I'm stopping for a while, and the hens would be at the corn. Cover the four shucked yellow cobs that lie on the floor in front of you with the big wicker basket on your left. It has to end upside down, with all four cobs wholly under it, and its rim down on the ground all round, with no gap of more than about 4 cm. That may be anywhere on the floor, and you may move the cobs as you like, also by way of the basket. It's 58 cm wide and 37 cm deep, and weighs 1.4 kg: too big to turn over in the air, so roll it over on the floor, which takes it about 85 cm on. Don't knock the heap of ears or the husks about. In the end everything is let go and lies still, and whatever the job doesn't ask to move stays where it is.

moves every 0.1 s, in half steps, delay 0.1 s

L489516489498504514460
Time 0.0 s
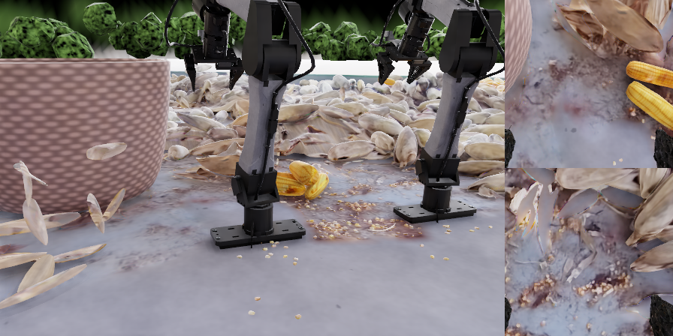C516 R608522547486588545596500529094 L477523506487589543596501528094

L481530477494506530460
L472540468495510542460
L464528465498512552460
L459520469501514559460
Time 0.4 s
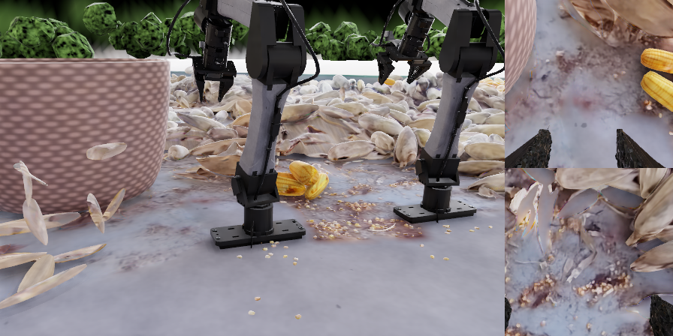C516 R608522547486588545596500529094 L475531502481590539596510525036

L455520472499514560474
L453520474499514560492
L448520478499514560500
L446518479498514562500
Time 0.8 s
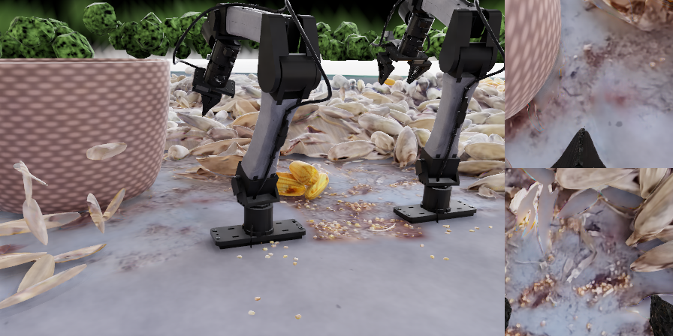C516 R608522547486588545596500529094 L471539496462585538593534517000

L444516481498514562500
L438512482498512562500
L435510486500512563500
L429508487500512563500
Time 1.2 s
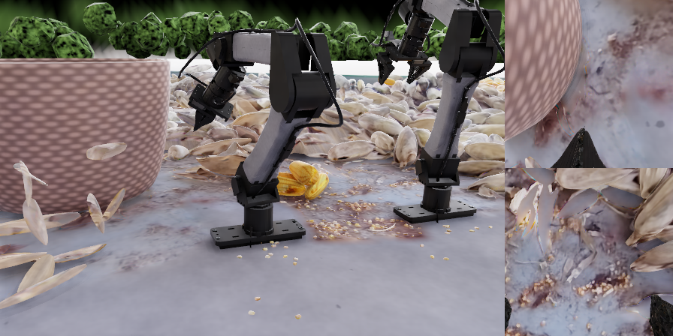C516 R608522547486588545596500529094 L467547492448576539584553508000

L427506489500512564500
L422500495500512564500
L422496499500514564500
L419492502500516566500
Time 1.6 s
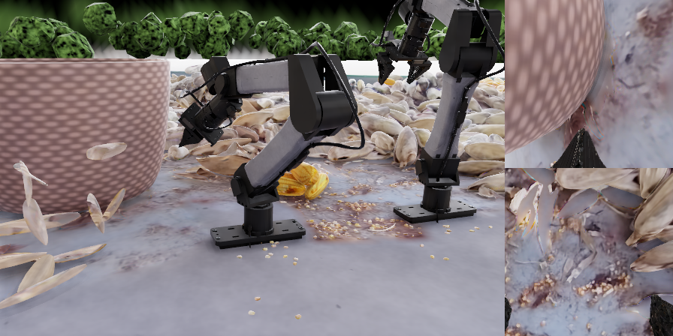C516 R608522547486588545596500529094 L458556488434564539569572501000

L423490505502518567500
L446472516506518553500
L451460518508518551500
L453456522510518552500
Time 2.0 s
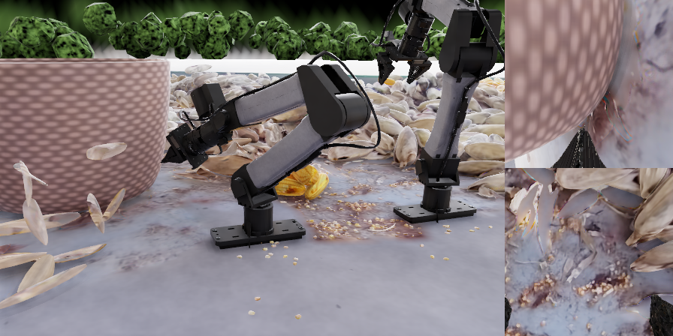C516 R608522547486588545596500529094 L447564484421548539550587493000

L452472510506514547500
L466474512506514537500
L470460514508514535500
L474456515510512535500
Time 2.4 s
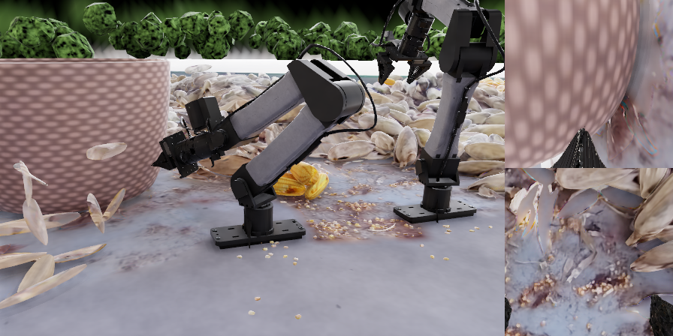C516 R608522547486588545596500529094 L442567484418538543537592490000

L476464511508510533500
L479468509506508531500
L479468508507508529500
L479466506507508529500
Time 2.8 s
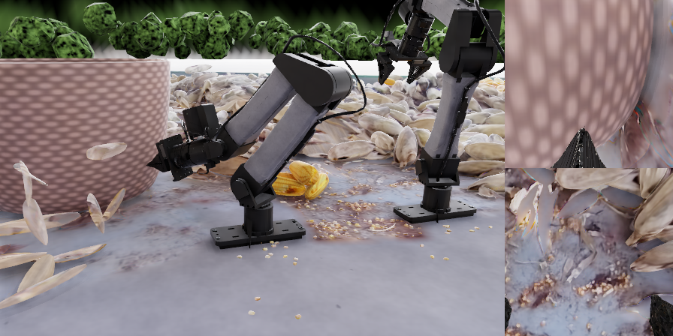C516 R608522547486588545596500529094 L439568484416531545530595489000

L479462504507508529500
L483462506507506527500
L491462507507506523500
L495462505508504519500
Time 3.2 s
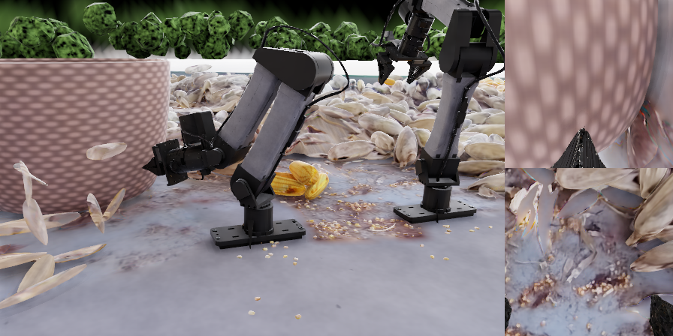C516 R608522547486588545596500529094 L436569484416526547523596488000

L498464504508504515500
L498472502506502513500
L498476502505502511500
L498482502503502508500
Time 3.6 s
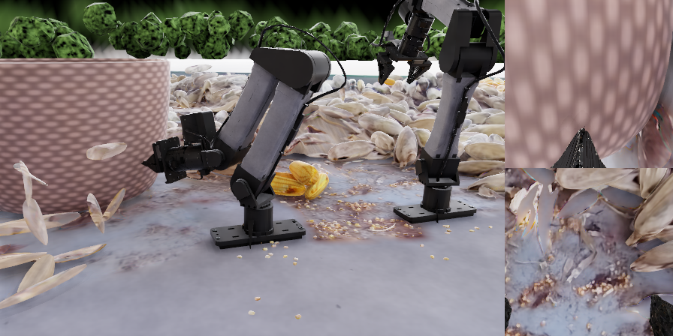C516 R608522547486588545596500529094 L436566485415521548518598490000

L498488500
L500494500
hold
hold
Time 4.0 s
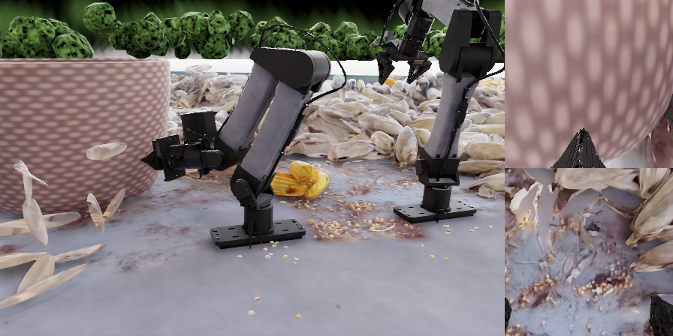C516 R608522547486588545596500529094 L436564485415518549515598490000

L489498509503500506500
L476496517508500513500
L472492519512500518500
L474482517513500522500
L480450514517500528500
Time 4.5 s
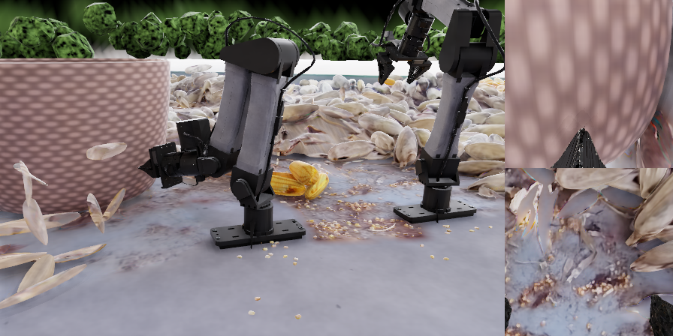C516 R608522547486588545596500529094 L433570486415519549517598490000

L484446514513500524500
L486458512510502517500
L484472512505500511500
L482482512503500506500
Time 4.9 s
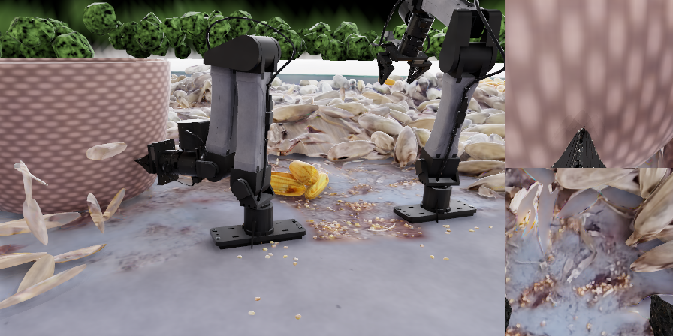C516 R608522547486588545596500529094 L431565487414509550507600495000

L482488516
L480492514
L480494514
L480492512
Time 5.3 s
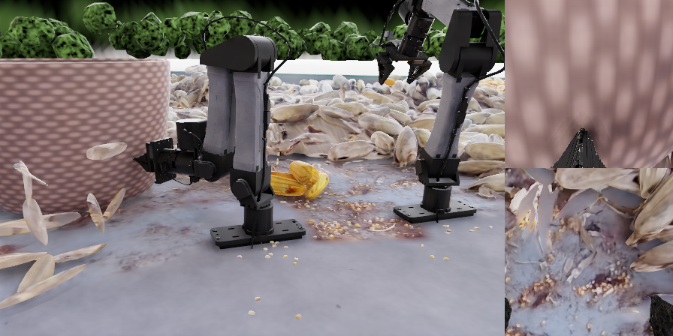C516 R608522547486588545596500529094 L430564488414507550506600496000

L480492514
L478494515
L476492517
L472492517
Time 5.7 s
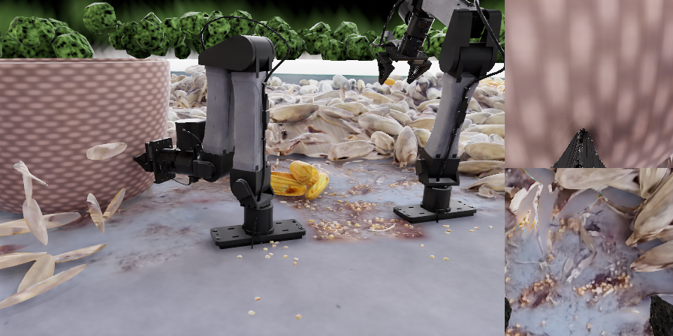C516 R608522547486588545596500529094 L429564488414507550506600496000

L470492518
L467492520
L467492520
L467492520
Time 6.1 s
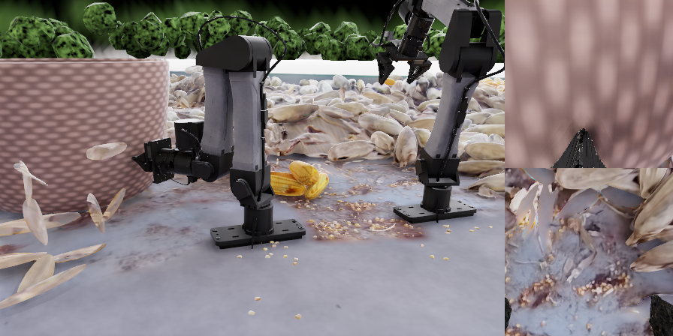C516 R608522547486588545596500529094 L429564489414507550505600496000

L467492520
L465492520
L465492520
L465492520
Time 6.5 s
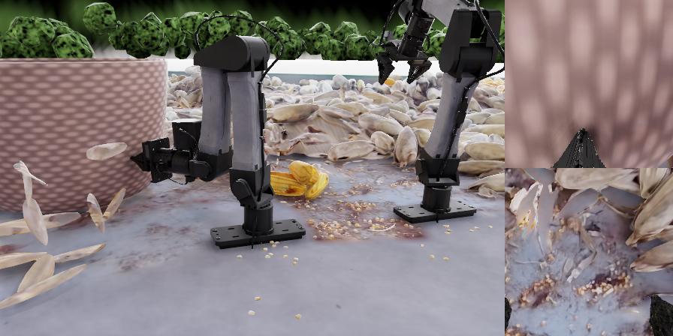C516 R608522547486588545596500529094 L427564490414507550505600496000

L467492520
L465492520
L465492520
L465492520
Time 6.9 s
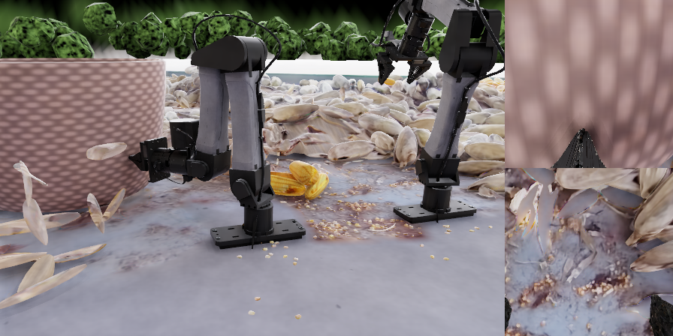C516 R608522547486588545596500529094 L425564491414507550505600496000

L465492520
L465492520
L465492520
L465492520
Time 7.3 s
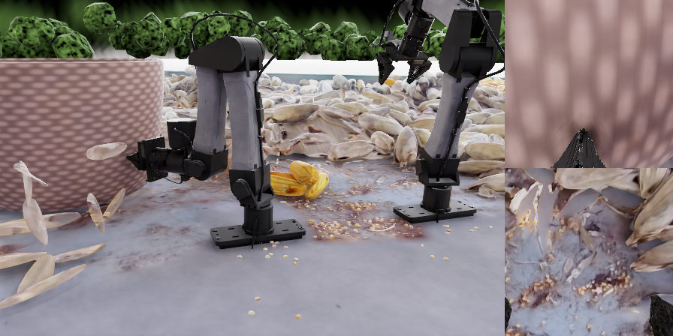C516 R608522547486588545596500529094 L424564492414507551505600496000

L465492520
L463492520
L463492520
L463492520
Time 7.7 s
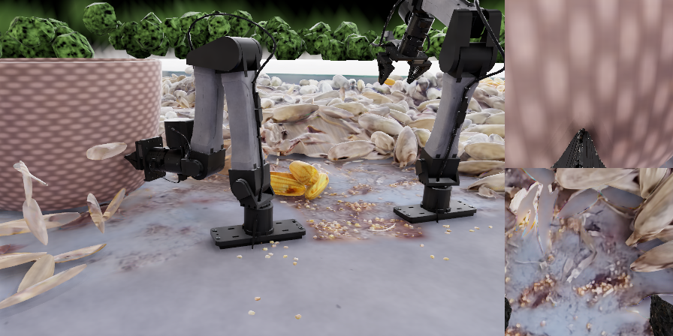C516 R608522547486588545596500529094 L422564493414507551505600496000

L465494522
L465494520
L463494520
L463494520
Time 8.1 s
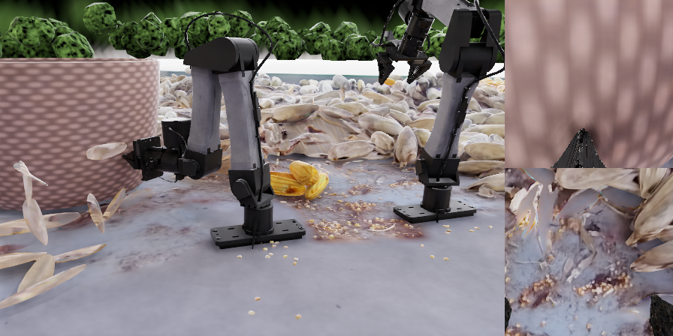C516 R608522547486588545596500529094 L420564494414506551505600496000

L461494519
L461494519
L461494519
L461494521
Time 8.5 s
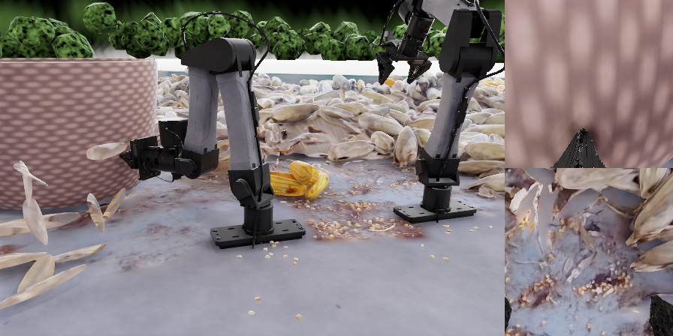C516 R608522547486588545596500529094 L418564495414506551505600496000

L461494521
L461494521
L461494519
L461494519
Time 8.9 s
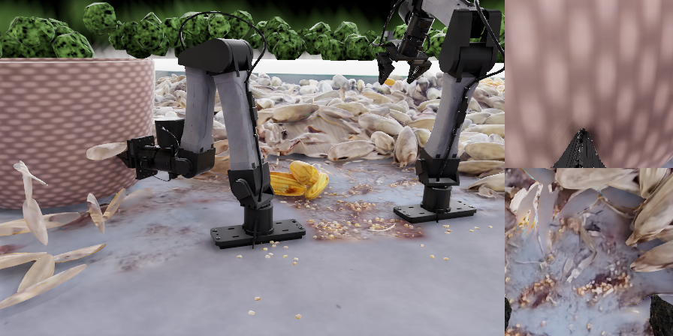C516 R608522547486588545596500529094 L416564497414506551505600496000

L461494519
L466494518
L468494514
L472494513
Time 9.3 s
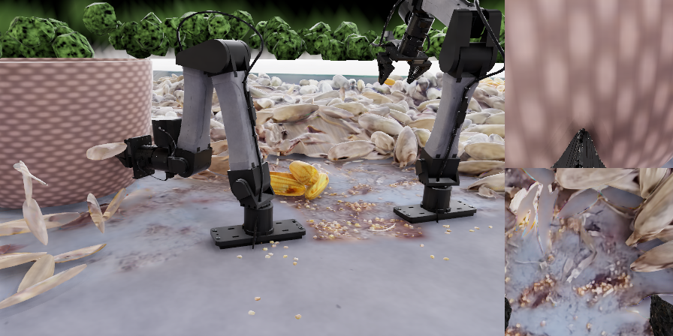C516 R608522547486588545596500529094 L414564498415507551505600496000

L472494513
L474494513
L474494513
L474494513
L474494513
L474494513
L474494513
L474494511
L472494511
L474494513
L470494514
L466494518
L461494519
L459494519
L459494519
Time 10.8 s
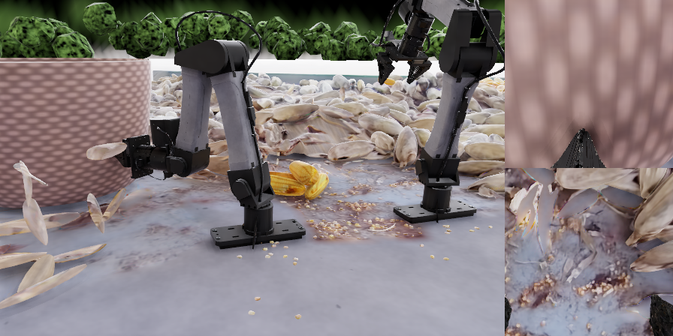C516 R608522547486588545596500529094 L413564498415507551505600496000

L459494521
L459494523
L457494523
L457494521
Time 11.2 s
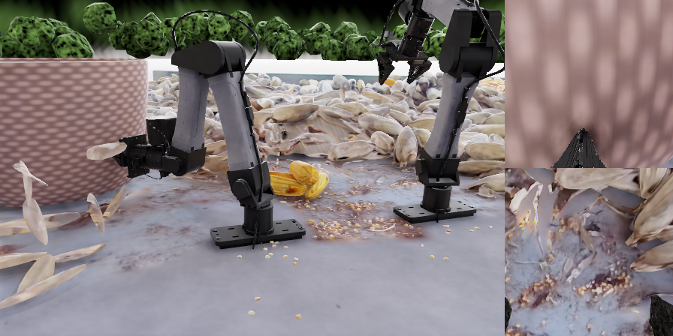C516 R608522547486588545596500529094 L410564500415507551505600496000

L457496521
L457496523
L500500500500500500500
L500500500
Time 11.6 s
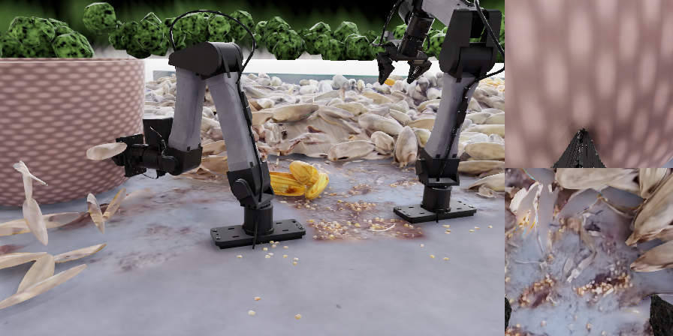C516 R608522547486588545596500529094 L408564501415506552505600496000

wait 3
L498498502502498500500
L496498503502496500500
L492498503
L489498505
L485498504
L485498506
L481498508
L479500509
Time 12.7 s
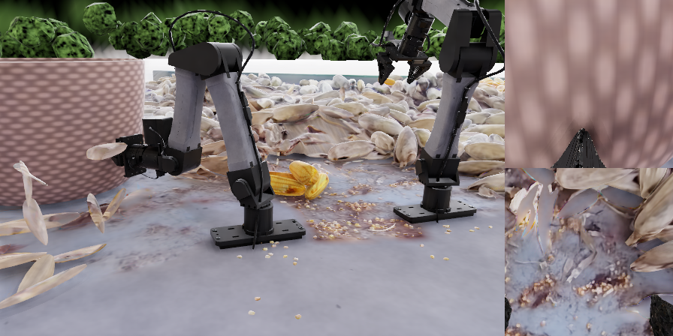C516 R608522547486588545596500529094 L408564501415506552505600496000

L479502509
L476502511
L472502513
L470502514
L468502516
L468502516
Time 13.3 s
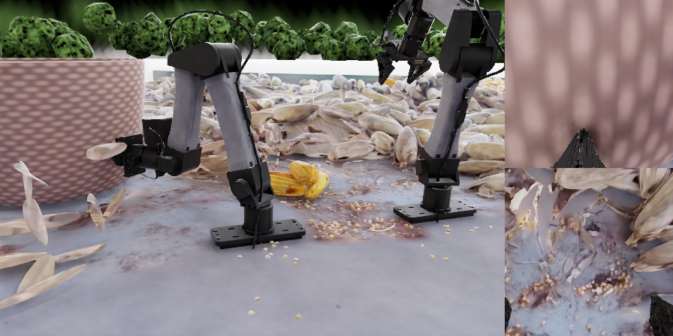C516 R608522547486588545596500529094 L407564502415506552504600496000

L468502516
L466502516
L466502516
L466502516
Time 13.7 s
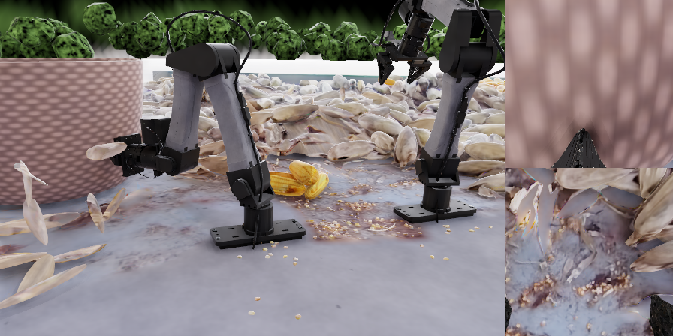C516 R608522547486588545596500529094 L406564502415505552504600496000

L468502516
L468502516
L466502516
L466502518
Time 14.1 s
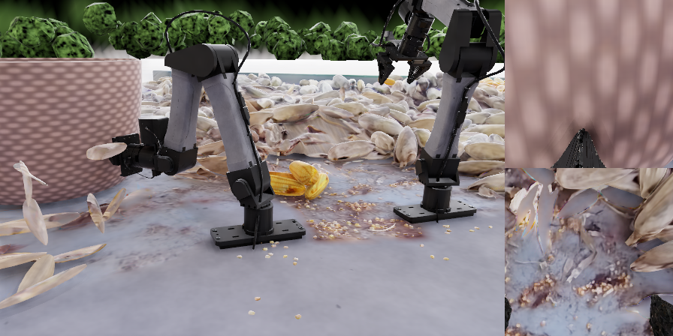C516 R608522547486588545596500529094 L405564503415505552504600496000

L466502518
L466502518
L466502516500496496500
L500500500500500500500
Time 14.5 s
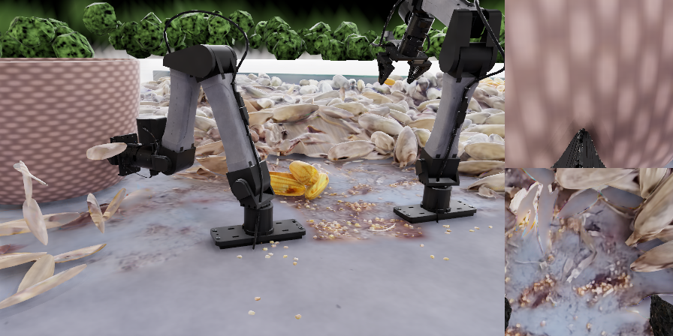C516 R608522547486588545596500529094 L404564504415505552504600496000

L500500500
hold
hold
hold
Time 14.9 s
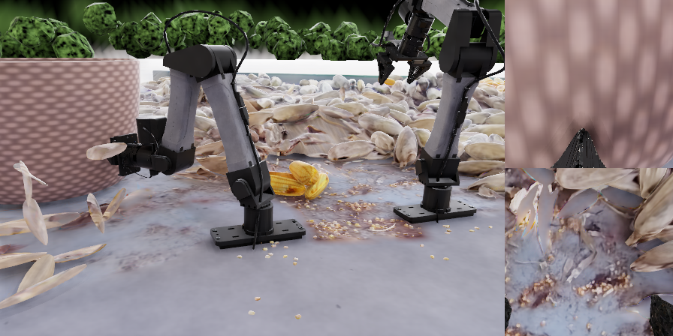C516 R608522547486588545596500529094 L404564504415505552504600496000

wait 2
L498502502500498498500
L496502502500496496500
L494502503500496496500
L491502505500496496500
L489502505500496496500
L485502504500496496500
L483502506500496496500
L481502508500496496500
L481504508499496494500
L479504509499496494500
L477504509499496494500
L474504511499496494500
L472504513499496494500
L470504514499496494500
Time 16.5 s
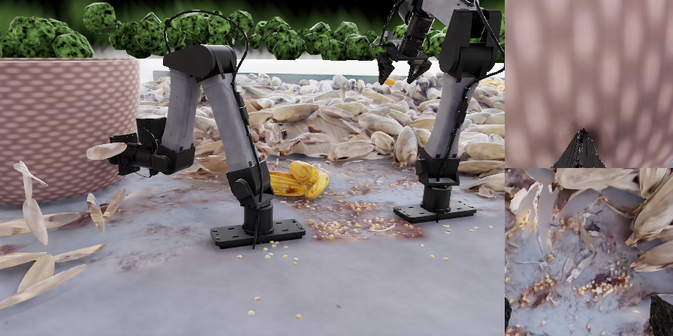C516 R608522547486588545596500529094 L403564504415505552503600496000

L470504514499496494500
L470504514499496494500
L470504514500496496500
L468504514500496496500
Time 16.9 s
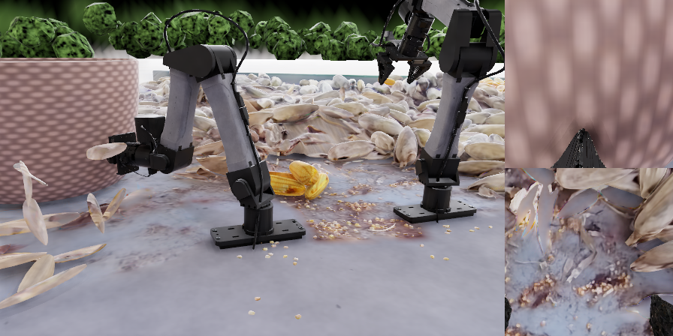C516 R608522547486588545596500529094 L402564505415506552504600496000

L468504514500496496500
L468504516500496496500
L470506516500496496500
L470504516500496496500
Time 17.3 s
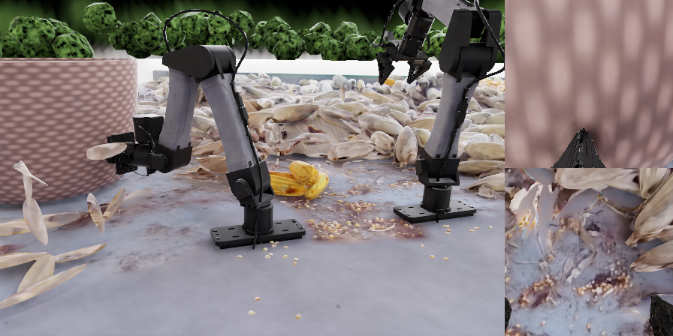C516 R608522547486588545596500529094 L401564505415506552504600496000

L468506514500496496500
L468506514500496496500
L468506514500496496500
L468506516500496496500
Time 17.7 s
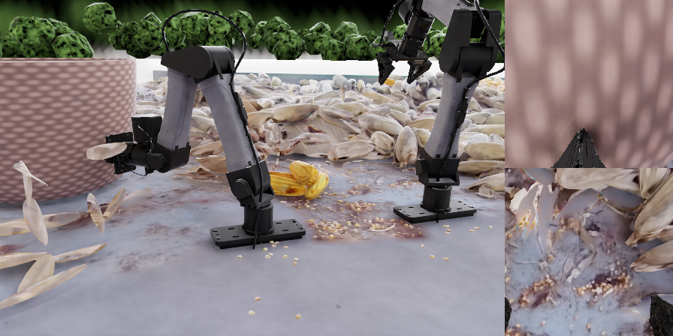C516 R608522547486588545596500529094 L400564506415506552504600496000

L468506516501496494500
L468504516500496496500
L468506516501496494500
L468506516500496496500
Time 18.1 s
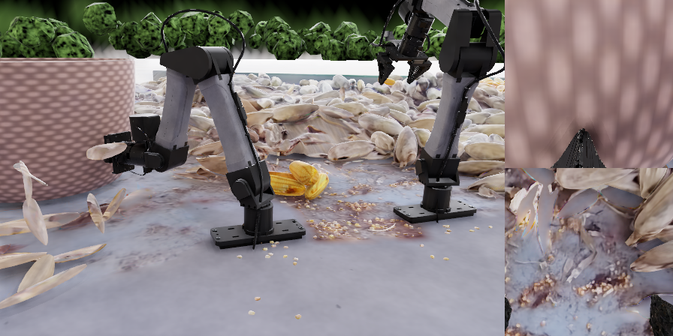C516 R608522547486588545596500529094 L399564506415506552505600495000

L468506516500496496500
L468506516500496496500
L470506514500496496500
L472506513500496496500
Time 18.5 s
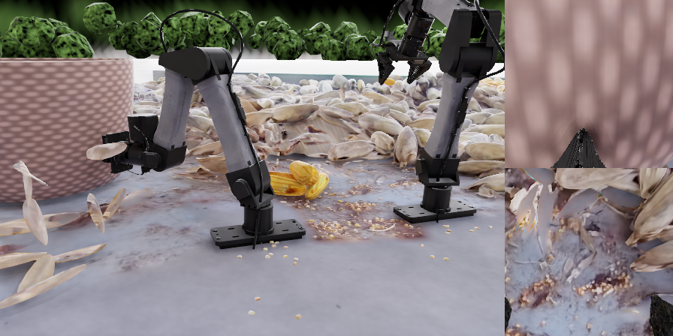C516 R608522547486588545596500529094 L397564507415506552505600495000

L476506511500496496500
L476506511500496496500
L476506511500496496500
L476506511500496496500
L476506511500496496500
L476506511500496496500
L476506511500496496500
L476506511500496496500
L476506511500496496500
L476506511500496496500
L476506511500496496500
L472506513500496496500
L468506514501496494500
L464506518501496494500
L463506520501496494500
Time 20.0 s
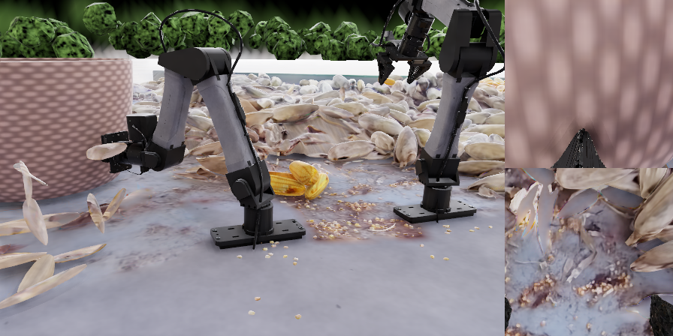C516 R608522547486588545596500529094 L396564508415507551505600495000

L461506521500496496500
L500500500500500500500
L500500500
L504502497
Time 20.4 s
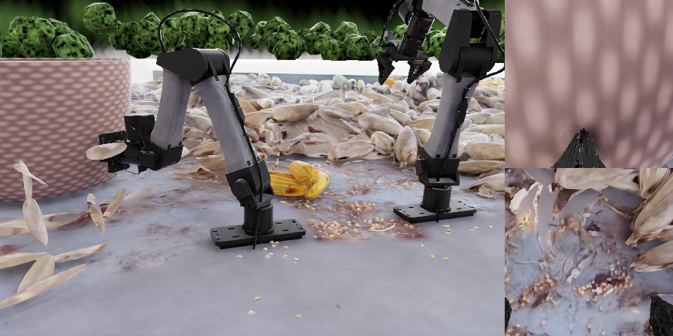C516 R608522547486588545596500529094 L395564508414507551505600495000

hold
L500494500
L500494500
L498496502502498500500
L496496502502496498500
L494496503
L494496503
L490496503
L487496505
L487496506
L485496508
L483496508
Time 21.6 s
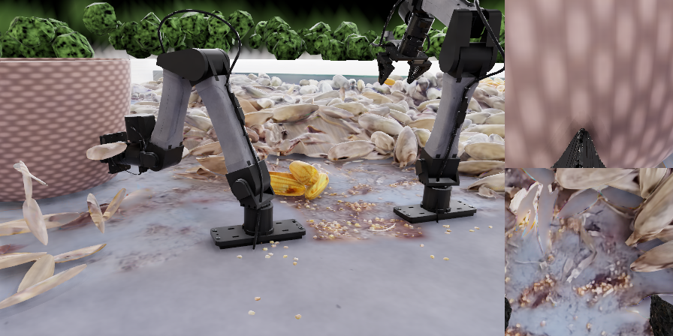C516 R608522547486588545596500529094 L396565508415507551505600495000

L481498506
L483502506
L481504508
L481504510
L479504509
L476504511
L474504513
L472504513500496496500
L470504514500496496500
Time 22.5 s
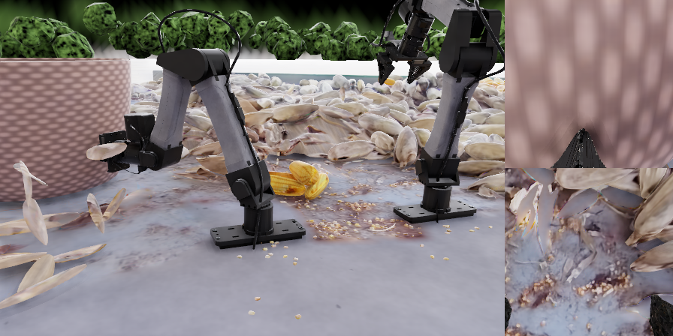C516 R608522547486588545596500529094 L395564508414506551505600495000

L470504514500496496500
L470504514
L470504514
L468504514
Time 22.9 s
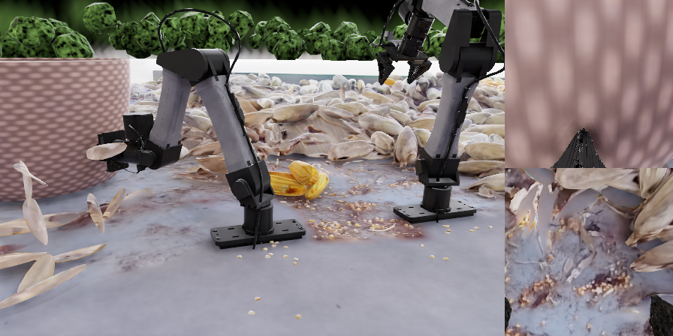C516 R608522547486588545596500529094 L394564509415507551505600495000

L468504514
L468504514
L470504514
L470504514
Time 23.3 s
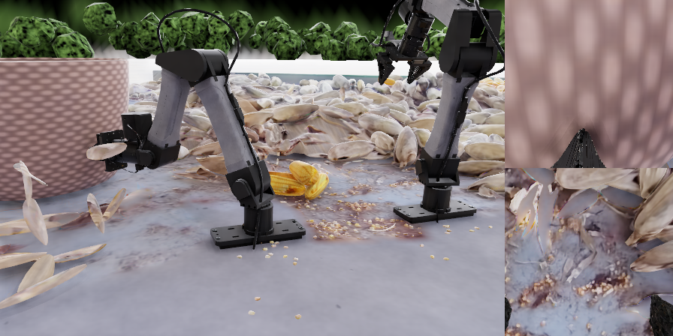C516 R608522547486588545596500529094 L393564509414507551505600495000

L470504514
L470504514
L470504514
L470504514
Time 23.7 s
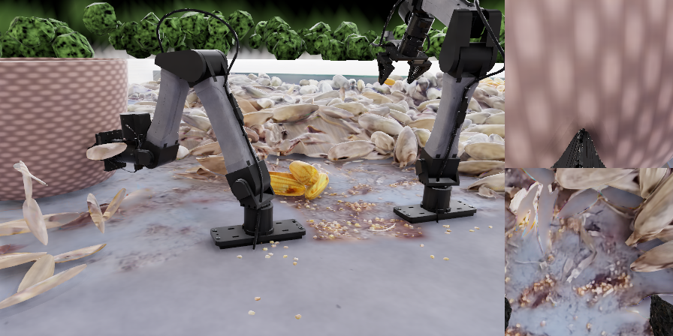C516 R608522547486588545596500529094 L392564510414507551505600495000

L468504514
L468504514
L472504515
L474504513
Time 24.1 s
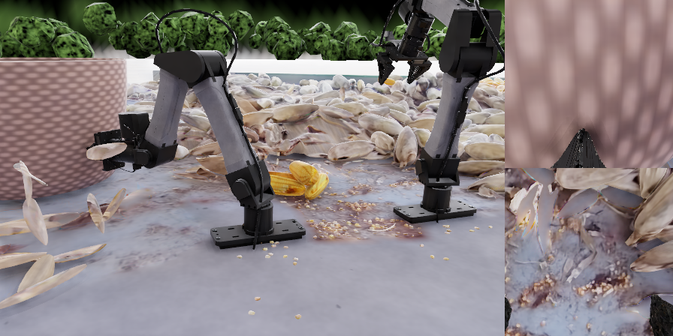C516 R608522547486588545596500529094 L391564511414507551505600495000

L476504511
L474504511
L476504511
L476504511
L476506513
L476506513
L474504511
L475506509
L476504511
L476506513
L476506511
L472504513
L468506516500496496500
L464504518
L462506517
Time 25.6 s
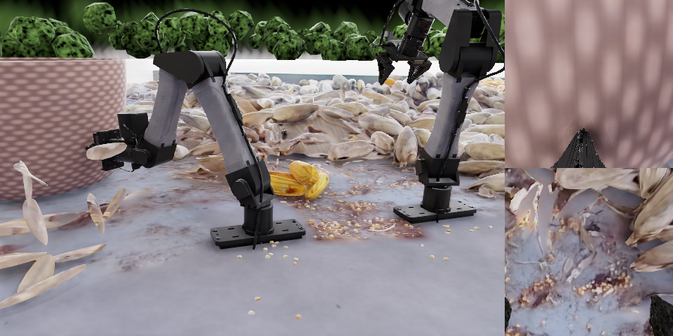C516 R608522547486588545596500529094 L390564511414507551505600495000

L461506519
L461506521
L461506521
L459506519500496496500
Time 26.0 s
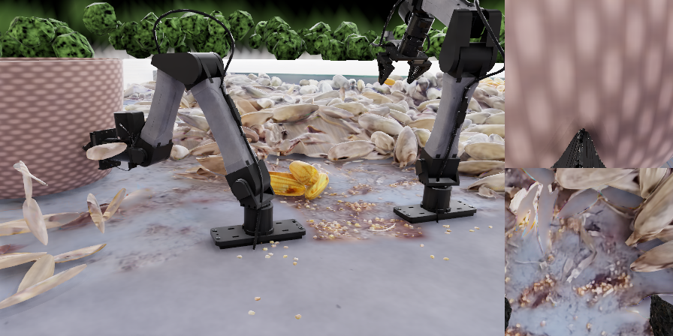C516 R608522547486588545596500529094 L388563512414508551506600495000

L459506519500496496500
L459506521500496496500
L459508521
L459506521
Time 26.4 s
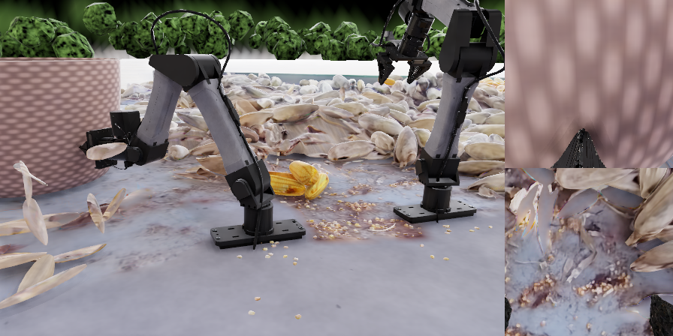C516 R608522547486588545596500529094 L385563514414508551506600494000

L459508521
L459508521
L459508521
L459508521
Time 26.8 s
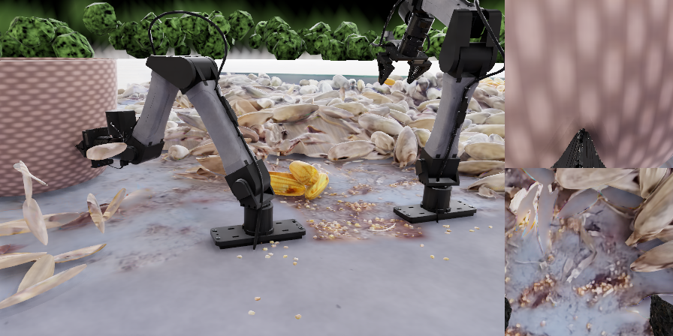C516 R608522547486588545596500529094 L381563516414508551506600494000

L461508521
L461510521
L500500500500500500500
L500500500
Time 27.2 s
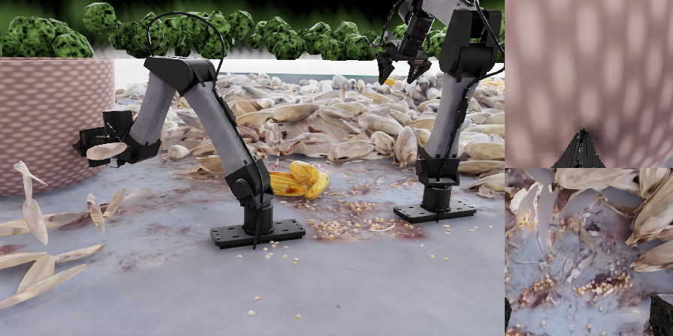C516 R608522547486588545596500529094 L379563517414508551506600494000

L502502496
hold
hold
hold
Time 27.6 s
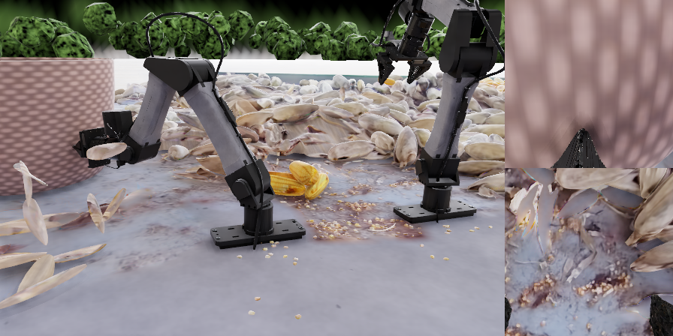C516 R608522547486588545596500529094 L379564517414508551506600494000

L498498502500498498500
L494498503500496496500
L491498505
L489498507
L485496506
L481498508
L479498509
L479502509501496494500
L476502511501496494500
L472502513501496494500
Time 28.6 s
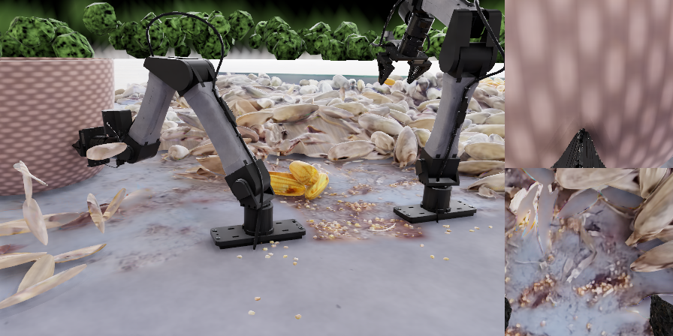C516 R608522547486588545596500529094 L378563518414508551506600494000

L470504513500496496500
L470504513
L470504514
L468502516
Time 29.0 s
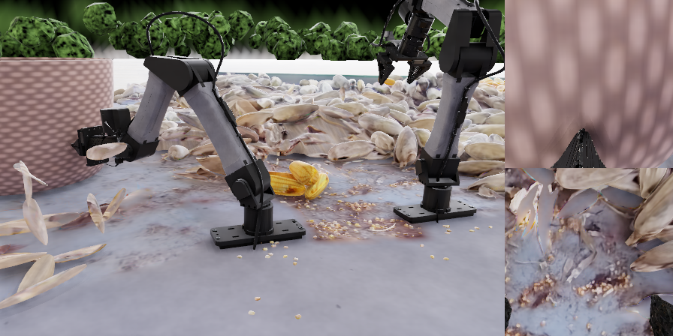C516 R608522547486588545596500529094 L378563518415509551507600494000

L468502514
L468504514
L468504514
L468504516
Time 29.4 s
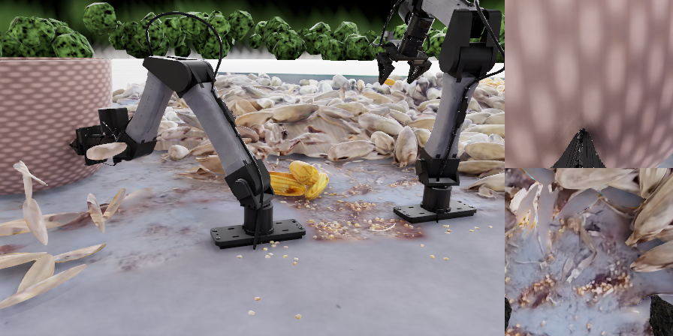C516 R608522547486588545596500529094 L376563519414510551507600493000

L468504514
L470504514
L470504514
L470504516
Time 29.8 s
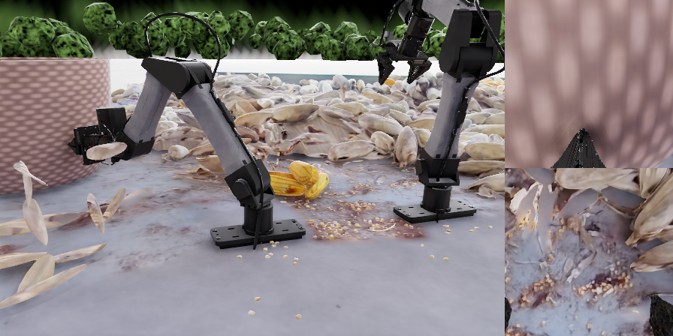C516 R608522547486588545596500529094 L375563520414510551507600493000

L468504516
L468504516
L470506514
L470506514
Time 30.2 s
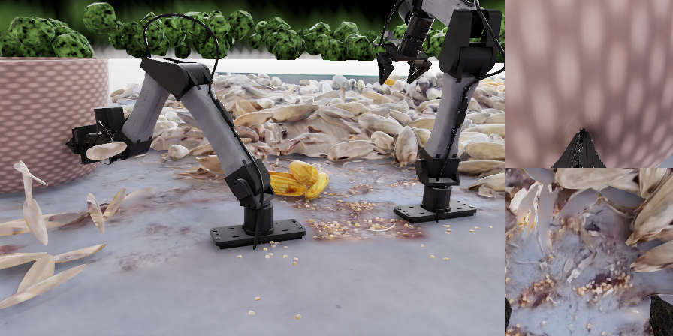C516 R608522547486588545596500529094 L373563521414510551507600493000

L470506514
L470506516
L470508516
L472508515
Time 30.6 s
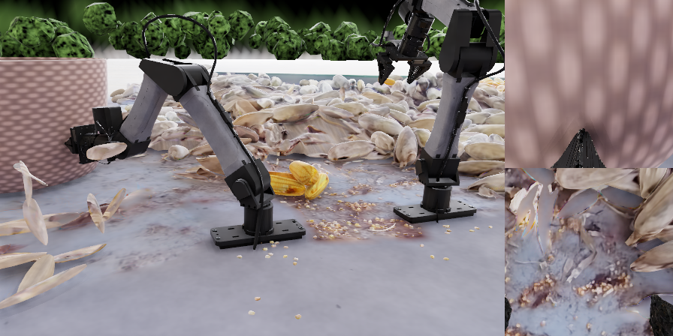C516 R608522547486588545596500529094 L371562521414509551507600493000

L498506502499498492500
L524504489495498487500
L553482474491498477540
L577456461486498468540
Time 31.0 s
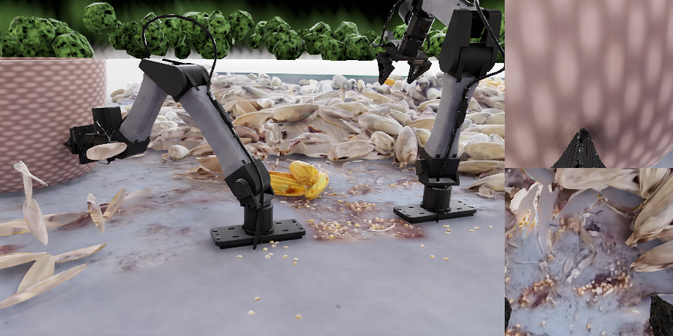C516 R608522547486588545596500529094 L372563521415512550509599492008

L573410463484496466540
L562392467483496462540
L543406479477496455540
L526420489474496448528
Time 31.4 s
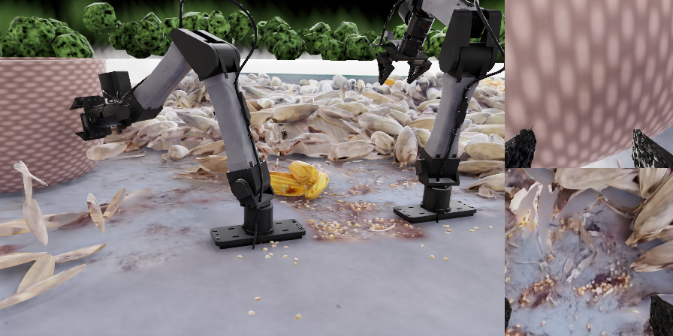C516 R608522547486588545596500529094 L382543515416521550517598487074

L508428499474496448512
L506436501474496447500
L502440504472496446500
L495462509471496442500
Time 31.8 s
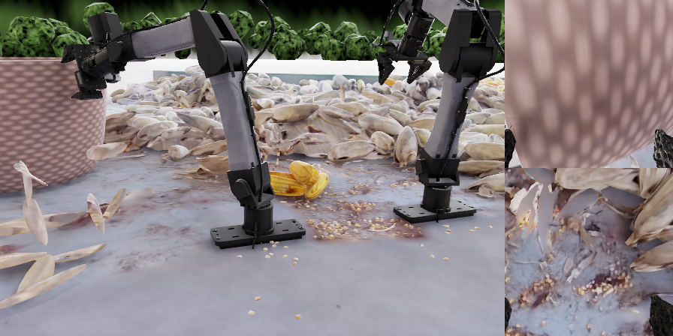C516 R608522547486588545596500529094 L380514516418531548526595482093

L503536506473498444500
L518596498474498447500
L527628493476498451500
L514600498482496464500
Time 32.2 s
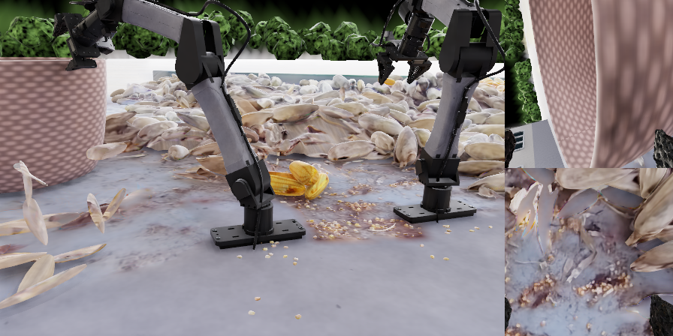C516 R608522547486588545596500529094 L378503517422543545536590477093

L508570503489496474500
L503556504492496481500
L503542504494498485500
L504524500497498492500
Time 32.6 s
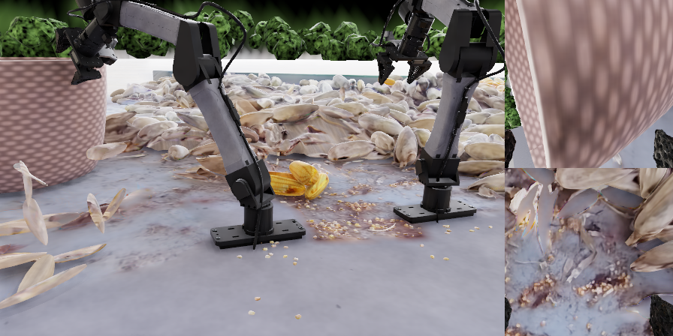C516 R608522547486588545596500529094 L380511517427553543545585473093

L500506498
L498496498
L498494498
L498494500
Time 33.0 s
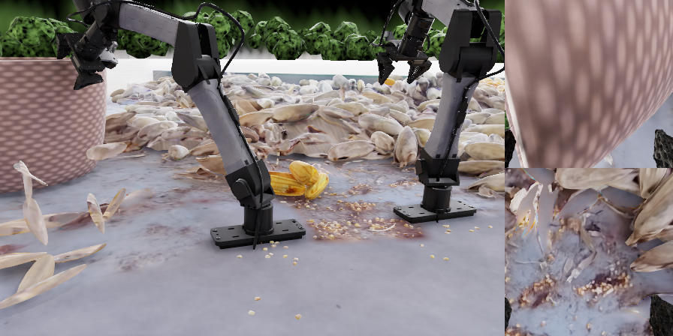C516 R608522547486588545596500529094 L380514517429557542549582472093

L500494500
L500496500
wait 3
L480504514502500504500
L463510526503502506500
L463510526503502506500
L458516529503502506500
L460512529503502506500
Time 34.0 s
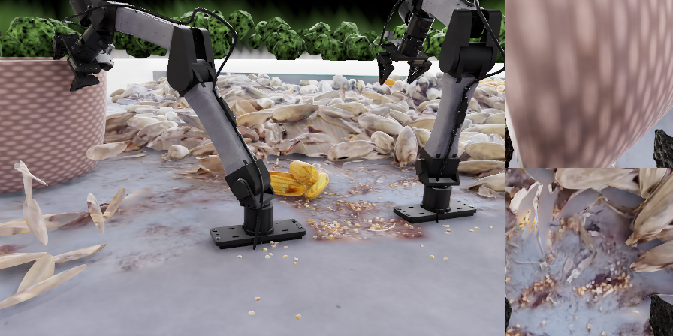C516 R608522547486588545596500529094 L377515519428555542548583472093

L460502529505502511500
L471502523503502508500
L482510516501502506500
L484510514503502506500
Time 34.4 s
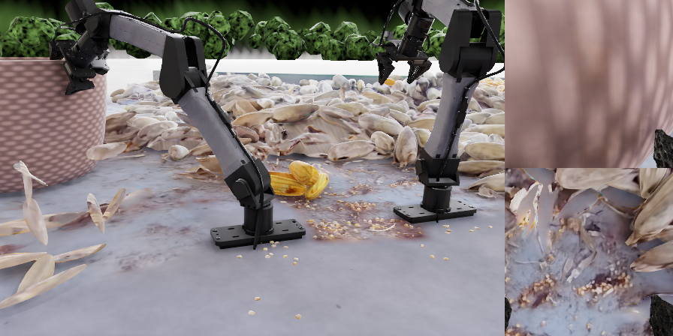C516 R608522547486588545596500529094 L372518522427554542547584473093

L484512512503502506500
L489512509
L493500505503502506500
L498500504501502506500
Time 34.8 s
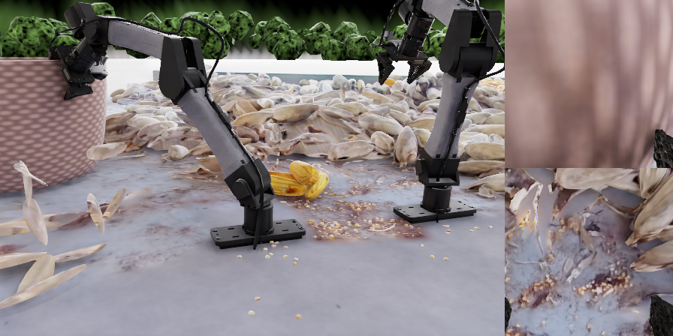C516 R608522547486588545596500529094 L370522523427554543546584473094

L504504500
L508506497
L506506497
L506506499
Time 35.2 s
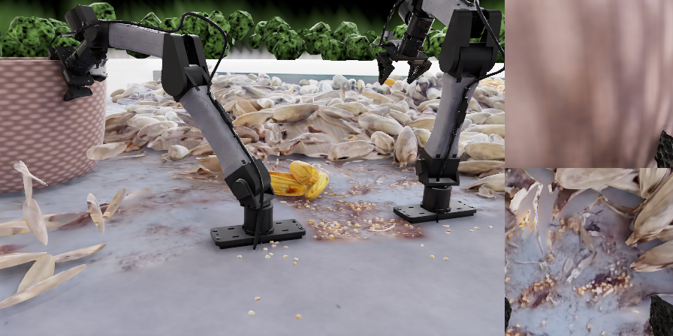C516 R608522547486588545596500529094 L370522524426551544544586474094

L504506497
L504506497
L504508497
L504506497
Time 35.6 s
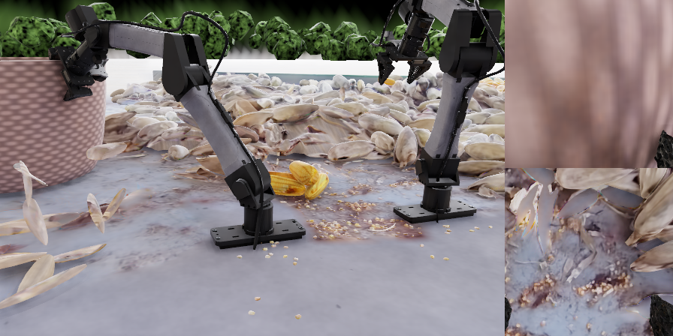C516 R608522547486588545596500529094 L370522524426551544544586474094

L504508497
L504506497
L502506496
L502506496
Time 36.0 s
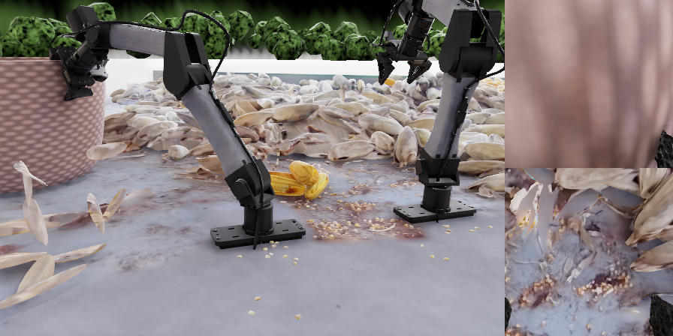C516 R608522547486588545596500529094 L370522524426550544543586474094

L502506496
L502506496
L502506496
L502512496
L500516498
L507518493
L511520491
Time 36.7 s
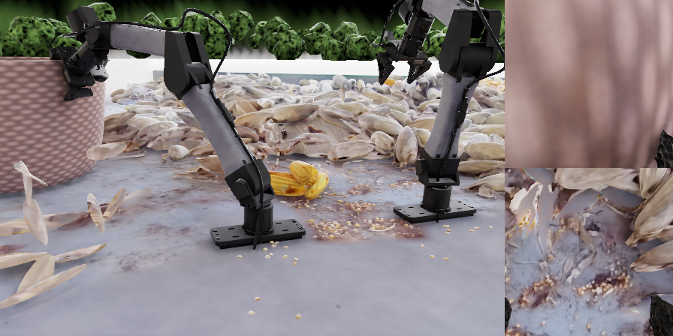C516 R608522547486588545596500529094 L370522524426550544543587474094

L518524486
L524528483
L531530478497498494500
L537530476497498492500
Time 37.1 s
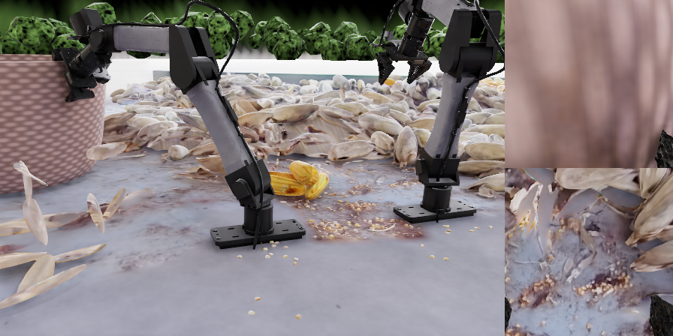C516 R608522547486588545596500529094 L372523523424547545540588475094

L541534475497498490500
L544534473497500490500
L546536471497500490500
L548536472497500490500
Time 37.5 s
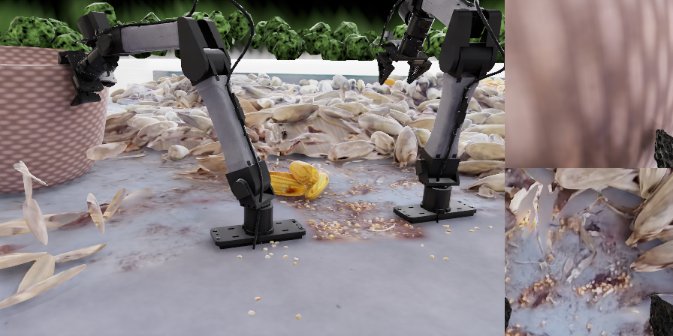C516 R608522547486588545596500529094 L377524520424547545540588475094

L550538474497500490500
L550538474499500492500
L550540472499500492500
L552542470499500492500
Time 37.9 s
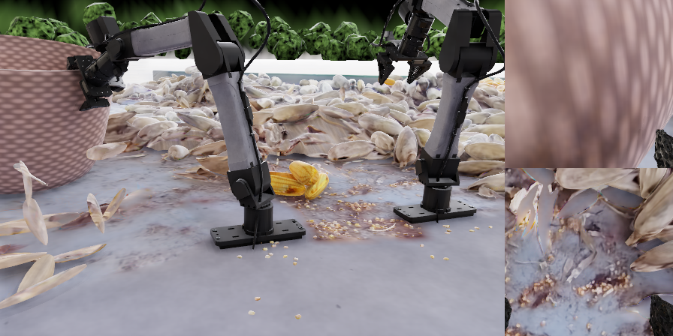C516 R608522547486588545596500529094 L384528516424547544540588474094

L550542472499500492500
L550544474499500492500
L550546474499500492500
L550546474501500494500
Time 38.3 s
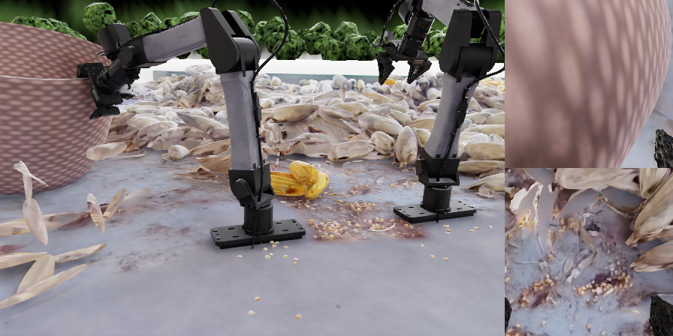C516 R608522547486588545596500529094 L393533510424548544541588474094

L550548472501500494494
L550548472501500494494
L552550472501500494490
L554556472501500492492
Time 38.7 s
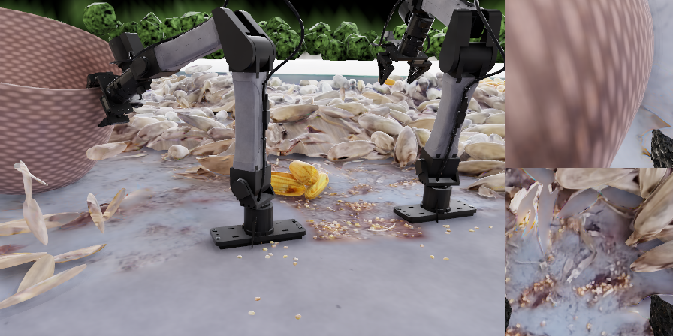C516 R608522547486588545596500529094 L400538506423547544539588474088

L554560472501502492489
L552564474501502492492
L551568476501502492488
L549568476501502492491
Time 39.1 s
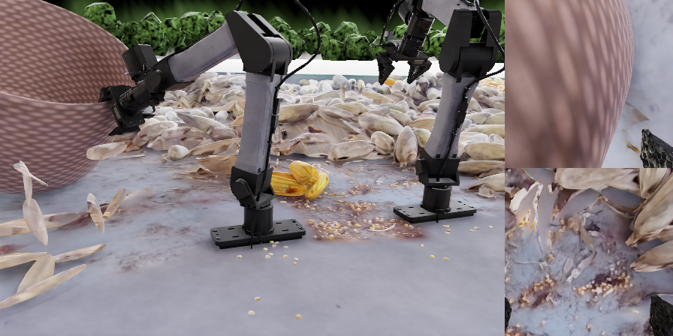C516 R608522547486588545596500529094 L409544501423546544539589475075

L549572476501502492487
L549572478501502492491
L547574478501502494488
L543572479503502494491
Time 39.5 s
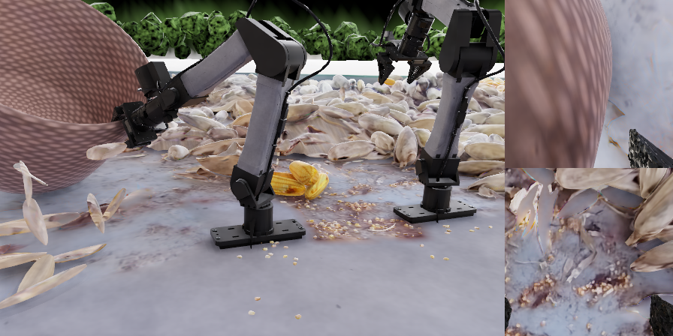C516 R608522547486588545596500529094 L417554496423547543540588474059

L538566483504502498486
L532556486506502501490
L523544491507502505490
L515532496511502509494
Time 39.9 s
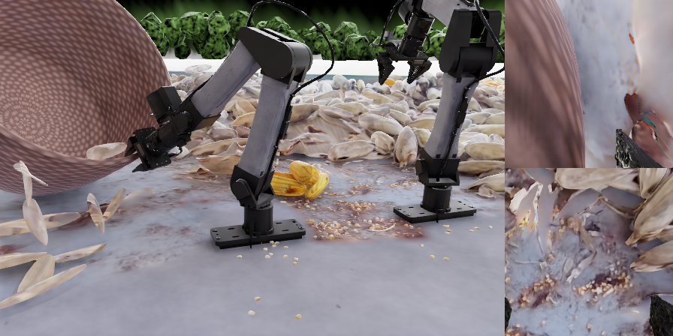C516 R608522547486588545596500529094 L427571490427555541546583470043

L500512504514502518500
L489502509516502520500
L476478517517502522500
L469464520519502526500
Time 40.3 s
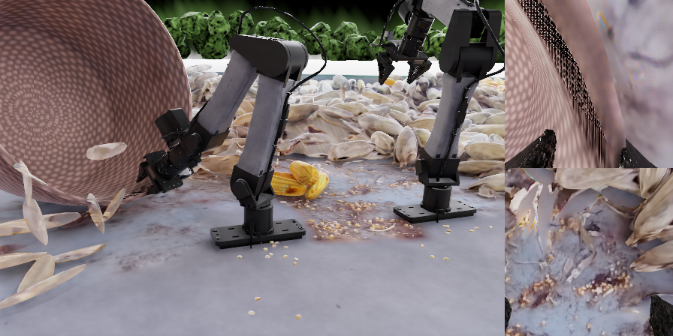C516 R608522547486588545596500529094 L433584487430560539551580468039

L463456524521502529500
L463454524521502529500
L463456524519502526500
L465458522519502524500
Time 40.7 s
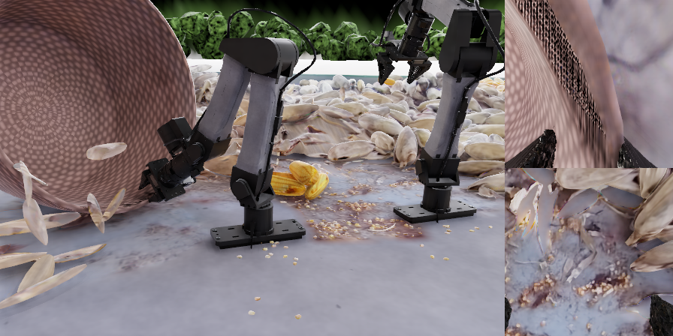C516 R608522547486588545596500529094 L434588486430559540550581469039

L469464520517502522500
L472466519516502520500
L474470517514502518500
L476476515512502516500
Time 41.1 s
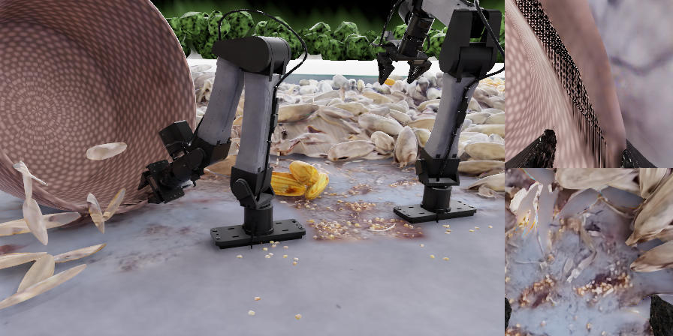C516 R608522547486588545596500529094 L433589487427555541547583471039

L478480515512502516500
L480478514512502514500
L478472515512502514500
L476464515512502516500
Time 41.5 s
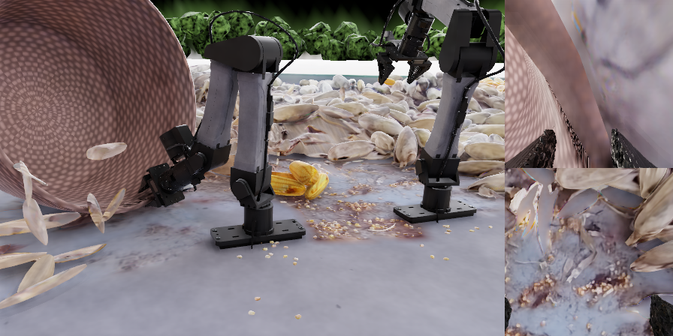C516 R608522547486588545596500529094 L434591487427555541547584471039

L478466515510502513500
L480470514511502511500
L480472514509504511500
L482474514509504509500
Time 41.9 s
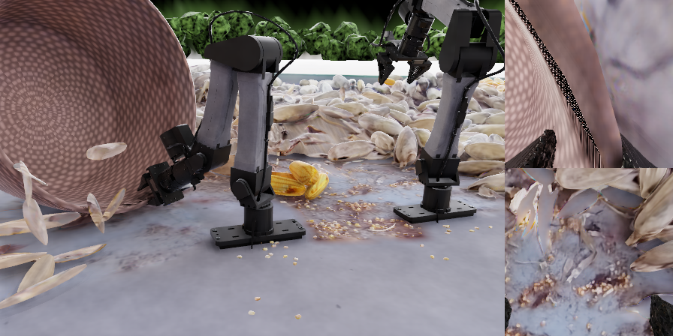C516 R608522547486588545596500529094 L433590487426553542545585472039

L484478512507502509500
L486480512505502507500
L487480510505502507500
L487480510505502507500
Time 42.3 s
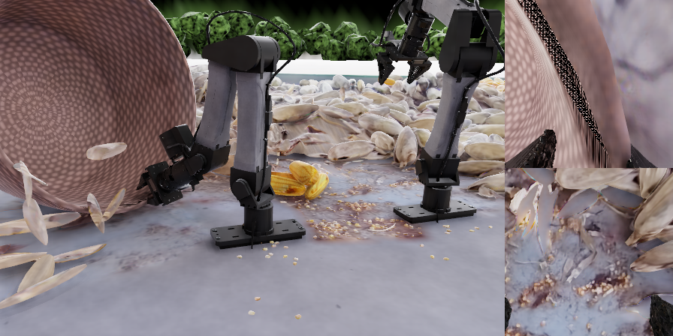C516 R608522547486588545596500529094 L432589487426551543544586473039

L489480511505502507500
L489480509503500506500
L489480507503500506500
L489482507503500506500
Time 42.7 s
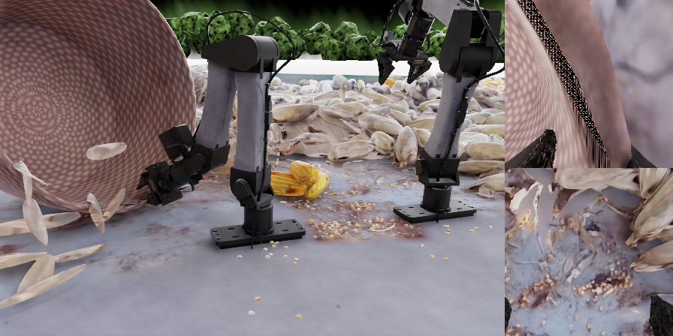C516 R608522547486588545596500529094 L432589488426551544544586473039

L489484505503500506500
L494486503
L496492500
hold
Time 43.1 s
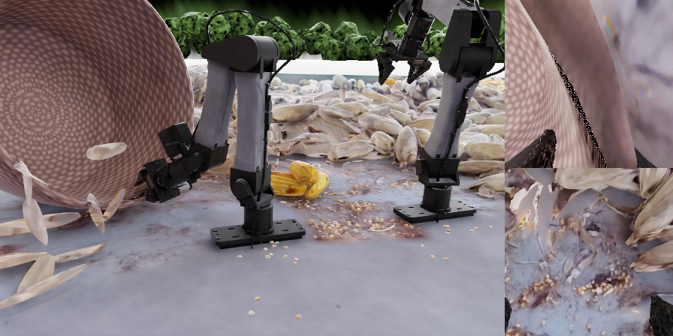C516 R608522547486588545596500529094 L431587489425549545542587474039

L502504496
L505506495
L505508495
L505508495
L505508495
L505508495
L505508495
L504506497
L498508484502508502506
L489508471507516509506
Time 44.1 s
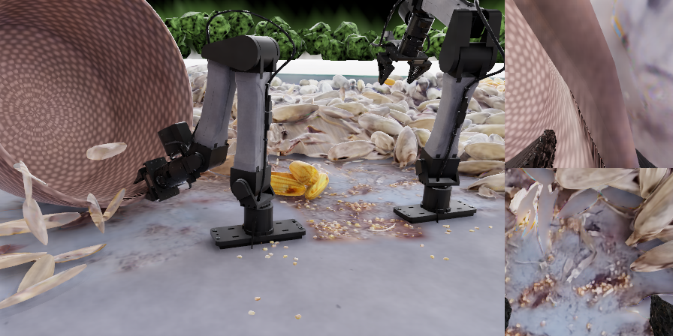C516 R608522547486588545596500529094 L430586489424547546540588475040

L486510462510524513500
L492512469510534513500
L508506497509534511500
L507494505510534515500
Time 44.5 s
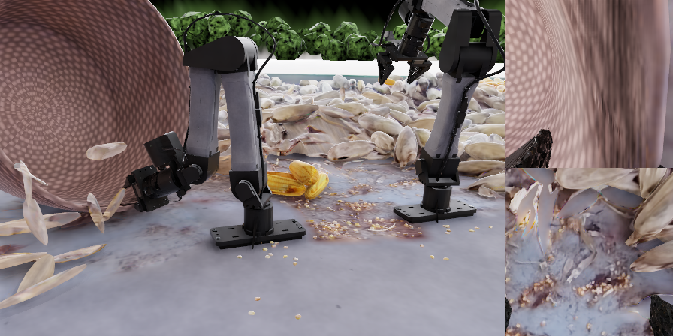C516 R608522547486588545596500529094 L425588481424542550536591478044

L505490505510532515500
L502494498510530515500
L502494502507524511500
L501498508507524509500
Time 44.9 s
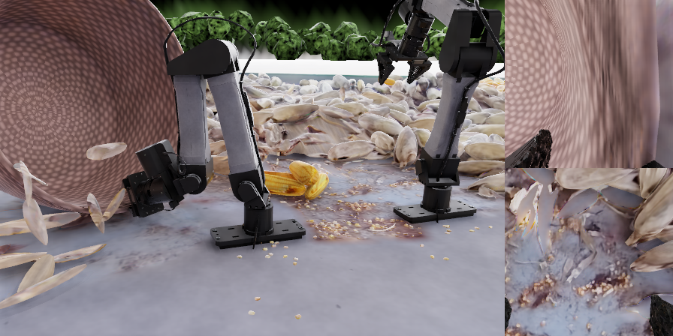C516 R608522547486588545596500529094 L424587477428534560527594479045

L499500506505522509500
L496500502507522509500
L496500498505520509500
L496500498505520509500
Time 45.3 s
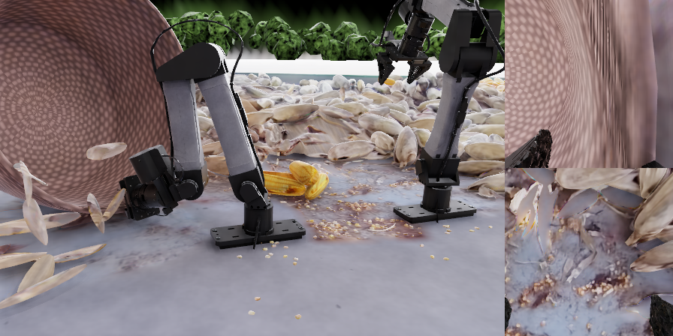C516 R608522547486588545596500529094 L424587476431529567522596480045

L500502500503516506500
L502502504503512504500
L503502506502508502500
L501504506500508500500
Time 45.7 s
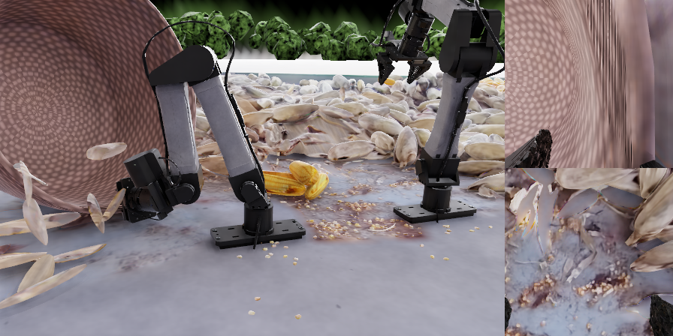C516 R608522547486588545596500529094 L423586475434526570518597481045

L501506506500506500500
L501506506500506500500
L501508506
L503508504
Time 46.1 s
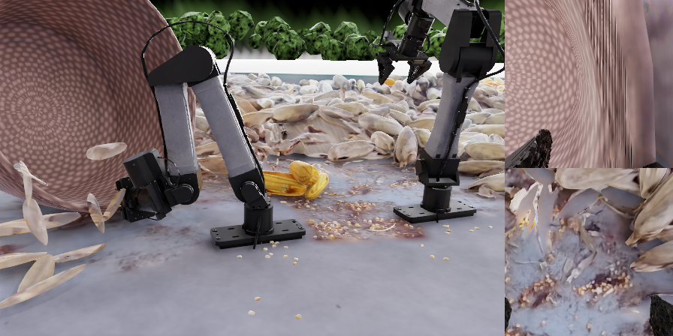C516 R608522547486588545596500529094 L423586476435525571517597481045

L505506505
L504504502
L504502502
L504502502
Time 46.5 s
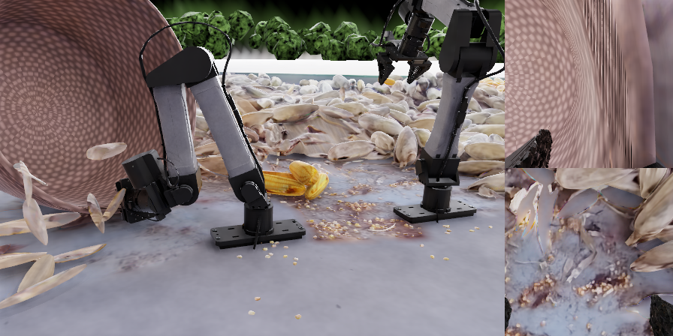C516 R608522547486588545596500529094 L423587476435525572517597481045

L504502502
L504502502
L504502502
L504502502
L504502502
L504502502
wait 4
L502502500500500498460
L502502498500500498460
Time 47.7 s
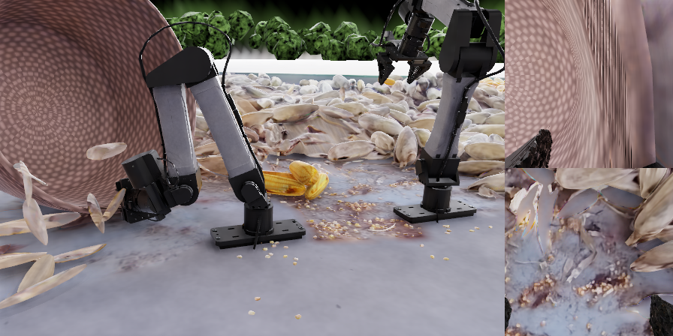C516 R608522547486588545596500529094 L423587476435525572517597481045

L498496500500500502477
L502508500496500500487
L502506500496500502487
L502508500496500502487
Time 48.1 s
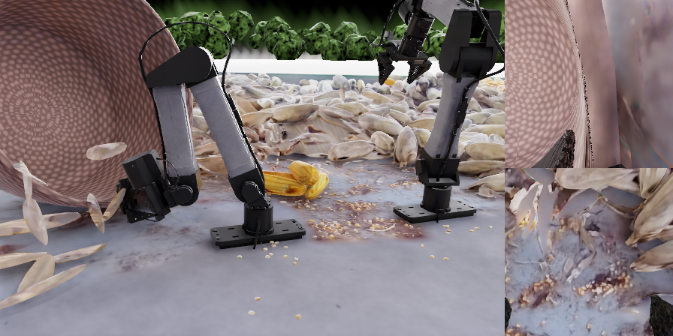C516 R608522547486588545596500529094 L423586475435524572518597483014

L502502502501498494490
L503498504505498489490
L503490506510496481490
L503482508515492474490
L501472510522490466490
L501470512527488461490
L499468512529488457490
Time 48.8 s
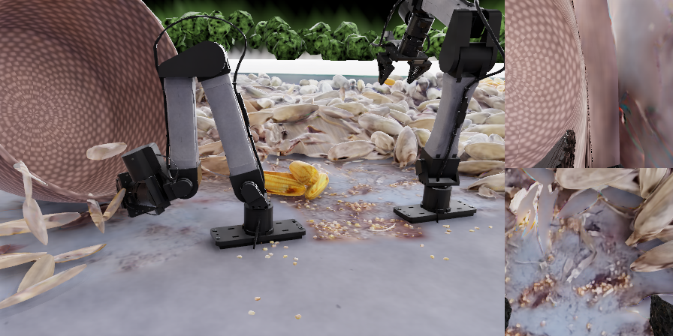C516 R608522547486588545596500529094 L423582476435525572522596486014

L497464510536486452490
L493460507541484447490
L491458505545482443490
L490456501546480439490
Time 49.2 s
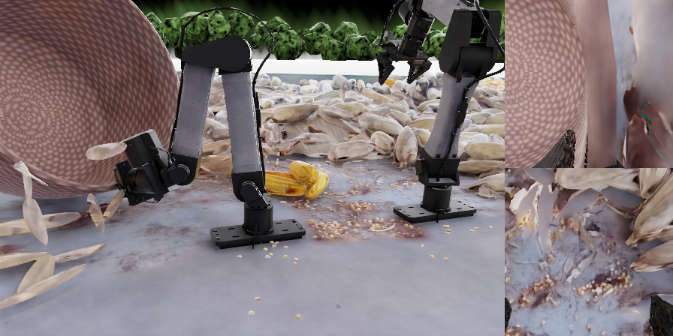C516 R608522547486588545596500529094 L422576478436527572530595492014

L488454501548480439490
L486448500547480441490
L484444500545480443490
L482440500543482447490
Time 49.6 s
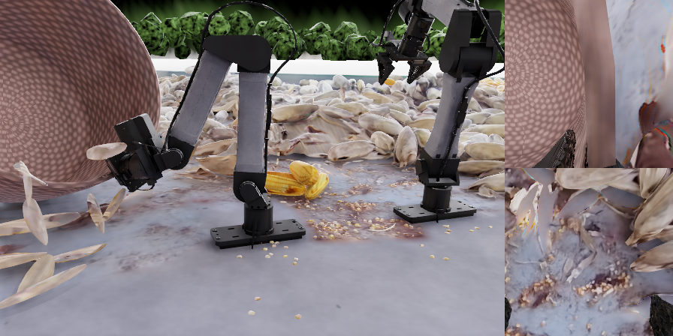C516 R608522547486588545596500529094 L419569479436527572546589508014

L478436499541482449490
L476434499538484454490
L474434499538484456490
L470430500542480457490
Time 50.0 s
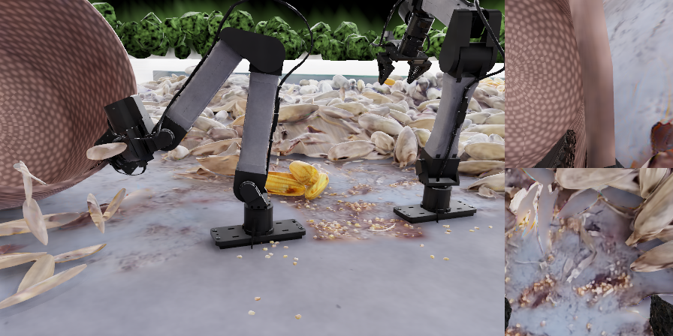C516 R608522547486588545596500529094 L415558479436527572561575526014

L466426502544478455490
L463426504544476457490
L461426505544474457490
L459428507541474461490
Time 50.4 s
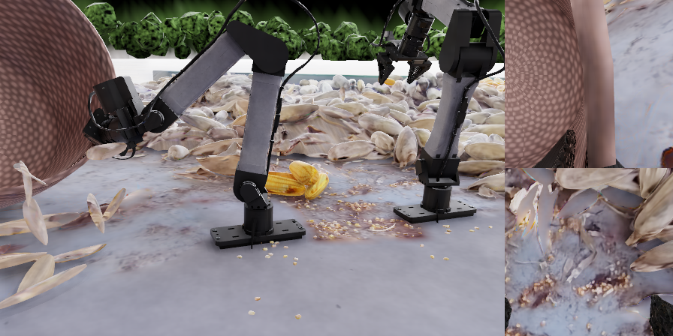C516 R608522547486588545596500529094 L409548479434525571568561541014

L459428507541474465490
L457430509538474466490
L452428510538474470490
L448426512538472472490
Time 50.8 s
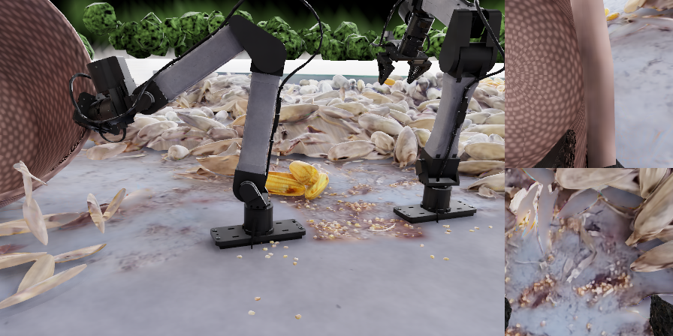C516 R608522547486588545596500529094 L403539480429524567569546556014

L440420509544468471490
L433416506548462472490
L429416503550460472490
L427418503549456476490
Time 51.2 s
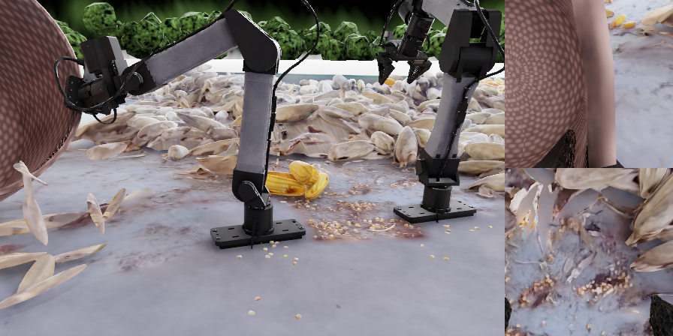C516 R608522547486588545596500529094 L395530483425523562566533568014

L425424503549456478490
L427430507545456481490
L428436509542456485490
L432444512538458488490
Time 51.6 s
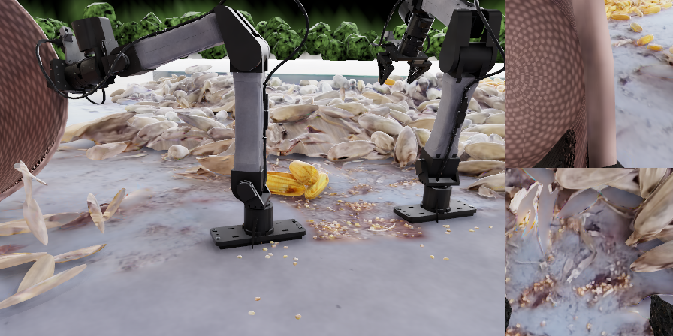C516 R608522547486588545596500529094 L385519484416521550553513584014

L438452517533460492490
L441460519529462495490
L442460517529460495490
L440458509532456498490
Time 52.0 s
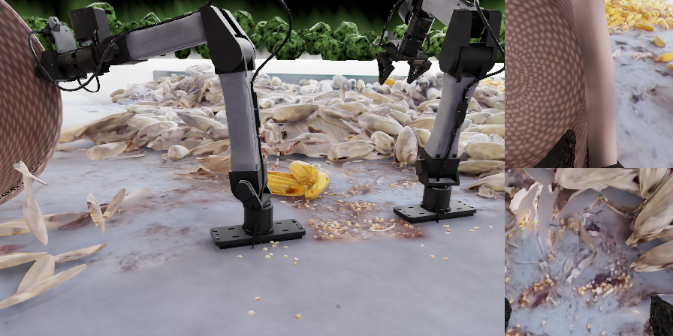C516 R608522547486588545596500529094 L375513489409520538539503592014

L439454501536452500490
L444458499538450505490
L444460497537450507490
L448468500533450508490
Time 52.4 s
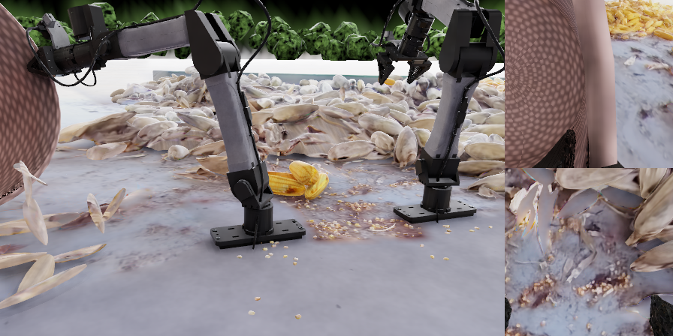C516 R608522547486588545596500529094 L367510496405519525525498597014

L451474504531450510490
L457482509529450512490
L460486511527450513490
L468494518524452515490
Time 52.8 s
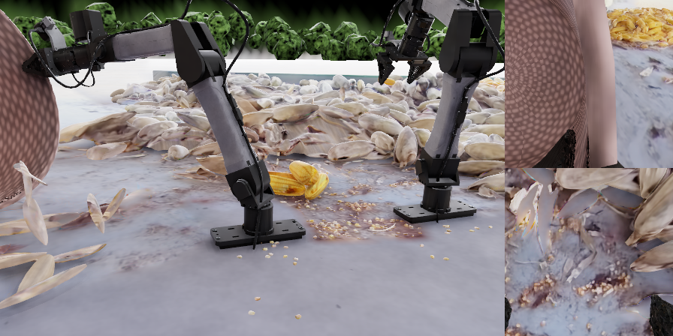C516 R608522547486588545596500529094 L360511503402516511511498599014

L473502525520454519490
L482512530516458520490
L488518533511462522490
L492520531509464521490
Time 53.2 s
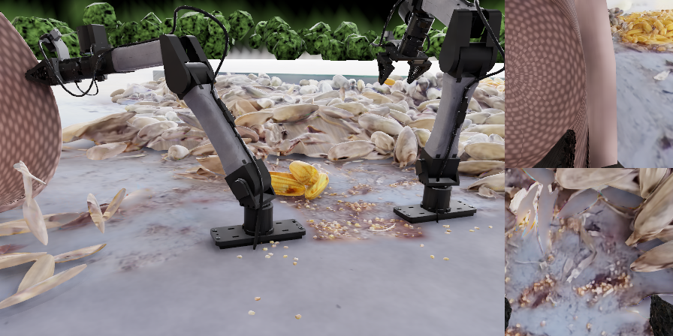C516 R608522547486588545596500529094 L356516512401514501501502600014

L494520530509468521490
L496516520508476517490
L497524524501484512490
L499526524499488510490
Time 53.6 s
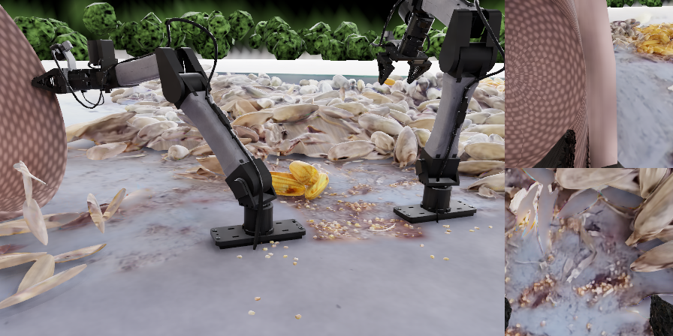C516 R608522547486588545596500529094 L355521519401506489489503599014

L498532530495490507490
L497532528493492505490
L497534528492496503490
L497534528490498501490
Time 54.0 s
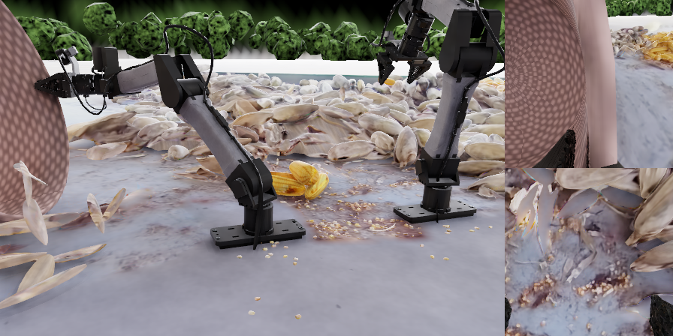C516 R608522547486588545596500529094 L356523521401501483483503599014

L497536528490500499490
L496536530488502497490
L496540530488502497490
L496542532486504496490
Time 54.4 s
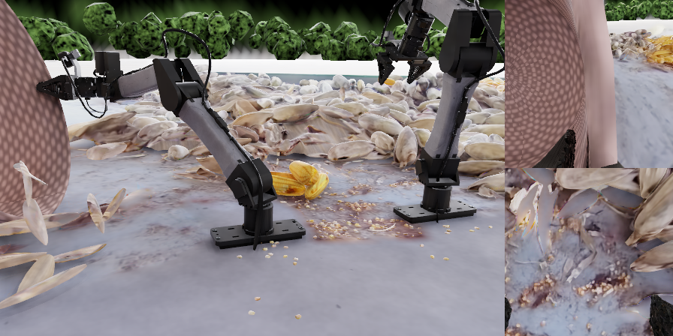C516 R608522547486588545596500529094 L356524523402498481481504598014

L496542532486504496490
L497540528487504494490
L495536526489506493490
L495536524489506493490
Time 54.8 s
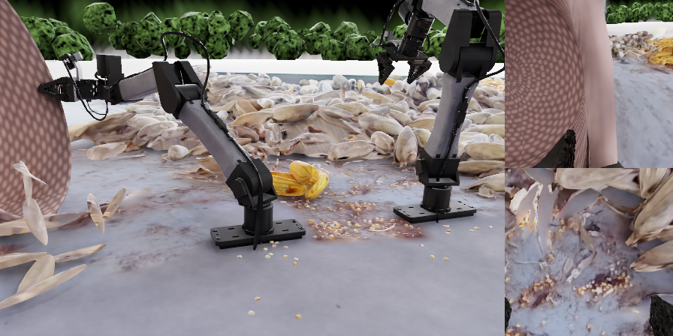C516 R608522547486588545596500529094 L356525524402497480480504598014

L495534524489506493490
L495534524489506493490
L495534522489506493490
L496530518491506493490
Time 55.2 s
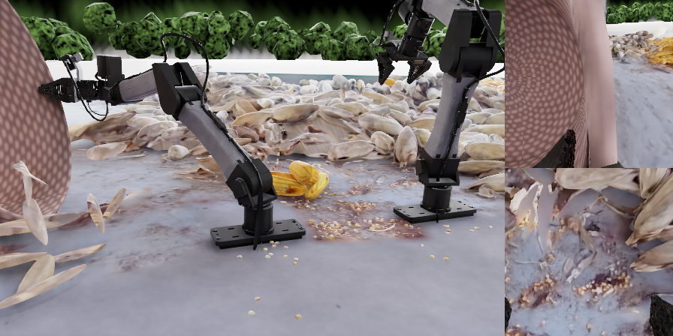C516 R608522547486588545596500529094 L356526525402497480480506598014

L497526512493506493490
L495522507497504494490
L496518503
L496514500
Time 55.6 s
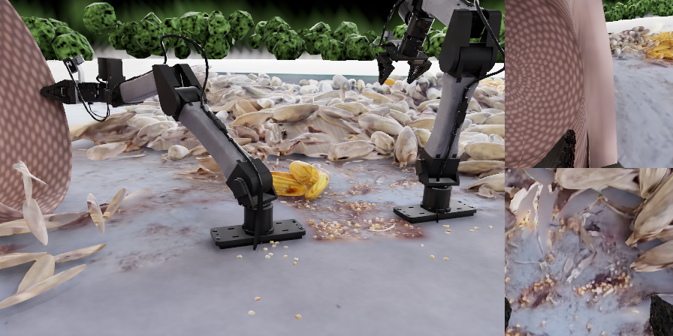C516 R608522547486588545596500529094 L356527527402497482482510598014

L496512498
L496510498
L497510496
L497508496
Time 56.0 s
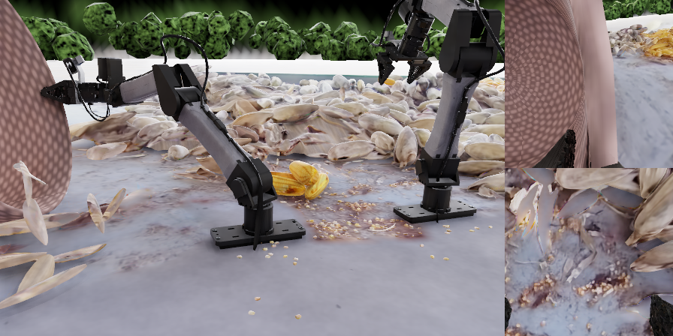C516 R608522547486588545596500529094 L356528528401498483483511598014

L497508496
L497506494
L499506494
L499506494
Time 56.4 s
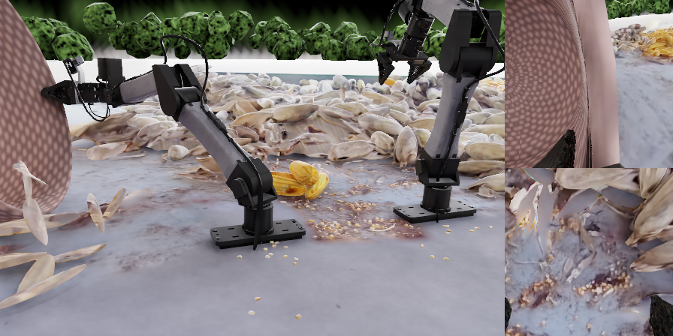C516 R608522547486588545596500529094 L356528528401499484484510598014

L500506496
L500506496
L500506496
L500506496
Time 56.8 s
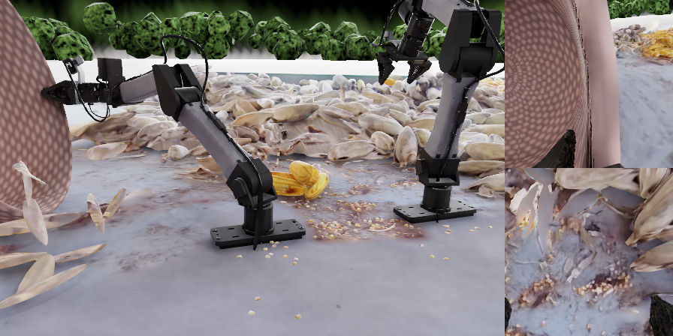C516 R608522547486588545596500529094 L356528528401499484484509598014

L500504496
L500506498
L500506496
L500504496
L500506498
L500506498498498500540
L500506498498498500540
L500500496498498502531
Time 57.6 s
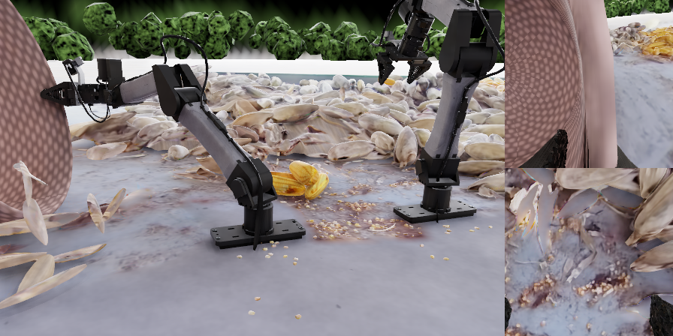C516 R608522547486588545596500529094 L355532528401501484484511598037

L505462493503498508505
L507442495506500513500
L507440495506498513500
L507442493506498513500
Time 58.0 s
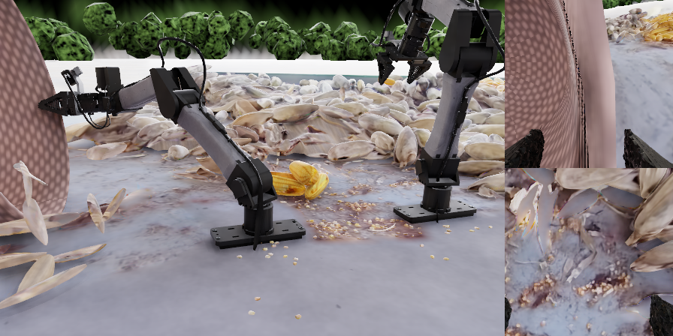C516 R608522547486588545596500529094 L355537528401504483484514598055

L507442493507498511500
L532444498507498511500
L558448503507498509500
L584452508507498509500
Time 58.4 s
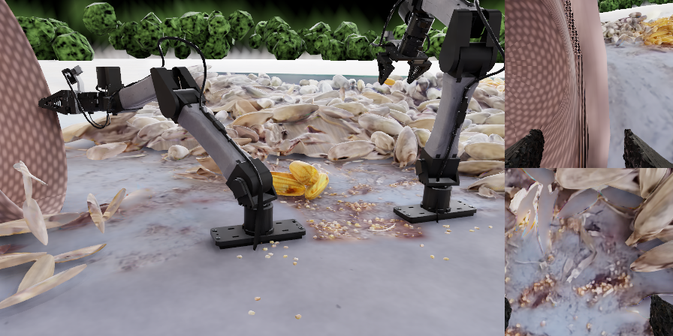C516 R608522547486588545596500529094 L356536528401502484484514598055

L595454512507498509500
L584460506507496507500
L579470496504496502506
L580478490502496500506
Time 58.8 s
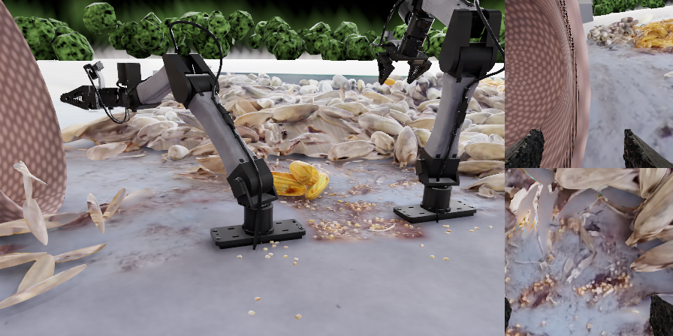C516 R608522547486588545596500529094 L370532533401501487487513598056

L576482485500498498500
L582486488499504494500
L586492488495508489500
L590498485494510485500
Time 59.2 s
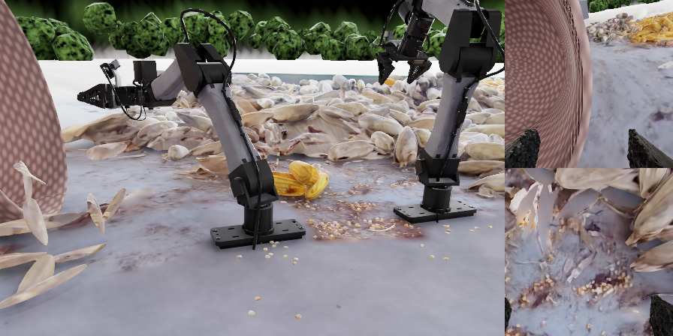C516 R608522547486588545596500529094 L382532533401504490491516598060

L590506487492514481500
L592520489489516476500
L590532491485518472500
L592540493484520470500
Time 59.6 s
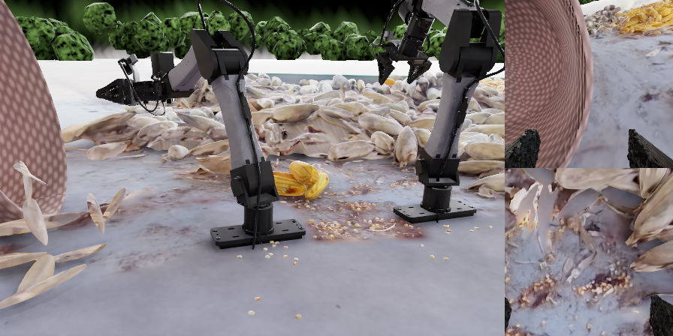C516 R608522547486588545596500529094 L397530531401510498500520598060

L592544493482520470500
L594546491482520470500
L594546489482520470500
L596548488482520470500
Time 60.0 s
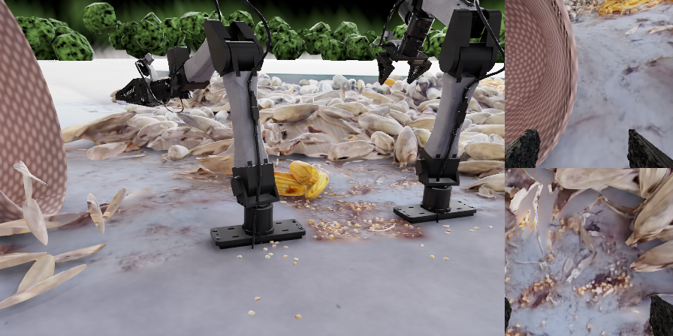C516 R608522547486588545596500529094 L411532532403521509514525596060

L594548485480520469500
L595548483480520469500
L597550482480518469500
L597550478478518469500
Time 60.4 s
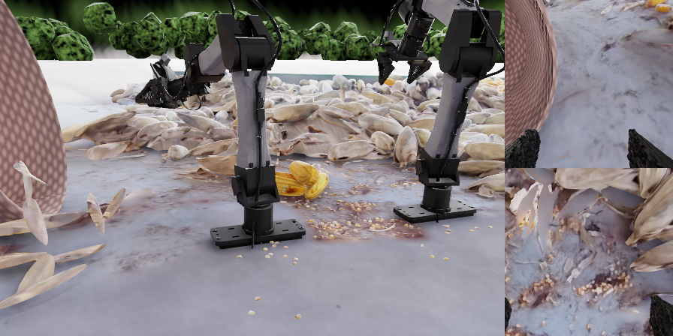C516 R608522547486588545596500529094 L424535533407532518527529592060

L598552476478518469500
L596552473476516469500
L596552471475516471500
L596552471475516471500
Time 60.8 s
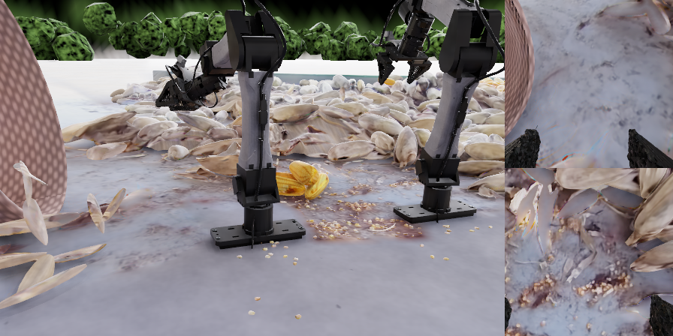C516 R608522547486588545596500529094 L438538533414544527542530585060

L597548467475516471500
L595546465475514471500
L595544465475514473500
L595540465475514473500
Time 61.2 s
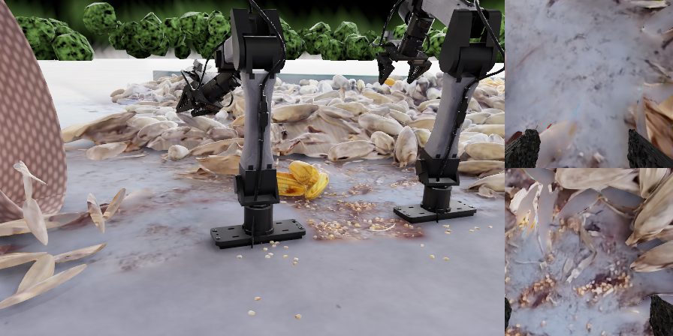C516 R608522547486588545596500529094 L456543533425558533558531576060

L593534467477514473500
L591526467479514475500
L588520468481514476500
L588516468481514476500
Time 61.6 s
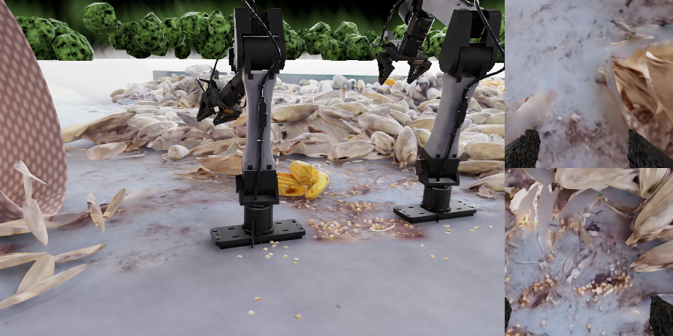C516 R608522547486588545596500529094 L469548533436568535569531566060

L588516468481514476500
L589516466481514476500
L589518466479512475500
L587520466479512477500
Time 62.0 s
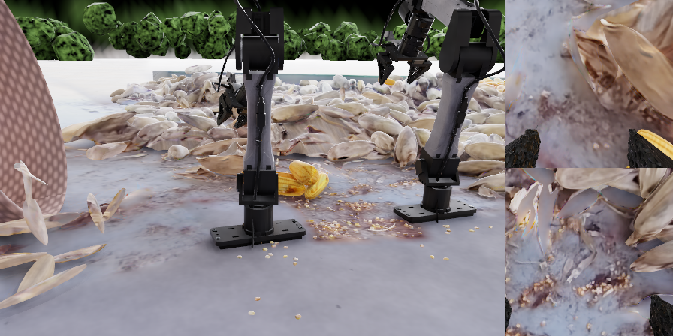C516 R608522547486588545596500529094 L486551532450578538581525554060

L586520468477512477500
L584526468475514477500
L584530468472514479500
L584536470470514478500
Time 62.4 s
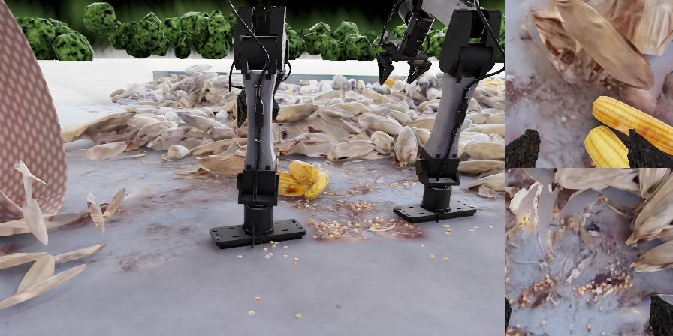C516 R608522547486588545596500529094 L501552531465585539589517543060

L586540470470514480500
L586538470470514480500
L584536470470514480500
L578532471472512480500
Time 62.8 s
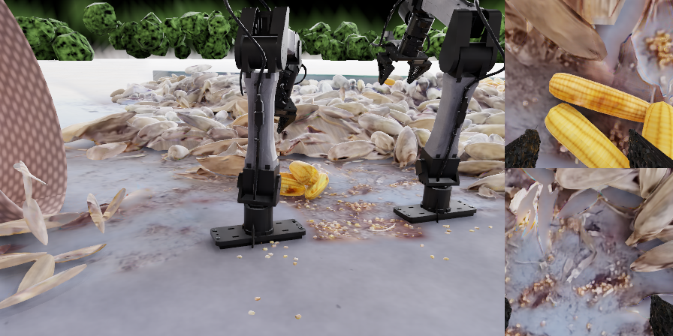C516 R608522547486588545596500529094 L514555531477590537594510532060

L554528470473508487500
L544526469475506489500
L538524472477504493500
L536522472477504493500
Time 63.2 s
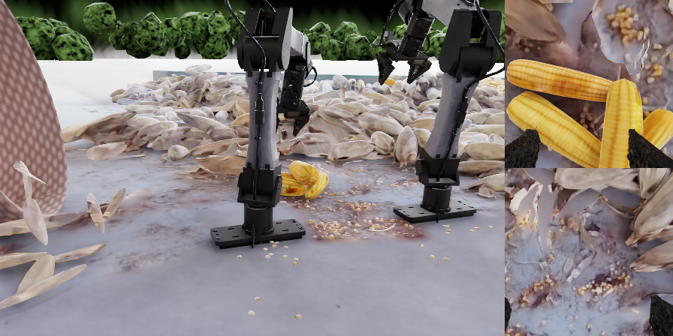C516 R608522547486588545596500529094 L526558530490594533597503523060

L531522474478504495500
L521520474478502497500
L517520474480500498500
L515518476480500500500
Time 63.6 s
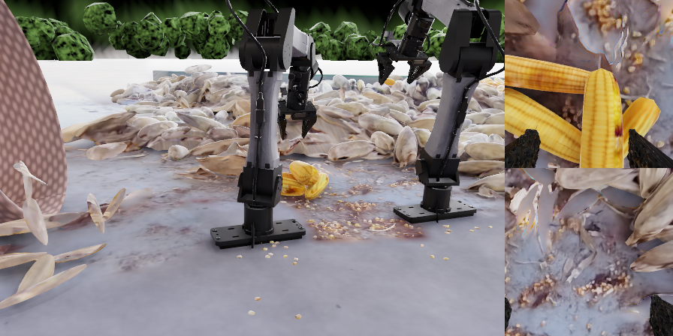C516 R608522547486588545596500529094 L532559530496595530598499518060

L513518473482500500500
L513518475482500500500
L511520475482500500500
L505518478482498502500
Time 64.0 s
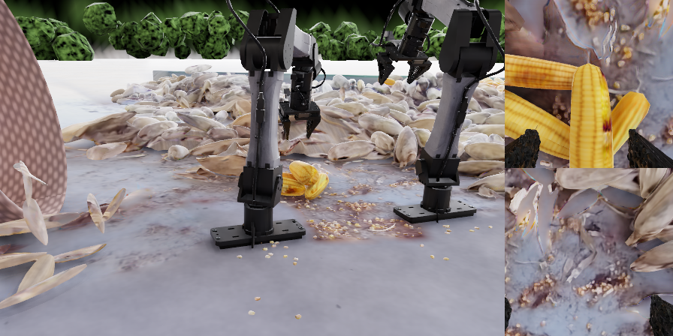C516 R608522547486588545596500529094 L536560529500596529599496515060

L501518478483496504500
L496514479483496504500
L494514479485496504500
L492514479485496504500
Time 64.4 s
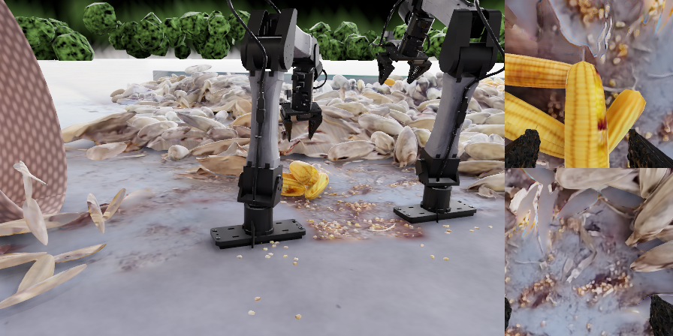C516 R608522547486588545596500529094 L537560529501596528599495515060

L492514479485496506500
L492514479485496506500
L494510483487496505500
L494504485492498503500
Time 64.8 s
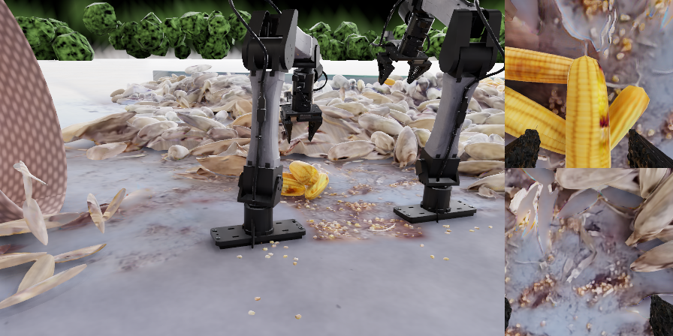C516 R608522547486588545596500529094 L536562528499597523599497516060

L495500491
L498500496
hold
hold
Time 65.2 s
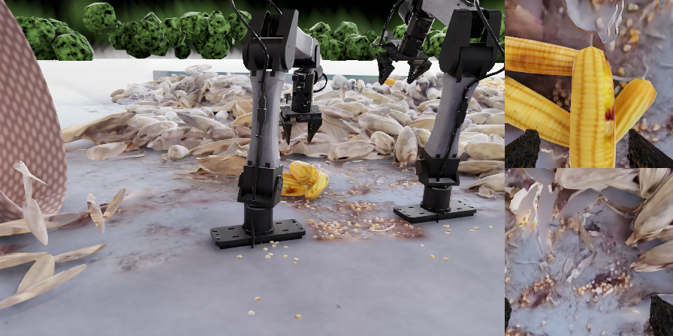C516 R608522547486588545596500529094 L536562526498598520599499517060

hold
L504522502500498498500
L508546503498498498500
L510574503496498498500
L511596505494498497500
L511576509
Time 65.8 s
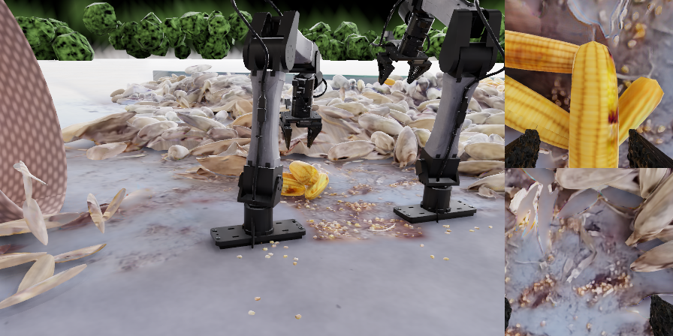C516 R608522547486588545596500529094 L536568525497598517598499518060

L512566518503498494500
L509556521507498495500
L508560519505498495500
L505550513
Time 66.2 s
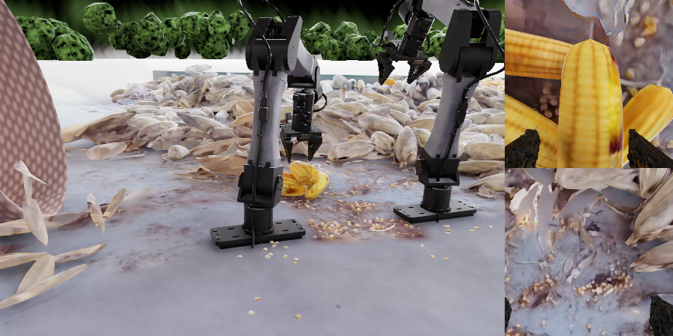C516 R608522547486588545596500529094 L537576526498599516598499518060

L503542512
L503536512
L501540512
L499540508
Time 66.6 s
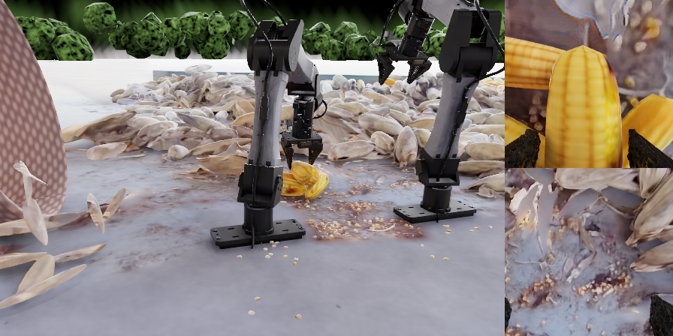C516 R608522547486588545596500529094 L538581527499599516598498518060

L499538506
L497536506
L497536506
L497534506
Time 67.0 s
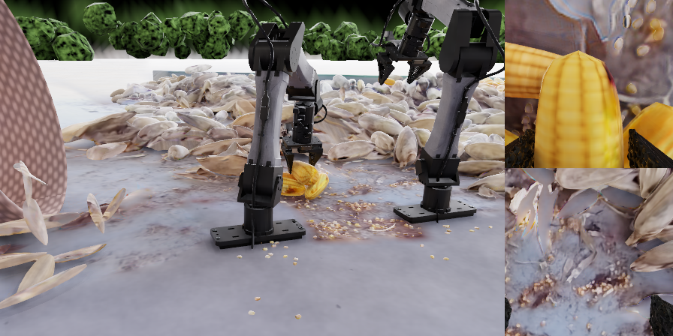C516 R608522547486588545596500529094 L538585528499599516598498518060

L496528503
L496522503
L496520502
L494518499
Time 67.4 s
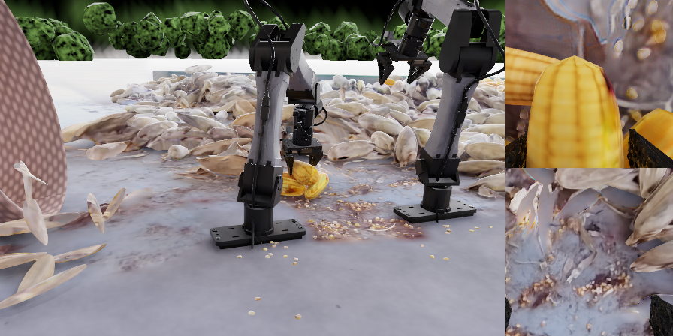C516 R608522547486588545596500529094 L538586528500599517598497518060

L494518499
L494520499
L494516499
L496510503
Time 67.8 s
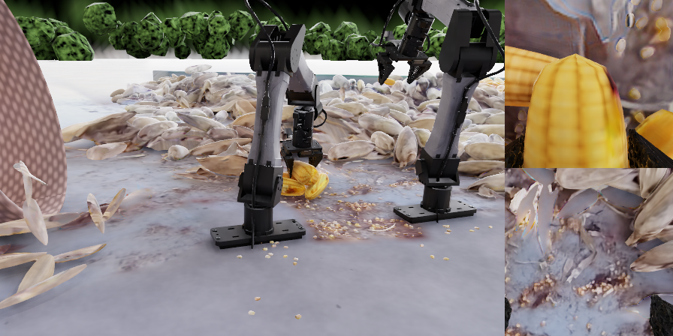C516 R608522547486588545596500529094 L538587528500599516598497518060

L498504504
hold
hold
hold
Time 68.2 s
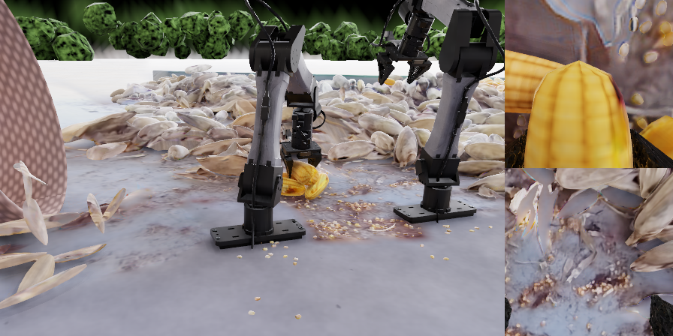C516 R608522547486588545596500529094 L538589529500599517598497519060

hold
L498500498500502502460
L498500498500502502460
L498500498500502502468
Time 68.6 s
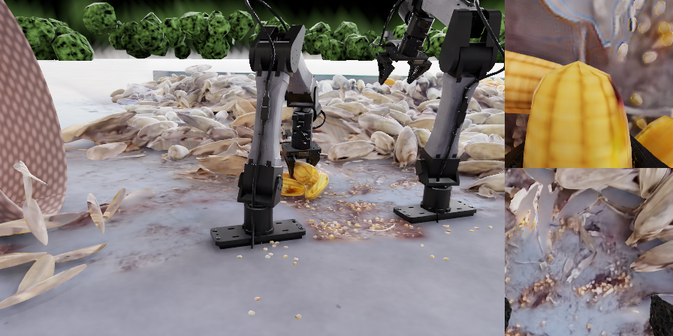C516 R608522547486588545596500529094 L538589529500599517598496519049

L498500498500502502468
L498500498500502502468
L498464498
L500428500
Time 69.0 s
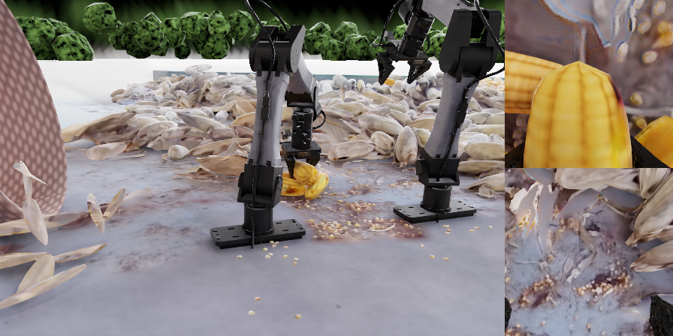C516 R608522547486588545596500529094 L538589529500599517598496519049

L486386500500498502490
L471350503
L442372495506494501490
L418404480506490501490
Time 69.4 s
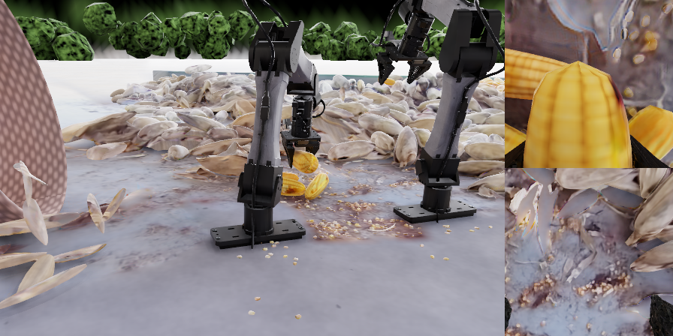C516 R608522547486588545596500529094 L536578530499599516598498519049

L405436468504490500490
L433458470502494502490
L437470470502496500490
L434472476506498501490
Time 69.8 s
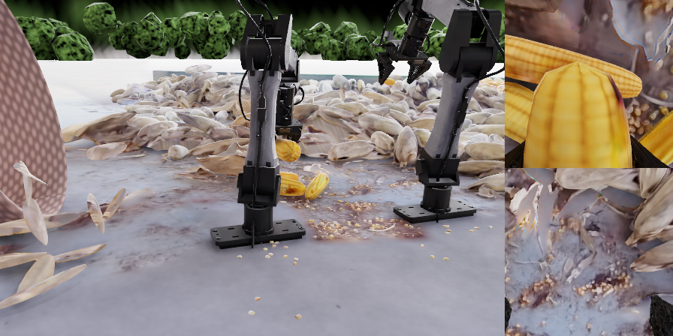C516 R608522547486588545596500529094 L522572528497599516597499526049

L420470476508496499490
L435466488512496499490
L440466493514496500490
L438468494514498500490
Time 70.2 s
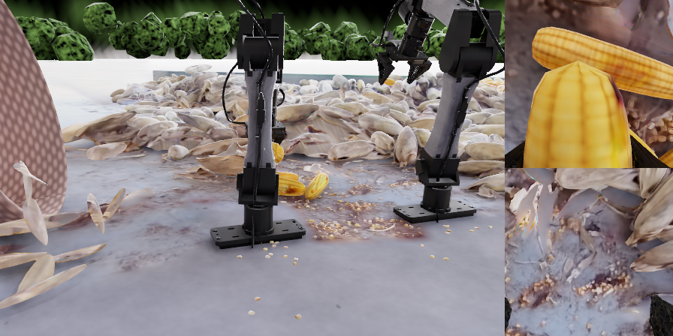C516 R608522547486588545596500529094 L510573524495599514595501530049

L427470491514496500490
L438468498516496500490
L443468501518498500490
L439468503518498500490
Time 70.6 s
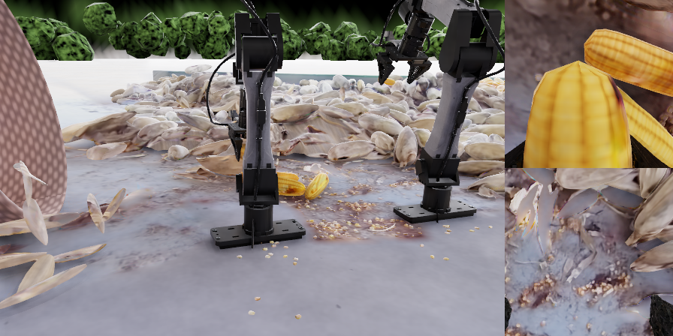C516 R608522547486588545596500529094 L498573521493599513594502535049

L425470501518496500490
L437468502518496500490
L441468503518500502490
L439468505518500502490
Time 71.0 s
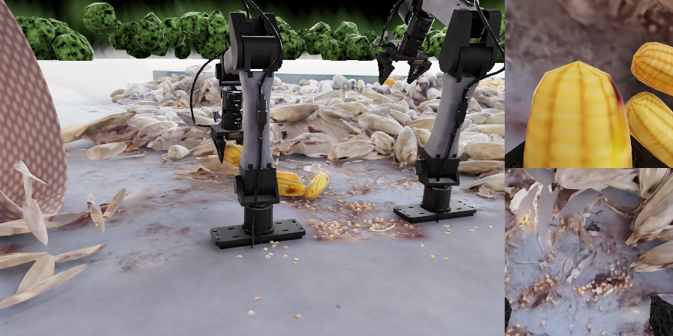C516 R608522547486588545596500529094 L487574519493599514592501539049

L427470503520498502490
L439470505518498502490
L439472507518498504490
L437474508516500504490
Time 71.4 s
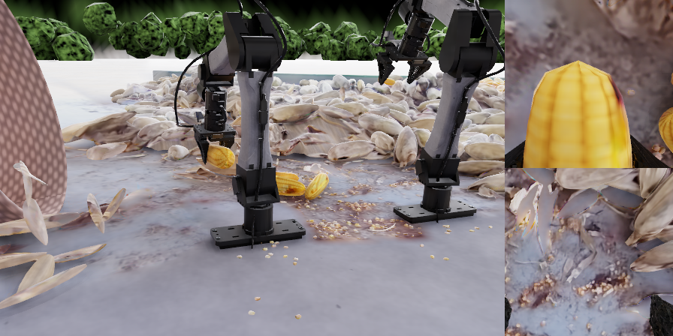C516 R608522547486588545596500529094 L475574516492598515590501543049

L423476507516498504490
L432476510516498504490
L432476516516498504490
L425470523517498506490
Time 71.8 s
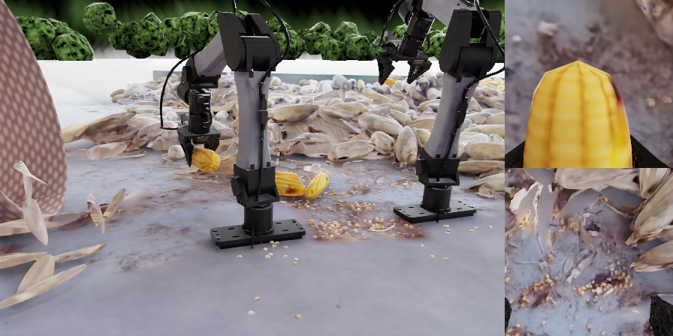C516 R608522547486588545596500529094 L465575512491598516589501546049

L409468521519496506490
L423466523519496508490
L423468521517498508490
L421468523517498508490
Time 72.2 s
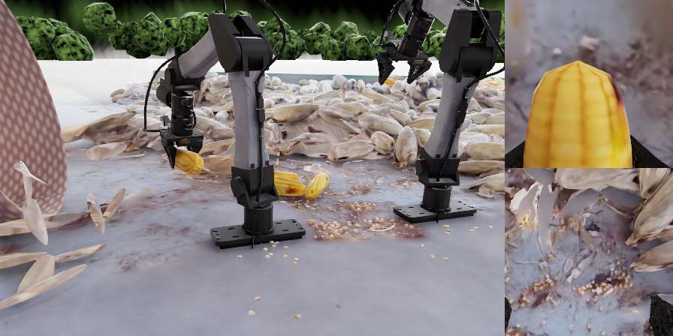C516 R608522547486588545596500529094 L453576510490598517586500550049

L405468521517496508490
L419468518517496508490
L419466518517498508490
L417466518517498508490
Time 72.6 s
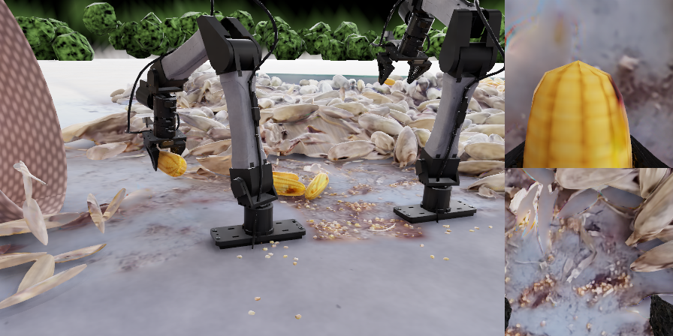C516 R608522547486588545596500529094 L442577509489598518584500554049

L403468516517496510490
L422468515515496510490
L424480515515496510490
L421492517515496510490
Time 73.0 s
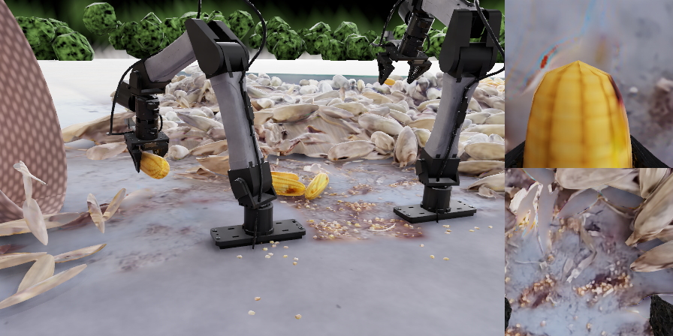C516 R608522547486588545596500529094 L431578507488597519582499557049

L408502515515496510490
L425492517515496510490
L447498524515500512490
L466502530517502512490
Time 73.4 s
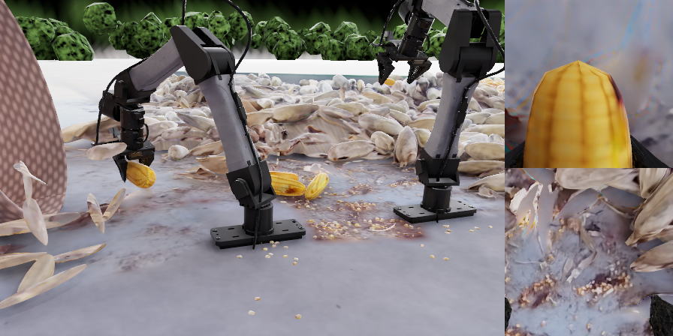C516 R608522547486588545596500529094 L421584505488598518580499560049

L472514531515502512490
L479524526513502508490
L483516522509500505490
L483508522511500507490
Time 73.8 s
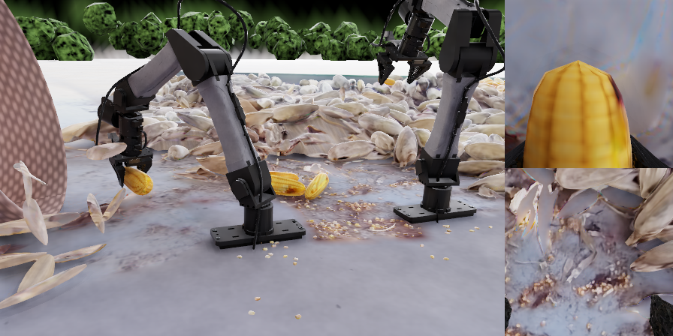C516 R608522547486588545596500529094 L420589506486597520581499559049

L481500522511500507490
L483502520511500507490
L485502520511500505490
L486502518509500505490
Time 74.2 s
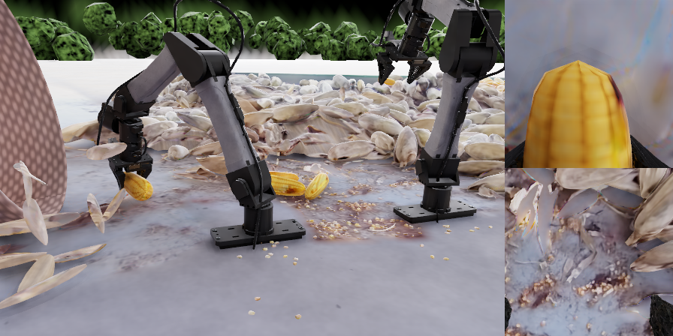C516 R608522547486588545596500529094 L419592506486597521581499559049

L486500518509500505490
L486498518509500505490
L488498519509500505490
L488494519509500505490
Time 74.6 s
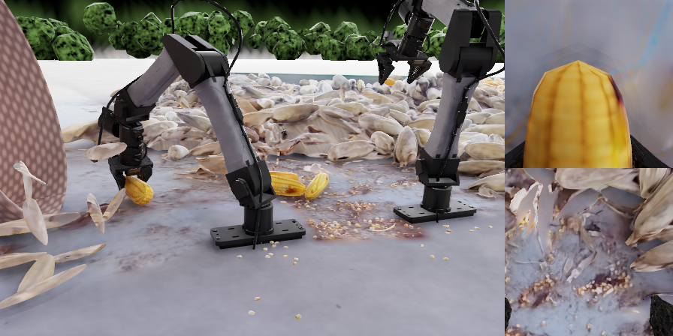C516 R608522547486588545596500529094 L419594506486597521581499559049

L488490517509500505490
L488486517509500505490
L488484517509500505490
L488484517509500505490
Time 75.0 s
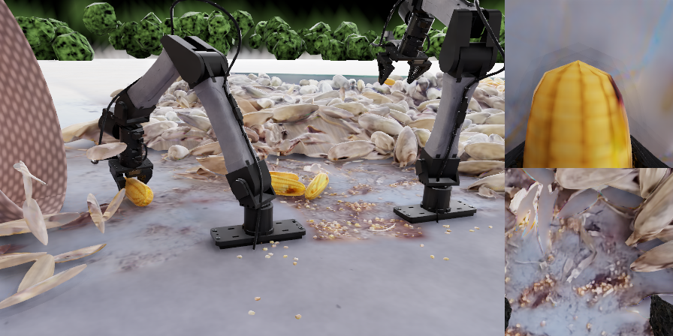C516 R608522547486588545596500529094 L419595507485597521581499559049

L488484517509500505490
L488484515507500505490
L490486513508500503490
L493488509
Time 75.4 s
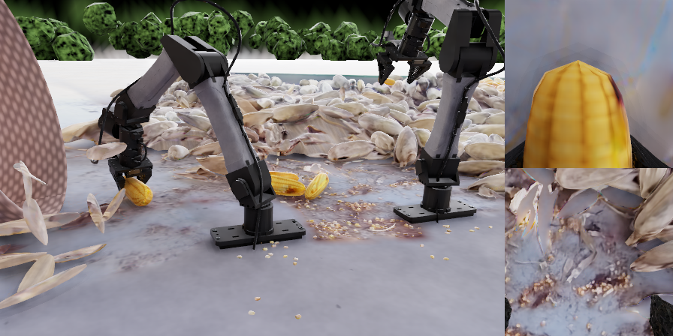C516 R608522547486588545596500529094 L418595508485596523581499559049

L493488507
L494488503
L494490503
L494490503
L494490503
L494490503
L494490503
L494490503
L496492502
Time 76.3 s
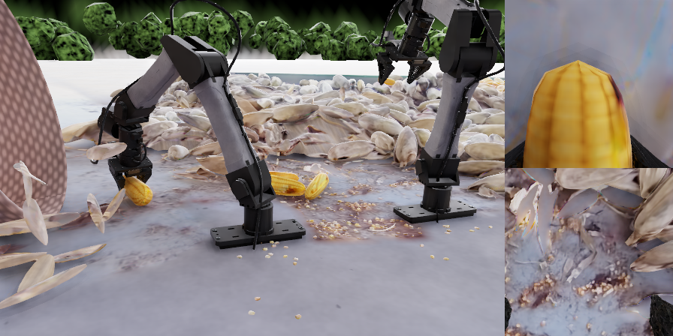C516 R608522547486588545596500529094 L418594508485596525581498559049

L498494502
L500496500
L500496500
L500496500
L500496500
L500496500
L500496500
L500496500
L500496500
L500496500
L500496500
L500496500498500502518
L500498500498500500518
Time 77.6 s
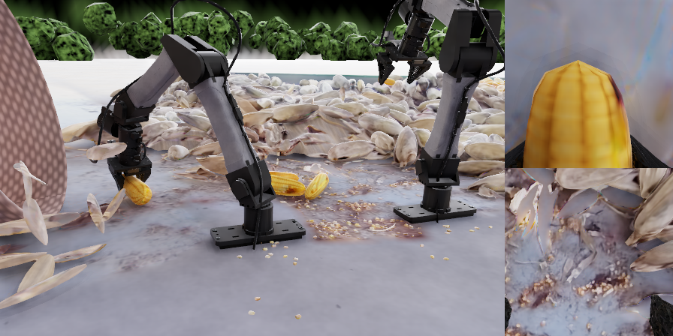C516 R608522547486588545596500529094 L418594509484595525581498559049

L500500498498500500515
L507510495
L511520491495500495500
L513520492495500495500
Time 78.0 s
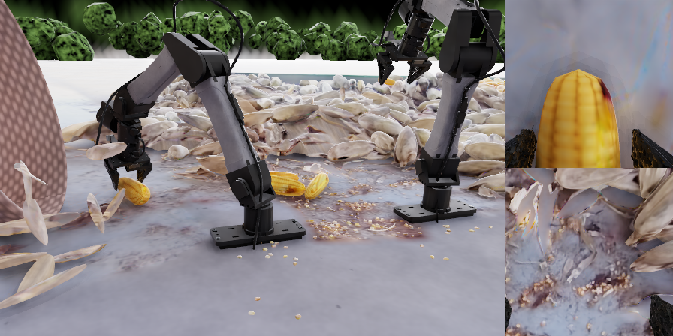C516 R608522547486588545596500529094 L416591510481594527581499559065

L511494491495500495500
L511466491495500495500
L513424492497498496500
L513382494
L547374496498492498512
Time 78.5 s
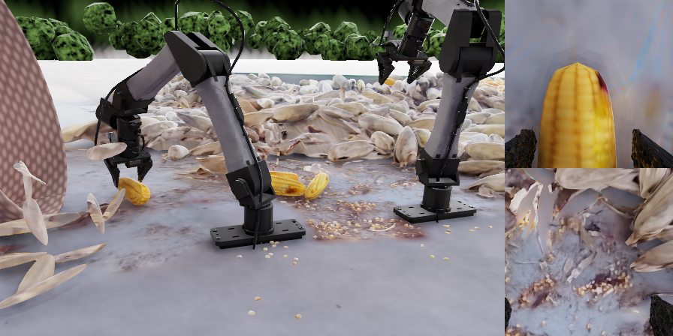C516 R608522547486588545596500529094 L417589509483595526581498559065

L587392495495488493512
L618444492492486487507
L622488493490484485500
L615520484488480482500
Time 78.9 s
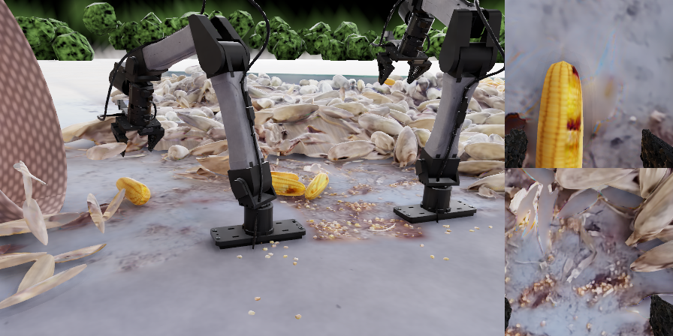C516 R608522547486588545596500529094 L426566512478593529578499562077

L579528481488482486500
L572518485489482491500
L576510489491482493500
L592508489491482493500
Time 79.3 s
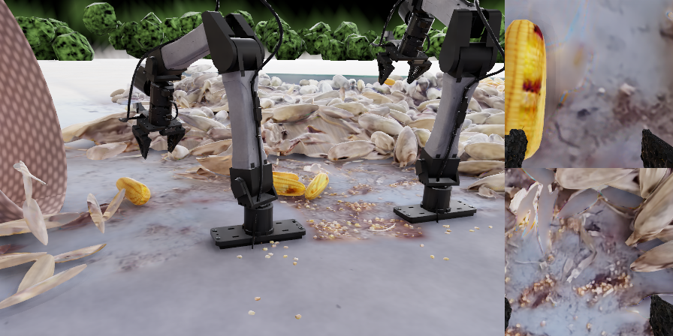C516 R608522547486588545596500529094 L439568511482595524574497567077

L572508489493484495500
L570510486493482495500
L575516483491480493500
L590516485489480493500
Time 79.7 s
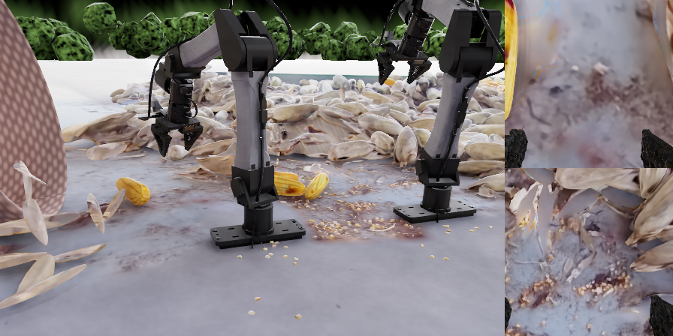C516 R608522547486588545596500529094 L451567513482596523570496572077

L570512486491484495500
L568512484491482495500
L571514480489478495500
L585514480489478495500
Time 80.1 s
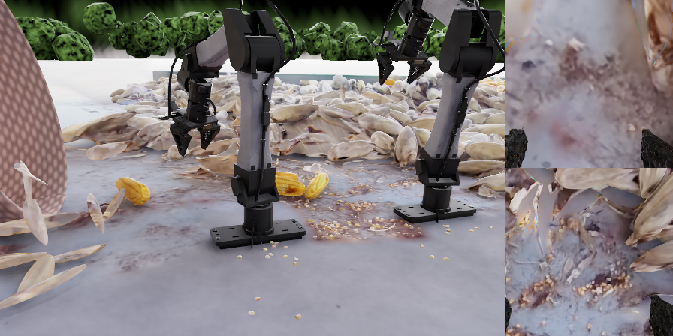C516 R608522547486588545596500529094 L463567514482596522565495576077

L569512480488482497500
L565514478488480497500
L567514476486478496500
L584516476486478496500
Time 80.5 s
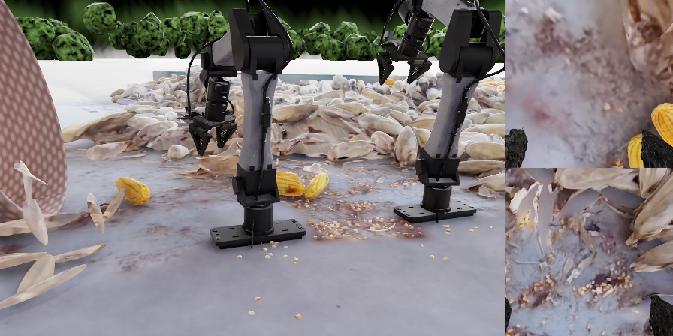C516 R608522547486588545596500529094 L475566515483596520560494580077

L565514476486482498500
L560514473486480498500
L562514473486478498500
L576512475486476500500
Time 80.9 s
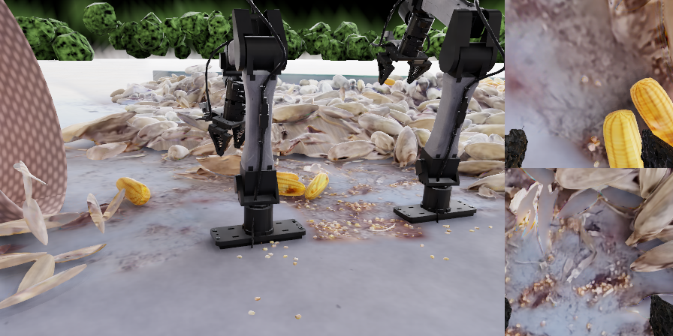C516 R608522547486588545596500529094 L486566516485597518556493582077

L559510475488482501500
L555510477488478501500
L557508481488476503500
L566508484486478502500
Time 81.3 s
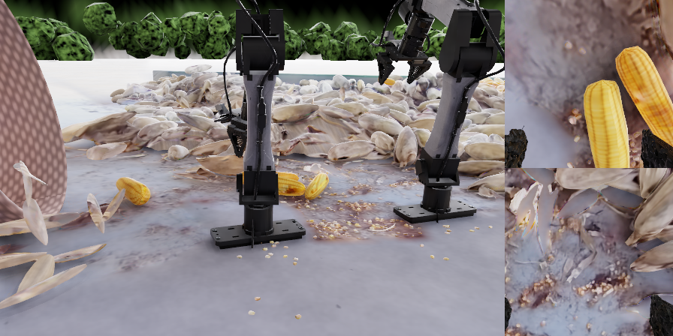C516 R608522547486588545596500529094 L500567515486598516550493587077

L554506486488482503500
L540510487485480504500
L532512484485482504500
L532512486485486506500
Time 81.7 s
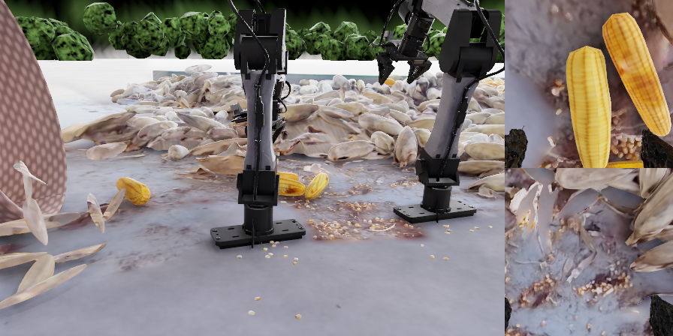C516 R608522547486588545596500529094 L511566516487598514543492590077

L526512485485488506500
L518512486485490506500
L512512485487492506500
L510512485487492506500
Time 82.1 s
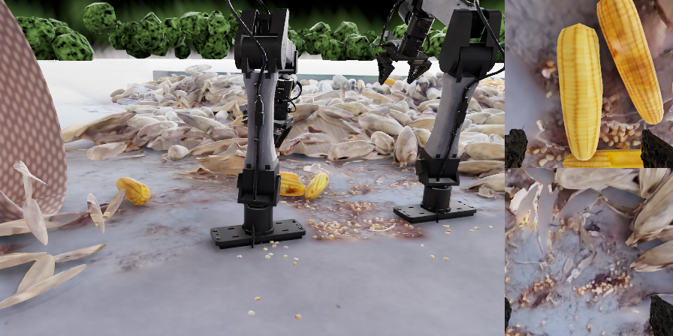C516 R608522547486588545596500529094 L517566516488598513539493592077

L510512485487494508500
L510512487485496508500
L510512487485496508500
L504512486485496508500
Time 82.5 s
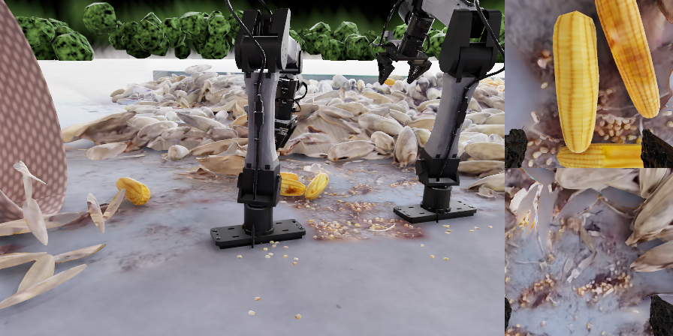C516 R608522547486588545596500529094 L519566516488598513537493593077

L498512484487498508500
L494512483487498508500
L492512483487500508500
L492512483487500508500
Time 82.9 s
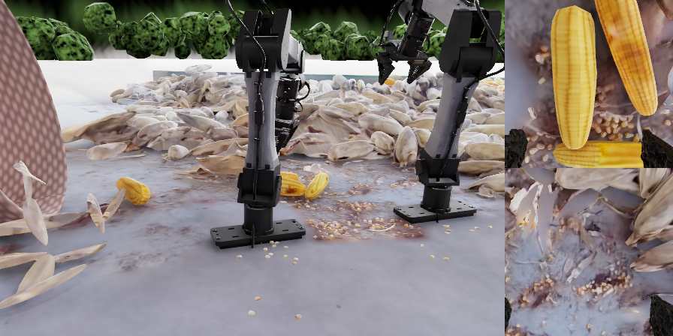C516 R608522547486588545596500529094 L521566516488599512535493593077

L492512483487502508500
L492510487489502509500
L493508491491500507500
L495502495
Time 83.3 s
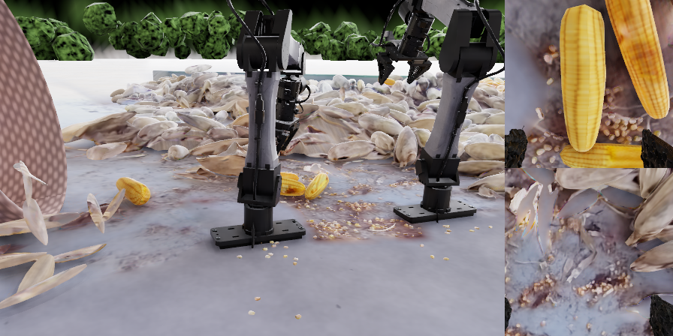C516 R608522547486588545596500529094 L520567515486599508535497593077

hold
hold
hold
hold
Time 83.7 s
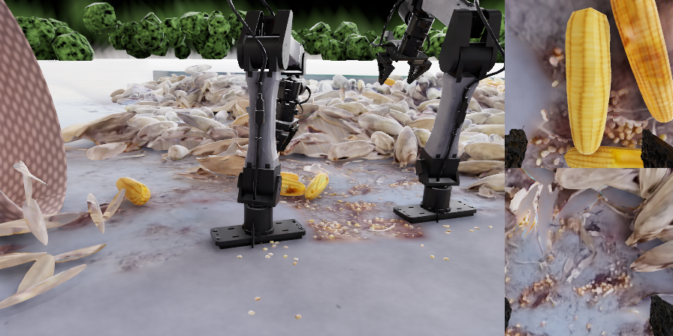C516 R608522547486588545596500529094 L520568514484599506535500593077

hold
L504524500
L508548499
L508576499
L508594501
L507572511
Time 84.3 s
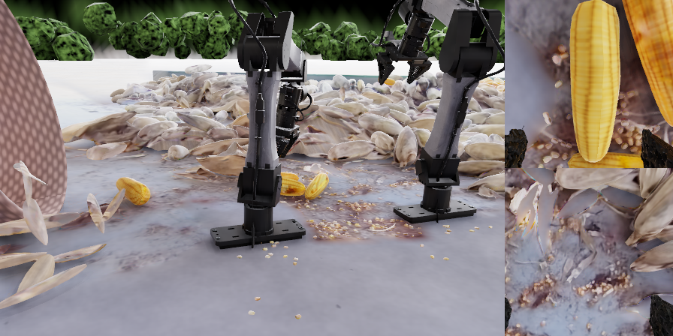C516 R608522547486588545596500529094 L520572512483599504536502593077

L506562519509500495500
L503556523511500495500
L500562516506502497500
L501548512504502497500
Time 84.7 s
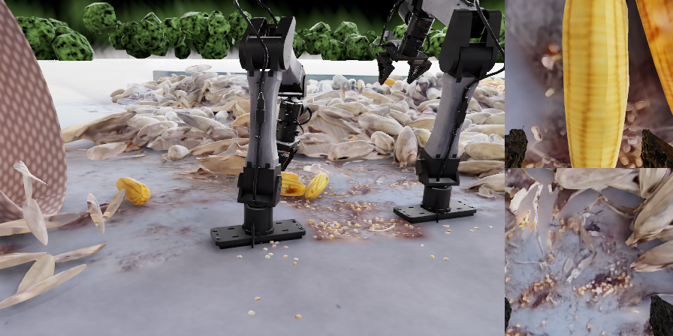C516 R608522547486588545596500529094 L520583512483599503535503593077

L500540514506502497500
L498536514506502497500
L495538509
L493538505
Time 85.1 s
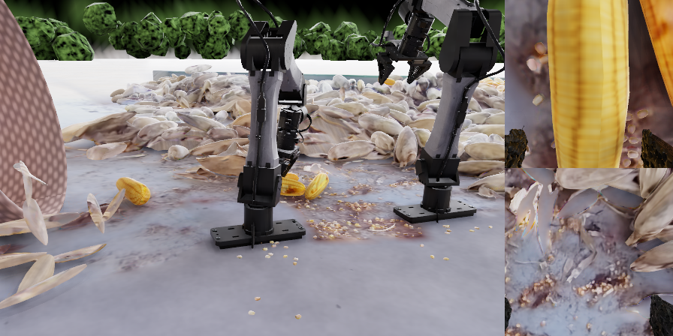C516 R608522547486588545596500529094 L521587513484599504535502593077

L493534505
L491534507
L491534507
L491532505
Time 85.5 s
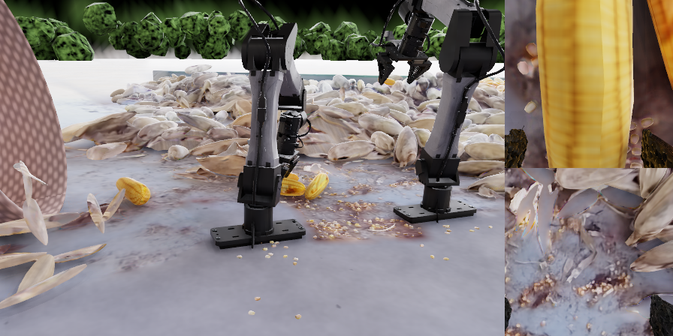C516 R608522547486588545596500529094 L521590514484599504535502594077

L492524503
L494518503
L494516503
L494516501
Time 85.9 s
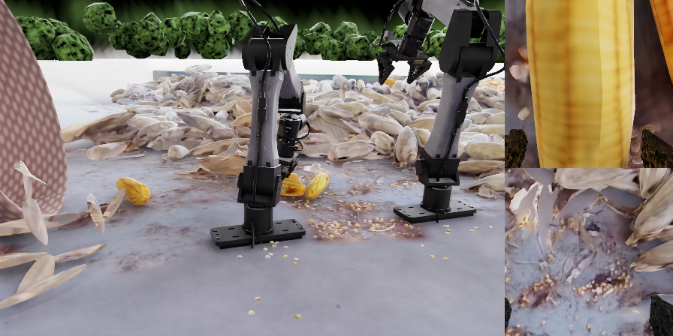C516 R608522547486588545596500529094 L520592514484599505535501594077

L492516501
L494512499
L498508502
hold
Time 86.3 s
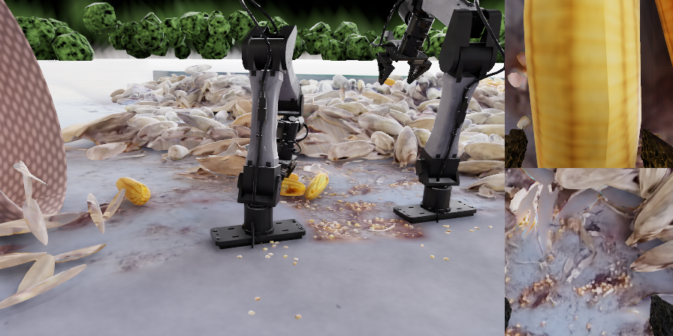C516 R608522547486588545596500529094 L519594514484599505536501593077

hold
hold
hold
hold
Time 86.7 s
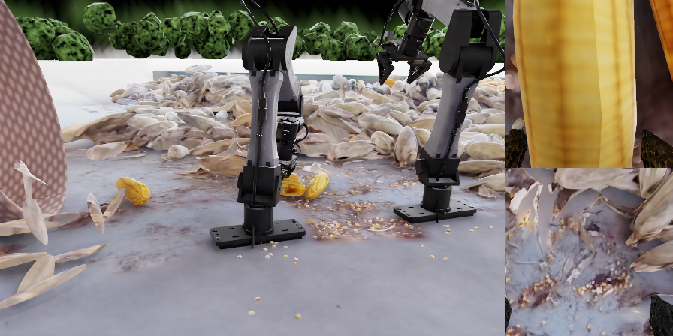C516 R608522547486588545596500529094 L520594514484599506537500593077

L500500498500500500460
L500500498500500500460
L500500498500500500460
L500498498500500500464
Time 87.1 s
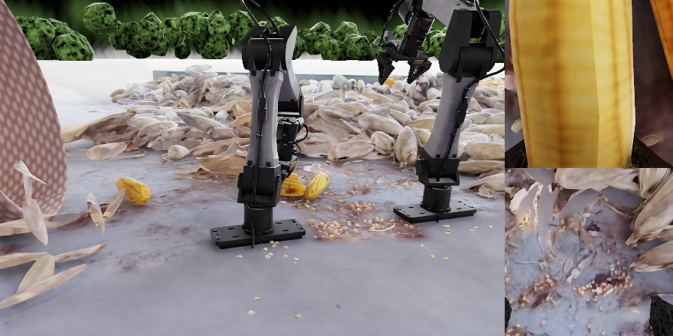C516 R608522547486588545596500529094 L520594515485599506537500593052

L500498498500500500464
L500498498500500500464
L500464498
L500428498
L492384499
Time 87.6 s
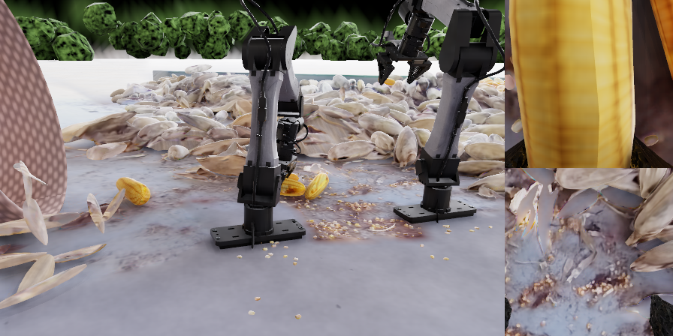C516 R608522547486588545596500529094 L519594514484599505537501593052

L487344506504502498490
L461356505506508497490
L435392490502514498490
L416430476494518501490
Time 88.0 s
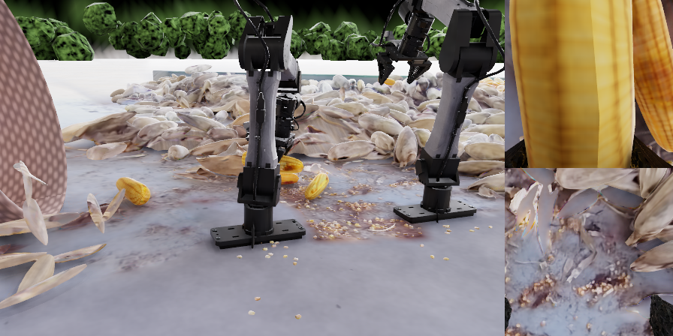C516 R608522547486588545596500529094 L516577517485598509537497593052

L444452479494518501490
L449460490500522498490
L442464499506524497490
L423466501508526497490
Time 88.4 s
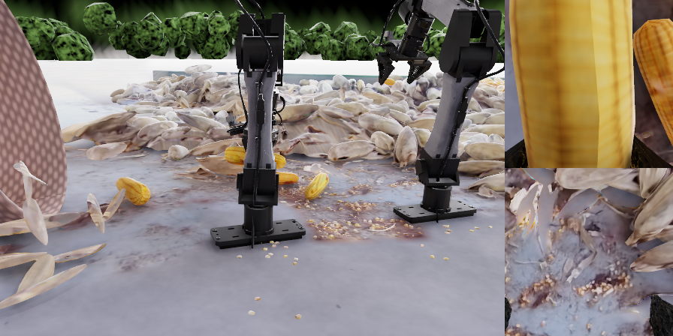C516 R608522547486588545596500529094 L506575514484599503541504591052

L437472502508522499490
L443478503508526499490
L440480509510528497490
L426480511512528497490
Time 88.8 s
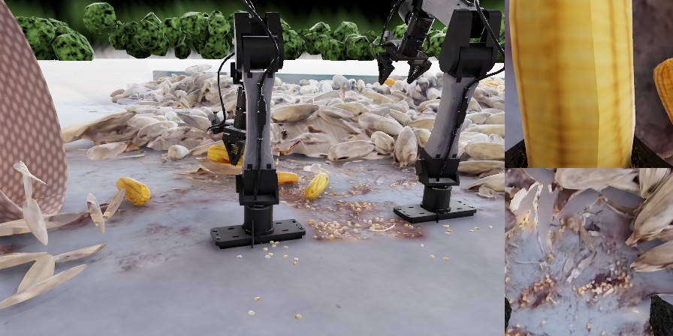C516 R608522547486588545596500529094 L492574512486599502549505587052

L440478515514522500490
L441480519516526500490
L437480523516528500490
L423482523514528500490
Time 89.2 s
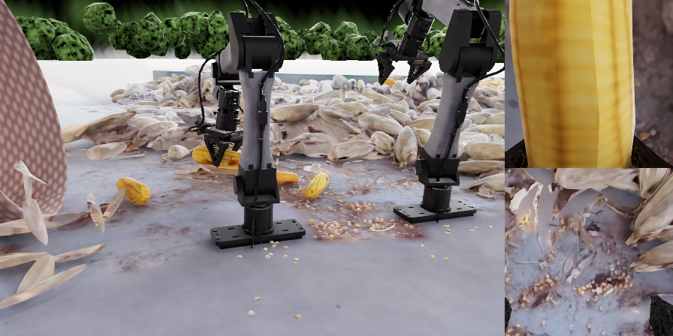C516 R608522547486588545596500529094 L481574510487599503555505583052

L435482524514524502490
L436482530514526502490
L427478537518528502490
L409476539520528502490
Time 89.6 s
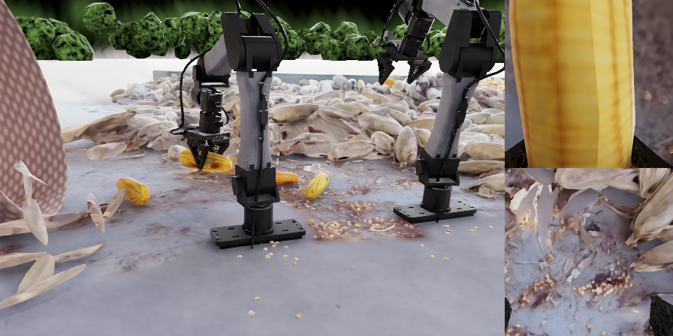C516 R608522547486588545596500529094 L472575507489599502561505579052

L422474541520522504490
L424474541518526504490
L421474541518528504490
L407474539518528504490
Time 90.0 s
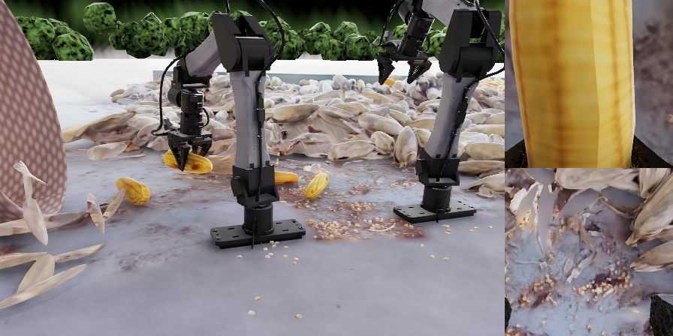C516 R608522547486588545596500529094 L460576507491600504567503574052

L421476533515522506490
L427490533515522506490
L429504534517524506490
L417514536517524506490
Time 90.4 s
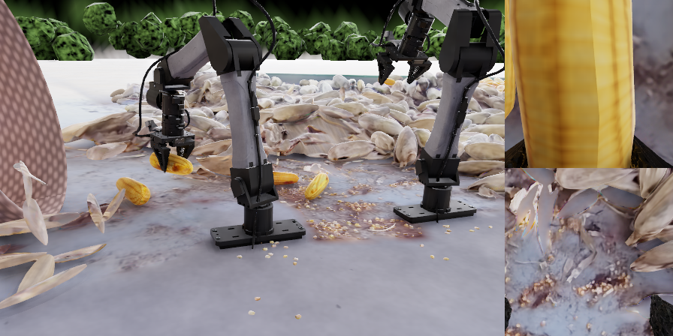C516 R608522547486588545596500529094 L448578507493600505574502567052

L427526535517518508490
L447526540519514510490
L468524545519512510490
L479524540519508508490
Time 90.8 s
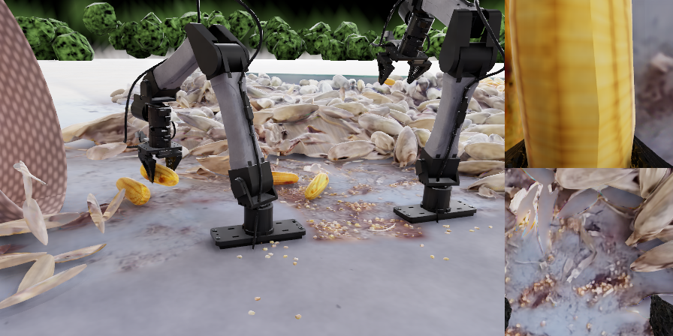C516 R608522547486588545596500529094 L440585506494600506578501562052

L484518534515506506490
L486514533516504504490
L484510532515504506490
L486510533516504504490
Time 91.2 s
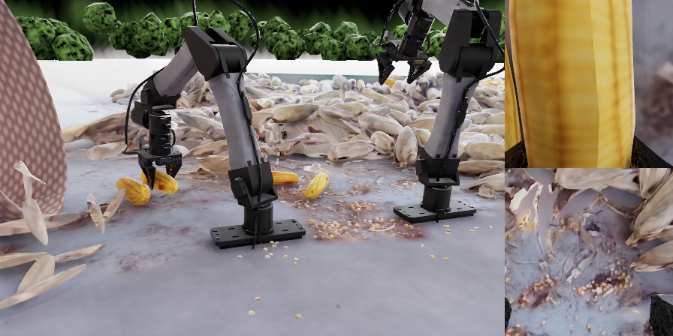C516 R608522547486588545596500529094 L440590507493600507580501561052

L486510529514502504490
L486510529514502504490
L486506529514502504490
L486504529514502504490
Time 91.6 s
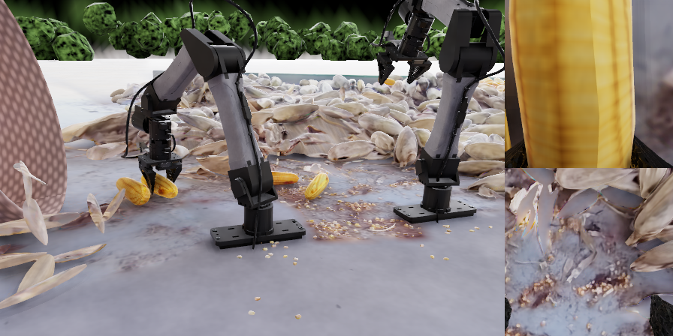C516 R608522547486588545596500529094 L440593508493599508580501560052

L486504529514502504490
L486504529514502504490
L487504527514502504490
L486502529514502504490
L486502529514502504490
L487502527512502503490
L486502529512502503490
L489502527512502503490
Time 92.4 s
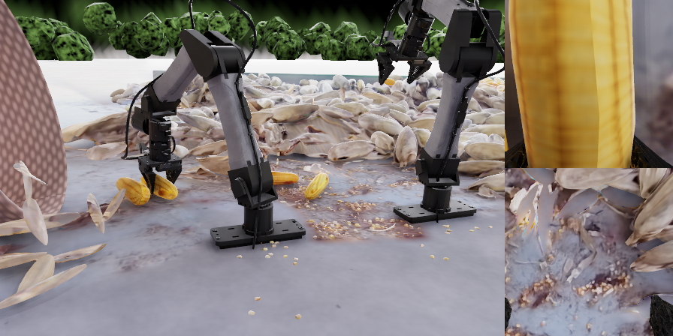C516 R608522547486588545596500529094 L439594508493599508580501560052

L491500521510500503490
L494498515508500503490
L497498510
L497496508
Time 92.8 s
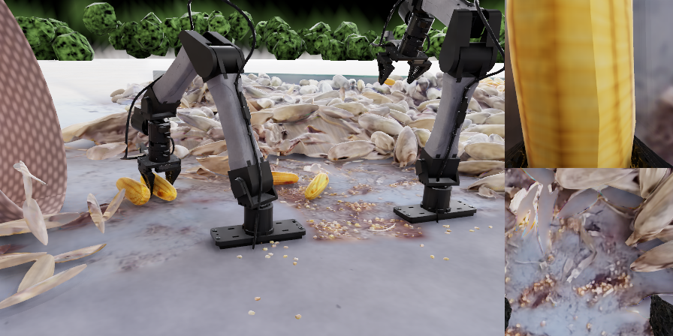C516 R608522547486588545596500529094 L438594510492599512580500560053

L499496508
L499496508
L497496508
L497496508
L497496508
L499496508
L497498508
L497498506
L497498506
L497498506502500500518
L497498506502500500518
L498498504502500500516
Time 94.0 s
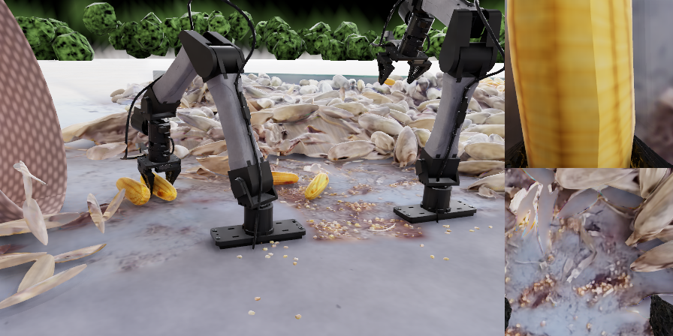C516 R608522547486588545596500529094 L438594510492599513580499560053

L506500487492500497500
L513504477489500495500
L513504477489500495500
L511478477488498497500
L511454479488498497500
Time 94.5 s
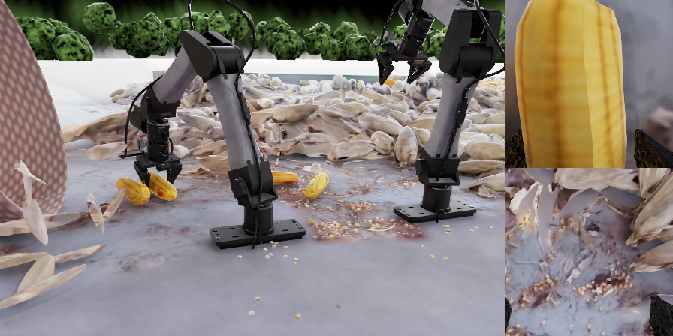C516 R608522547486588545596500529094 L437594513490598518581497559069

L508414487492498497500
L501378492
L529366497498488504500
L563366500498478502500
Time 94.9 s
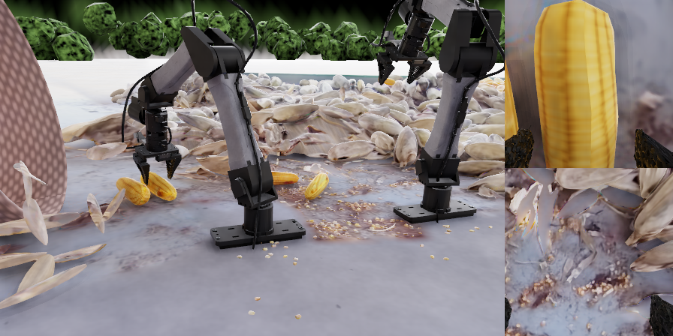C516 R608522547486588545596500529094 L437588513493599515580497559069

L592406503496472500500
L600442504496466498500
L591468499494462497500
L587484495494458497500
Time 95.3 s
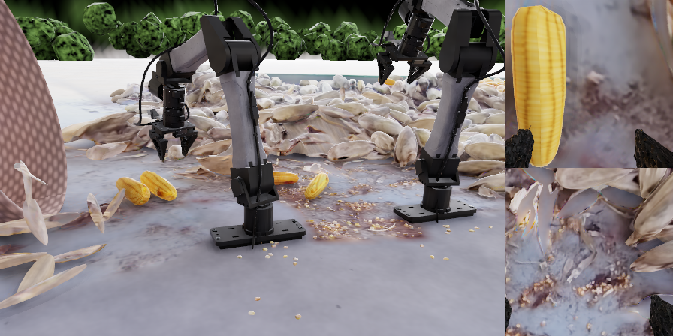C516 R608522547486588545596500529094 L449572518490598517575496566069

L585488494494456499500
L583486496496456502500
L583484498498454504500
L581482500500454504500
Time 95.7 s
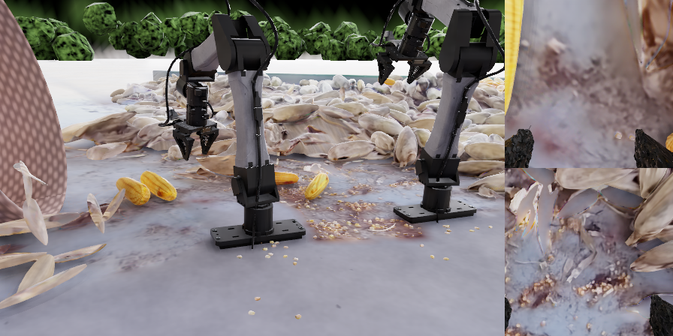C516 R608522547486588545596500529094 L462572521491599514565495576069

L577484497498454504500
L575484497498454504500
L575484495498452504500
L573484497497454506500
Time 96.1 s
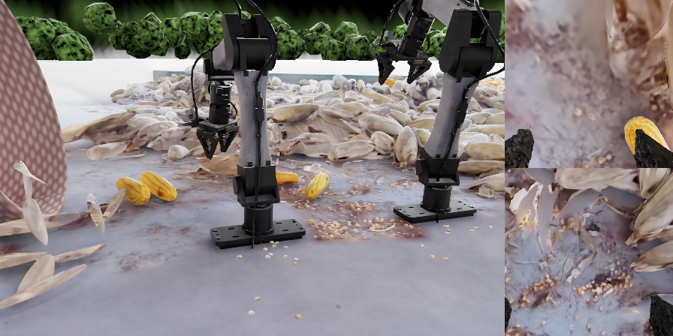C516 R608522547486588545596500529094 L477571525490599512552495585069

L573482499499454506500
L568482502499454506500
L566480506499454506500
L565484510499454506500
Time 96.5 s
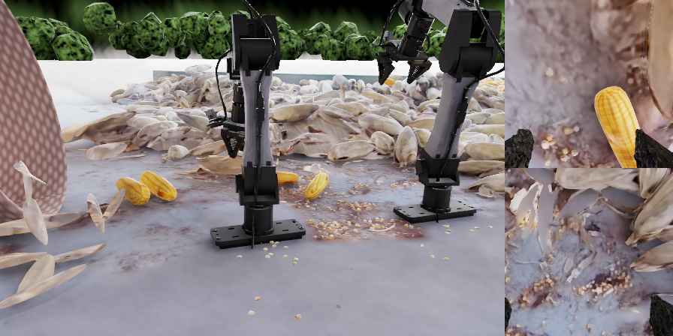C516 R608522547486588545596500529094 L494570528489599511535494594069

L566492508495454505500
L560496503493456507500
L536494498493464507500
L527492495495468509500
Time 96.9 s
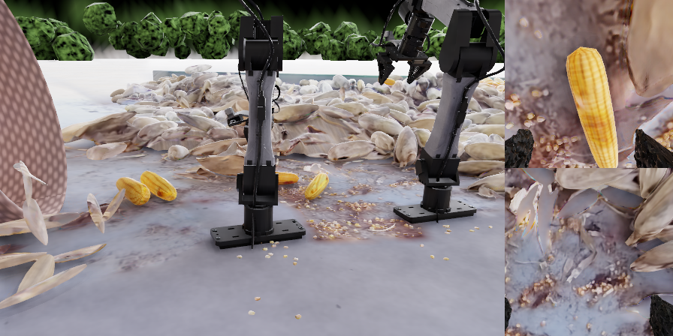C516 R608522547486588545596500529094 L507570532489599510519493598069

L521492492495472509500
L521492494495476509500
L521494492493480509500
L511494491493482509500
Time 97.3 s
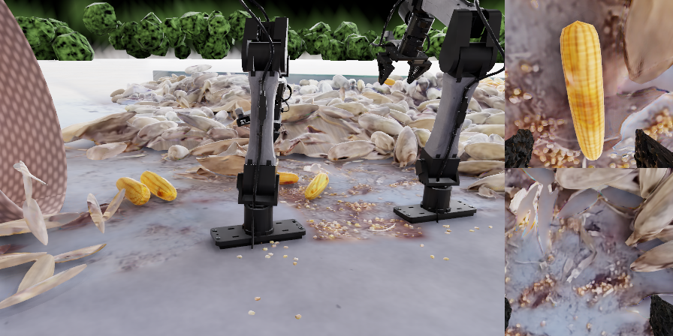C516 R608522547486588545596500529094 L513569533488599509508492599069

L505494491493484509500
L503494488493486509500
L503494490495488509500
L505494491495490509500
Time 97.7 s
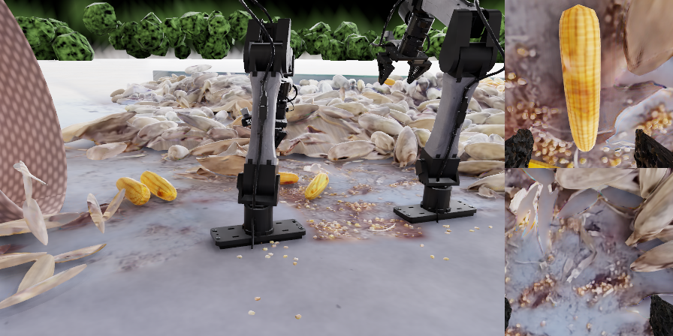C516 R608522547486588545596500529094 L516569534488599508502492600069

L503494490493490509500
L497494490493492511500
L492496487493494511500
L488496484493496511500
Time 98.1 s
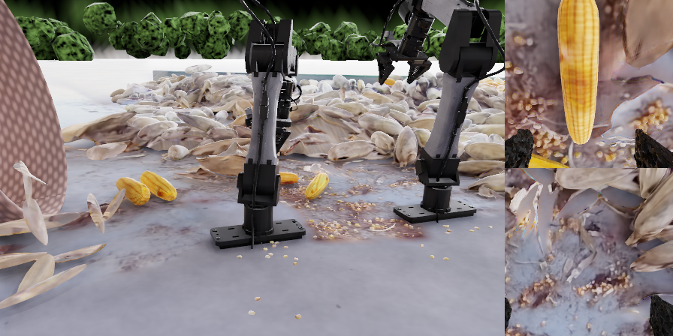C516 R608522547486588545596500529094 L519569535488599508498492600069

L488496484493498511500
L488496486493498511500
L488496486493498509500
L489496489495500507500
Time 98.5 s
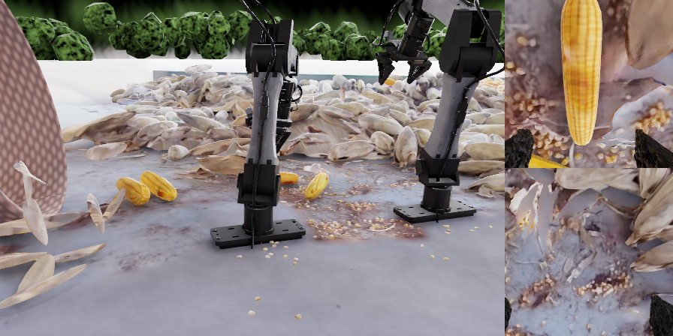C516 R608522547486588545596500529094 L519569535487599507497493600069

L491498491495500505500
L495498493
hold
hold
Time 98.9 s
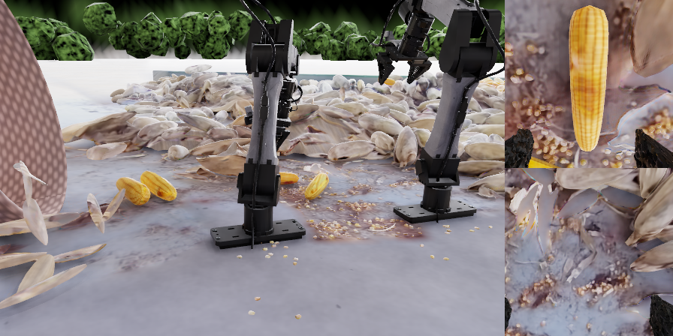C516 R608522547486588545596500529094 L517569533483599504497495600069

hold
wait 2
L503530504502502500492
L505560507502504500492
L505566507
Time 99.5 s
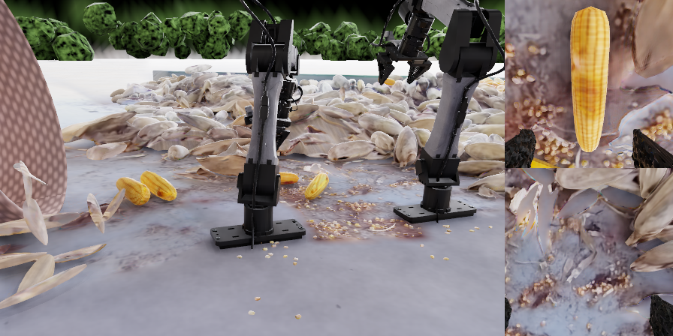C516 R608522547486588545596500529094 L517570533483598504497496600064

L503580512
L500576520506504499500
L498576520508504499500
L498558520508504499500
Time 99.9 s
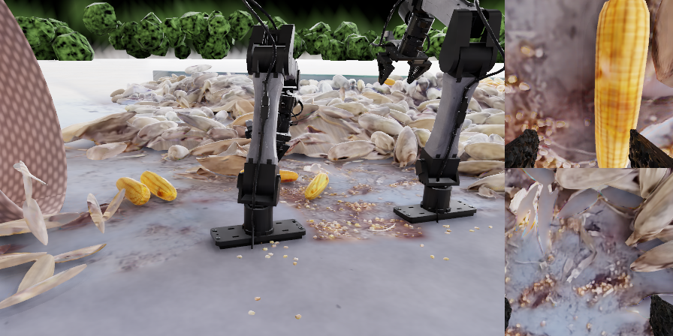C516 R608522547486588545596500529094 L518580532482598501498498600062

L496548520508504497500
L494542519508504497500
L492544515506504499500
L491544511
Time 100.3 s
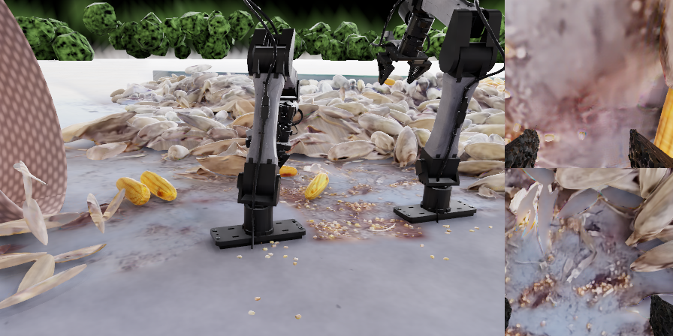C516 R608522547486588545596500529094 L518586533483598503498497600062

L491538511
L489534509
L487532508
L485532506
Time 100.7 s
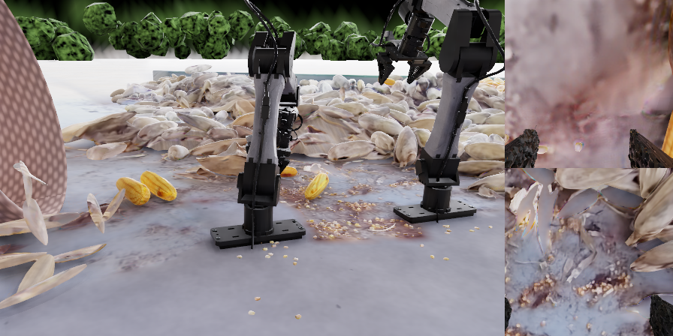C516 R608522547486588545596500529094 L518590534483598504499496600062

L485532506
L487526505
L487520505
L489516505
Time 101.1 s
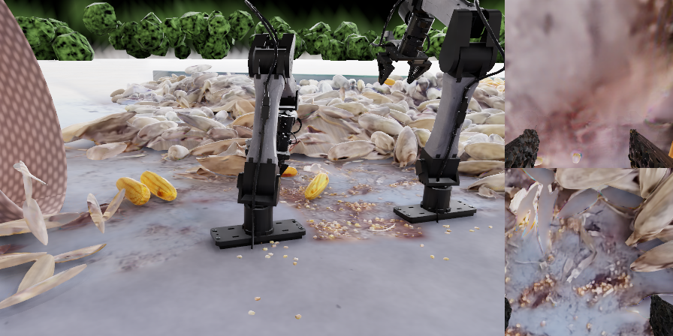C516 R608522547486588545596500529094 L518593534483598504499496600062

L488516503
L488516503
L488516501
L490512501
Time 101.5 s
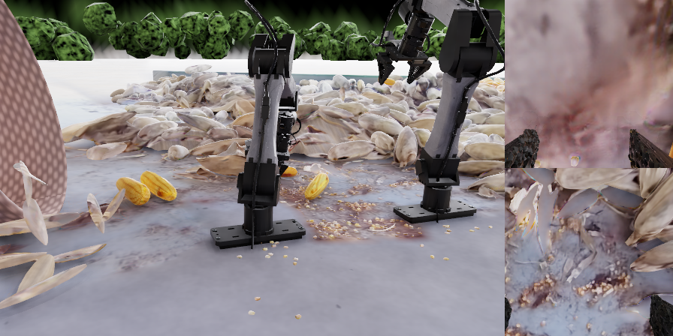C516 R608522547486588545596500529094 L518593534483598504499495600062

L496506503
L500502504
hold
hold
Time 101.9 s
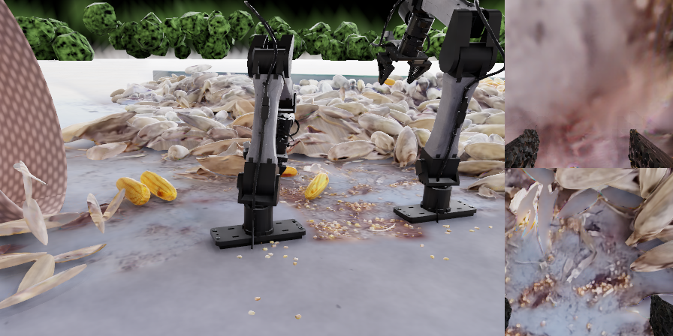C516 R608522547486588545596500529094 L516595535483598505500494600062

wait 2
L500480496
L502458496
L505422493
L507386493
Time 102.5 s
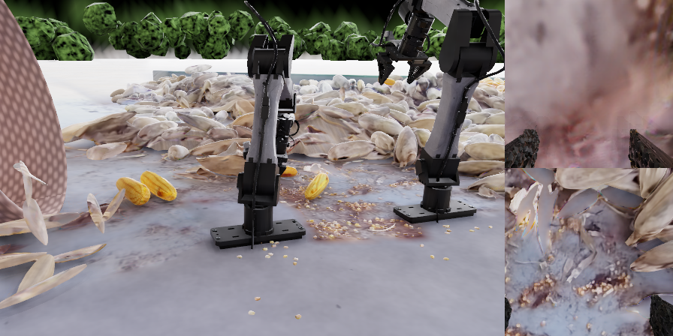C516 R608522547486588545596500529094 L516594534483598504500496600062

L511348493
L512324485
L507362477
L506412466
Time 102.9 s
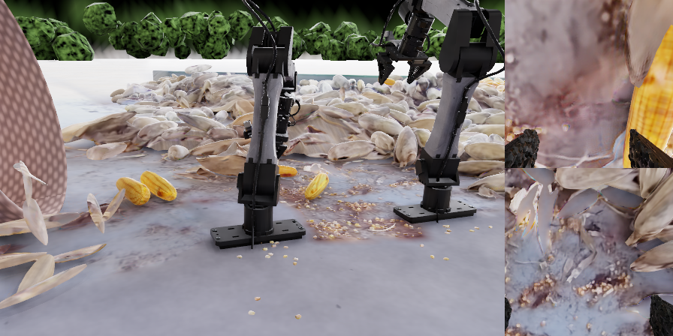C516 R608522547486588545596500529094 L517577538483598507500493600062

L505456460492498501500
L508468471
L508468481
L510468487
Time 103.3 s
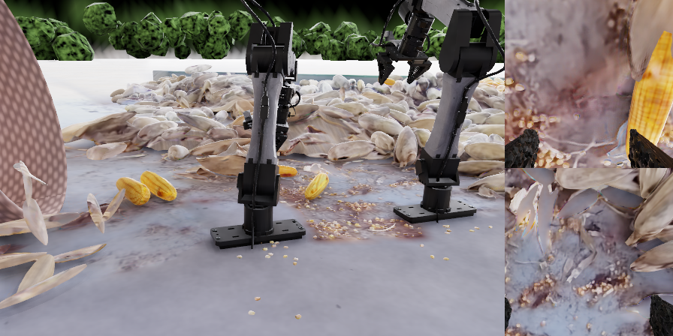C516 R608522547486588545596500529094 L516573535482598504500496600062

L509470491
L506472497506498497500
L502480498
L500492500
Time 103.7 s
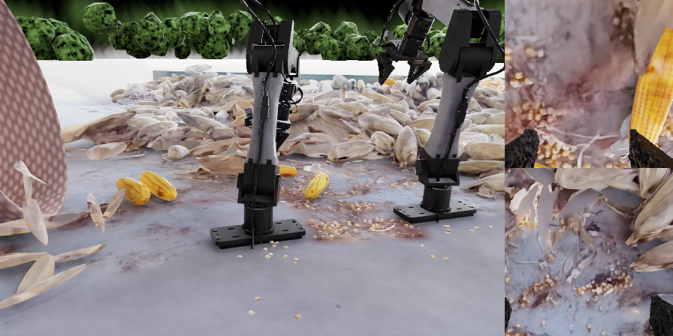C516 R608522547486588545596500529094 L517570533482598504500496600062

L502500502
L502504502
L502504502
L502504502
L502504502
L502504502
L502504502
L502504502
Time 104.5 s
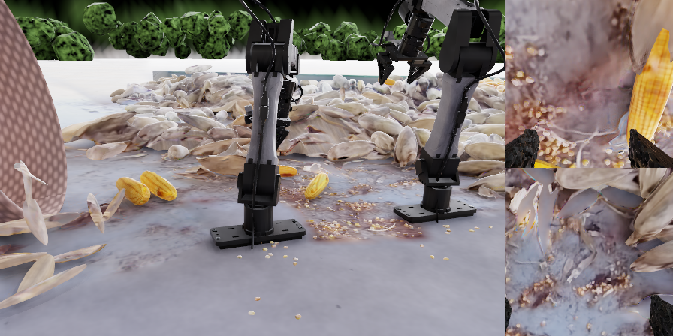C516 R608522547486588545596500529094 L517568533483598505499495600062

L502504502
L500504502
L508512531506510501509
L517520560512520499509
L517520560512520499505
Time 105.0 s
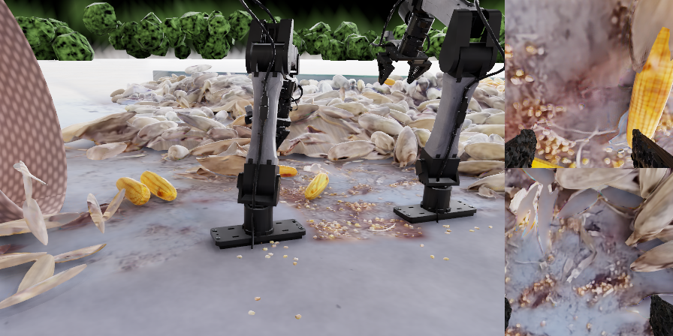C516 R608522547486588545596500529094 L518568534484598506500494600067

L519532573514526500500
L520540581516530502500
L522540583518530502500
L516558581516526502500
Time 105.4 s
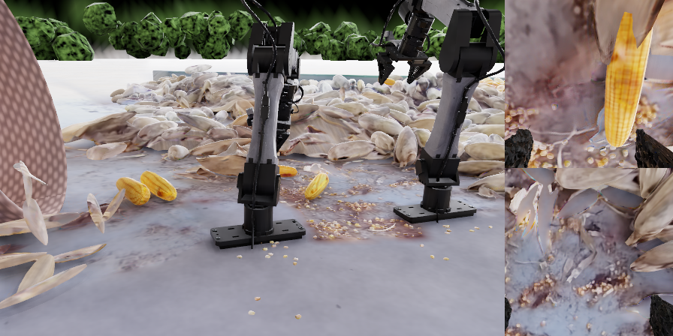C516 R608522547486588545596500529094 L520572542485598513509488599070

L511570574514522502500
L505582561510518501500
L498588546506512501500
L496584530504510502500
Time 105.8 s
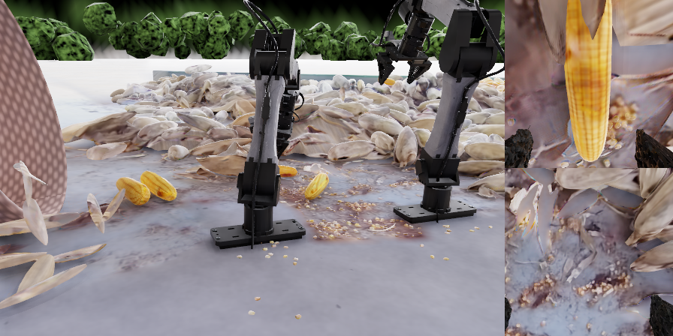C516 R608522547486588545596500529094 L522579551487597520518482597070

L493562521502506502500
L491554521
L490552519
L488556515
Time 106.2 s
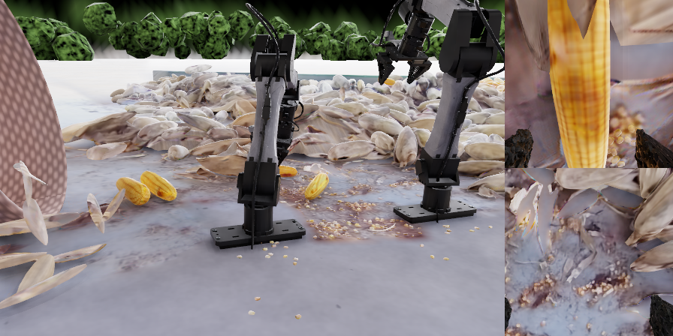C516 R608522547486588545596500529094 L522585553487597521520482596070

L489556511
L489552507
L489550507
L489550505
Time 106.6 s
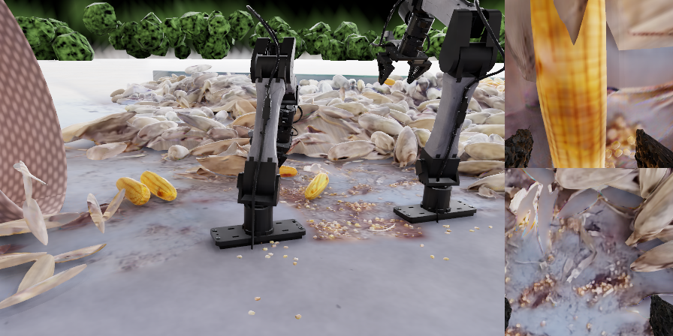C516 R608522547486588545596500529094 L522589555487597522520481596070

L487552505
L490548503
L490542501
L490536501
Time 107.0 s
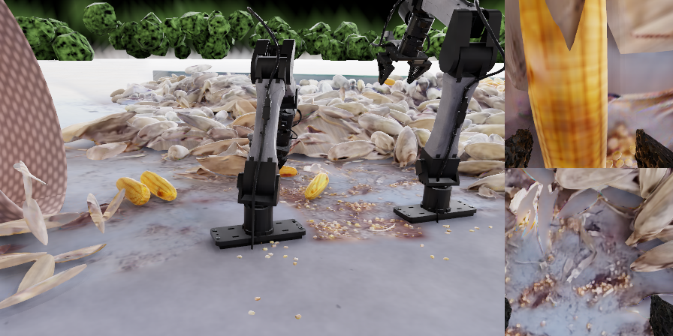C516 R608522547486588545596500529094 L521591556487597522520480596070

L490534499
L490534499
L490534499
L492528497
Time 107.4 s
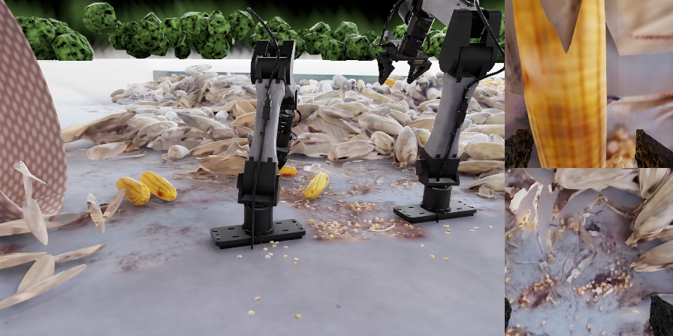C516 R608522547486588545596500529094 L521593556487597522520481596070

L496516500
L496512500
L496512500
L496512500
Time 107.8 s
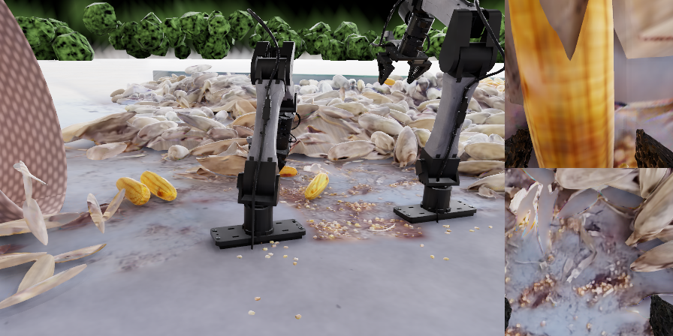C516 R608522547486588545596500529094 L520594556487597521521481596070

L496512500
L496512500
L496512500
L496512500
L496512500
L496512500
L496512500
L496512500500500500460
L496512500500500500460
L496510500500500500465
L498508502500500500475
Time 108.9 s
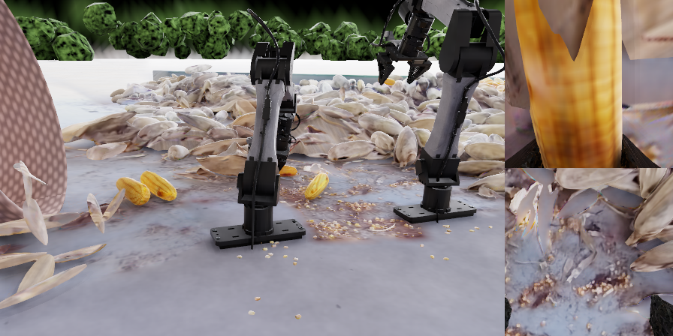C516 R608522547486588545596500529094 L520595555487597521522482596041

L498508502500500500475
L498506502500500500475
L527500497
L555494493
L553494492
L572478491
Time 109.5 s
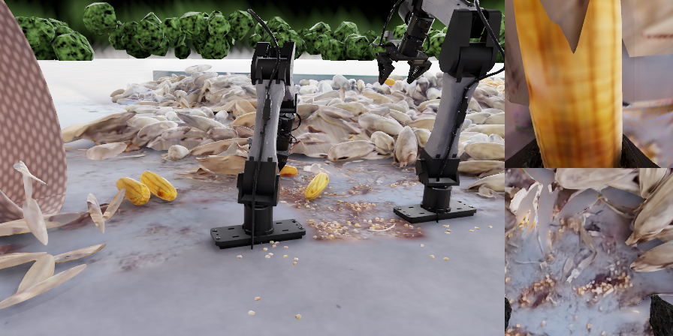C516 R608522547486588545596500529094 L522595555487597522522482596041

L582464490
L570460490
L551418494502494500490
L527380495502492500490
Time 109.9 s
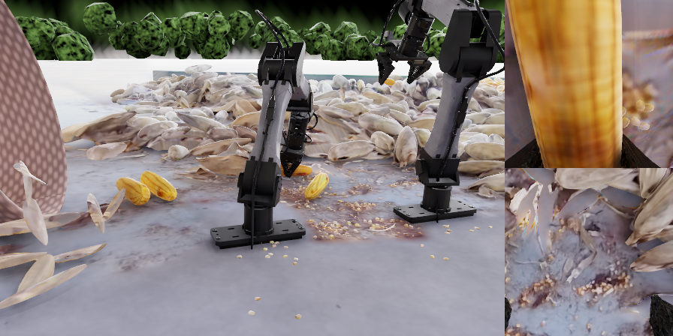C516 R608522547486588545596500529094 L533593554488597522525482595041

L484362484500500502490
L448360467498508504490
L420392448493514505490
L406410448495520505490
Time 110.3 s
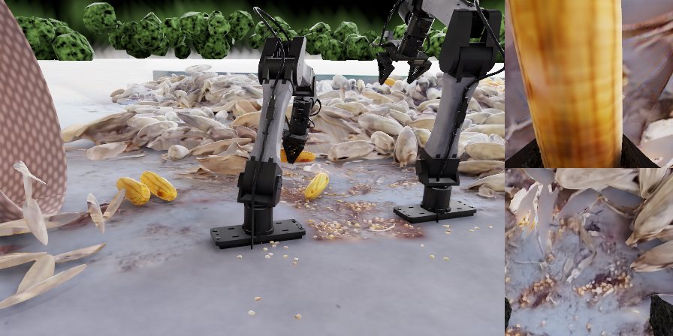C516 R608522547486588545596500529094 L532581554488597520526483595041

L408434448498524504490
L439456454498524504490
L445462459498526504490
L444460465502528502490
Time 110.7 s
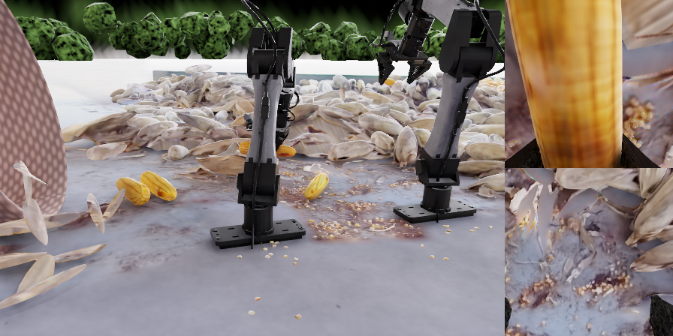C516 R608522547486588545596500529094 L517577547487598517533488594041

L432456465504530500490
L442450479508522501490
L443450485510524501490
L444456483510528501490
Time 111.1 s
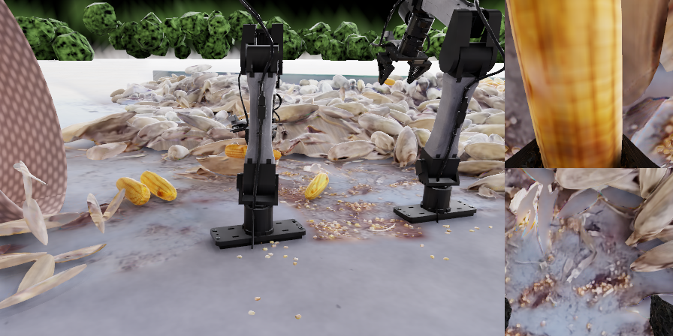C516 R608522547486588545596500529094 L506577541488599512542494591041

L435460474508530501490
L444458483510524501490
L443456487512526501490
L443458487512528501490
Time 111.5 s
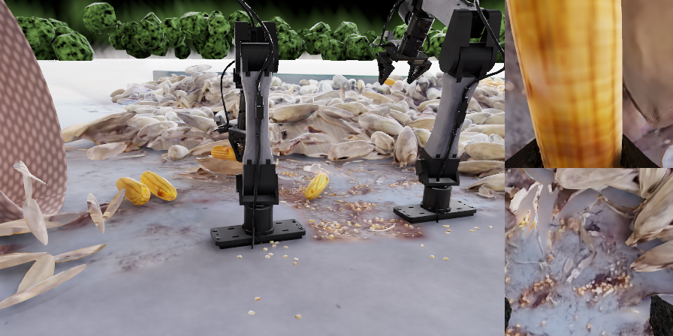C516 R608522547486588545596500529094 L496578536489599510549496587041

L434460480510530503490
L445458485512524503490
L445458487512526503490
L443458485512530503490
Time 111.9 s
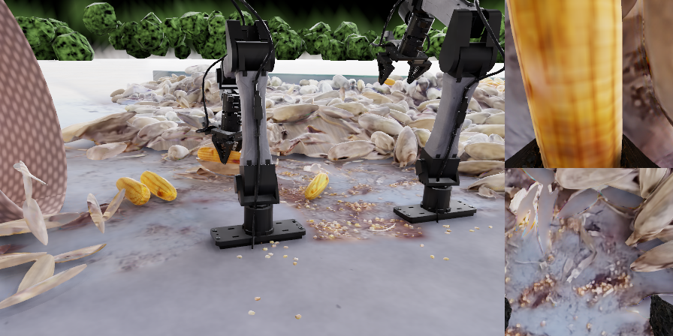C516 R608522547486588545596500529094 L484578531491599509559498581041

L432460482512532503490
L443460487511524505490
L445460487511526505490
L443460489511530505490
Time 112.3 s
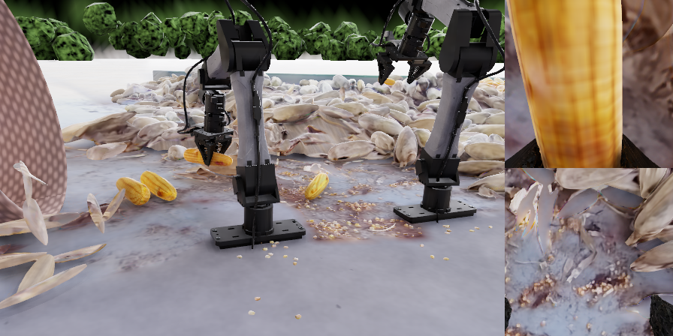C516 R608522547486588545596500529094 L474578527492599508565499576041

L433460484509532505490
L441460489509524507490
L445476491509526507490
L444490495509528507490
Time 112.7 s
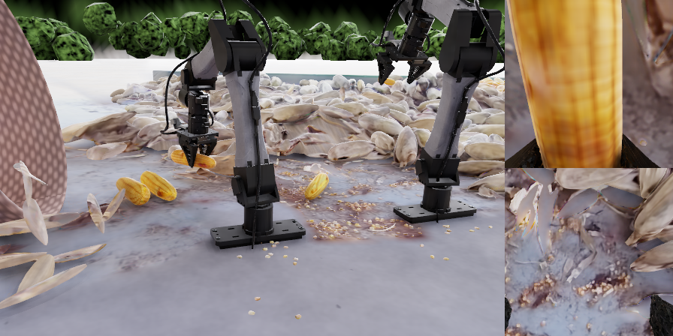C516 R608522547486588545596500529094 L463578521493599508573500568041

L436504494509528507490
L450528498507520505490
L473544505506516503490
L494544515508514503490
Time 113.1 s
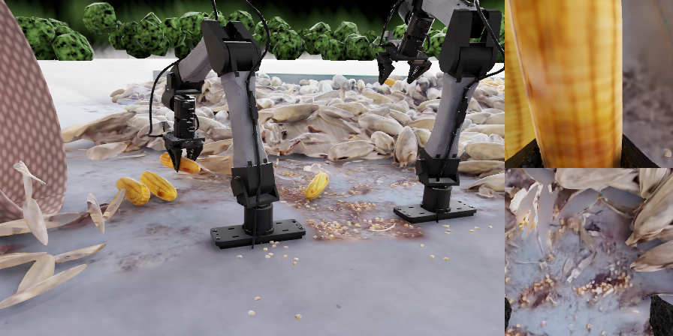C516 R608522547486588545596500529094 L454582518492599509579501561041

L495532522510510503490
L495510528511506505490
L495504528513504506490
L497504526512504503490
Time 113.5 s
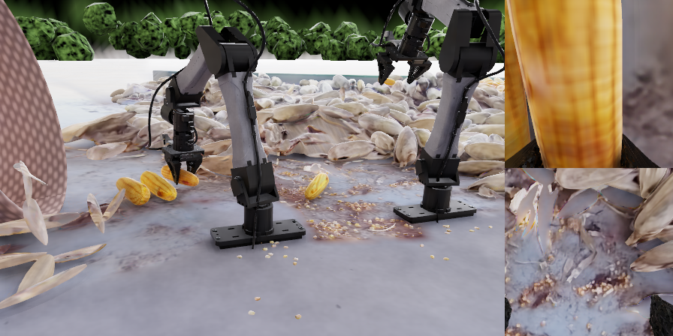C516 R608522547486588545596500529094 L453589517492599508582502558041

L500506520510502503490
L500506520510502501490
L500506520510502501490
L500502520508502501490
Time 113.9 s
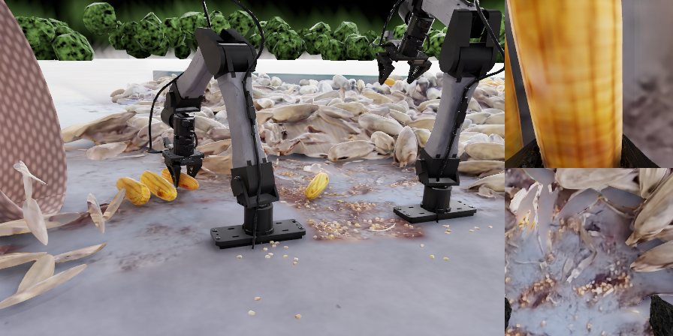C516 R608522547486588545596500529094 L453592517492599509582502557041

L500500520508502503490
L500498520508502503490
L500494518508502503490
L500492518508502501490
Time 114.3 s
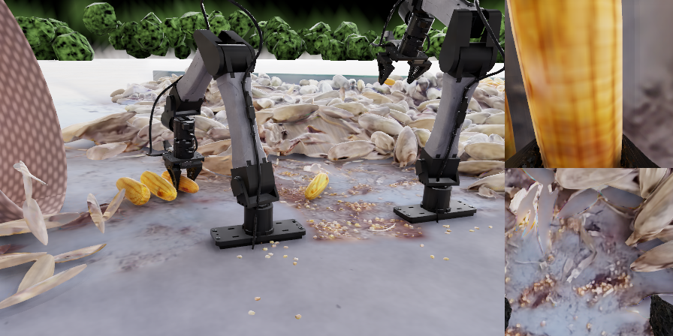C516 R608522547486588545596500529094 L453594518492599509582501557041

L500492516508502501490
L500490518508502501490
L502492518508502501490
L500492518508502501490
L502492514508502501490
L501492510
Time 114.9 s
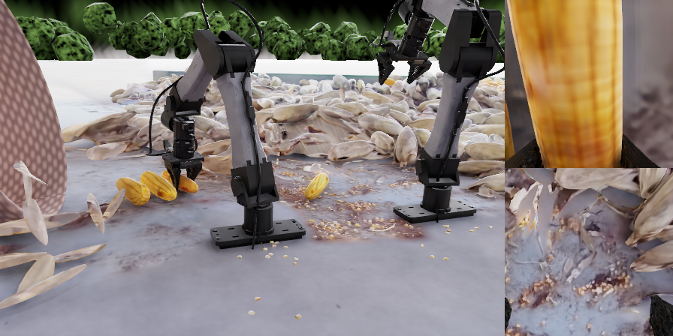C516 R608522547486588545596500529094 L453594519491599511582501557041

L501492506
L500492504
L500492502
L500492502
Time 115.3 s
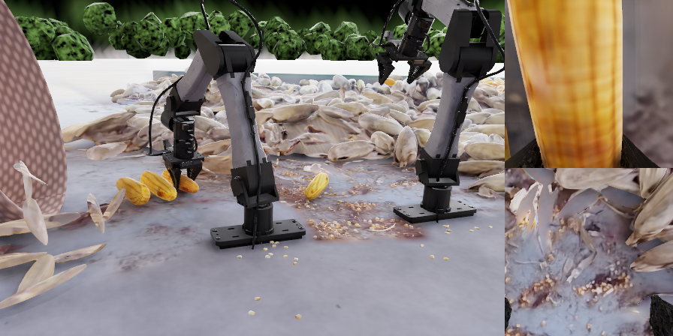C516 R608522547486588545596500529094 L453594519492599512582500557041

L500492502
L498492502
L498492500
L498492502
L500492502
L500492502
L498494500
L498494500
L500496500
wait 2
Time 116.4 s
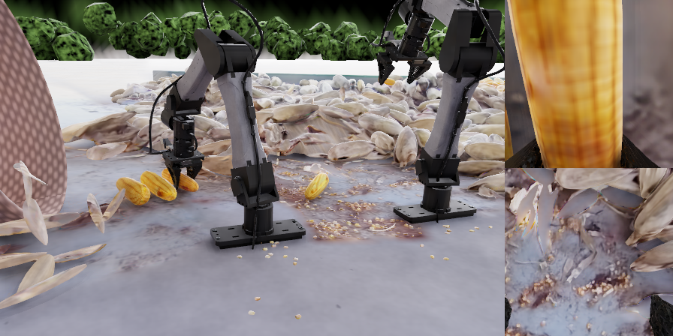C516 R608522547486588545596500529094 L453593520491599513582500557041

hold
hold
L500502498498500500518
L500502498498500500518
L500502498498500500515
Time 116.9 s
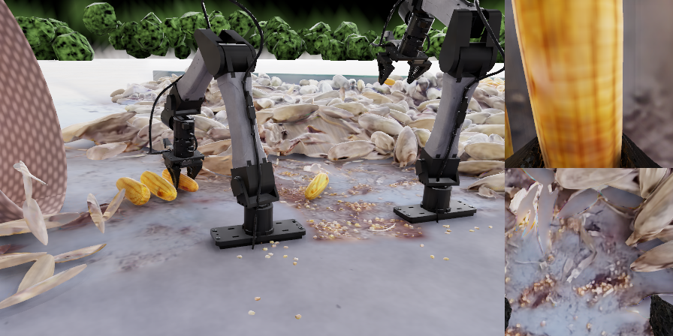C516 R608522547486588545596500529094 L453593520491599513582500557050

hold
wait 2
L500478498
L500452500
L502412502
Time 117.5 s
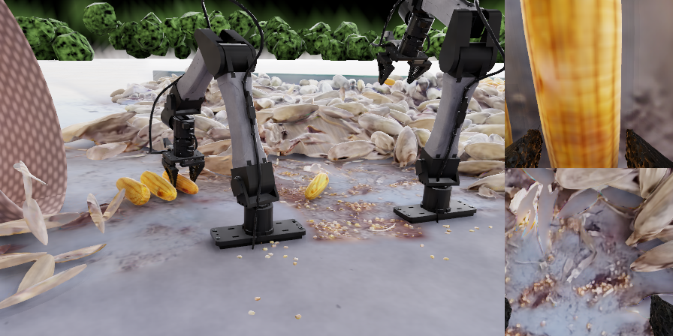C516 R608522547486588545596500529094 L453593520491599513582500557057

L504382500
L539382491498510500512
L577398481493518495512
L604442472489526493507
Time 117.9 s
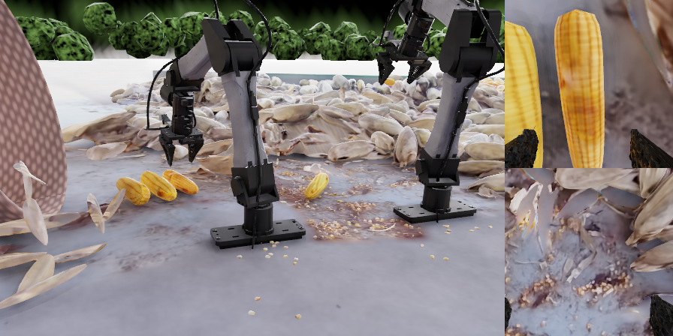C516 R608522547486588545596500529094 L453575523488597519583500555066

L606472473487528492500
L598494474489528495500
L598510470487528494500
L598514470487528494500
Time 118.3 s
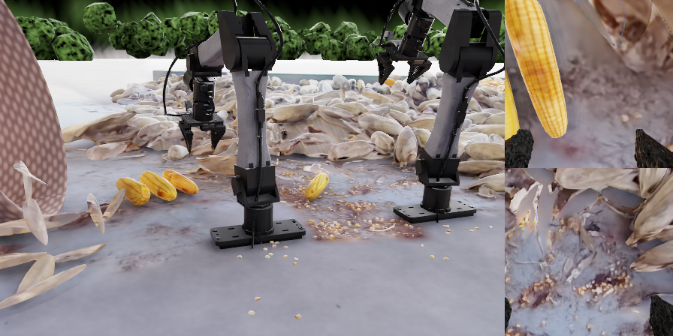C516 R608522547486588545596500529094 L466568522490598520590500543069

L594512473491528495500
L592508475490528497500
L591508477492526497500
L591508479492526497500
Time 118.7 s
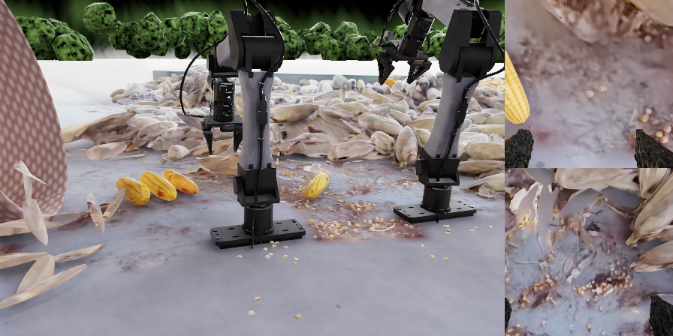C516 R608522547486588545596500529094 L484568521495598519597500526069

L589510477490524497500
L587510476490524499500
L586510474490522499500
L586512472490520499500
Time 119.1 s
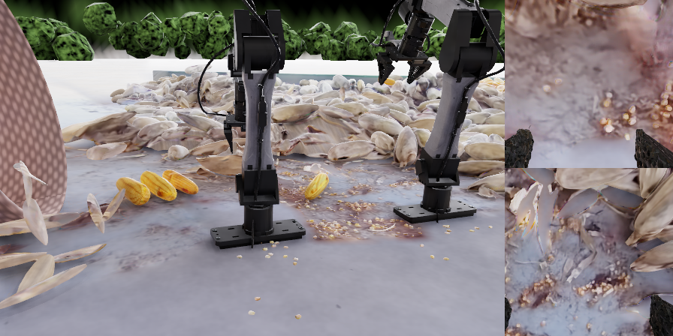C516 R608522547486588545596500529094 L499568520498598520600500508069

L586510472490520499500
L584510474490518499500
L582510474492518501500
L580510475492518501500
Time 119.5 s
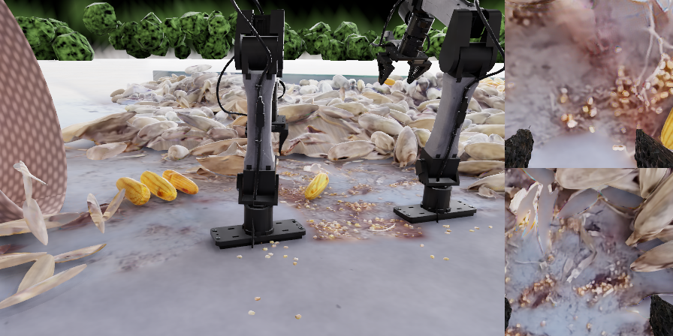C516 R608522547486588545596500529094 L515568519502598520600499491069

L577510477492518501500
L575510479492518503500
L577510483492518503500
L572510489491516505500
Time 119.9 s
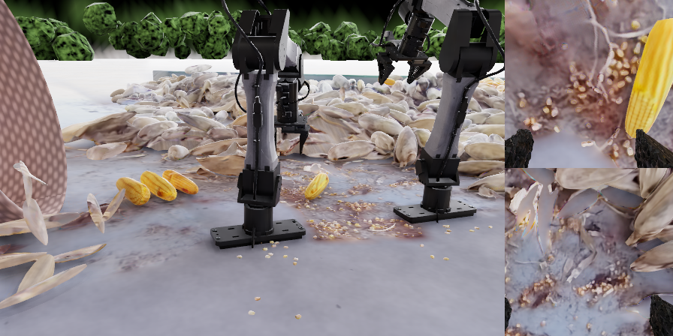C516 R608522547486588545596500529094 L530568516506598519597498476069

L549510496493508505500
L536510498493506505500
L530510500493504505500
L534508502493506505500
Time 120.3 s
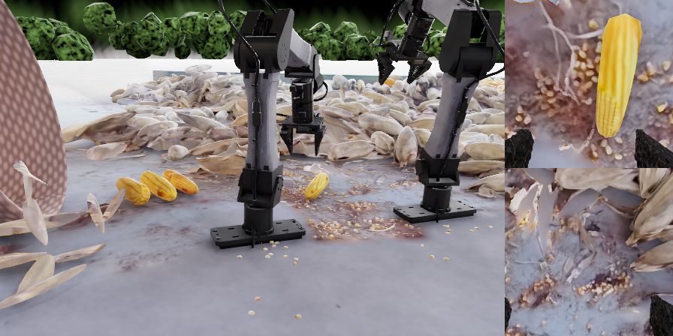C516 R608522547486588545596500529094 L539568515509598518594498466069

L530510500493506505500
L524510499493504507500
L518512498493502507500
L516512500493500507500
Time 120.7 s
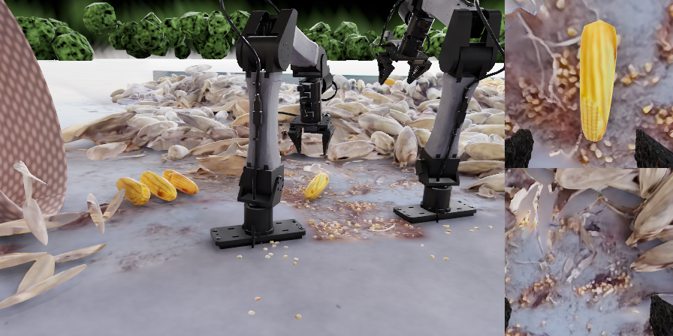C516 R608522547486588545596500529094 L544567515510598518592498461069

L512512499493500507500
L512510499493500507500
L512510499493500507500
L506512499493498507500
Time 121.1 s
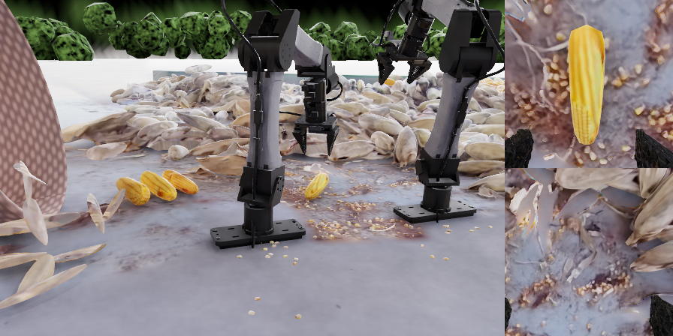C516 R608522547486588545596500529094 L548567515510598517591498458069

L500514498493496507500
L496514498493494507500
L496514498493494507500
L496514498493496507500
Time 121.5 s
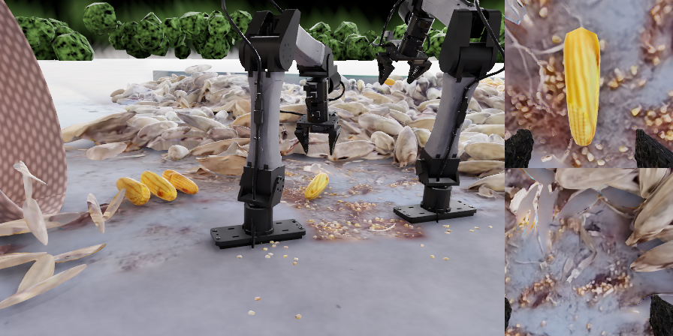C516 R608522547486588545596500529094 L549567515511598517590498457069

L494514499493496507500
L494512499495496507500
L496506500498498504500
hold
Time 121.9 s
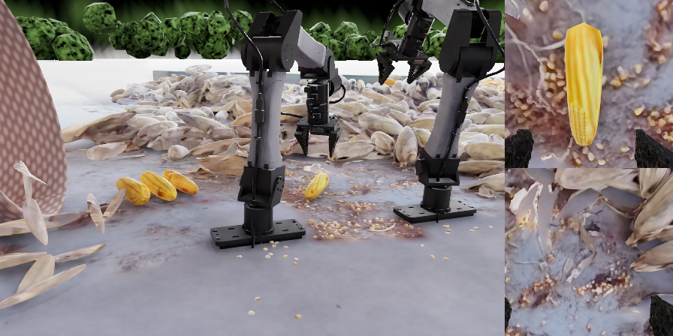C516 R608522547486588545596500529094 L549569515508599515591499459069

hold
hold
L496530498
L493560495500500500500
L493562495
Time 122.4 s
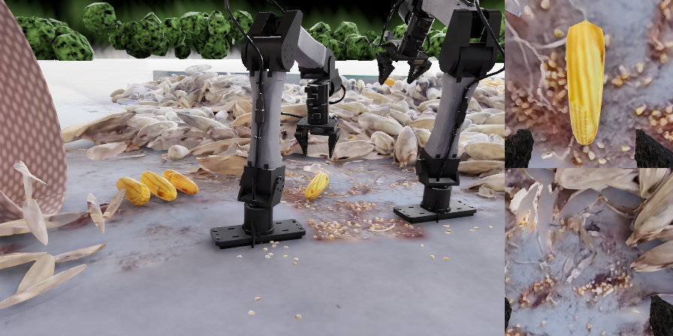C516 R608522547486588545596500529094 L548570514507599514591499459069

L496572503
L504568517506498497500
L504576517504500497500
L504558515
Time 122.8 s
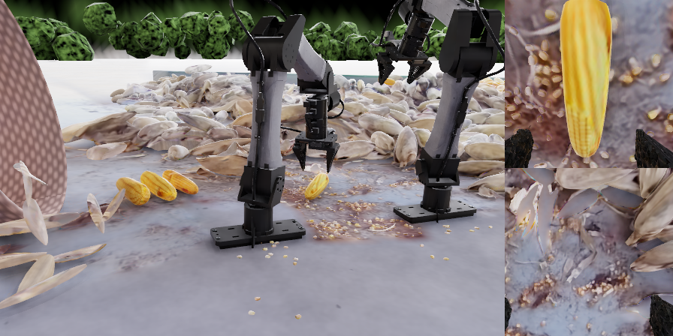C516 R608522547486588545596500529094 L547579512505599512591500459069

L504548517507500495500
L506540517509500495500
L504542515506500497500
L503542512
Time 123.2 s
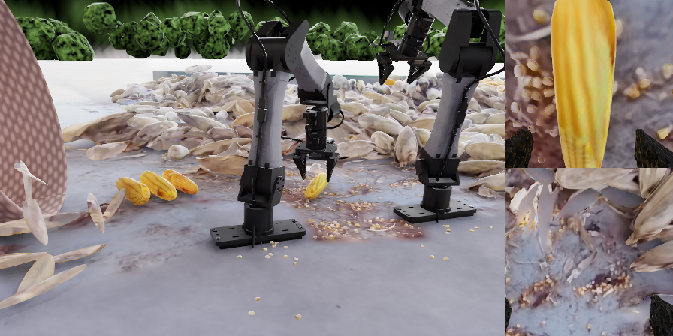C516 R608522547486588545596500529094 L548586513506599512591500459069

L501536510
L499532508
L499532506
L499532506
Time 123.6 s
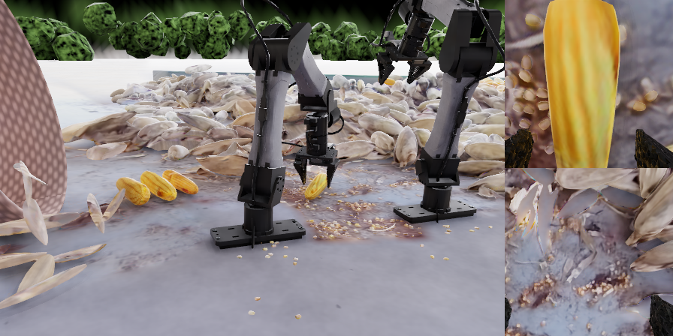C516 R608522547486588545596500529094 L548590514506599513591500459069

L497532506
L498526504
L498520502
L496516502
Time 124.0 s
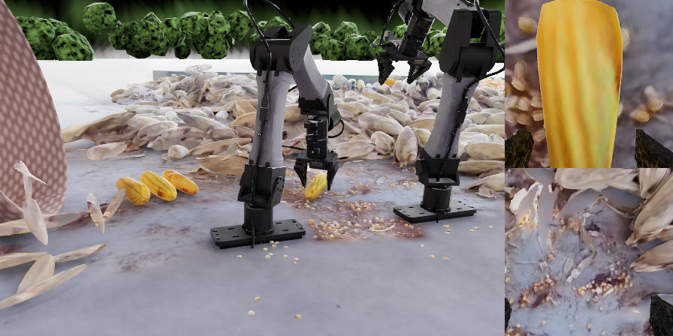C516 R608522547486588545596500529094 L549593515506599513591500459069

L494516501
L494516499
L494516499
L494512499
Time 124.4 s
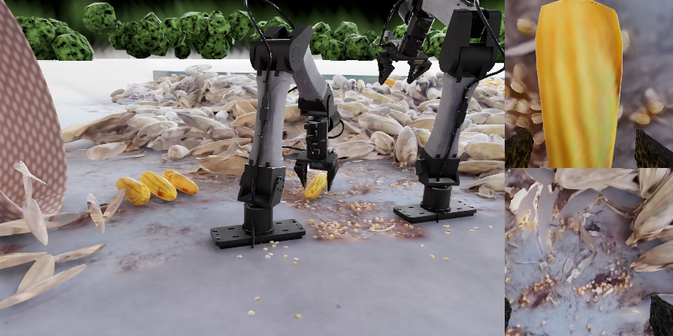C516 R608522547486588545596500529094 L549593515506599514591500459069

L498508504
L498504504
hold
hold
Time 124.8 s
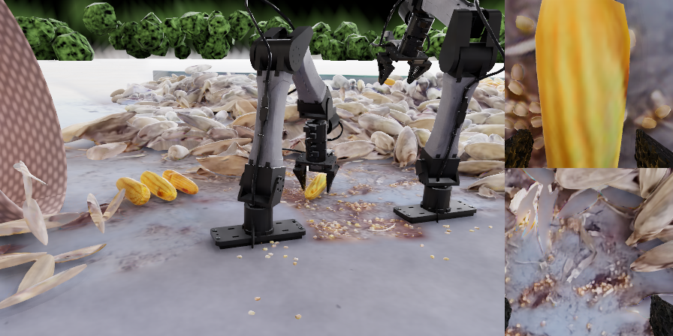C516 R608522547486588545596500529094 L548595515507599514592500460069

hold
hold
L500500498498502500460
L500500498498502500460
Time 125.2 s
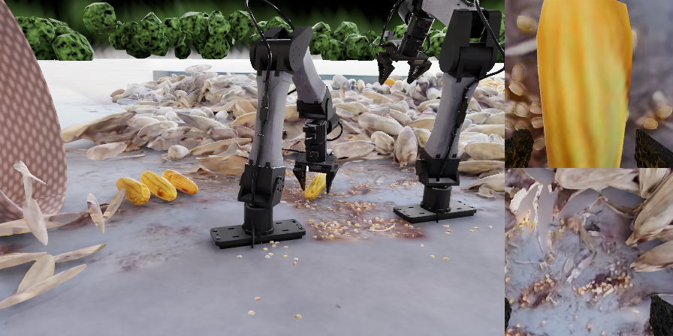C516 R608522547486588545596500529094 L548595515507599515591500460060

L500500498498500500465
L500498498500500500474
L500498498500500500474
L500498498500500500474
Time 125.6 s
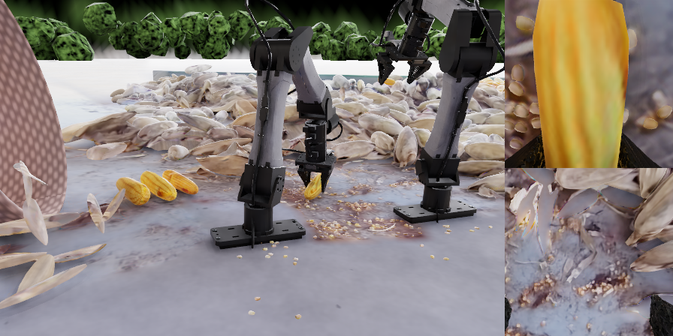C516 R608522547486588545596500529094 L548595515507599514591500459042

L500466498
L500432500
L496388503
L495348509504496497490
L458348513506484497490
L420370510502470498490
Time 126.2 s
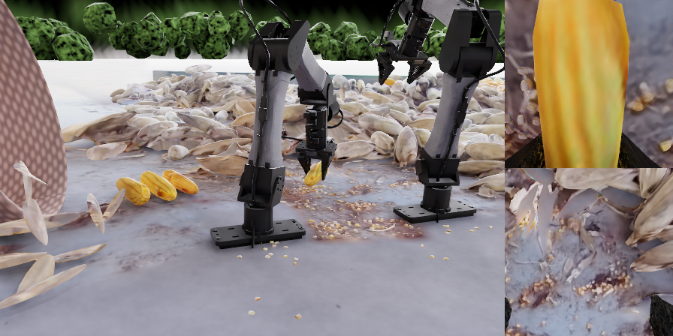C516 R608522547486588545596500529094 L548583517506599515592500460042

L395422499498464500490
L398458496496464502490
L414472498498468500490
L419476502502468498490
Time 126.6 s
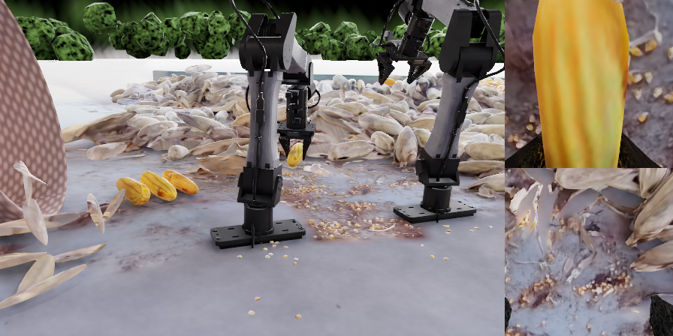C516 R608522547486588545596500529094 L532573521503599515598500478042

L417478504502468498490
L417480504504468498490
L419480506504468498490
L421482506504468498490
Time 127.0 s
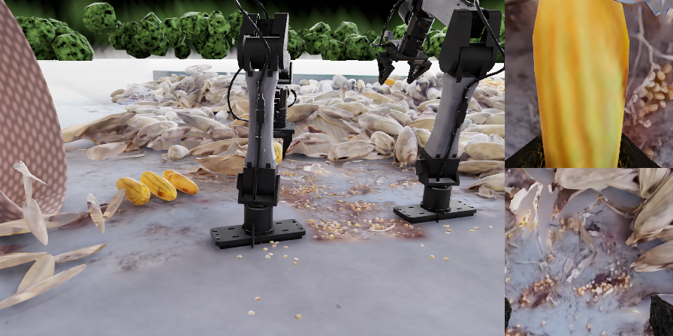C516 R608522547486588545596500529094 L518573523500599514600500496042

L420482508506468499490
L420482512506468499490
L419484516506468499490
L423484523506468499490
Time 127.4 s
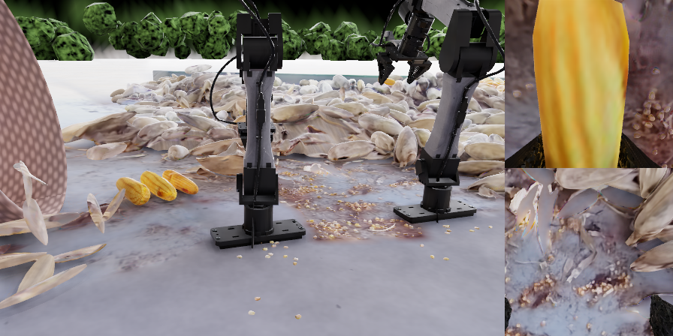C516 R608522547486588545596500529094 L503573524498599514599500515042

L422486529506468501490
L421484535508468501490
L419482534508466501490
L415482534508464501490
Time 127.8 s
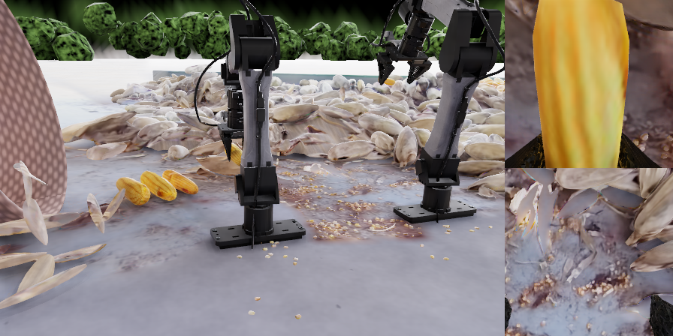C516 R608522547486588545596500529094 L490574525496599512595501531042

L413482534508464501490
L416484532508464503490
L422502529508466503490
L430522526506468503490
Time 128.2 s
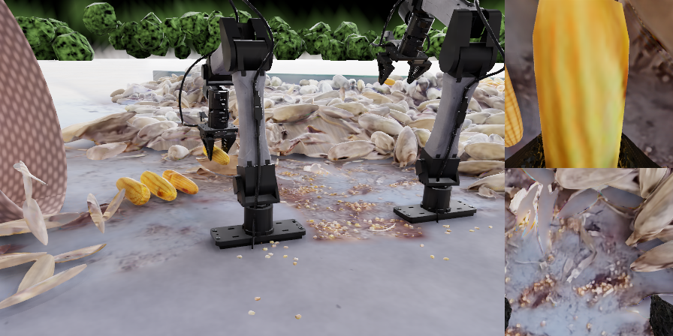C516 R608522547486588545596500529094 L476575529494599512588500547042

L436534527506470503490
L454540529509478505490
L470536531513486508490
L482532528513492508490
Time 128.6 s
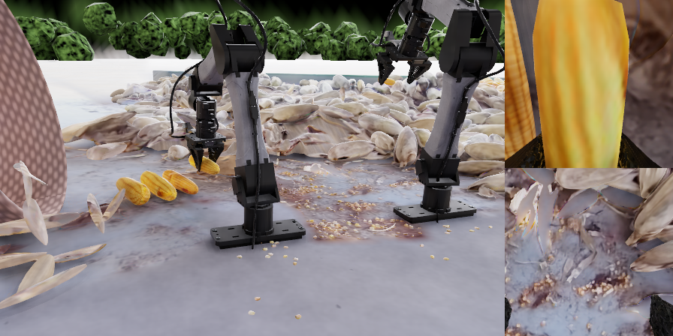C516 R608522547486588545596500529094 L468583528494600507583501556042

L487532521509492505490
L490522519507492505490
L490518517507494505490
L490514515507494505490
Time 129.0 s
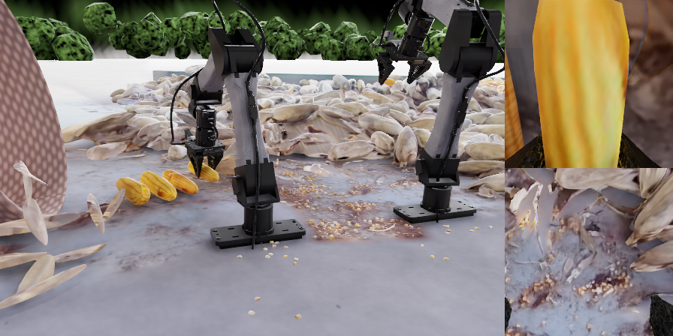C516 R608522547486588545596500529094 L467588530493599510582500557042

L492516513506494503490
L493518511506494503490
L493516511506494503490
L493512509506494503490
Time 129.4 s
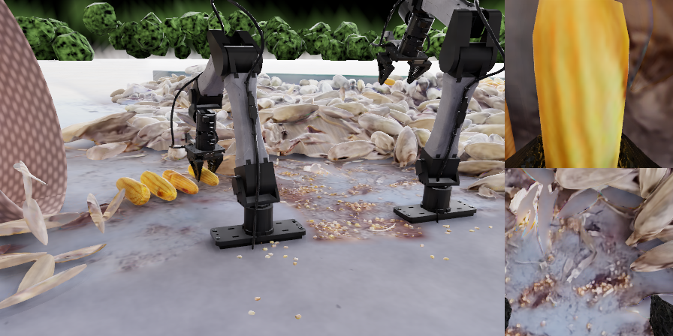C516 R608522547486588545596500529094 L467592530492599511582500557042

L491508511506494503490
L491508511506494503490
L493506511504494502490
L495502509504494502490
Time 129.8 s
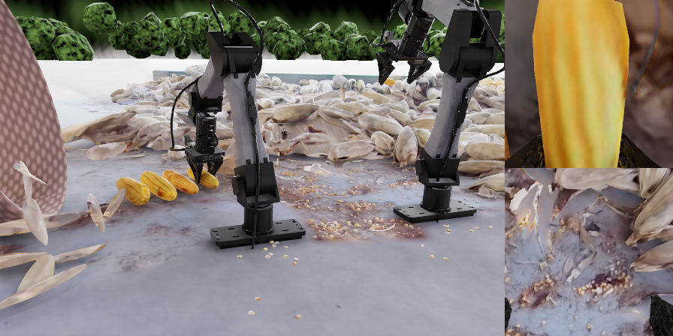C516 R608522547486588545596500529094 L467593531492599511582500558042

L495500509504494502490
L495496509506494503490
L495496509504494502490
L495496509504494502490
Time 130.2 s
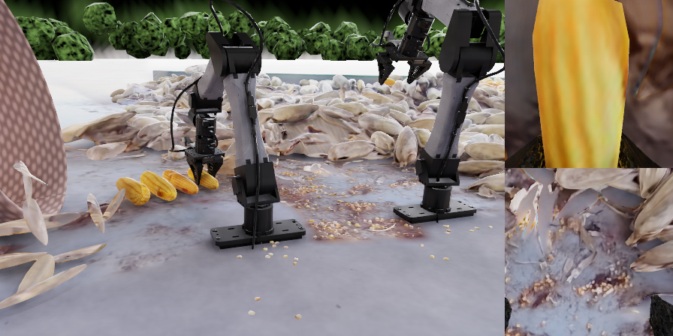C516 R608522547486588545596500529094 L467594531492599511582500558042

L495496507504496502490
L495496507
L497498506
L498498504
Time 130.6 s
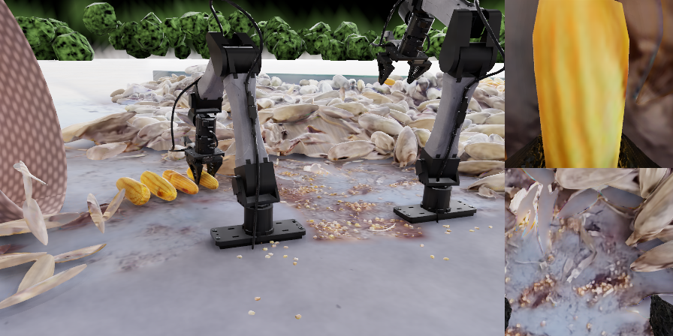C516 R608522547486588545596500529094 L466594531491599512581500559042

hold
hold
hold
L500498502500500500518
L500498502500500500518
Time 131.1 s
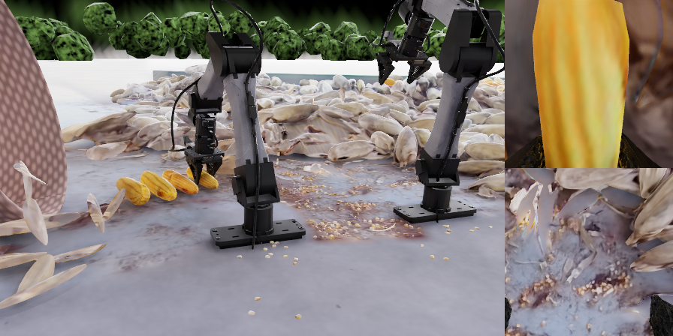C516 R608522547486588545596500529094 L466594531491599512580500560043

L500498502500500500515
hold
hold
hold
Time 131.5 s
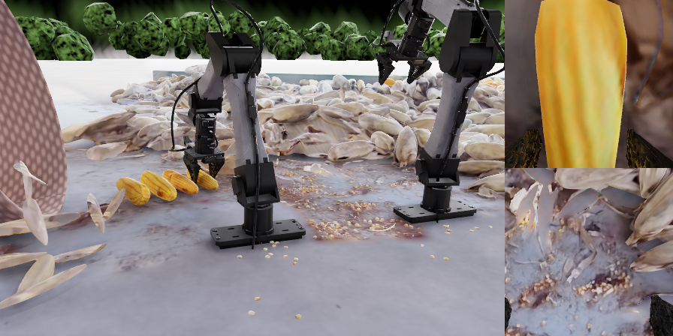C516 R608522547486588545596500529094 L466594531491599512580500560059

L500472502
L500444502
L500404498
L504378484498500502500
L500360454499500510500
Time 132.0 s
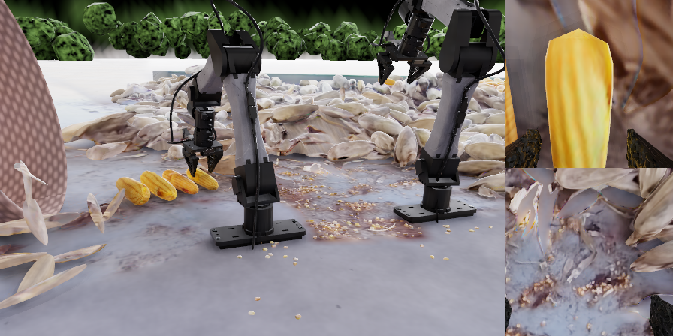C516 R608522547486588545596500529094 L464587535490598515580500560059

L493352427500498516500
L481370393501496528500
L465390375500496536500
L456412362499496542500
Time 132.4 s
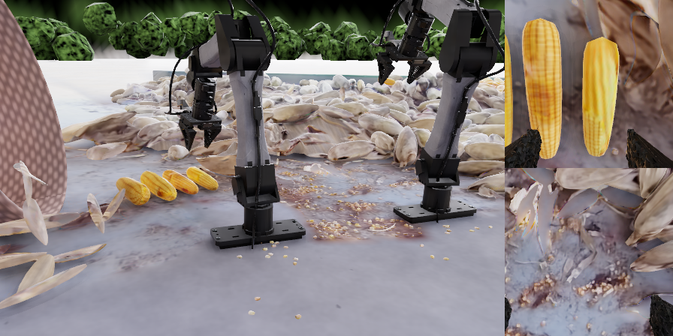C516 R608522547486588545596500529094 L463568530482596519579503561059

L455428358497498544500
L452432363496500546500
L451428369498500548500
L448424377502502551500
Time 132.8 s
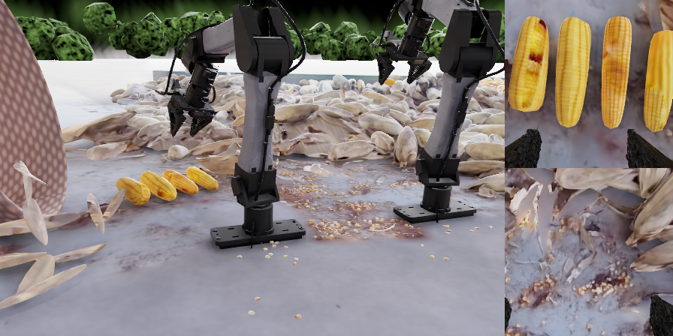C516 R608522547486588545596500529094 L456554510461590521573517566059

L446422385504502553500
L445420389506502553500
L444418395505504555500
L446418399505506555500
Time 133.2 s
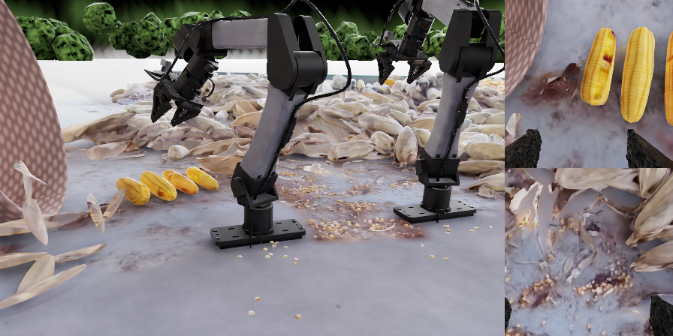C516 R608522547486588545596500529094 L447541486438575521563532571059

L449416405505510555500
L450414413505514555500
L451410422505516555500
L452406430507520557500
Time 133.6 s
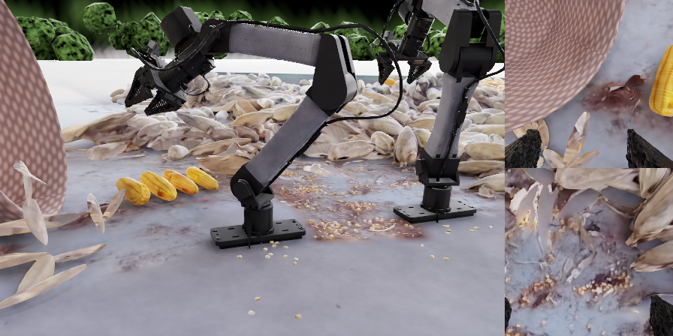C516 R608522547486588545596500529094 L438529464420558516547544577059

L452402434507524559500
L453398438504526563500
L455392440504528567500
L454390444502528567500
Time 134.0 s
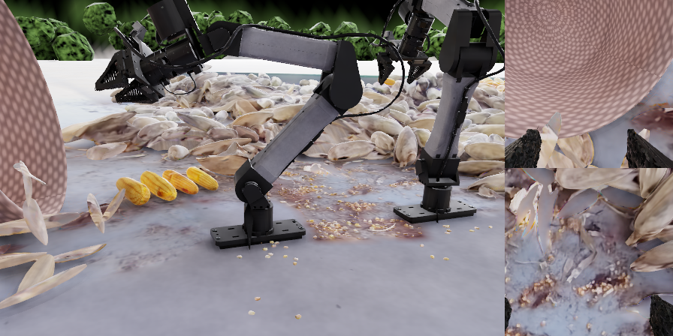C516 R608522547486588545596500529094 L431520446409541513533548581059

L453386442500528566500
L451390438498524564500
L458390434498522566500
L464386433500518566500
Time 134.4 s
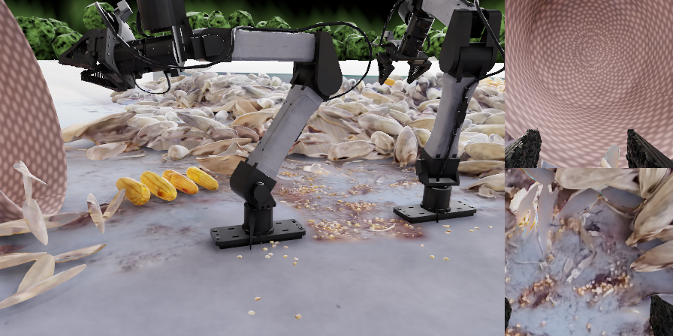C516 R608522547486588545596500529094 L421507427402512514519552583059

L470378432498516568500
L468388446497514560500
L467396458493512554500
L470392468492510549500
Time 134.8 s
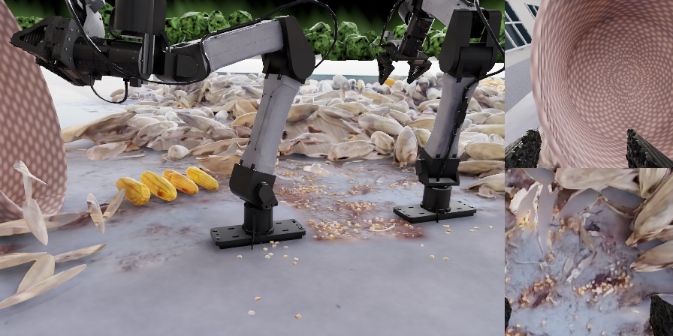C516 R608522547486588545596500529094 L411499411402489515508549587059

L488404486489508541500
L476426495490506531500
L460444499491504523500
L440456493492502519500
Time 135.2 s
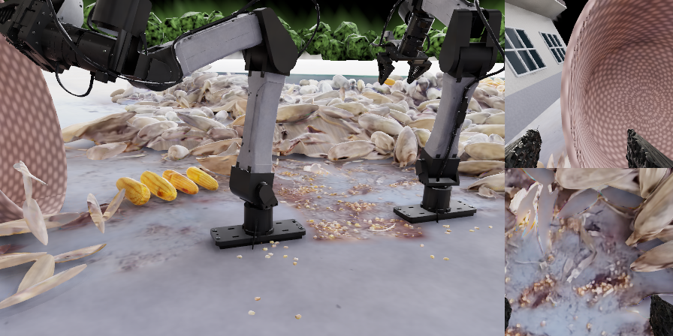C516 R608522547486588545596500529094 L404490406405475518502551586059

L450470496494500515500
L458476499497498512500
L466474502495498511500
L465470504495498511500
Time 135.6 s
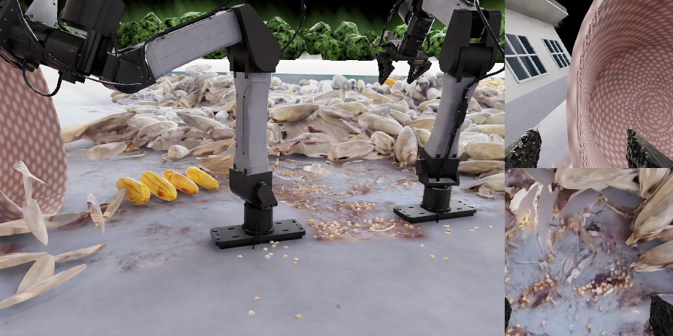C516 R608522547486588545596500529094 L395489404406472519502551586059

L467478504493498509500
L473482503493498507500
L479484504493498507500
L481486504493498507500
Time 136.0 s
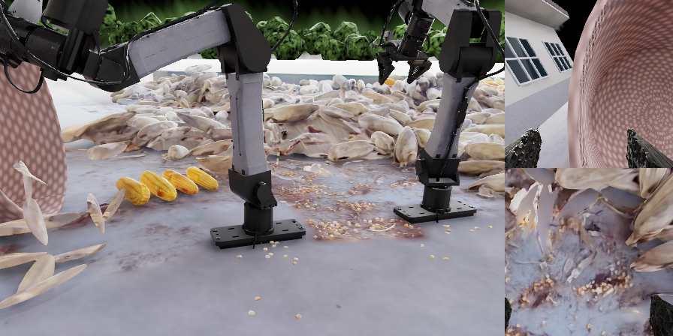C516 R608522547486588545596500529094 L390487403406470519501551586059

L481488504493498505500
L481488504493498505500
L481488504493498505500
L487490505495498505500
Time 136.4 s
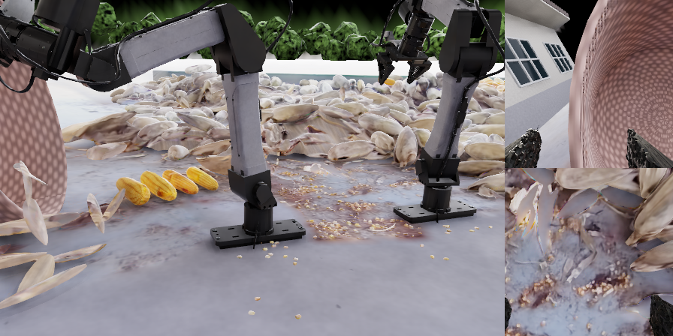C516 R608522547486588545596500529094 L387487403407470519501551586059

L491494505496498503500
L495494505496498503500
L497492506496498503500
L497492506496498503500
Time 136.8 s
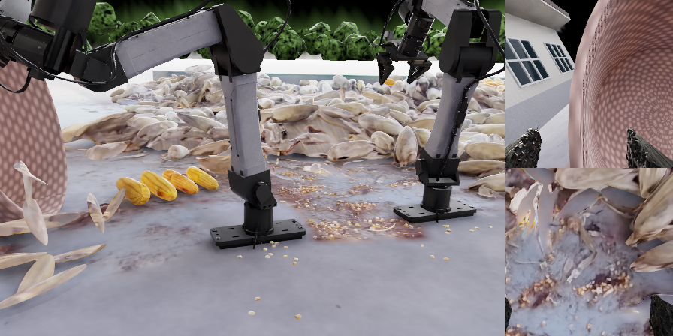C516 R608522547486588545596500529094 L386487403407469519500551586059

L497492506494498503500
L497492506496498503500
L500494502
hold
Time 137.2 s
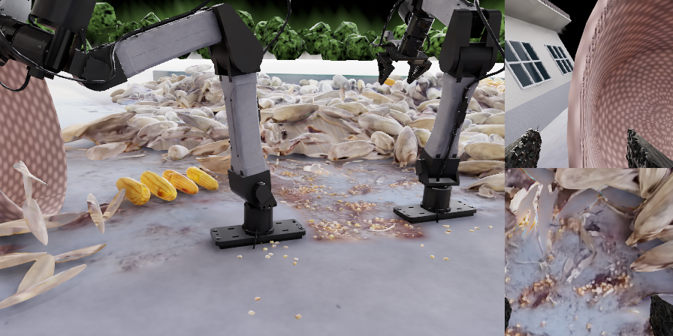C516 R608522547486588545596500529094 L385486404407469519499553585059

hold
hold
L484494500
L468490500
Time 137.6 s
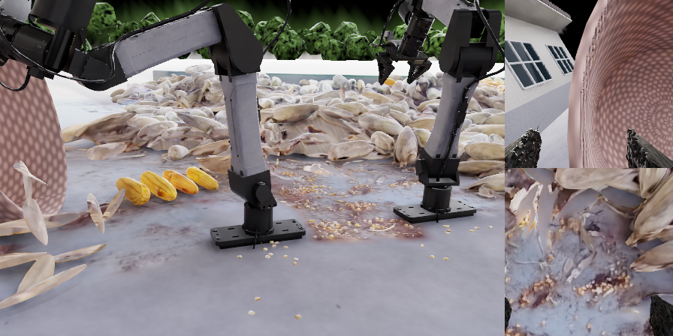C516 R608522547486588545596500529094 L385486404407468518499553585059

L452492500500502500492
L446502499502502496492
L460510495503500494495
L465516494503500492500
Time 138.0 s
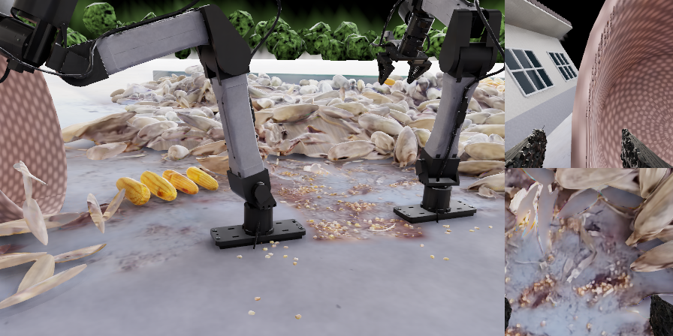C516 R608522547486588545596500529094 L379482404408466520498555584052

L467516492503500492500
L465514494503500494500
L472518497505500493500
L476520497505500493500
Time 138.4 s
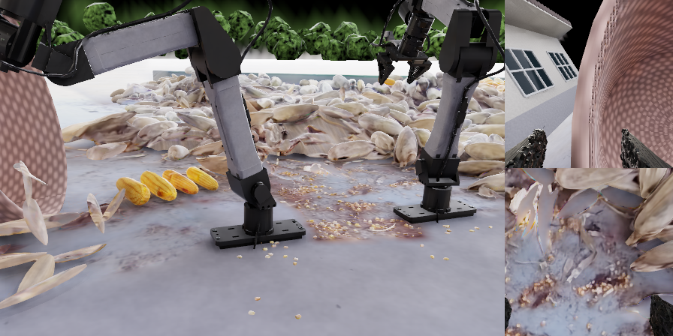C516 R608522547486588545596500529094 L375482404408466520498555583051

L480516496505500493500
L479514493503500494500
L476516495503500494500
L474518495503500492500
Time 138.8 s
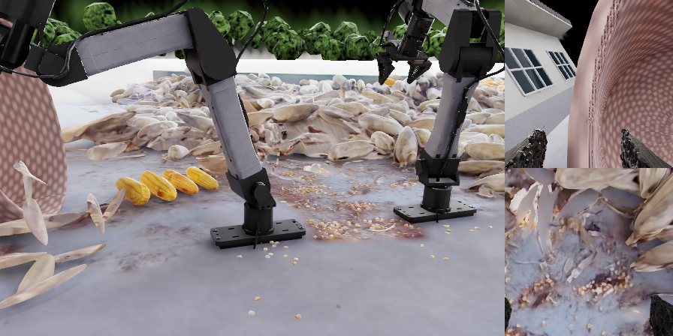C516 R608522547486588545596500529094 L372483403408466520498555584051

L478518497505500493500
L484516498505500493500
L488516497505500495500
L490516497505500495500
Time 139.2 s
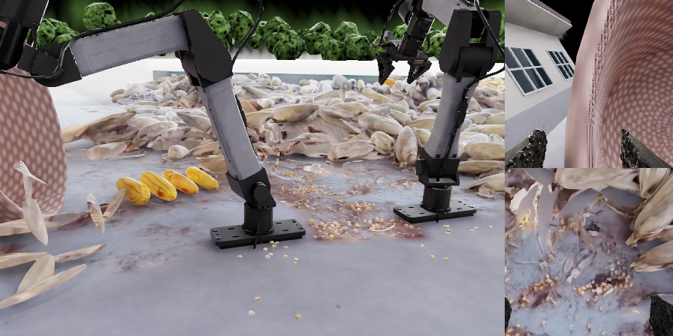C516 R608522547486588545596500529094 L370483403408466520498555584051

L490516497503500494500
L490516499505500495500
L490516499505500495500
L492516499503500494500
L492516499503500494500
L492516499503502494500
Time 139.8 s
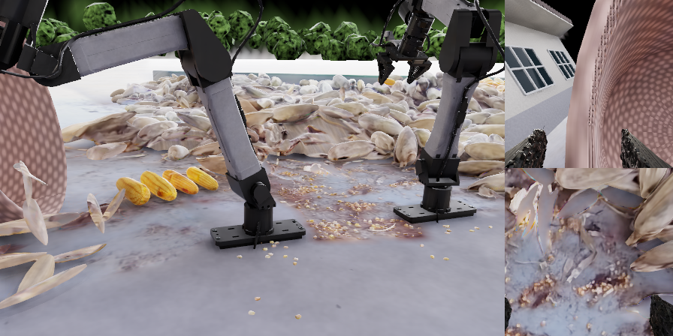C516 R608522547486588545596500529094 L369483403408466519497555584051

L494516499503502494500
L494514499
L498508500
L500508502
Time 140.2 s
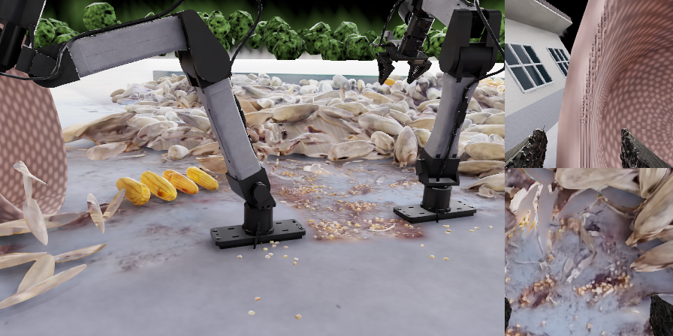C516 R608522547486588545596500529094 L369484403407467519498554584051

L500506502
L500508502
L500508502
L500506502
L500506502
L500506502
L500504502
L500504502
L500504502
L500504500
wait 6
L500504500500500498460
L500504500500498498460
L503494494500496502469
L503492506494500503486
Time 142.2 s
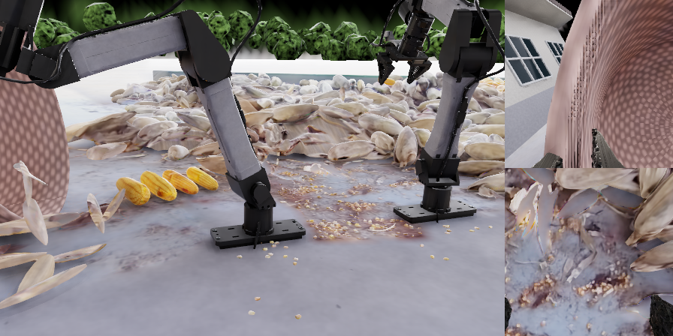C516 R608522547486588545596500529094 L368486402406469517499551586014

L503492508491502505487
L503492506491500505487
L503492506493500505490
L506488521489500505490
L506484535487498505490
L508480549483498504490
L510476564479496504490
L510470582475494503490
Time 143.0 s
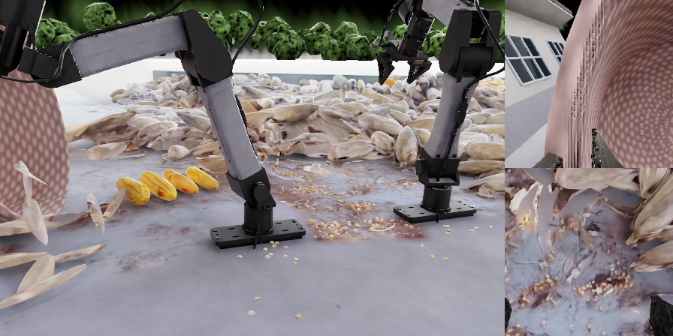C516 R608522547486588545596500529094 L369485403406469517499551586014

L508468596473494503490
L506468601471494503490
L504472601471494503490
L499480595476490501490
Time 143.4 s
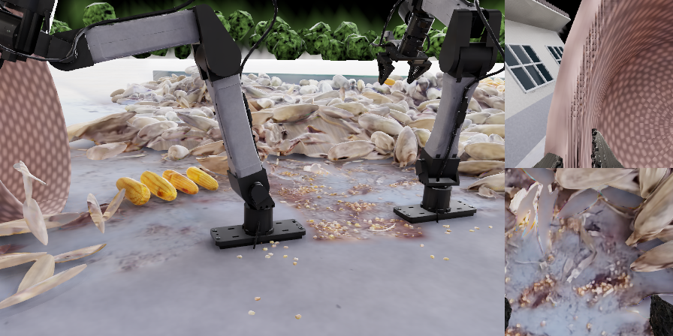C516 R608522547486588545596500529094 L370480415406470519497560580014

L496486586478488497490
L493494576480484496490
L490498565481482494490
L486500567481482492490
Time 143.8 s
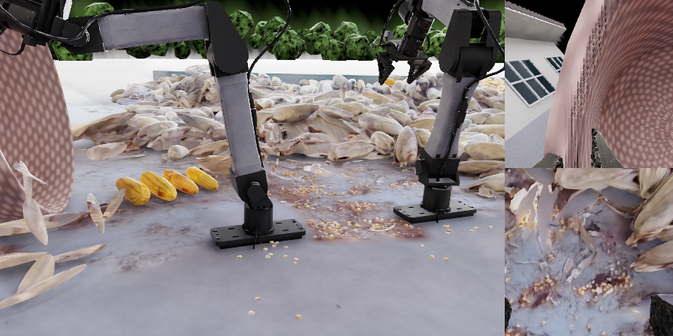C516 R608522547486588545596500529094 L372474429407470522496567574014

L486500569479482491490
L483500572479482491490
L483502571477482491490
L482504566479482489490
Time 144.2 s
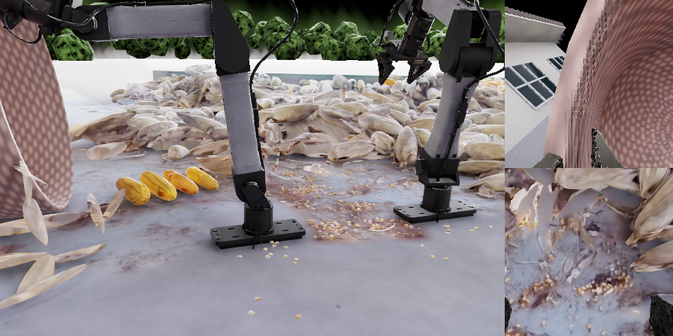C516 R608522547486588545596500529094 L371470444406472521493574567014

L481506558481480490490
L478508546483478488490
L477508543483478488490
L477508543483480490490
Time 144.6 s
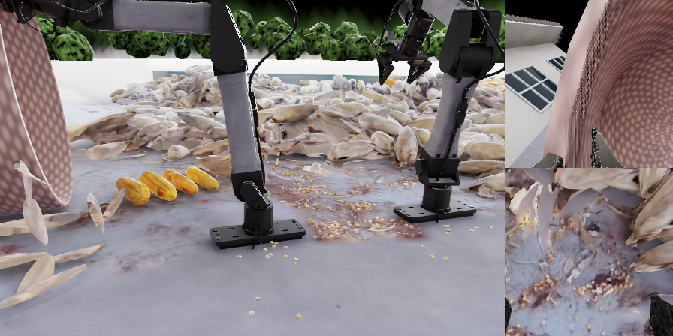C516 R608522547486588545596500529094 L370467457405475520492580560014

L477508543483480490490
L477508540485482490490
L477508538485482490490
L480508534487482492490
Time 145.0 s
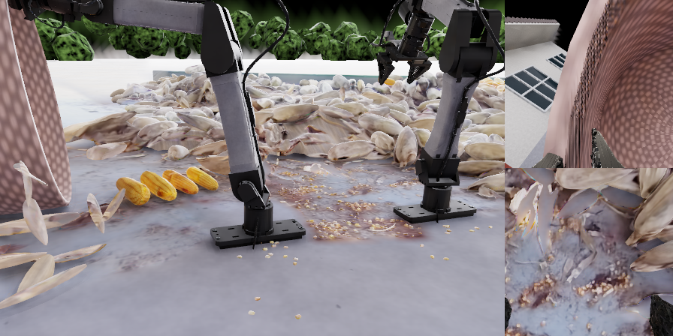C516 R608522547486588545596500529094 L369466466404478518491584554014

L480506530487482492490
L491506537484486496490
L500506546482492500490
L515508544481496504490
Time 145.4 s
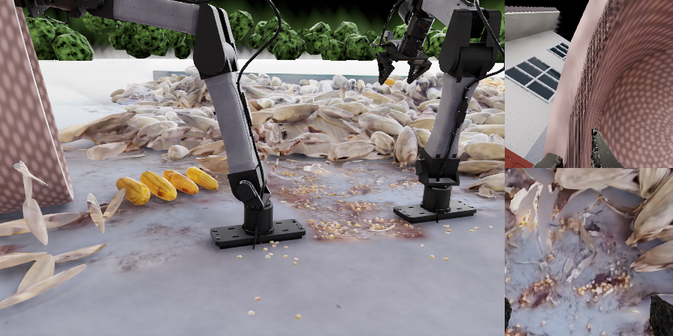C516 R608522547486588545596500529094 L367465470402482512490585552014

L523508539481496506490
L534510536483498508490
L539506543481500510490
L542502553476504511490
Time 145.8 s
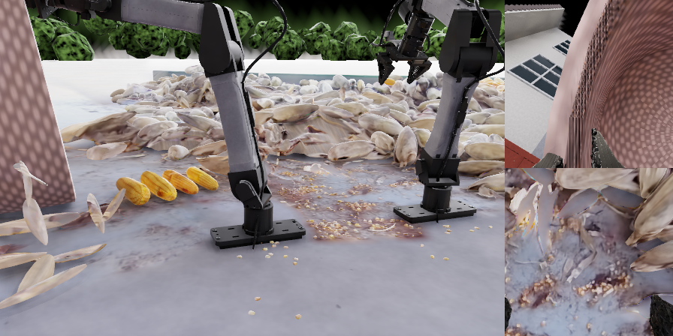C516 R608522547486588545596500529094 L371465473402480508486586550014

L543500560474506511490
L547498562474508513490
L549500560474508513490
R478498499503494504460 L553500561474508515490
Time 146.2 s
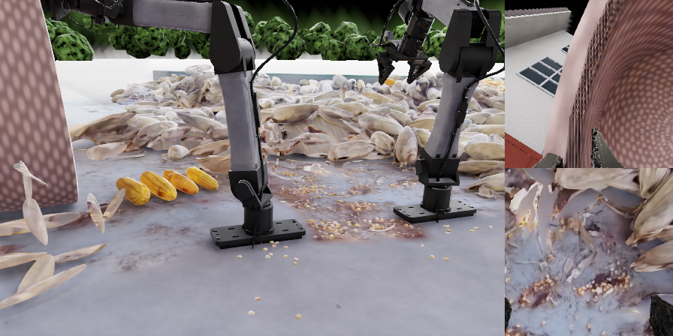C516 R608522547486588545596500529094 L377465477403476507482586547014

R456496497505490509460 L555500563474508515490
R430494496510484515466 L560498572472510517490
R412492495514480520485 L559498580470512516490
R424488497513482522492 L549500576470514514490
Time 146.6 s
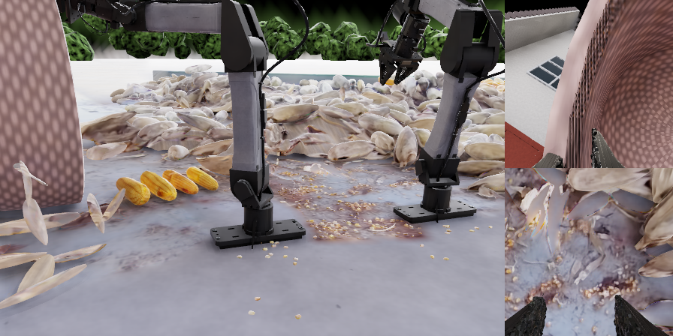C516 R601523546482588545594502534044 L385465479404472504476586546014

R419482500517482524500 L547502574470514514490
R413482504517482524500 L548504572470514514490
R399484500517478526500 L550506573470514514490
R397480502519478528500 L552508573470514516490
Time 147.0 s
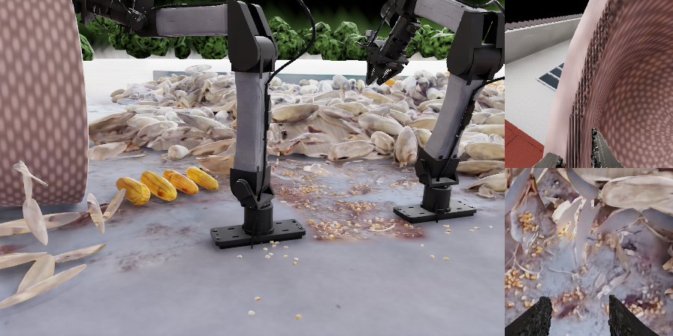C516 R589522545470583546589507545040 L392464484406467505472586542014

R399478502518478530500 L554510573470514516490
R397474502520478531500 L556514573470512516490
R427472505517484526500 L538512565470512513490
R425472505517484526500 L539514563470512513490
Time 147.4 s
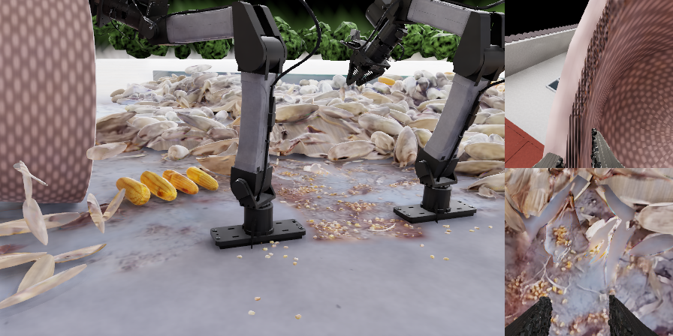C516 R576522544458578546583513555040 L399464488408462506468586540014

R419472502519482526500 L541518563472512513490
R402474498519478528500 L550522567470510514490
R426474499515484524500 L535520559472510511490
R425468503517484526500 L535520559472510511490
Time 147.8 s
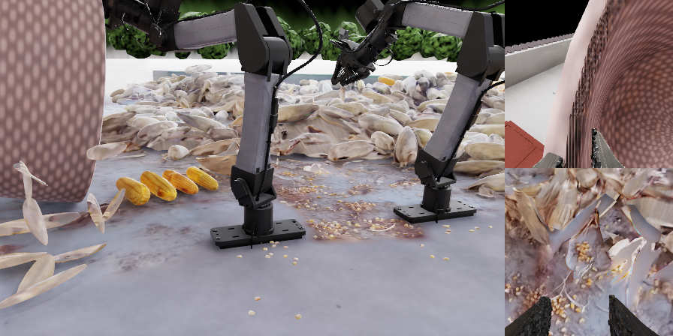C516 R564522544447572546576516563040 L405465492410458508463585537014

R417470504517482528500 L537524559472510511490
R400474498519476528500 L545528560472508513490
R423476501513482524500 L532524554472508511490
R419478506513482524500 L534526554472510511490
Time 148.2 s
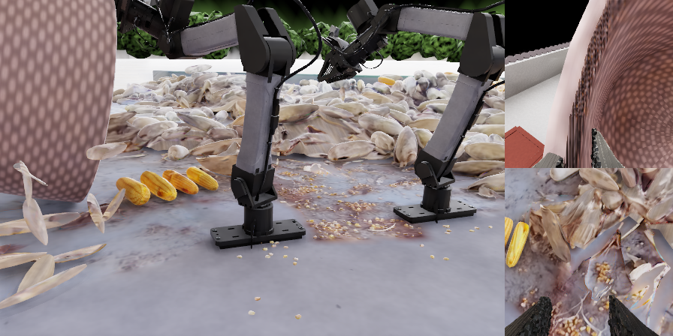C516 R552520543436562545568519571040 L412466497412453511459584534014

R410482507513480526500 L538530555471512511490
R393486501515474526500 L547534558468514512490
R419488502511480522500 L534528554471512511490
R419480502513480524500 L537530557468514512490
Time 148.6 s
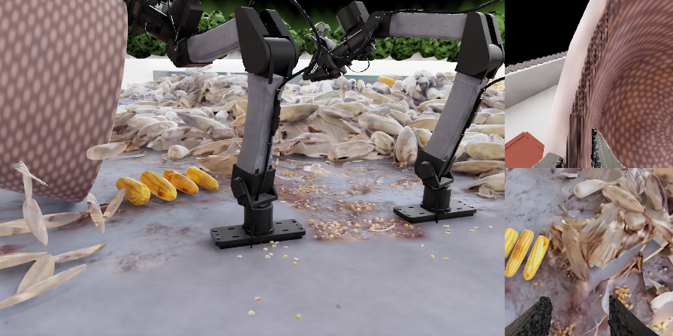C516 R541519543427554541559521578040 L419468500415449513455583532014

R413476502515478526500 L543536558468516514490
R396478497517474528500 L553540561466518516490
R420486498511480522500 L539534557466516512490
R420484498513480524500 L539536559466518512490
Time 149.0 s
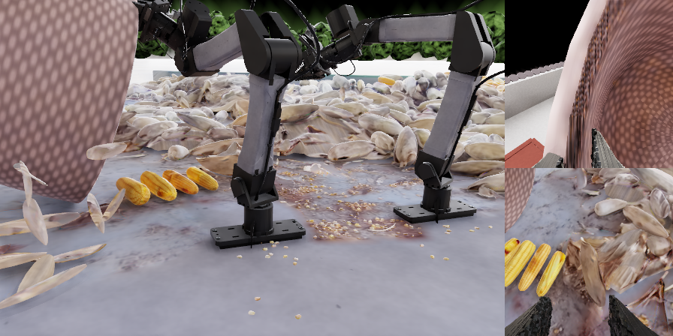C516 R529518543419546536549521584040 L425470502418445516451581531014

R414478496515478526500 L545542560464520514490
R396476493517472528500 L554548557464520516490
R420484494511478524500 L540540553466518512490
R420478494513478524500 L538542551466516512490
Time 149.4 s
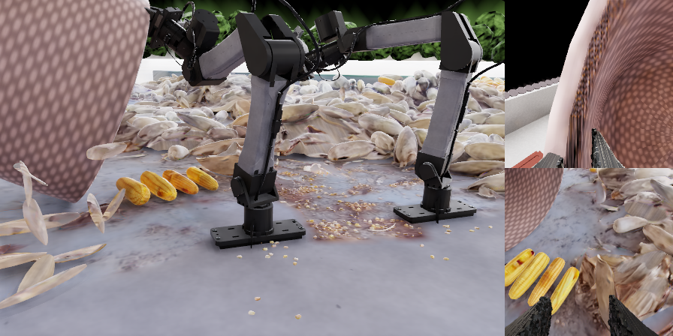C516 R519517542413538531541520589040 L432473505422441522448580530014

R416464492517476528500 L539544545466516512490
R399462488520472533500 L548550538468516514490
R421462490517478526500 L532542534472512511490
R420450492518478530500 L531544530472510511490
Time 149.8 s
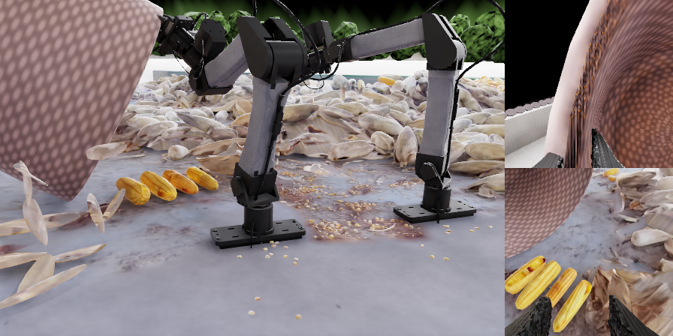C516 R506521542408532522530520593040 L440477508429437533444578529014

R417432490520476535500 L531546524474510511490
R399430490524472537500 L538550517476512511490
R423448487519476528500 L523540513479508508490
R425456487517476528500 L521540511481506508490
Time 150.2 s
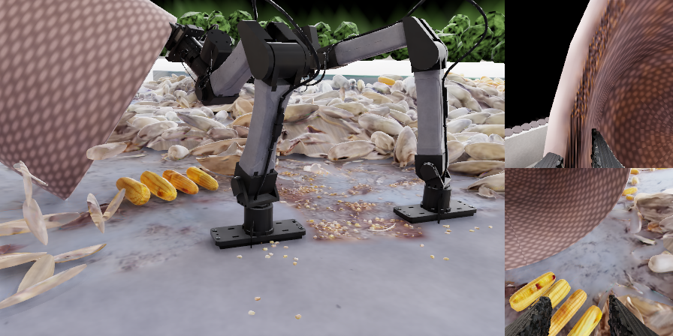C516 R496519542404522516520518596040 L446481510436435541441576528014

R421452486518476530500 L524544505481506508490
R405446486522472535500 L529548497483506508490
R428458483517478526500 L516538498485504506490
R438462482515478524500 L510536497487502505490
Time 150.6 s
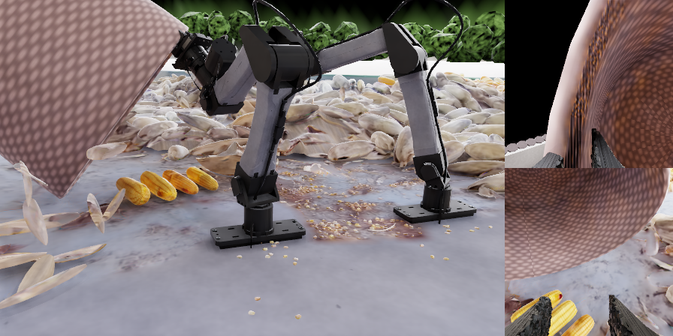C516 R482517541401512506508514599040 L453486511444433549438573528014

R446460483515480524500 L507534491490500503490
R441456485517480526500 L506534487492498503490
R446470483513482522500 L502530484492496501490
R458478485512484518500 L496522485494494499490
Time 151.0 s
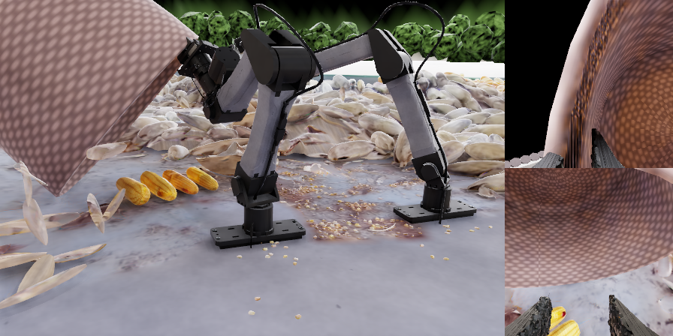C516 R474515541400504499500510600040 L458490511451433555436571529014

R465478486510486515500 L492520483496494500490
R471476488510488515500 L488518480498492498490
R471476488508490515500 L485518478498490496490
R471480486508490513500 L483516476500490496490
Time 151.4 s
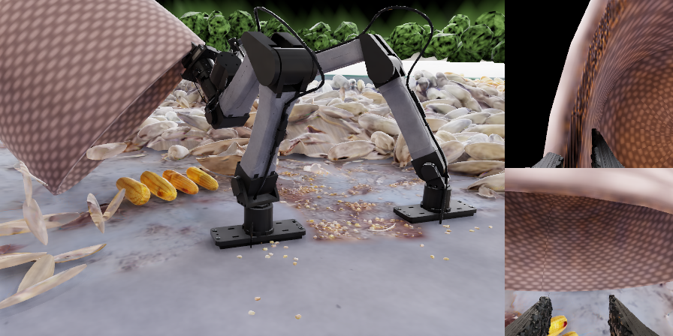C516 R470514540400501495495507600040 L461492512455433559434570528014

R471486486509490511500 L483514476501490494490
R471486488509490511500 L481512474503488494490
R475488489507490511500 L477510473503488492490
R481490490507492509500 L471504472505486491490
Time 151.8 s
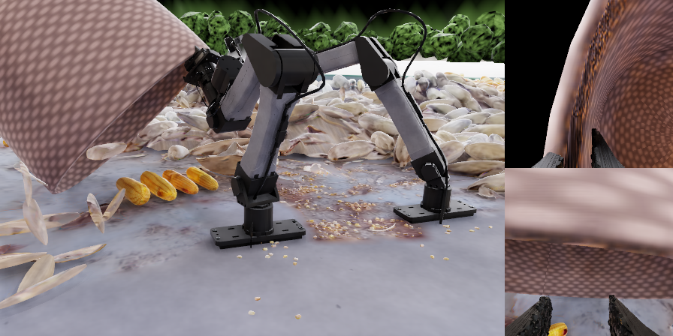C516 R467513540400498492492505600040 L464495512459434563433569529014

R487492490505494509500 L467500472507484491490
R489490491505494509500 L465498472507484489490
R489490491505494509500 L465498472507484489490
R487492490505494507500 L463498471507484489490
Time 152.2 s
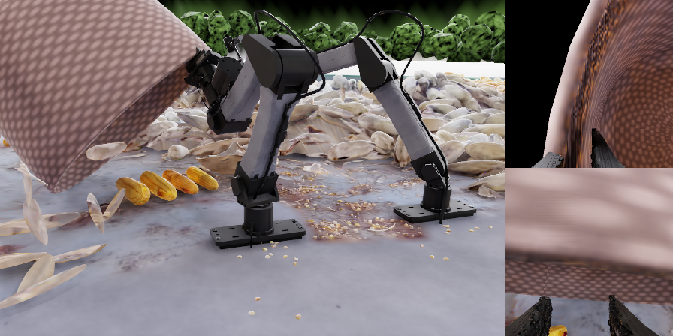C516 R466513540400497492491505600040 L465495512460434564433568528014

R491494493503496506500 L463498471507484489490
R495496495 L463496471509484489490
R498496498 L463496471509484489490
L463496471509484489490
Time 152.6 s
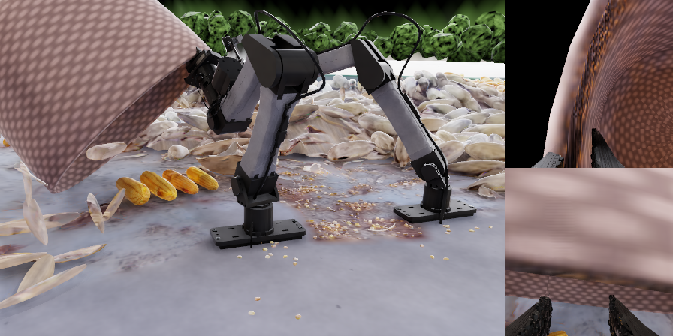C516 R465512538401494489489502599040 L465496512460434564433568528014

L463498471509484489490
L463496471509482489490
L463496471509484489490
L463496471509482489490
R500500500 L500500500500500500490
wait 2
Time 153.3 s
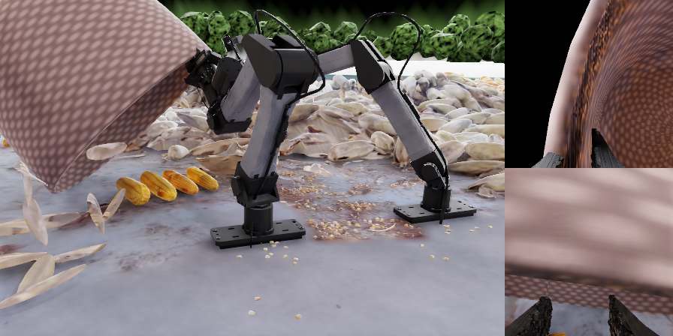C516 R465512538401493489489502599040 L465496512461434565433568528014

L491494491
L486490486507496495490
L486490486507496495490
R502496500 L486490486507496495490
R494500497 L486490486507496495490
R491502495 L488490486506496497490
R491502495 L488490486506496497490
R485502492 L488490486506496497490
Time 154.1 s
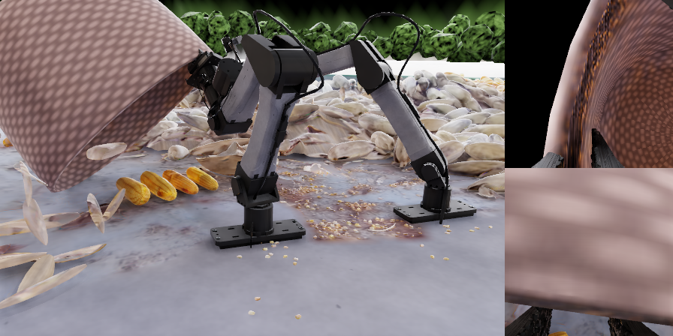C516 R464513538401494489488503599040 L466497513462435566432568527014

R483500494 L488490486506496497490
R482500496 L488490486506496497490
R484496496 L488490486506496497490
R486492496 L489490489506496497490
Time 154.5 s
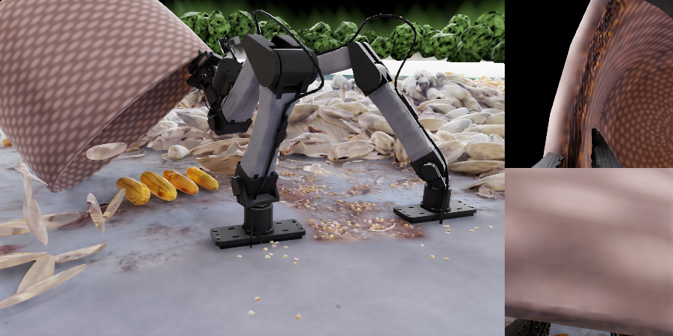C516 R462513537401494487487503599040 L466497513462435566432568528014

R490490499 L489490489506496497490
R494492499 L489490489506496497490
R496492502 L491492489504498497490
R496494502 L491492491
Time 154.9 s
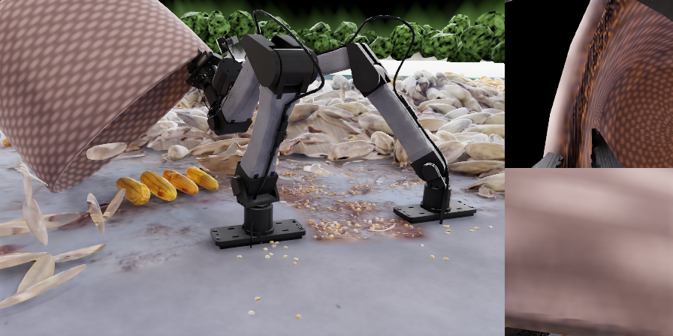C516 R461513536401494487486503599040 L466496513462435566432568528014

R496494502 L491492491
R498494502 L491494491
R498496504 L493494493
R500498504 L495494495
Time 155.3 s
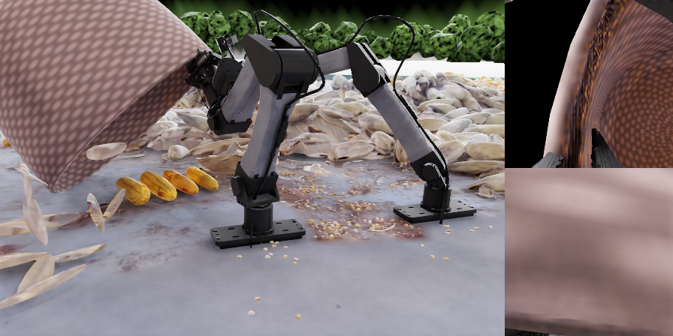C516 R461512536401494487487503599040 L466496512461435565432568528014

R500498504 L495494495
R500498504 L495494495
R500498504 L495494495
R502498504 L495496495
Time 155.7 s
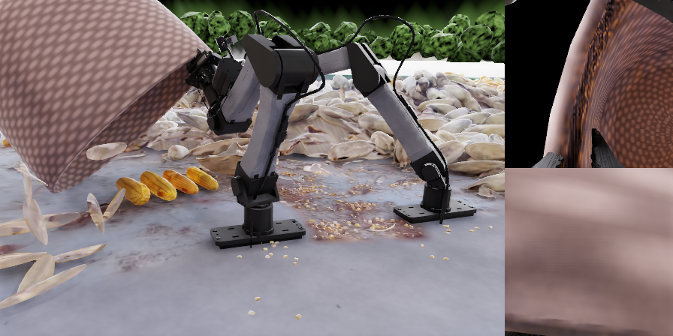C516 R461512536401494488488503599040 L466496512461435565432568528014

L495496495
R502498502 L495496495
L495494495
L495496495
L495496495
L495496495502498498540
L495496495502498498540
L497494496502498498531
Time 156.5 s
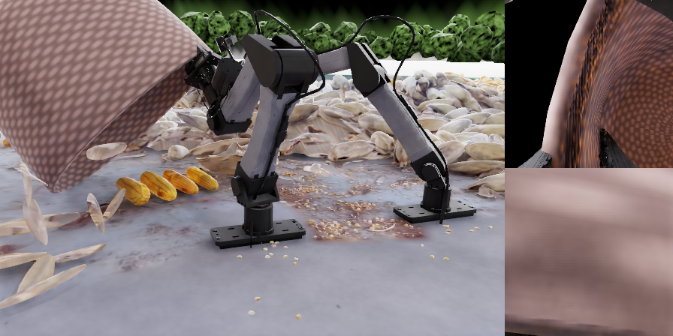C516 R461512536401494488488503599040 L465496512461435565432568528024

L502490496
L504490497
L505488495
L505488495
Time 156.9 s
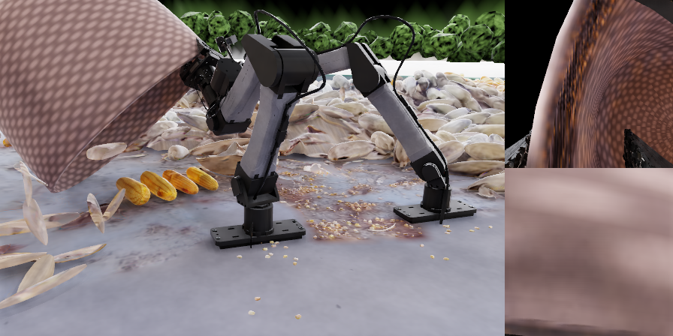C516 R461512537401494489489503599040 L464497512460436565433569526055

L503488494
L517500496504506497500
L531510498505512495500
L551526498503522488500
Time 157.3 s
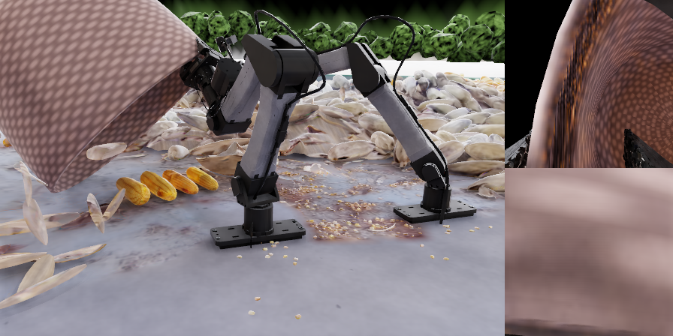C516 R461512537401494489489503599040 L464497512459436565433569526055

L561546499500528484500
L572550491500532482500
L576548487502536482500
L560540487502530484500
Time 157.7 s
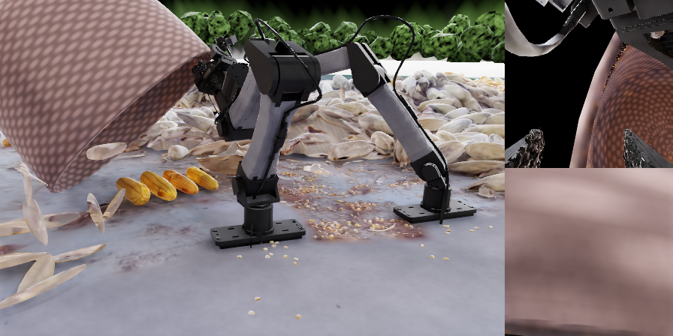C516 R461512537401494489489503599040 L475501511465437569441572537055

L559526479506530487500
L562514469509530491500
L565508466511530493500
L560490453516528498500
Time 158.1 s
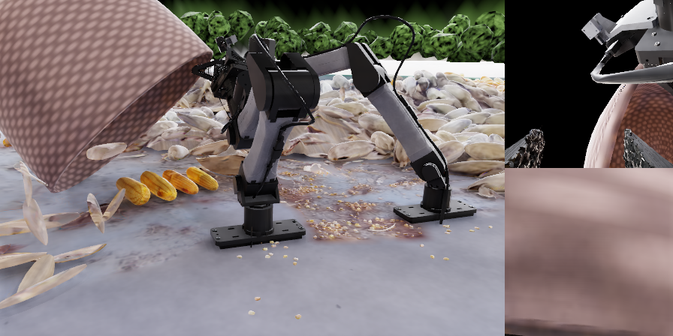C516 R461512537401494489489503599040 L486502507474434570450571549055

L557474444522524501500
L553458432528520505500
L547450429529516510500
L535450426527508511500
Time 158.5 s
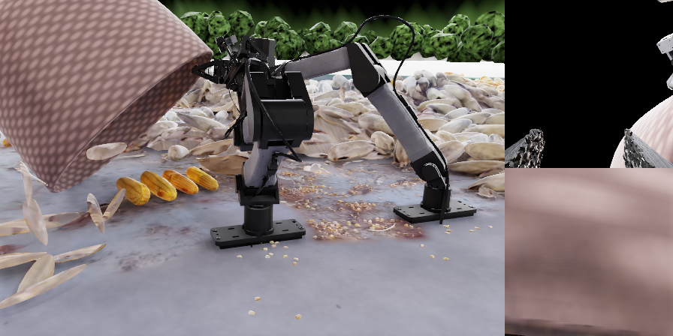C516 R461512537401494489489503599040 L495495497483423562456562565055

L534444421529504514500
L532440421528500518500
L532434417528498518500
L529444427524496517500
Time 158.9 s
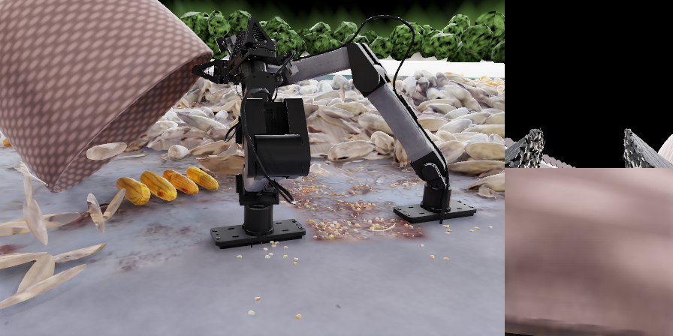C516 R461512537401494489489503599040 L500484478489410542455542579055

L525460445518496516500
L520474468508496515500
L519480478505496513500
L519482478505496511500
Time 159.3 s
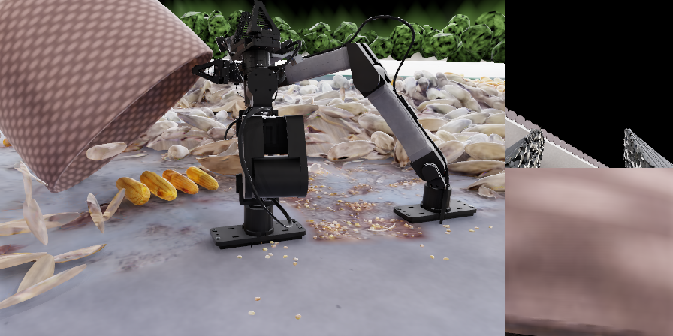C516 R461512536401494489489503599040 L503477467493404528452528583055

L516486486503496510500
L515490494499496510500
L513490494499496510500
L513490494499496508500
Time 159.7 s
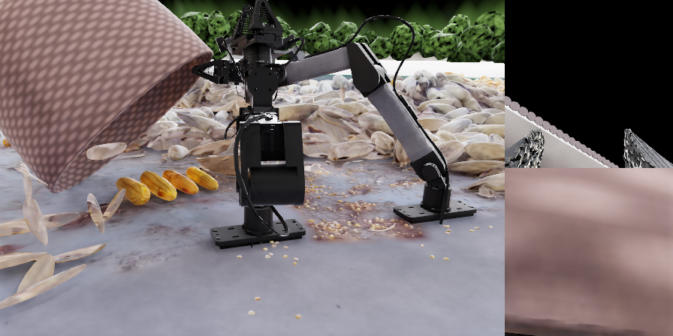C516 R461512536401494489489503599040 L504475463494403524451523584055

L512492497497496508500
L512494501497496508500
L512494503497498510500
L511496509495498507500
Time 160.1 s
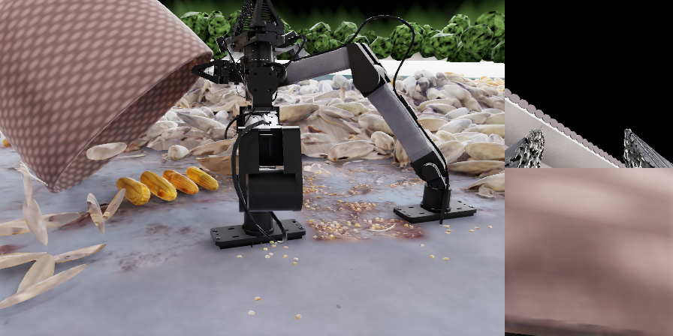C516 R461512536401494489489503599040 L504473459495402520449519584055

L511498511493500507500
L511498511493502507500
L511498511493502507500
L510498515493502505500
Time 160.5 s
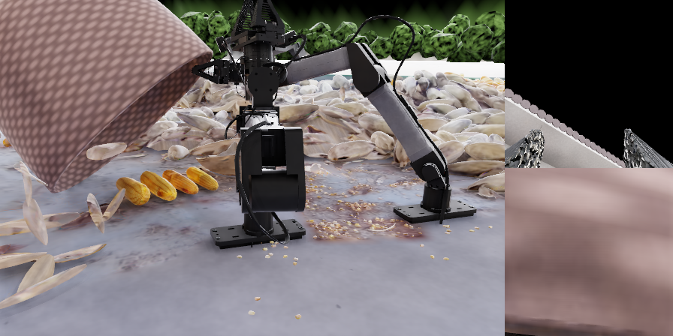C516 R461512536401494489489503599040 L504473459496402519447518583055

L508500515494502503500
L505502513494502503500
L503502510
L501500506
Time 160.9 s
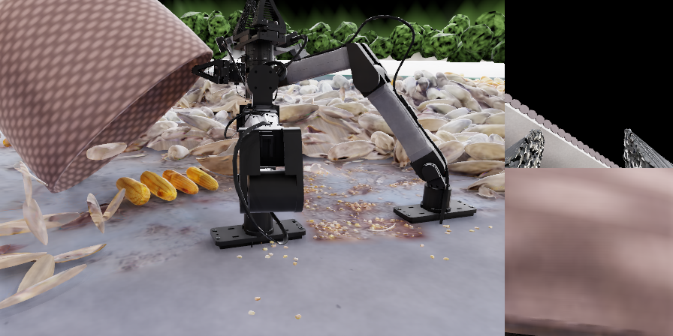C516 R461512536401494489489503599040 L506473460498402521448519583055

hold
L498498496
L499500494
L498500496
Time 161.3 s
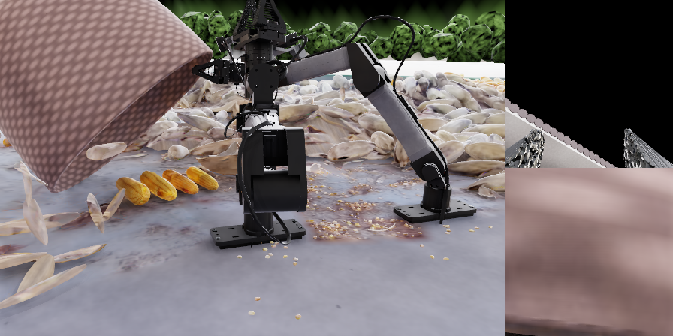C516 R461512536401494489489503599040 L506473461499403523447520583055

L498500496
hold
hold
hold
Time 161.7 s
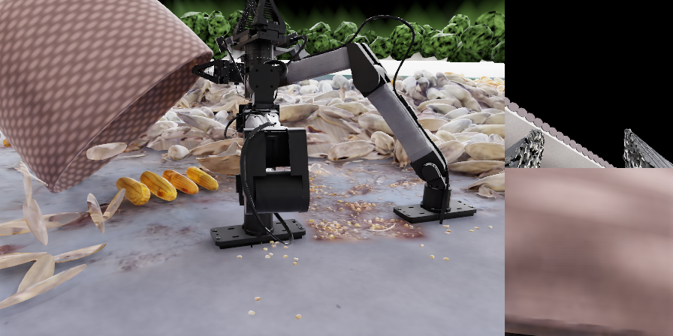C516 R461512536401494489489503599040 L506473461499403523448520583055

R506506501
R510512499
R518520498502500498500
R527522493
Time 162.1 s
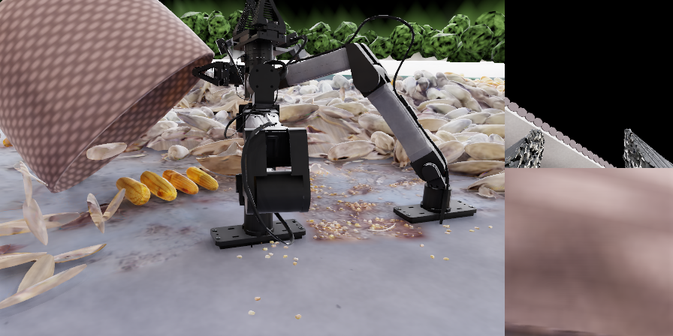C516 R461514536401493489489502599040 L506473461499403523448520583055

R539518491502498498500
R548508488
R553504482506496503500
R555500478507496505500
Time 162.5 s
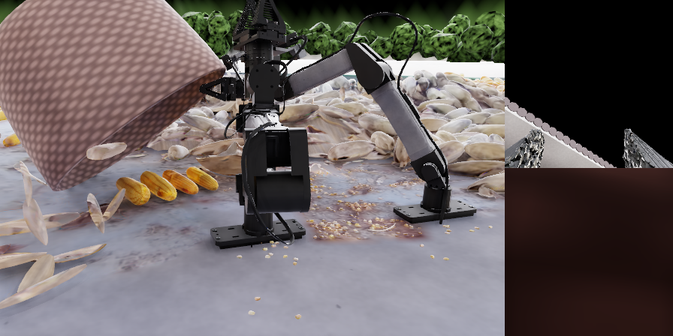C516 R466527538400500491491507599040 L506473461499403523448520583055

R558500471511496505500
R558500471513496508500
R559502475513498508500
R555500475515498508500
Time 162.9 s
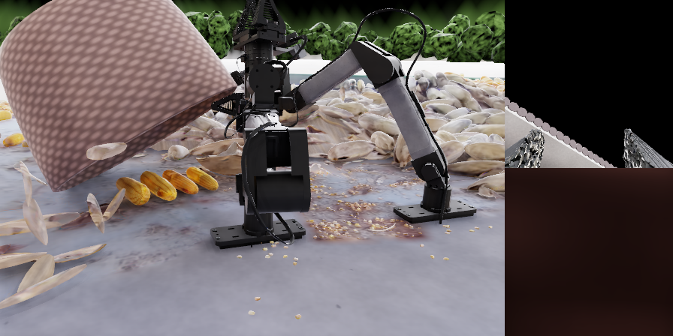C516 R474538535401506490491509599040 L506473461499403523448520583055

R541474481517498512500
R539464481520498517500
R539460479520498519500
R537458478518500518500
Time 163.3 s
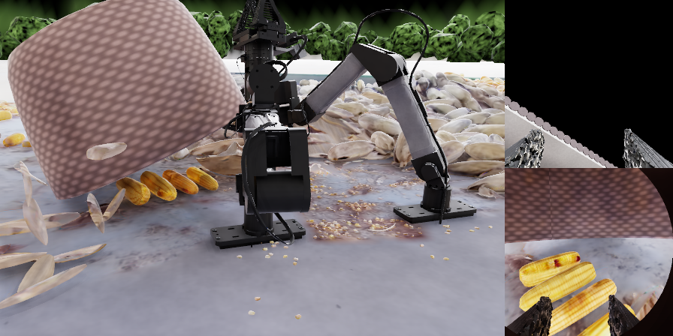C516 R482552532401514490491510599040 L506473460499403522448520583055

R537462480516500516500
R537460480516502516500
R536462482512502516500
R534478484509504511500
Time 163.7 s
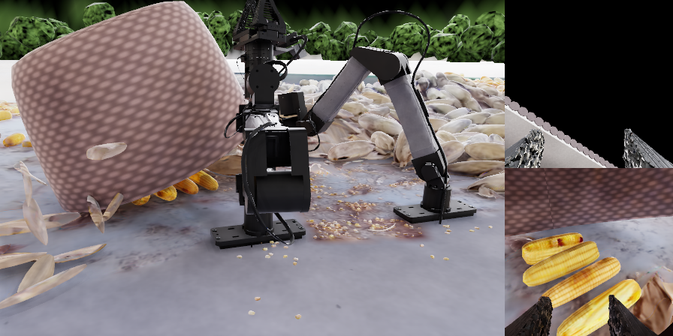C516 R487559528402516491492507599040 L506473460499403522448520583055

R535498480509502507500
R531500478509498507500
R532516472506496503500
R530530465504494498500
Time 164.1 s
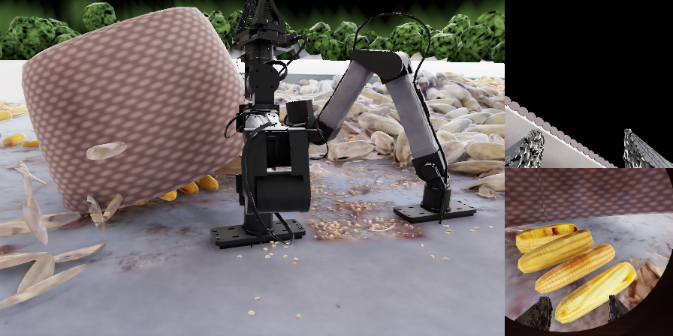C516 R492565527401516497498504600040 L506473460499403522448520583055

R526532465504492498500
R524540471502494496500
R515536480504496500500
R506520485503496504500
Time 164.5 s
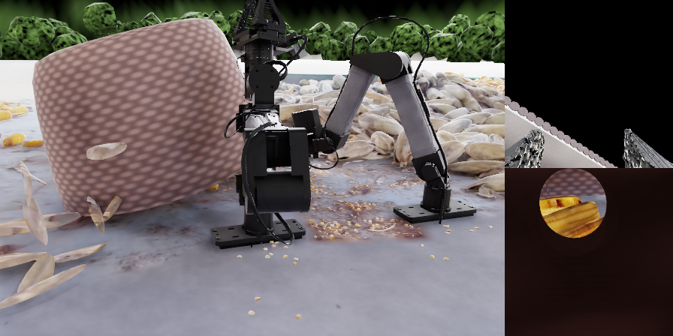C516 R499575523403524497497503600040 L506473460499403522448520583055

R504530486502498502500
R503536488502498502500
R499522492
R499528494502498502500
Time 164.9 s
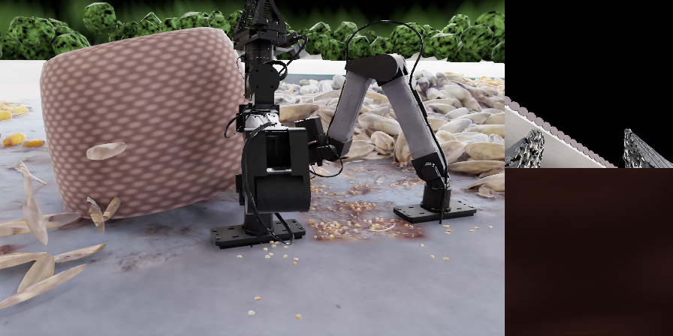C516 R502581522404527496497502600040 L506473460499403522448520583055

R498528496
R496524498500500502500
R496526498
R494522497500500500500
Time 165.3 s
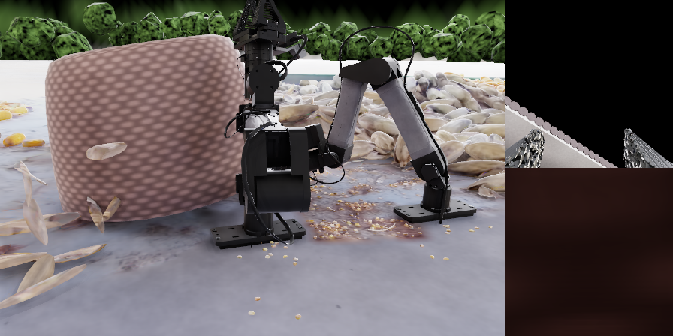C516 R504588521404528496497501600040 L506473460499403522448520583055

R494518497
R492514499
R492512499498500502500
R492512499
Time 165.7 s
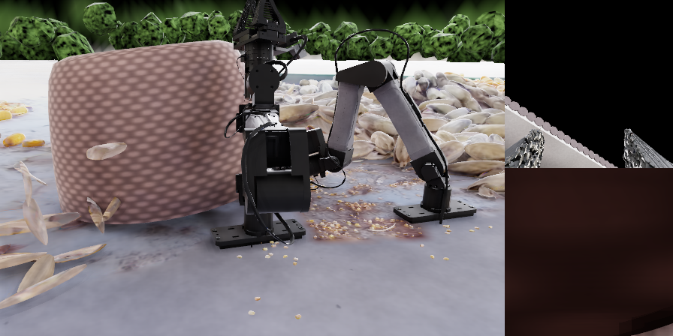C516 R504591521405530496496501600040 L506473460499403522448520583055

R492510499
R492510501498500504500
R490502501
R490496501
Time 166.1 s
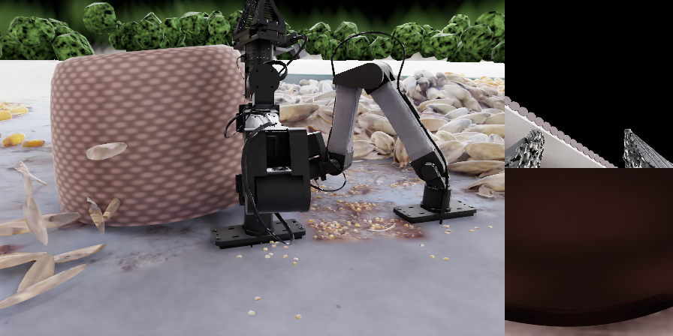C516 R505594520405532496496501600040 L506473460499403522448520583055

R490496501
R490496501
R490496501
R490496501
R490498501
R490498503
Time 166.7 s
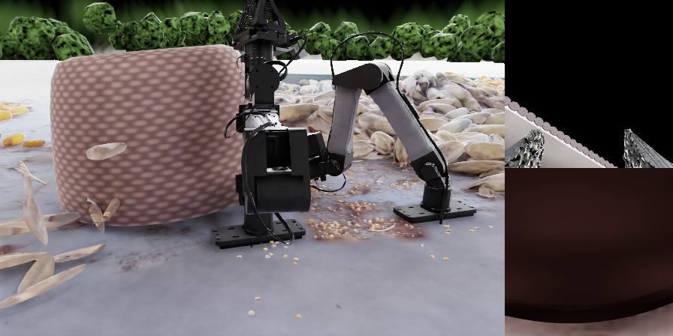C516 R505594520405531496495500600040 L506473460499403522448520583055

R492498503
R492500503
R492500503
R492500503
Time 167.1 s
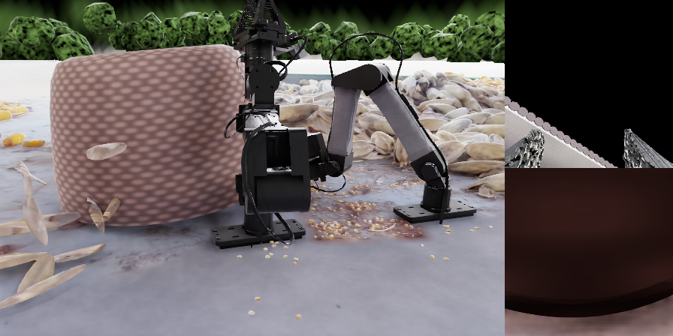C516 R505594520404529496496501600040 L506473460499403522448520583055

R494500501
R494500501
R496500502
R496500502
R496500502
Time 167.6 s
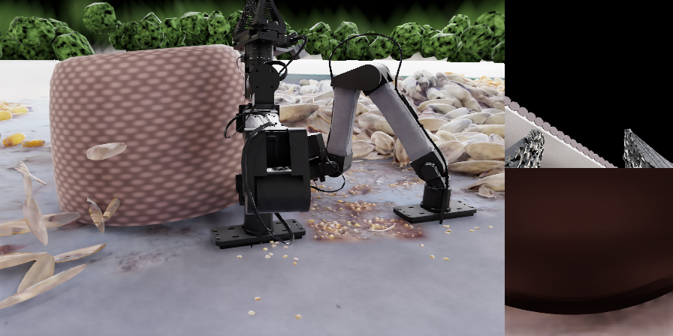C516 R504594520404529496496501600040 L506473460499403522448520583055

hold
hold
hold
hold
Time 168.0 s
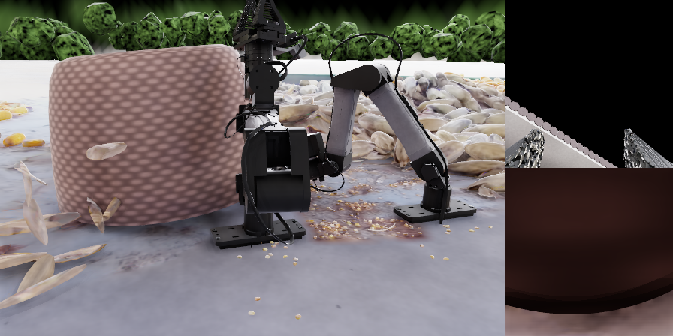C516 R504594521404529496496501600040 L506473460499403522448520583055

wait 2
R514502500501502494500
R528504501499502490500
R542504501500502486500
R554506501500502482500
R566506500500502480500
R573504499502500482500
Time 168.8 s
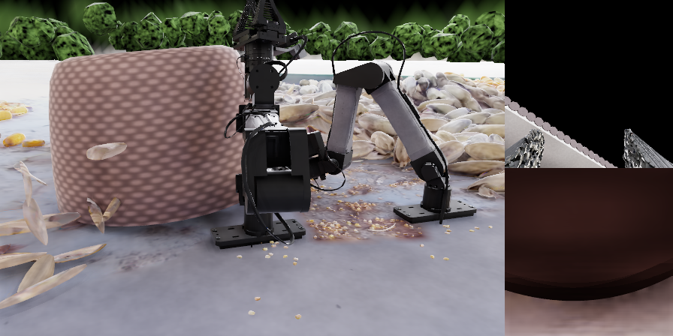C516 R506595520406534496496502600040 L506473460499403522448520583055

R574502501502498484500
R573500497502496484500
R573496495500494484500
R574490491500494482500
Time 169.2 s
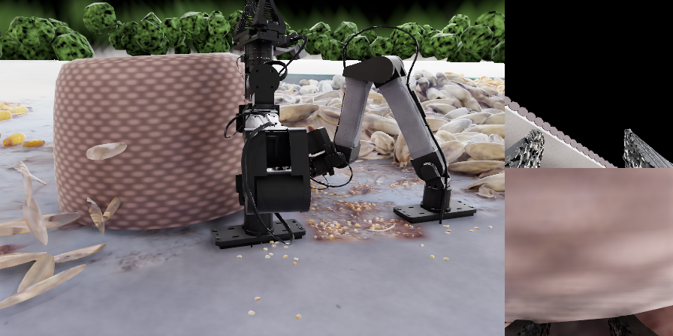C516 R512595522408540498498502600040 L506473460499403522448520583055

R568470488500488480500
R562454487503482478500
R566446484502476470500
R571452482497474461500
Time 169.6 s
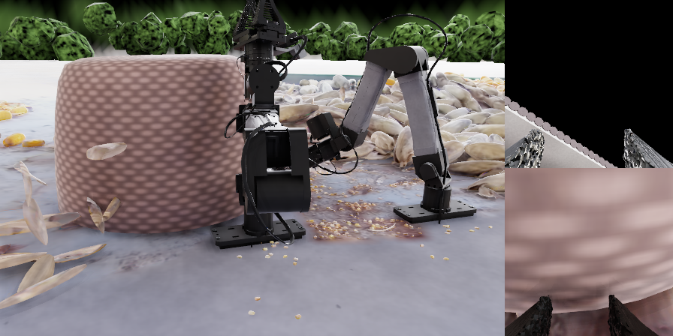C516 R517584525410544499498498600040 L506473460499403522448520583055

R568492474492478463500
R563530463488482468500
R558564455483486472500
R551564460485488476500
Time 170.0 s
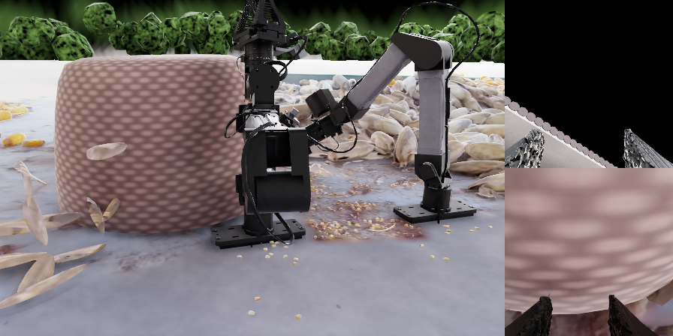C516 R519573527414550496493495600040 L506473460499403522448520583055

R544550467488488482500
R540544469490490485500
R535538474491492489500
R529532477493494491500
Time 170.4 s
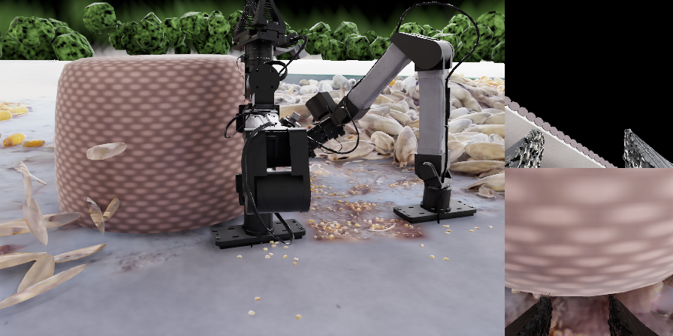C516 R521576525416554493490498600040 L506473460499403522448520583055

R520520484495496493500
R507504493
hold
R500494500
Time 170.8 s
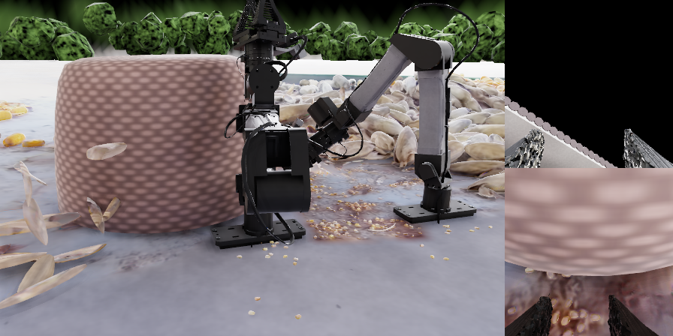C516 R525581522419558488487502599040 L506473460499403522448520583055

R498494502
R498494502
R498496502
hold
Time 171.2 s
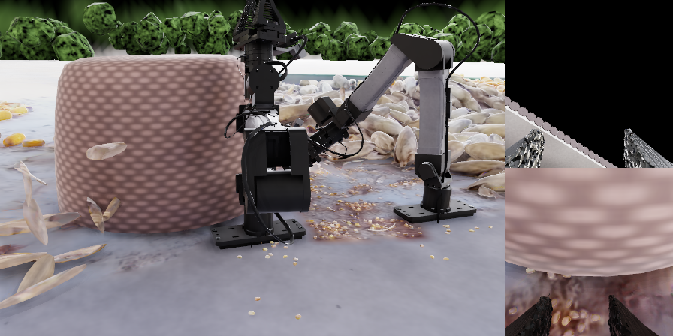C516 R525580522419558488487502599040 L506473460499403522448520583055

hold
hold
hold
hold
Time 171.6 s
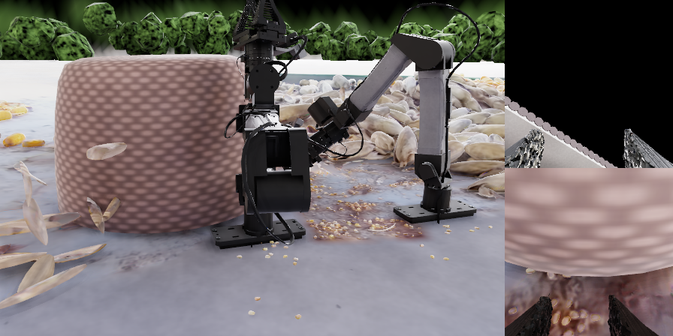C516 R525580522419558488487502599040 L506473460499403522448520583055

hold
hold
hold
hold
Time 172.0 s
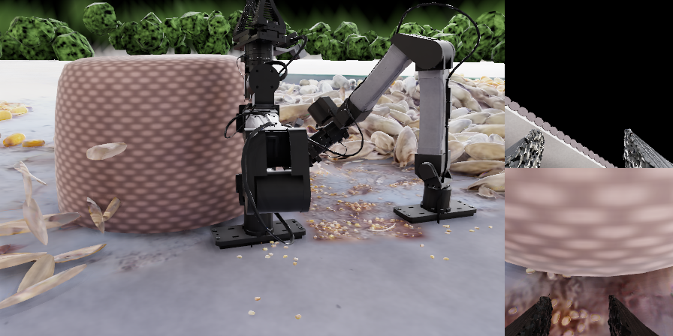C516 R525580522419558488487502599040 L506473460499403522448520583055

hold
hold
hold
hold
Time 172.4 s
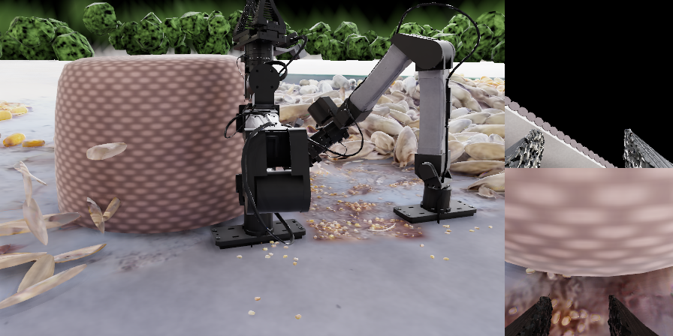C516 R525580522419558488487502599040 L506473460499403522448520583055

done
